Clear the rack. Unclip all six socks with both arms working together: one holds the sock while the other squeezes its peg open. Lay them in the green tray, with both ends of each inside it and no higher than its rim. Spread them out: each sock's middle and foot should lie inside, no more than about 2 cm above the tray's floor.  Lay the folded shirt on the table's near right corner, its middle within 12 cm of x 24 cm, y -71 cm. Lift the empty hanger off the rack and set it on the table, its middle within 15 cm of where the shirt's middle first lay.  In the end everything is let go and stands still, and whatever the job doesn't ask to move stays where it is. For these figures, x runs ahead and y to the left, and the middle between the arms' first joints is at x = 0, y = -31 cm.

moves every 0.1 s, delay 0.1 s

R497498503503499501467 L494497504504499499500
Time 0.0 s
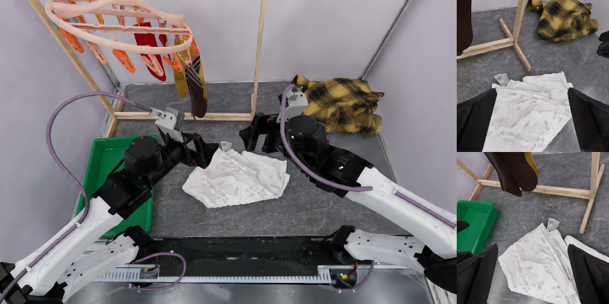C560 R514639348454531583587535535085 L478644345557522579582475448085

R495495506507498502467 L489495507508498499500
R490490513513495504477 L478489514515497497500
R485481519520493507500 L472478520523497496500
R482472524525492509500 L469469523529497495500
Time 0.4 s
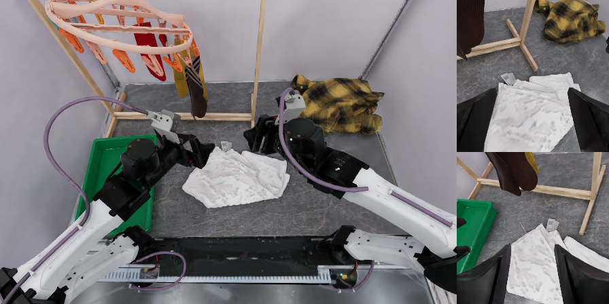C560 R513641349453528583586533538052 L473647347554519582584477451085

R480467525528491510500 L471463522533499495500
R479462524530490511500 L473461520535500495500
R479460523531489512500 L473458519536501495500
R480457522531489512500 L473456518537501496500
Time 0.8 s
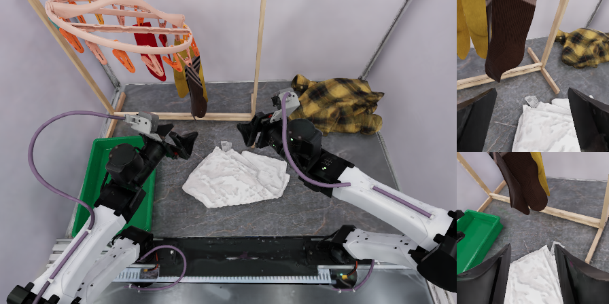C560 R508639356445510583581530550052 L461644355547498588587484453085

R480456520532489512500 L473454516538501497500
R481456518532489512500 L479459511533502498500
R483457516532489512500 L485461505530503498500
R484457515532489512500 L494465497523504498500
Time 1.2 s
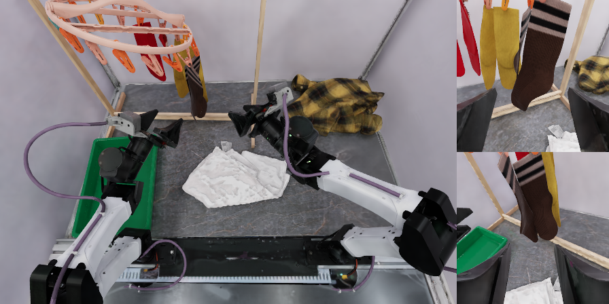C560 R502635363437488577574523564052 L451639364543476587589493454085

R486458512531490512500 L499466491519504499500
R490459506527492510500 L502475490512503499500
R493456503525493510500 L501485493508502499500
R496451502525494510500 L500491496505501499500
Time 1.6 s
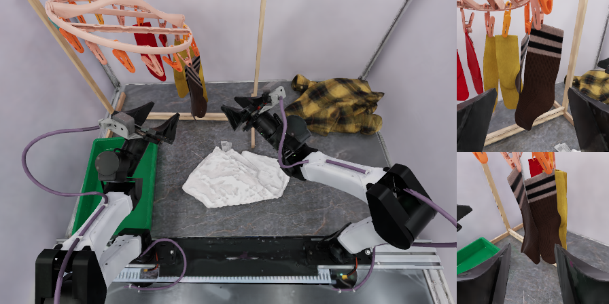C560 R496634369432472568566515573052 L450632363545463581587499451085

R497452504523495510500 L500493497503501500500
R497460504520496508500 L499496499
R498467502517497507500
R499468502516497507500
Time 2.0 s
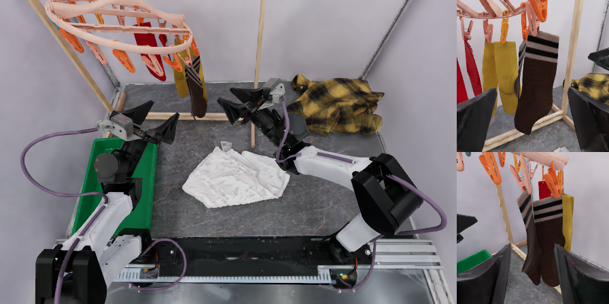C560 R494628371430458558561508579052 L450631362546460579587501450085

R499470503515498506500
R499471505515498506500
R501474503513499505500
R502476501511499505500
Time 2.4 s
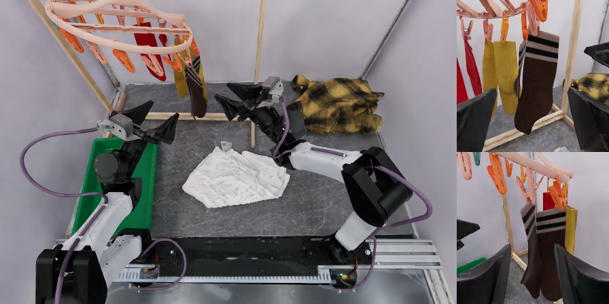C560 R492626372430452553559504581052 L450631362546460579586501450085

R504478499508500504500
R504479499507501504500
R504481500506501503500
R504481501506501503500
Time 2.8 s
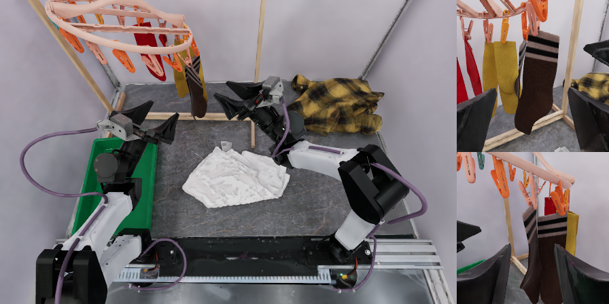C560 R492624372430450551558502582052 L450631362546460579586501450085

R504483501505501503500
R503490501504501502500
R501497501
hold
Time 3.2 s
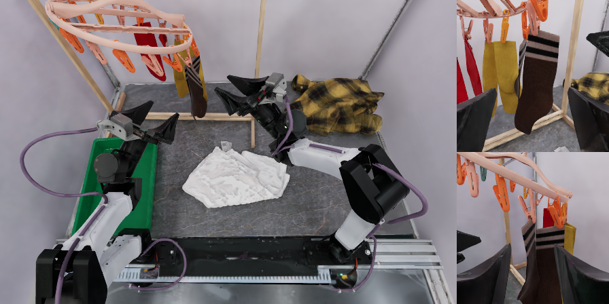C560 R493619372432444548558499581052 L450631362546460579586500450085

R499503501 L500498500
R499503501 L500498500
R499502501 L500498499
R500502501
hold
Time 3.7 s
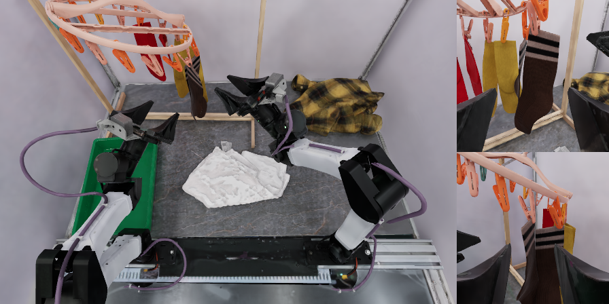C560 R493620372432445548559499581052 L450631362546461579586500450085

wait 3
L505503508500502500500
L511506517499504501500
L518511528498508501500
L524512532499511502500
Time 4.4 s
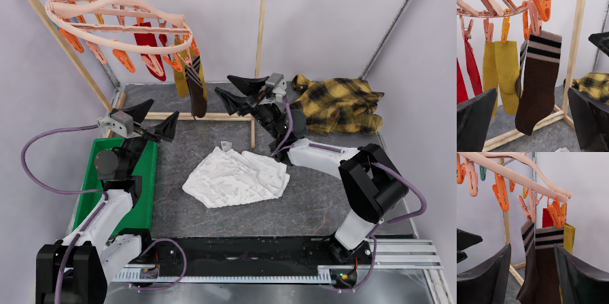C560 R493620372432445548559499581052 L450631365547462580586500449085

L527511529500512502500
R498500500499501500500 L529504525503513501500
R495500501499502500500 L530500524504513501500
R494499501 L528500521504512501500
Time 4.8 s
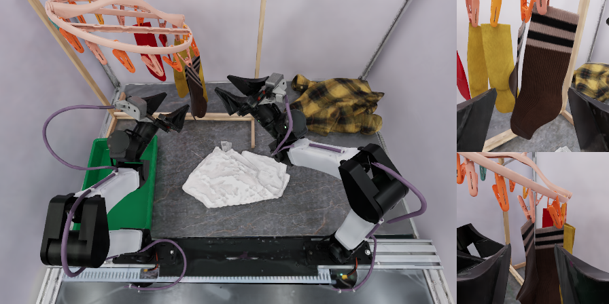C560 R493620372432445548559499581052 L456638378554468578581498442085

R490498502499505499500 L528501521503510501500
R487498503499507499500 L528499518503508500500
R486500503498507499500 L524497512503506500500
R486502504498507499500 L522498511503504500500
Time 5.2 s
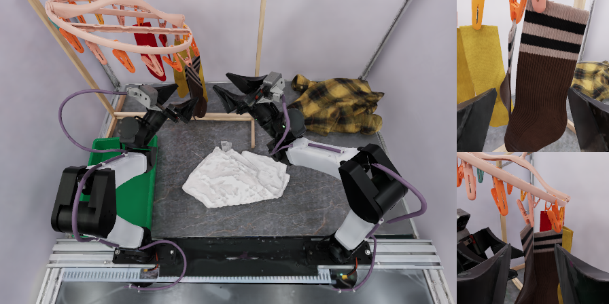C560 R492618372434444549561497579052 L464639386561468573576499435085

R489503506498507499500 L518499510
R490503506498507499500 L517499512
R490502504498506500500 L514500511
R490501503498506500500 L512501509
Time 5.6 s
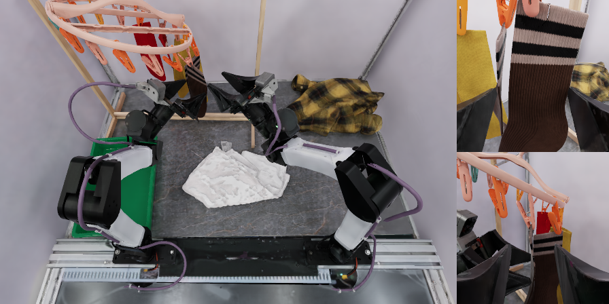C560 R489618374436444553565497576052 L469639390563468570574499433085

R489501503498507500500 L510500508
R489501503498507499500 L510502508
R489501503498506499500 L509503508
R490502503498506499500 L507504505500499500460
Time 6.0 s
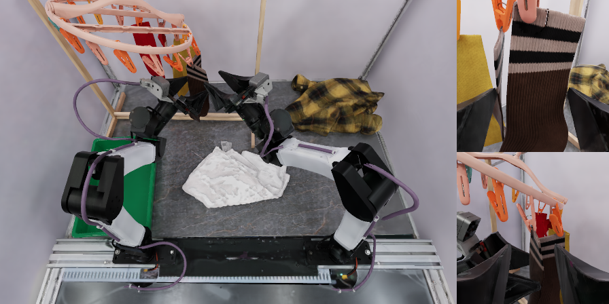C560 R486617374439444556569498573052 L471638392563467570574500433085

R490502503498506499500 L505504503500499500460
R491503502498505499500 L504503502500499500460
R493503501498503499500 L504504501500499500460
R495503501 L504504501500499500460
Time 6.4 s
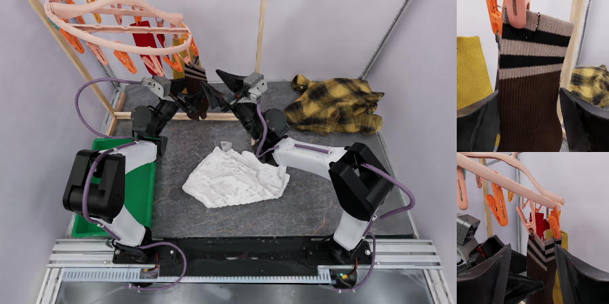C560 R484616375441444559572498570052 L471638393563466570574500433064

R496503500 L505504501500499500460
R496503499 L504504501
R496503499 L502504501
R496503499 L500502501
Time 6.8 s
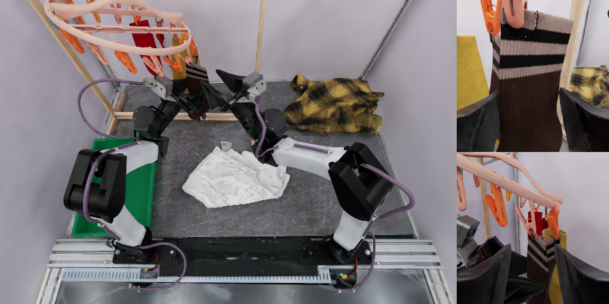C560 R484617375442445560573498569052 L473639393562466571575499434064

R497502499
R498501500
hold
hold
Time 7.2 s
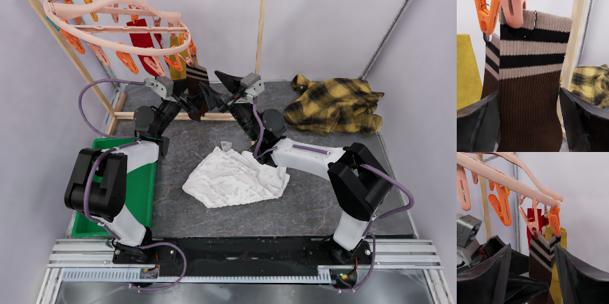C560 R483617375442446560573498568052 L473639393562467571575499434064

hold
hold
hold
hold
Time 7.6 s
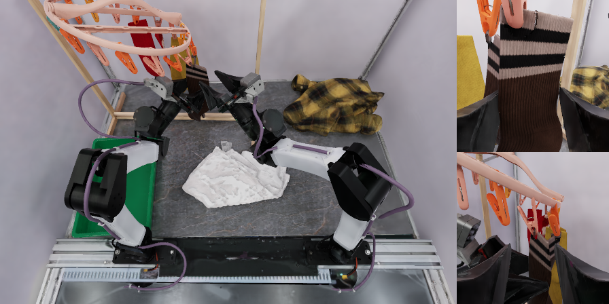C560 R483617375442446561573498568052 L472639393562466571575500434064

hold
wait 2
R494499504500499500494
R488498509500498500494
R477497518500495500495
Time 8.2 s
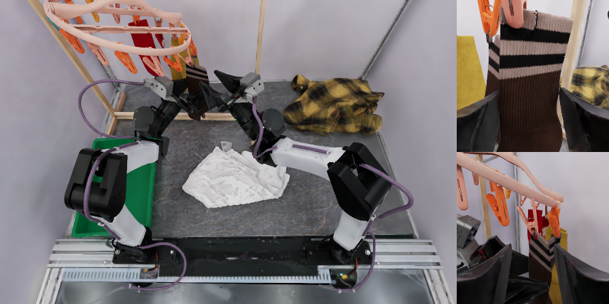C560 R483617376442445560573498568049 L472639393562466571575500434064

R470499525499493499500
R475502520499494499500
R475501519498493498500
R476498518498494498500
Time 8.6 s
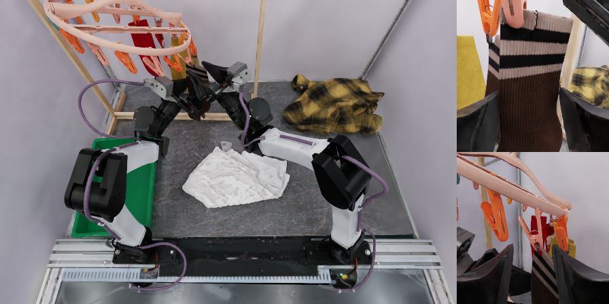C560 R474615383440444558570497571046 L472639393562466571575500434064

R481494515498494499500
R483494515498496499500
R485497514497497498500
R486495514497498499500
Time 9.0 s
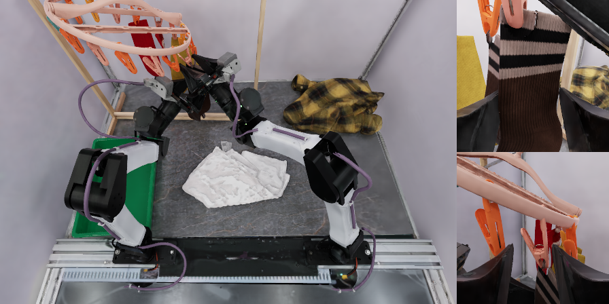C560 R468612387439443555568497573046 L472639393562466571575500434064

R488496512497498499500
R490498511497498498500
R493500509497498499500
R495503507497498499466
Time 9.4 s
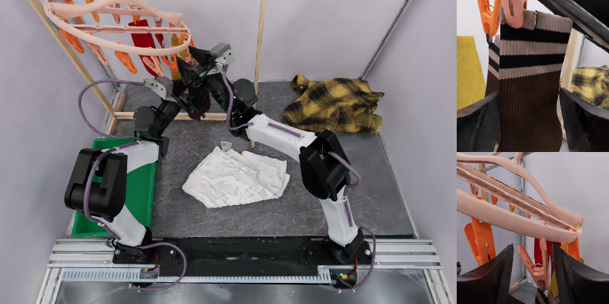C560 R465608391439444555568497573046 L472639393562466571575500434064

R498505504497498499466
R500505503498498499476
R499506503498498499500
R499507503497498499500
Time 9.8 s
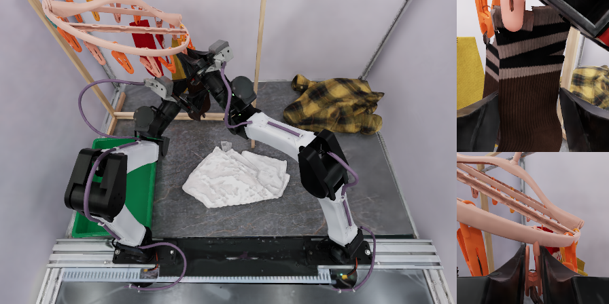C560 R464608391439444555568497573015 L472639393562466571575500434064

R498506502498498499500
R498506501498498499500
R498506501
R498506502
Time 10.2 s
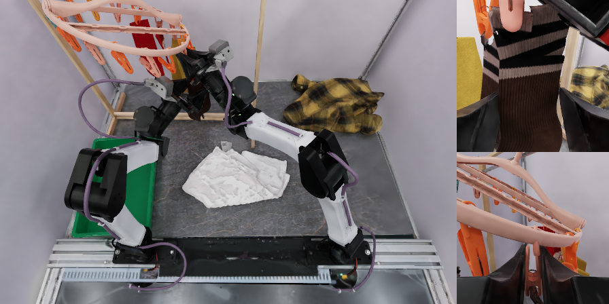C560 R464608391438444555567498574015 L473639393562466571575500434064

R498506502
R499506502
R499506502
R499506502
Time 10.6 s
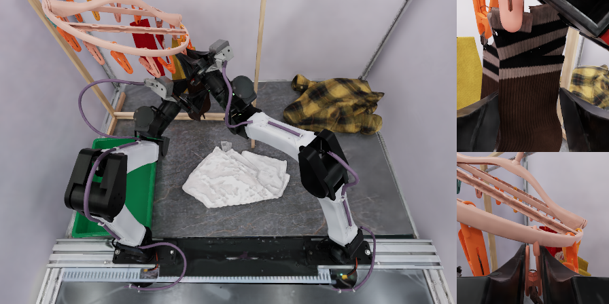C560 R464608391438444554567498575015 L473639393562466571575500434064

R499505502 L498502498
R499505502 L496503496
R499505502 L495504494
R500503502 L495503492
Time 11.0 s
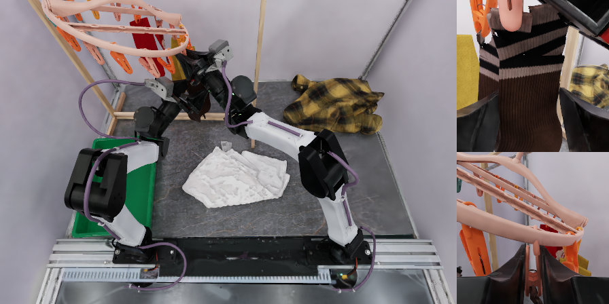C560 R464608391437445554566498575015 L473640393562467571575499434064

R501502501 L494501491
L493498491
L493494493
L494491495503500499490
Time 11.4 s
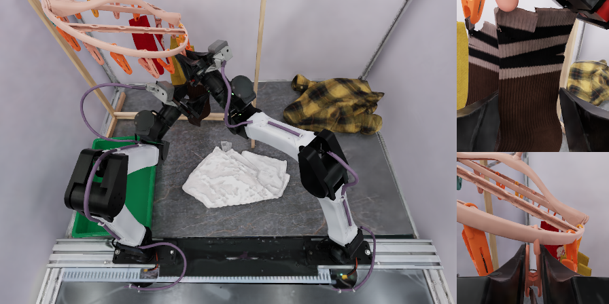C560 R463609391436445555566498575015 L472644391563469571575499433064

L495489495503500499490
L496489495503500499490
L495490495
L496490496
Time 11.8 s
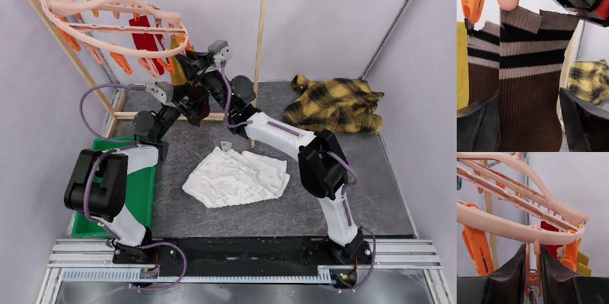C560 R463609391436446555566498575015 L472643391563468571575499433064

L497494497
L499498499
hold
L500502501
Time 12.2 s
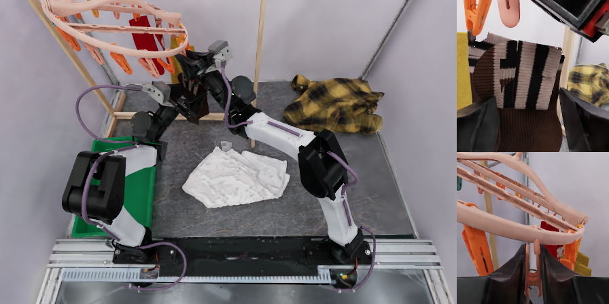C560 R464609391437445555566498575015 L471640390563466570575500433064

L500502501
L500502501
L500502501
L500502501
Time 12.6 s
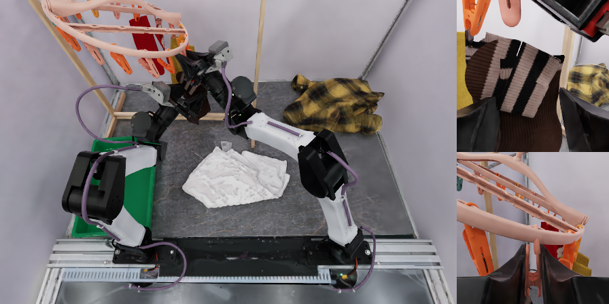C560 R464609391437445554566498575015 L471640390563466570574500433064

L500502501
hold
L500502501
L500502501
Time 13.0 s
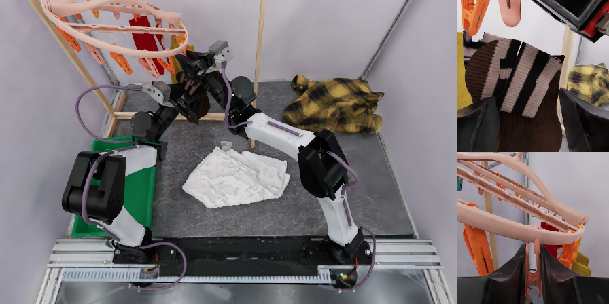C560 R464609391437445554566498575015 L471640390563466570574500433064

hold
hold
hold
hold
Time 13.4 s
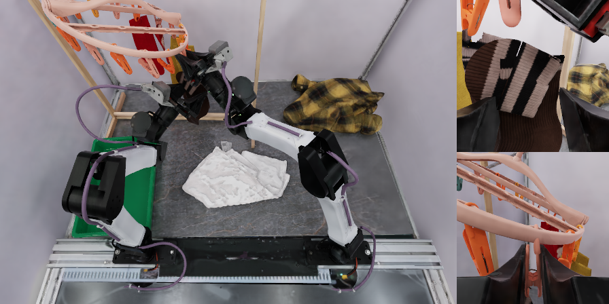C560 R464609391437445554566498575015 L471640390563466570574500433064

hold
hold
hold
hold
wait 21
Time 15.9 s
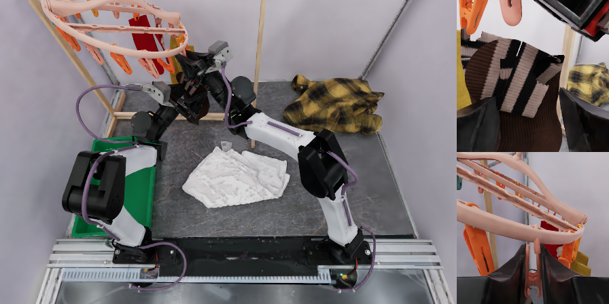C560 R464609391437445555566498575015 L471641390563466570575500433063

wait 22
L497500496498498502490
L495500493495496504490
L489500485490491508490
L484496477487487511490
R500499500500500500540 L477497469485486512490
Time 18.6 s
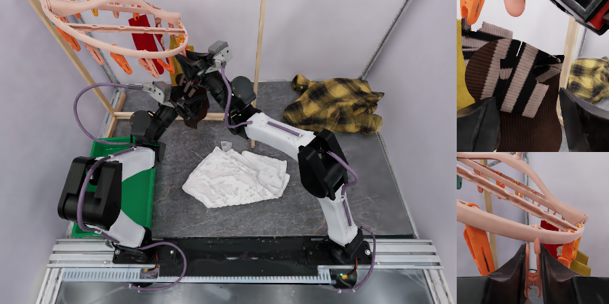C560 R464609391437445555566498575015 L469642389561474575577498436063

R500499500500500500540 L474505466482486512490
R501497499501500501529 L478520473481489510490
R502491498 L478530473479490509490
R503489497503500503500 L475532471478491508490
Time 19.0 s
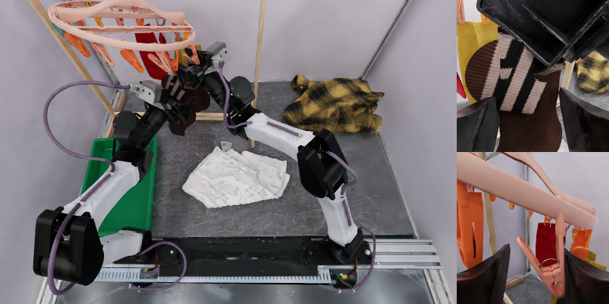C560 R463612392435448556566498575054 L462636378553485584585499447063

R503489497503500503500 L471529466479490508490
R506492495503500503500 L469521462480490507490
R509496492502500502500 L470520460481491507490
R511500490 L471522462479491507490
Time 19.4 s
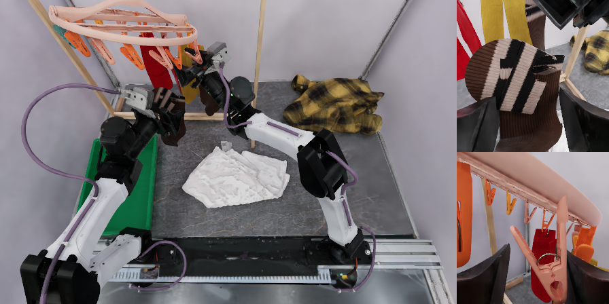C560 R463612391435448556566498575054 L454640369545503590590496456063

R516502486 L471519462480492507490
R523492480504500504500 L471512461481492507490
R529483476506501506500 L471506460483492506490
R534473476508499508500 L472504458484493506490
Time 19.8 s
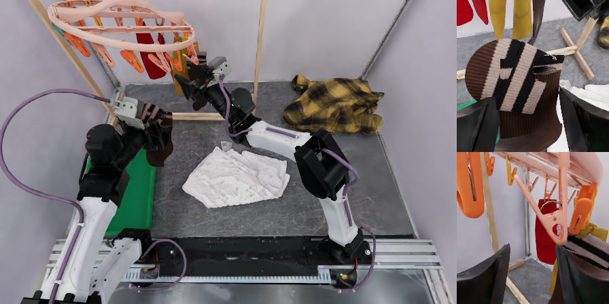C560 R465626390433455559566499575054 L442646357533524591594493468063

R536469478509498509500 L473505457483493506490
R537471481508497508500 L475507457483494506490
R540471488507493508500 L477507456483495505490
R543470493506488507500 L478507455483496505490
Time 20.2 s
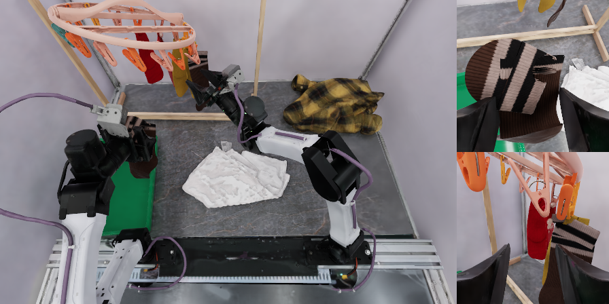C560 R473627388434453558567498575054 L433647347521538590598494479063

R545468497506485507500 L479506454483497505490
R546468498505483506500 L481504454484498505490
R542470494505481506500 L483505454484499504490
R538472491504480505500 L485507455483500503490
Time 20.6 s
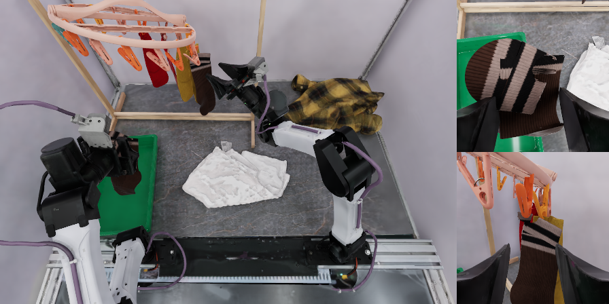C560 R489626394431449551559500580054 L420648333506553584600498494063

R531474488504481504500 L487509457483500502490
R526477488504482503500 L489510458483501501490
R518478487504485503500 L493510463485502500490
R509480487504488502500 L496515465486500499490
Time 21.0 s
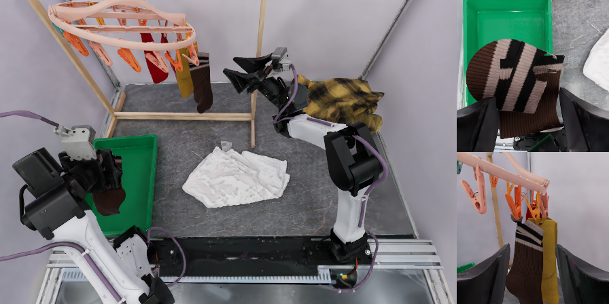C560 R500623395425448541548501588054 L410651320494568573600501507063

R502481489503492502500 L497520469486499498490
R498483491503494502500 L502517477490500498490
R498485493503496502500 L498521477489496497490
R499485494503498502500 L493528475487493496490
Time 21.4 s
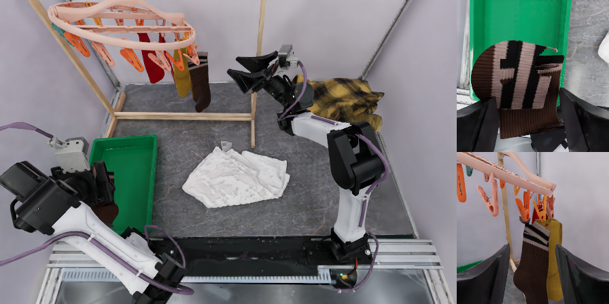C560 R500622393423447537543501590054 L407656312490576564599502513063

R499486496503498502500 L494526479488493495490
R500488497502499502500 L494532481488493495490
R500490497 L494536485489494496490
R500496498 L495540499491495497490
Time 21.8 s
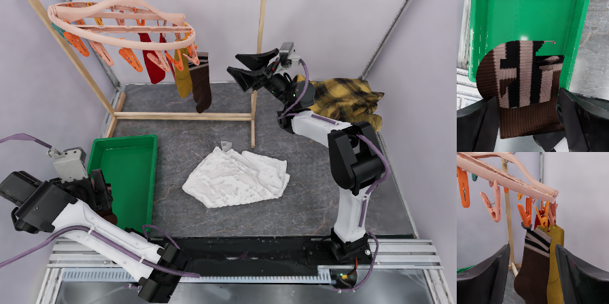C560 R500619392424445535542499591054 L404665305488584552597500523063

L494537515494497500490
L494525524498498502490
L492517534500496502490
L488512540500493501490
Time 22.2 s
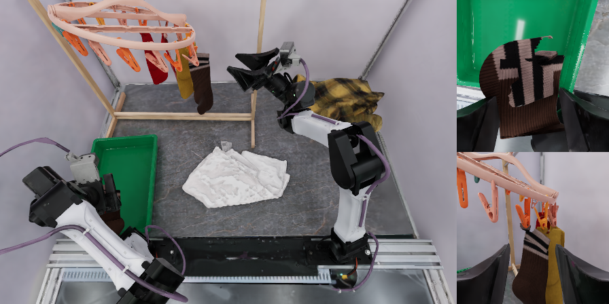C560 R500619392424445535542499591054 L405675308490588546598500521063

L489512547500494500490
L490516550500494499490
L491517549501494500490
L492516549503495501490
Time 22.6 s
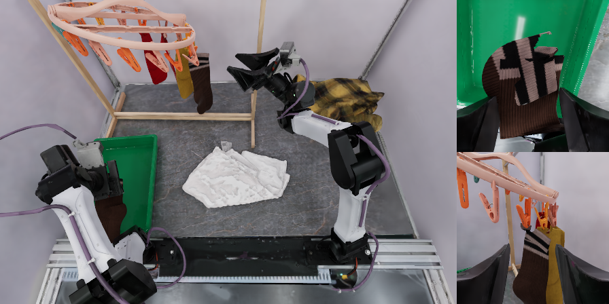C560 R500619392424445535542499591054 L402681322491591540598500522063

L493519547505498502490
L494523545508500502490
L495527544509502502490
L496528544510503502490
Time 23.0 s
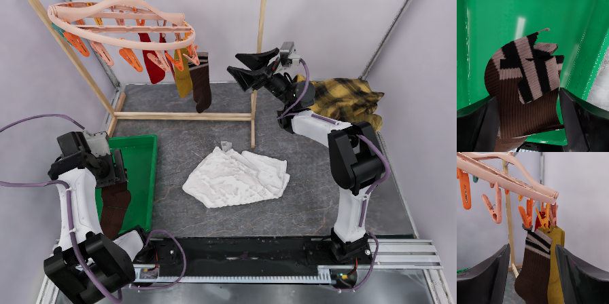C560 R500619392424445535542499591054 L401688332490591540597500523063

L497526547511505503490
L497526548512505503490
L497525549512505502490
L497525549512505502490
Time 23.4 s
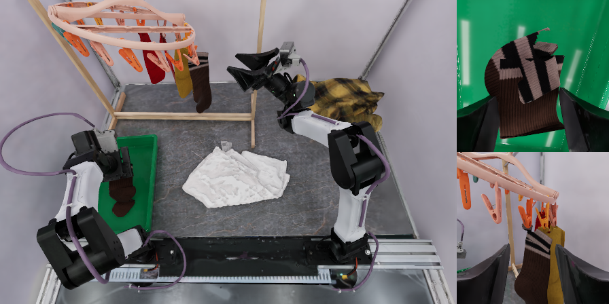C560 R500619392424445535542499591054 L400698342491589545598501519063

L498524548511505502490
L501520544511505501490
L502516541510504501490
L503507530509503500514
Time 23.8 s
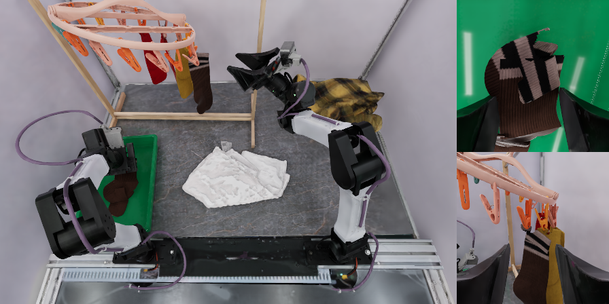C560 R501618392424445535542499591054 L398707353491587549599502515063

R499502501 L504500521507502500513
R499502501 L505495514506502499513
R499502501 L506495510505502499500
R500502501 L506496508504502499500
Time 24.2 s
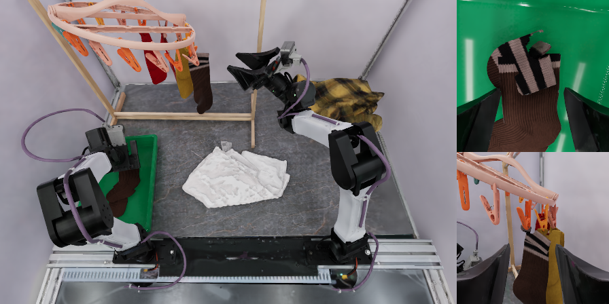C560 R501618392424445535542499591054 L397709357490585551599502515075

R500502501 L507496508504502499500
R500502501 L506497506503502499500
R499502501 L505498504502501499500
R499502500 L503499501
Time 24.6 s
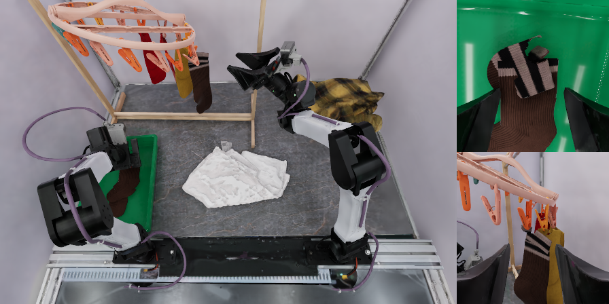C560 R501618392424445535542499591054 L398709359491584554599502514075

R499502500 L502489497
L502480493
L502466488
L501456485
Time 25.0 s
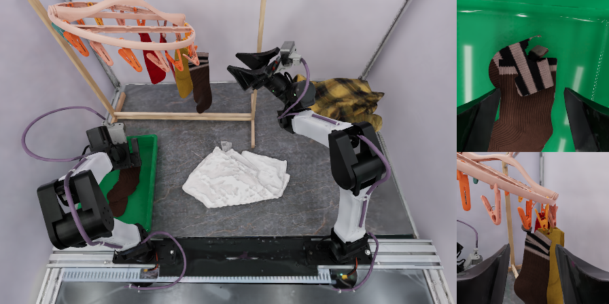C560 R501618392424445535542499591054 L399706359492583555599501513075

L500453485
L499453481500501500509
L498458473499502499509
L496463470499502499507
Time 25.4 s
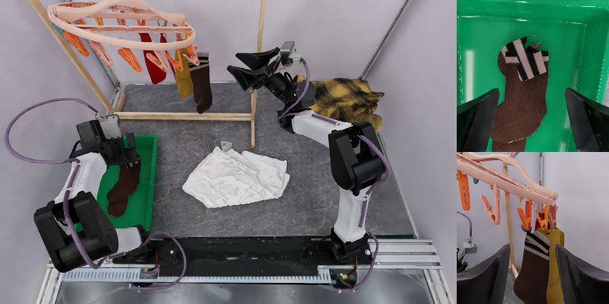C560 R501618392424445535542499591054 L400691356492581559599500513083

L494462468500503500500
L495462468502504501500
L496463468502504501500
L497464469502505501500
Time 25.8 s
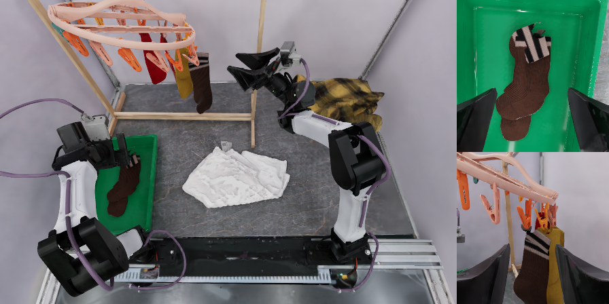C560 R501619392424445535542500591054 L398680347492578562599500513084

L498467473502505501500
L499472475501505500500
L501477478500505500500
L501480481500505500500
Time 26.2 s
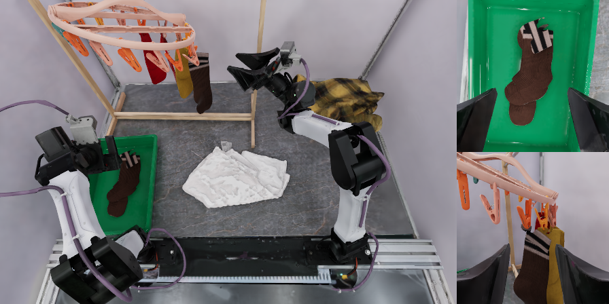C560 R501619392424445535542500591054 L396672342492575566599500512084

L501483484500504500500
L501485486500504500500
L501486488500503500500
L501485490500503501500
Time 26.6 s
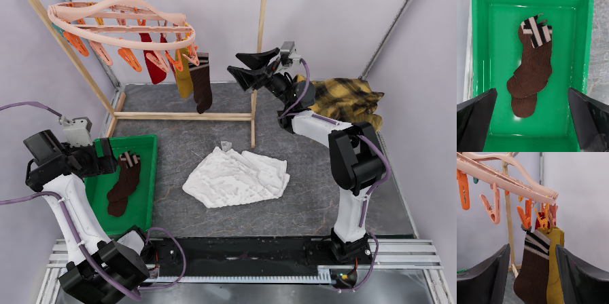C560 R501619392424445535542500591054 L396668338494574567600499509084

L500485490
L500485490501503501500
L500487491
L501490492
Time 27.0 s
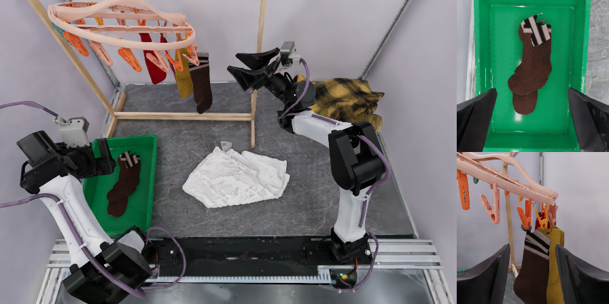C560 R501619392424445535542500591054 L396666337495574567600499509084

L501492495
L501492496
L500492496
L499492496
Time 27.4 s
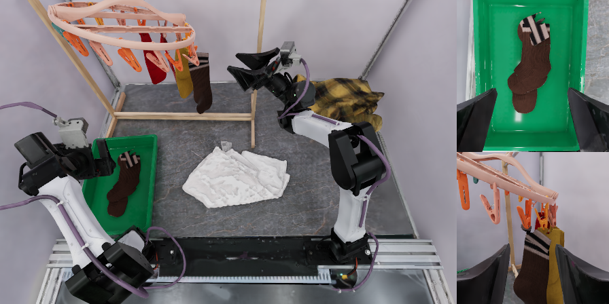C560 R501619392424445535542500591054 L396665336496574568600499507084

L499494497
L500498497
L501501498
hold
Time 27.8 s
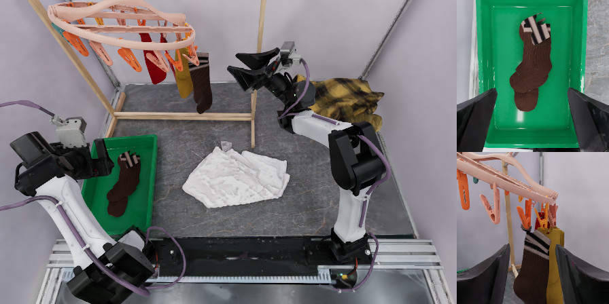C560 R501619392424445535542500591054 L396664335496573568600500507084

hold
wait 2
L506498505504501500500
L513496509508502500500
L525493517515505499500
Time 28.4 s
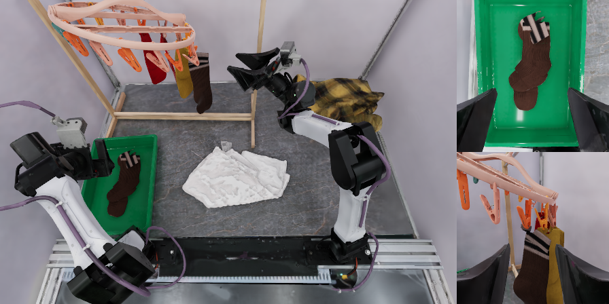C560 R501619392424445535542500591054 L396663335496573568600500506084

L535494524521507498500
L530499522517506497500
L529497525519506496500
L529494529521506496500
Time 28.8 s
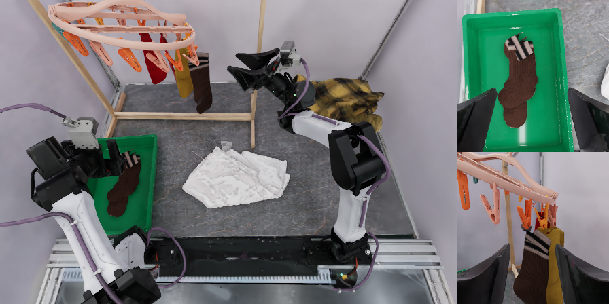C560 R501619392424445535542500591054 L406660339501561579600501499084

L524497525518505496500
L528494526520505496500
L528488528523505497500
L523493525519504497500
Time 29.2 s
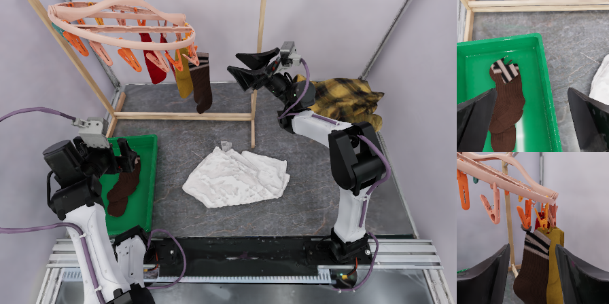C560 R501619392424445535542500591054 L415659344509546588600499490084

L524491526520503497500
L524487529523502497500
L519492525519501497500
L521487525520501496500
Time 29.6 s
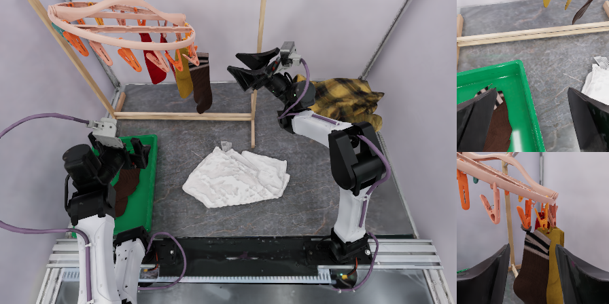C560 R501619392424445535542500591054 L426657350519530594598500480084

L520478527522500496500
L520479525521500496500
L528474529523502493500
L529465532525501491500
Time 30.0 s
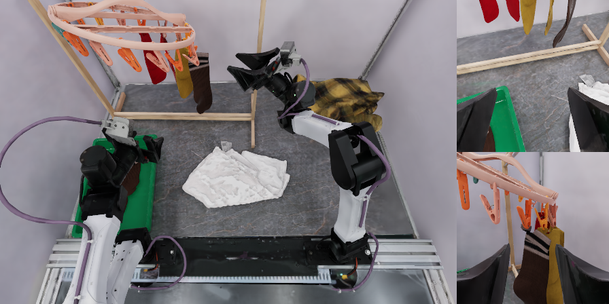C560 R501619392424445535542500591054 L436652357528512595596502472084

L536457536528502489500
L540451536530504488500
L539447534532503486500
L537442531534503485500
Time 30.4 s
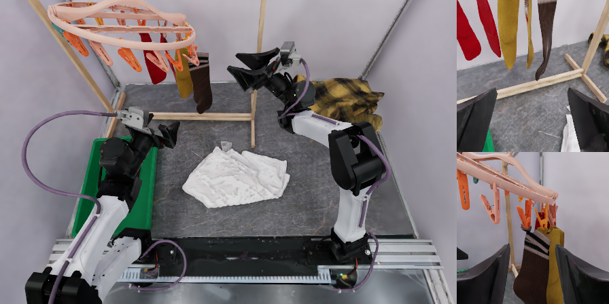C560 R501619392424445535542500591054 L449646367536495593593501464084

L531440523532503486500
L524435516531502486500
L510440505525499488500
L503454498519498490500
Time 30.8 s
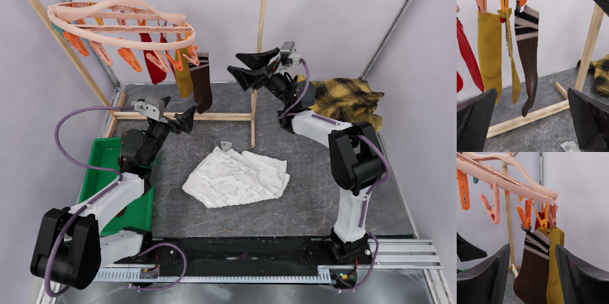C560 R501619392424445535542500591054 L461637377541472587591503458084

L498470494512498492500
L497480496507498493500
L498486497505498494500
L498489498503498494500
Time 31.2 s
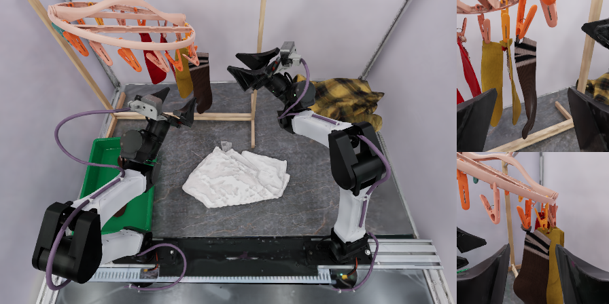C560 R501619392424445535542500591054 L460632376540464584591504459084

L499491498503499495500
L499495499501499497500
hold
hold
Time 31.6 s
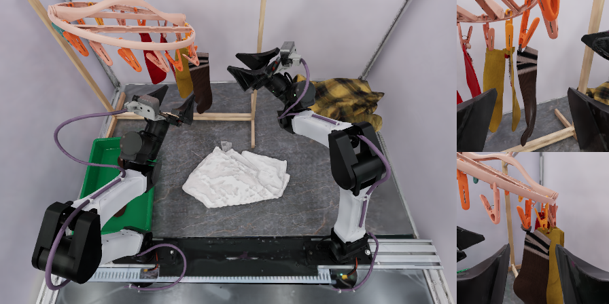C560 R501619392424445535542500591054 L460629376537460584592501460084

L501502501
L501502501
L501502501
L501502500
L501502500
L501502500
L501502500
L501502501
L502506508499504501460
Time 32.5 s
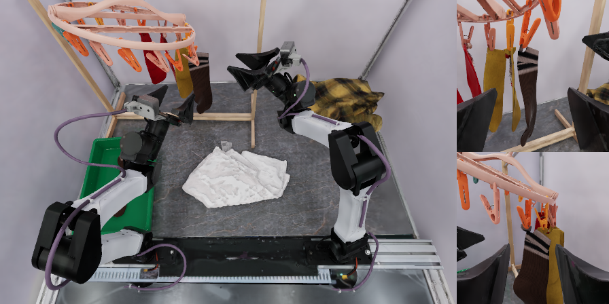C560 R501619392424445535542500591054 L460629376536460584592501461084

L503511516499508501460
L504517528498514502469
L503519534498518502495
L503512527500518501500
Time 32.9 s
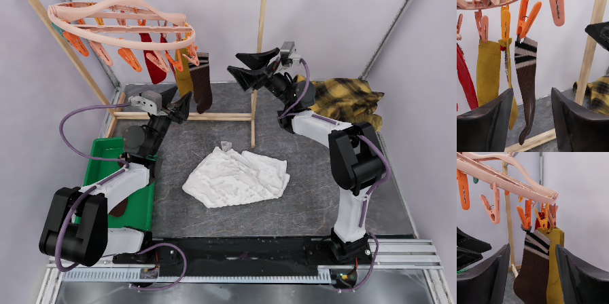C560 R501619392424445535542500591054 L461635383542464583589500455043

L507508524502521500500
L510507523502522500500
L508505521503520501500
L511506521502516501500
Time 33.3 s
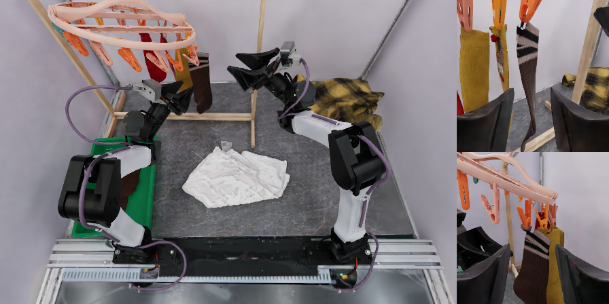C560 R501619392424445535542500591054 L463641396559467574578499438042

L516503519502513501500
L522498522503508500500
L525498524502505500500
L524500519
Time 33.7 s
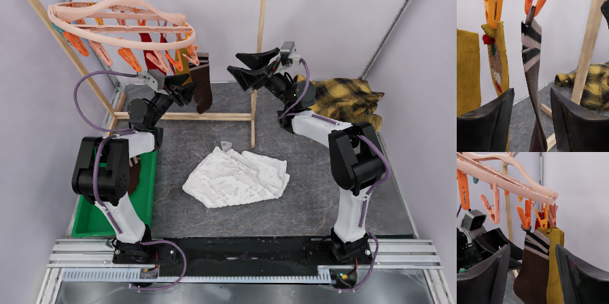C560 R501619392424445535542500591054 L467642403565466568572500431042

L520502517
R497500500500499500495 L508505512498498500460
R493501500500498500495 L500506510498497500460
R487501501500496500500 L496507507498496500473
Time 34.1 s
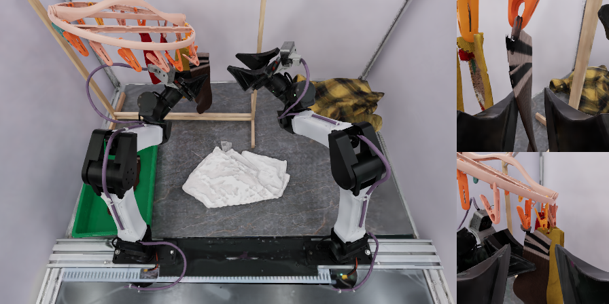C560 R501619392424445535542500591052 L474641406568465564569501428017

R480501501500495500500 L496506506498497500495
R475502501500493500500 L496506505498497501495
R472501500500492500500 L496505505498497501495
R474501500500492500500 L496505502499501501495
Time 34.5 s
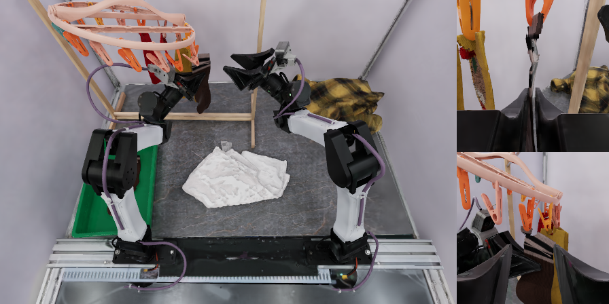C560 R497619393423445533540499592050 L474641407567465565570500428006

R476501500499492499500 L497504498499504501495
R479502500499493499500 L498503496500506500495
R483502499499494499500 L499501491500511500495
R485502499499494499500 L496500489500513500495
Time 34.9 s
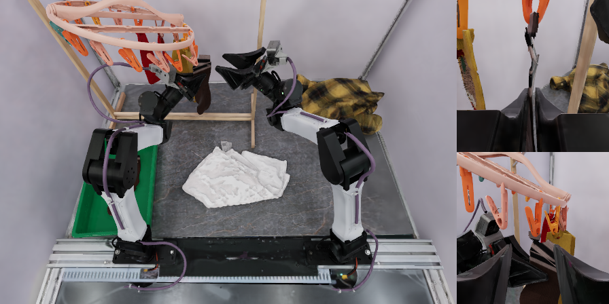C560 R491619393423444529536498593050 L474643407569467564568500427006

R486503499498494499500 L496498487501516500495
R487502499498495499500 L497497486501515500495
R489502499498495499500 L498497485501516500495
R491502499499496499500 L499497483501516500495
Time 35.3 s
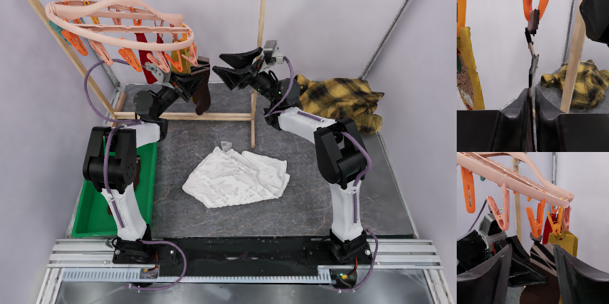C560 R489620393422444528534499594050 L473643405576467556559499419006

R492502499499496499500 L498497486501512500495
R493502499499496499500 L498498489501508500495
R493502499499496499500 L499498491501505500495
R494502499499497499500 L498498493501504500495
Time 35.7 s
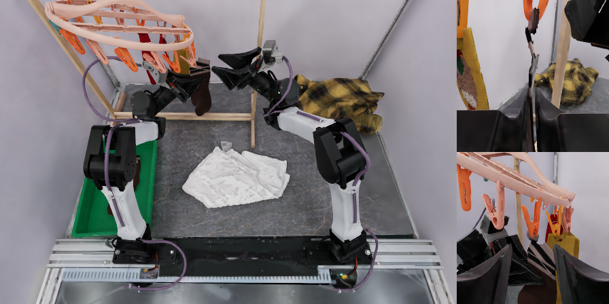C560 R489620393422444527533499594050 L474642403580466550553499415006

R495502499499497499500 L498499495
R497501499 L497499496
L497500497
L497500499
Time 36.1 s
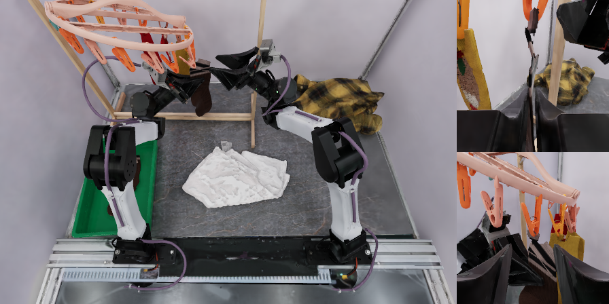C560 R487620393421445525531500595050 L474642402581466547550500414006

hold
hold
hold
hold
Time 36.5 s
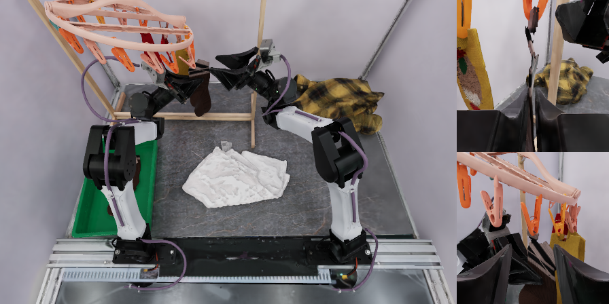C560 R487620393420445525530500595050 L473642402582466547550500413006

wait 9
R494497502
R488495504
R477492507500499500500
R468491509499498499500
R466491511
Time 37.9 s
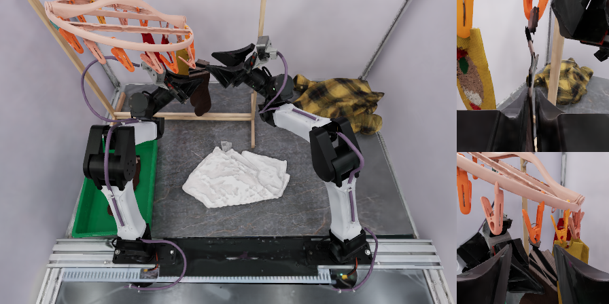C560 R483617393420444522528498596050 L473642402582466546549500413006

R467492513
R472492513497501499500
R477492514497502499500
R483496513497503499500
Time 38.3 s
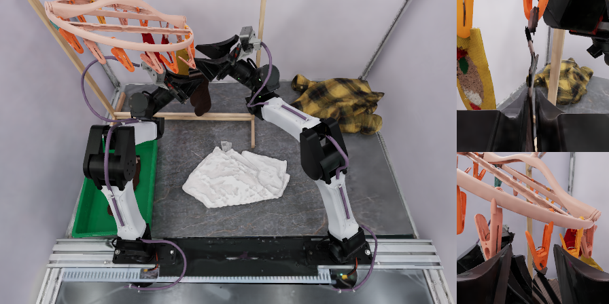C560 R472611395420443519525497597050 L473642402582466546549500413006

R487498512497503498500
R488499510497503498500
R491499508498503499500
R494502506498503499462
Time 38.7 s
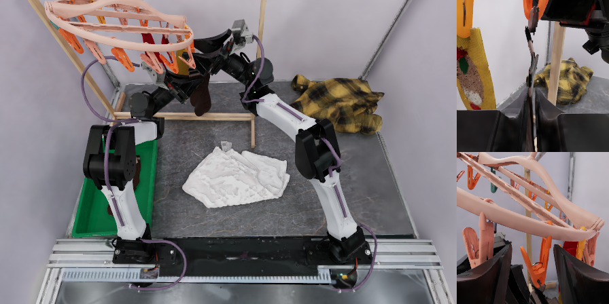C560 R468609397419444520525498597050 L473642402582466547550500413006

R497503505498502499462
R499503505499502499473
R499505504499502499493
R499505504499502499493
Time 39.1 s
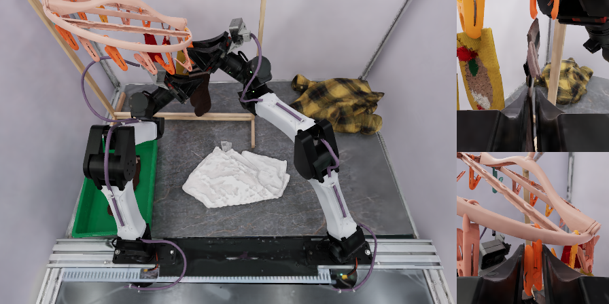C560 R468609397420444521526499597019 L473642402582466547550500413006

R500504504499502499493
R499504503
R499504502
R499504501
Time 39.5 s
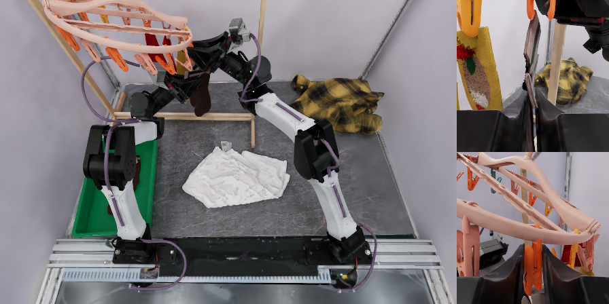C560 R468610398420445523528499596019 L473642402582466547550499413006

R499503501
R499503500
R499503500
R499503500 L498501498
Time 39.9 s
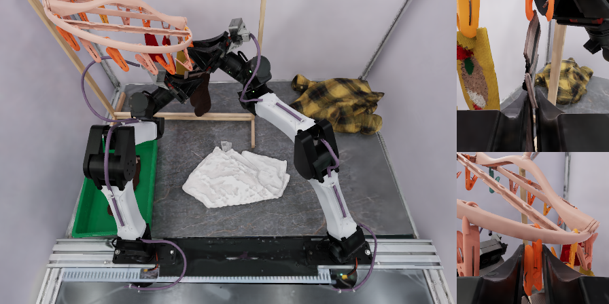C560 R468610398420445523528499596019 L473642402582466547550499413006

R500503500 L495502497
R500502500 L494503496
R500502500 L494504494
R500503500 L494506492
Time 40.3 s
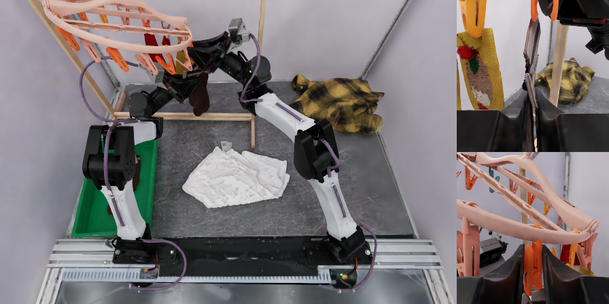C560 R468610398420445523528499596019 L471642402581466548551500414006

R500502500 L496507490
R500502500 L497508490
R500502500 L500509491498502500495
L502508491498503500495
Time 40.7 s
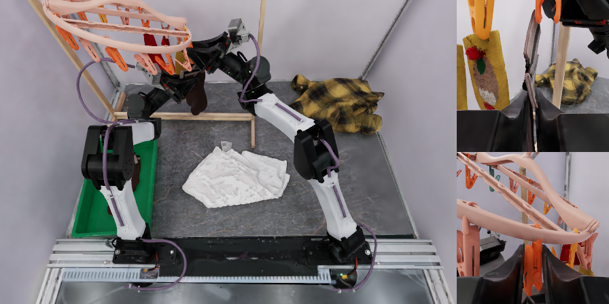C560 R467610398420445523528500596019 L469641402580465548552501415006

L503508491498503500495
L503508492498503500495
L503509492497503501495
L502508493498502501495
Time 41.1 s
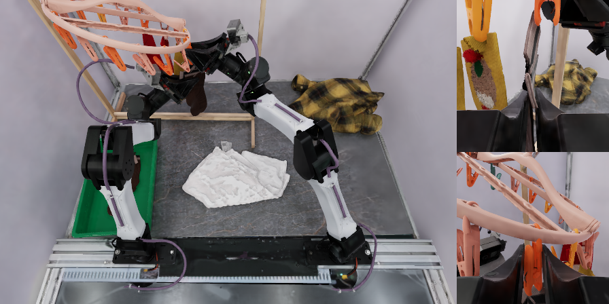C560 R467610398420445523527500596019 L469642401580465548551500414006

L502505495
L502500496
L501497498
L501497498
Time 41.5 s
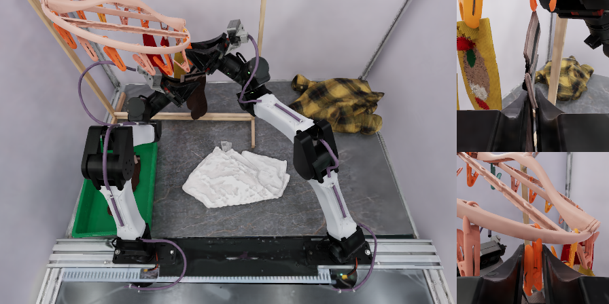C560 R467610398420445523527500596019 L470644400581466548550499414006

L501497499
L501497499
L500497499
L500497499
R501499501 L500497499
R501499501 L500497499
R501499501 L500497499
R501499501 L500497499
R501499501 L495497492499497502495
R501499501 L489498485498493504495
L481498475496488508495
L473497472495484510495
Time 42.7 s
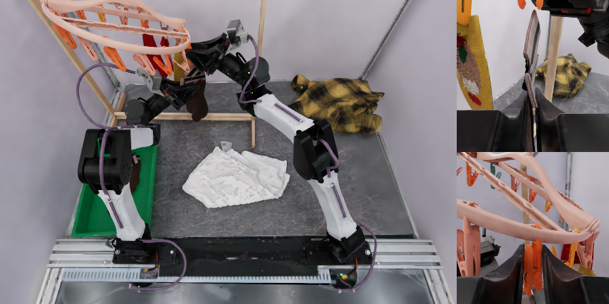C560 R467611398420445523527500596019 L469644394581469550552499415006

L473501479494483510495
R501499500500500500536 L471507482493482511495
R501499500500500500536 L470517484489481511495
R501497500501500501528 L470524485487481510495
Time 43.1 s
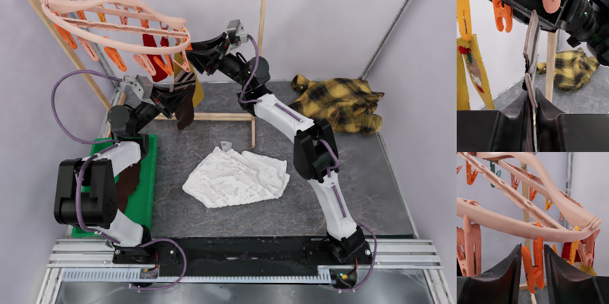C560 R467612398419447523527500596039 L463638384576475560562504422006

R500494496502500502500 L469523482487481510495
R498493494503499503500 L468522480488481510495
R498493494503499503500 L467526479487481509495
R503496494503499503500 L466526477486481509495
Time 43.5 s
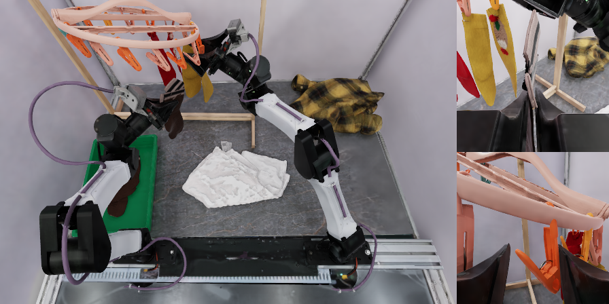C560 R467612399418448524528501596054 L455639374567485573574506433006

R507499494503500502500 L466527475485481509495
R510504494 L466529475485481509495
R515509492 L466530473484481509495
R524502488503500502500 L465532473483481509495
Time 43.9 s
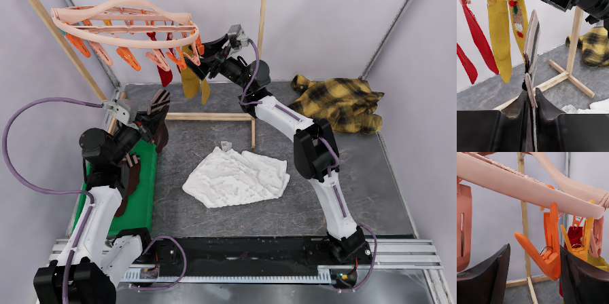C560 R467620399418449525527503596054 L445638362552494585585509448006

R531493485505500504500 L466532473483482509495
R535482484507501505500 L466532472482482509495
R534478483509502506500 L466530470483483508495
R531480483508503505500 L467527470483483508495
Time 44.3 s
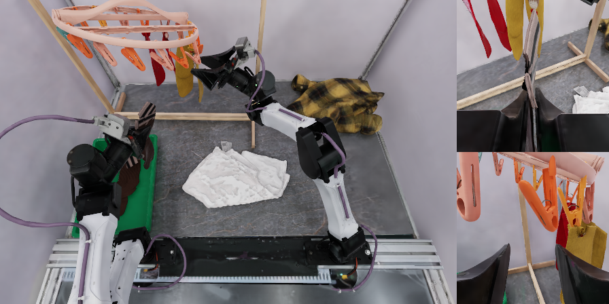C560 R474626399417451527528505596054 L436642353538503592592512462006

R528480486508507505500 L467520468485483508495
R526479489507511504500 L469513466486484509495
R525477493507514504500 L470510465487485509495
R526474497507518504500 L471508464488485509495
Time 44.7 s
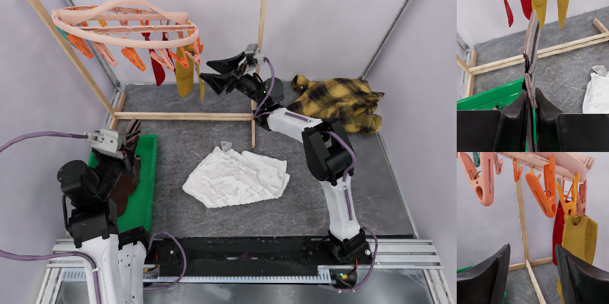C560 R480628396419450530532504594054 L426646342519515597596516478006

R527474500507520504500 L473508462488486508495
R527477502507521503500 L476508463489488507495
R523478502507519503500 L479506462489490507495
R520480501506516503500 L483506463489493507495
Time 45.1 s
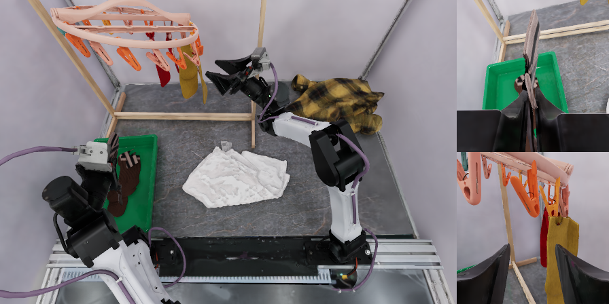C560 R486626396425449542548502588054 L411649329490525596597525504006

R517481500505514503500 L490504466490496506495
R514482499505510502500 L492508472491499505495
R511481497505507502500 L494512479492501503495
R508480496505505502500 L500511488496504502495
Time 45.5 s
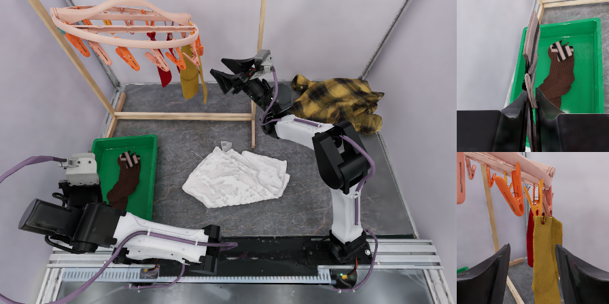C560 R489626398429449548555501583054 L401651317468536588592534519006

R507482495504504502500 L495508489496500505495
R507483495504503502500 L487506489495496508495
R506483494504503502500 L488502494497496507495
R505484494504502502500 L479509489495491506495
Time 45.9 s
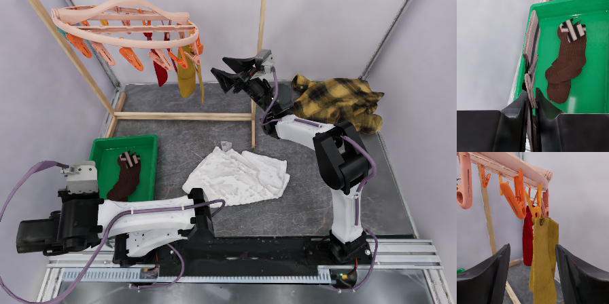C560 R490625397430448549558500582054 L398656311461542582588543520006

R504488496503501502500 L470515483493486504495
R501495498 L471513485495487502495
L467515483494485503495
R498504501 L464518482493483504495
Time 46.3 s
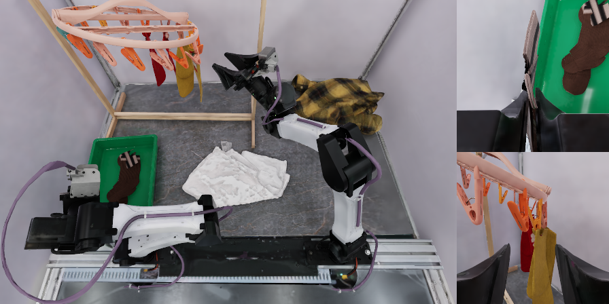C560 R491620396432445549559499581054 L392660307450545574583549526006

R498504501 L469528493494486503495
R498504501 L474532505496488502495
R498504501 L479522507499490501495
R498505501 L479512515499488501495
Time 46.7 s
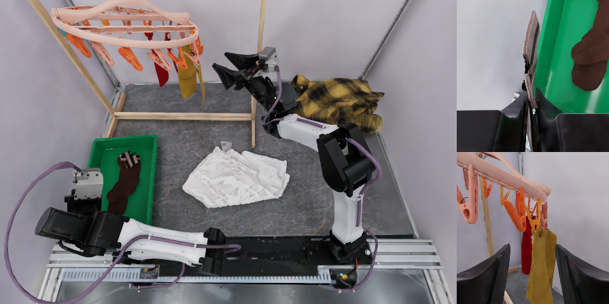C560 R491620396432445548559499581054 L388671308446549569581554525006

R498505501 L477504521499486501495
R498504501 L482506535499490501495
R498505501 L481505523500488500495
R498504501 L476506521499484501495
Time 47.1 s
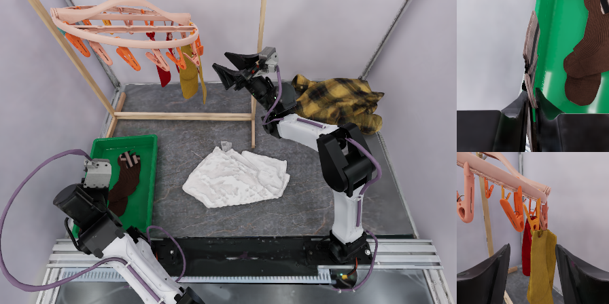C560 R491620396432445548559499581054 L388676317448551568581555521006

R498504501 L478504526499486502495
R498504501 L484507540498492502495
R498504501 L487506532499493501495
R499504501 L486509529497492502495
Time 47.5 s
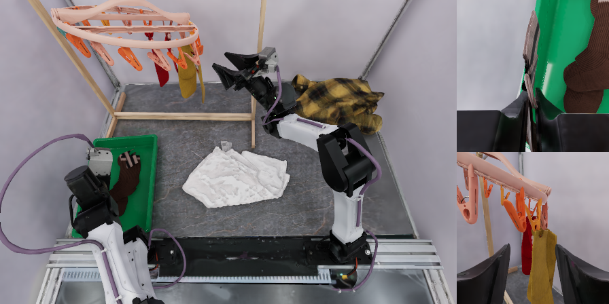C560 R491620396432445548559499581054 L385680325444556561580555522006

R499504501 L487511531496493503495
R499503501 L490517539492496503495
R500502501 L492514532494497502495
L490510533494496502495
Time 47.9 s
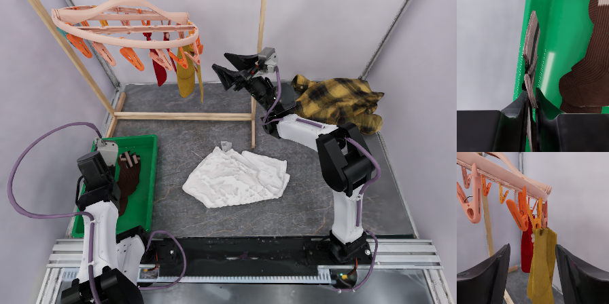C560 R491621396432445548559499581054 L383692333444566550581557515006

L489502538496496504495
L489505547494497504495
L491505539495498503495
L492511535494497502495
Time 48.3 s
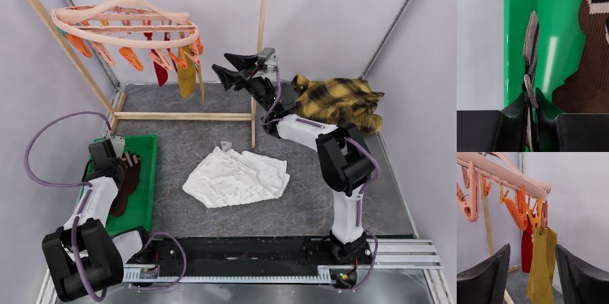C560 R491621396432445548559499581054 L382697341443570543580559510006

L492508538496497503495
L492514547493498502495
L494512536495498502495
L494511530497498502495
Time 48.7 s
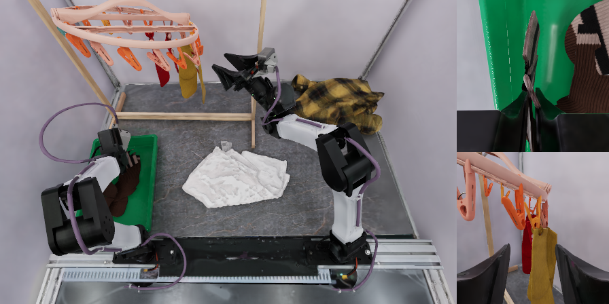C560 R491621396432445548559499581054 L381703350443574535580560504006

L494508527500498503495
L495505525501498502515
L496503520502498502515
L497498514502498502514
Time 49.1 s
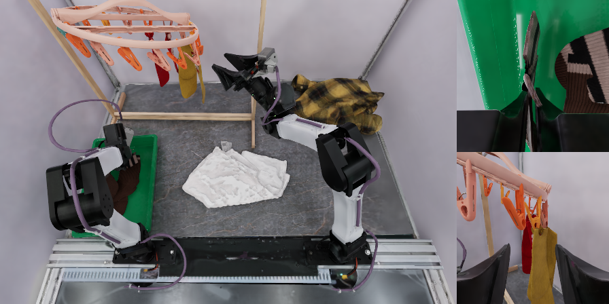C560 R491621396432445548559499581054 L380707354442575532580560502012

L497496513503499502500
L497496512
L497497512
L498498510
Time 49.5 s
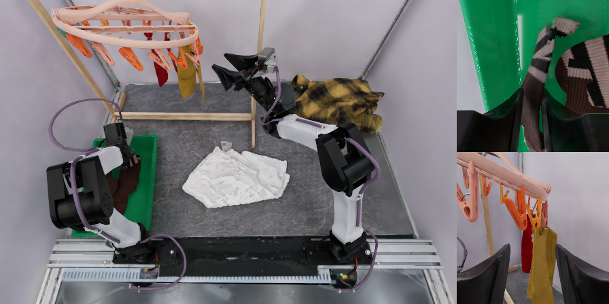C560 R491621396432445548559499581054 L380706356441574533579561504020

L499500506
L500500502
L507492495
L513483491
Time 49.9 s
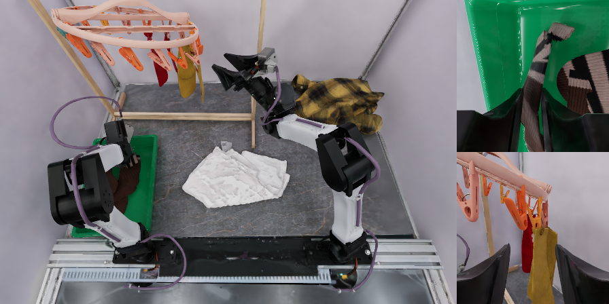C560 R491621396432445548558499581054 L379706358441573533579562505020

L522473486500500499540
L526464481501500499540
L526463478500500499540
L526467480503502495527
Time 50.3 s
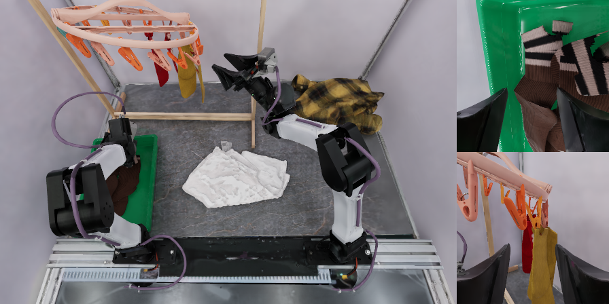C560 R491621396432445548558499581054 L386699357441572537579562505060

L525473481506505492522
L525476485510507488510
L528479489513511486500
L531486490513513484500
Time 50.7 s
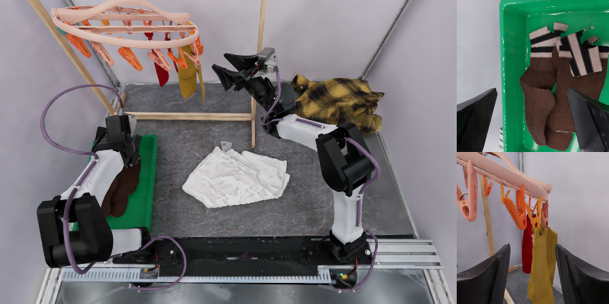C560 R491621396432445548558499581054 L392685356446568549581557511084

L532493490512515483500
L533495492512516483500
L533495493513516483500
L533493495514516483500
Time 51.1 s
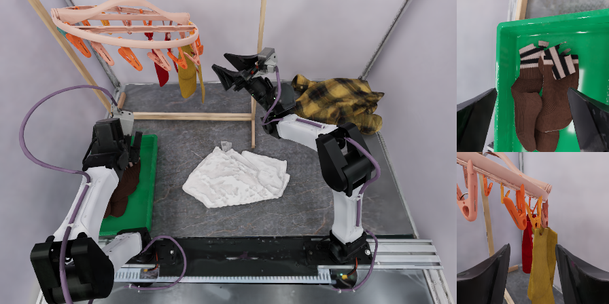C560 R491621396432445548558499581054 L401676355463562569590543509084

L531491497516516483500
L531488500517516483500
L532487501518516484500
L533485502519516484500
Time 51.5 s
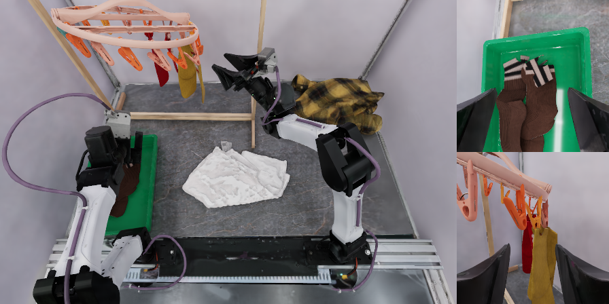C560 R491621396432445548558499581054 L408669355480552583596529505084

L533484503519517484500
L532482503520517484500
L532481504520517484500
L533480503520517484500
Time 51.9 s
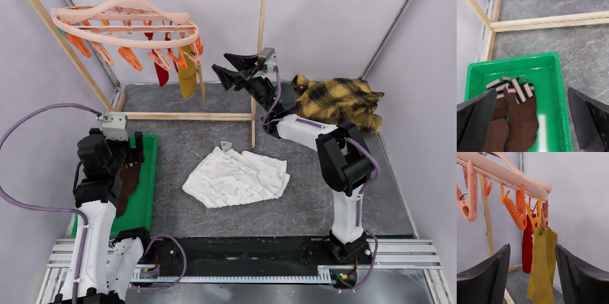C560 R491621396432445548558499581054 L416662356496536593599516498084

L534478503521517484500
L536476509521517486500
L537477514521515488500
L532481515517513491500
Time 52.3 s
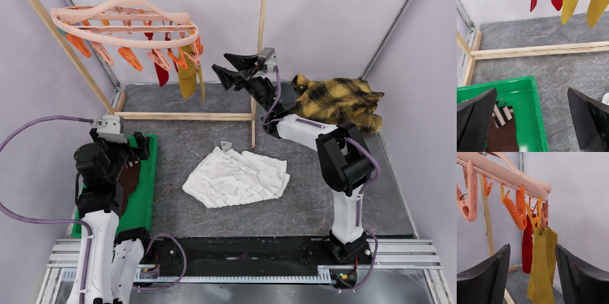C560 R491621396432445548558499581054 L423653358510515598599504489084

L529484515515511494500
L522488514512507496500
L519491512511506497500
L516493510509504498500
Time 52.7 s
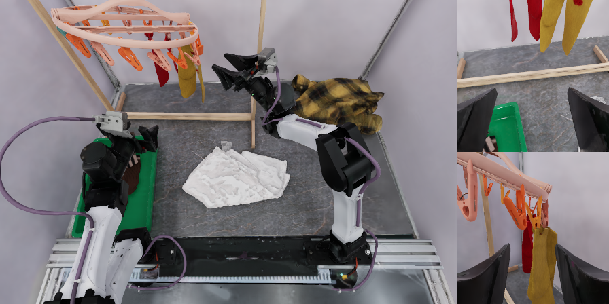C560 R491621396432445548558499581054 L431648362519503598598500481084

L510497507507502498500
L508498505506502499500
L507500504505502499500
L507503504504502500500
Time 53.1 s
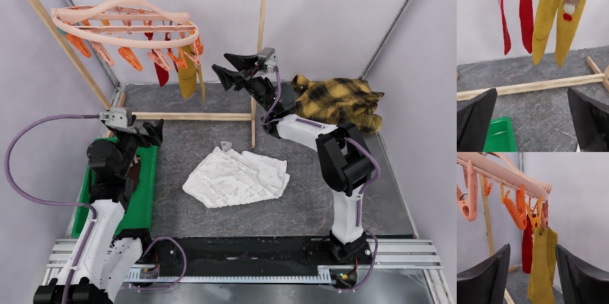C560 R491621396432445548558499581054 L434645366521496598598500479084

L508504504503502500500
L508505503503502500500
L505506501
L503507499
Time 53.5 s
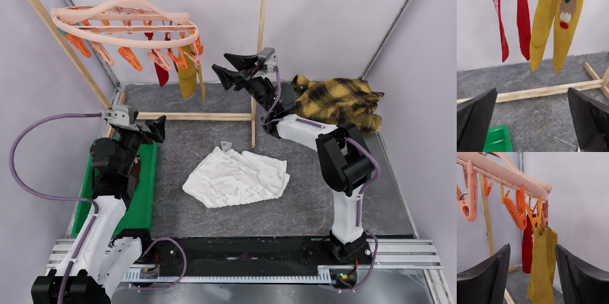C560 R491621396432445548558499581054 L436644368522493597598500478084

L502509498
L502510497
L503512497
L503512497
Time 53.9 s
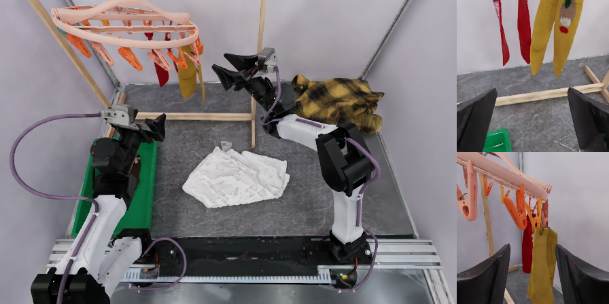C560 R491621396432445548558499581054 L436643368522491597598500478084

L503511497
L502505498
L502501499
L501498499
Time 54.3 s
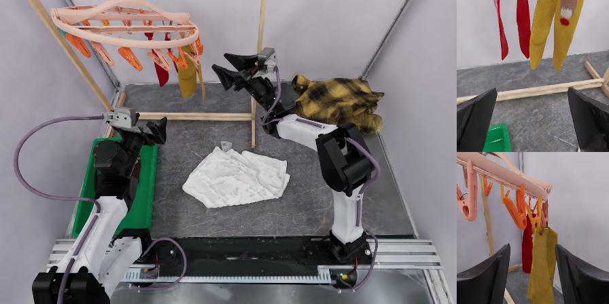C560 R491621396432445548558499581054 L436646368522493597598499478084

L501498499
hold
hold
hold
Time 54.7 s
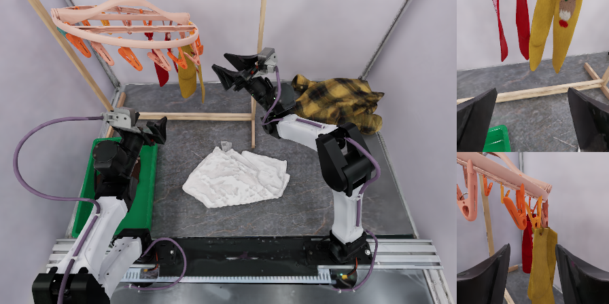C560 R491621396432445548558499581054 L436645367522492597597500477084

L510494509505502499500
L519486518510503497500
L527480526514505496500
L525475529516503495500
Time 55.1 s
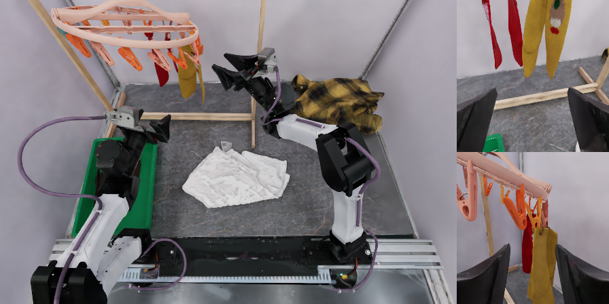C560 R491621396432445548558499581054 L443644371529487595596501471084

L520468527517501494500
L515456522520500494500
L511449518521499493500
L508453516518499494500
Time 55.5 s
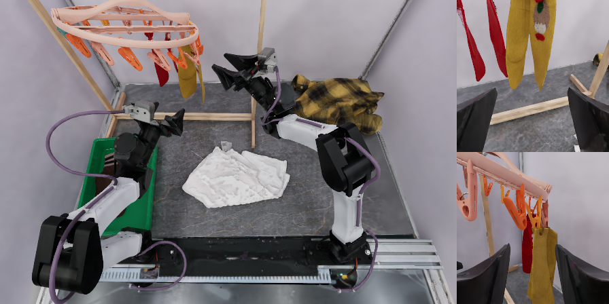C560 R491621396432445548558499581054 L450645378532480593595501467084

L506462513515499494500
L505467511512499495500
L504472510510499495500
L504475510508499496500
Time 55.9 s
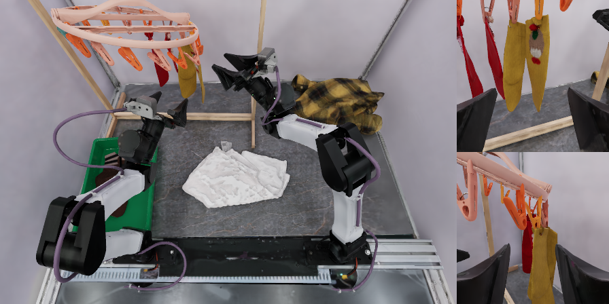C560 R491621396432445548558499581054 L453639381533469589594502466084

L503476510507499496500
L503479510507499496500
L503480510506499496500
L501483509505499496500
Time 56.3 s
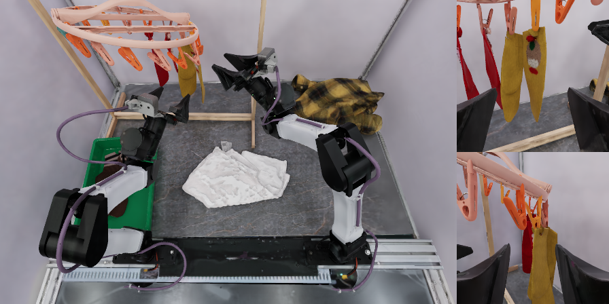C560 R491621396432445548558499581054 L455636382533464587594503466084

L500484507504499497500
L498485505503498497500
L498486505502498497500
L498487506502498497500
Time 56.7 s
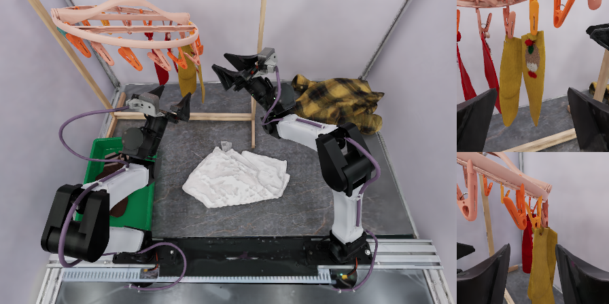C560 R491621396432445548558499581054 L455635383533462587594503465084

L498487506502499497500
L498490505
L499497503
L499501502
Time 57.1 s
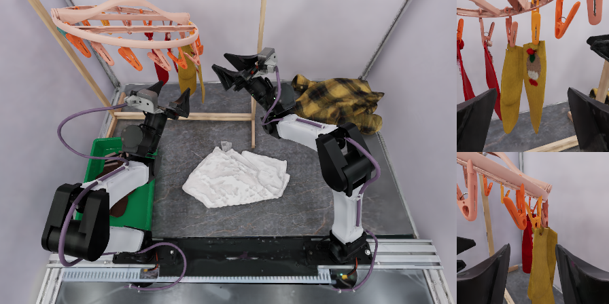C560 R491621396432445548558499581054 L455631384532460586594502466084

L499501501
hold
hold
hold
L505505508499496501478
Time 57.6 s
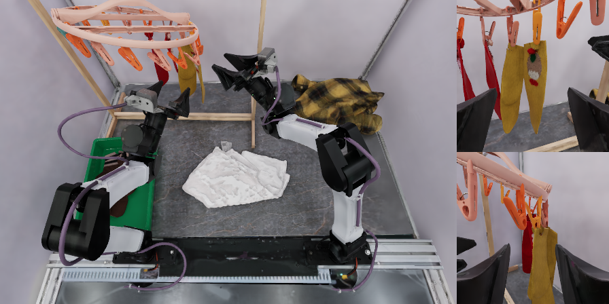C560 R491621396432445548558499581054 L455632384531460586594501466084

L510510515498492501478
L518517525497487501484
L520521530497483502500
L515518530498481502500
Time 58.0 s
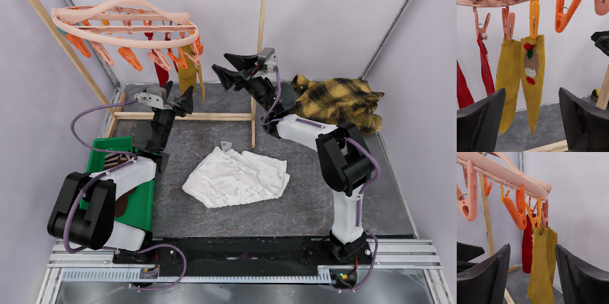C560 R491621396432445548558499581054 L460636389527463589596499470063

L510514530499479503500
L508511530500477502500
L508509527501479502500
L505509529500483502500
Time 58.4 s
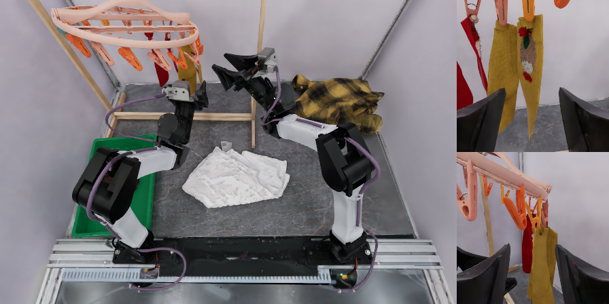C560 R491621396432445548558499581054 L468643401510467594599500489063

L500508531500486502500
L496500535501490502500
L497499536501494502500
L495501531500497503500
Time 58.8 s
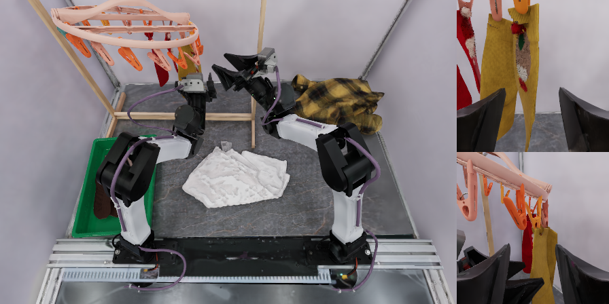C560 R491621396432445548558499581054 L471644410502466594600499498063

L493505527498498504500
L495508517497499504460
L499509509497500505460
L501509504497501504460
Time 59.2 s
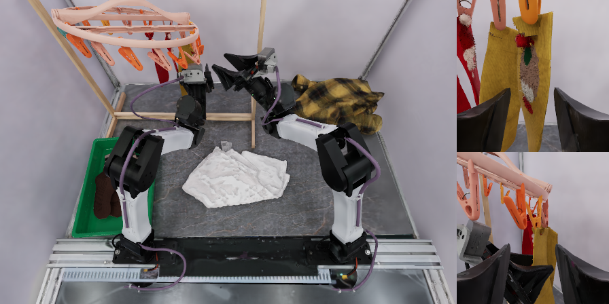C560 R491621396432445548558499581054 L469643417498464593600498502038

L501508503497501504475
L501508503497501504481
L501507503497501504495
L501507503497501504500
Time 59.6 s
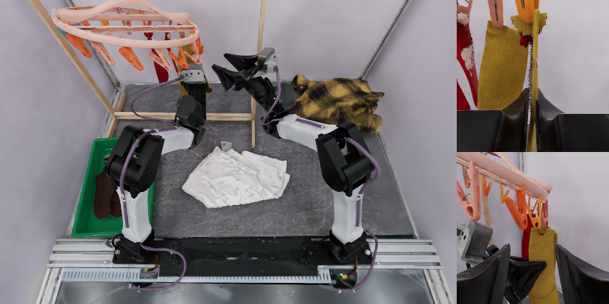C560 R491621396432445548558499581054 L469643417498465594600499501005

L500506502498501504500
L500505502498500503500
L500503501
L501503500
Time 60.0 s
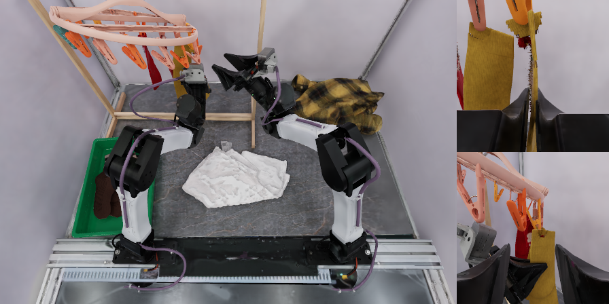C560 R491621396432445548558499581054 L469644418500466594600502501005

R498501499500500500495 L501502500
R497501498500499500495
R495501497500497500500
R493502495501495500500
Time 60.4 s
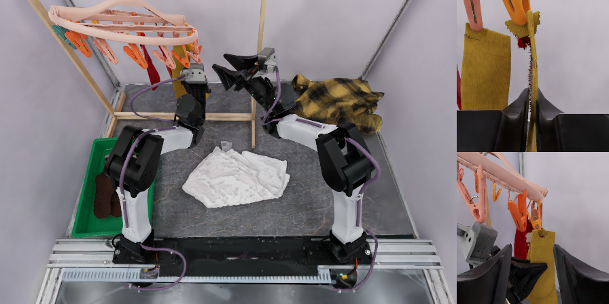C560 R491621396432445548558499581050 L469644418500467594600502501005

R490502494501494501500 L501501496500504500496
R489502493501493501500 L501502491500508500496
R488502493501492501500 L500502483500516500496
R487500493502492502500 L498503477499520499496
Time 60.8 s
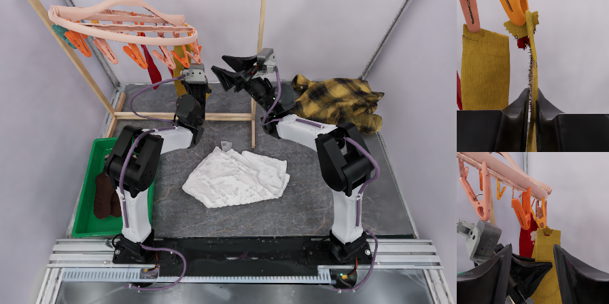C560 R489623395429447546555500584050 L469645418505467594600504496005

R489497493503494502500 L499500477499519498496
R491494493503495503500 L503497478500519497496
R493492494504496503500 L506496479501519497496
R494492495504496503500 L504497479501517497496
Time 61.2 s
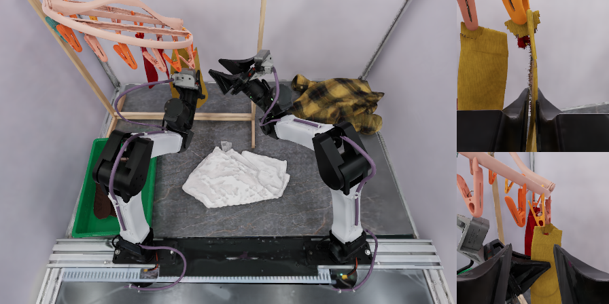C560 R487624395427447544551501586050 L468646414518468593598504483005

R495492496504497503500 L502497480501516497496
R495493496503497502500 L502497482501513497496
R496493496503498502500 L502497482500512498496
R496493496503498502500 L501497481500512498496
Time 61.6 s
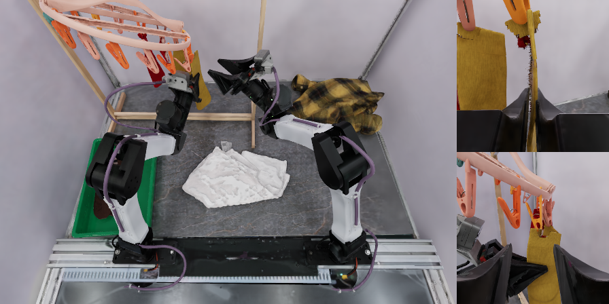C560 R487624394427446542550501587050 L468646411529468590595503470005

R496494497503499502500 L501497481500512498496
R497497498 L500497484500509497496
L501497487501506497496
L502497489501504497496
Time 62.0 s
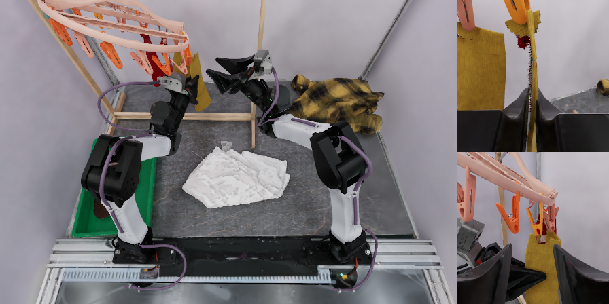C560 R485622393427444540549499587050 L468646409536468588593503463005

L500497489501503497496
L500497490501502498496
L499497490
L499497492
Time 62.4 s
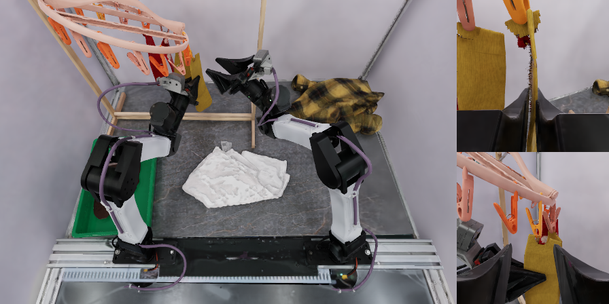C560 R485622393428444540549499587050 L468646407538467587592502460005

L499497495
L499497498
L499498499
L499498500
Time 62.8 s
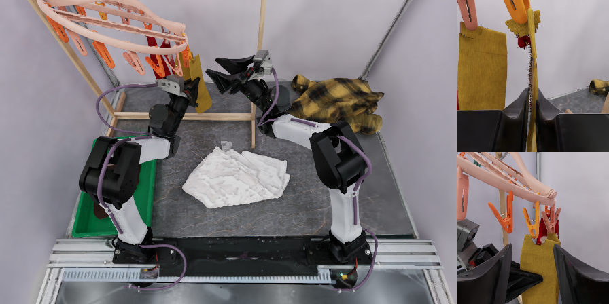C560 R485622393428444540549499587050 L468646406539467586591501459005

L499498500
L499498500
L499498500
L499498500
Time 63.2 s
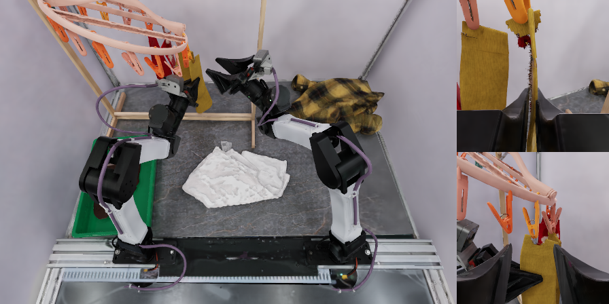C560 R485622393428444540549499587050 L468646406539467586591501459005

L499498500
L499498500
hold
hold
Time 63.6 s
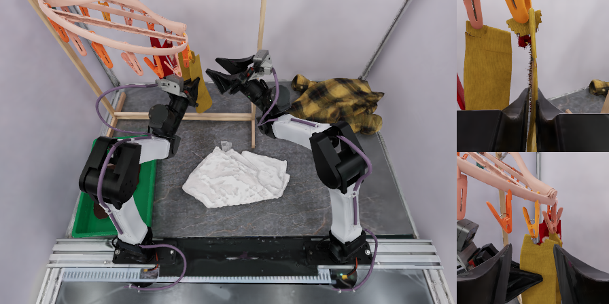C560 R485622393428444540549499587050 L468645406539467586591501459005

hold
hold
hold
hold
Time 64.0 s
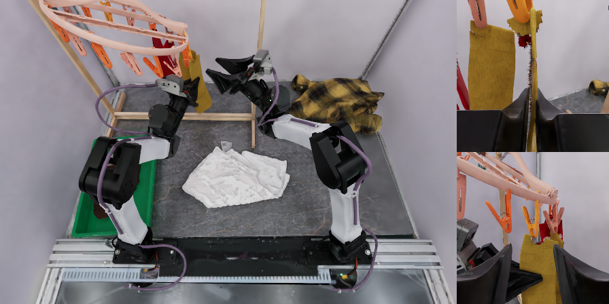C560 R485622393428444540549499587050 L468645406539467586591501459005

hold
hold
hold
hold
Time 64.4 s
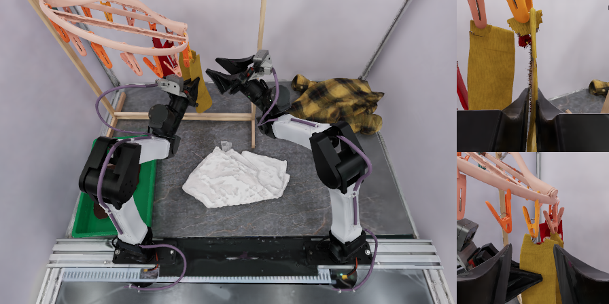C560 R485622393428444540549499587050 L468645406539467586591501459005

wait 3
R493499504500499500490
R486498507500499500490
R473497513500498500493
R463499517499497499500
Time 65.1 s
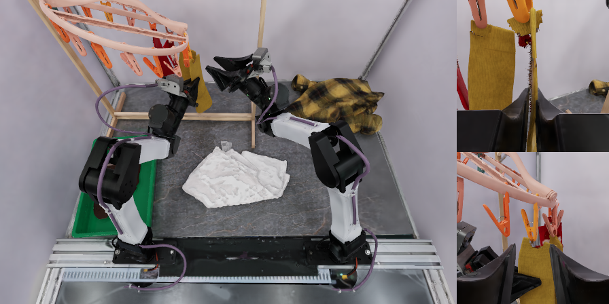C560 R484621395428443539548498587040 L468645406539467586591501459005

R467503514498497499500
R468503515497498498500
R470500515497499498500
R477497513
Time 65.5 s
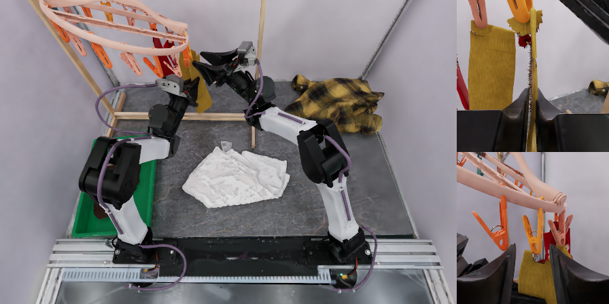C560 R474619399427442537545499589040 L468645406539467586591501459005

R478495510
R479497510498500497500
R481495510
R482496509
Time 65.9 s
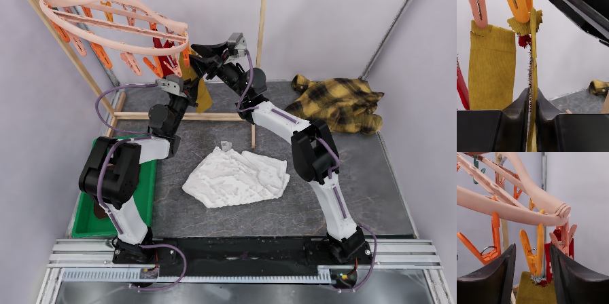C560 R468615402427442536545499589040 L468645406539467586591501459005

R484500507498501497500
R486502506
R490505504499501498472
R493506503499501498472
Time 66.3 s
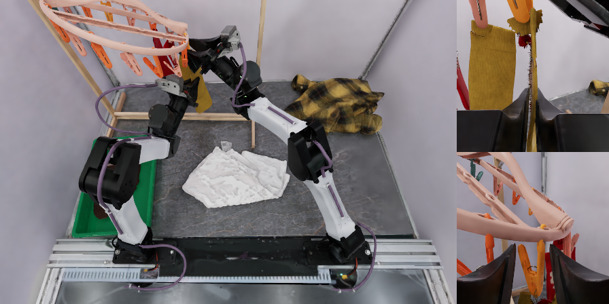C560 R464613404427443537545500589033 L468645406539467586591501459005

R495507502500500498479
R496506501500500498493
R496506500500500498494
R496506500500500499494
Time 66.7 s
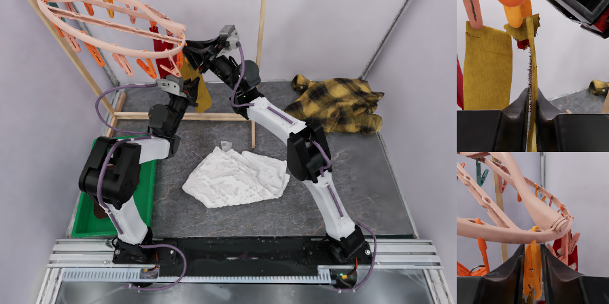C560 R464613405427443537546500589018 L468645406539467586591501459005

R496506500500500499504
R496505500
R496505500
R496505500
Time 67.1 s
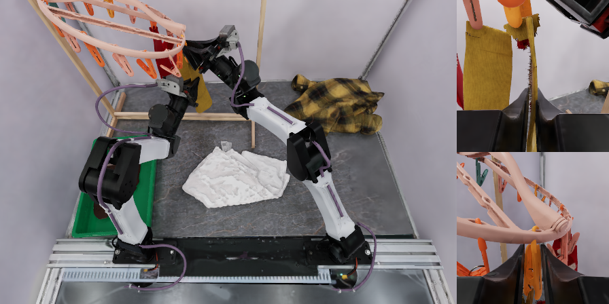C560 R464613405427443537546499589018 L468645406539467586591501459005

R496505500
R496505499
R497505499 L499501498
R497505499 L498503495
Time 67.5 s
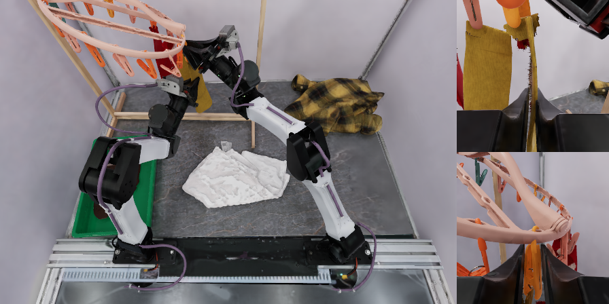C560 R464613405427443538546499589018 L468645406539467586591501459005

R497505499 L497503494
R497505499 L496504492
R497505499 L496501491
R497504499 L496499491
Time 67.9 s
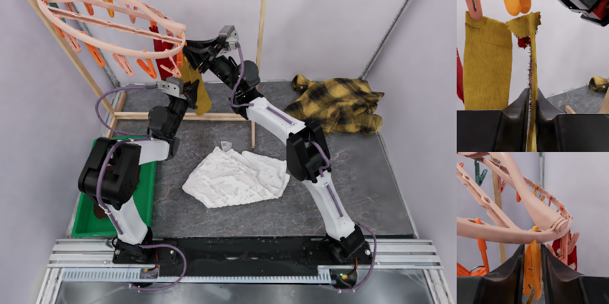C560 R464613405427443538547499588018 L467648405539469587592501460005

R498504500 L497496493
R499504500 L498493495503500499496
R499504500 L499493496503500499496
R499504500 L499493496503500499496
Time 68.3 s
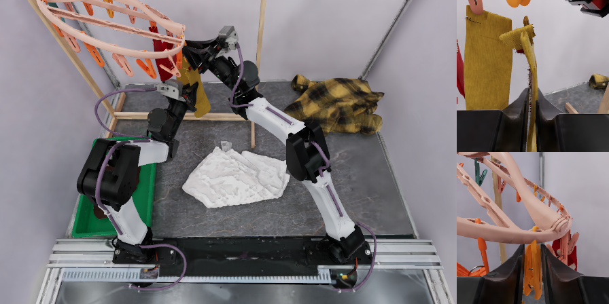C560 R464613405427443538547499588018 L467649404538469587592501460005

R499504501 L499495497
R499504501 L500497498
R499504501
R499504501
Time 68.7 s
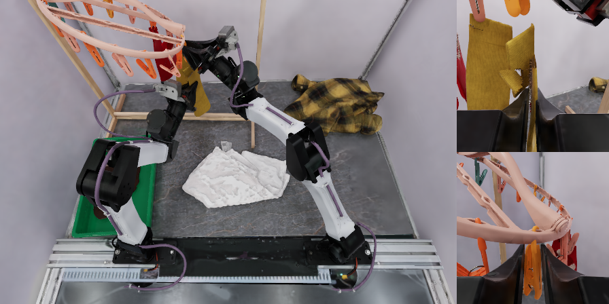C560 R463613405427443538547499588018 L467647403538467586592501460005

R499504501
R499504501
R499504501
R499504501
R499504501
R500503501
R500503501
R500503501
R500503501
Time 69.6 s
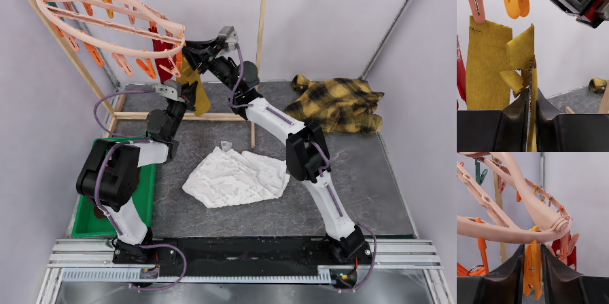C560 R463613404427442537546499589018 L467647403538466586592501460005

R500503502
R500502502
R501502502
R500502502
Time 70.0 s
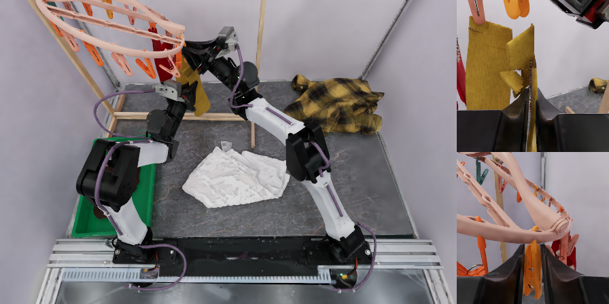C560 R463613404427442537546499589018 L467647403538466586592501460005

R501502502 L495501490496498501496
R500502502 L490501480493495502496
R501502502 L485501468490492504496
R500502502 L481498463489489506496
R500502502 L480503462487488507496
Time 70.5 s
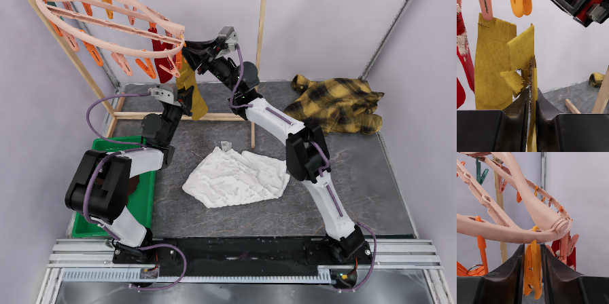C560 R463613404427442537546499589018 L463645395535471589593501463005

R500502502 L487512476487491506496
R500502502499500499537 L485521479484490508496
R500502502499500499537 L482528478480489509496
R502497501501500500528 L481531474478489510496
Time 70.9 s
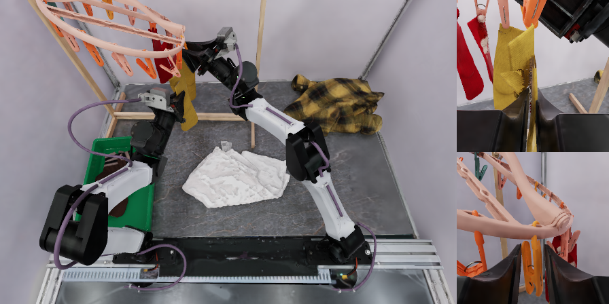C560 R461620406423450539544502590053 L457642384527480594596502473005

R509475495506501506500 L478524468479489511496
R513460491510502509500 L476524468478488512496
R513457490511502509500 L478532473477489512496
R517462488511502509500 L477535472475489513496
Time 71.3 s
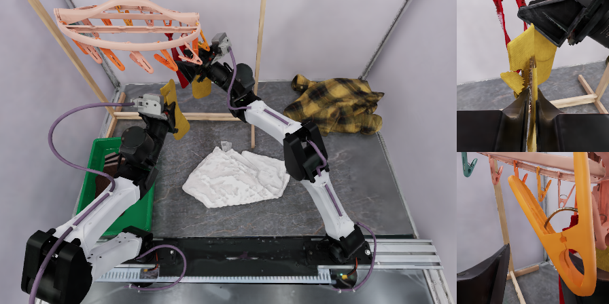C560 R460625407421453540544504590055 L452641374520491598598505481005

R521469486510502508500 L476534470474488513496
R521475486508501507500 L479527472477490512496
R526487484506501506500 L477516469479489511496
R533492483506501506500 L474510467480489512496
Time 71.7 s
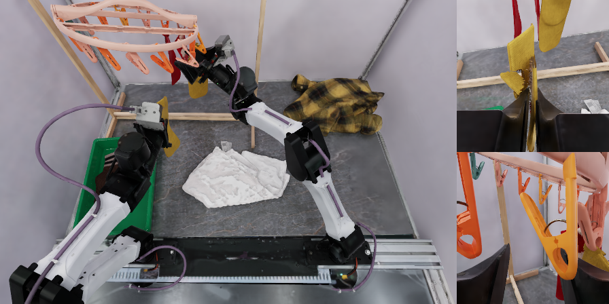C560 R462624404423449539544501590055 L445648364510512599599511488005

R534495484505501505500 L476509470481490511496
R534492483506504505500 L475510467481489511496
R533489481508506505500 L473512464479488512496
R529487480508507505500 L476511467481489511496
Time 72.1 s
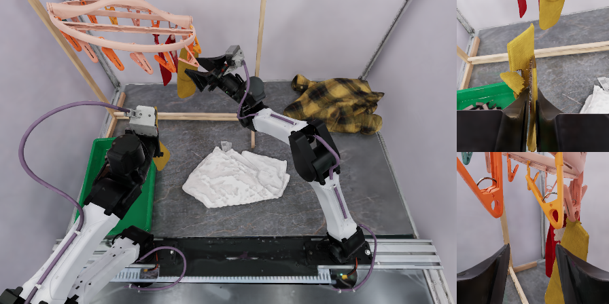C560 R469630402423450541546503589055 L439649355500526596598518495005

R528484483508513505500 L473509464481488510496
R529483487508519504500 L471509461481487510496
R526484489507519504500 L473508464482488509496
R526484489507521503500 L472506462481488510496
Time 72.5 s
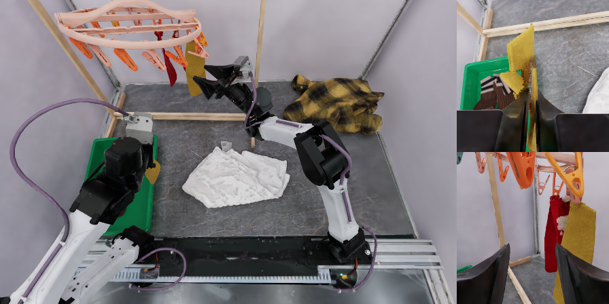C560 R476633398428450548554502584055 L433651344490541591597526499005

R524486487507522503500 L470506460481487511496
R522490488506521502500 L472505463483488510496
R521488490506519503500 L471509461482487511496
R520487492506518503500 L468513459480485513496
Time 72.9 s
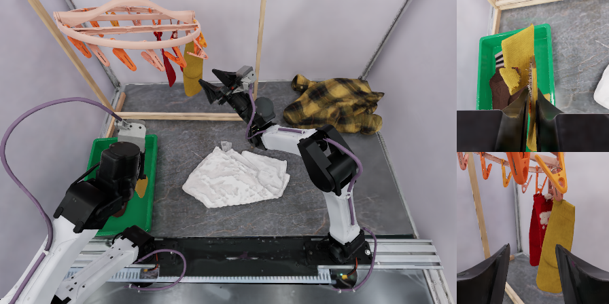C560 R480634395436450559568500574055 L426652334479551583595532503005

R519487493505514503500 L472510465483487512496
R515486493505510502500 L472515466483486513496
R511483493505506503500 L470521467483486515496
R509483493505504503500 L474518471485487514496
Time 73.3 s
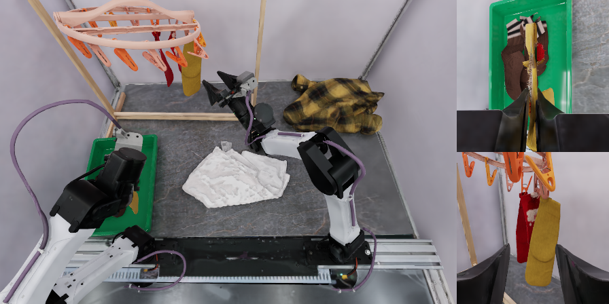C560 R483635395443450565576499566055 L420657324468562572591541507005

R507485493505503502500 L473522471484487515496
R506486492505502502500 L472528469482487517496
R505486492505502502500 L474525472484488516496
R504487492504501502500 L476529479486490515496
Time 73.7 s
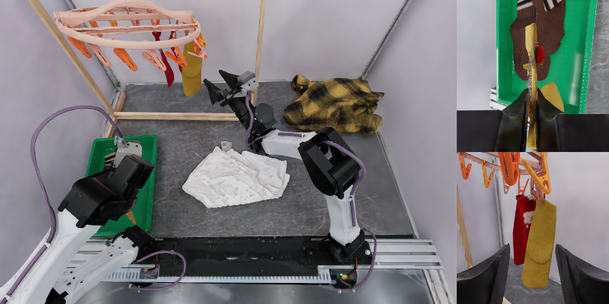C560 R484634395445449566577499564055 L415664317456567559587549509005

R502489494503501502500 L479532488489492514496
R501495497 L482526493491494512496
L487520510495496509496
R499505502 L491513528497498506496
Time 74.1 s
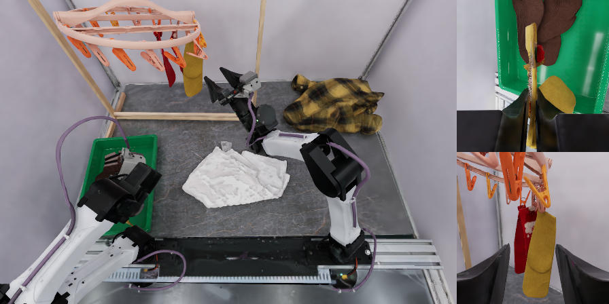C560 R485630393447444564578498563055 L410675312446570548582557509005

R499506502 L493515535497500506496
R499506502 L496516542495502505496
R499505502 L499515548494504504496
R499505502 L498514551495504503496
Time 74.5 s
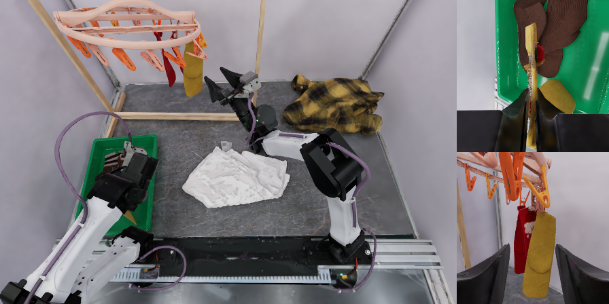C560 R485630393447444564578498563055 L408680320442569544579560511005

R499504502 L499511539496503502496
R499504502 L500512538497503501496
R499504502 L499513539498502501496
R499504502 L497517544497501501496
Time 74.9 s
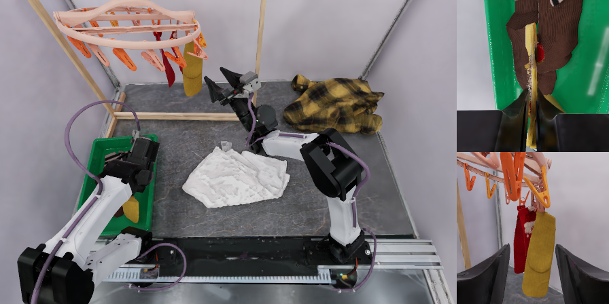C560 R485630393447444564578498563055 L407685333442570541579561506005

R499504502 L498512535
R499504502 L499510538500501500496
R499504502 L499508542501500500496
R499504502 L497515548
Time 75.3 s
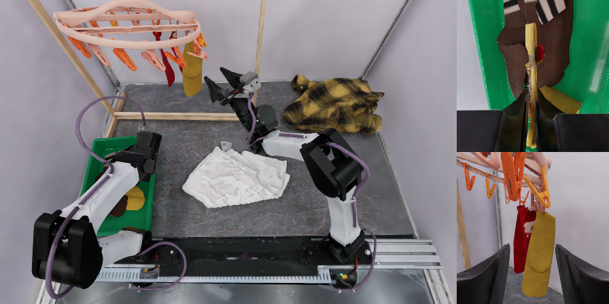C560 R485630393447444564578498563055 L407692340442572538579562503005

R499504501 L497512537
R498504501 L497513537500499500496
R499503501 L498512540
R499503501 L497517547499498501496
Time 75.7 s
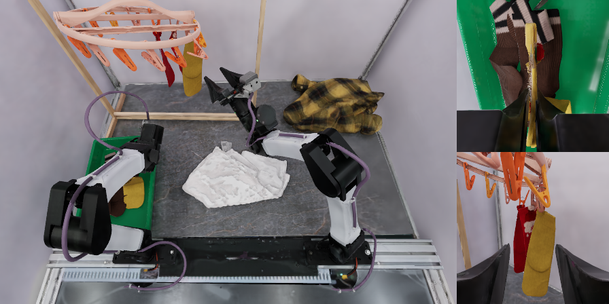C560 R485630393447445564578498563055 L406698350442573536579561502005

R499503501 L497520542
R499502500 L497518537
R499502501 L497510525501499500516
R500502501 L497507517502499500516
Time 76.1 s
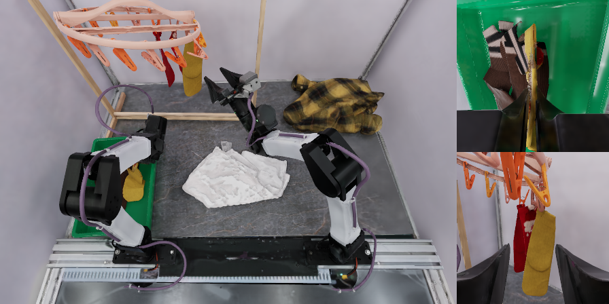C560 R485630393447445564578498563055 L406704360441573534578563501005

L498504511501499499514
L498501508
L498501506
L497501505
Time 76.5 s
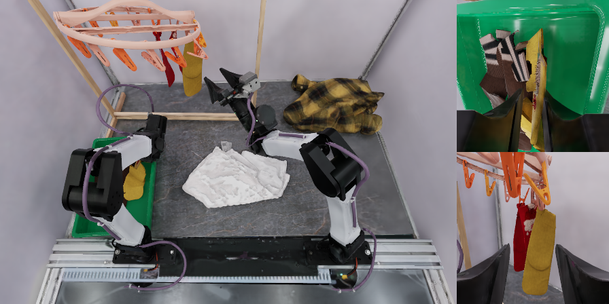C560 R485631393447445564578498563055 L406705362442573535579561503019

L498500505
L498500502
hold
L506492494
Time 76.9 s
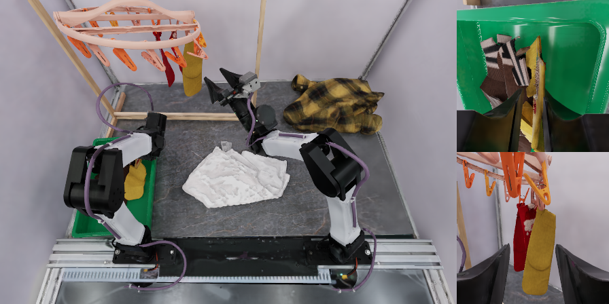C560 R485631393447445564578498563055 L406705364441573535579561503019

L513484489
L522473485500500500540
L528464481502500500540
L527459480504500500540
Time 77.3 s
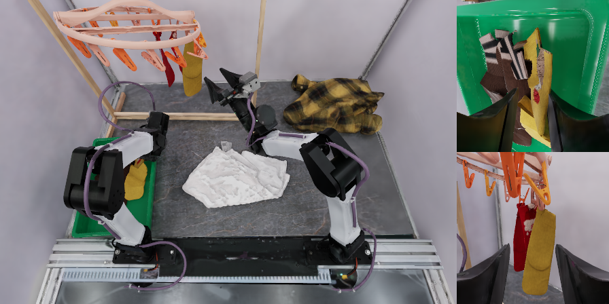C560 R485631393447445564578498563055 L409702362442574534579561502044

L525464480507502496528
L519467481511504494522
L516468485515506491510
L517473487517509488500
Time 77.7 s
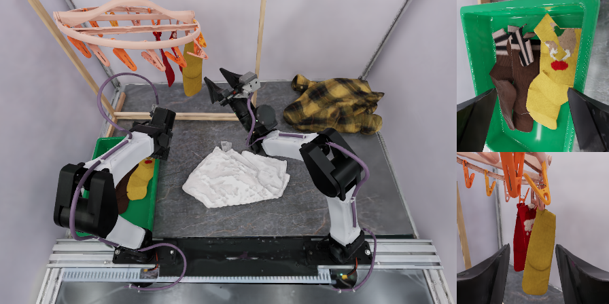C560 R485631393447445564578498563055 L416689360446572543581558505084

L519480490517511487500
L521484494518512486500
L523483497519514486500
L524482499520515486500
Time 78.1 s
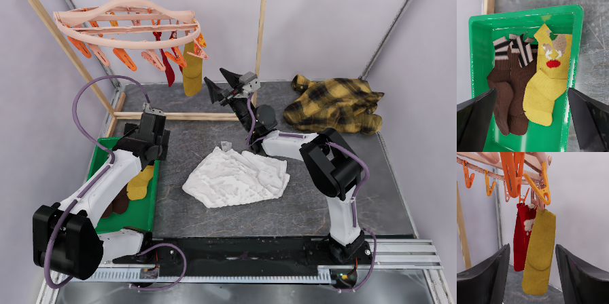C560 R485631393447445564578498563055 L420680357459568560588546509084

L525480501521515486500
L525479502521515486500
L525479502521515486500
L525479502521516486500
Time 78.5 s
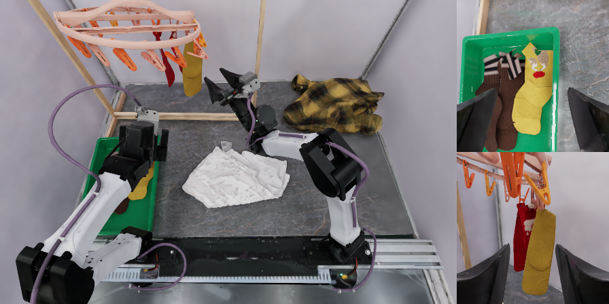C560 R485631393447445564578498563055 L425672356475558578595532506084

L525478502522516486500
L525477503522516486500
L524476503523515486500
L524475503523515486500
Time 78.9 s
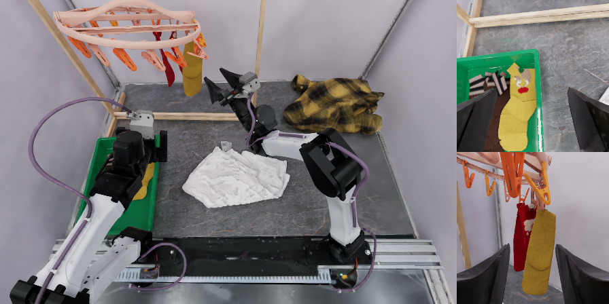C560 R485631393447445564578498563055 L430665356492543590598519500084

L525474504523515485500
L525472504524515485500
L527471516524514486500
L528472527524513488500
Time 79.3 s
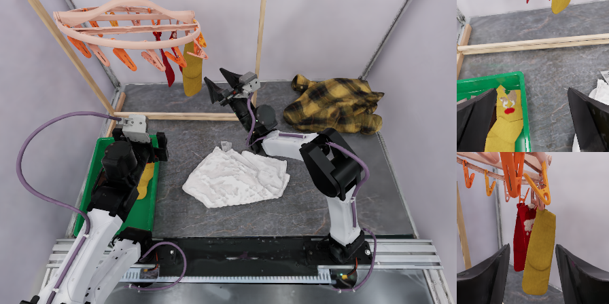C560 R485631393447445564578498563055 L436657357508521597599507490084

L525474529521511490500
L523477534519509492500
L521474534520508493500
L521468536522508493500
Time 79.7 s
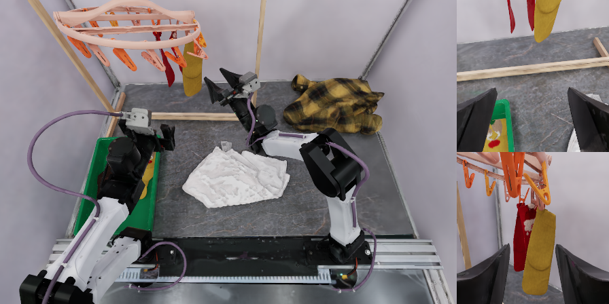C560 R485631393447445564578498563055 L442654368516509598599503484084

L517469526520506494500
L517463526521506493500
L518454528524507493500
L521452532525507493500
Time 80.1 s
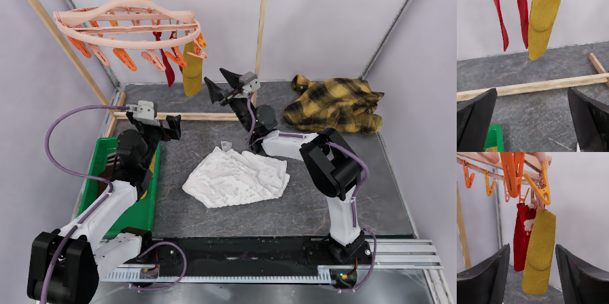C560 R485631393447445564578498563055 L445653377519500598598502481084

L518457525522507494500
L516458519521506494500
L515457514520506494500
L515461514518506494500
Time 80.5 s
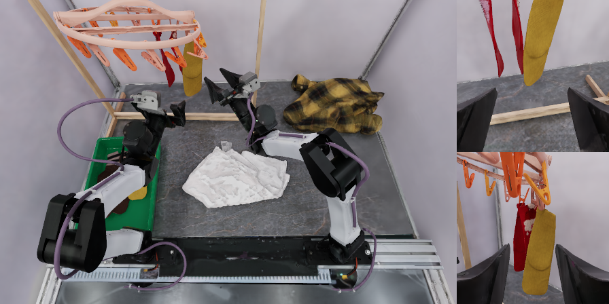C560 R485631393447445564578498563055 L448648387522487597598501478084

L515468511515506495500
L514472507514506496500
L513474504512505497500
L511476503511505497500
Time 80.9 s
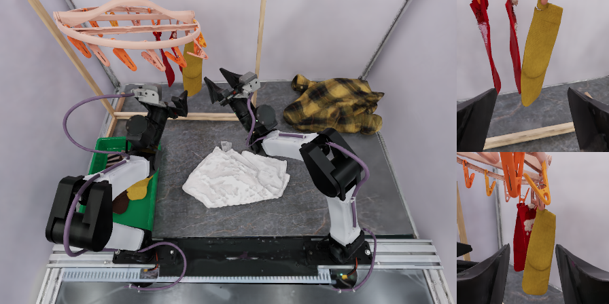C560 R485631393447445564578498563055 L450643392523477595597501476084

L511478502510505497500
L511480502509505497500
L511482502509505497500
L510483500508505497500
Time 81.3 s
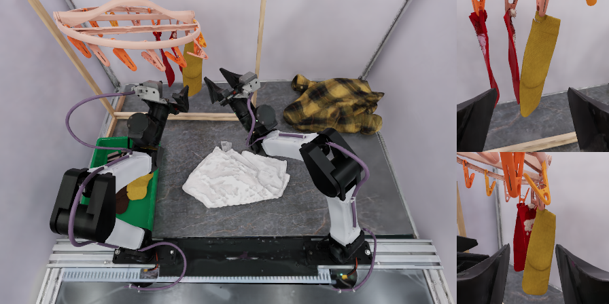C560 R485631393447445564578498563055 L451641395524472593597501475084

L509484498507504498500
L509485495506504498500
L508486495505504498500
L507487495505504498500
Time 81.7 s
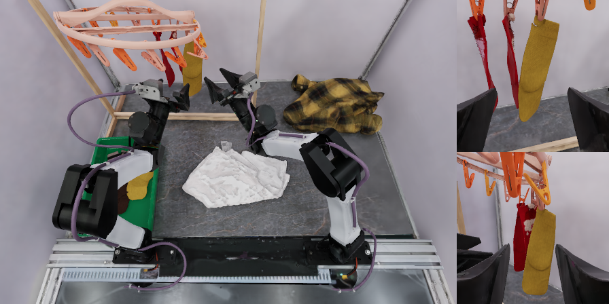C560 R485631393447445564578498563055 L452640396524470592597501475084

L507487495505504498500
L507488496504503498500
L505491497503502499500
L503495498
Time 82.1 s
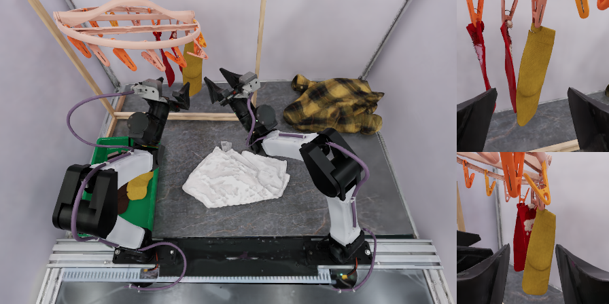C560 R485631393447445564578498563055 L452638395526467591596500473084

L503498498
L502500498
hold
hold
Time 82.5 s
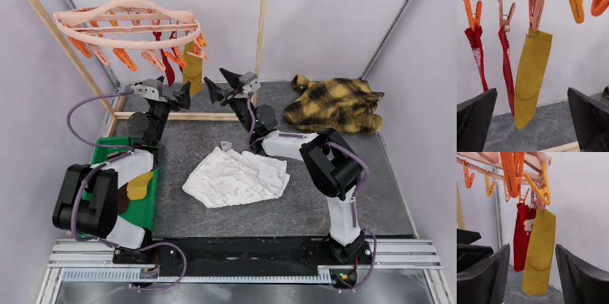C560 R485631393447445564578498563055 L453637395527466590596500472084

hold
L501499503501500500500
L502497507502500500500
L503496509503501499500
L503497511503501499500
L504501512502501499500
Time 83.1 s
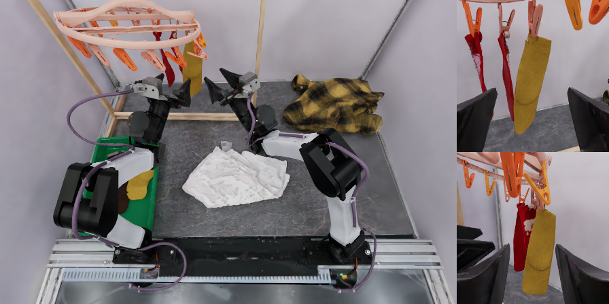C560 R485631393447445565578498563055 L454634396527463589596501471084

L504501511502501500500
L504499511503501500500
L503500508
L502502506
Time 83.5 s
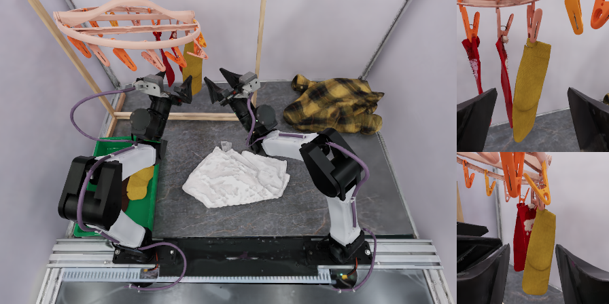C560 R485631393447445564578498563055 L455634399527461588596501471084

L501504504
L501504503
L500505504
L500506504
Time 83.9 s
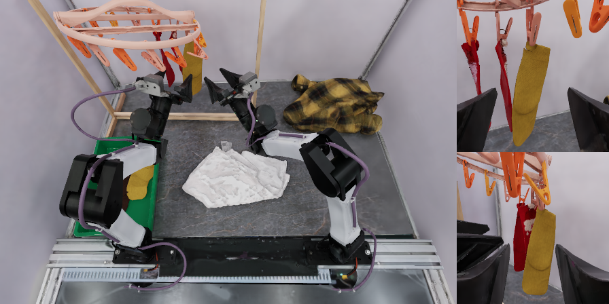C560 R485631393447445565578498563055 L455633399528459587595501470084

L500506504
L500503503
hold
hold
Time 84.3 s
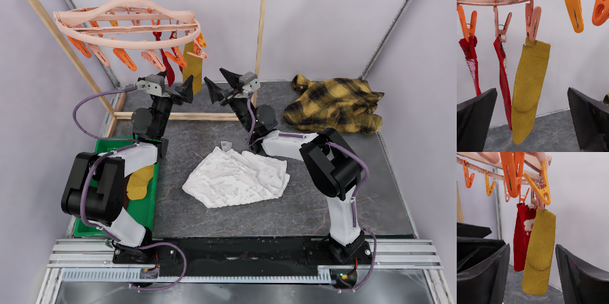C560 R485631393447445565578498563055 L455634400528460587595501470084

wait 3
L502505506499495500500
L505508511498491500500
L512514522497484500500
L513519531496477501500
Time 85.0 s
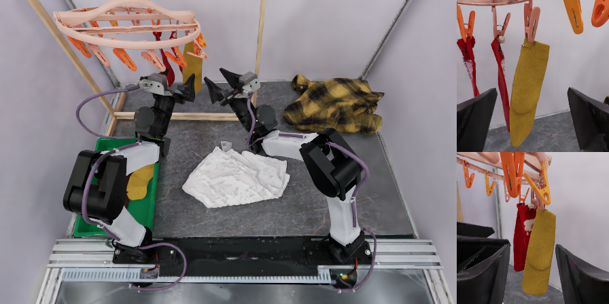C560 R485631393447445565578498563055 L458635401526460588596500472084

L511522537495471501500
L506524538494468502500
L498519538495471502500
R495500497 L495515537495476503500
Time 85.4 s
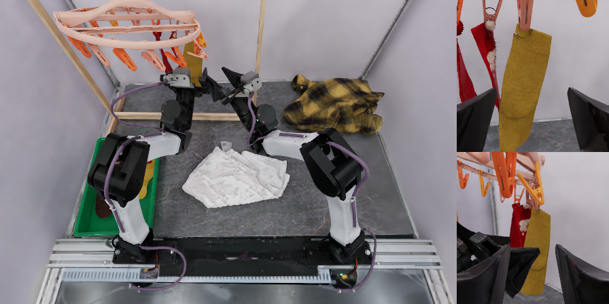C560 R488631395450445567580499560054 L464641413506463593600499493084

R488500491501495499500 L495512538496484503500
R486500490501494498500 L497512539495491504500
R494501496500497499500 L496513534495495504500
R505501505 L494513528494497504500
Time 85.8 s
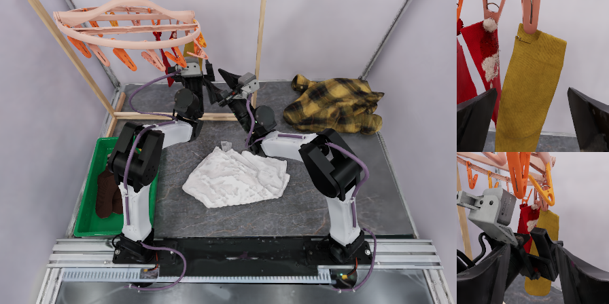C560 R483630391445445563577498564054 L465641425493462592600498507084

R508501508499503500500 L492512518494497504460
R508501508499503500500 L492511511495498504460
R508501508499503500500 L495510506496498503460
R506501506499503500500 L497509504496499503460
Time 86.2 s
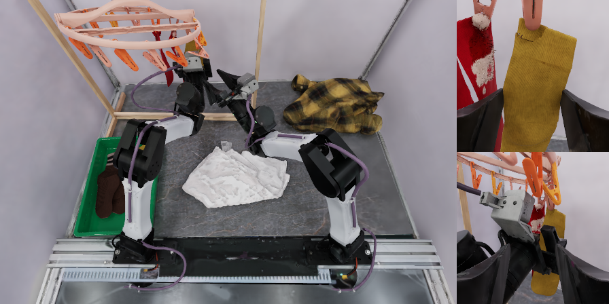C560 R484630392445445563576497565054 L464642429492464593600499508064

R503501504 L497509504496499503460
L497509504496499503460
L497508503497499503490
L497506503498499502490
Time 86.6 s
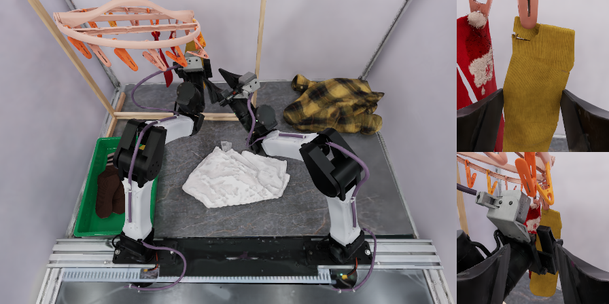C560 R484631392445445564577498564054 L464643430492465593600500509063

R500497501500500500496 L500505499499504502490
R500495501501498501500 L503504495499508501490
R499491502501496501500 L507502488499517501490
R499486503502494502500 L510503481499523500490
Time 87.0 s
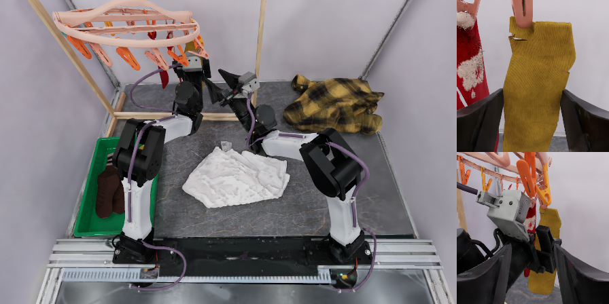C560 R485631393446446564577498564051 L463644431495466594600503506063

R498484504502493502500 L512499474499528498490
R496485503502491501500 L516495471500531497490
R495488502501491501500 L519494469501534497490
R494490501501490500500 L519494469501533497490
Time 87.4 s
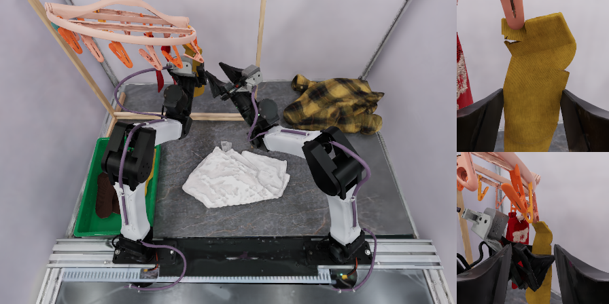C560 R485626395445443561575499566051 L464646426516468593599504485063

R494493500501492500500 L516494473501527497490
R494495500501493500500 L515494474500523497490
R494497499501494500500 L515494475500521497490
R495498499500495500500 L513494475500519497490
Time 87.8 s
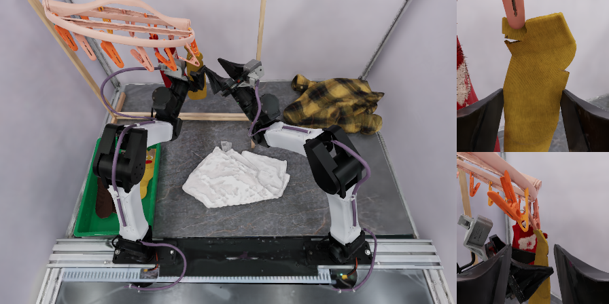C560 R485624396442443558571499570051 L466646422536468587593503462063

R496497500500495500500 L510495476500518498490
R497497499501496500500 L507495479500514498490
R498496499501497500500 L507495479500513498490
R498498499 L507495478500514497490
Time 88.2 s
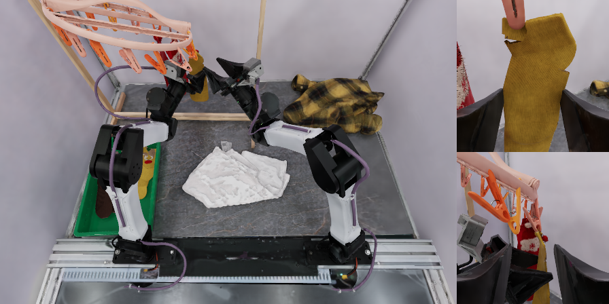C560 R484624396441443557570499572051 L468646419549468581586502449063

R498498499 L506495479500512497490
R498498499 L505495482500509497490
L504495485500506498490
L504495487500504498490
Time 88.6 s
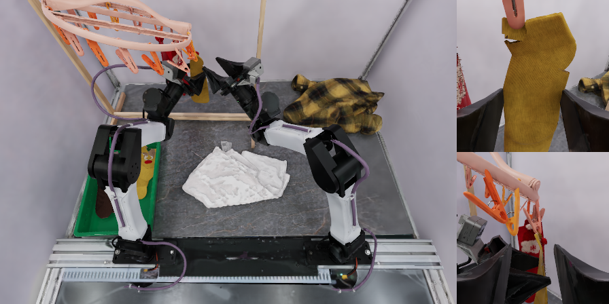C560 R484623396440442556569499573051 L469645417555467577582502442063

L502495488500502498490
L501495489500502498490
L501495491
L501495494
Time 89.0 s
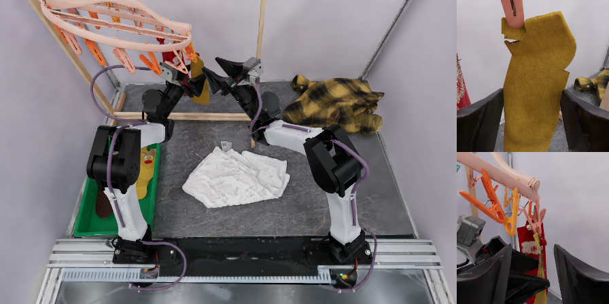C560 R484623395440442555568499573051 L469645415556468576580501441063

L501496497
L500496498
L500497499
L500497499
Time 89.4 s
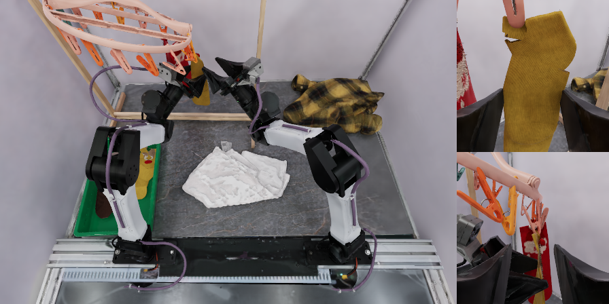C560 R484623395440442555568499573051 L470645414557467575580500440063

L500498500
L500498500
hold
hold
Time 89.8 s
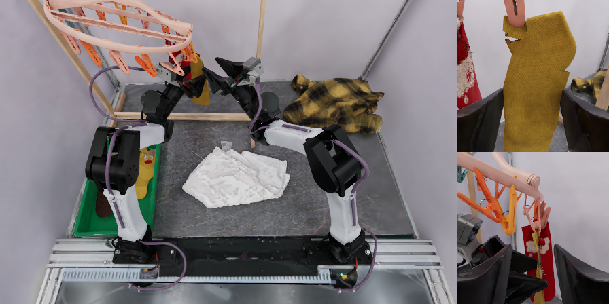C560 R484623395440442555568499573051 L470645414557467575580500440063

hold
hold
hold
hold
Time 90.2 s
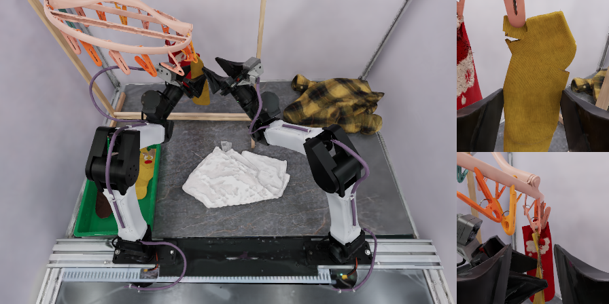C560 R484623395440442555568499573051 L470645414557467575580500440063

hold
hold
hold
hold
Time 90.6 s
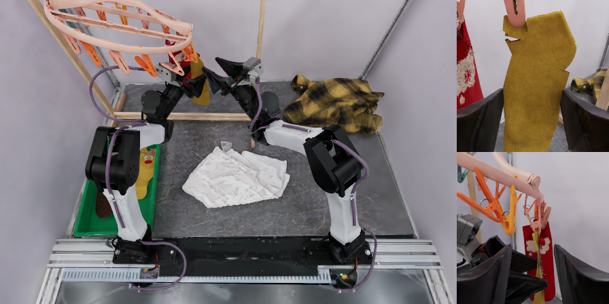C560 R484623395440442555568499573051 L470645414557467575580500440063

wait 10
R496499505499498501491
R491498510498495501491
R482498518496491503494
R475500524494488503500
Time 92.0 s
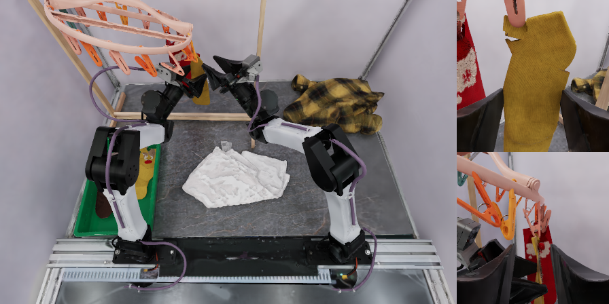C560 R482621397440441554567499574042 L470645414557467575580500440063

R470502527492485503500
R468504528490484503500
R469501524491486502500
R472499520492489501500
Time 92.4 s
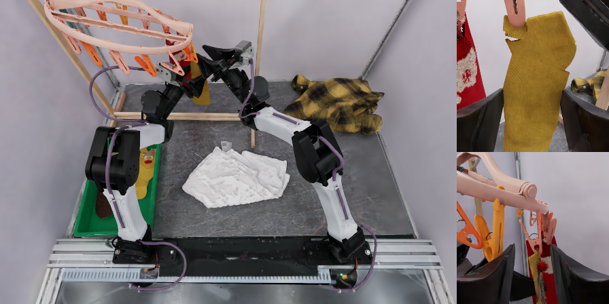C560 R474619406437439549558505581042 L470645414557467575580500440063

R474496516493493499500
R477495512494495498500
R480497508494497498500
R482501507495497497500
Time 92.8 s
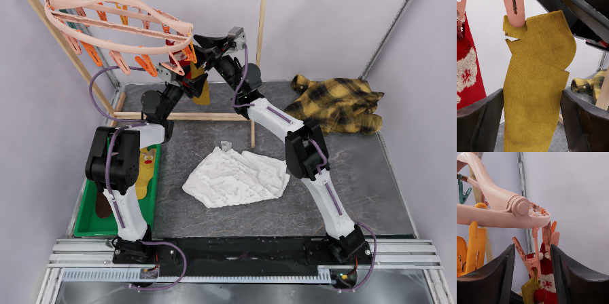C560 R469615412436439546553507584042 L470644414557467575580500440063

R483503506495498498500
R484505504495498498500
R486507501495498498470
R489508498496498498470 L500502501
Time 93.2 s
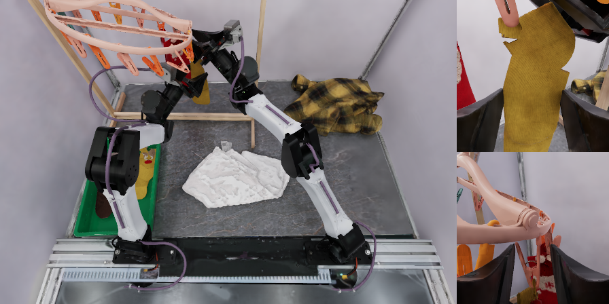C560 R467613415435440546553508585038 L469644414557466575580501440063

R491508499496499499478 L500502501
R493507499 L500502501
R494507498 L500502501
R494507499 L500502501
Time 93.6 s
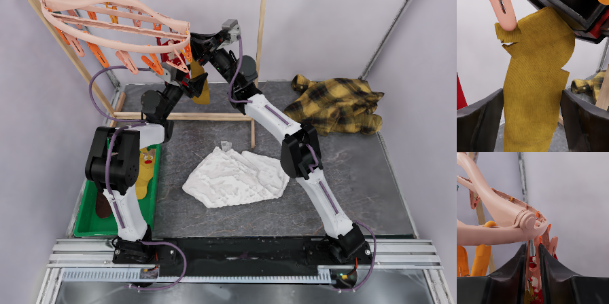C560 R466613415434441547552509585014 L470644414557466575580501440063

R494507499 L500502501
R494506499
R496506499
R498505500
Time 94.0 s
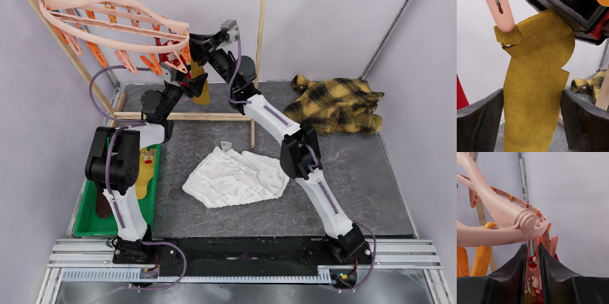C560 R464614414434442547552510585014 L470644414557467575580500440063

R499504501
R501503501
R501503502
R501503502 L499502498
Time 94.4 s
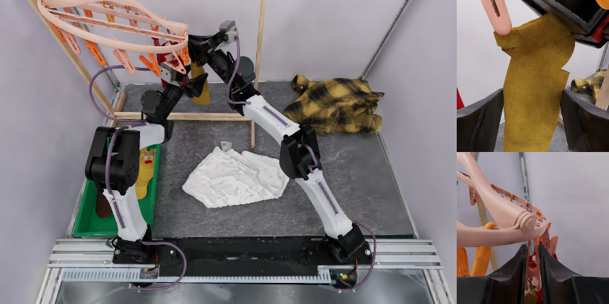C560 R464614414434442547552510585014 L470644414557467575580500440063

R501502502 L497503496
R501502502 L496504495
R501502502 L495505493
R501502502 L493506491
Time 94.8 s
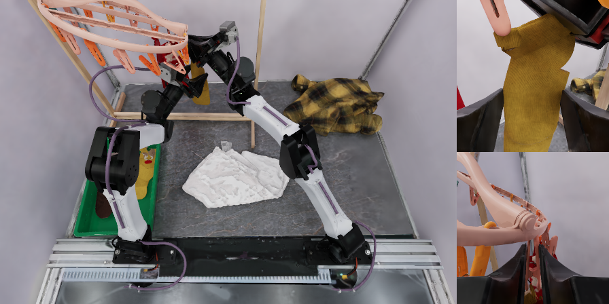C560 R464614414434442547552510585014 L470645414557467575580500439063

R501502502 L492505490
R500502501 L492501491
R500502501 L493495492
R499502501 L494493493503499499490
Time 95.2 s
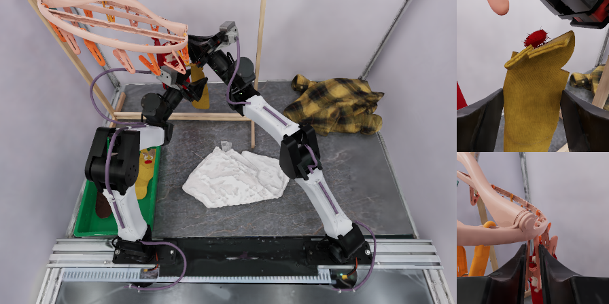C560 R464614414434442547552510585014 L469648413558469576579499439063

L494493494503499499490
L494494494
L495495494
L495495495
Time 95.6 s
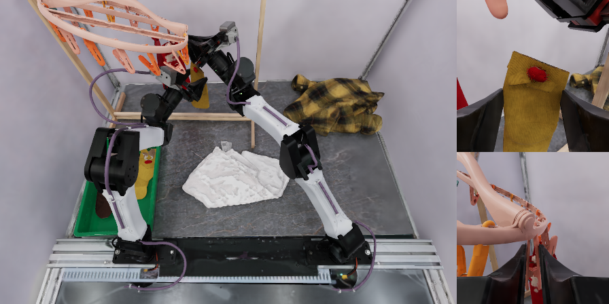C560 R464614414434442547552510585014 L469647412557468575580500439063

L497495497
L498497499
hold
L500503501
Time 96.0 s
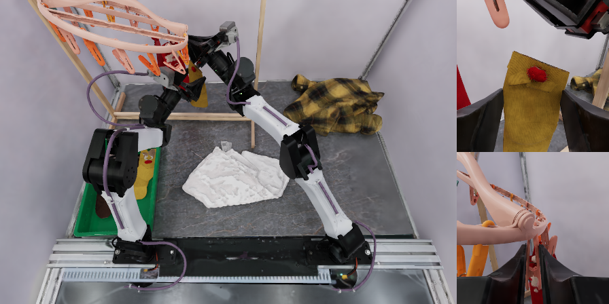C560 R464614414434442547552510585014 L468645411557466575580501440063

L500503501
L500503501
L500503501
L500503501
L500502501
L500502501
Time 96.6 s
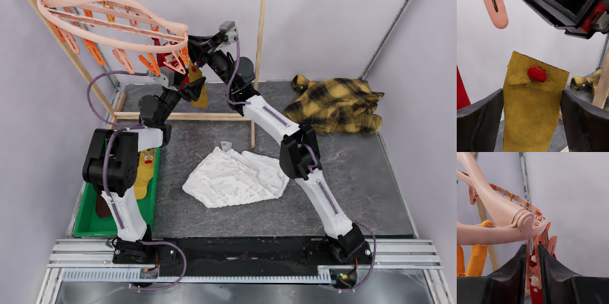C560 R464614414433442547552510585014 L468645411557466575580501440063

L500502501
L500502501
L493502491497499501490
L486503481495497502490
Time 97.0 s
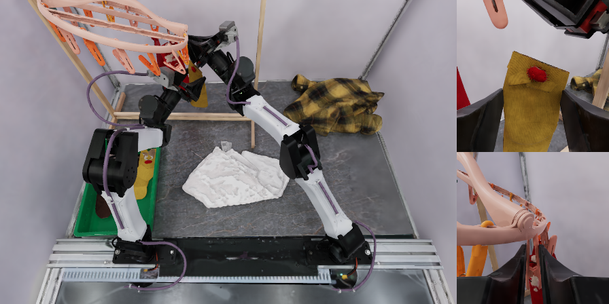C560 R464614414433443548552511585014 L468646411557466575580501440063

L478501470494495503490
L474494465494495504490
L473494464494494505490
L480500475495495505490
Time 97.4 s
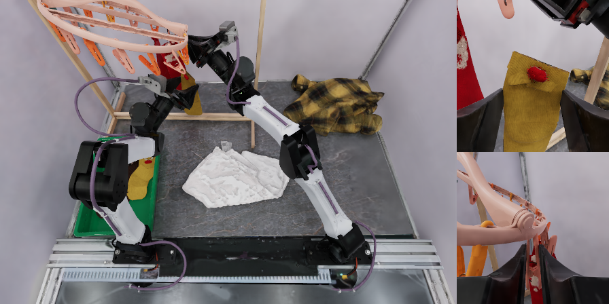C560 R464614414433443548552511585014 L461645401554471579582499443063

R501500500501500500540 L481508476493496506490
R501500500501500500540 L481514475490496507490
R501497498501500500530 L476517469488495507490
R503486494504500502500 L482510474491497506490
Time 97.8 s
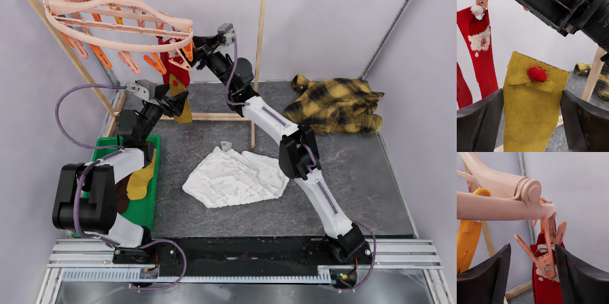C560 R463619416432446549552512585053 L453644392550477584586499449063

R505479492505500503500 L484510473490497506490
R506479492505500503500 L485517472486496507490
R506479492505500503500 L481525466482495507490
R505480492505500503500 L487520475486497506490
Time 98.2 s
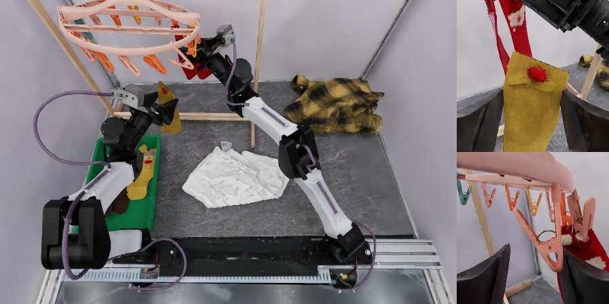C560 R462620416432446550552512585054 L446642380544485588589499455063

R508485490504500503500 L486522475484496506490
R510490489503500502500 L486530475479496505490
R513495489503500502500 L482533468476494505490
R517498486503500502500 L480527462477493506490
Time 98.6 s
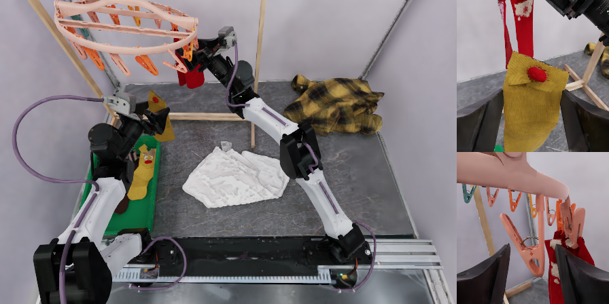C560 R463620414432446549552512585054 L441642372540494592592498460063

R521502485504500502500 L480527461476493506490
R524506485503500502500 L480528462475494506490
R527503484504502502500 L478524462475493505490
R528502483504504502500 L479518461476494505490
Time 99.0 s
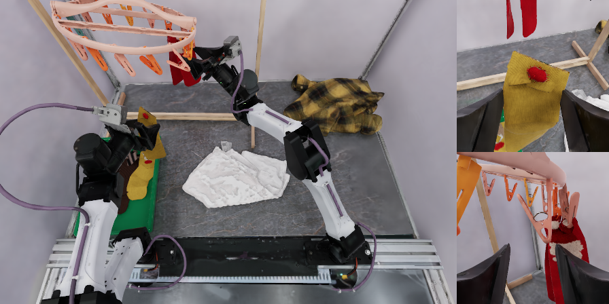C560 R467626410432446549552512585054 L434646360531511594595496469063

R526500482505504502500 L481516459477494505490
R525495480506508501500 L482515457477495505490
R524495480507512500500 L484515456477496504490
R524496481506516498500 L485514455478497503490
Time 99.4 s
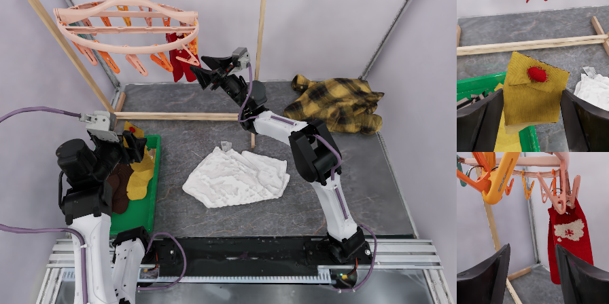C560 R474630404432447551554510583054 L425649348518529594598496482063

R523495481507518498500 L487512454478498503490
R522496480506519498500 L489513454478499502490
R519499480506519497500 L491512454479500502490
R516501484505517497500 L492512454479501501490
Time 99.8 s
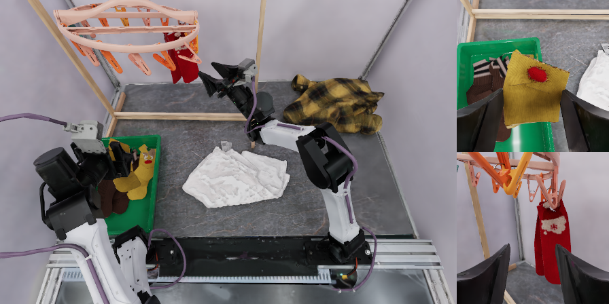C560 R481631397439447558567503574054 L415651333503547588600499497063

R515500488504515498500 L493512455479501500490
R514501492503513498500 L494510456480502500490
R511500495502509499500 L496514459481502498490
R507499498501506500500 L496517460482501497490
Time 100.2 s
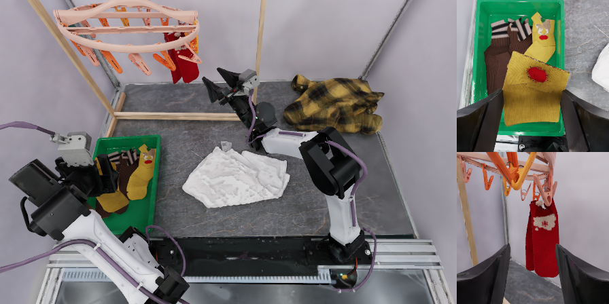C560 R484631394443446563575499566054 L408654321492562578600503507063

R504498499501504500500 L500515470485502495490
L499518474486500494490
L495520476486497494490
L495518479488496495490
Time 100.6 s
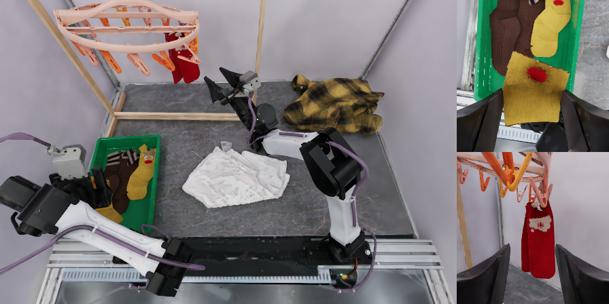C560 R485631393445445564577497564054 L404660311489574566599503514063

L491525478487493494490
L490533477486492492490
L492529481488493492490
L493533494490495494490
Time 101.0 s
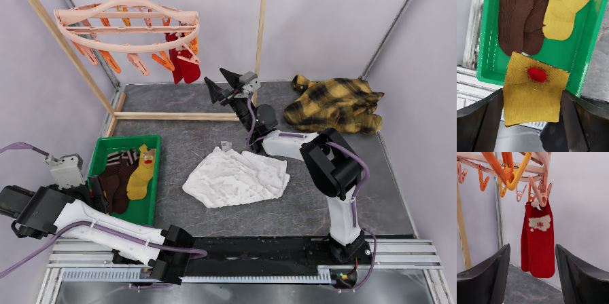C560 R485631393446445564578498563054 L400668303483583553596502526063

L494536506493498496490
L496532510496499496490
L495524522497498497490
L493517533498497498490
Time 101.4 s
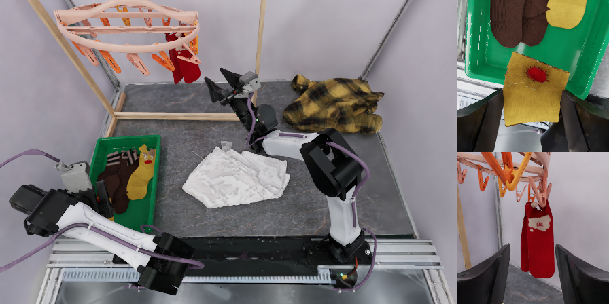C560 R485631393446445564578498563054 L400677303485587548597502526063

L495519542497499497490
L494522544497496496490
L491523544498495497490
L492523545500496498490
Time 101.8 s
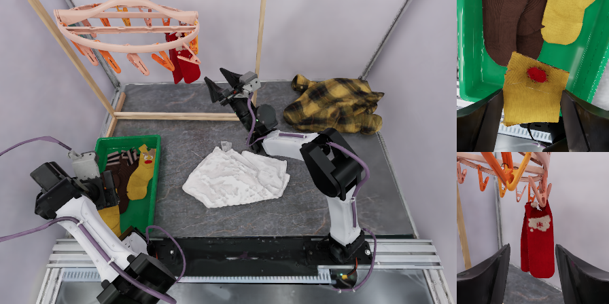C560 R485631393446445564578498563054 L399684315489589544597501523063

L493515534501497499490
L494518533504499500490
L495522534506503501490
L498530538507507501490
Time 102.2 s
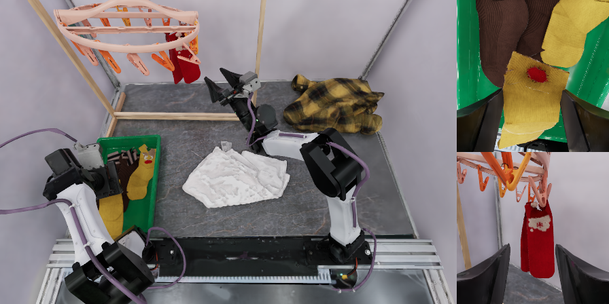C560 R485631393446445564578498563054 L397689324488589544597501524063

L500524532505507500490
L499522535507507501490
L498521539509507501490
L500528543509509500490
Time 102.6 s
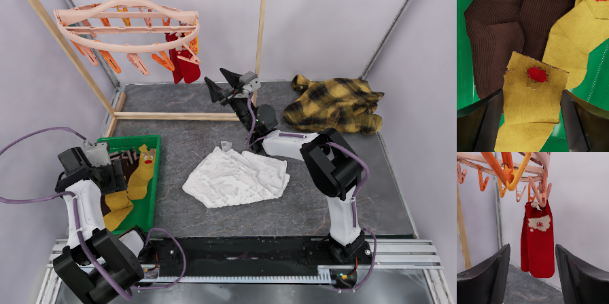C560 R485631393446445564578498563054 L396698333489587549598502518063

L502522533506508499490
L502517533506507499490
L503514532506506499490
L505511527505505498514
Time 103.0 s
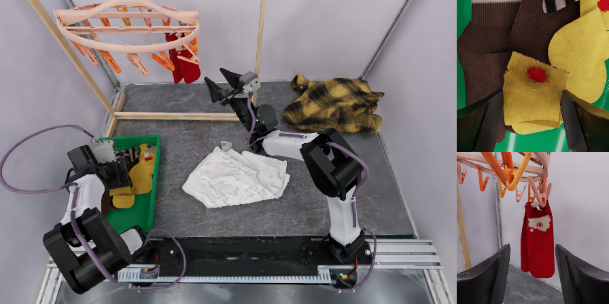C560 R485631393446445564578498563054 L395704339490585552599503515063

L506509518504504498513
L506503511503503498512
L507503507502503497500
L509503505501503497500
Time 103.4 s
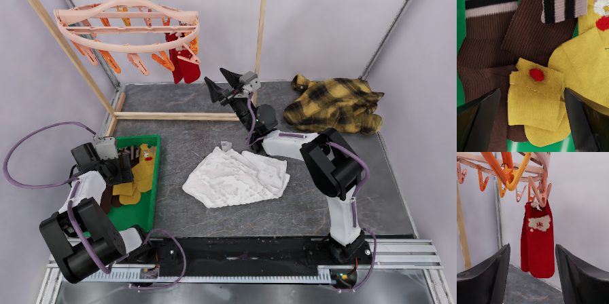C560 R485631393446445564578498563054 L394705344489583555599504514075

L509504504500503496500
L509505503500503497500
L506505501499502497500
L504503500
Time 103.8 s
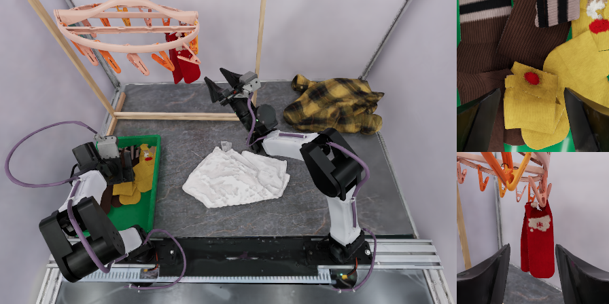C560 R485631393446445564578498563054 L396706345492583555599502512075

L502490496
L501477493
L502463490
L501449489502501501500
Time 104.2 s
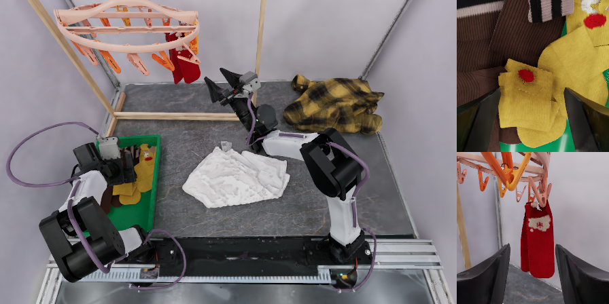C560 R485631393446445564578498563054 L398704343495584554599499511075

L500445490503501501500
L507450492507503500510
L513456495511506499510
L520459502516509499507
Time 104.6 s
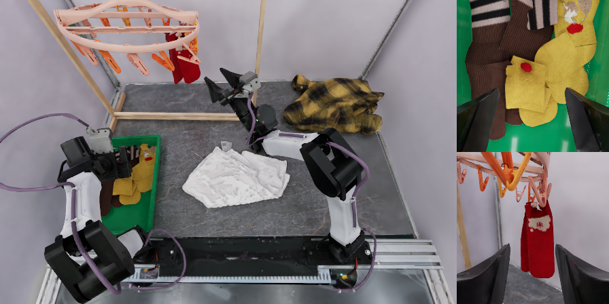C560 R485631393446445564578498563054 L399691343495579561600499510081

L522458508521510499500
L523458512523510499500
L525461515524511498500
L525463517525511498500
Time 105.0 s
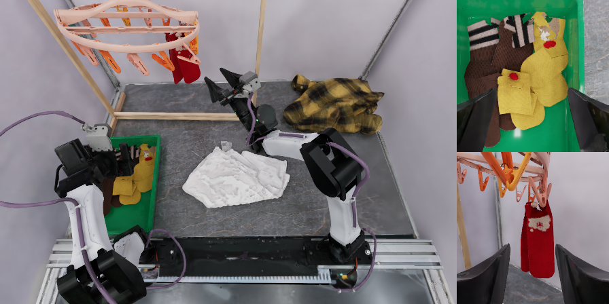C560 R485631393446445564578498563054 L405679345501566575600498501084

L526463518526511498500
L526461519527511498500
L525457520528510498500
L525455520529510499500
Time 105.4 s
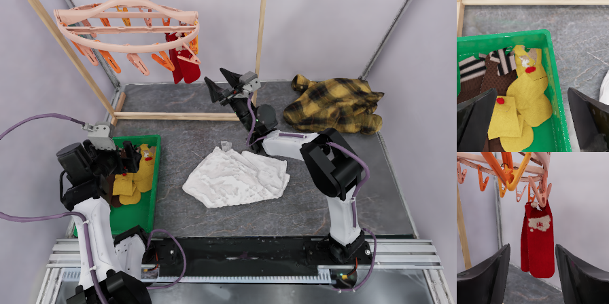C560 R485631393446445564578498563054 L413670349511546588599496489084

L524454520530510499500
L523455525529509498500
L521455531527508498500
L515462528522505498500
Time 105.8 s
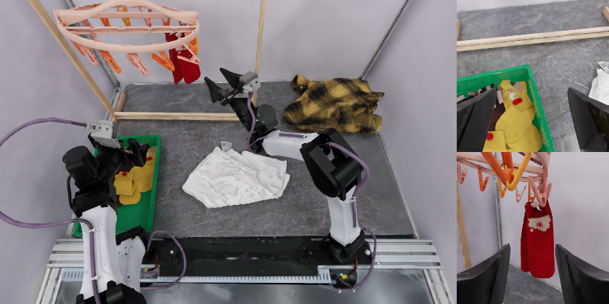C560 R485631393446445564578498563054 L422660355522523595597497478084

L511466533520504498500
L508471536518502497500
L509469542518502496500
L504470532516499497500
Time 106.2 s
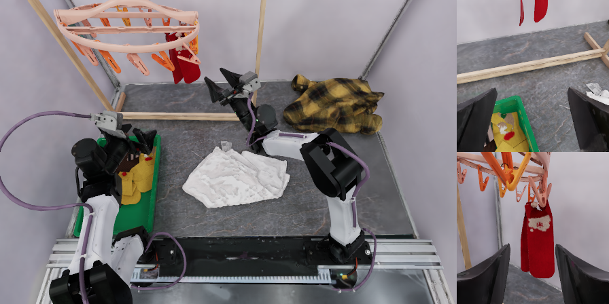C560 R485631393446445564578498563054 L428656365532510594595496468084

L503464533518499498500
L503456535521499498500
L507455543522500497500
L503457535519499497500
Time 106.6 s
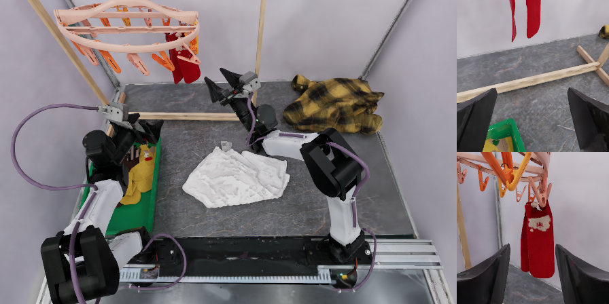C560 R485631393446445564578498563054 L432655375537501593593494463084

L503451534521498497500
L503447535522499497500
L507448543523500496500
L503458534519499496500
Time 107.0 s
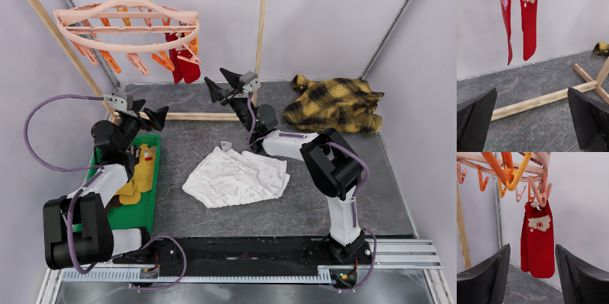C560 R485631393446445564578498563054 L436650386541489591591495459084

L503459532518499496500
L503457529519499496500
L504455532519499496500
L503461528516499495500
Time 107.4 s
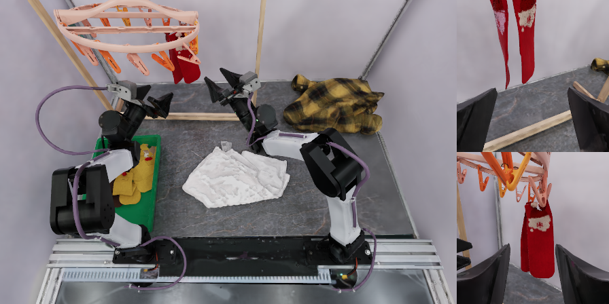C560 R485631393446445564578498563054 L440646396544478587589497455084

L500466522514498496500
L498466518513497496500
L497469516512497497500
L497473514510497497500
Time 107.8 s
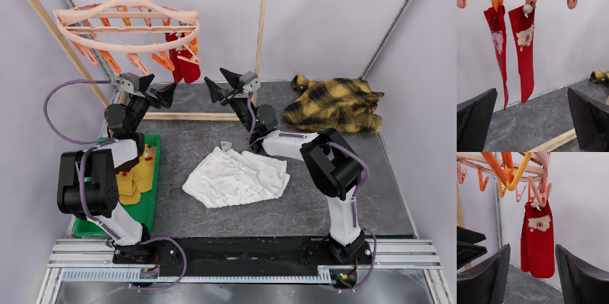C560 R485631393446445564578498563054 L442642403546470584588499452084

L496475513509497497500
L496476513508497497500
L497476513508497497500
L497476513508497497500
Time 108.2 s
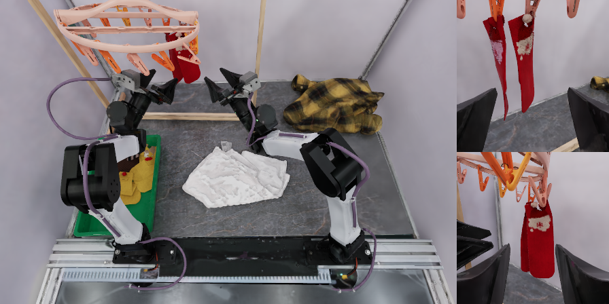C560 R485631393446445564578498563054 L443640405546466582587500451084

L496478510507496497500
L494480508506496497500
L493481506505495497500
L493481505505495498500
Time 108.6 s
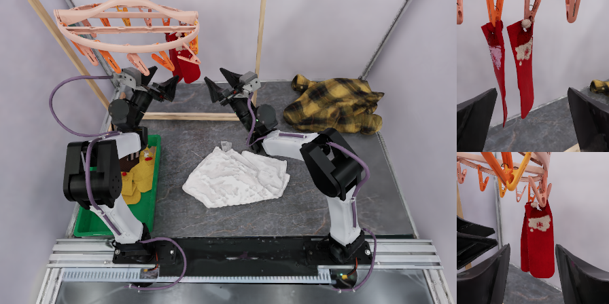C560 R485631393446445564578498563054 L444639407547464581587500450084

L492482505505495498500
L493482505505495498500
L493484505504496498500
L495490503503497499500
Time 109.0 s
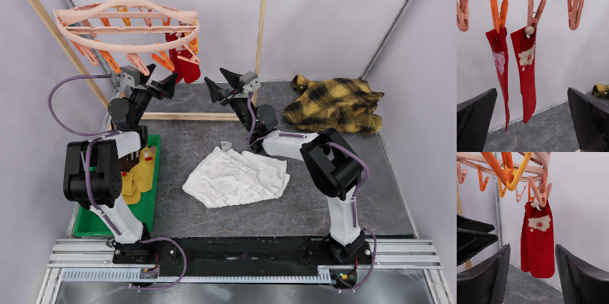C560 R485631393446446564578498563054 L443635408544461581588500453084

L497496502
hold
hold
hold
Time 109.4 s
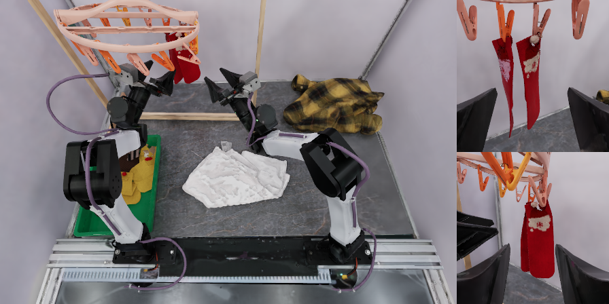C560 R485631393446446564578498563054 L442634408542460581589500454084

hold
L502505503500501500460
L503507507500502500460
L506513513499503501466
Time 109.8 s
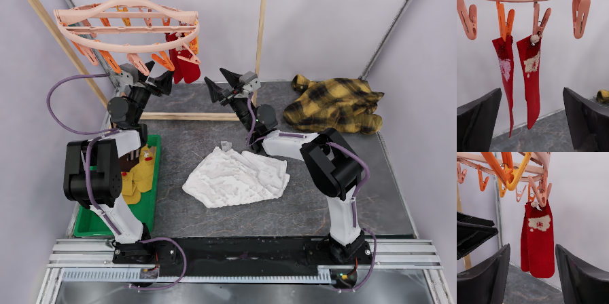C560 R485631393446446564578498563054 L442635409542460581589500454060

L509518517499505501492
L512519518499506501500
L514521518499507501500
L515519517499507501500
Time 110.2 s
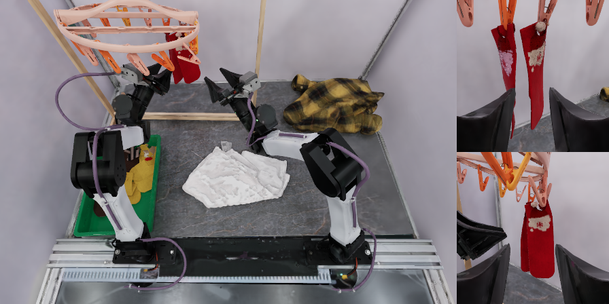C560 R485631393446446564578498563054 L443641415544461581588500453039

L515515517500507501500
L517509518501506501500
L519505519500505500500
L522502520500504500500
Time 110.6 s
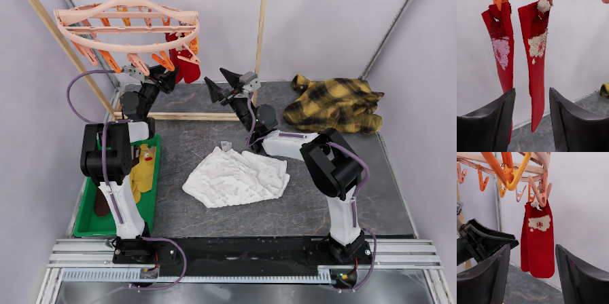C560 R485631393446446564578498563054 L446646422547461579586500449039

L522501522499503500500
L521503526497502500500
L520506531496500500500
L516508529495499500500
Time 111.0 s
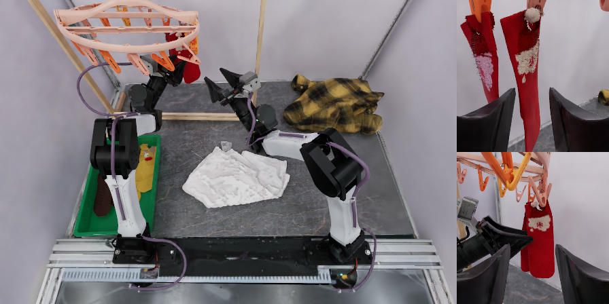C560 R485631393446446564578498563054 L454643430550457575584502445039

L513510525494499501500
L507511516494499501461
L502510510495499501461
L500510505495499501476
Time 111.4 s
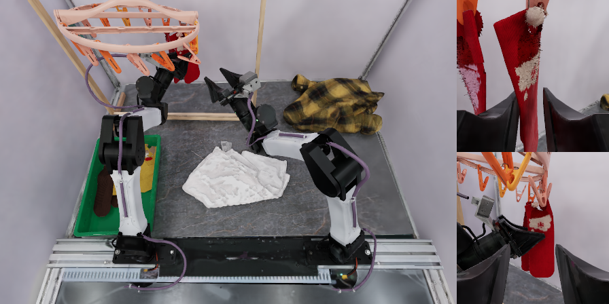C560 R485631393446446564578498563054 L457643435550458576584501445015

L500510504496499501500
L500510504496499501500
L501509503496499501500
L501509503496500501496
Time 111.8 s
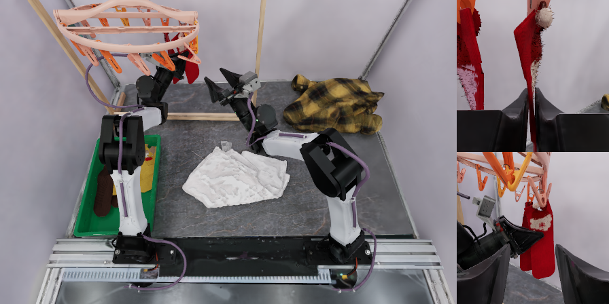C560 R485631393446446564578498563054 L457643435549459577584501446005

L501507502497500501496
R498498503500501501495 L502505501
R497495505501501501495 L501503500
R495491510502503501500 L504502496499499501496
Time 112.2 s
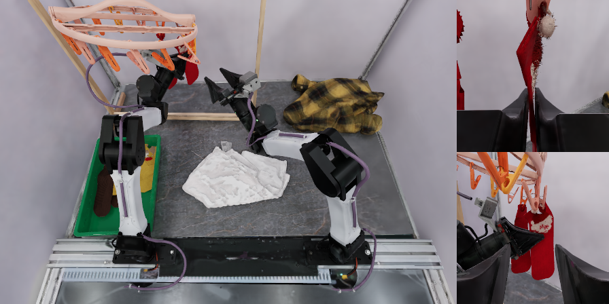C560 R485631393446446565578498563050 L457645436549461578584500446005

R493486514502504502500 L508502493
R490486518503505502500 L513503486499497500496
R489492520502506501500 L517503479499495500496
R487497521501507500500 L518502473499494500496
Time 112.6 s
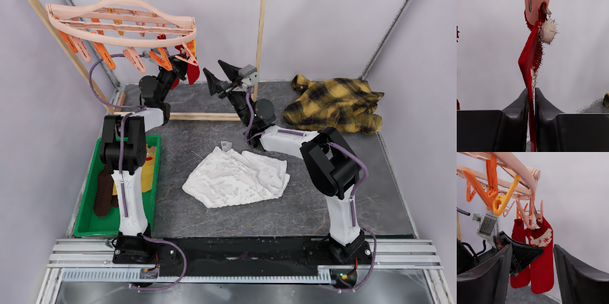C560 R484624396450441563579498561050 L459645435548461579586500448005

R488499521500507500500 L517501473499494501496
R491500517500505500500 L511501479499495501496
R493502513500504499500 L506502482499495501496
R495504511499504499500 L503502483499496501496
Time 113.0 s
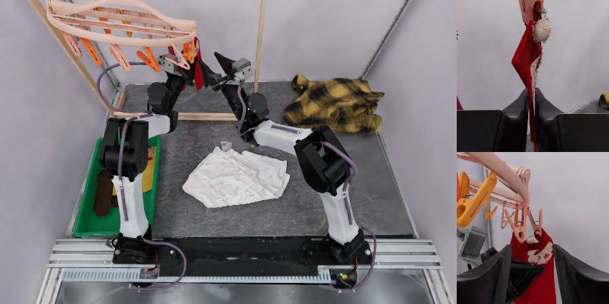C560 R482621400454439564582498557050 L465645428543461581588500453005

R495504510499503499500 L503502483499496501496
R495504509500503499500 L505501483
R494505508 L505501484
R494507507 L505501484500499500496
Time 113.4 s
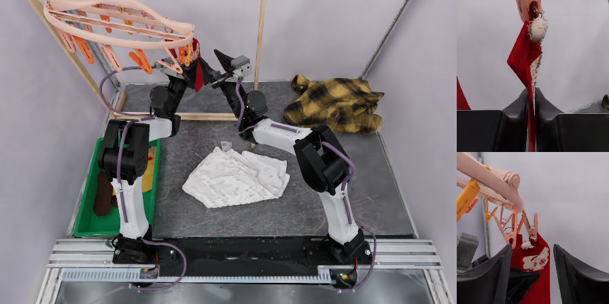C560 R482620401455439565583498556050 L466645426540461583590500457005

R495507506 L504501484
R495507505 L505501484500499500496
R495506505 L505500486
R495506505 L504500488
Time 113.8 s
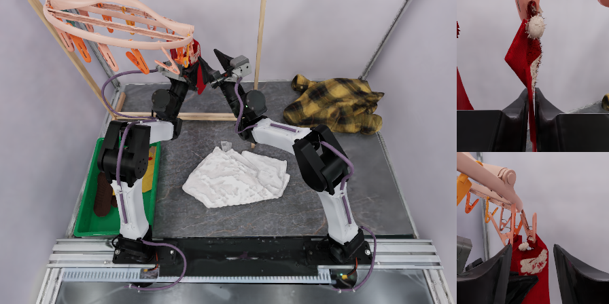C560 R481620402455439565583498555050 L467645424538461584591500459005

R496506504 L502501491
R497505503 L501501491
R499502501 L502501491
L502501491
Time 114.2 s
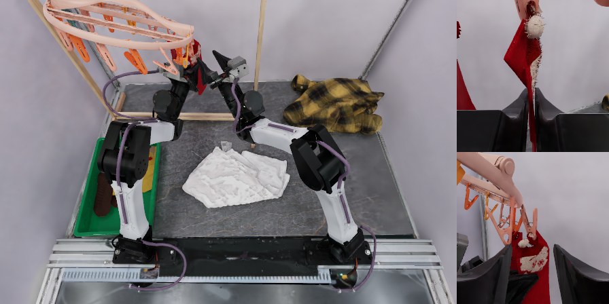C560 R480622403455440566584497555050 L467645423537461584592500460005

R501498499 L502500493
R501498499 L503500495
R501498499 L503500497
R501498499 L502499498
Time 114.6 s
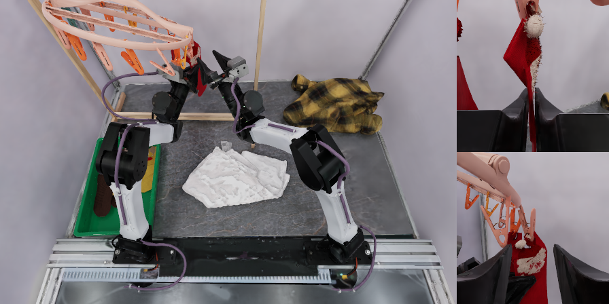C560 R480622403455440566584497554050 L467646421537461585592500460005

R501498499 L502499499
R501498499
R501498499
R500498499
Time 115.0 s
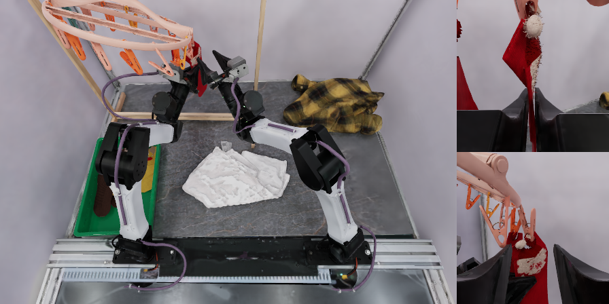C560 R480622403455440566584497554050 L467645421538461584591500459005

R501498499
R501498499
R501498499
R495498504499499502492
R490497510497498503492
R481497520495497505494
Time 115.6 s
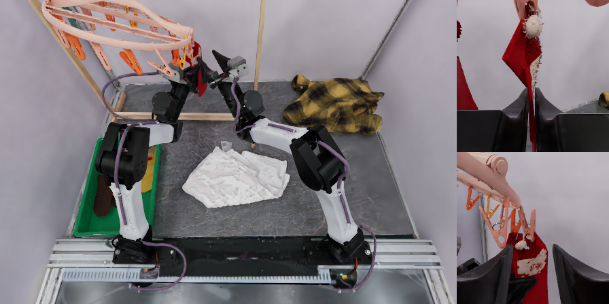C560 R480621403456439566584497554045 L467645421538461584591500459005

R471505530490495505500
R468511534488495504500
R469514535487495501500
R474511532489497499500
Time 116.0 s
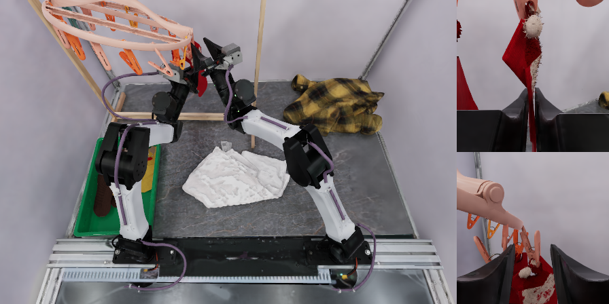C560 R473615411459436565582505557042 L467645421538461584591500459005

R479507528491498498500
R483507522492498497500
R486511520492498496500
R487513518492499496500
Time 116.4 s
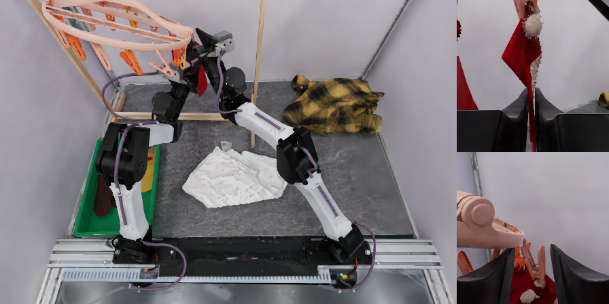C560 R469612416459437566581507558042 L467645421538461584591500459005

R490512515493499497500
R493512512494499498470
R495514509495499498470
R496514507495499498478 L500502501
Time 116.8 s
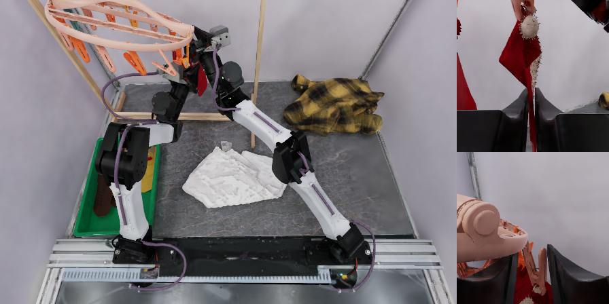C560 R467612420459440568582508557014 L467645421538461584591500459005

R497512505496499498500 L500503501
R497512505496499498500 L500502501
R497512505496499498500 L500502501
R497512505496499498500 L500502501
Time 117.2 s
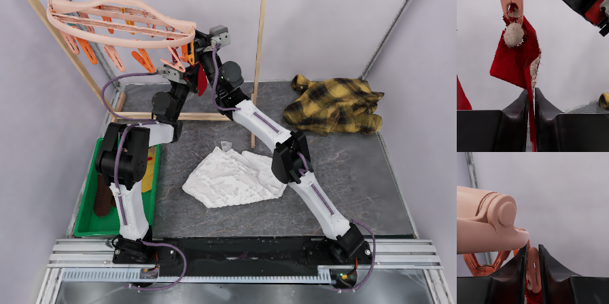C560 R467612420459440568582509557014 L467645421538461584591500459005

R497512505496499498500 L500502501
R497511505497499498500 L500502501
R497511504497499498500 L500502501
R496511504497500498500 L500502501
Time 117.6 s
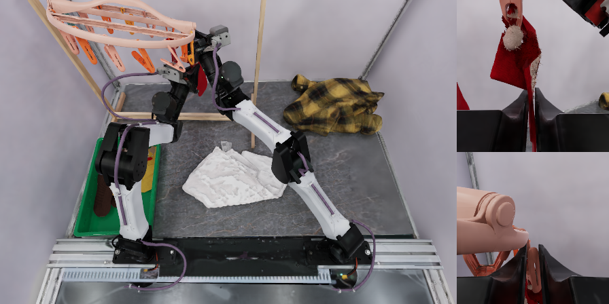C560 R467612420458440568581510558014 L467645421538461584591500459005

R496510503498500498500
R497510503498500498500 L499503498
R499509504 L498503495
R498508503 L497503493
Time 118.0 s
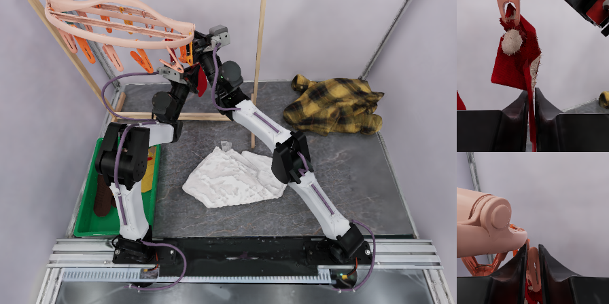C560 R466613420458441569581510558014 L467646421538462584591500459005

R498507503 L496503491
R499503501 L495500489
R502494497503500501500 L494493489504499499496
R504488495504500502500 L493485491506498498496
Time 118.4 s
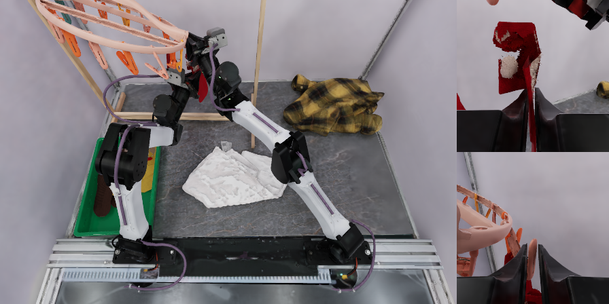C560 R465618422455446572581509558012 L468652420540468586590499457005

R505485495505500503500 L493479493508498498496
R504485495504500503500 L492475494509498498496
R503484494504500503500 L492475494509498498496
R503484494504500502500 L493475494509498497496
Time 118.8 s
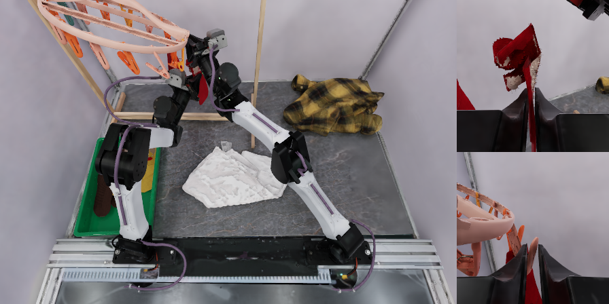C560 R465619422456446572581509558012 L468654419541469586590499457005

R504485495504500502500 L494475494509498497496
R505485496504500502500 L494475494509498497496
R504485495504500502500 L495476494508498498496
R503486495503500502500 L496479495507499498496
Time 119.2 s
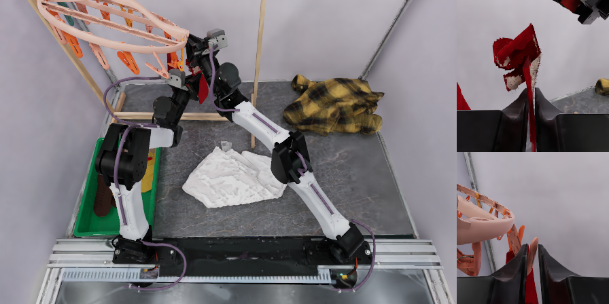C560 R465618422456446571581509558012 L468652419541467585590500457005

R502487495503500502500 L496486497505499499496
R502489496 L497495499
R502491497 L498502501
R501496499 L498505502
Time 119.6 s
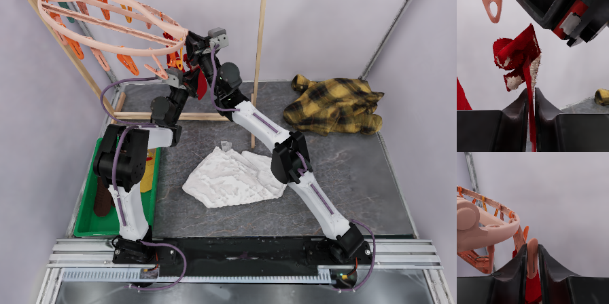C560 R466616421457443570581509558013 L468646417540460583590501457005

R501498500 L499506502
L499506502
L499506502
L499505502
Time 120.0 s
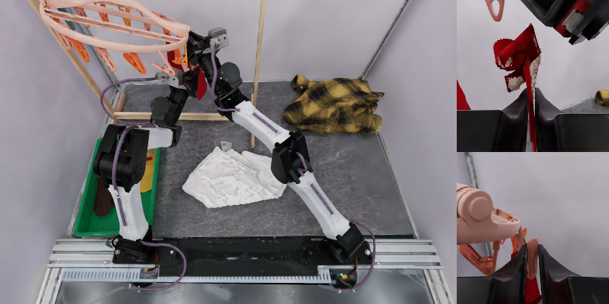C560 R466615421457443570581509558013 L467646417540460583590501457005

L499505502
L499505502
L499505502
L499505502
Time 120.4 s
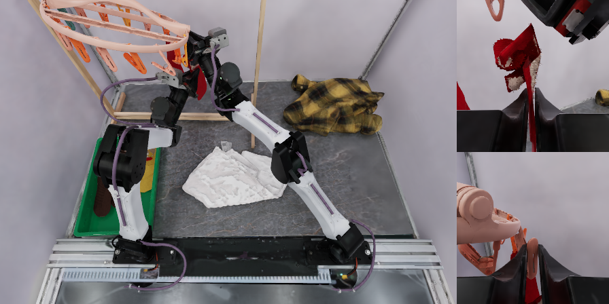C560 R466615421457442570581509558013 L467646417540460583590501457005

L500505502
L500504501
L501504501
L501503501
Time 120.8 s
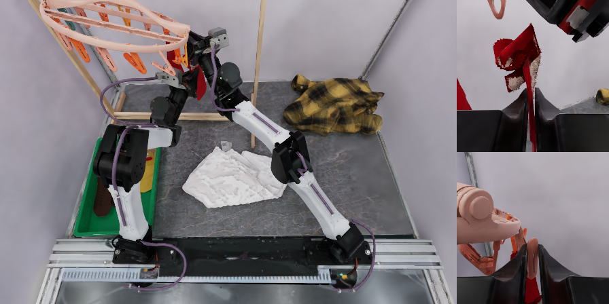C560 R466615421457442570581509558013 L467646417540461583591501458005

L501502501
L501502500
hold
L495501489497498501496
L490502478495497502496
L484499466493495503496
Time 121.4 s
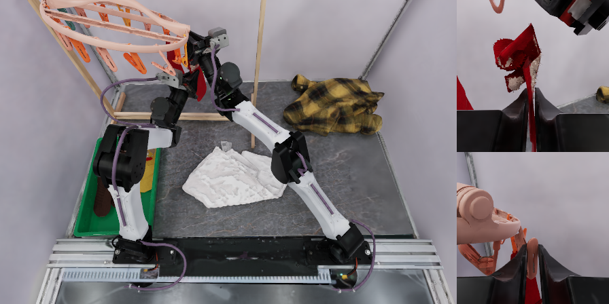C560 R466615421457443570581509558013 L467650416539465585591501458005

L480484459496494503496
L478476457497493503496
L482480467498494502496
R500499499500500500540 L482490469496493502496
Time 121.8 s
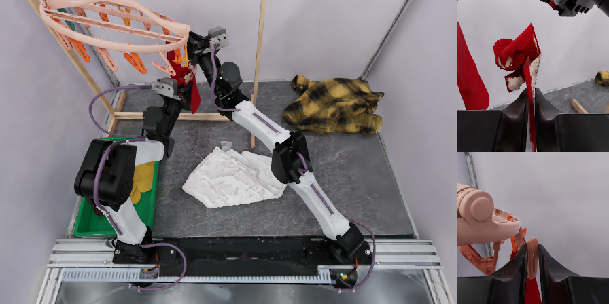C560 R466615421457443570581509558013 L461649404537473589593501462005

R500500499500500500540 L481498468493493503496
R500500500500500500531 L478504462490493504496
R500503501 L482497469493494503496
R499507503 L481495469494493504496
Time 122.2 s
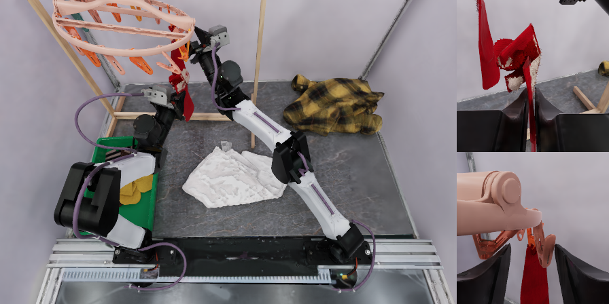C560 R466613420457442569581509558053 L456648393532480593595502468005

R498508502 L481503468492493505496
R498508503 L478511463488492506496
R498508502 L481507470490493505496
R500511499 L480507470490492505496
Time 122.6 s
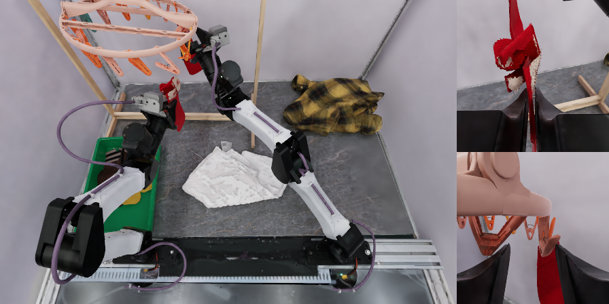C560 R466613420457442569581509558054 L450645380526487596597504474005

R502514496 L478514470487491506496
R505514493 L475521464484490507496
R508498490502500502500 L479516471487491506496
R514490484505500505500 L478517470487491506496
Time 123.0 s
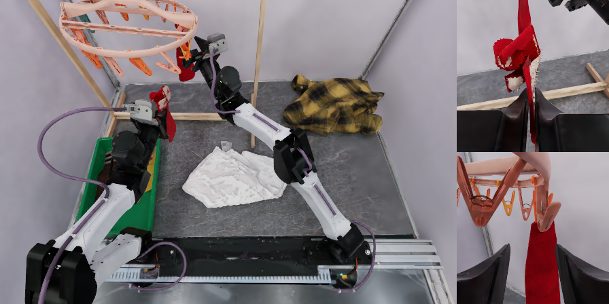C560 R465624420454449572581508558054 L443645370518495598598507482005

R516490479506500505500 L477522469484490507496
R518498475505500505500 L475524464482489508496
R515495479505500505500 L479518469486491506496
R516495477506500504500 L479515469486491506496
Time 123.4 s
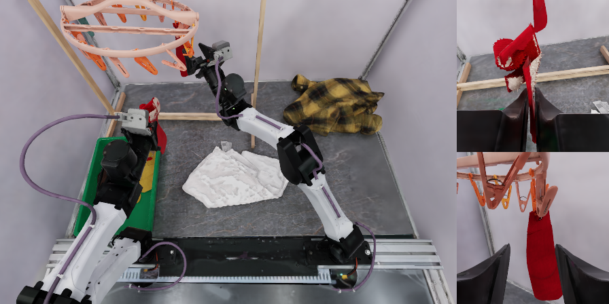C560 R469626416454448572581509558054 L437648362510506599599510489005

R518496475506500503500 L479513468486491507496
R520501471505499502500 L476509462486490507496
R517496475506499502500 L480502469489492506496
R520493472507498501500 L479497467490492506496
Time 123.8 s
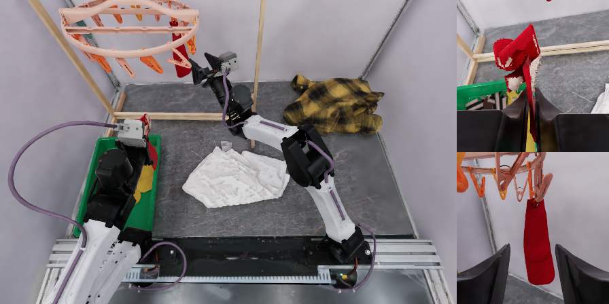C560 R473630410453448572581508558054 L431654352500520598599516496005

R523494469508498499500 L478498466490491506496
R527499464507497496500 L476501461488490507496
R522494470507498498500 L480500467490492506496
R520492477507499499500 L479499466490492506496
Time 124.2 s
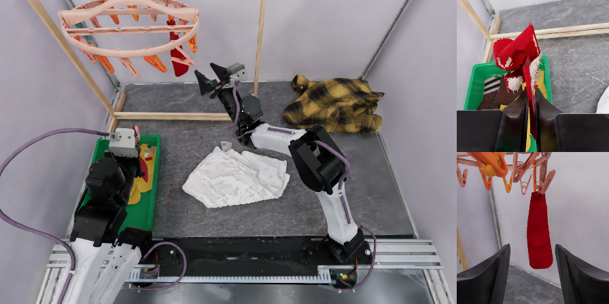C560 R478632400449449569579504562054 L424654341491528596598521503005

R518493483507499499500 L478500464489491506496
R518501484505500498500 L475500458489490506496
R515502488504500498500 L479496465492492505496
R511498493504501499500 L477499464491491506496
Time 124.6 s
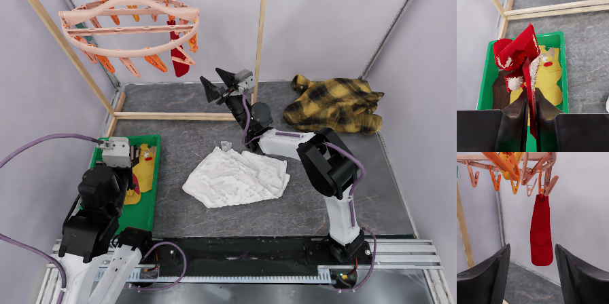C560 R482632394446448566577501564054 L418656331482537591596527508005

R507495497504501500500 L475501463489490507496
R506497500503501500500 L472501459488489507496
R506499501 L478498467492492506496
R506499502 L476503470491493506496
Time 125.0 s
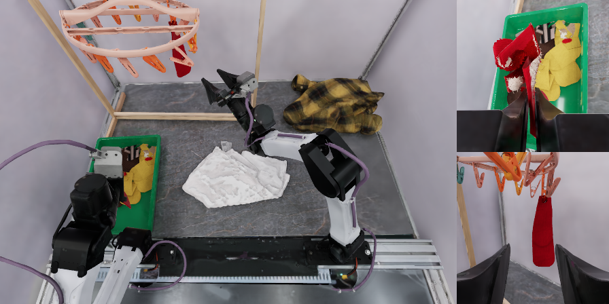C560 R483631392445447564577499564054 L410658320468545583592535516005

R506499502 L479508474490496506496
R504499501 L475510475489496507496
L481512483489504508496
L488514495489514508496
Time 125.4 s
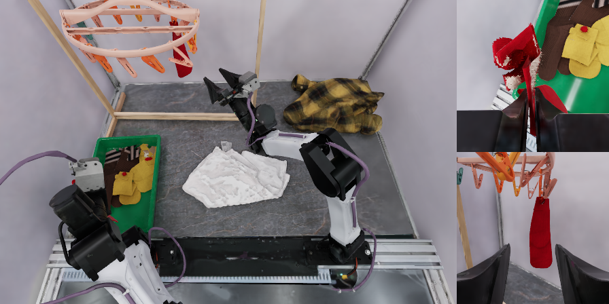C560 R485631393446446564577498563054 L396662305443553563582543538005

L488517503489518507496
L484524506489517506496
L479527502490510507496
L479524500492506507496
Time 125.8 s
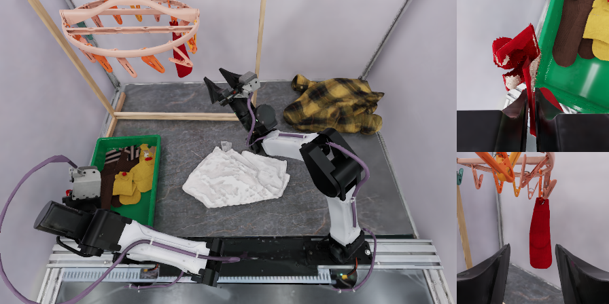C560 R485631393446445564577498563054 L390669301442558557581552529005

L482522509494503507496
L484521519496501508496
L488519523498501506496
L487514526499495505496
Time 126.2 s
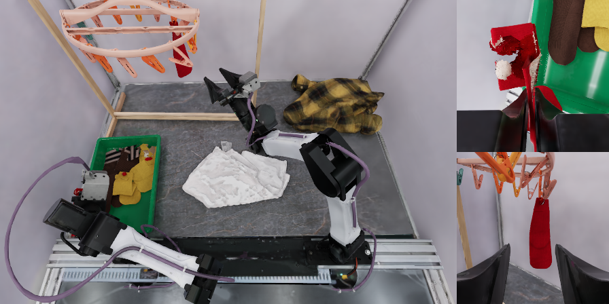C560 R485631393446445564577498563054 L389682307449563559582556511005

L482507526500488505496
L484508537500490504496
L485505528501489503496
L483506526500487504496
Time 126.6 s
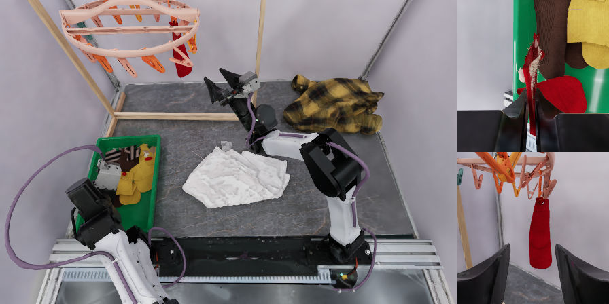C560 R485631393446445564577498563054 L388687315449567554582557506005

L484506530499489505496
L489513540496493504496
L492512532498494503496
L491510532499493504496
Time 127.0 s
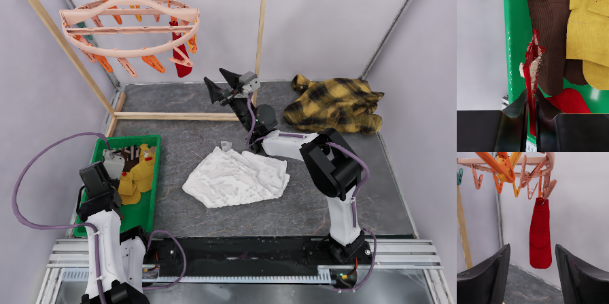C560 R485631393446445564577498563054 L386697322447574541582558501005

L491507536501494505496
L492513543498496504496
L493507536500496503496
L492499536505496503496
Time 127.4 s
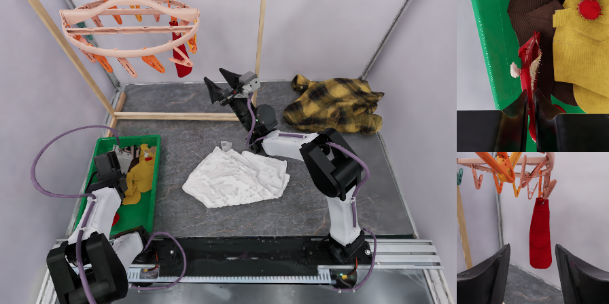C560 R485631393446445564577498563054 L385703328444576532580560497005

L496500534508497502496
L499500529507498501516
L500499523506499500516
L502496515506499499514
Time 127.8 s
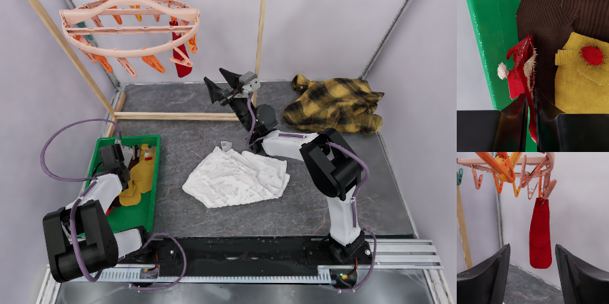C560 R485631393446445564577498563054 L383706334442575530579562498019

L501492514507499500500
L501492514507499500500
L501493514506499500500
L501493512506500500500
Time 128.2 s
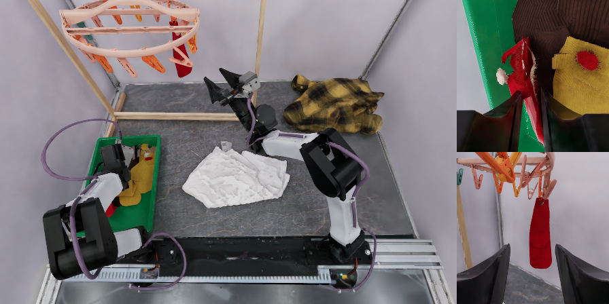C560 R485631393446445564577498563054 L383706335441575531579562500019

L500494510504500500500
L500496506
L507490499
L514483493
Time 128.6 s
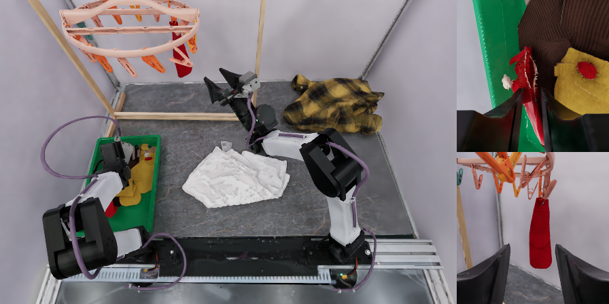C560 R485631393446445564577498563054 L383704338441573535579562503019

L521474485499500499500
L523467477499499499500
L521470471497497499500
L517474471497498493540
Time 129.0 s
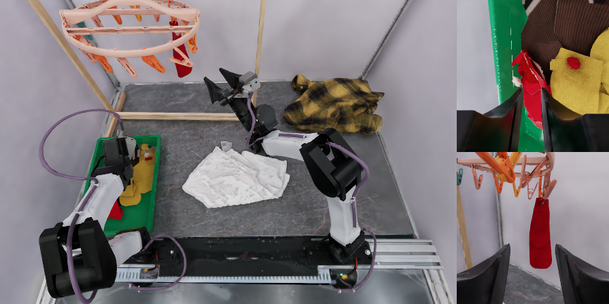C560 R485631393446445564577498563054 L390694339443571542579561505019

L512477473497499488540
L508477478500502483540
L507477483503504479527
L509479487504506476522
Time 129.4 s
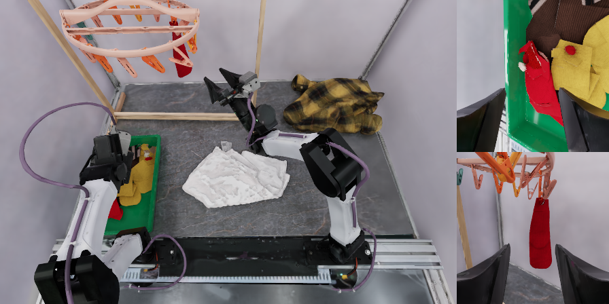C560 R485631393446445564577498563054 L393682336451573548586550511074

L512480491505509475510
L515481494505512475500
L518482494506513476500
L519489495504512481500
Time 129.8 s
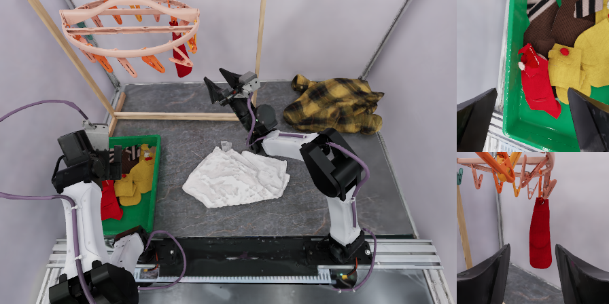C560 R485631393446446564577498563054 L392673335466576555594532514084

L519492496503512483500
L518494496502511484500
L514493496503509486500
L512494496503508487500
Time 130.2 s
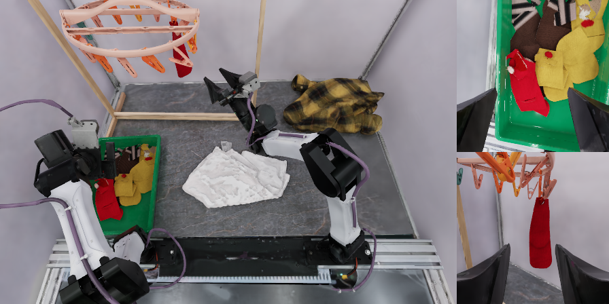C560 R485631393446446564577498563054 L394668335480576562598517510084

L513496496502507489500
L512497496501507490500
L512496497501507490500
L510496496502506491500
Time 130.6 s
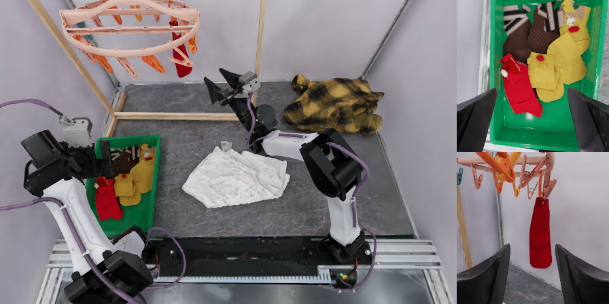C560 R485631393446446564577498563054 L395665336489574567599507508084

L510497496501506492500
L510500495501505494500
L509502496499505495500
L508504495499504496500
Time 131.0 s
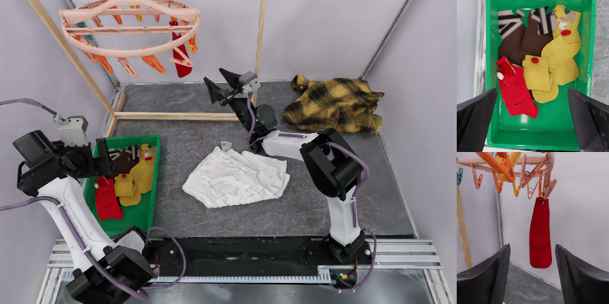C560 R485631393446446564577498563054 L396663336493573569600503506084

L507504495499504497500
L506504495499503497500
L506504495498503497500
L505504495498503498500
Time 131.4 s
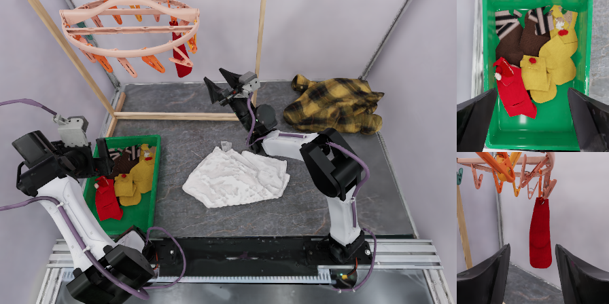C560 R485631393446446564577498563054 L396663336495573569600502505084

L504503496499502498500
L502502498
hold
hold
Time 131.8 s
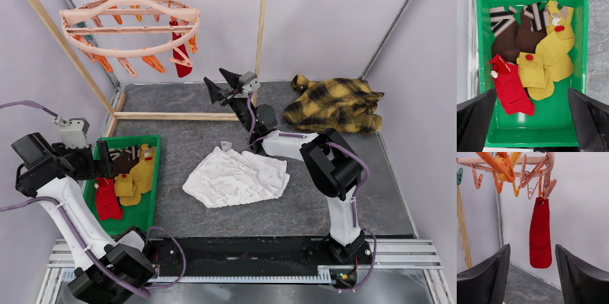C560 R485631393446446564577498563054 L397664335498573568600500503084

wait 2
L506501502
L512501504
L519501506
L520501506
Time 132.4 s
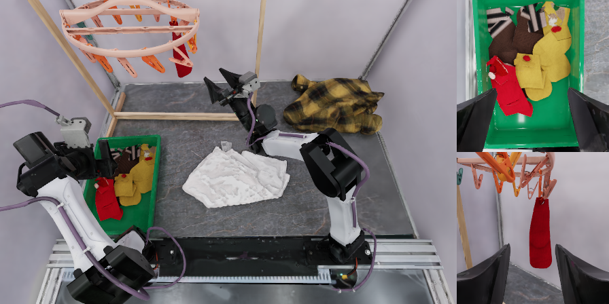C560 R485631393446446564577498563054 L401663336500573568600500500084

L516503505499496501500
L510506504499494501500
L505507504499494501500
L503506504499494501500
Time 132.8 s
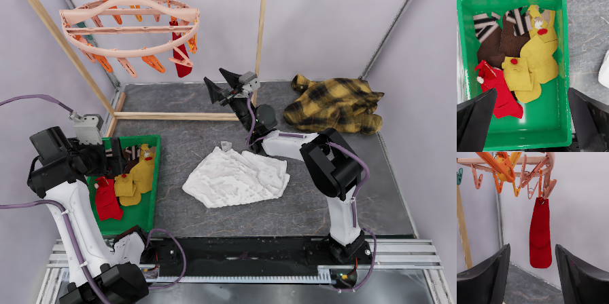C560 R485631393446446564577498563054 L407662337502573568600500498084

L502505504500494501500
L503504505500495501500
L503504505500495501500
L501504504500495501500
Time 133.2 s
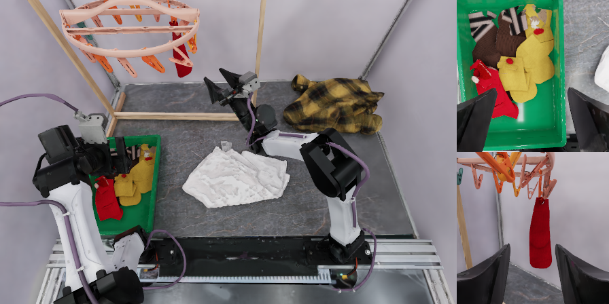C560 R485631393446446564577498563054 L410663337501574567600499499084

L499504504501495501500
L496504503501495501500
L496504503501496502500
L496504503501496502500
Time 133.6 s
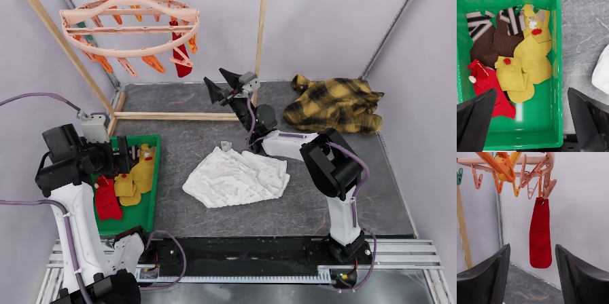C560 R485631393446446564577498563054 L411663338500574567600499500084

L496504503501497502500
L496503502501497501500
L497501502
L498500502
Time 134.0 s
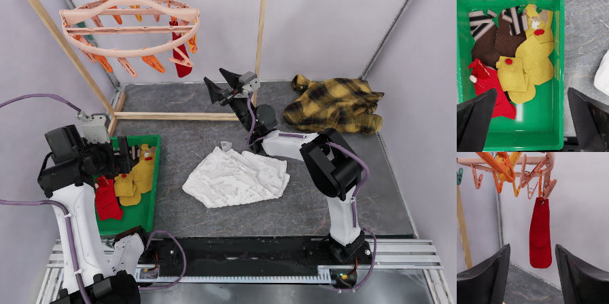C560 R485631393446446564577498563054 L410664338498574568600500503084

hold
hold
hold
hold
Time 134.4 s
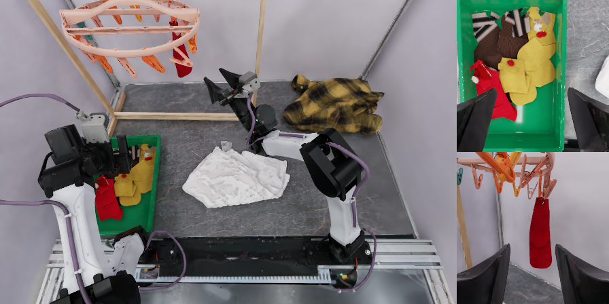C560 R485631393446446564577498563054 L409664339497573568600501504084

L498509501495501500500
L494517503492501500500
L489530507485501500500
L485539509481501500500
L485537509482502500500
L484536509483503501500
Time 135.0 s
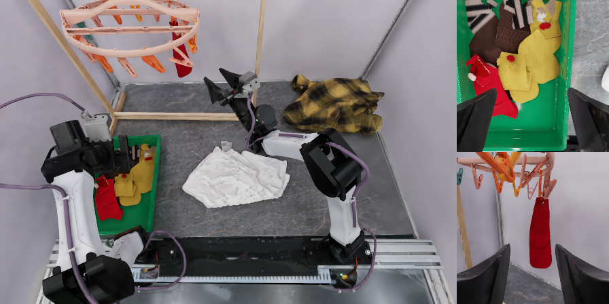C560 R485631393446446564577498563054 L406675341499584554600498505084

L483532509484503502500
L484527508487503503500
L482529510485503503500
L480527512485503503500
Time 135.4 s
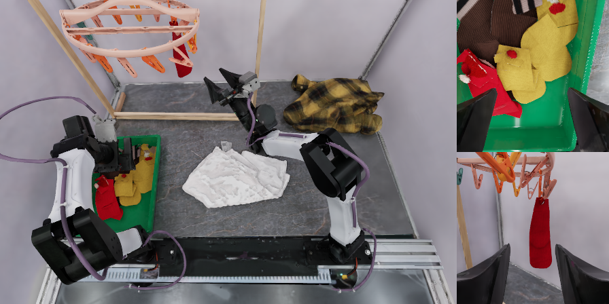C560 R485631393446446564577498563054 L403687342501593538600497504084

L482522513487503503500
L481525514487503503500
L482526513487503503500
L485517511491503503500
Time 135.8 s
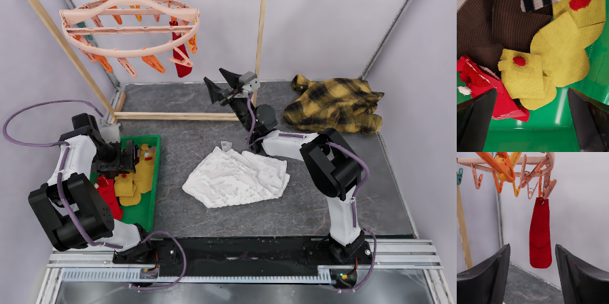C560 R485631393446446564577498563054 L399697344501597524600498504084

L490517509494503502500
L493515506498503502500
L495518505500503502500
L497525502499503501500
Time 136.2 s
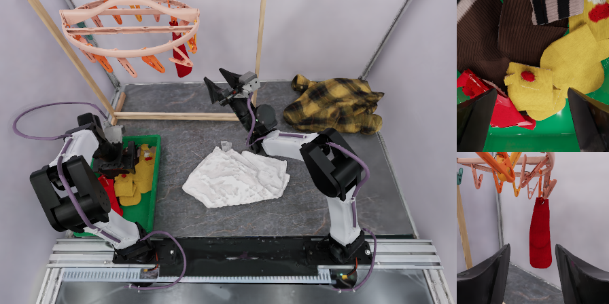C560 R485631393446446564577498563054 L396703347500598518600499503084

L500526497498503500500
L500522497498503500500
L499513499498503500460
L499507499498502500460
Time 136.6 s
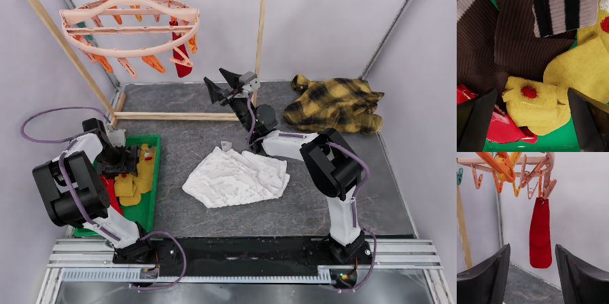C560 R485631393446446564577498563054 L396711347500598519600500503073

L500504498498502500460
L500503497498502500460
L500504496498502500460
L497505497498501501468
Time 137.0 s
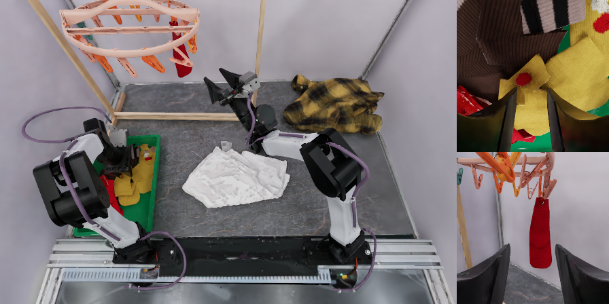C560 R485631393446446564577498563054 L397710348501598519600499502032

L497506496497502501470
L498506495497501500470
L498506496497501500470
L498506495497501500490
L498506496497502500490
L498506496497502500490
L499506496497501500490
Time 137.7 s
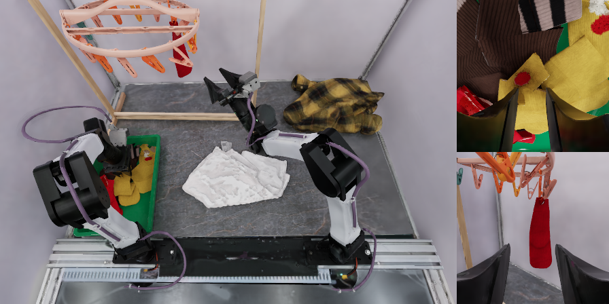C560 R485631393446446564577498563054 L397710348500598520600499501031

L500501497497501500490
L502496498497501500490
L506484498
L509473498498500500490
L515458491501500500490
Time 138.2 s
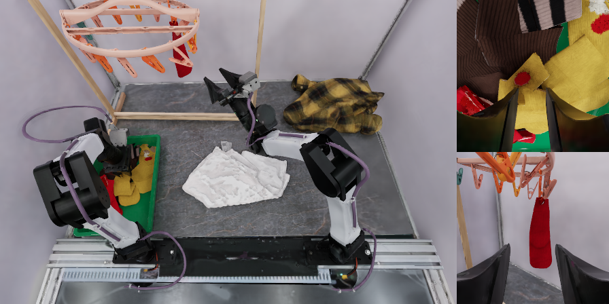C560 R485631393446446564577498563054 L397710348500598519600500501031

L521445486505499500490
L525434478509498500490
L527431473510497499490
L527433464509497498490
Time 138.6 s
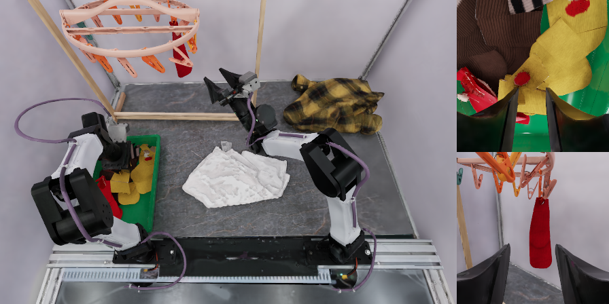C560 R485631393446446564577498563054 L402696345497597526600503500030

L526435458507497497490
L523442461506498496490
L520448467505499496490
L516467477502500495490
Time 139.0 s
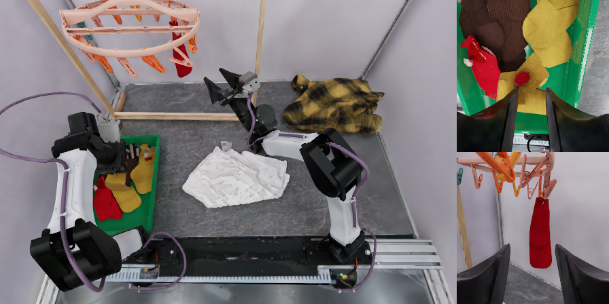C560 R485631393446446564577498563054 L407676336495592538600505502030

L512482484499500495490
L510491490498500495490
L508491494499500496490
L507490496500500497490
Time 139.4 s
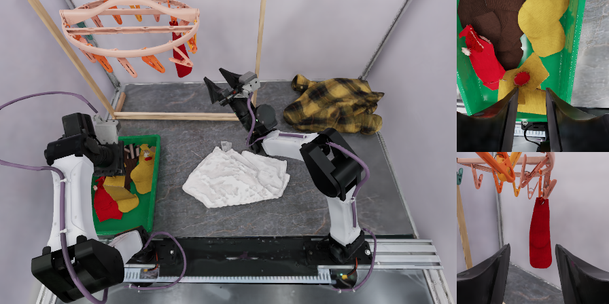C560 R485631393446446564577498563054 L408674333496593536600503502030

L506490497501499497490
L505491498
L504494498
L502496499
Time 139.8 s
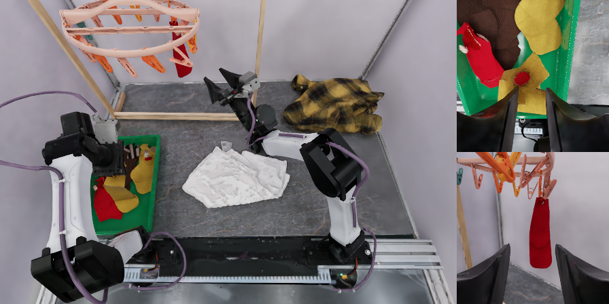C560 R485631393446446564577498563054 L410673332498593536600501503030

L501497499
L500498500
hold
hold
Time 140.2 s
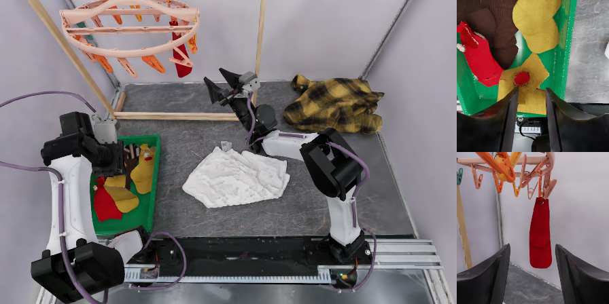C560 R485631393446446564577498563054 L410672332499593537600500503030

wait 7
L503507498
L506514495500499500490
L513527490500497500490
L517538485499495500490
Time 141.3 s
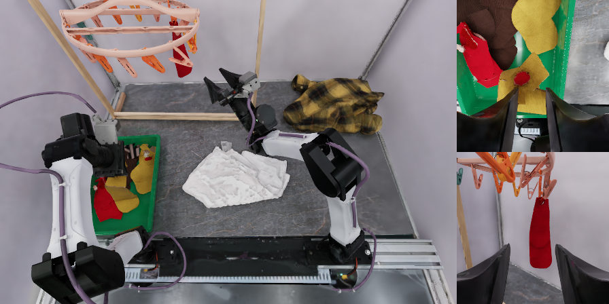C560 R485631393446446564577498563054 L411673331499593538600500503030

L514534488499495501490
L512534491500493501490
L510535494501493502490
L507539499500494500490
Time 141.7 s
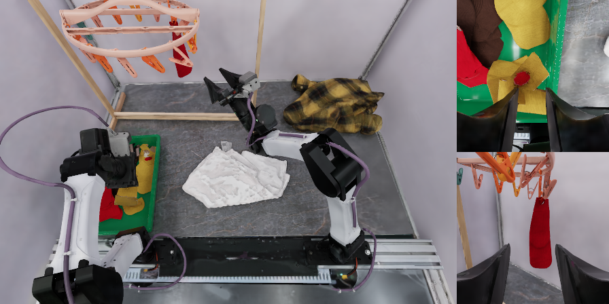C560 R485631393446446564577498563054 L417683326499593537600499505030

L503538507499495499490
L496533523499495495490
L493532534498497492490
L492533537498498489490
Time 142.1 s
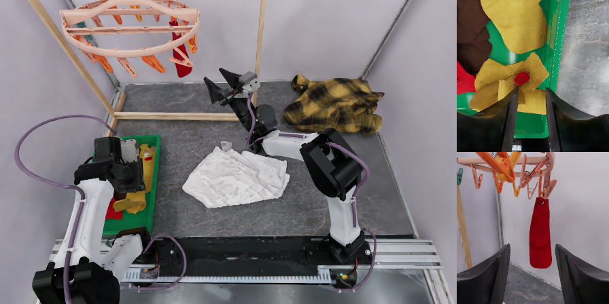C560 R485631393446446564577498563054 L419692328500593536600497509030

L492535536498500487490
L494532533500502488490
L494528531501504489490
L496522526502504493490
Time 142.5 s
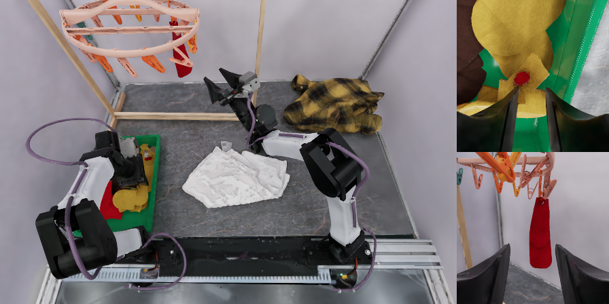C560 R485631393446446564577498563054 L417706336512596526598484514030

L496516522502504495490
L497506517504503498514
L498502512503503498513
L499503506502502499513
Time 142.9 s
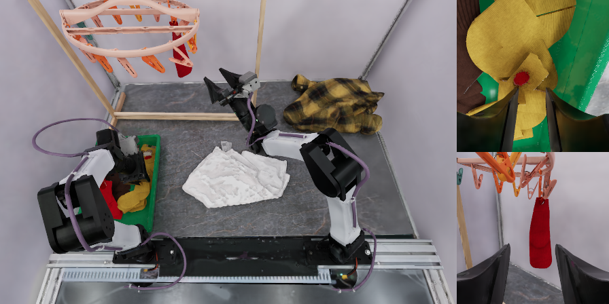C560 R485631393446446564577498563054 L416709341515595527597481512041

L499502503
L499501502
L499501502
hold
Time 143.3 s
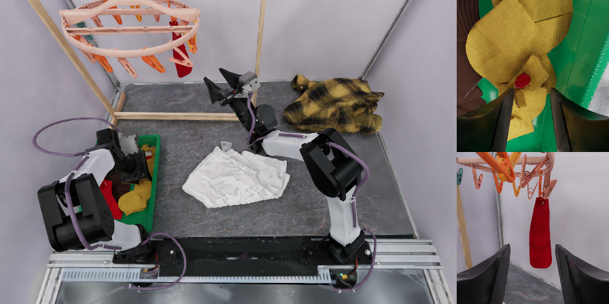C560 R485631393446446564577498563054 L416710342516595527597480511042

hold
hold
L499493499
L498486497
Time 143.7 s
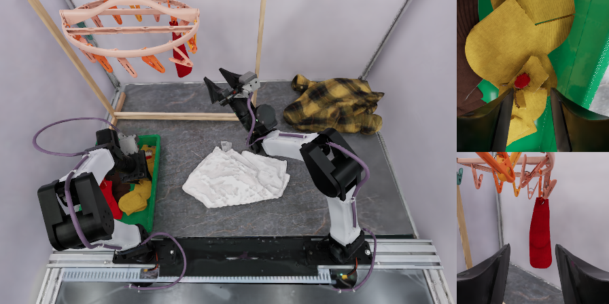C560 R485631393446446564577498563054 L416710342517595528597480510042

L496472493
L496460487
L494451482503501501540
L494448479505501502540
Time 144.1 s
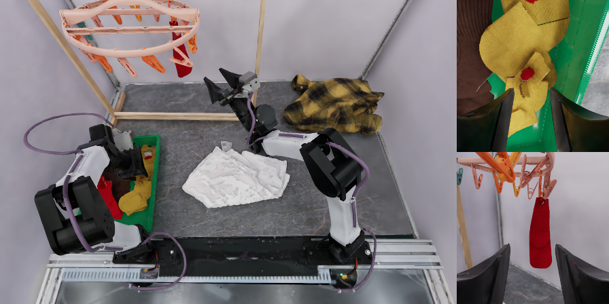C560 R485631393446446564577498563054 L413700343515594532598481510054

L491450475509502505530
L489450476512502507505
L487451478515502509500
L486450480517503510500
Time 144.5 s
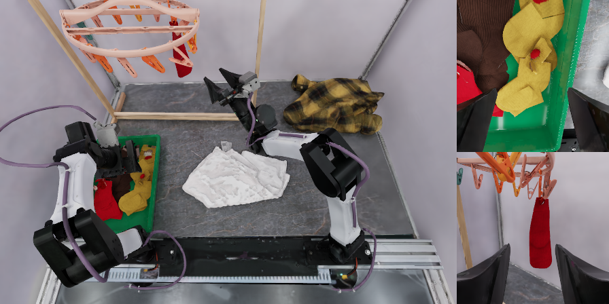C560 R485631393446446564577498563054 L408686339509590544599486509084

L485450483518503510500
L485451484518504510500
L490459487515504508500
L495468490512505506500
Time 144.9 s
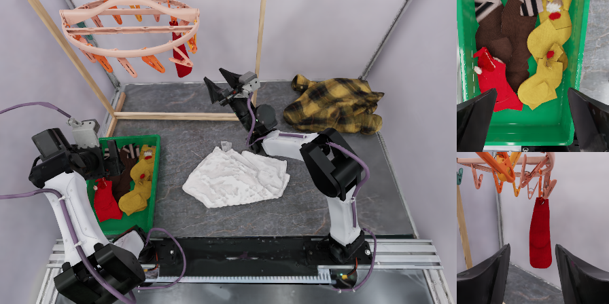C560 R485631393446446564577498563054 L400669335497579561600497508084

L502482494507505503500
L505493496503505500500
L507498498501504499500
L506499498
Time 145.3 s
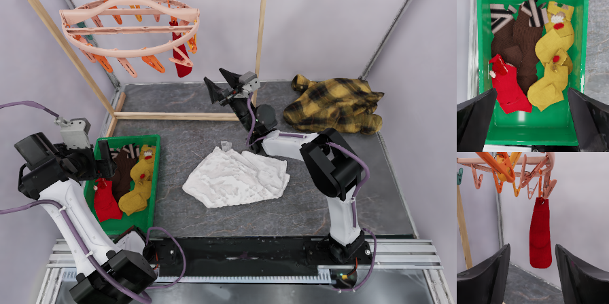C560 R485631393446446564577498563054 L399663334496573568600501504084

L505499498
L504499498
L504499498
L502499498
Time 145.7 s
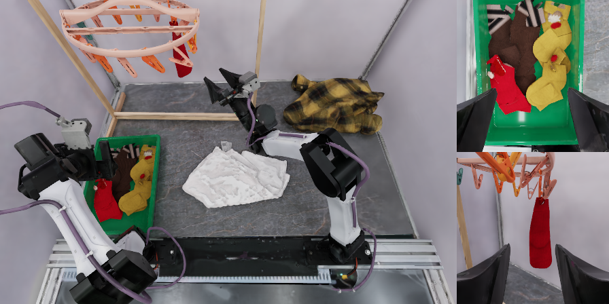C560 R485631393446446564577498563054 L399663334498573568600500503084

L501499499
hold
hold
hold
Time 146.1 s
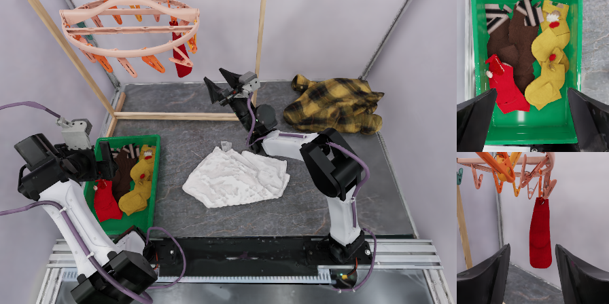C560 R485631393446446564577498563054 L400663334498573568600500503084

hold
L495510500496499500460
L490520500492498499460
L483533499487497499460
L477544498483497500484
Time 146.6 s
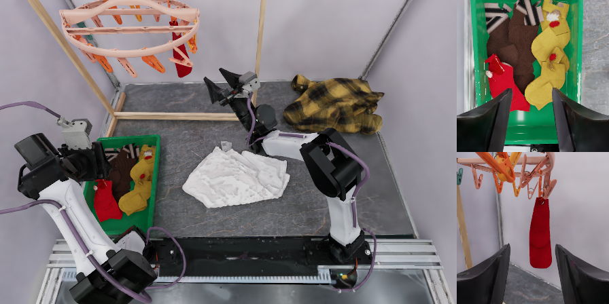C560 R485631393446446564577498563054 L399664334499575567600499503044

L474550496481496501489
L472555496480496501500
L472554495480496502500
L471554495481497502500
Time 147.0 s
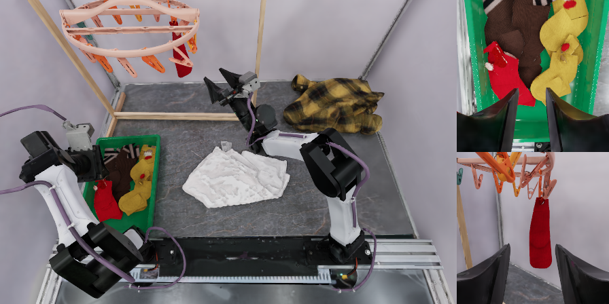C560 R485631393446446564577498563054 L393677334500585553600496505031

L472555494481497502500
L474555493481497502500
L477551492483497503500
L483551492486498503500
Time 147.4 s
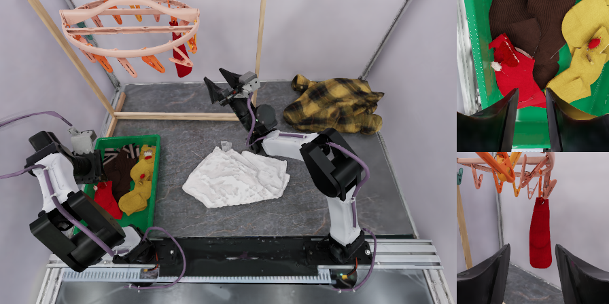C560 R485631393446446564577498563054 L385692334501594535600496509031

L488551492490499503500
L493548492493499503500
L495544493495500503500
L496533495497500503500
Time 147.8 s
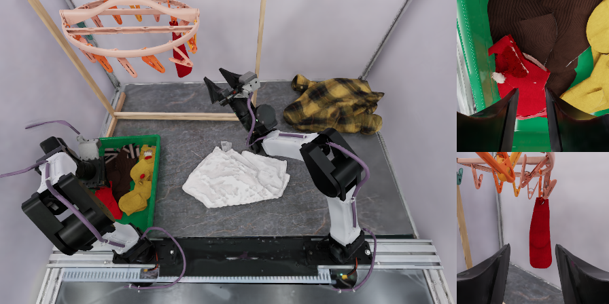C560 R485631393446446564577498563054 L384703333500596529599497510031

L496525496498500503500
L497518495498500503500
L499515493497499502500
L501505491496499501500
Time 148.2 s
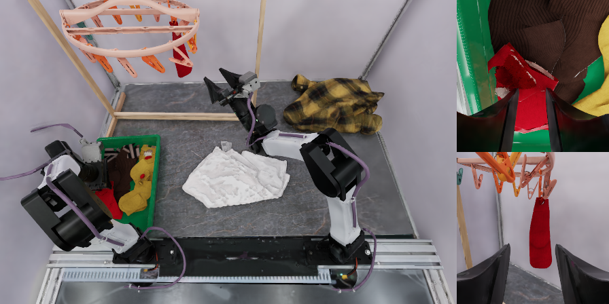C560 R485631393446446564577498563054 L382707334498595531600499509031

L502496490495499500500
L504479490496500500540
L504461491498500501540
L506446495506501502540
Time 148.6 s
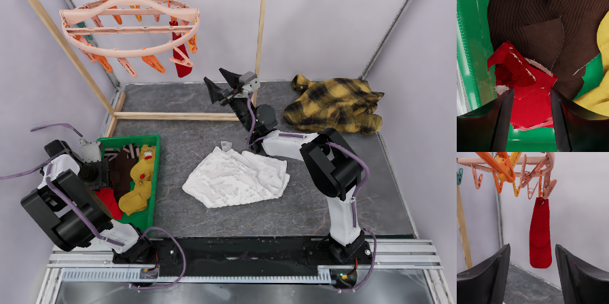C560 R485631393446446564577498563054 L382703334499595530600498509069

L511442496512502502516
L518445495516503500511
L521448498519504498500
L522448501520505498500
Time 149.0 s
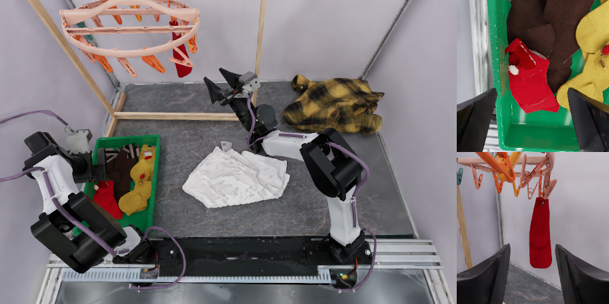C560 R485631393446446564577498563054 L384684335494588547600503508084

L521447504522505498500
L519455505519505498500
L517464505516505498500
L513482504509504497500
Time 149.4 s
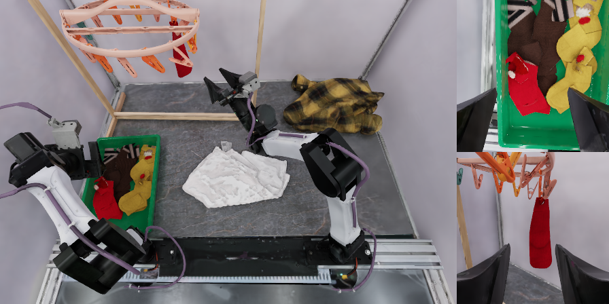C560 R485631393446446564577498563054 L388667336494575565600503506084

L509494502504503497500
L505501501501502497500
L503502500
L502502500
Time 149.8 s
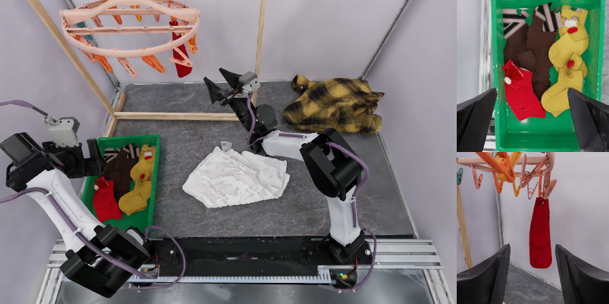C560 R485631393446446564577498563054 L389665337497573568600501504084

L502502500
L501502500
hold
hold
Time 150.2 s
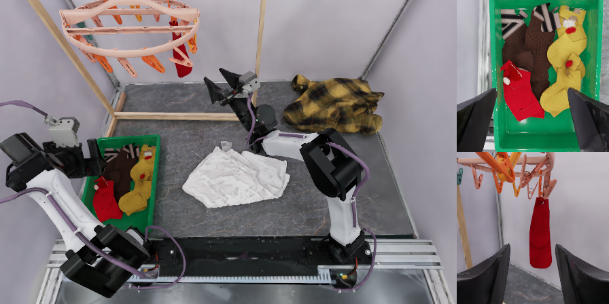C560 R485631393446446564577498563054 L390665337498573568600500503084

hold
L499508496498496499500
L498514492497492499500
L495527484495484498500
L493539476492477498500
L492532480494479499500
L488531480494477500500
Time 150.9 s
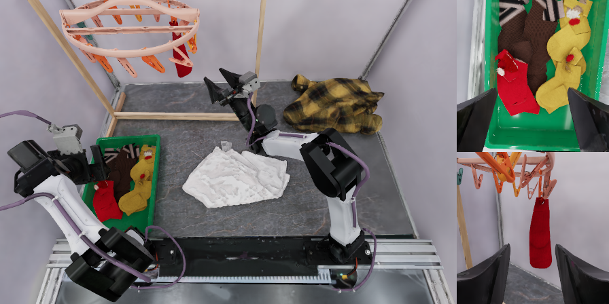C560 R485631393446446564577498563054 L391672332494576564599497513084

L485532480494475501500
L487529483495478501500
L487531480494476500500
L485532479494474501500
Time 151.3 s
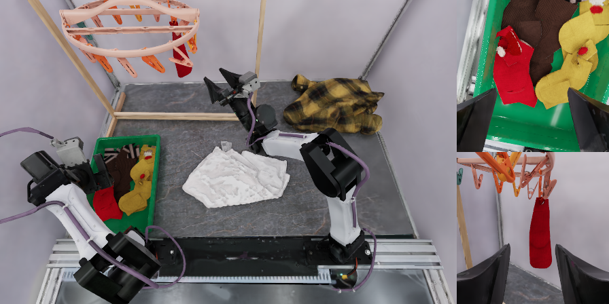C560 R485631393446446564577498563054 L390681327485581557595496530084

L486528482495478501500
L487531481494478501500
L485531482495477502500
L486536486496480502500
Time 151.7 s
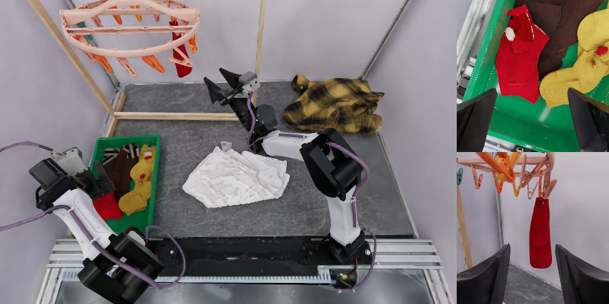C560 R485631393446446564577498563054 L388689322477584549589497546084

L487536490497484503500
L486531498499489504500
L486530502500492504500
L487530505500494504500
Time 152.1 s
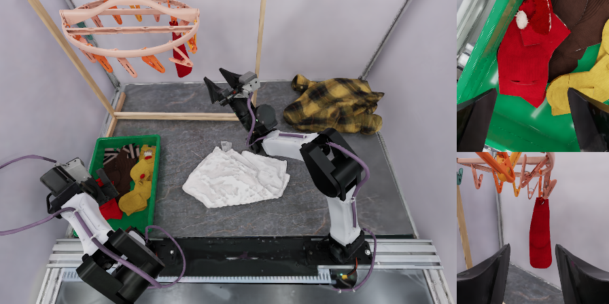C560 R485631393446446564577498563054 L386699319473586543583498556084

L487530505500495504500
L488525505501496505500
L489520504501496505500
L491512503501497505460
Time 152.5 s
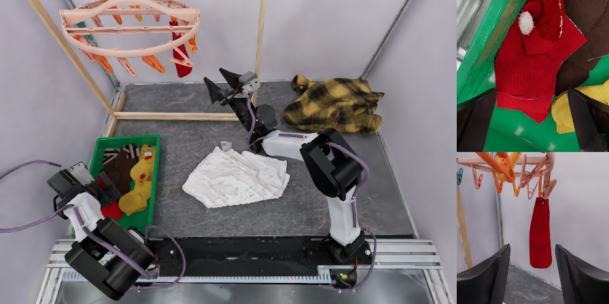C560 R485631393446446564577498563054 L385708320473587542582498558084

L493508502501497504460
L495506500500497504460
L497506498500497503460
L497506498500497503460
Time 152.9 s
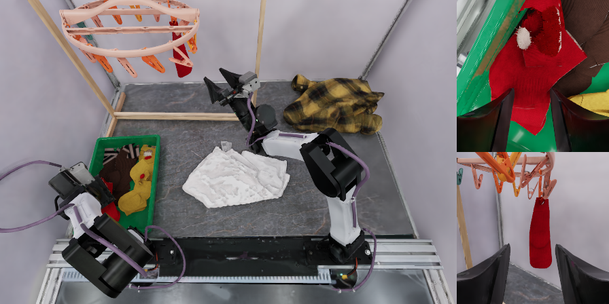C560 R485631393446446564577498563054 L384708321472586543582498558033

L496506498499497503476
L496504498499497503500
L498502499499498502500
L498502498
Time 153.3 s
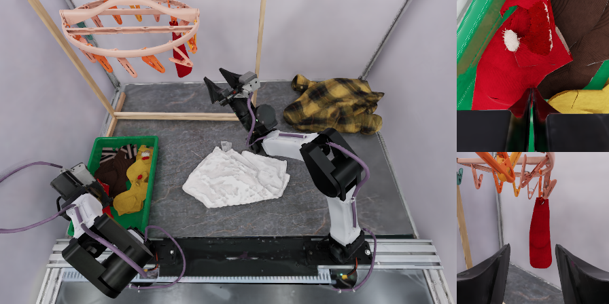C560 R485631393446446564577498563054 L383709321470585543581499559000

L499501498
L499501498
L500501498
L500501498
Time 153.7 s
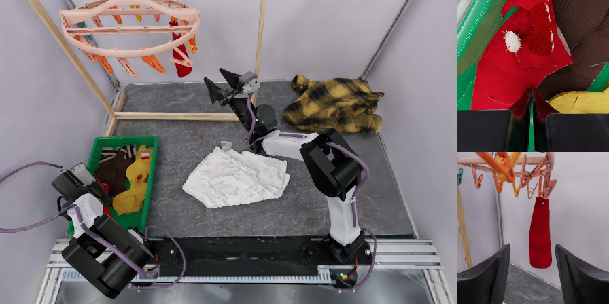C560 R485631393446446564577498563054 L383709321468585542580500560000

hold
L502500495497500498500
L503500491495500496500
L506500485491500493500
L508499480488501490500
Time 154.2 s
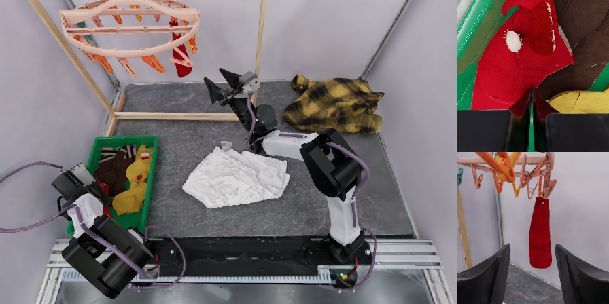C560 R485631393446446564577498563054 L383710320468586541580501560000

L508501478487501489500
L508503479488501488500
L508504482490502490500
L509505483491502490500
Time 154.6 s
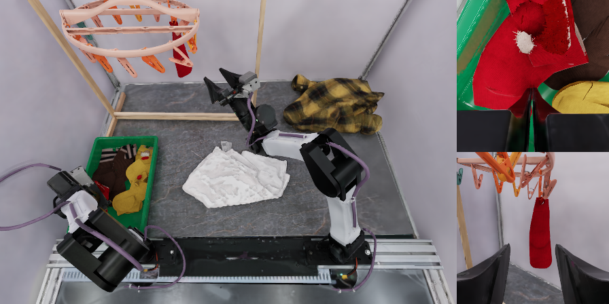C560 R485631393446446564577498563054 L383710315473591532579502561000

L510504485493502491540
L511504487494502492540
L511504488494501493540
L510503490495501494540
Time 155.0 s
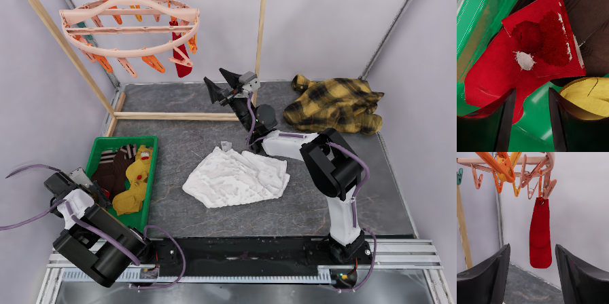C560 R485631393446446564577498563054 L383711314476592530580501560039

L509503490495501494539
L509503489495501494525
L509504490495501494500
L508503491496500495500
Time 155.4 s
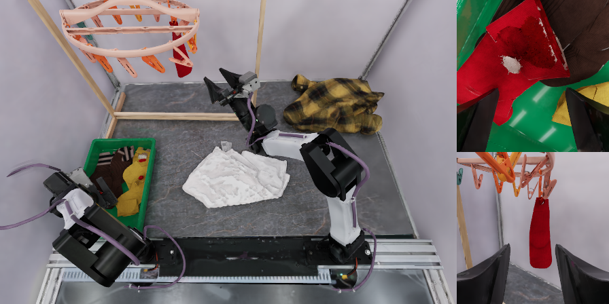C560 R485631393446446564577498563054 L383711314476593529581502559079

L509503493497500495500
L508503494497499496500
L508503495498499496500
L507503496498499496500
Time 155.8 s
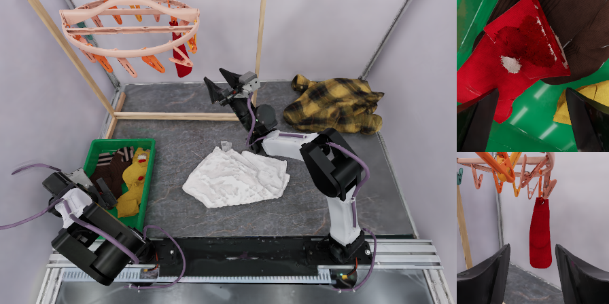C560 R485631393446446564577498563054 L383711313478593528581502558079

L507495497499499497500
L506488498499499497500
L506474501
L501460508
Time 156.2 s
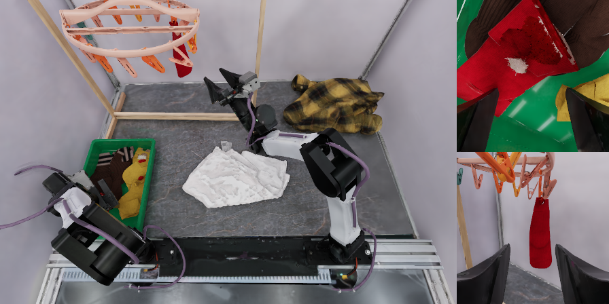C560 R485631393446446564577498563054 L387710310484596523581499559080

L497451516506503505500
L494449525511507508500
L493452534517513511500
L494455539520518512500
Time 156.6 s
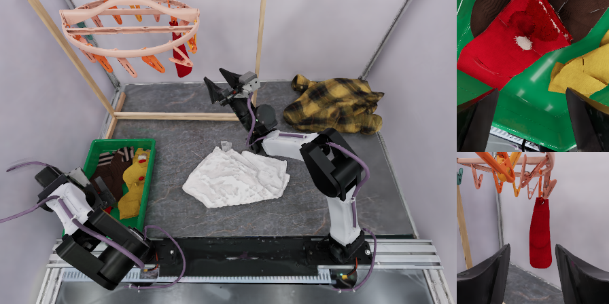C560 R485631393446446564577498563054 L389701309486597520581499559080

L495456544523523512500
L494454547524525513500
L493452550525527514500
L494451551526527514500
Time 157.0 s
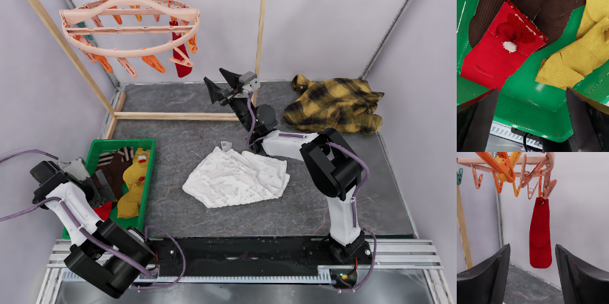C560 R485631393446446564577498563054 L390693314487594531588497547080

L494454547525525514500
L494457544523522513500
L493464537520517512500
L492469533518513511500
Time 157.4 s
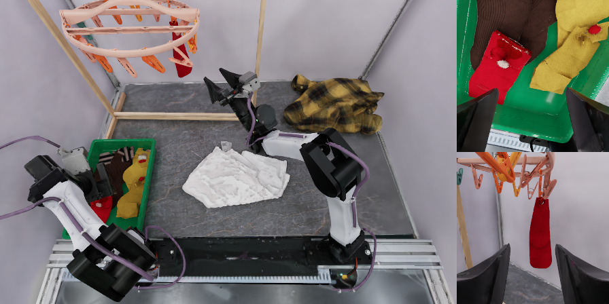C560 R485631393446446564577498563054 L391687320490590543595495531080

L491473529516509510500
L490474528515508510500
L490474527515507510500
L489474527515507510500
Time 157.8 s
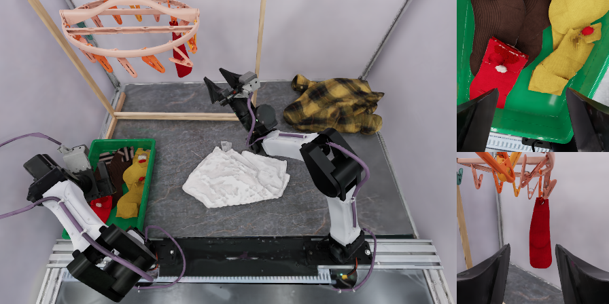C560 R485631393446446564577498563054 L392686321492588546596495527080

L489476525514505510500
L488480521511504509500
L489487516508502507500
L490493511505501505500
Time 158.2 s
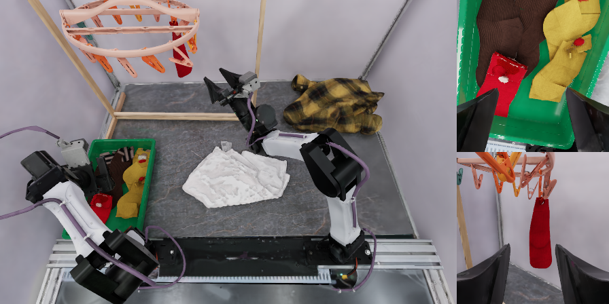C560 R485631393446446564577498563054 L391681325491584554598497521080

L492497507503500503500
L494499504
L497501501
L498502499
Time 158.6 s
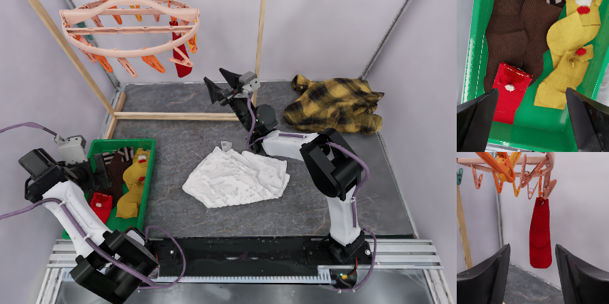C560 R485631393446446564577498563054 L389679328488581558598500520080

L500502498
L500501498
L501501498
L501501498
L501501499
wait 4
L510503503497501500461
L520506508494503499461
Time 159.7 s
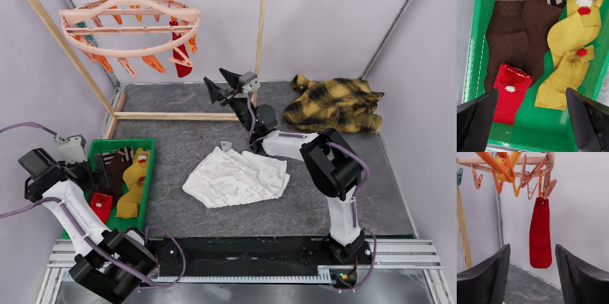C560 R485631393446446564577498563054 L389679328488581558598500520074

L531509513490505499472
L536512514488504499500
L535513513486502499500
L534513512486501499500
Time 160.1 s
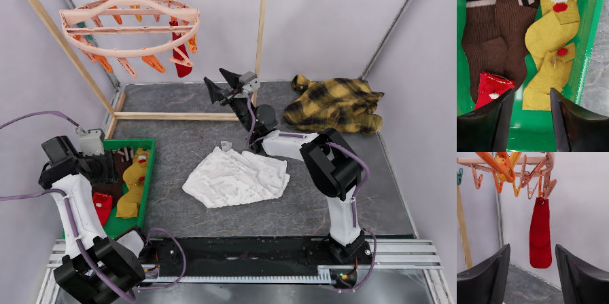C560 R485631393446446564577498563054 L400682334496585552600501508041

L533512512486500500500
L532512512486500500500
L532514513487499501500
L530517514488499501500
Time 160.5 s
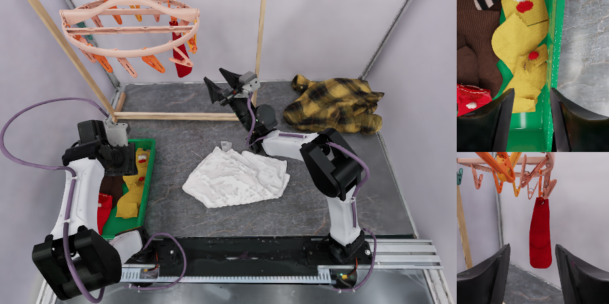C560 R485631393446446564577498563054 L413686340501591541600500498041

L524516510490498501500
L516522510494497501500
L509528511498495502500
L504532511500496502500
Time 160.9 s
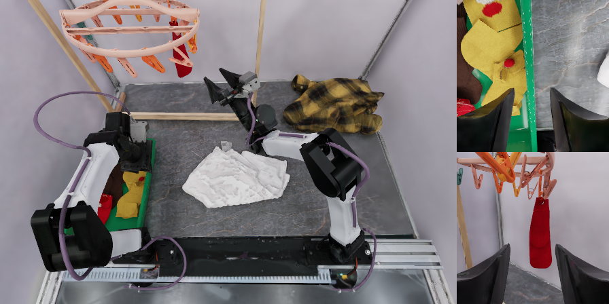C560 R485631393446446564577498563054 L422692344503595530600499495041

L501538508500496502500
L499535503499496502500
L498528502501497502500
L498518501501497502466
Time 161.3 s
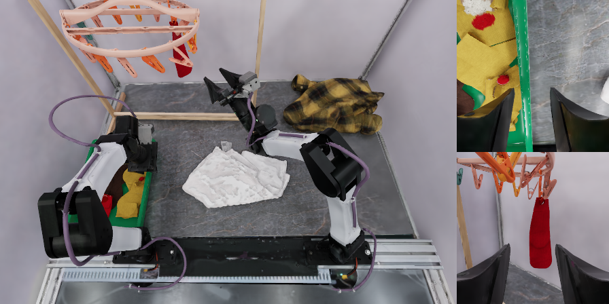C560 R485631393446446564577498563054 L423700346502596530600499496041

L498512499501498502466
L498509497500498502477
L500509496
L500509496
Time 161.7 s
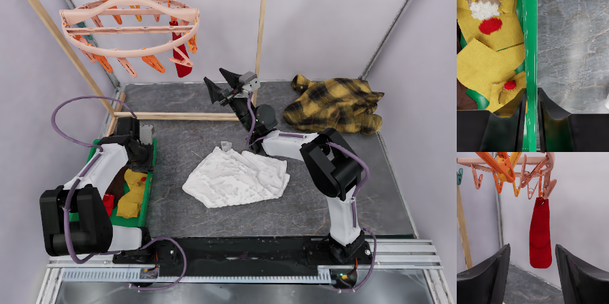C560 R485631393446446564577498563054 L422701347501595531600500497012

L500509496
L500509496
L500509496
L500509496
L500509496
L501509498499498500490
L502509500499497500490
L504509503499495500490
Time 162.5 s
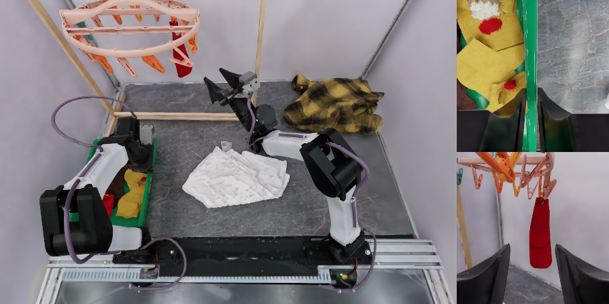C560 R485631393446446564577498563054 L422701347500595531600500497012

L506508507499494500490
L508508510499493500490
L509508513499492500490
L507508511499492499490
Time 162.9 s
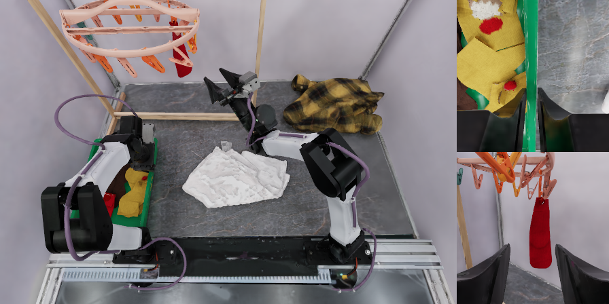C560 R485631393446446564577498563054 L423702349499595531600502500012

L506508510500493499490
L500500500500500500490
hold
hold
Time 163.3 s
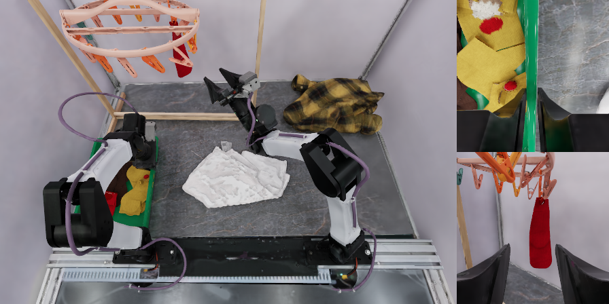C560 R485631393446446564577498563054 L424702350498595531600502502012

hold
L500502499500500500509
L500503499
L500504499
L500505499
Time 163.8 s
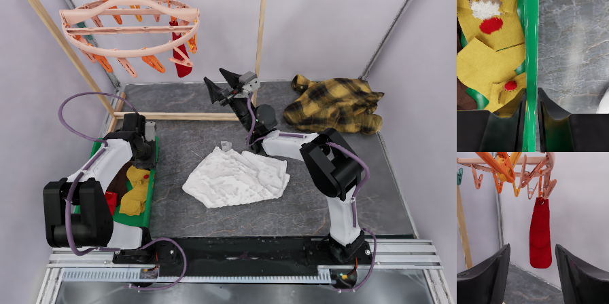C560 R485631393446446564577498563054 L424702350498595531600502502012

L500505499500500500529
L500505499500500500529
L500505498500500500521
L499506496
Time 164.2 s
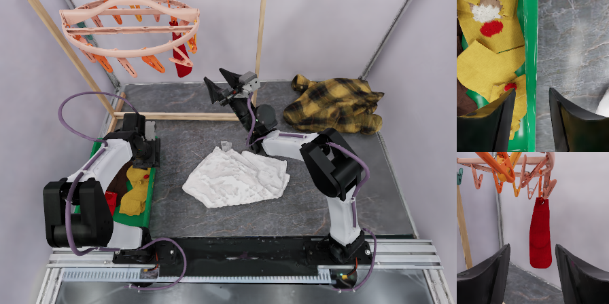C560 R485631393446446564577498563054 L424701351498595532600502502039

L500505496
L500503497
hold
hold
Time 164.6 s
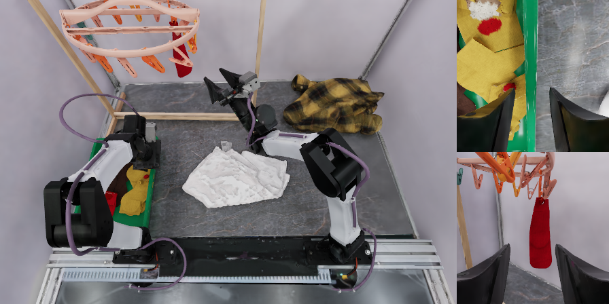C560 R485631393446446564577498563054 L424703350498595531600502502040

hold
L499490499
L499481498
L500464496502500500540
L501447497505501500540
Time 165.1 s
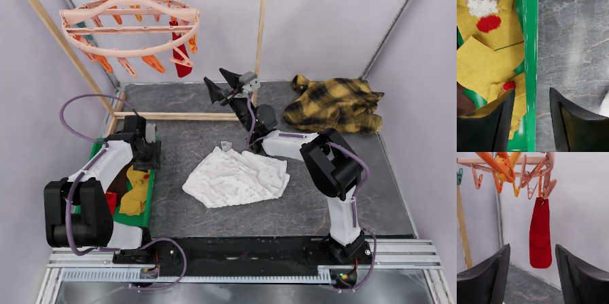C560 R485631393446446564577498563054 L424703349498595530600502502046

L502440500514501500533
L503444500520501500507
L504455497522502500500
L505462498524502500500
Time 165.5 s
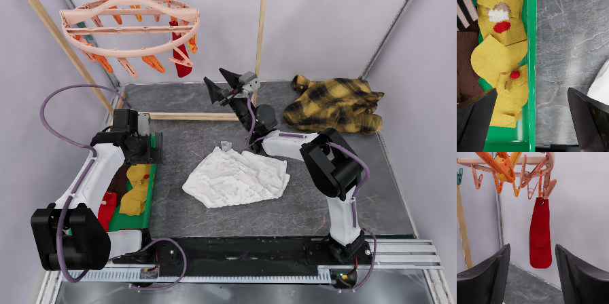C560 R485631393446446564577498563054 L424687350498590544600502502084

L507468500524503500500
L507468505526504499500
L507466511528505499500
L508466514529507498500
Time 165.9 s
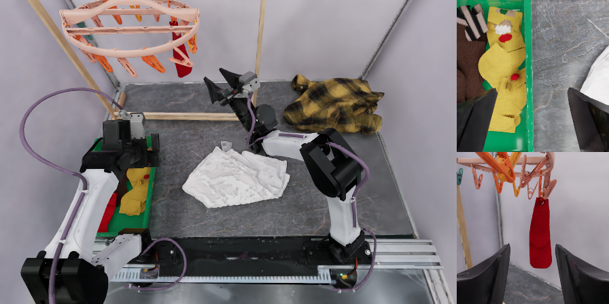C560 R485631393446446564577498563054 L426678348499577563600501500084

L508466516530508498500
L509465517530509497500
L509463517531509497500
L508460518532509497500
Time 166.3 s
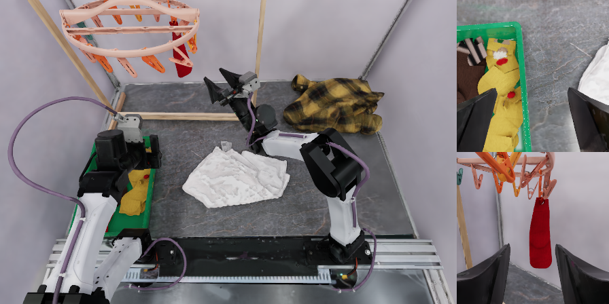C560 R485631393446446564577498563054 L428671350506559580600499493084

L508459517533509497500
L508457517533509497500
L508455521533510497500
L508453525533510497500
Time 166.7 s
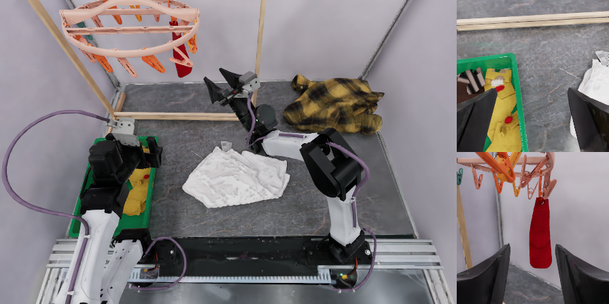C560 R485631393446446564577498563054 L430665353514536592599498485084

L507454534531509497500
L506455542528509496500
L504458547525508495500
L502458548524507494500
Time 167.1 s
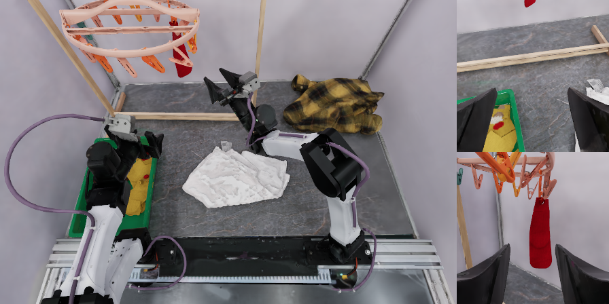C560 R485631393446446564577498563054 L432658362523515596597499477084

L502453546525506494500
L502445545527506495500
L501443534526505496500
L500439535526505496500
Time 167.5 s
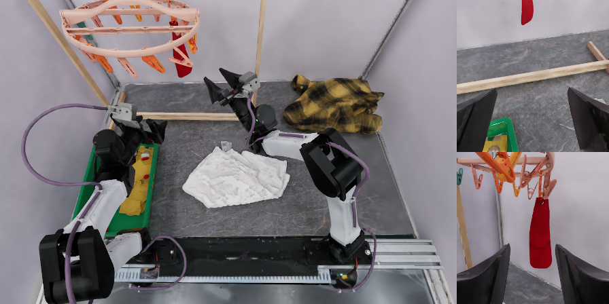C560 R485631393446446564577498563054 L433659377529505596596496471084

L499439536526505496500
L499441543526505495500
L498451534521504496500
L499452532521504496500
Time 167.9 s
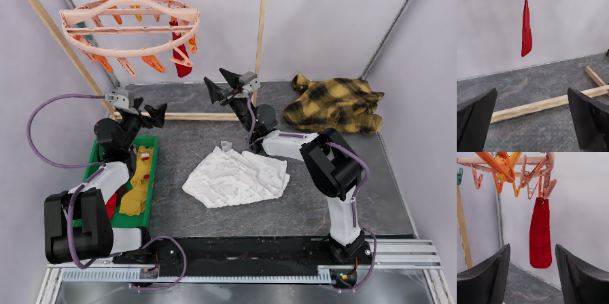C560 R485631393446446564577498563054 L433651389533490594594496466084

L499451529521504496500
L498451531521504496500
L498459527518503496500
L498463520516503496500
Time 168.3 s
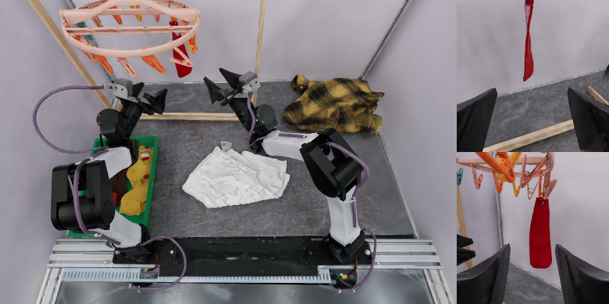C560 R485631393446446564577498563054 L433645400536476590592498462084

L498464516515502497500
L498467514513502497500
L498470512511502497500
L498472510510502497500
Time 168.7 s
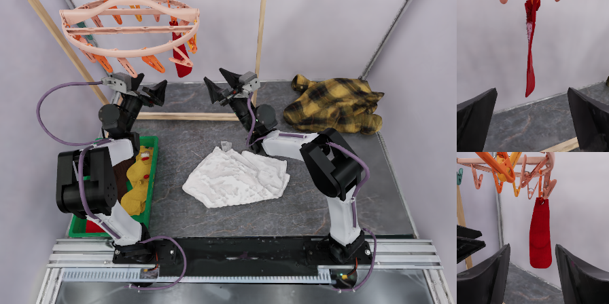C560 R485631393446446564577498563054 L434642404538469587592499460084

L498474509509501498500
L498476509508501498500
L497477510508501498500
L498479508507501498500
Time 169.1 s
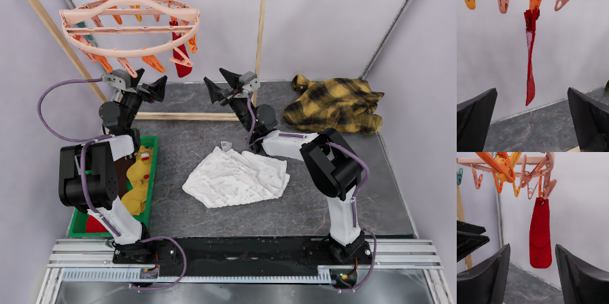C560 R485631393446446564577498563054 L434639407539465585591500458084

L498481505506500498500
L498482502505500498500
L498481502506500499500
L498481502505500499500
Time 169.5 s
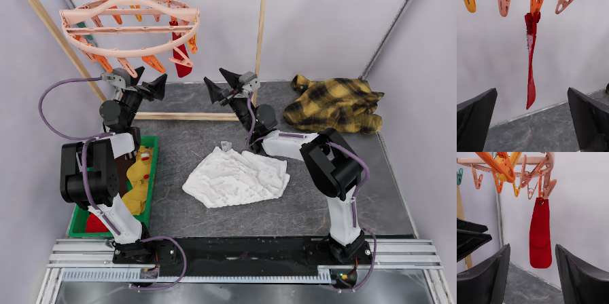C560 R485631393446446564577498563054 L434639408539464585591499458084

L497482502505500499500
L498484502504500499500
L498491501
L498497501
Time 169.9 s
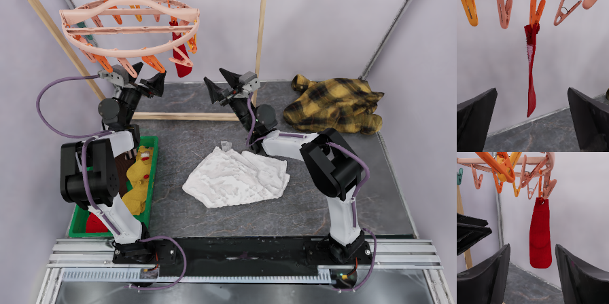C560 R485631393446446564577498563054 L434634408539460583590501457084

L498500501
L498501501
L497501501
L498501501
L498501501
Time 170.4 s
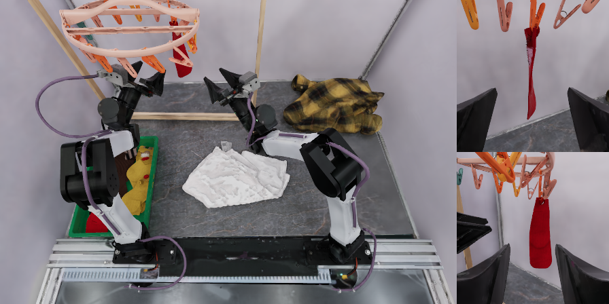C560 R485631393446446564577498563054 L434634408539460583591501458084

hold
hold
L503503506500500500460
L506506513500500500460
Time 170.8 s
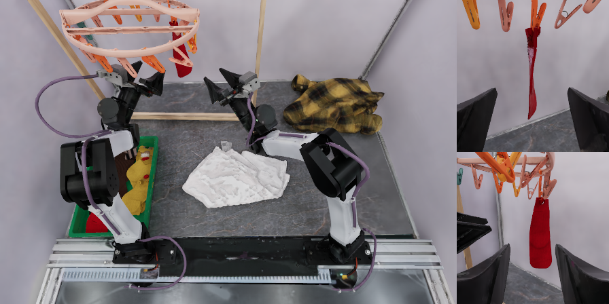C560 R485631393446446564577498563054 L433634408539460583591501458078

L511512524501500499460
L517516532501499499482
L522516536502499499487
L526515536
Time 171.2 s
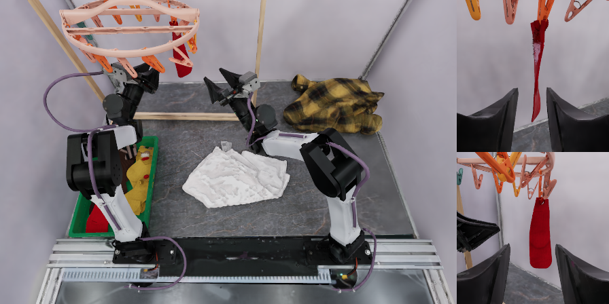C560 R485631393446446564577498563054 L434639417538460583591499458031

L523511536504499501500
L521510536505498501500
L520508536504498501500
L522506535503499501500
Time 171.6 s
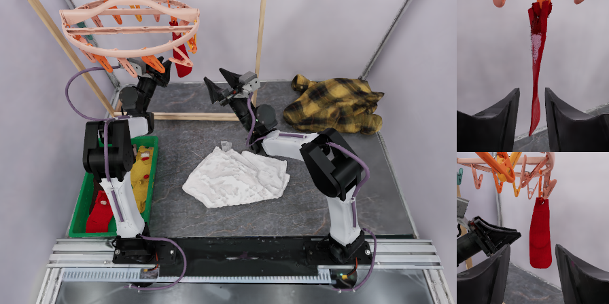C560 R485631393446446564577498563054 L441644429538458583591499458029

L523502534
L522501535
L520505531
L517509526496499501500
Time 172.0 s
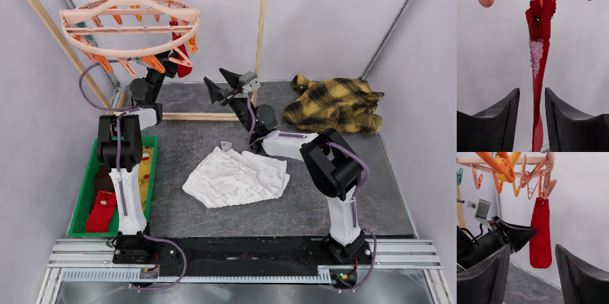C560 R485631393446446564577498563054 L446643440538454580590501457029

L513512516495499501480
L509511509496499502480
L508509504497499502487
L507506503498499502500
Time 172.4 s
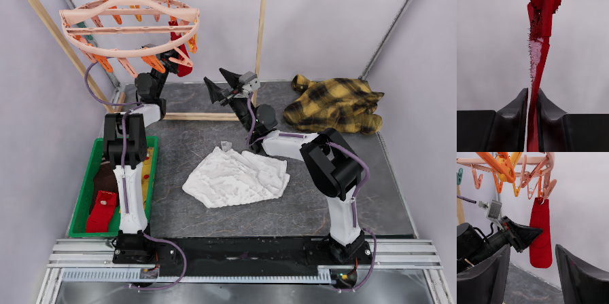C560 R485631393446446564577498563054 L448644444538455581591500458008

L507506503
L508506502
L507505502498496501500
L505504501499492501500
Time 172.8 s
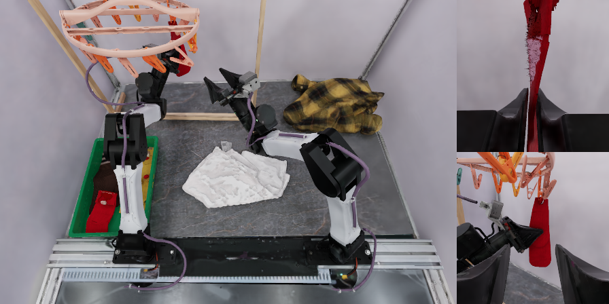C560 R485631393446446564577498563054 L449645445537456582591500459008

L502503501499485500500
L498502500500480500500
L494503499499475500500
L492501497500473500500
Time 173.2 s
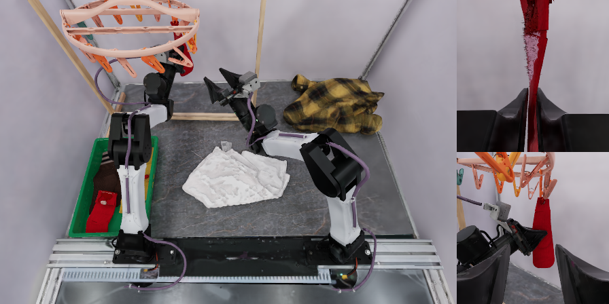C560 R485631393446446564577498563054 L451646446525456586596501472008

L489497496500471500500
L487494495501470500500
L486495495501470500500
L485494495501470500500
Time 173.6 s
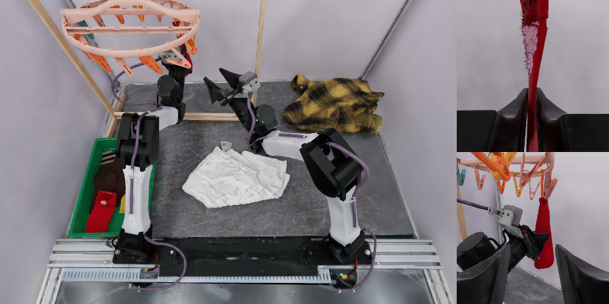C560 R485631393446446564577498563054 L452647446506457590600502494008

L486493496502470500500
L486494496503470501500
L487497496502471501500
L488498495502471501500
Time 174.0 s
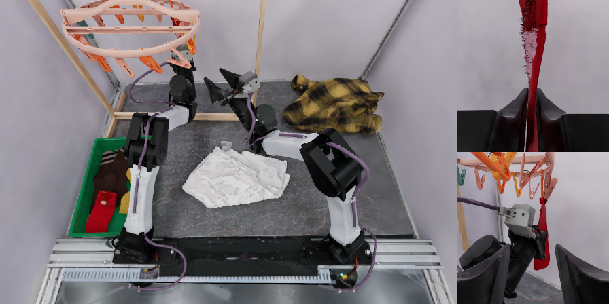C560 R485631393446446564577498563054 L450647446479456587597503525008

L488496494502471500500
L488494493503471500500
L489495492502475500500
L490497493501479501500
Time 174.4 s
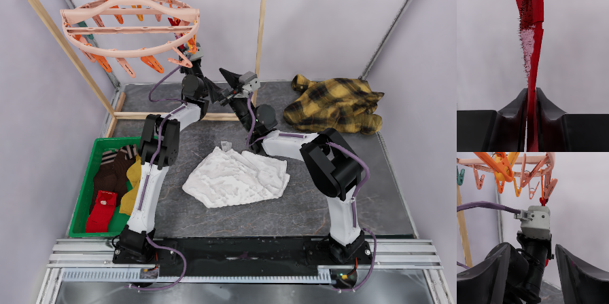C560 R485631393446446564577498563054 L449646446457454578587502550008

L491499493500486501540
L493498495500492501540
L495497496500496501540
L498495497502499501539
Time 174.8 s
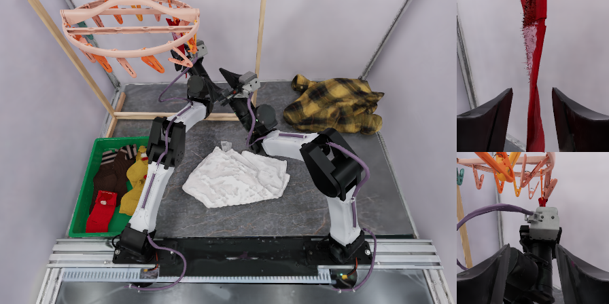C560 R485631393446446564577498563054 L447647445448455573580504559048

L499495498502500501534
L500495498503501501518
L501496499
L501497500
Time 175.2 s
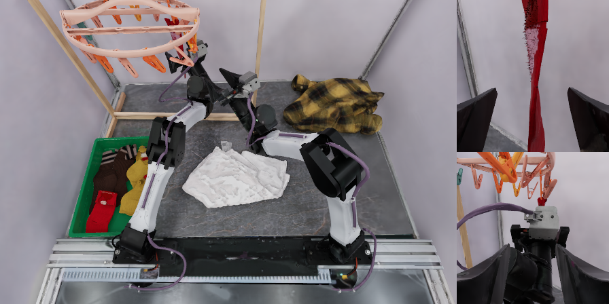C560 R485631393446446564577498563054 L447646444447454572579503561084

L501498501
L502499501
L502499501
hold
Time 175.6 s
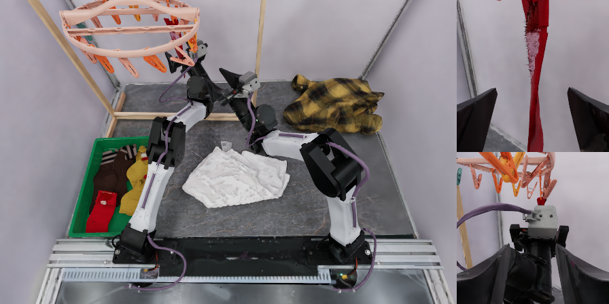C560 R485631393446446564577498563054 L447645444448454571580502560084

L502501498499504500500
L502501495499508500500
L504502490498515499500
L504487483500522497500
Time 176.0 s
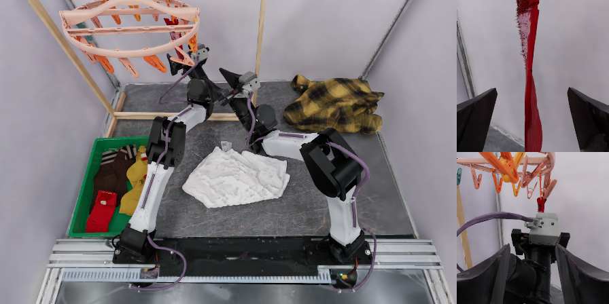C560 R485631393446446564577498563054 L448652445452456576582508557084

L505467477505526494500
L502457476507528492500
L498461480507529492500
L495475484504529493500
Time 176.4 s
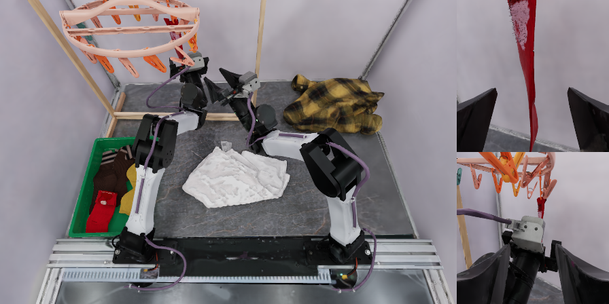C560 R485631393446446564577498563054 L451651439471459586593509536084

L494486488502529494500
L494490489500530495500
L496489489500531495500
L496486487499531496500
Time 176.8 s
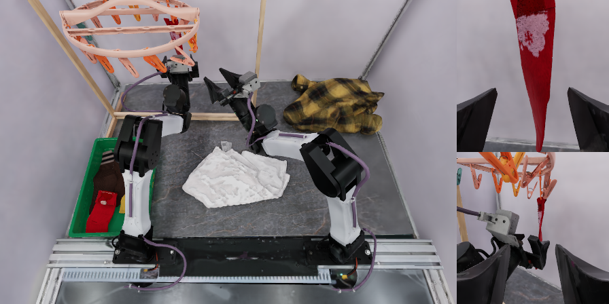C560 R485631393446446564577498563054 L448650437493459591599506510084

L497484486499531496500
L498486485499531496500
L498487487499531496500
L497490489498531497500
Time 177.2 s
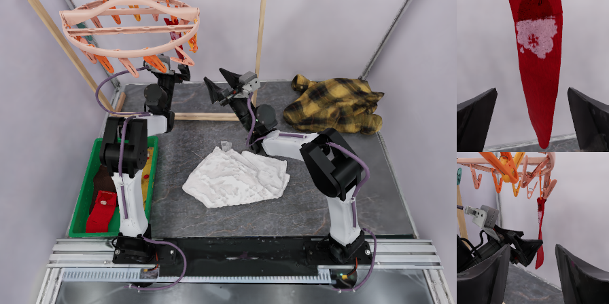C560 R485631393446446564577498563054 L445648436518460590598504482084

L496490491498531497500
L495488494498530497500
L496488498499530497500
L496496500497529498500
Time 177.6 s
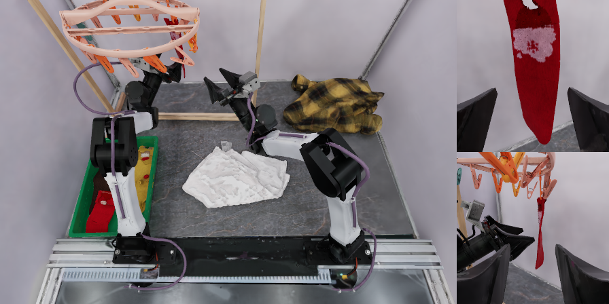C560 R485631393446446564577498563054 L443645434542460581589504455084

L498503499496522498500
L497502498496520497500
L496497497497519497500
L494492498499518497500
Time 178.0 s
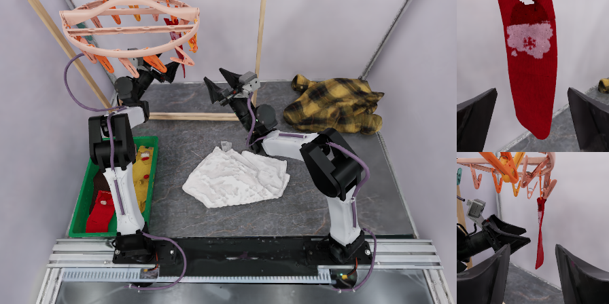C560 R485631393446446564577498563054 L442646435561462570576503435084

L490494498498516497500
L490496498497514497500
L493496498497510497500
L495496499497506496500
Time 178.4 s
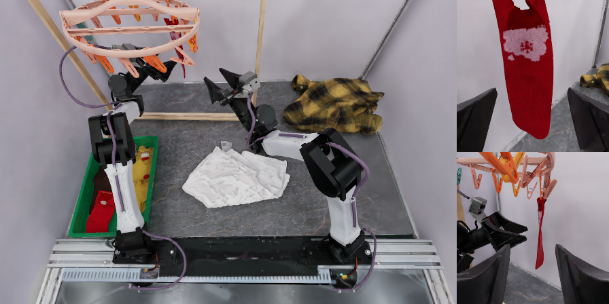C560 R485631393446446564577498563054 L441646435573462557563504422084

L495496499497502496500
L494495500498500496500
L493495502498498496500
L492494503498497496500
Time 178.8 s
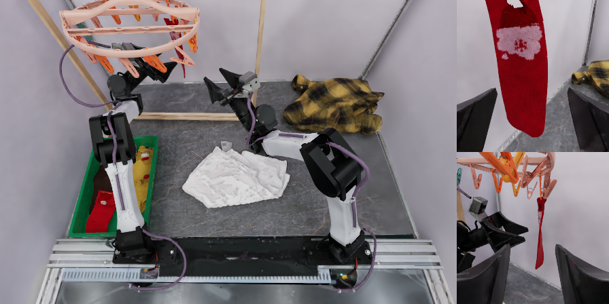C560 R485631393446446564577498563054 L442646434575463555560503420084

L492495503499497496500
L493495503499497496500
L494495503499497497500
L497496502500498498500
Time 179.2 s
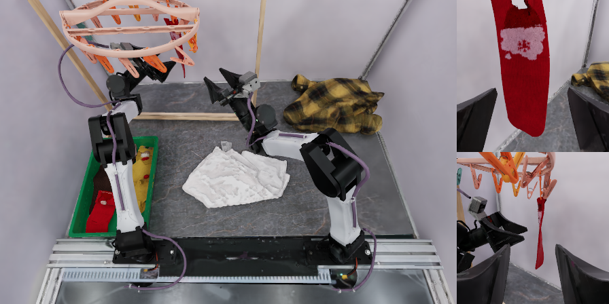C560 R485631393446446564577498563054 L441646435574462556561501420084

L499497501
hold
hold
hold
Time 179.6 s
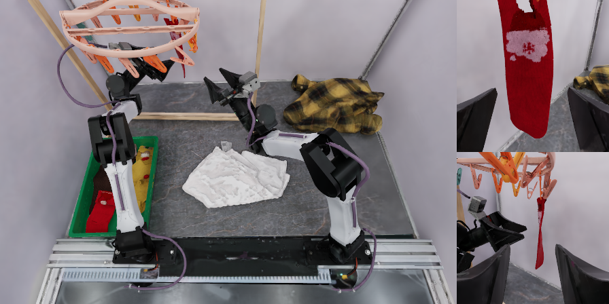C560 R485631393446446564577498563054 L440645435572461557562500421084

hold
L505497505499501501500
L509495511498502503500
L518494518498502503500
L526498523498502503500
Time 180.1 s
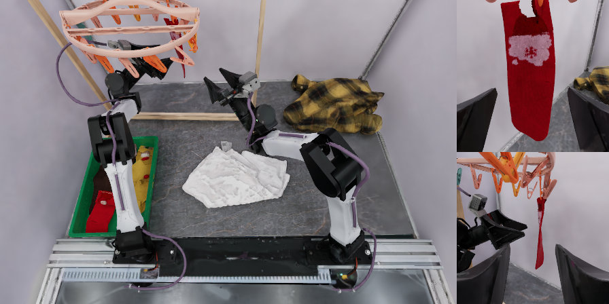C560 R485631393446446564577498563054 L439642437572461557562500422084

L532512526496502503500
L537522529494502502500
L532523526494501501500
L524519522495500501500
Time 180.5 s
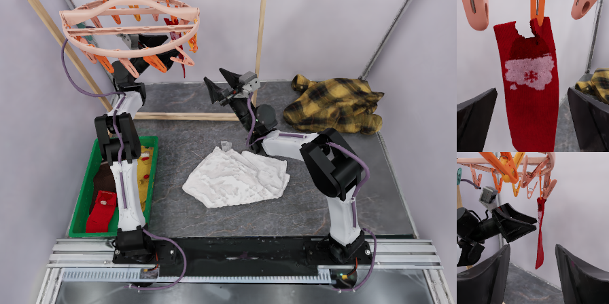C560 R485631393446446564577498563054 L447639442574462555560502420084

L514514515497499501460
L507511510498499501460
L505510506499499501460
L506510504499500501460
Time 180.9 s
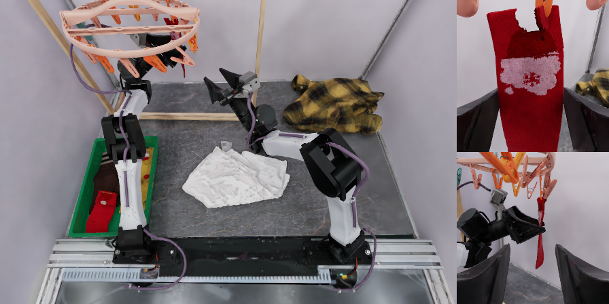C560 R485631393446446564577498563054 L451641446574463557561499420072

L506510504500500501460
L506510503500500501460
L506509503
L506508502
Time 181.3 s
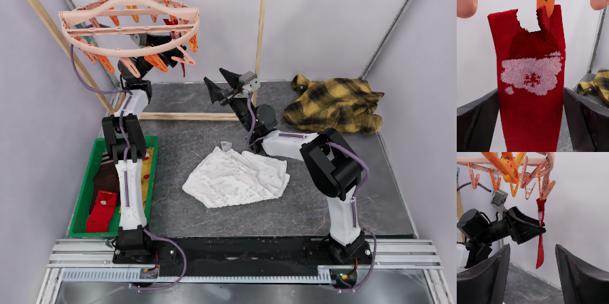C560 R485631393446446564577498563054 L451642447573463557561499421072

L509505497499499501490
L511503493500497501490
R499498503500500501495 L517502485500494500490
R499497505501499501495 L524496477500493501490
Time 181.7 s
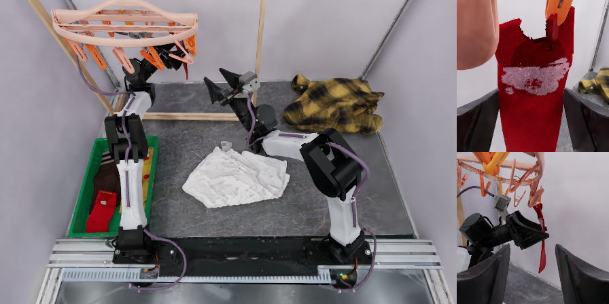C560 R485631393446446564577498563054 L453645447572464559563499422072

R499493511501497502500 L529494473501492501490
R498490516502496502500 L531495472501491501490
R497491521502495502500 L527496471502490501490
R496497523500494501500 L521496471502489501490
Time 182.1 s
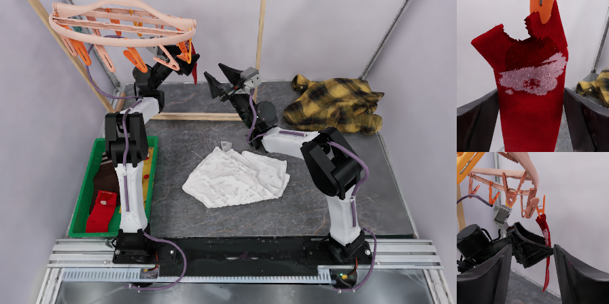C560 R485626395447442561577498564050 L463646440568465565568498427072

R493501523499493500500 L516496468502488501490
R492502521499493500500 L511497468502488501490
R493504517498494499500 L507496473502491501490
R494507513498495499500 L505496476502493501490
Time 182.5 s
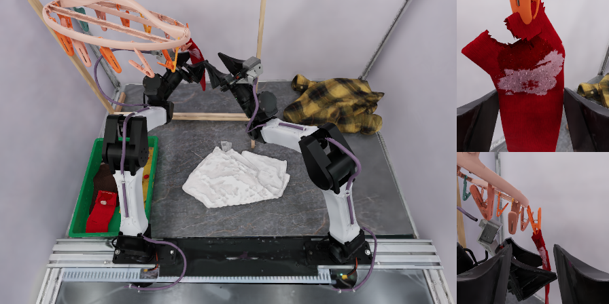C560 R485622400446438557574498567050 L469646431561466572576498435072

R495509511497496498500 L503497479502494501490
R495508510498497499500 L503497478501495501490
R496509510498497499500 L506497478501496501490
R496509510498498499500 L507497479
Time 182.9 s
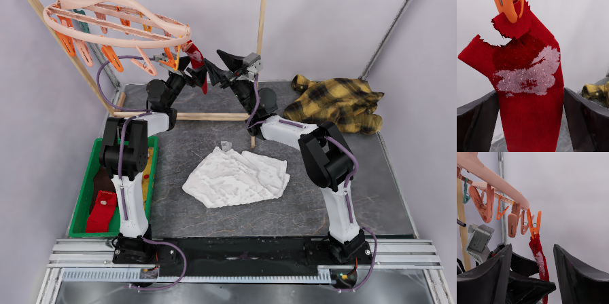C560 R484621401445438555572498569050 L470646427555465576581500441072

R497510509497498499500 L506497481501498501490
R498509509497499499500 L505498482
R498509508497499499500 L505499482500499501490
R498508508497499498500 L506499481
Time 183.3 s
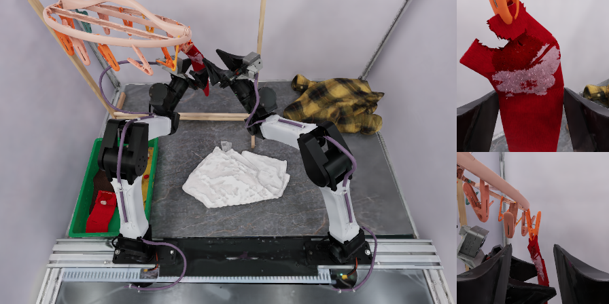C560 R484621402444438555571498570050 L471646425552465578583500445072

R498509508498499498500 L506499483
R498508508 L505499486
R499508507 L504499488
R498508504 L503499489
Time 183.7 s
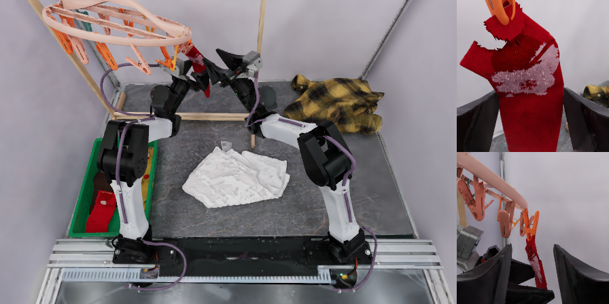C560 R484622403444438555571498570050 L472646423551465579584501446072

R498505502 L503499489
L503499488
L503499490
R500498499 L504499493
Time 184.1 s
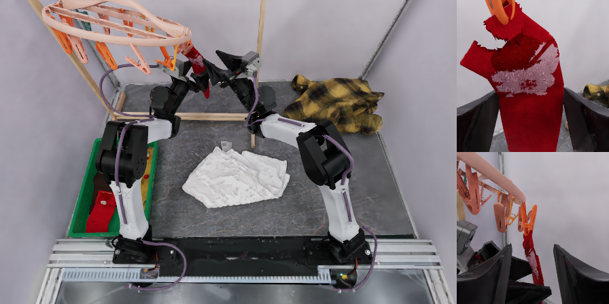C560 R484624404442440556571498571050 L471646421550465579584500446072

L504499496
R500498499 L503499497
L502499498
hold
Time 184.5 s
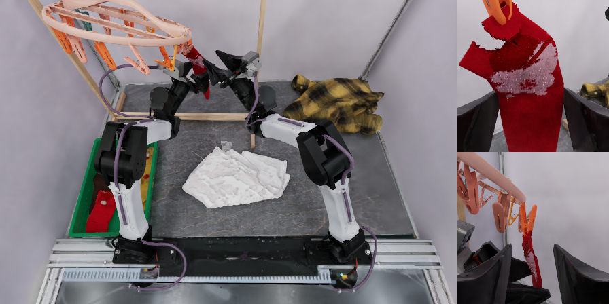C560 R484624404442440556571498571050 L472646420552465578584501445072

hold
hold
hold
R498500498499500501500 L501499498500497499490
R497501497498501502500 L502499496500495499490
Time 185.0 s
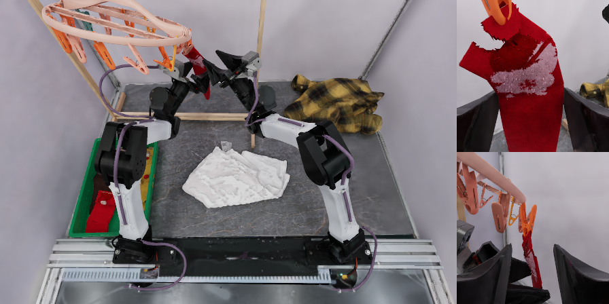C560 R484624404442440556571498571050 L472646420552465578583501445072

R495502496497501503500 L503499494500492499490
R494504495496501503500 L502499495500490500490
R492505494495500504500 L500500497500488500490
R493506494495500503500 L497502499499489501490
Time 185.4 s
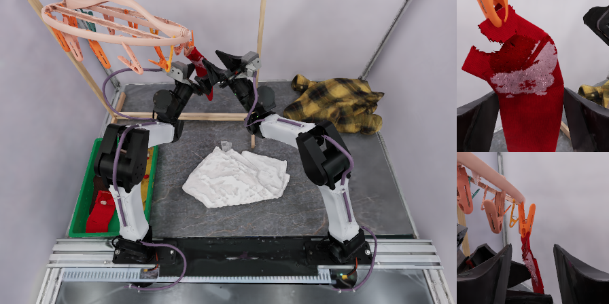C560 R483624404444440557571500571050 L475644417549464580586501448072

R494507495495501503500 L496503500499488501490
R495508496495501503500 L495503500499488501490
R496508497495501502500 L496504502499491501490
R495508496496500501500 L497503502499494501490
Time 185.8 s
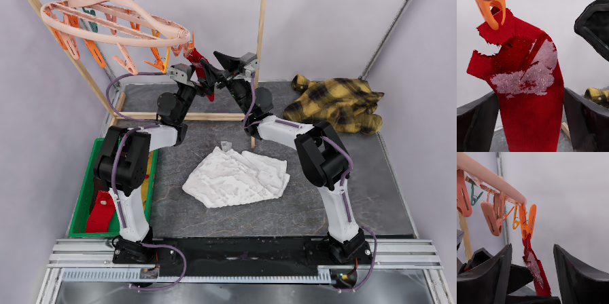C560 R482623404446440559572504570050 L475644416541464584590500456072

R494509495497499500500 L499503502499496501490
R493509494497499499500 L499503502499497501490
R493509494497499499500 L499503502499497501490
R492509493 L500503502
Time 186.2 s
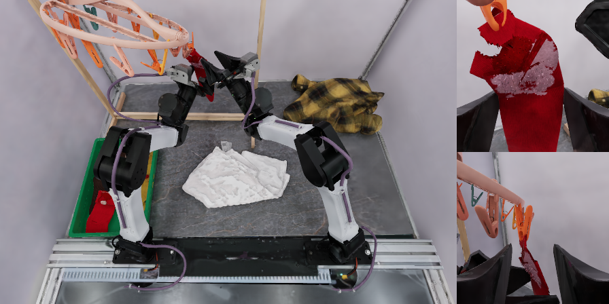C560 R483624404448440560573506569050 L474644416539464585591500458072

R493508494 L501503501
R493507494 L501503501
R493504493499497499500 L503502500
R493501493500497499500 L504502500
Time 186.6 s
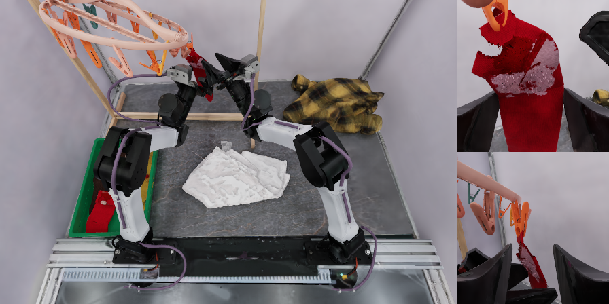C560 R483626404449441562574508567049 L473644416537464586592501460072

R493500494500497499500 L504501500
R493499494501497499500 L504501499
R493499494500497498500 L504501499
R493499494500497499500 L504501499
R493499495500497499500 L504501499
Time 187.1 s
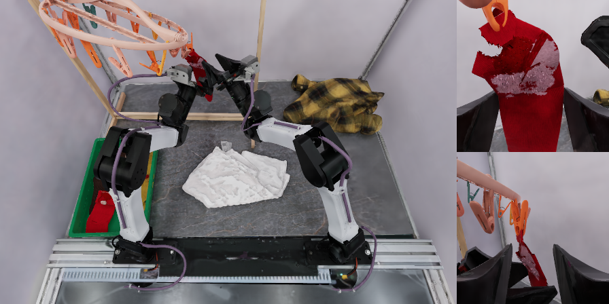C560 R483626404449441563574508567049 L473644416537464586592501461072

R493499495501497499500 L504501500
R493499495501497499500 L503501500
R493499495501497499500 L503501500
R494499496 L503501500
R494499496 L503501500
R494499496 L503501500
R494499496 L503501500
R494499496 L503501500
R494499496 L503501500
R494499496 L503501500
R494499496 L503501500
R494499496 L503501500500505501490
R494499496 L504501499500509501490
R493499495501501499495 L505501499500516501490
R492499495500504499495 L505501499500522501490
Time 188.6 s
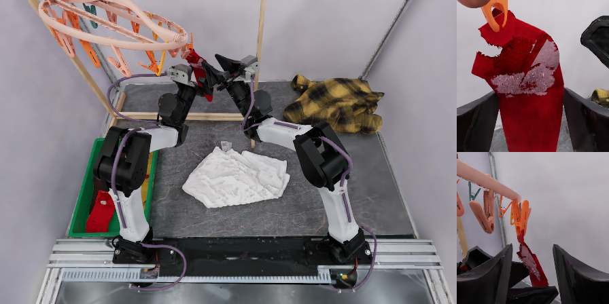C560 R483626403449441562573508568047 L474644416539465585591501458072

R492498496500511499500 L504500500500526500490
R496498499500517500500 L505499501500527500490
R501499503500516500500 L504500502501520499490
R502499505500518500500 L503500501501520499490
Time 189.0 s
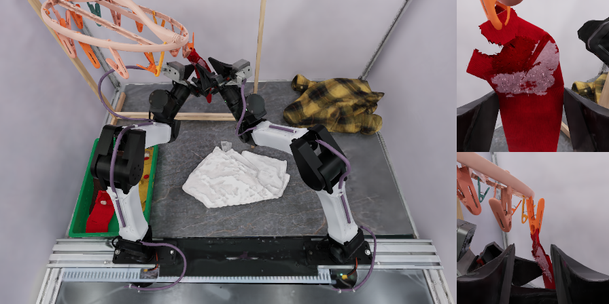C560 R478625400450441564576506565042 L474644415557466575580500440072

R504499507500520500500 L504499500501521499490
R505498509500519501500 L503498501503518499490
R505499509500518501500 L500498501503515499490
R509504514499518501500 L499498499503514499490
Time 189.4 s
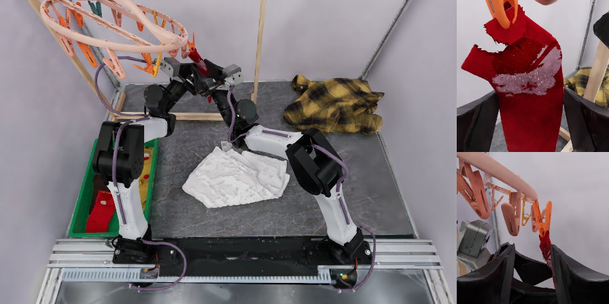C560 R471623394454440566580504559043 L477645415570467563566499425072

R523507526498520501500 L495498500503510499490
R537505537498522503500 L490500504502505499490
R542504541498521504500 L486502505
R542505541498520504500 L485502507503499499490
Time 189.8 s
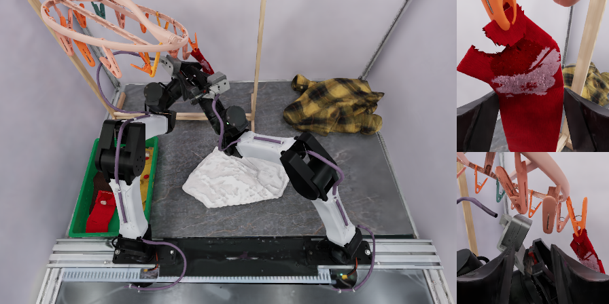C560 R466624389452441565580502560043 L480644414576466556559498419072

R541505540498519504500 L485502508503498499490
R541505540498519504500 L484502508503498499490
R540505537498518504500 L487501506503498499490
R535503529498515504500 L491500504503498499490
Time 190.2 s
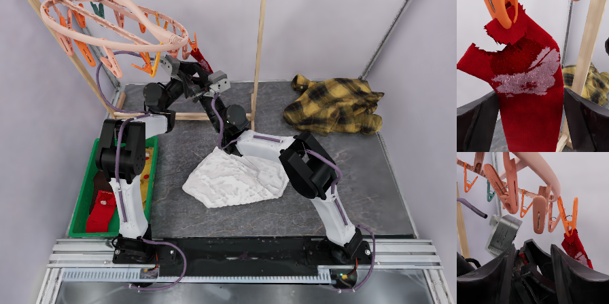C560 R469625394456441568584501554044 L478645415576466555558499419072

R527498519498512505500 L493498502
R528497518498512505500 L493497501
R527497518498511505500 L494497501
R527497517498511505500 L494497501
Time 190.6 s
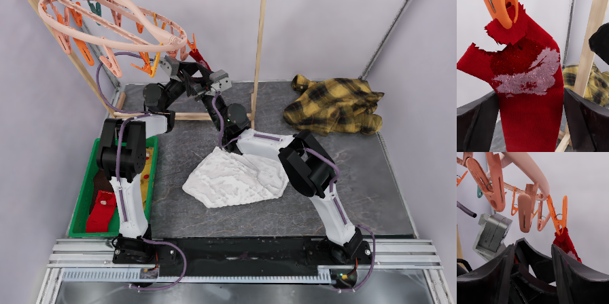C560 R469626394456441568584501554044 L478645415576465555559499419072

R526497517498511505500 L495497501
R526497516498511505500 L495497501
R526497516498511505500 L495497500
R526496516498511505500 L495497500
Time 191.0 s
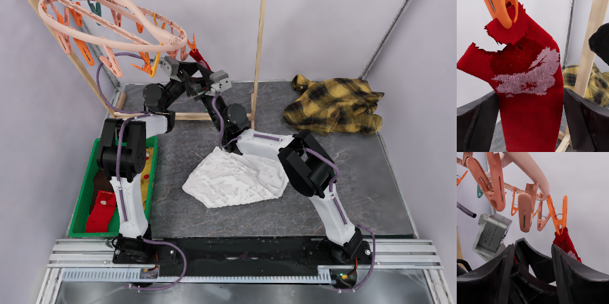C560 R469626394457441568584501554045 L478645415576465555559500419072

R526496516498511505500 L495497500
R526497516498511505500 L495497500
R526496516498511505500 L495497500
R526497516498511505500 L495497500
R526497516498511504500 L495497500
R526496516498511504500 L495497500
R500500500500500500500 L500500500500500500490
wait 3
R501497501
R501493502
R502487505499502501500
R504481508498503502500
R508479512497505503500
R512480515496506504500
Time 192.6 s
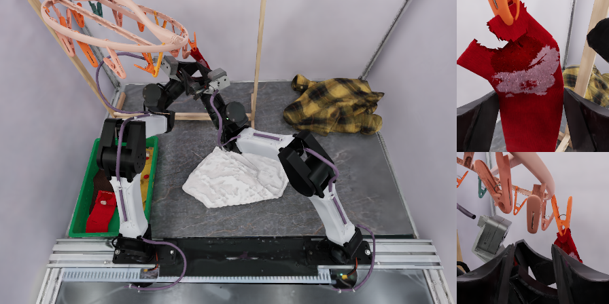C560 R468625395456442569584500554045 L478645415575465556559498419072

R515481515496507506500 L502501499
R518482515497508507500 L502501498
R519483515497508507500 L502501498
R521484515497508507500 L502500498
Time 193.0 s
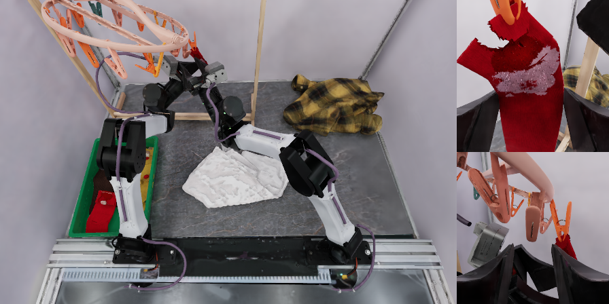C560 R467623398457444571585501552045 L477645416575465557559497420072

R522484516497509507500 L502500497
R524484517497510507500 L503500497
R525484517497510508500 L503500497
R525485515497509507500 L503500497502501502490
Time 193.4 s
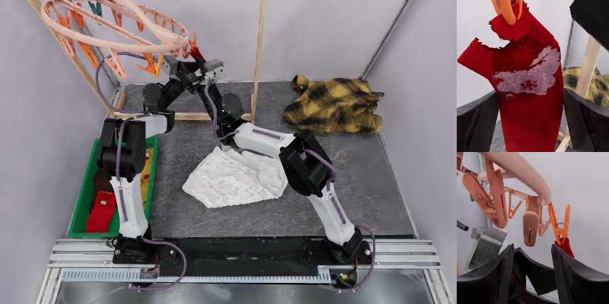C560 R467622399458445572586502551045 L477645416574465557560497420072

R525486514498509507500 L503500496502501502490
R525487513498509507500 L503500496503501502490
R525487513498509507500 L503500496503501502490
R525487513498509507500 L503500496503501502490
R525487513498509507500 L503500496503501502490
R525487513498509507500 L503500496503501502490
R525487513498509507500 L503500496503501502490
R525487513498509507500 L503500496503501502490
R525487513498509507500 L503500496503501502490
R525487513498509507500 L503500496503501502490
R525487513498509507500 L503500496503501502490
R525487513498509507500 L503500496503501502490
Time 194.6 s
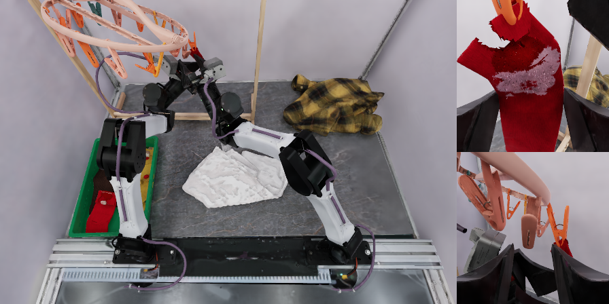C560 R467621399459445573586503551045 L477645416574465557560497420072

R500500500500500500500 L503500496503501502490
L503500496503501502490
L503500496503501502490
L503500496503502502490
R503499498500501499500 L503500496503502501490
R505499495 L503499496503502500490
R508498489499503497500 L503499496503503499490
R512497483499504496500 L502499497503503498490
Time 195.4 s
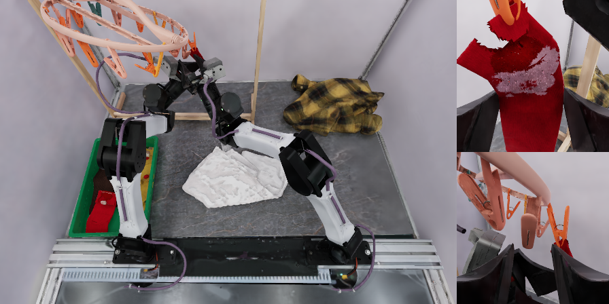C560 R466622399458445572586502551045 L477645416575464556560499420072

R516493483497505495500 L502498497503503496490
R519488486496506497500 L500498500500502494490
R521485494494505500500 L496499505497501493490
R522482500493505503500 L494501507494500493490
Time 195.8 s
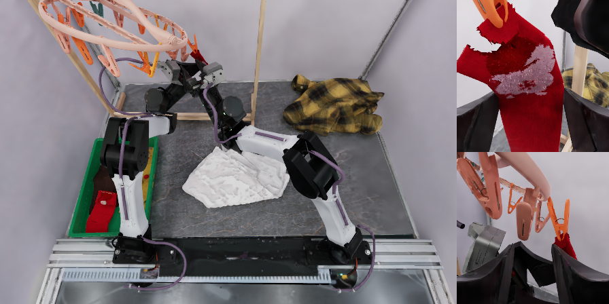C560 R467624396456449574586498550045 L480644413577459549556508418072

R523479503493505505500 L493501508493500494490
R526476504494505507500 L492502509492499494490
R527475504495506508500 L492502509492499494490
R529473506495506508500 L492502509492499494490
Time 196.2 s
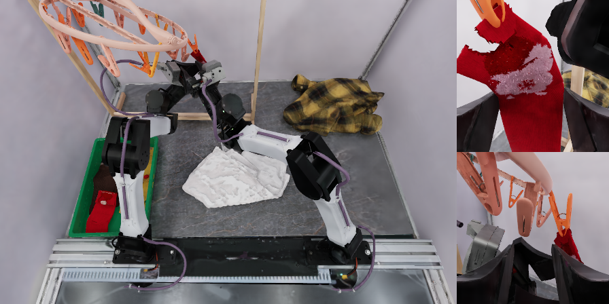C560 R469624397456453577587500549045 L480644412577458548556508417072

R526473505495504508500 L493501509492499495490
R503478491496496506500 L497501508492499496490
R482479477497490505500 L500501507494499497490
R473478471499487504500 L501501507495498498490
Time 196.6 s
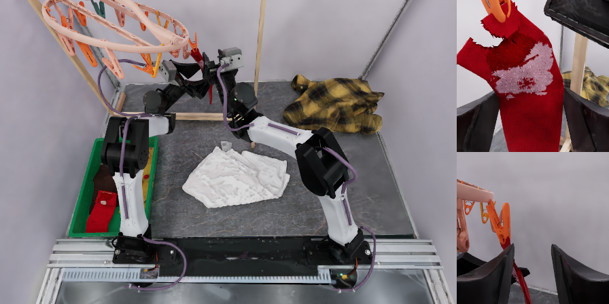C560 R484623407472456585594506534044 L478645413576457548555504416072

R473476470501487504500 L501500506497498499490
R473474469502487505500 L500500504
R473473469502487505500 L499500502
R473474469502487505500
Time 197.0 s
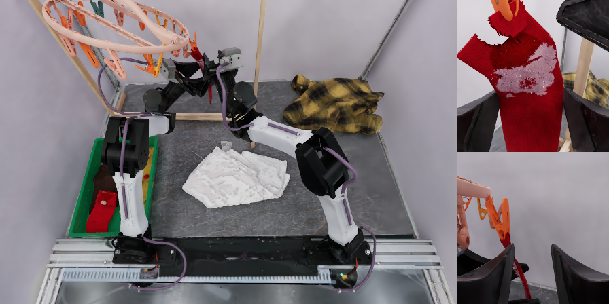C560 R483624407472457586594506534044 L477645415575458552557499418072

R475475471502488504500
R482481479502490503500
R491492491501494501500
R497504501
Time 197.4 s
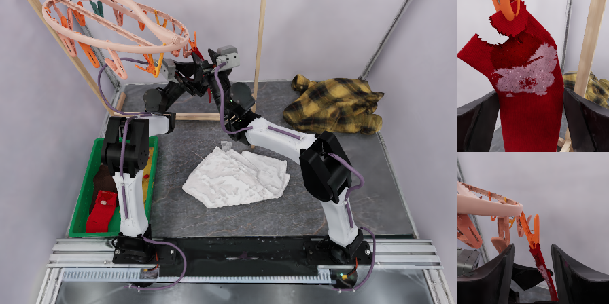C560 R477614399465453581589511544044 L477645415574458552557499418072

R498511504
R499511504
R500510504
R500509504
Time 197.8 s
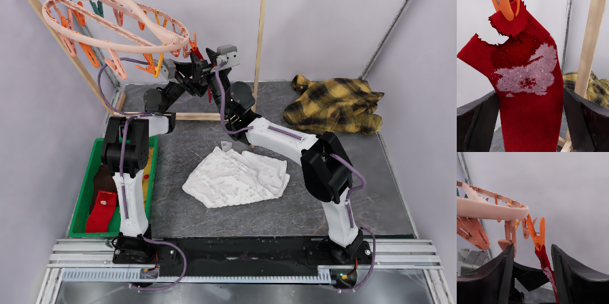C560 R476615398464453581588511546044 L477645415574458552557499418072

R500509504
R500508503
R500508503
R500508503
R500508503
R498508509500502498500
R496508515501503497500
R492507526502505495500
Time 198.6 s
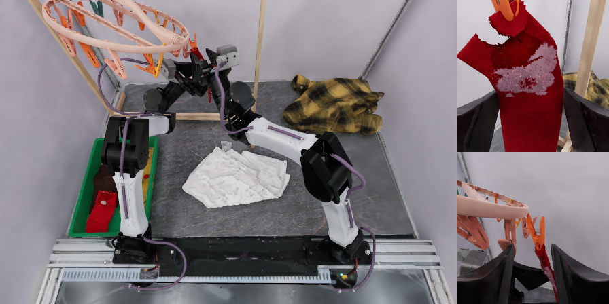C560 R476617400464454581589510545044 L477645415574458552557499418072

R490500533504506494500
R488494534504506495500
R487493532503504495500
R487495528501503496500
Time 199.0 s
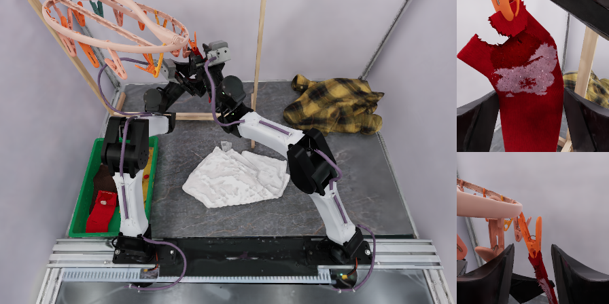C560 R472618409466453582591506541044 L477645415574458552557499418072

R487497525500501496500
R490499519500501496500
R492500516499500496500
R493501513499500497500
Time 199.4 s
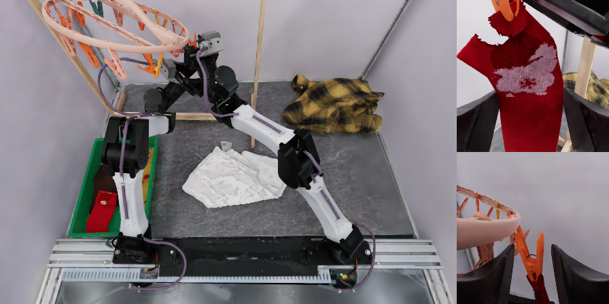C560 R468617417467453582592504540044 L477645415574458552557500418072

R495498509
R497499505500500498468
R499499502500500498468
R500497500501500499477
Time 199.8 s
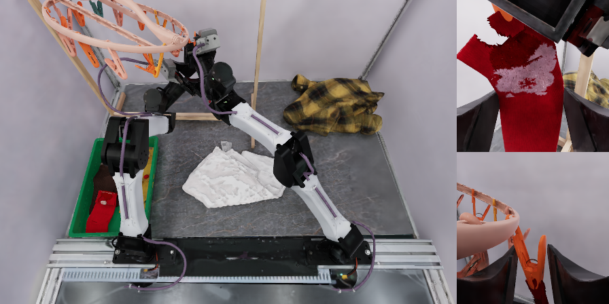C560 R467617419465454582591503541028 L477645415575458552557500418072

R503499502500502499491
R503500502499502499492 L499498501
R502500502499502499492 L499498501
R502500502 L499498501
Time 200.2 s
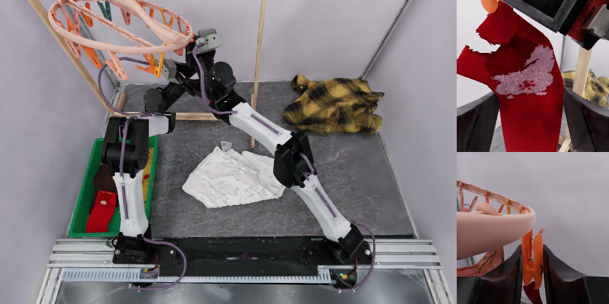C560 R467617419465453581591502541020 L478645415576459551556500417072

R502500502 L499498501
L499498501
L499498501
L499498501
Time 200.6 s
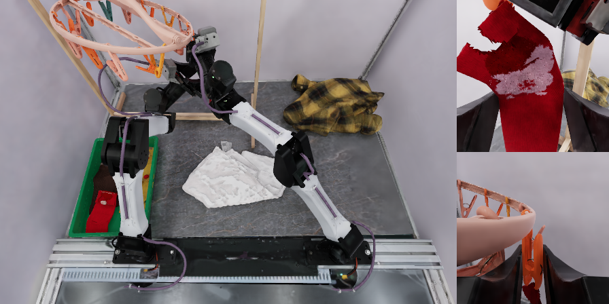C560 R467616419466454582592502540020 L478645415576459551556500417072

L499498501
L497500499
L495502497
L494502496
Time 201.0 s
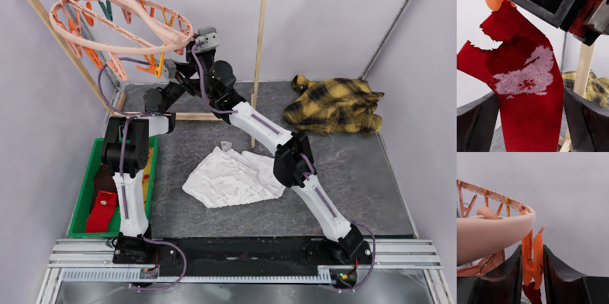C560 R467616419466454582592502540020 L477646415575459552557499417072

L494500494
L493498493
L492496493503501499490
L492493494504501499490
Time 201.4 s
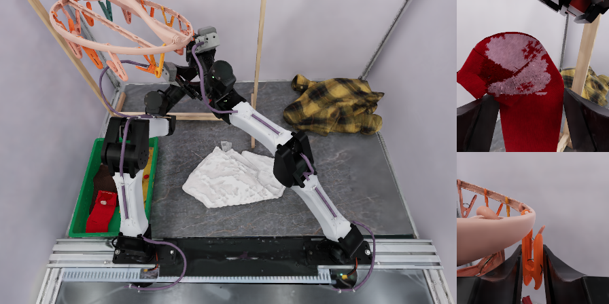C560 R467616419466454582592502540020 L477649414575460553557497418072

L493492495504501499490
L495493495503501500490
L496494495
L496495496
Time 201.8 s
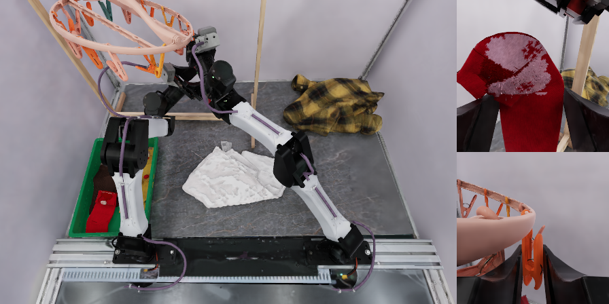C560 R467616419466454582592502540020 L476648414575459553557498418072

L496494496
L497493496
L499494496
L500495497
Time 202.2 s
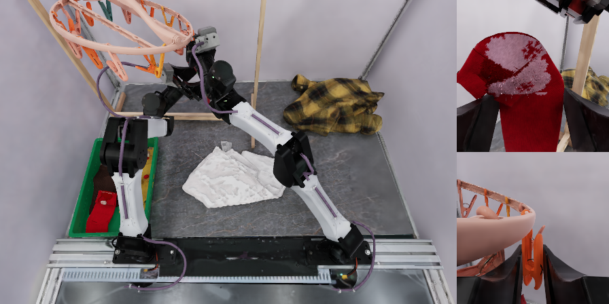C560 R467616419466454582592502540020 L475648414575459552557498418072

L501495497
L501495498
L500495498
L500497499
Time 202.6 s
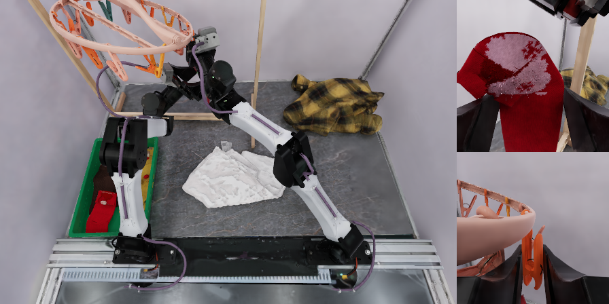C560 R467616419466454582592502540020 L475647413575459551556499417072

hold
hold
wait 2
L491501493500498501490
L481502485499496502490
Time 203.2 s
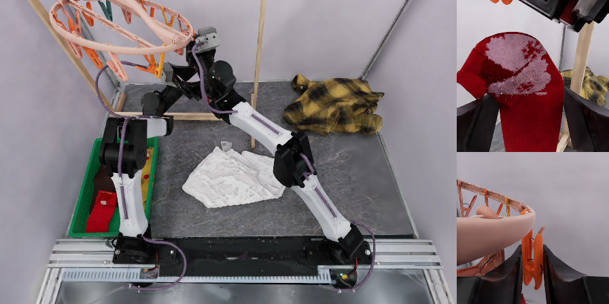C560 R467616419466454582592502540020 L475647413575459551556499417072

L471502476498493504490
L465497472499491505490
L464496471500491507490
L475499480500493506490
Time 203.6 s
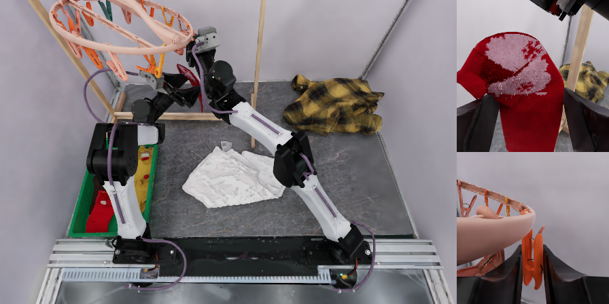C560 R467616419466454582592502540020 L465647404572463559562497422072

R500500500500499500530 L478506480497492508490
R500500500500499500530 L478513478492490509490
R500500499500499500524 L476518474488489510490
R498496496 L472515473487487510490
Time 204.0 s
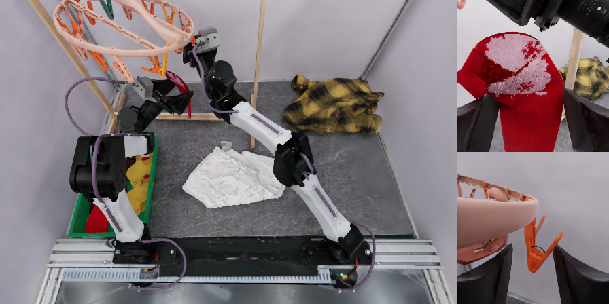C560 R468618421466455583592502538049 L458645394569468565569501427072

R496494493 L471517475486486511490
R497492493 L473526478483486510490
R500494490 L469531480480485509490
R505495487502499502500 L466536481478485508490
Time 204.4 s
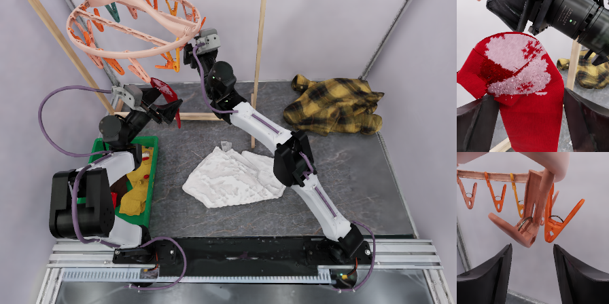C560 R468620421466457583592501539049 L451641383564475573576505435072

R508491482503499503500 L464539481476484507490
R515477473506499505500 L462540480476485507490
R520464465509499508500 L462542480475485506490
R523460461510499509500 L461544479474486505490
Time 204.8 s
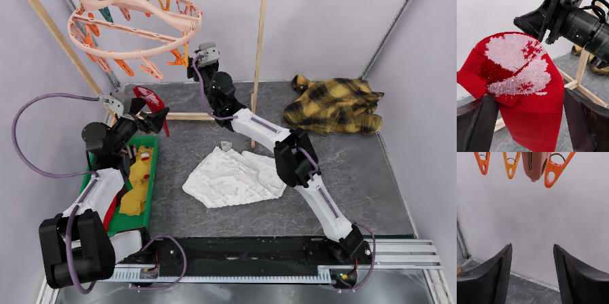C560 R469635419463466586592498539049 L439641374552488585585505448072

R518455467511499510500 L473543486477490503490
R520461467508498508520 L474543484477491502490
R523471466504497505520 L473542481477491502490
R527481462499496501514 L465539476476488502490
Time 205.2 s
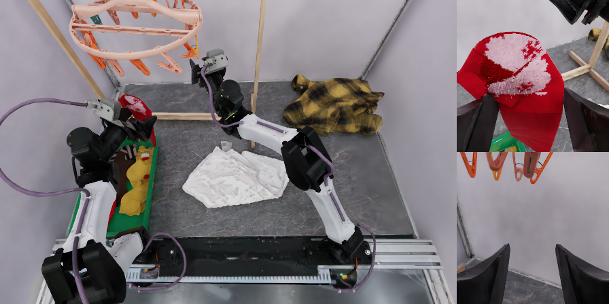C560 R474634413463464585592499539062 L430645369543499590590503457072

R521472470502497504500 L476532481481492502490
R522470470500496503500 L477529480481493502490
R524477469498495501500 L475525479481493502490
R529492464493493497500 L467521473481490503490
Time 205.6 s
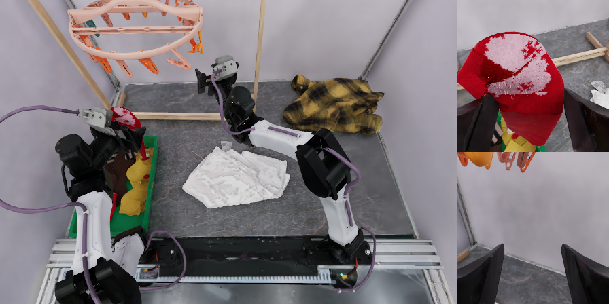C560 R481635403459470586591498542069 L419652361529515595596500471072

R520488472495494499500 L479513479485495502490
R522489474494494498500 L483515477485496502490
R524497475492495496500 L483519476483497501490
R529510469488494493500 L475520471481494501490
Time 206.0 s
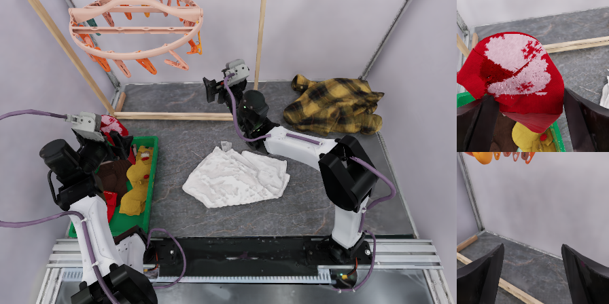C560 R487635394453479586588497548069 L410655354517526595598502482072

R522502477491495495500 L484515478485497500490
R522500476491495496500 L489517478484499499490
R523504475490494495500 L491521477483499497490
R528515469487494492500 L485522472481497497490
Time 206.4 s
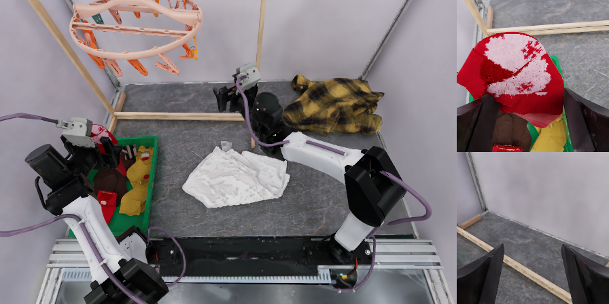C560 R494638386448491585585497552069 L402658347507537593600503491072

R522508477490495494500 L491518479485499497490
R521507475490495494500 L491521477483498496490
R521512473488495493500 L489523475482497496490
R524519471486495491500 L483522472481495497490
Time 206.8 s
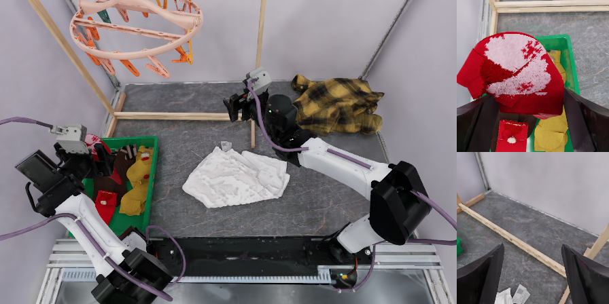C560 R501641379444502583583497556069 L397662341502547588600503496072

R524519468484495489500 L484521473481495497490
R521520467482495487500 L487521474482497496490
R519527464479495484500 L494515481486499496490
R519530464478495483500 L499510488490501496490
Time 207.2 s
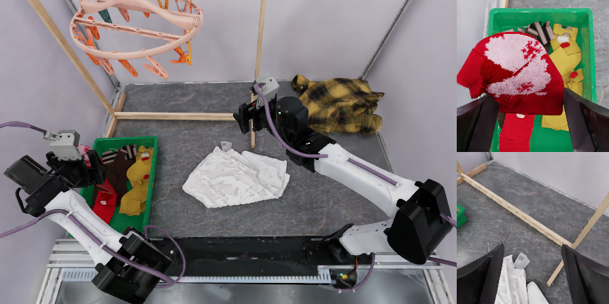C560 R507646370442520579580496560069 L391667334495559581600503504072

R519526464478495482500 L505506494494503496490
R518519464479495483500 L505503497496503496490
R518514463480495483500 L505502498496503496490
R518515462481495483500 L505501498497502496490
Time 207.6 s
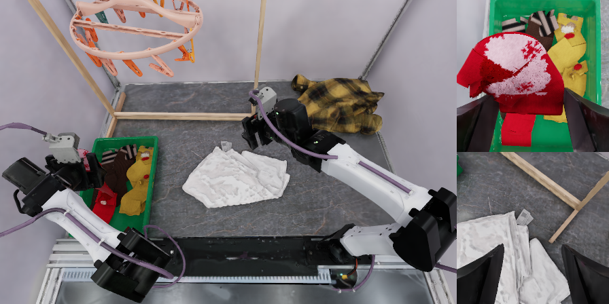C560 R513657361445548568577497564069 L390668332495562578600503504072

R519517461480495483500 L504501499497502496490
R517516462482494483500 L505502499498501497490
R513510471486495487500 L504502499499501497490
R510508476488495489500 L503501500
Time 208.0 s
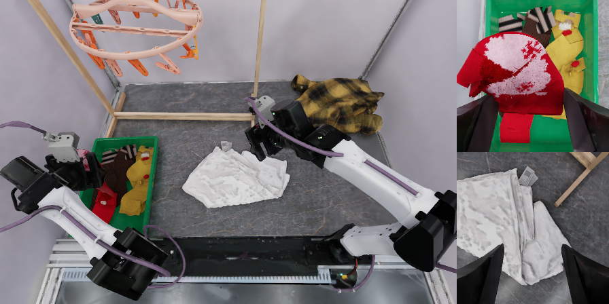C560 R518663351453569555575498566069 L390669332497564576600501503072

R508508480489495490500
R506507482491495491500
R504505484492495492500 L500498502
R503503487494496493500 L500498502
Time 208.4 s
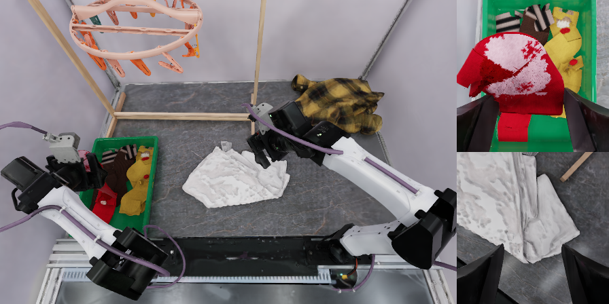C560 R522668344459580544573499568069 L391669331498565576600500503072

R502500490495496495500 L500498502
R501499492496497495500
R501499492496497496500
R500498493497496496500
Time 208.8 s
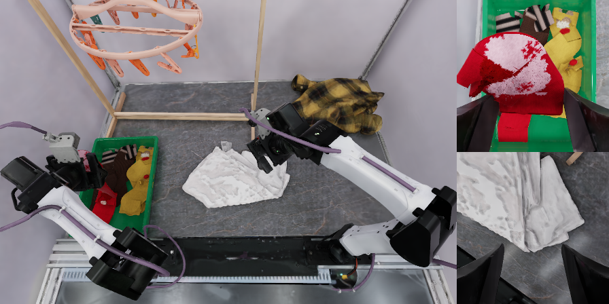C560 R523670341463584539572500569069 L391669331498565576600500503072

R500498494497497497500
R498496496499497498500
R497494498500497499500
R496493500
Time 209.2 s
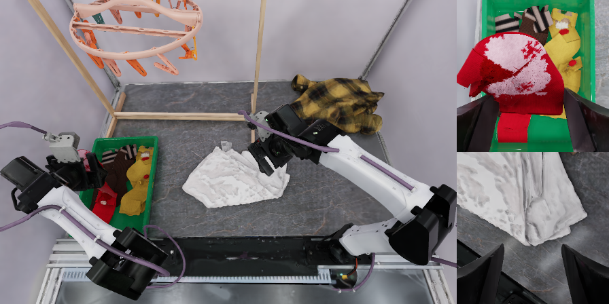C560 R524671339465587536572500570069 L391669332499565576600499502072

R496493501
R496492502
R495492502
R496493502
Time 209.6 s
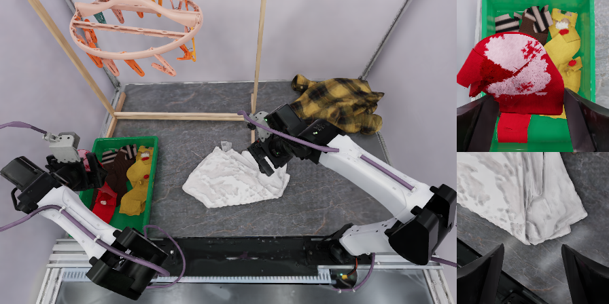C560 R524671339465587536571500570069 L391669332499565576600499502072

R497497500
hold
hold
hold
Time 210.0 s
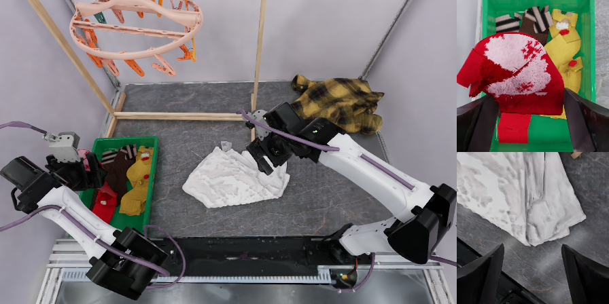C560 R523670339464586536570499571069 L391669332498564577600500502072

hold
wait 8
R502507501498499497490 L500506495
R504514501496498495490 L500511491
R509528502491496489493 L500520492499500500490
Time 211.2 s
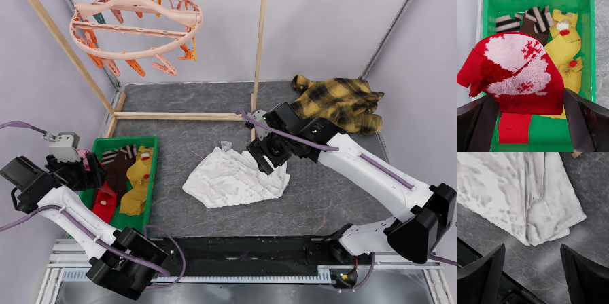C560 R523671340465587535569499572060 L390668332498564577600500503072

R513538502487494485500 L502531493497501500490
R516542502486493483500 L504535509495502499490
R518541502486493484500 L502533524494502499490
R518531500489494487500 L499526528495500500490
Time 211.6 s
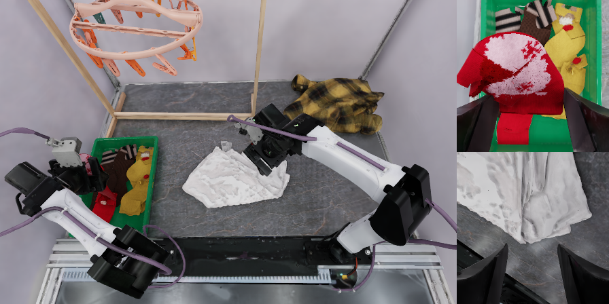C560 R524681340475594523565499576060 L391674332499565576600500501072

R517527500490494488500 L495528531493497500490
R516527501490494488500 L492529530492494501490
R516527501490495488500 L492528530492494501490
R517529500491495488500 L492530531491494501490
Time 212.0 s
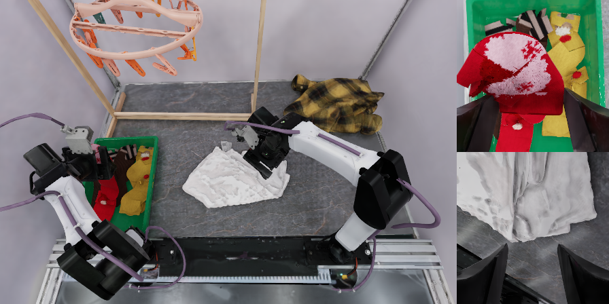C560 R527692341486599510559500580060 L392681345504570572600498496072

R518528499492496488500 L489529531492493502490
R517524500493497490500 L489526530492494503490
R515524500495498492500 L488525531492494504490
R514524500497499494500 L486524532493494505490
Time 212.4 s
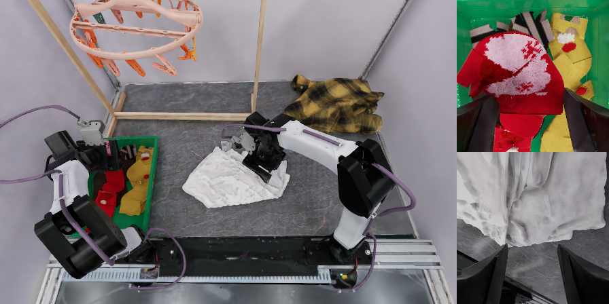C560 R528699341493600502556502583060 L393690353505576565600495497072

R512520500499500496500 L487522529494495505490
R512526499499501496500 L488527527493495505490
R513533498498501496500 L489529526493495505490
R513529498498501496500 L490521520495496505490
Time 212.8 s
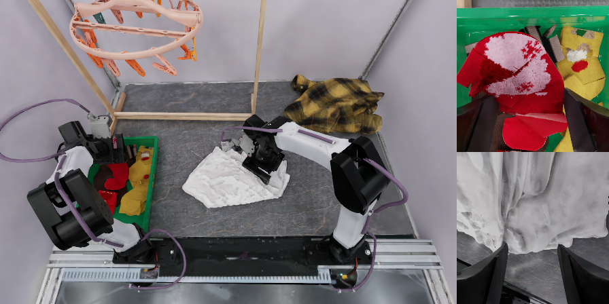C560 R528705341494600501555502583060 L391700363504581558600496499072

R512525498499501496500 L491517514497496504490
R512523498499501496500 L491513510498496504490
R512522498499501496460 L492507508499497504514
R512521498499501496460 L494505506499497504514
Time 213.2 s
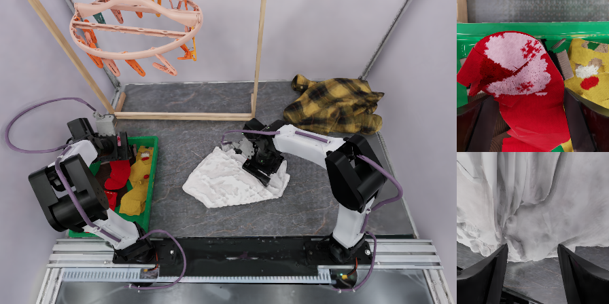C560 R528707341494600501555503583054 L390705366503583556600497500072

R512519500500501496460 L495502501499497504513
R512518499499501496478 L495500500499497504500
R511516497499501497482 L496500499499498503500
R511515495498501497489 L496501498499498503500
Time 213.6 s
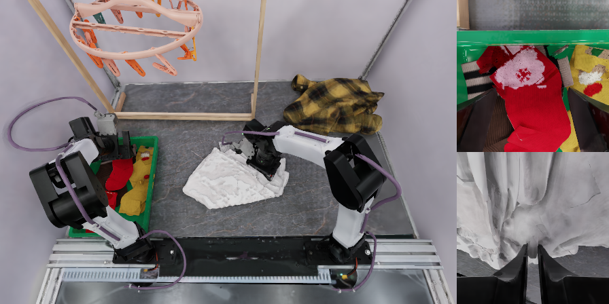C560 R529709342495600503555501583011 L390706368501583556600498501084

R511513495498501497490 L497500499
R511512494497501497490 L498500499
R510511494497501497490
R510511494497501496490
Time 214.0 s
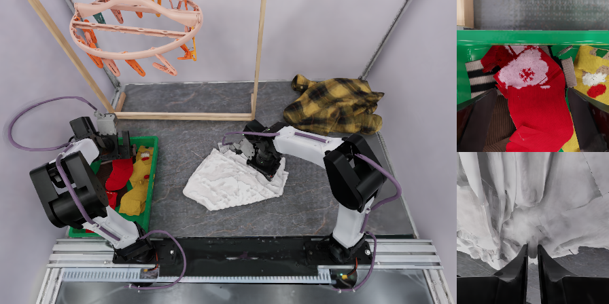C560 R529709342494600503556501583010 L389706368499583555600500502084

R510511494497500496490 L500494495
R510511494497500496490 L501488491
R510511494497500496490 L502475484
R510511494497500496490 L503464476
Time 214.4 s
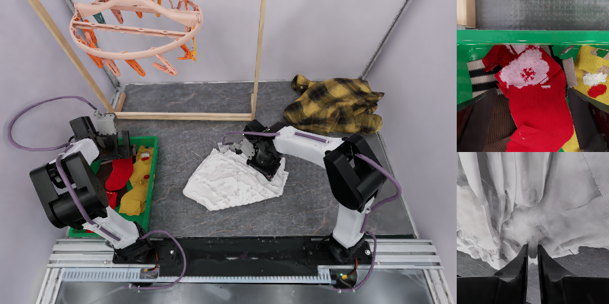C560 R529709342494600503556501583010 L389704367498583556600501502084

R511505493497500496490 L508459470500502499500
R512500493497500496490 L511460466500503498500
R513497492497500496490 L513468468500504498500
R516482490497500496490 L520468464500505497500
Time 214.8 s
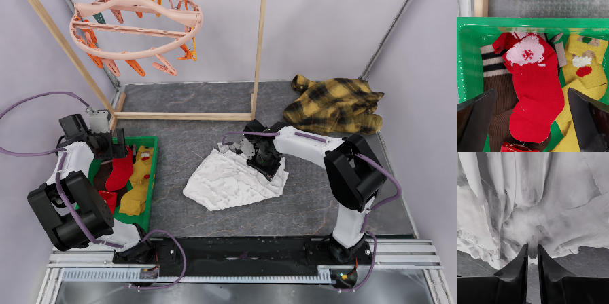C560 R529709342494600503556501583010 L390690361496580559600503503084

R519467488497500496490 L525465459501506496500
R519463489497500497490 L526466458500506496500
R516462490498500497490 L524472462500506496500
R511465494 L521483468498506495500
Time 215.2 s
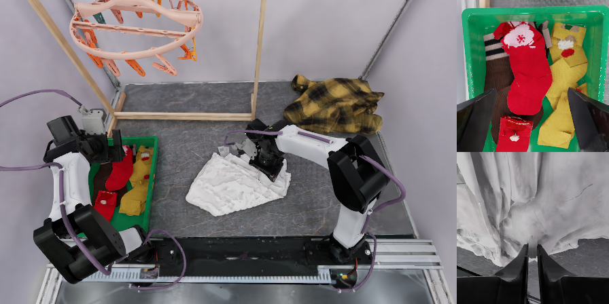C560 R531706340496600501556502583009 L395679353496577564600504501084

R509470495 L517489475497505495500
R508473495 L514491479497505496500
R507476497 L512490483499505497500
R506477498 L510490485499504497500
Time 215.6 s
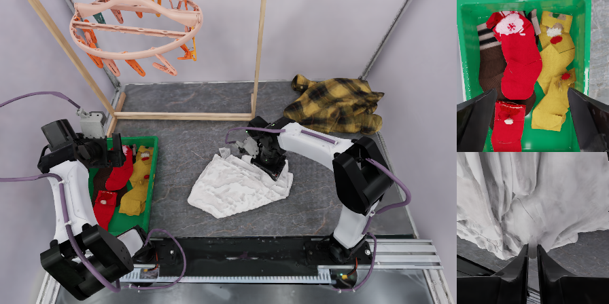C560 R533703339497600499556502583009 L399674347499577563600503498084

R506478499 L509492487500504497500
R505479499 L508492489500503497500
R505479499 L508493489500503498500
R505479499 L508492489500503498500
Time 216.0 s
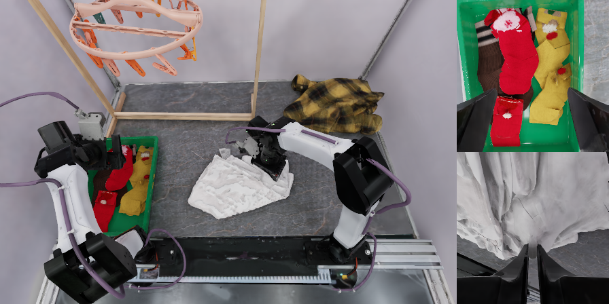C560 R533703339497600499556502583009 L400672344500577564600502497084

R505481500 L507493491500503498500
R504488499 L506495493500503498500
R503496499 L505498494499503497500
R502502499 L504499495499503497500
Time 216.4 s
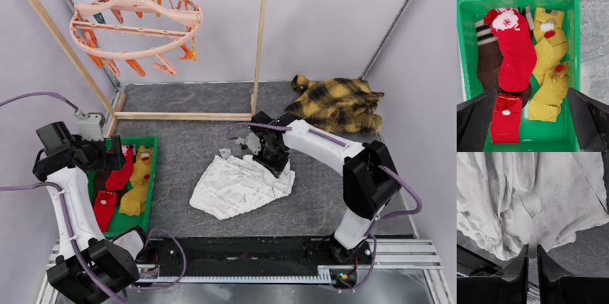C560 R534697339496600501556501583009 L401670343501577564600502496084

R501503500 L504499496499503498500
R499503501 L503499496499503498500
R499503501 L503500497
R499503501 L502500498
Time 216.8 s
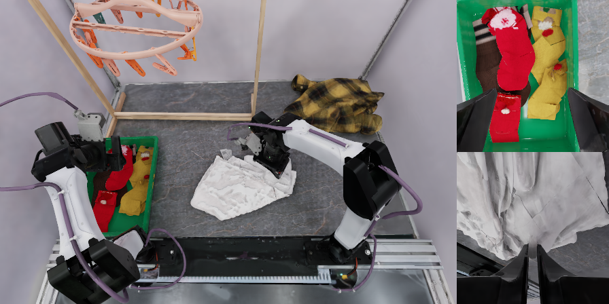C560 R534697339497600501556501583009 L402670342502577564600501495084

R499503501 L502501499
R499503501
R499503501
R499503501
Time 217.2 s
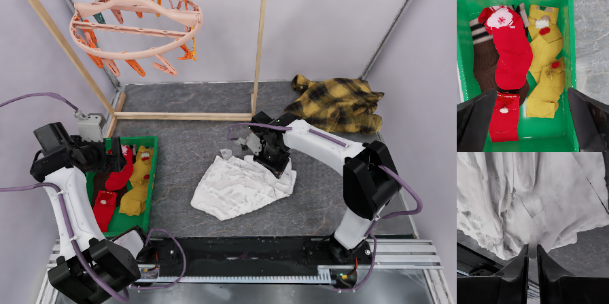C560 R534697339497600501556501583009 L402670342504577564600500493084

R499503500
hold
hold
hold
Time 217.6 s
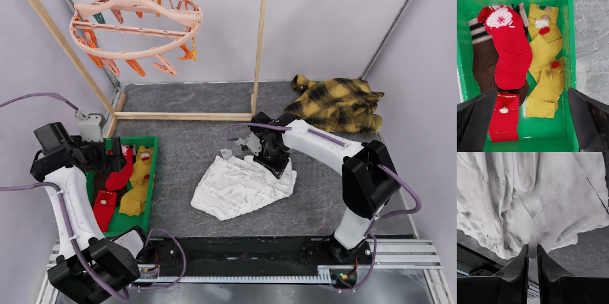C560 R534697339498600500556501583009 L402670342504577563600500493084

hold
R511499500 L495500500
R522497499 L491500500
R536495498 L486500500
R545492495 L485499500
R547488494 L485499500
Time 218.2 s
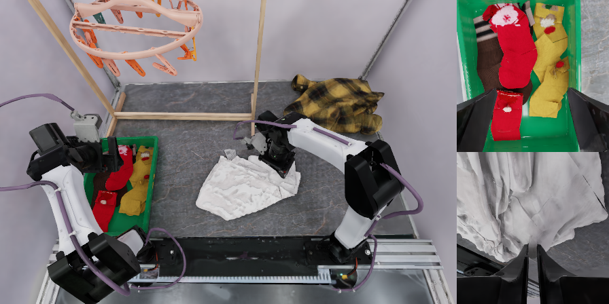C560 R541698340498600499557501582009 L399670341503577563600500496084

R547488495502498502491 L486499500
R547492494501497501491 L486499500
R547495493499496500491 L487499499
R547497493499496500491 L489499499
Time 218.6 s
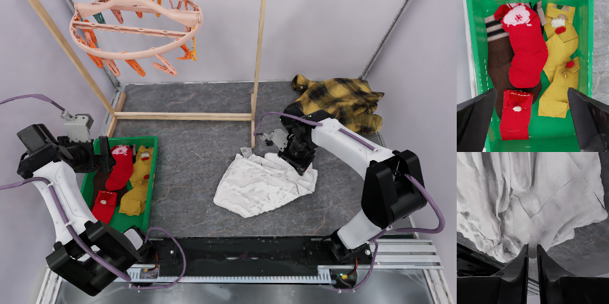C560 R556695341497600502559500581009 L393670341502577563600500496084

R547497492498495501491 L493500499
R547498491498495501491 L495500500
R545497491499495501491
R544498491499495501491
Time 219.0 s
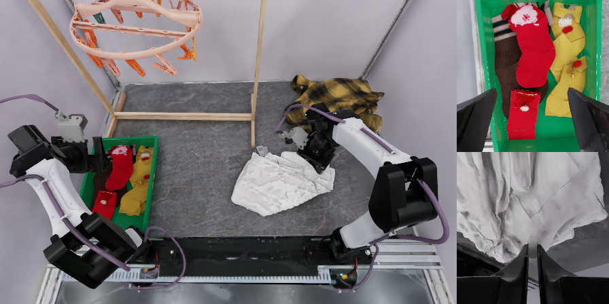C560 R573694342498600503560499580009 L389670341503577563600501495084

R543499490498495501491 L503500499
R543499491498495502491 L504500499
R542499491498494502491 L503500499
R541499491498494502491
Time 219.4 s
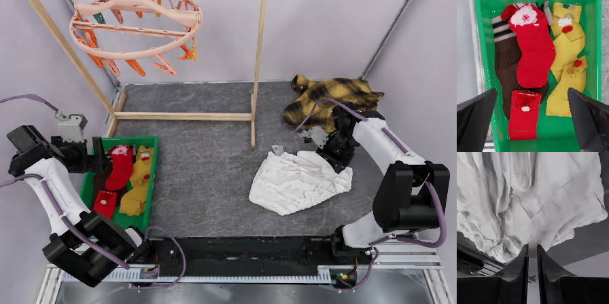C560 R588694342498600503560499580009 L389670341504577564600500494084

R540500493498494502491
R540500495499494502491
R539501498499495502491
R537508501499495502491
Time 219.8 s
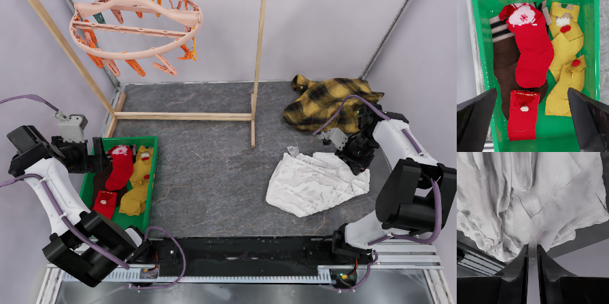C560 R603695340498600501560500580009 L390670341505577563600500493084

R535515503500495502491
R522514503500495502491
R521520507502495502491
R521525509503496501491
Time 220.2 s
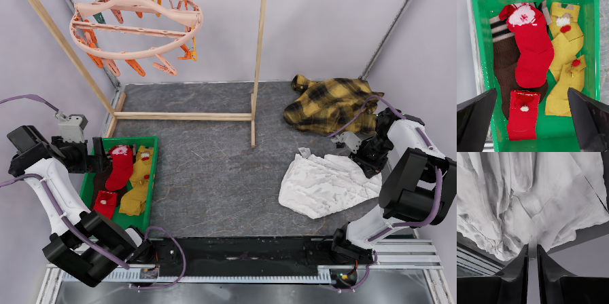C560 R612699339497600498558503581009 L390670341505577563600500493084

R517522507503497501491
R514522505502498501491
R510519504502498501491
R506515502501498502536
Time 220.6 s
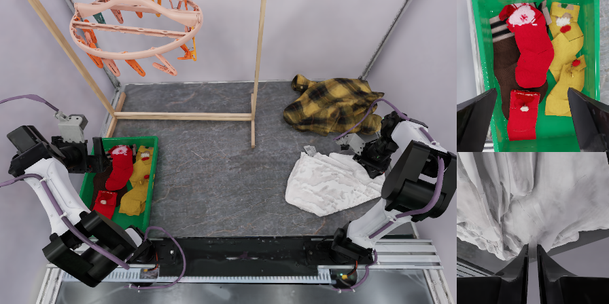C560 R618705341497600500557502582009 L390670341505577563600500493084

R502512500500499502536
R498507498500499502532
R496505498
R495505497
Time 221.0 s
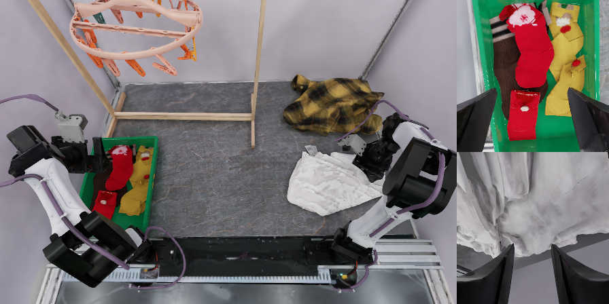C560 R620707342497600501556501583044 L390670341504577564600500493084

R495505497
R495505497
R495503497
R496502498
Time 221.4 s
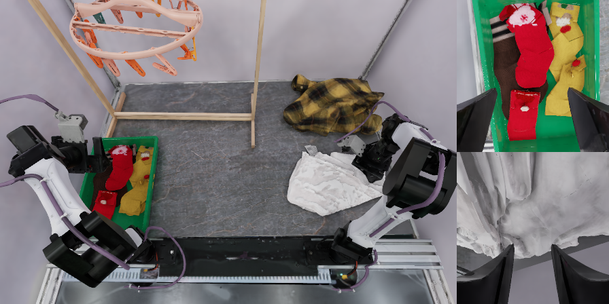C560 R619708342497600500556502583044 L390670341504577564600500493084

R493492499
R491481500
R486467500
R483453500
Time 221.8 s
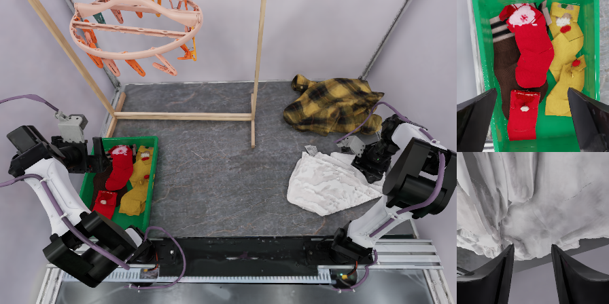C560 R619708341495600500556503583044 L390670341504577564600500493084

R483447502
R478446503502502499500
R473450500
R471457498
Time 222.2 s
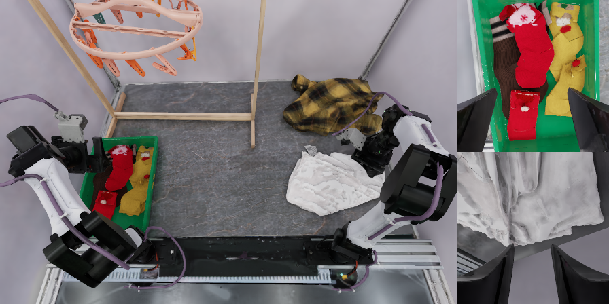C560 R614696343495600501554502584044 L390670341504577564600500493084

R470461498
R472465498500503499500
R474468499501503499500
R477470500501504499500
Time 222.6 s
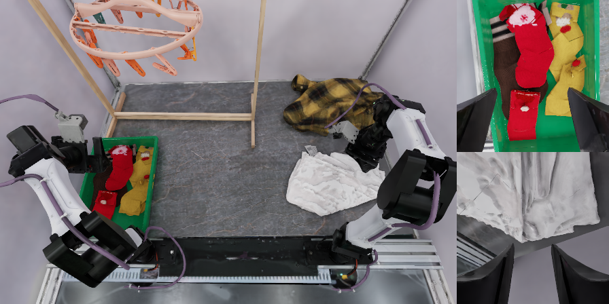C560 R604688344495600499553503585044 L390670341504577564600500493084

R482473499502504499500
R486475499502504499500
R488478499502503499500
R489478500502503499500
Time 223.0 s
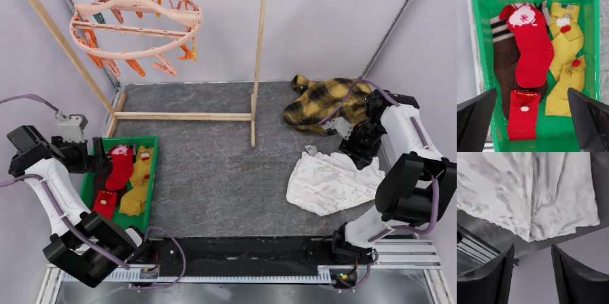C560 R600685344495600498554504584044 L390670341504577564600500493084

R490479501503503499500
R490479501503503499500
R490480501503503499500
R492480501503502498500
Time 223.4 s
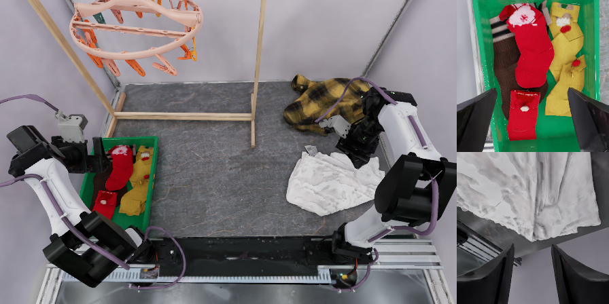C560 R597683344495600498555505584044 L390670341504577564600500493084

R494482501503502498500
R497484500503502499500
R499485500503502499500
R499485500503502498500
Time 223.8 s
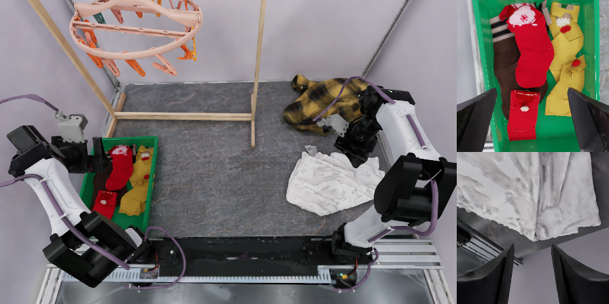C560 R596682344495600498555505584044 L390670341504577564600500493084

R499485501504502498500
R499486501504501499500
R500491500
R500496499
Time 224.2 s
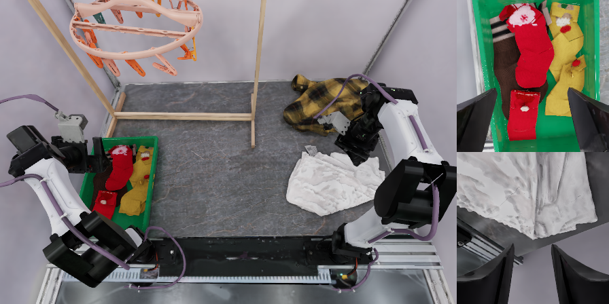C560 R596678344495600501556502583044 L390670341504577564600500493084

hold
R500502500
R501502501
R501502501
R501502501
R501502501
R501502501
R501502501
R500502501
R500502501
R500502501 L500508508496498500460
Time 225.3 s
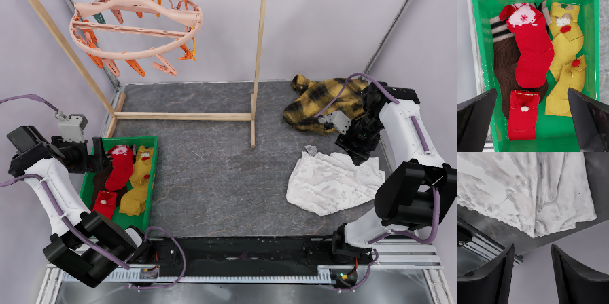C560 R596677344495600502556501583044 L390670341504577564600500493084

L499517516493497500460
L499527526488495500464
L497534533485494500490
L494535535484491501494
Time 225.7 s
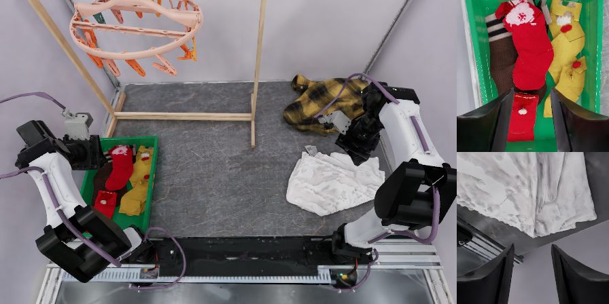C560 R596678344495600501556501583044 L391677346506583555600497494037

L491521528489492503500
L489516530491491504500
L490516532491491504500
L493523538488491504500
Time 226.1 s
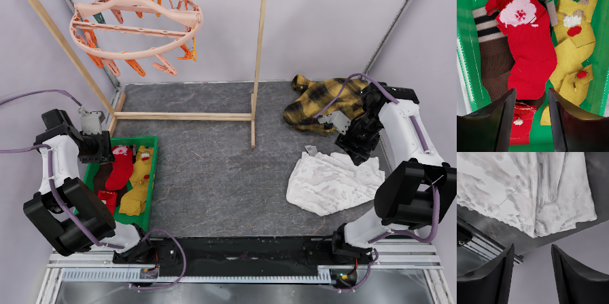C560 R596678344496600501556502583044 L390686352503590544600496500037

L495520530490493503500
L495523527491493503500
L495523526492493503500
L495523528493494503500
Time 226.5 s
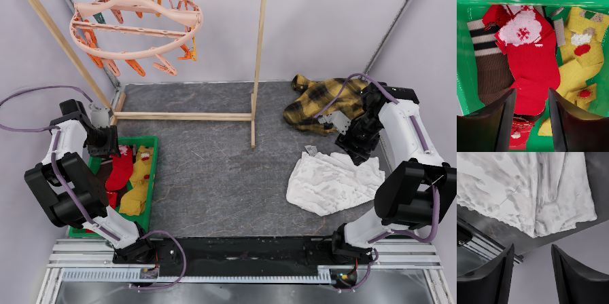C560 R596678344496600501556502583044 L389695360501595531600497506037

L499529525495496503500
L500531519497497503500
L499527514500498503500
L499528511501498503500
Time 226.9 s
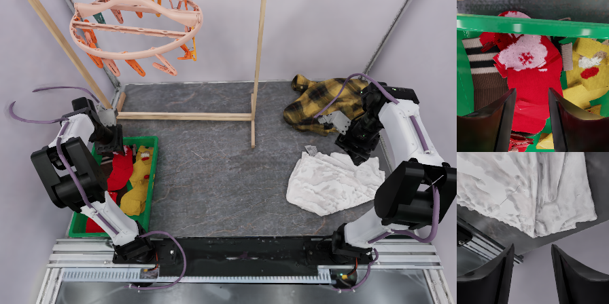C560 R596678344496600501556502583044 L389703365499596526600498508037

L500526505
L502524502
L502517502
L503512502
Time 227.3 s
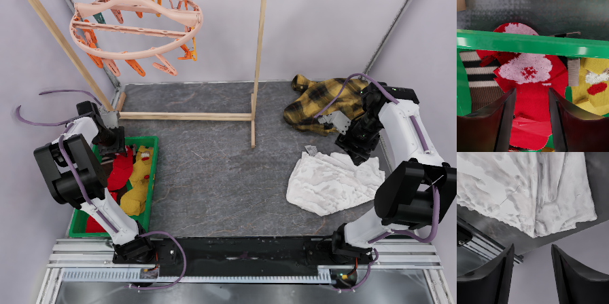C560 R596678344496600501556502583044 L388708367497596528600500510037

L503510501
L504510500
L505504498
L505499497497500500500
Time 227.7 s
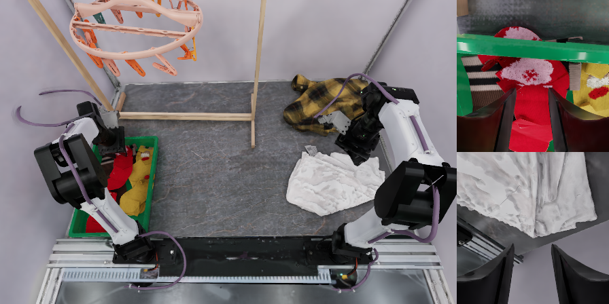C560 R596678344496600501556502583044 L388708368497596529600500510037

L508491491497500500507
L510484486497500499507
L515485476497500500506
L520486469
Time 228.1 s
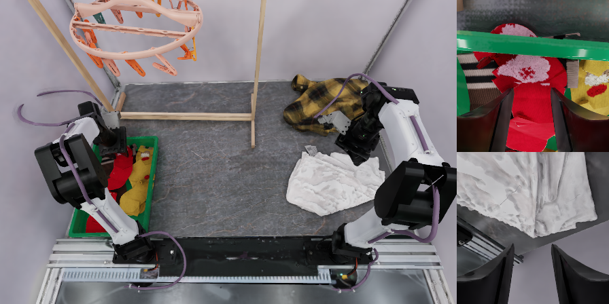C560 R596678344496600501556502583044 L389708366497596528600500510043

L520494469
L516502475
L509510485
L505515492
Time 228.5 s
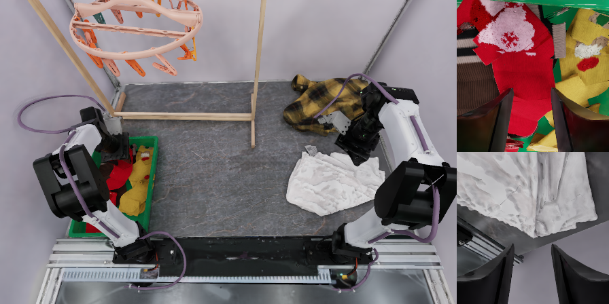C560 R595678344496600501556502583044 L394707358498597526600500509044

L503512498
L502509501
L502507500
L503506497
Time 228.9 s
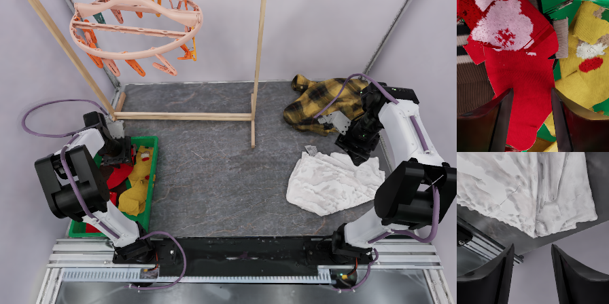C560 R595678344496600501556502583044 L395710357497596527600500509044

L503506496
L503506495
L503498494
L502490493
L501474490499500499500
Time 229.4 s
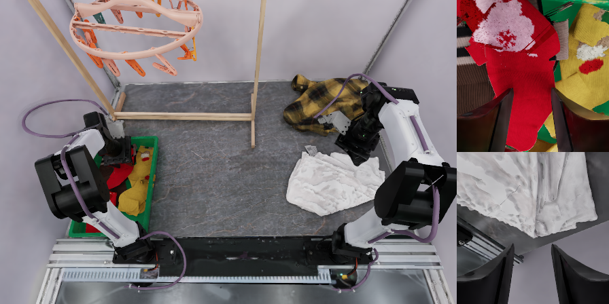C560 R595678344496600501556502583044 L395710358497596528600501510044

L500459488500501499500
L496444484506503500540
L492434484513505501540
L490432477519508501529
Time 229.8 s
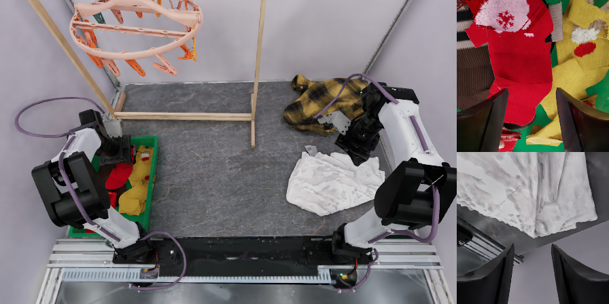C560 R595678344496600501556502583044 L395702354497596529600500509069

L491435474521510500500
L495441471522513499500
L499448469521515498500
L504460473517515498500
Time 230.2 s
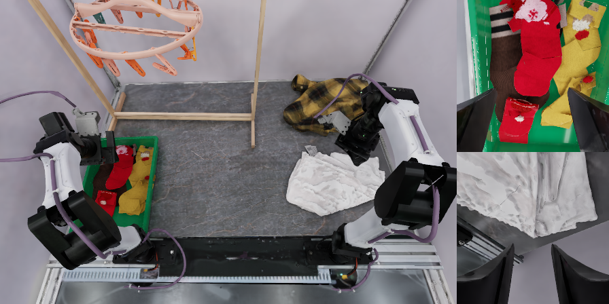C560 R595678344496600501556502583044 L388680347494586551600502507084

L507468479514514498500
L511481490508512497500
L511489496505510497500
L510493500503508498500
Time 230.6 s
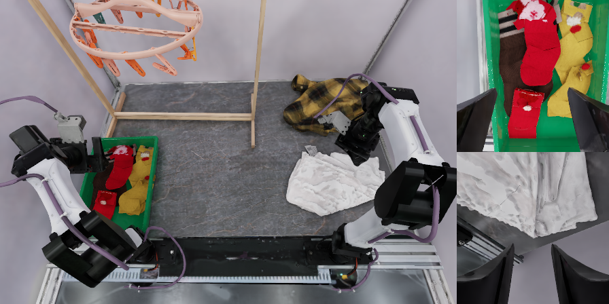C560 R595678344496600501556502583044 L388672341499579562600501500084

L506493501503505499500
L504493501502504499500
L503493500502503499500
L503493500502502499500
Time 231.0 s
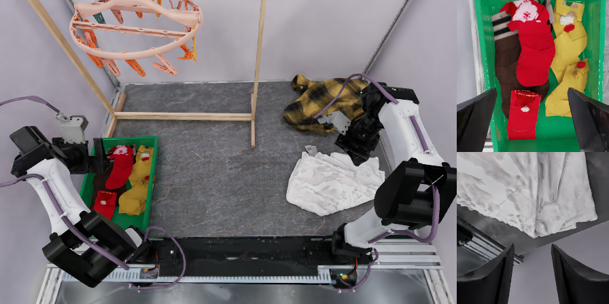C560 R595678344496600501556502583044 L389672341503578562600500495084

L501493501
L500493502
L499494502
L499497501
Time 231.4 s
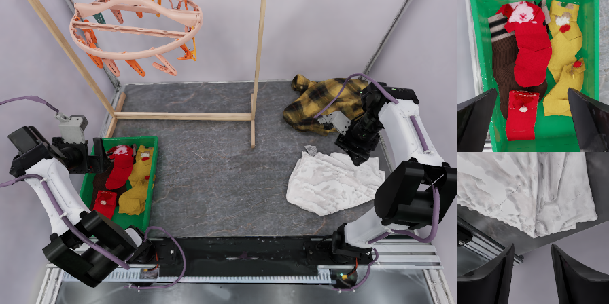C560 R595678344496600501556502583044 L390670341505577563600499494084

hold
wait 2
L507500500
L515500500
L524501500
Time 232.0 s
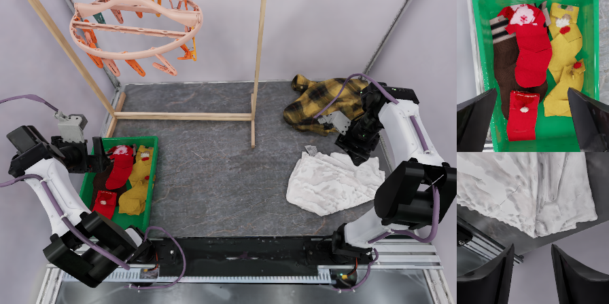C560 R595678344496600501556502583044 L390669341504576565600500494084

L527505499
L525511497497498499500
L518514497496497499500
L513514498496496499500
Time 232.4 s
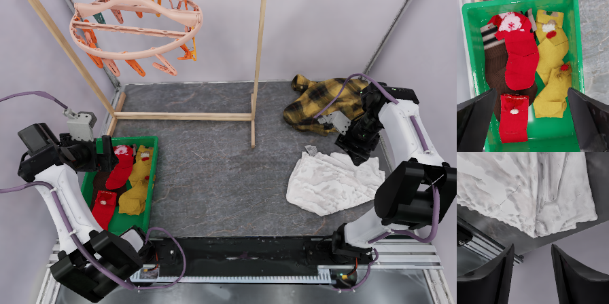C560 R595678344496600501556502583044 L399666341505575566600501491084

L509513499496496499500
L507513500496496499500
L507512500497496500500
L507513500497496500500
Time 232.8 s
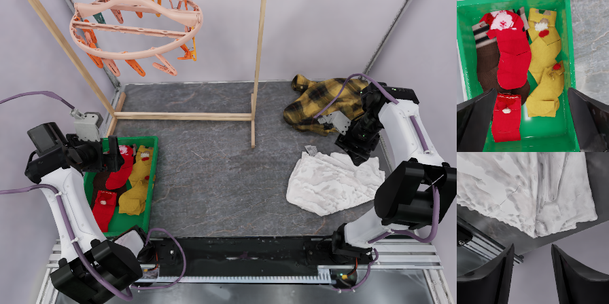C560 R595678344496600501556502583044 L402667341505575565600500491084

L507512500497497500500
L504510501498497500500
L501511501498497500500
L499511501498497500500
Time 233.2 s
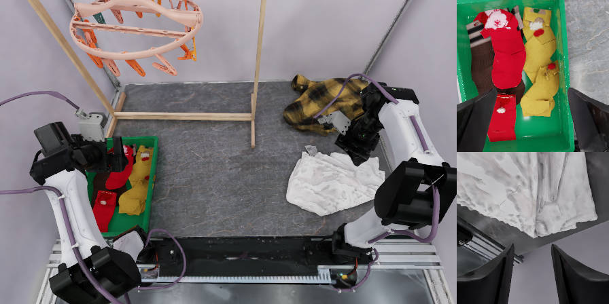C560 R595678344496600501556502583044 L405667341506576565600500492084

L498511501498497501500
L498511501498497501500
L498511501498498501500
L498509501
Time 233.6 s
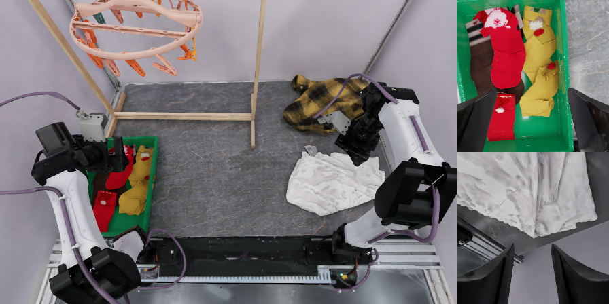C560 R595678344496600501556502583044 L405668341505576565600500493084

L497504502
L498502502
L499502501
L500502500
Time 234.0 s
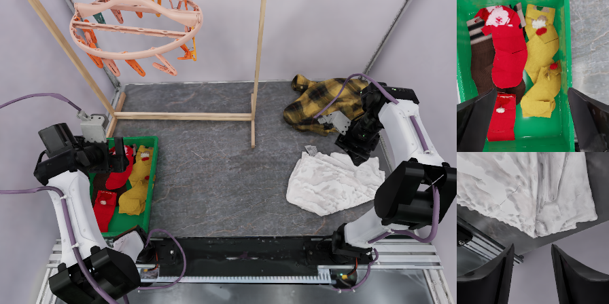C560 R595678344496600501556502583044 L405669341503576564600501494084

hold
hold
hold
hold
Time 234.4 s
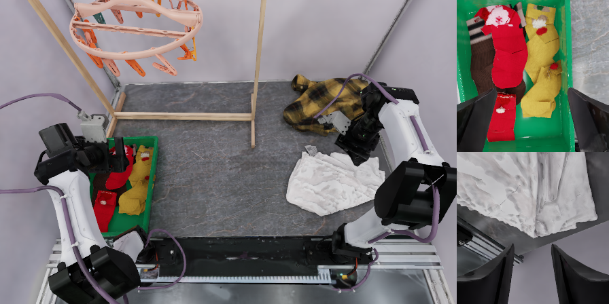C560 R595678344496600501556502583044 L404670341503577564600501494084

hold
hold
L498505502497499499460
L494511504495497499460
L487520508490495499460
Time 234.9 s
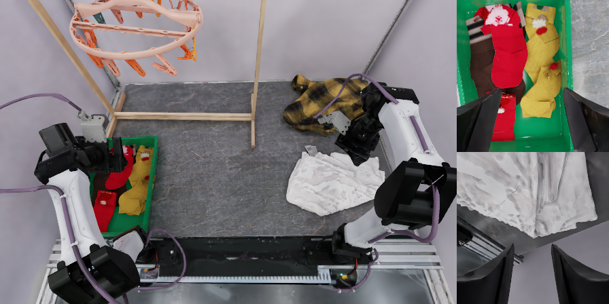C560 R595678344496600501556502583044 L404671341504578562600499495046

L481526512488492500462
L477528515486491501467
L474526517487490502483
L472522519488490503500
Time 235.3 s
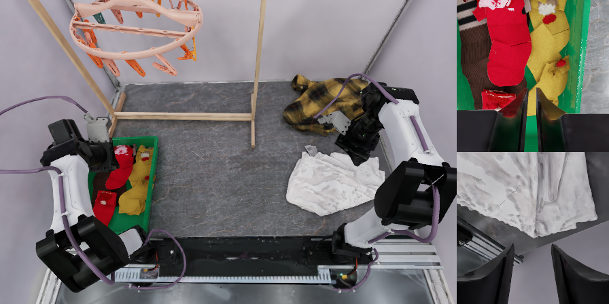C560 R595678344496600501556502583044 L401682343504587549600496500007

L470518521489489504500
L470518522489490504500
L471519521489490504500
L475522518491491504500
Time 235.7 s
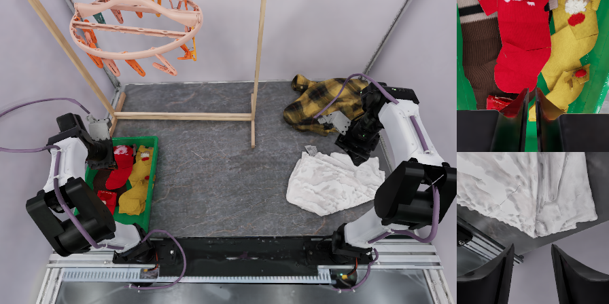C560 R595678344496600501556502583044 L394693347501594534600496509007

L479525516494493504500
L484526513498495504500
L487526513501497504500
L491524509502498503500
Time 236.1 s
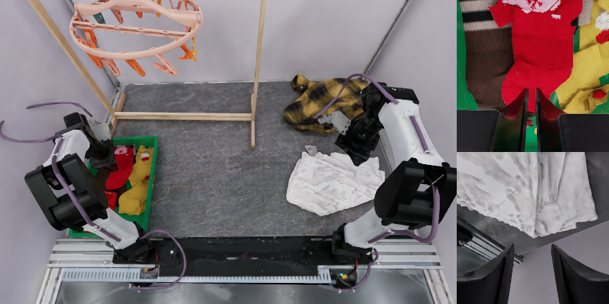C560 R595678344496600501556502583044 L388703351498597526599498515007

L495524505
L496519503
L496514503
L497508501
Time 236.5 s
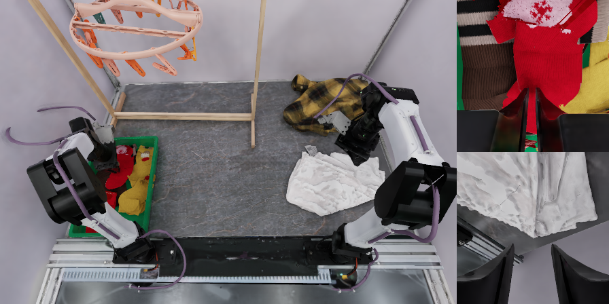C560 R595678344496600501556502583044 L388709352497596526599499515007

L498505499
L499504498
L499504497
L500498496
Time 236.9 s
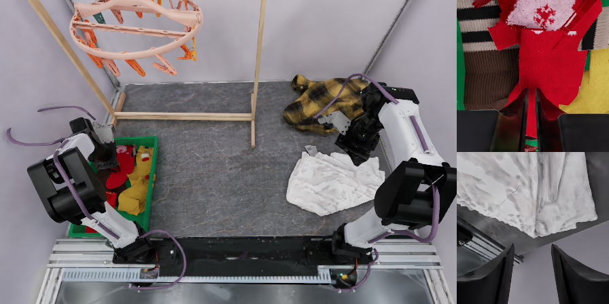C560 R595678344496600501556502583044 L387710353496596528599500515007

L500491495
L503485486
L506479477
L509482465
L512488457
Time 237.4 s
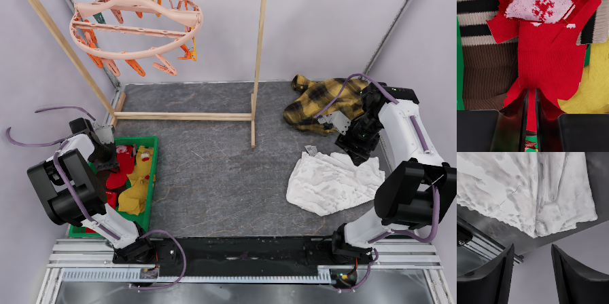C560 R595678344496600501556502583044 L388708351496596527599500516007

L508500463
L504508473
L501509487
L498508495
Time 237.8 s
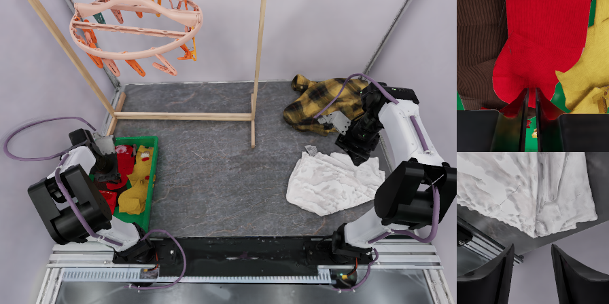C560 R595678344496600501556502583044 L392710340497597525599499517007

L496502500502501502500
L495499502
L496498501
L496498501
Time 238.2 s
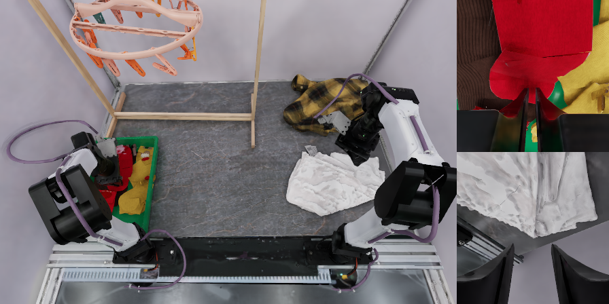C560 R595678344496600501556502583044 L392711339497597525599499517007

L496492501
L496486500
L501479497
L506471494
L517473486
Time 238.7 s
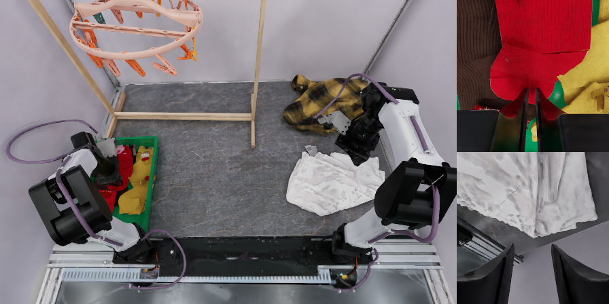C560 R595678344496600501556502583044 L392710339496597526599500517007

L527478480
L534488476
L538497470497499498500
L529505475496498498500
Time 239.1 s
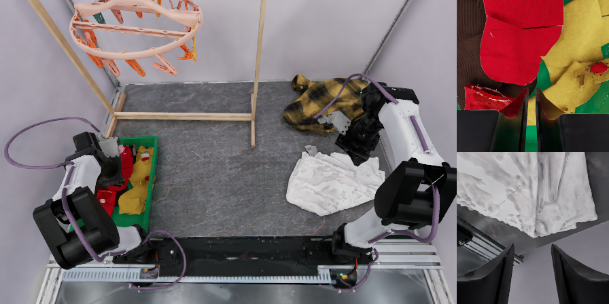C560 R595678344496600501556502583044 L399704336494595530599502514007

L519509481497497498500
L510513488497497499500
L505514493
L502511499
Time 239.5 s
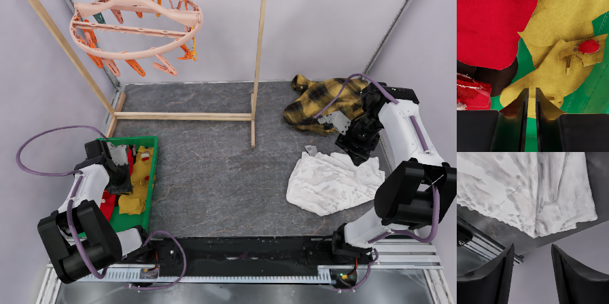C560 R595678344496600501556502583044 L405708329496597526599500515007

L500508502
L500505503
L500502502
hold
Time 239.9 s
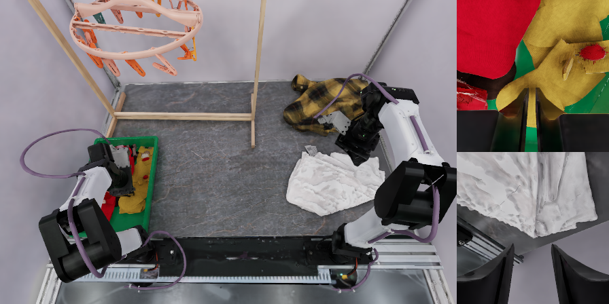C560 R595678344496600501556502583044 L405711330495596527599501516007

hold
L501493499
L500486499
L498472500500500499500
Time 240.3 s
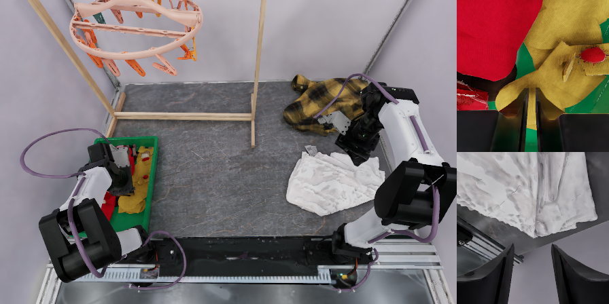C560 R595678344496600501556502583044 L405711330494596527599501516007

L496458502
L488443509507504500540
L483437512513507501540
L479437512517511500540
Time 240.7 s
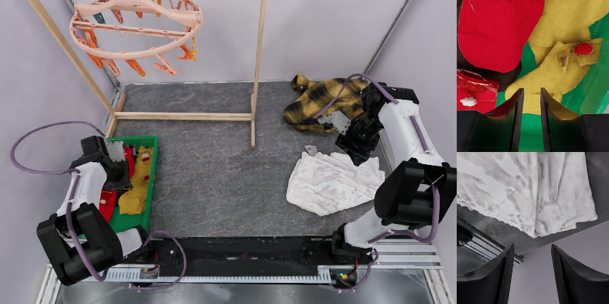C560 R595678344496600501556502583044 L403701332494595530599501516031

L479437513520514500540
L479436517522517500535
L480435519524519500519
L486442518522519501500
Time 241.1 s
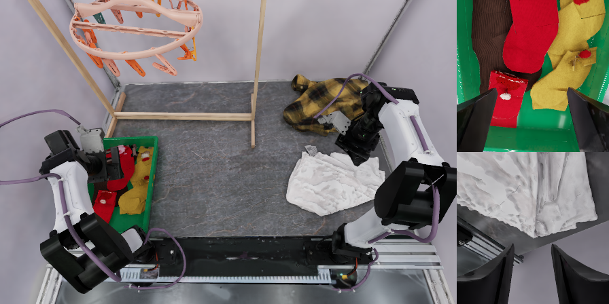C560 R595678344496600501556502583044 L393685336495588547599500510083

L491450516519518500500
L500468511512514499500
L504480507508510498500
L507486504505507498500
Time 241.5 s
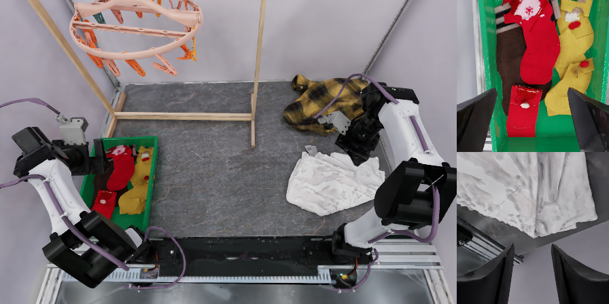C560 R595678344496600501556502583044 L388673340500579561600501499084

L505487503504505499500
L504487502503504499500
L503487502503503500500
L502489502503502500500
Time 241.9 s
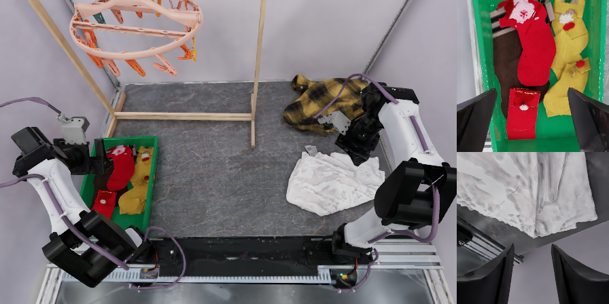C560 R595678344496600501556502583044 L389672341503578562600500495084

L501493501
L501496500
L500497500
L500498500
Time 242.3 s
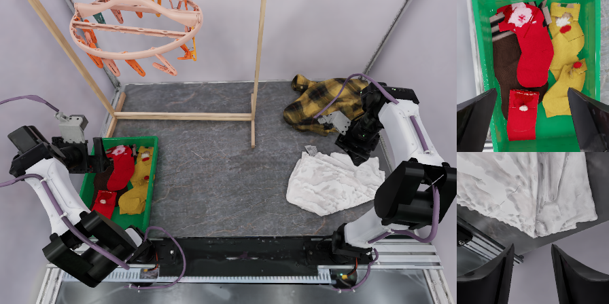C560 R595678344496600501556502583044 L390670341504577563600500494084

hold
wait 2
L507499500
L515499500
L524500500
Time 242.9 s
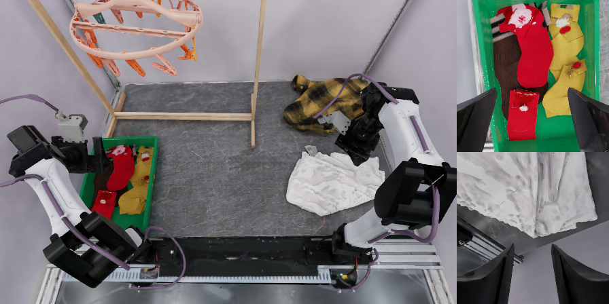C560 R595678344496600501556502583044 L390669341504577564600500494084

L527504499
L524511497497498498500
L518514497496496498500
L513515497496496498500
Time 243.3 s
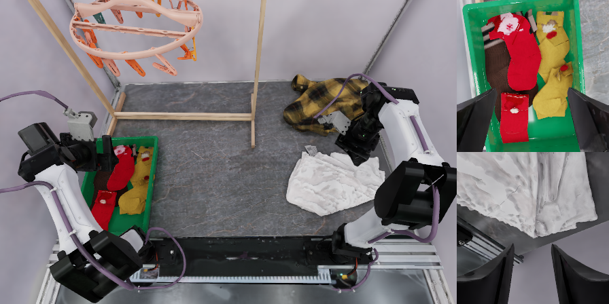C560 R595678344496600501556502583044 L399666342505575566600502491084

L510513498496496499500
L508512499497496499500
L507511500497496500500
L507512500497496500500
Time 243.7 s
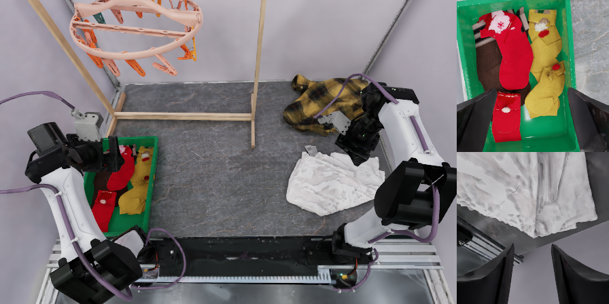C560 R595678344496600501556502583044 L402667341506575565600501491084

L507511500497496500500
L504511500498496500500
L501511500498496500500
L498511501498497500500
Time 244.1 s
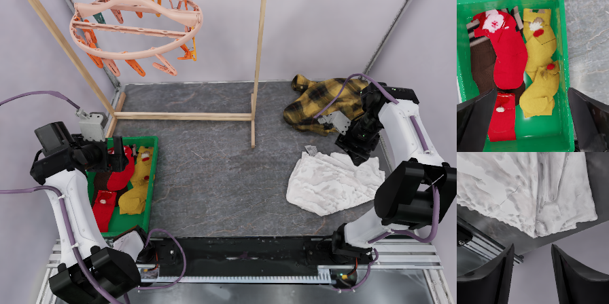C560 R595678344496600501556502583044 L405667341505576565600500492084

L497511501498497501500
L497511502498497501500
L497511502498497501500
L498509501
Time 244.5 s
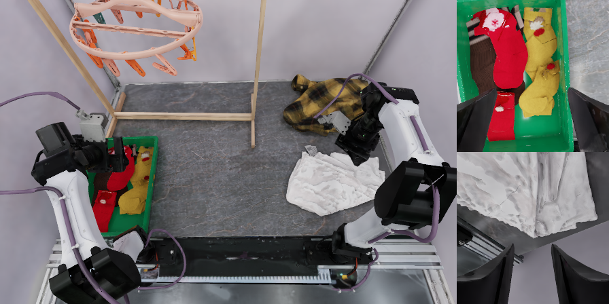C560 R595678344496600501556502583044 L405668341504576565600500493084

L498505501
L498502501
hold
hold
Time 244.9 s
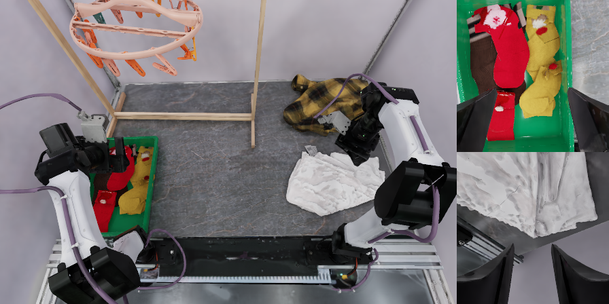C560 R595678344496600501556502583044 L405670341502577564600501495084

hold
hold
L506490501503501499460
L510480502506500499460
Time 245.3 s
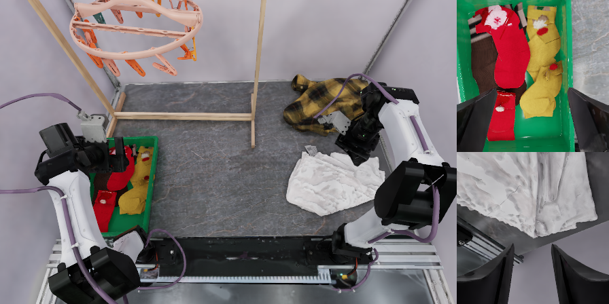C560 R595678344496600501556502583044 L404669341502577564600501495078

L519459503513500499468
L525439504520499499494
L528422505524498500500
L528416506526497499500
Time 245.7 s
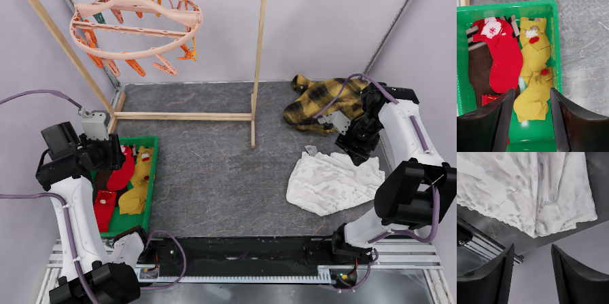C560 R595678344496600501556502583044 L410661342503570572600501494041

L527418506525496498500
L524422506524494498500
L523421506524493498500
L521418506526493498500
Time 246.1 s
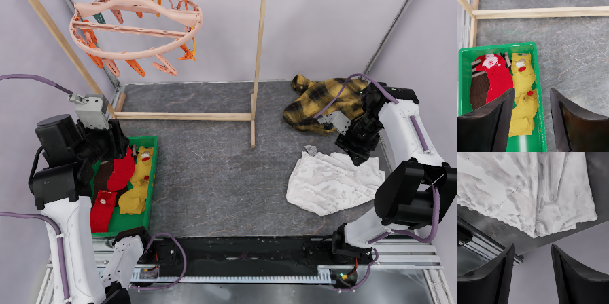C560 R595678344496600501556502583044 L422637344506550586600502492041

L517415507525493498500
L513414508524493498500
L511412509522494498500
L511415512519495498500
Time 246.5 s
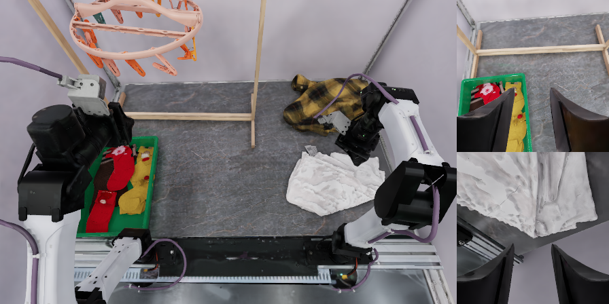C560 R595678344496600501556502583044 L432614345508529595600502491041

L512419513517496498500
L512421511516497498500
L512423509516497498500
L510424507516497498500
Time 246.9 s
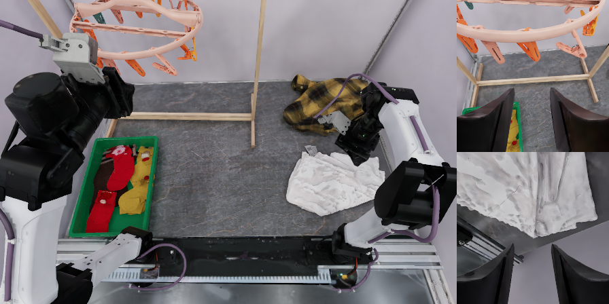C560 R595678344496600501556502583044 L438594351510517598599502489041

L506443517513497498500
L501460527511497499500
L497474528508497500500
L496477532509497500500
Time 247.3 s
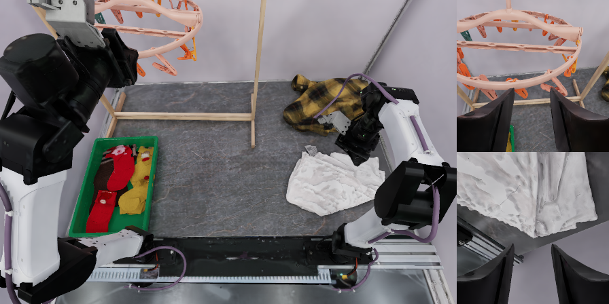C560 R595678344496600501556502583044 L444581359510508599599501490041

L497474530510499500500
L497473526511500500500
L497472522511500500500
L497473516511501500500
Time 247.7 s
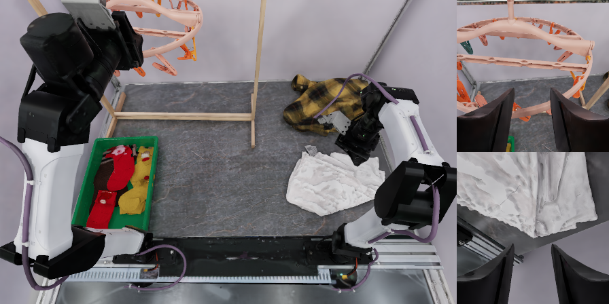C560 R595678344496600501556502583044 L444581370508507599600501492041

L496473511511500500500
L495473508510500500500
L496474506509500500500
L495476506508500500500
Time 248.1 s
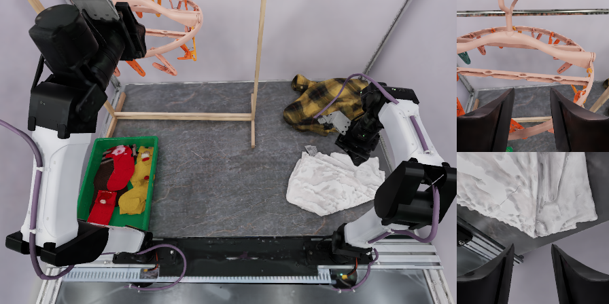C560 R595678344496600501556502583044 L445579376509503600600501491041

L495478505508500501500
L495479504508500501500
L495478504508500501500
L494479501507499501500
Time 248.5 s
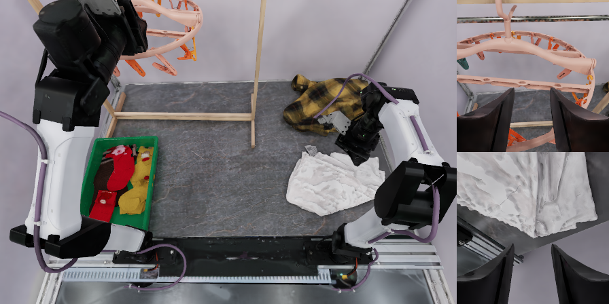C560 R595678344496600501556502583044 L445579379509502600600501491041

L494480499507499501500
L493480497507499501500
L493479495507499501500
L493480495506499501500
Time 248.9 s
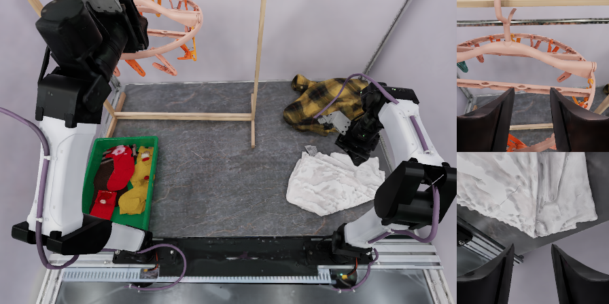C560 R595678344496600501556502583044 L445578380509501600600501491041

L493481495506499501500
L494483495505499500500
L497490497504500500500
L499495498
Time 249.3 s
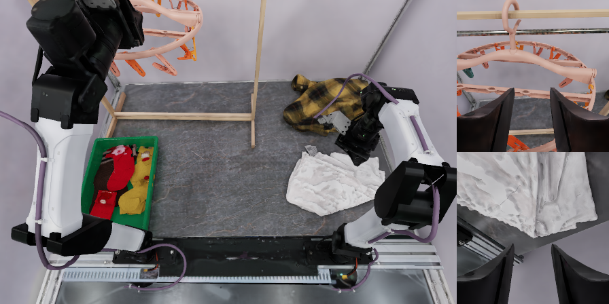C560 R595678344496600501556502583044 L444574379508497600600501492041

L500498499
hold
hold
hold
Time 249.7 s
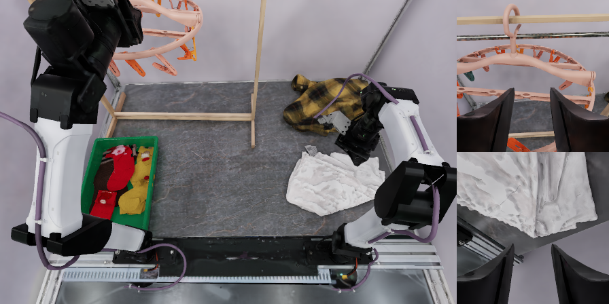C560 R595678344496600501556502583044 L444573379509495599600502491041

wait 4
L500502500
L500503501
L500504502
L500504502
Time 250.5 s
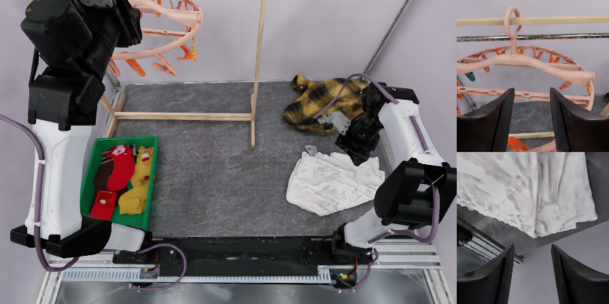C560 R595678344496600501556502583044 L443573378509494599600502491041

L500503501
hold
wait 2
L496501511502500500493
L493503522504500500493
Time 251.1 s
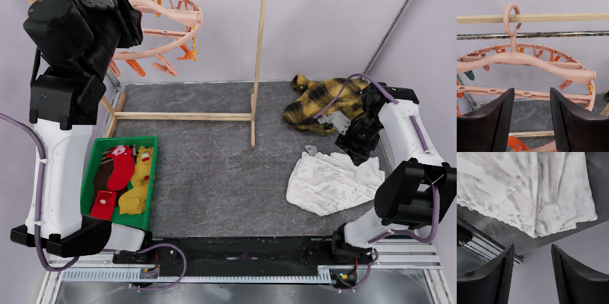C560 R595678344496600501556502583044 L443574379509495600600502491040

L489504535507500500495
L489504543509501499500
L491504549511502499500
L496503539509502499500
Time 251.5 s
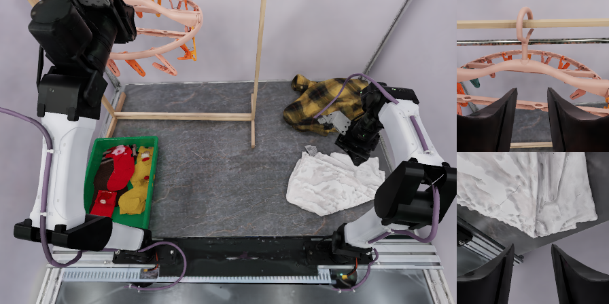C560 R595678344496600501556502583044 L437576389506489599600502494035

L499500539508502499500
L500496539508503499500
L500494540507502499500
L501494539505501499500
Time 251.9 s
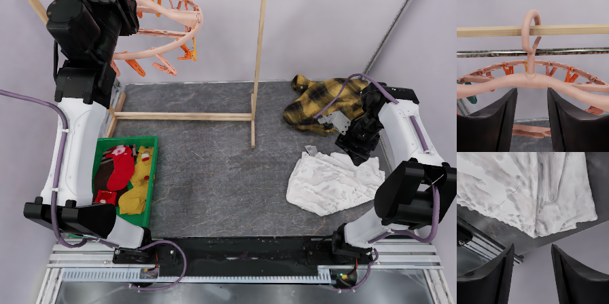C560 R595678344496600501556502583044 L436578399507484599600502493035

L504489528505501498500
L504485518505501498500
L503489511503501498466
L503492507502501499466
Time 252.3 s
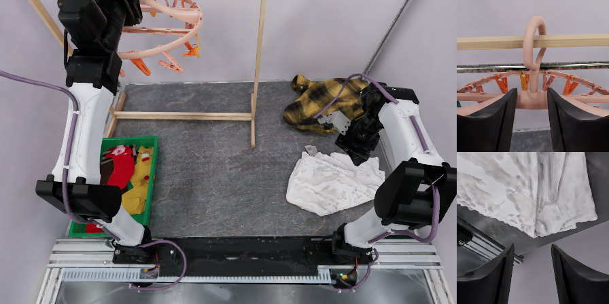C560 R595678344496600501556502583044 L436578409508482598600502493021

L503494504501501499479
L501495503501500499492
L501494503501500499492
L501495503501500499492
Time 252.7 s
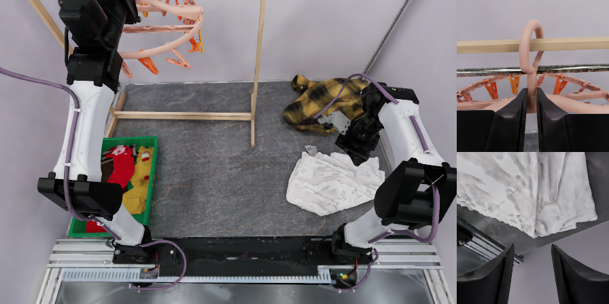C560 R595678344496600501556502583044 L437578409509481598600503492009

L501495502
L500495500
L500496499
L500496499
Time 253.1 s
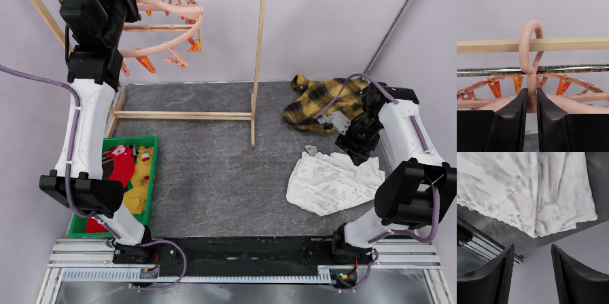C560 R595678344496600501556502583044 L437578410509482598600502491009

L500494496
L500493494
L500489492
L500485489
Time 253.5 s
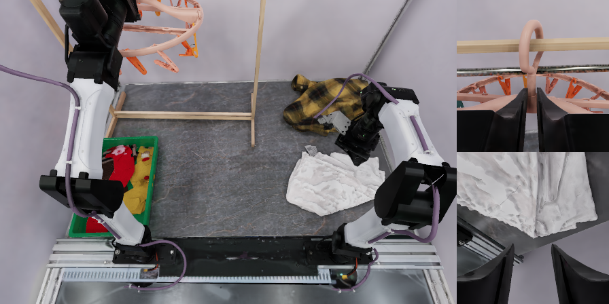C560 R595678344496600501556502583044 L437578410509482598600502491009

L500479488
L501477488
L500483485
L501491481
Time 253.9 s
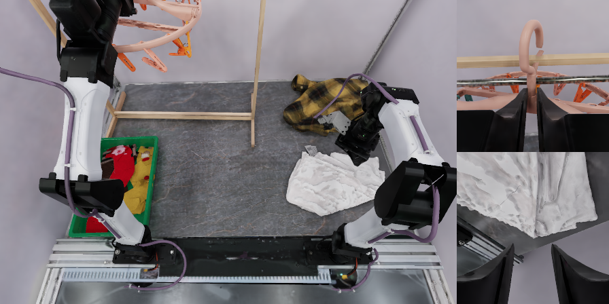C560 R595678344496600501556502583044 L437570406509479597600502491009

L500499485
L501497479
L499493474
L499492472
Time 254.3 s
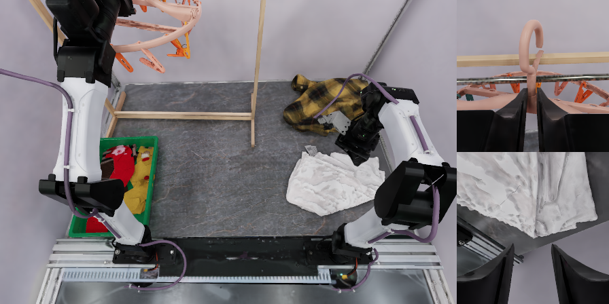C560 R595678344496600501556502583044 L437572406509482598600502491009

L499491473
L499492477
L500496481
L500499483
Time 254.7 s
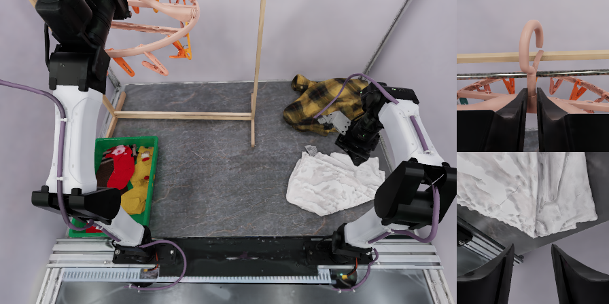C560 R595678344496600501556502583044 L436569400509481598600502491009

L500500484
L500499484
L500497486
L501497488
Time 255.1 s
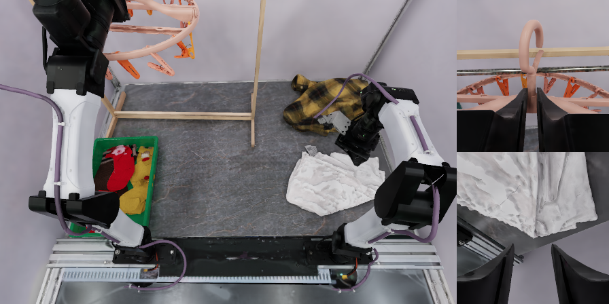C560 R595678344496600501556502583044 L436570398509481598600502491009

L501498490
L501499491
L501499491
L501498492
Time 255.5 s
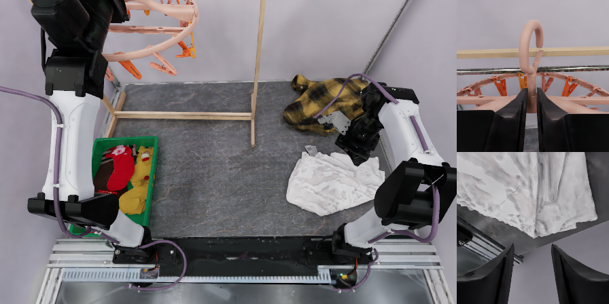C560 R595678344496600501556502583044 L436570397508482598600502492009

L501497494
L501498497
hold
L500502503
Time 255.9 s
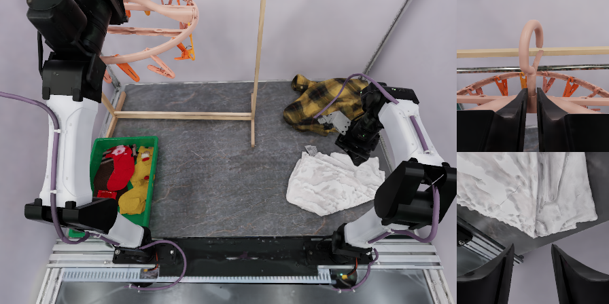C560 R595678344496600501556502583044 L436569394509481598600501492009

L500501503
L500500502
L500500502
L500500502
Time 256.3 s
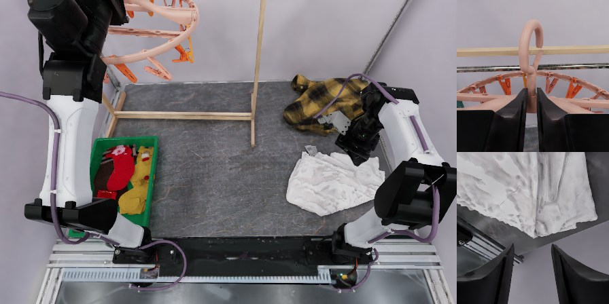C560 R595678344496600501556502583044 L436569395509481598600501492009

L500500502
L500500502
L500500502
hold
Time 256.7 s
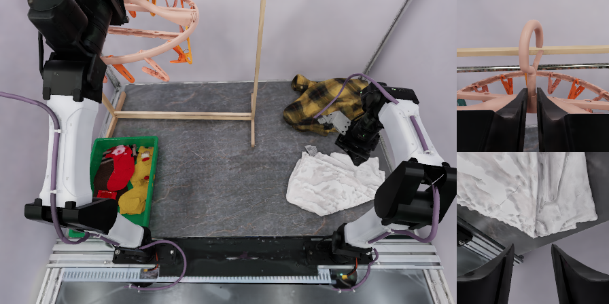C560 R595678344496600501556502583044 L436569395509481598600501492009

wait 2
L505508495500502500492
L510516488499504500492
L516525478499506500492
L520521466500508500492
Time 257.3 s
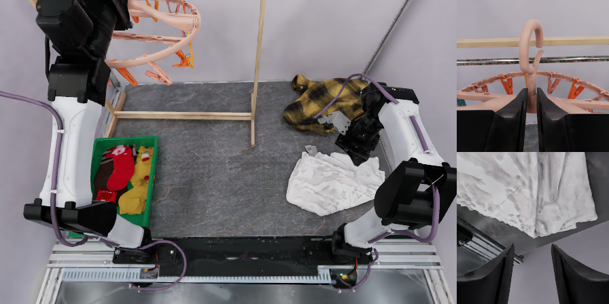C560 R595678344496600501556502583044 L438575395510484598600501491009

L521511458504509499492
L515496464506507499492
L516498467506508499492
L518506470504508499492
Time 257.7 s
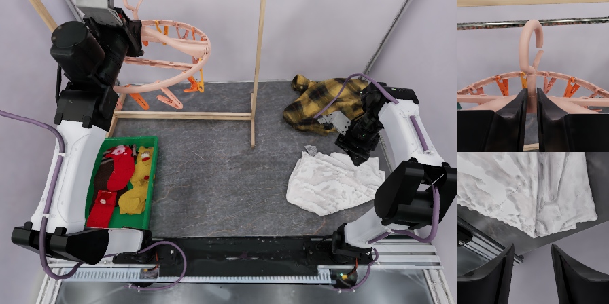C560 R595678344496600501556502583044 L443583386516486598599502484009

L522522469501510500492
L518517475500508500492
L517514474501508499492
L518512472502508499492
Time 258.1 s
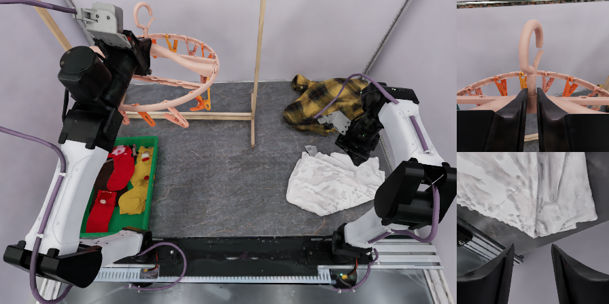C560 R595678344496600501556502583044 L448590379523487597597502477009

L522521468501510499492
L516515474501508499492
L516515476501508499492
L517517477501508499492
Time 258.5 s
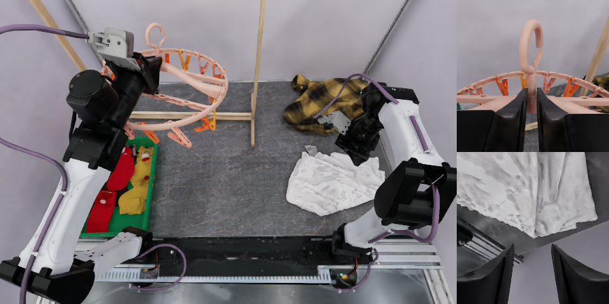C560 R595678344496600501556502583044 L454597371530488594595502470009

L523527474500509500492
L517520479499507500492
L516519481500506500492
L515520483500506500492
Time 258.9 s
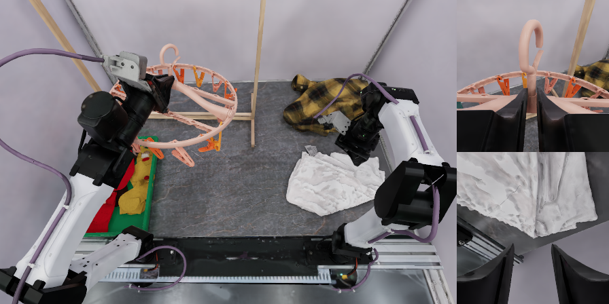C560 R595678344496600501556502583044 L460605364538490592592502462009

L520530480499507500492
L515523484499506501492
L515521485500505500492
L514521485501505500492
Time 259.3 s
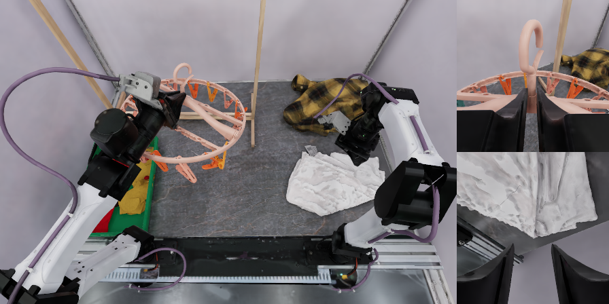C560 R595678344496600501556502583044 L467614359546493589589501454009

L518529481500506500492
L514522485500505501492
L513520486500505500492
L514520485501505500492
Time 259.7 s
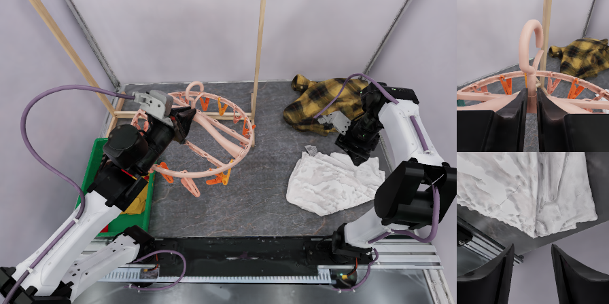C560 R595678344496600501556502583044 L472623354552495585586502448009

L518528481500506500492
L514522485500505500492
L513521487500504500492
L514521486501504500492
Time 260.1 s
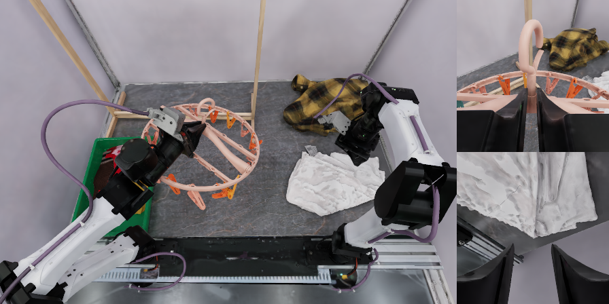C560 R595678344496600501556502583044 L479633349558497581581502442009

L518527482500505500492
L514521485500505500492
L511522488500504500492
L511522489500503499492
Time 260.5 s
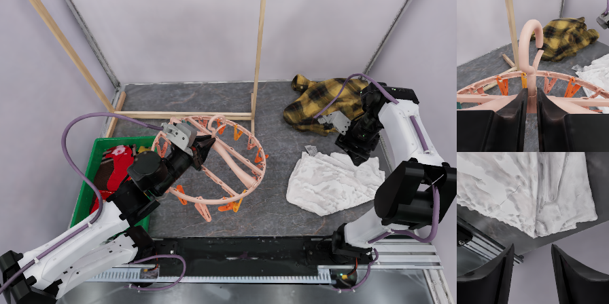C560 R595678344496600501556502583044 L484642343564500577577502436009

L514527487500504499492
L512535488499504500492
L507538494
L502529499500500499492
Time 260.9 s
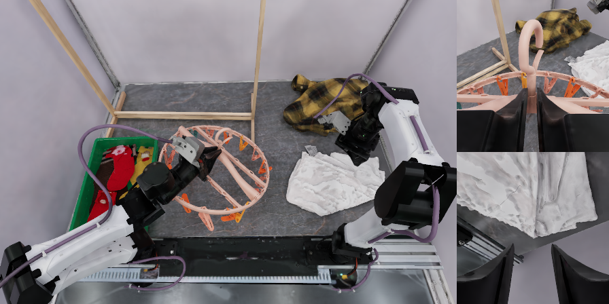C560 R595678344496600501556502583044 L488651339567502574574502433009

L501528501499499499492
L500526501500500499492
L500527500
L500531500
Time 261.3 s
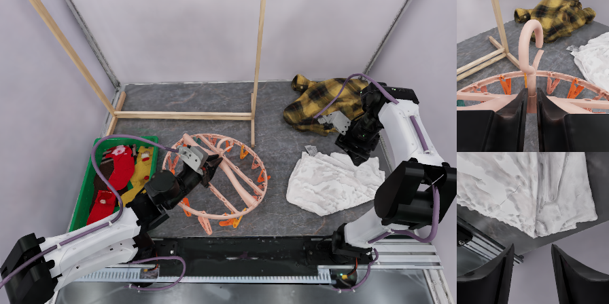C560 R595678344496600501556502583044 L488662339567504574574503433009

L500529500
L499533500
L499537499497500502492
L498539499496500502492
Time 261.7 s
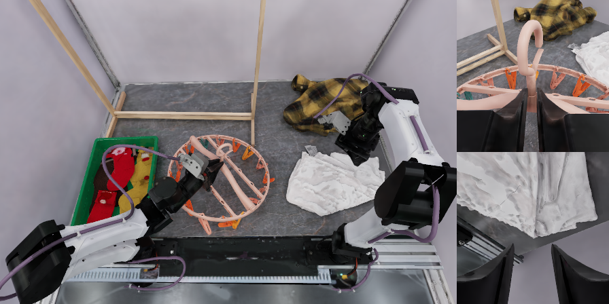C560 R595678344496600501556502583044 L489670340567500574574502433009

L498536498496500503492
L497531498497500502492
L497521497497500502492
L497517498497500502492
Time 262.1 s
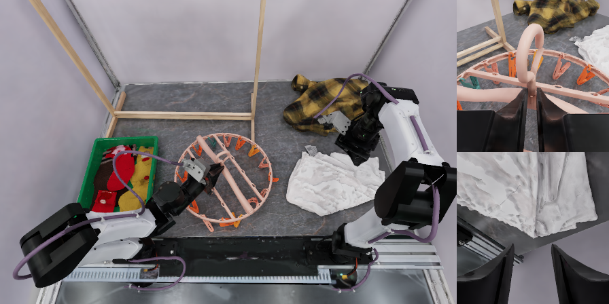C560 R595678344496600501556502583044 L489676340567500574574502433009

L496517497496500504537
L497517498495500504537
L497517498495500504532
L496518498495500504500
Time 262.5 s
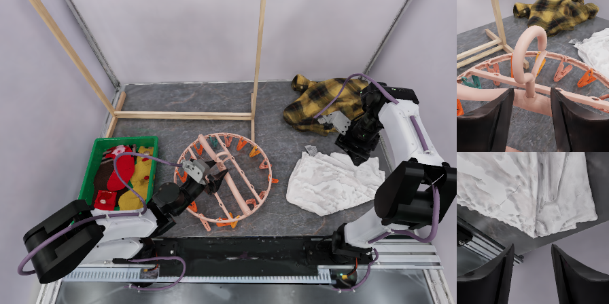C560 R595678344496600501556502583044 L489676340567499574574502433043

L497518497495500504500
L498515497495500504500
L500511498496500503500
L499507500497500502500
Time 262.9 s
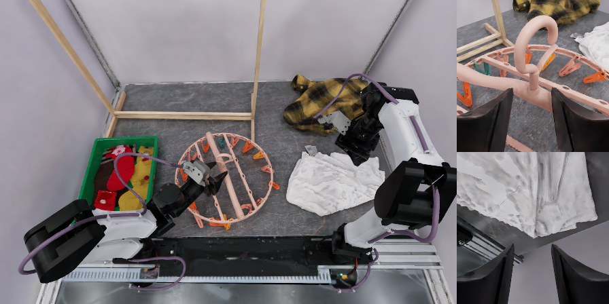C560 R595678344496600501556502583044 L488678339567502574574502433044

L499506500
L495502495497500504500
L491499489495500506500
L483491481492500509500
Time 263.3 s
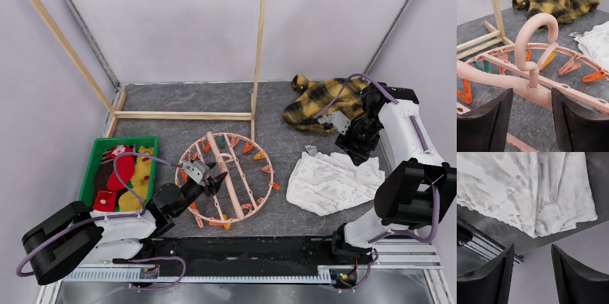C560 R595678344496600501556502583044 L487678338567504574574501433045

L477485475490500510500
L477474474486498513500
L478468476482496516500
L478465478479494520500
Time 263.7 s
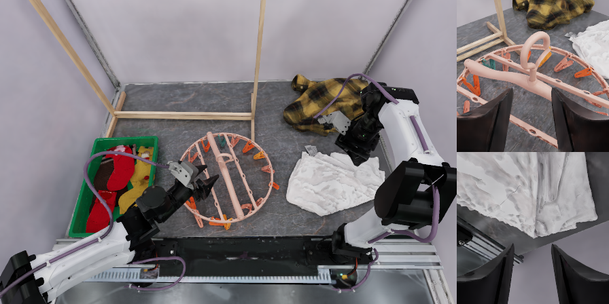C560 R595678344496600501556502583044 L482666331567507574574500433045

L475467479477492523500
L474473482481491520500
L476478486484492517500
L481495492489493513500
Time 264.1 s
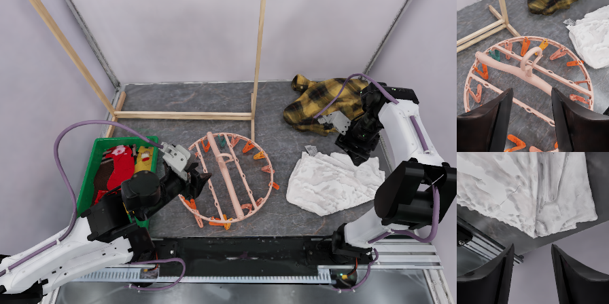C560 R595678344496600501556502583044 L478651325562529573576499435045

L486501496494495508500
L493500499498497503500
L497494501
L500488502502498497500
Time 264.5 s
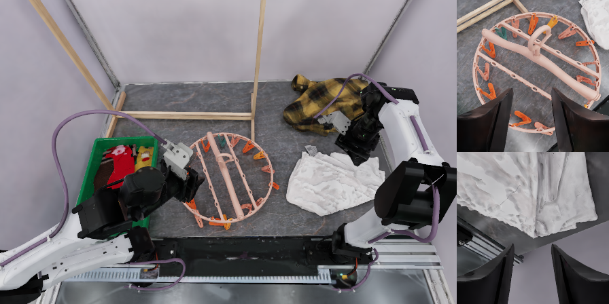C560 R595678344496600501556502583044 L473654323555543572578503438045

L501486503502498497500
L502486503502499496500
L502487502502499497500
L502492502
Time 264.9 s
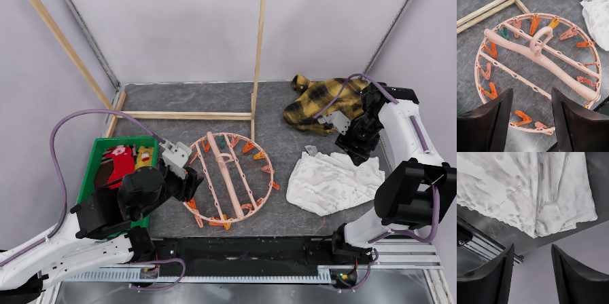C560 R595678344496600501556502583044 L473652323555542573579502439045

L502495501
L502497501
L502498500
L502498500
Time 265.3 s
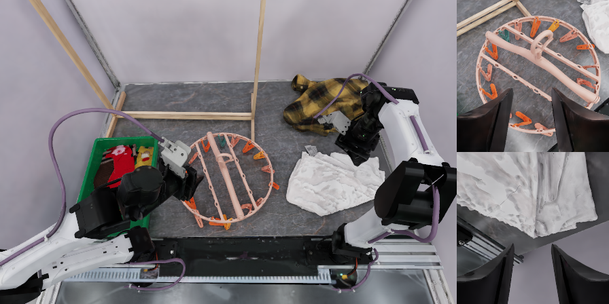C560 R595678344496600501556502583044 L473651323554541573580502440045

L502498500
L502498501
L501498501
hold
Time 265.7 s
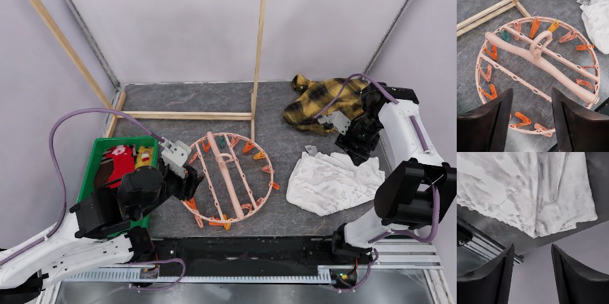C560 R595678344496600501556502583044 L473651323554541573580502440045

hold
hold
hold
hold
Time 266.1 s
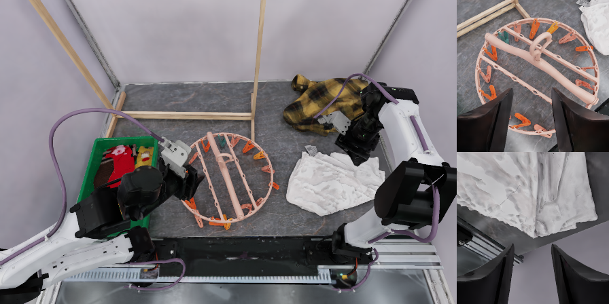C560 R595678344496600501556502583044 L473651323555540573580502440045

hold
hold
hold
hold
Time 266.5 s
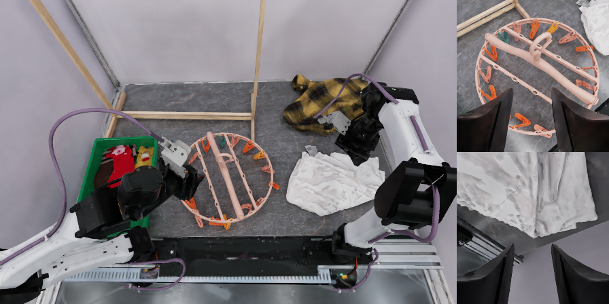C560 R595678344496600501556502583044 L473651324555540573580502440045

hold
hold
hold
hold
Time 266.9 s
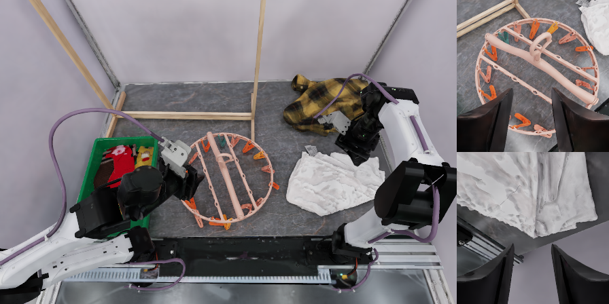C560 R595678344496600501556502583044 L473651323555540573580502440045

hold
hold
hold
hold
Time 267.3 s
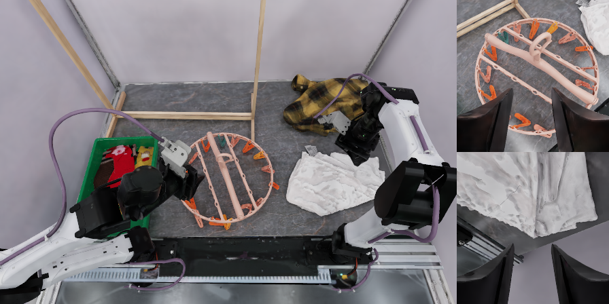C560 R595678344496600501556502583044 L473651323555540573580502439045

done
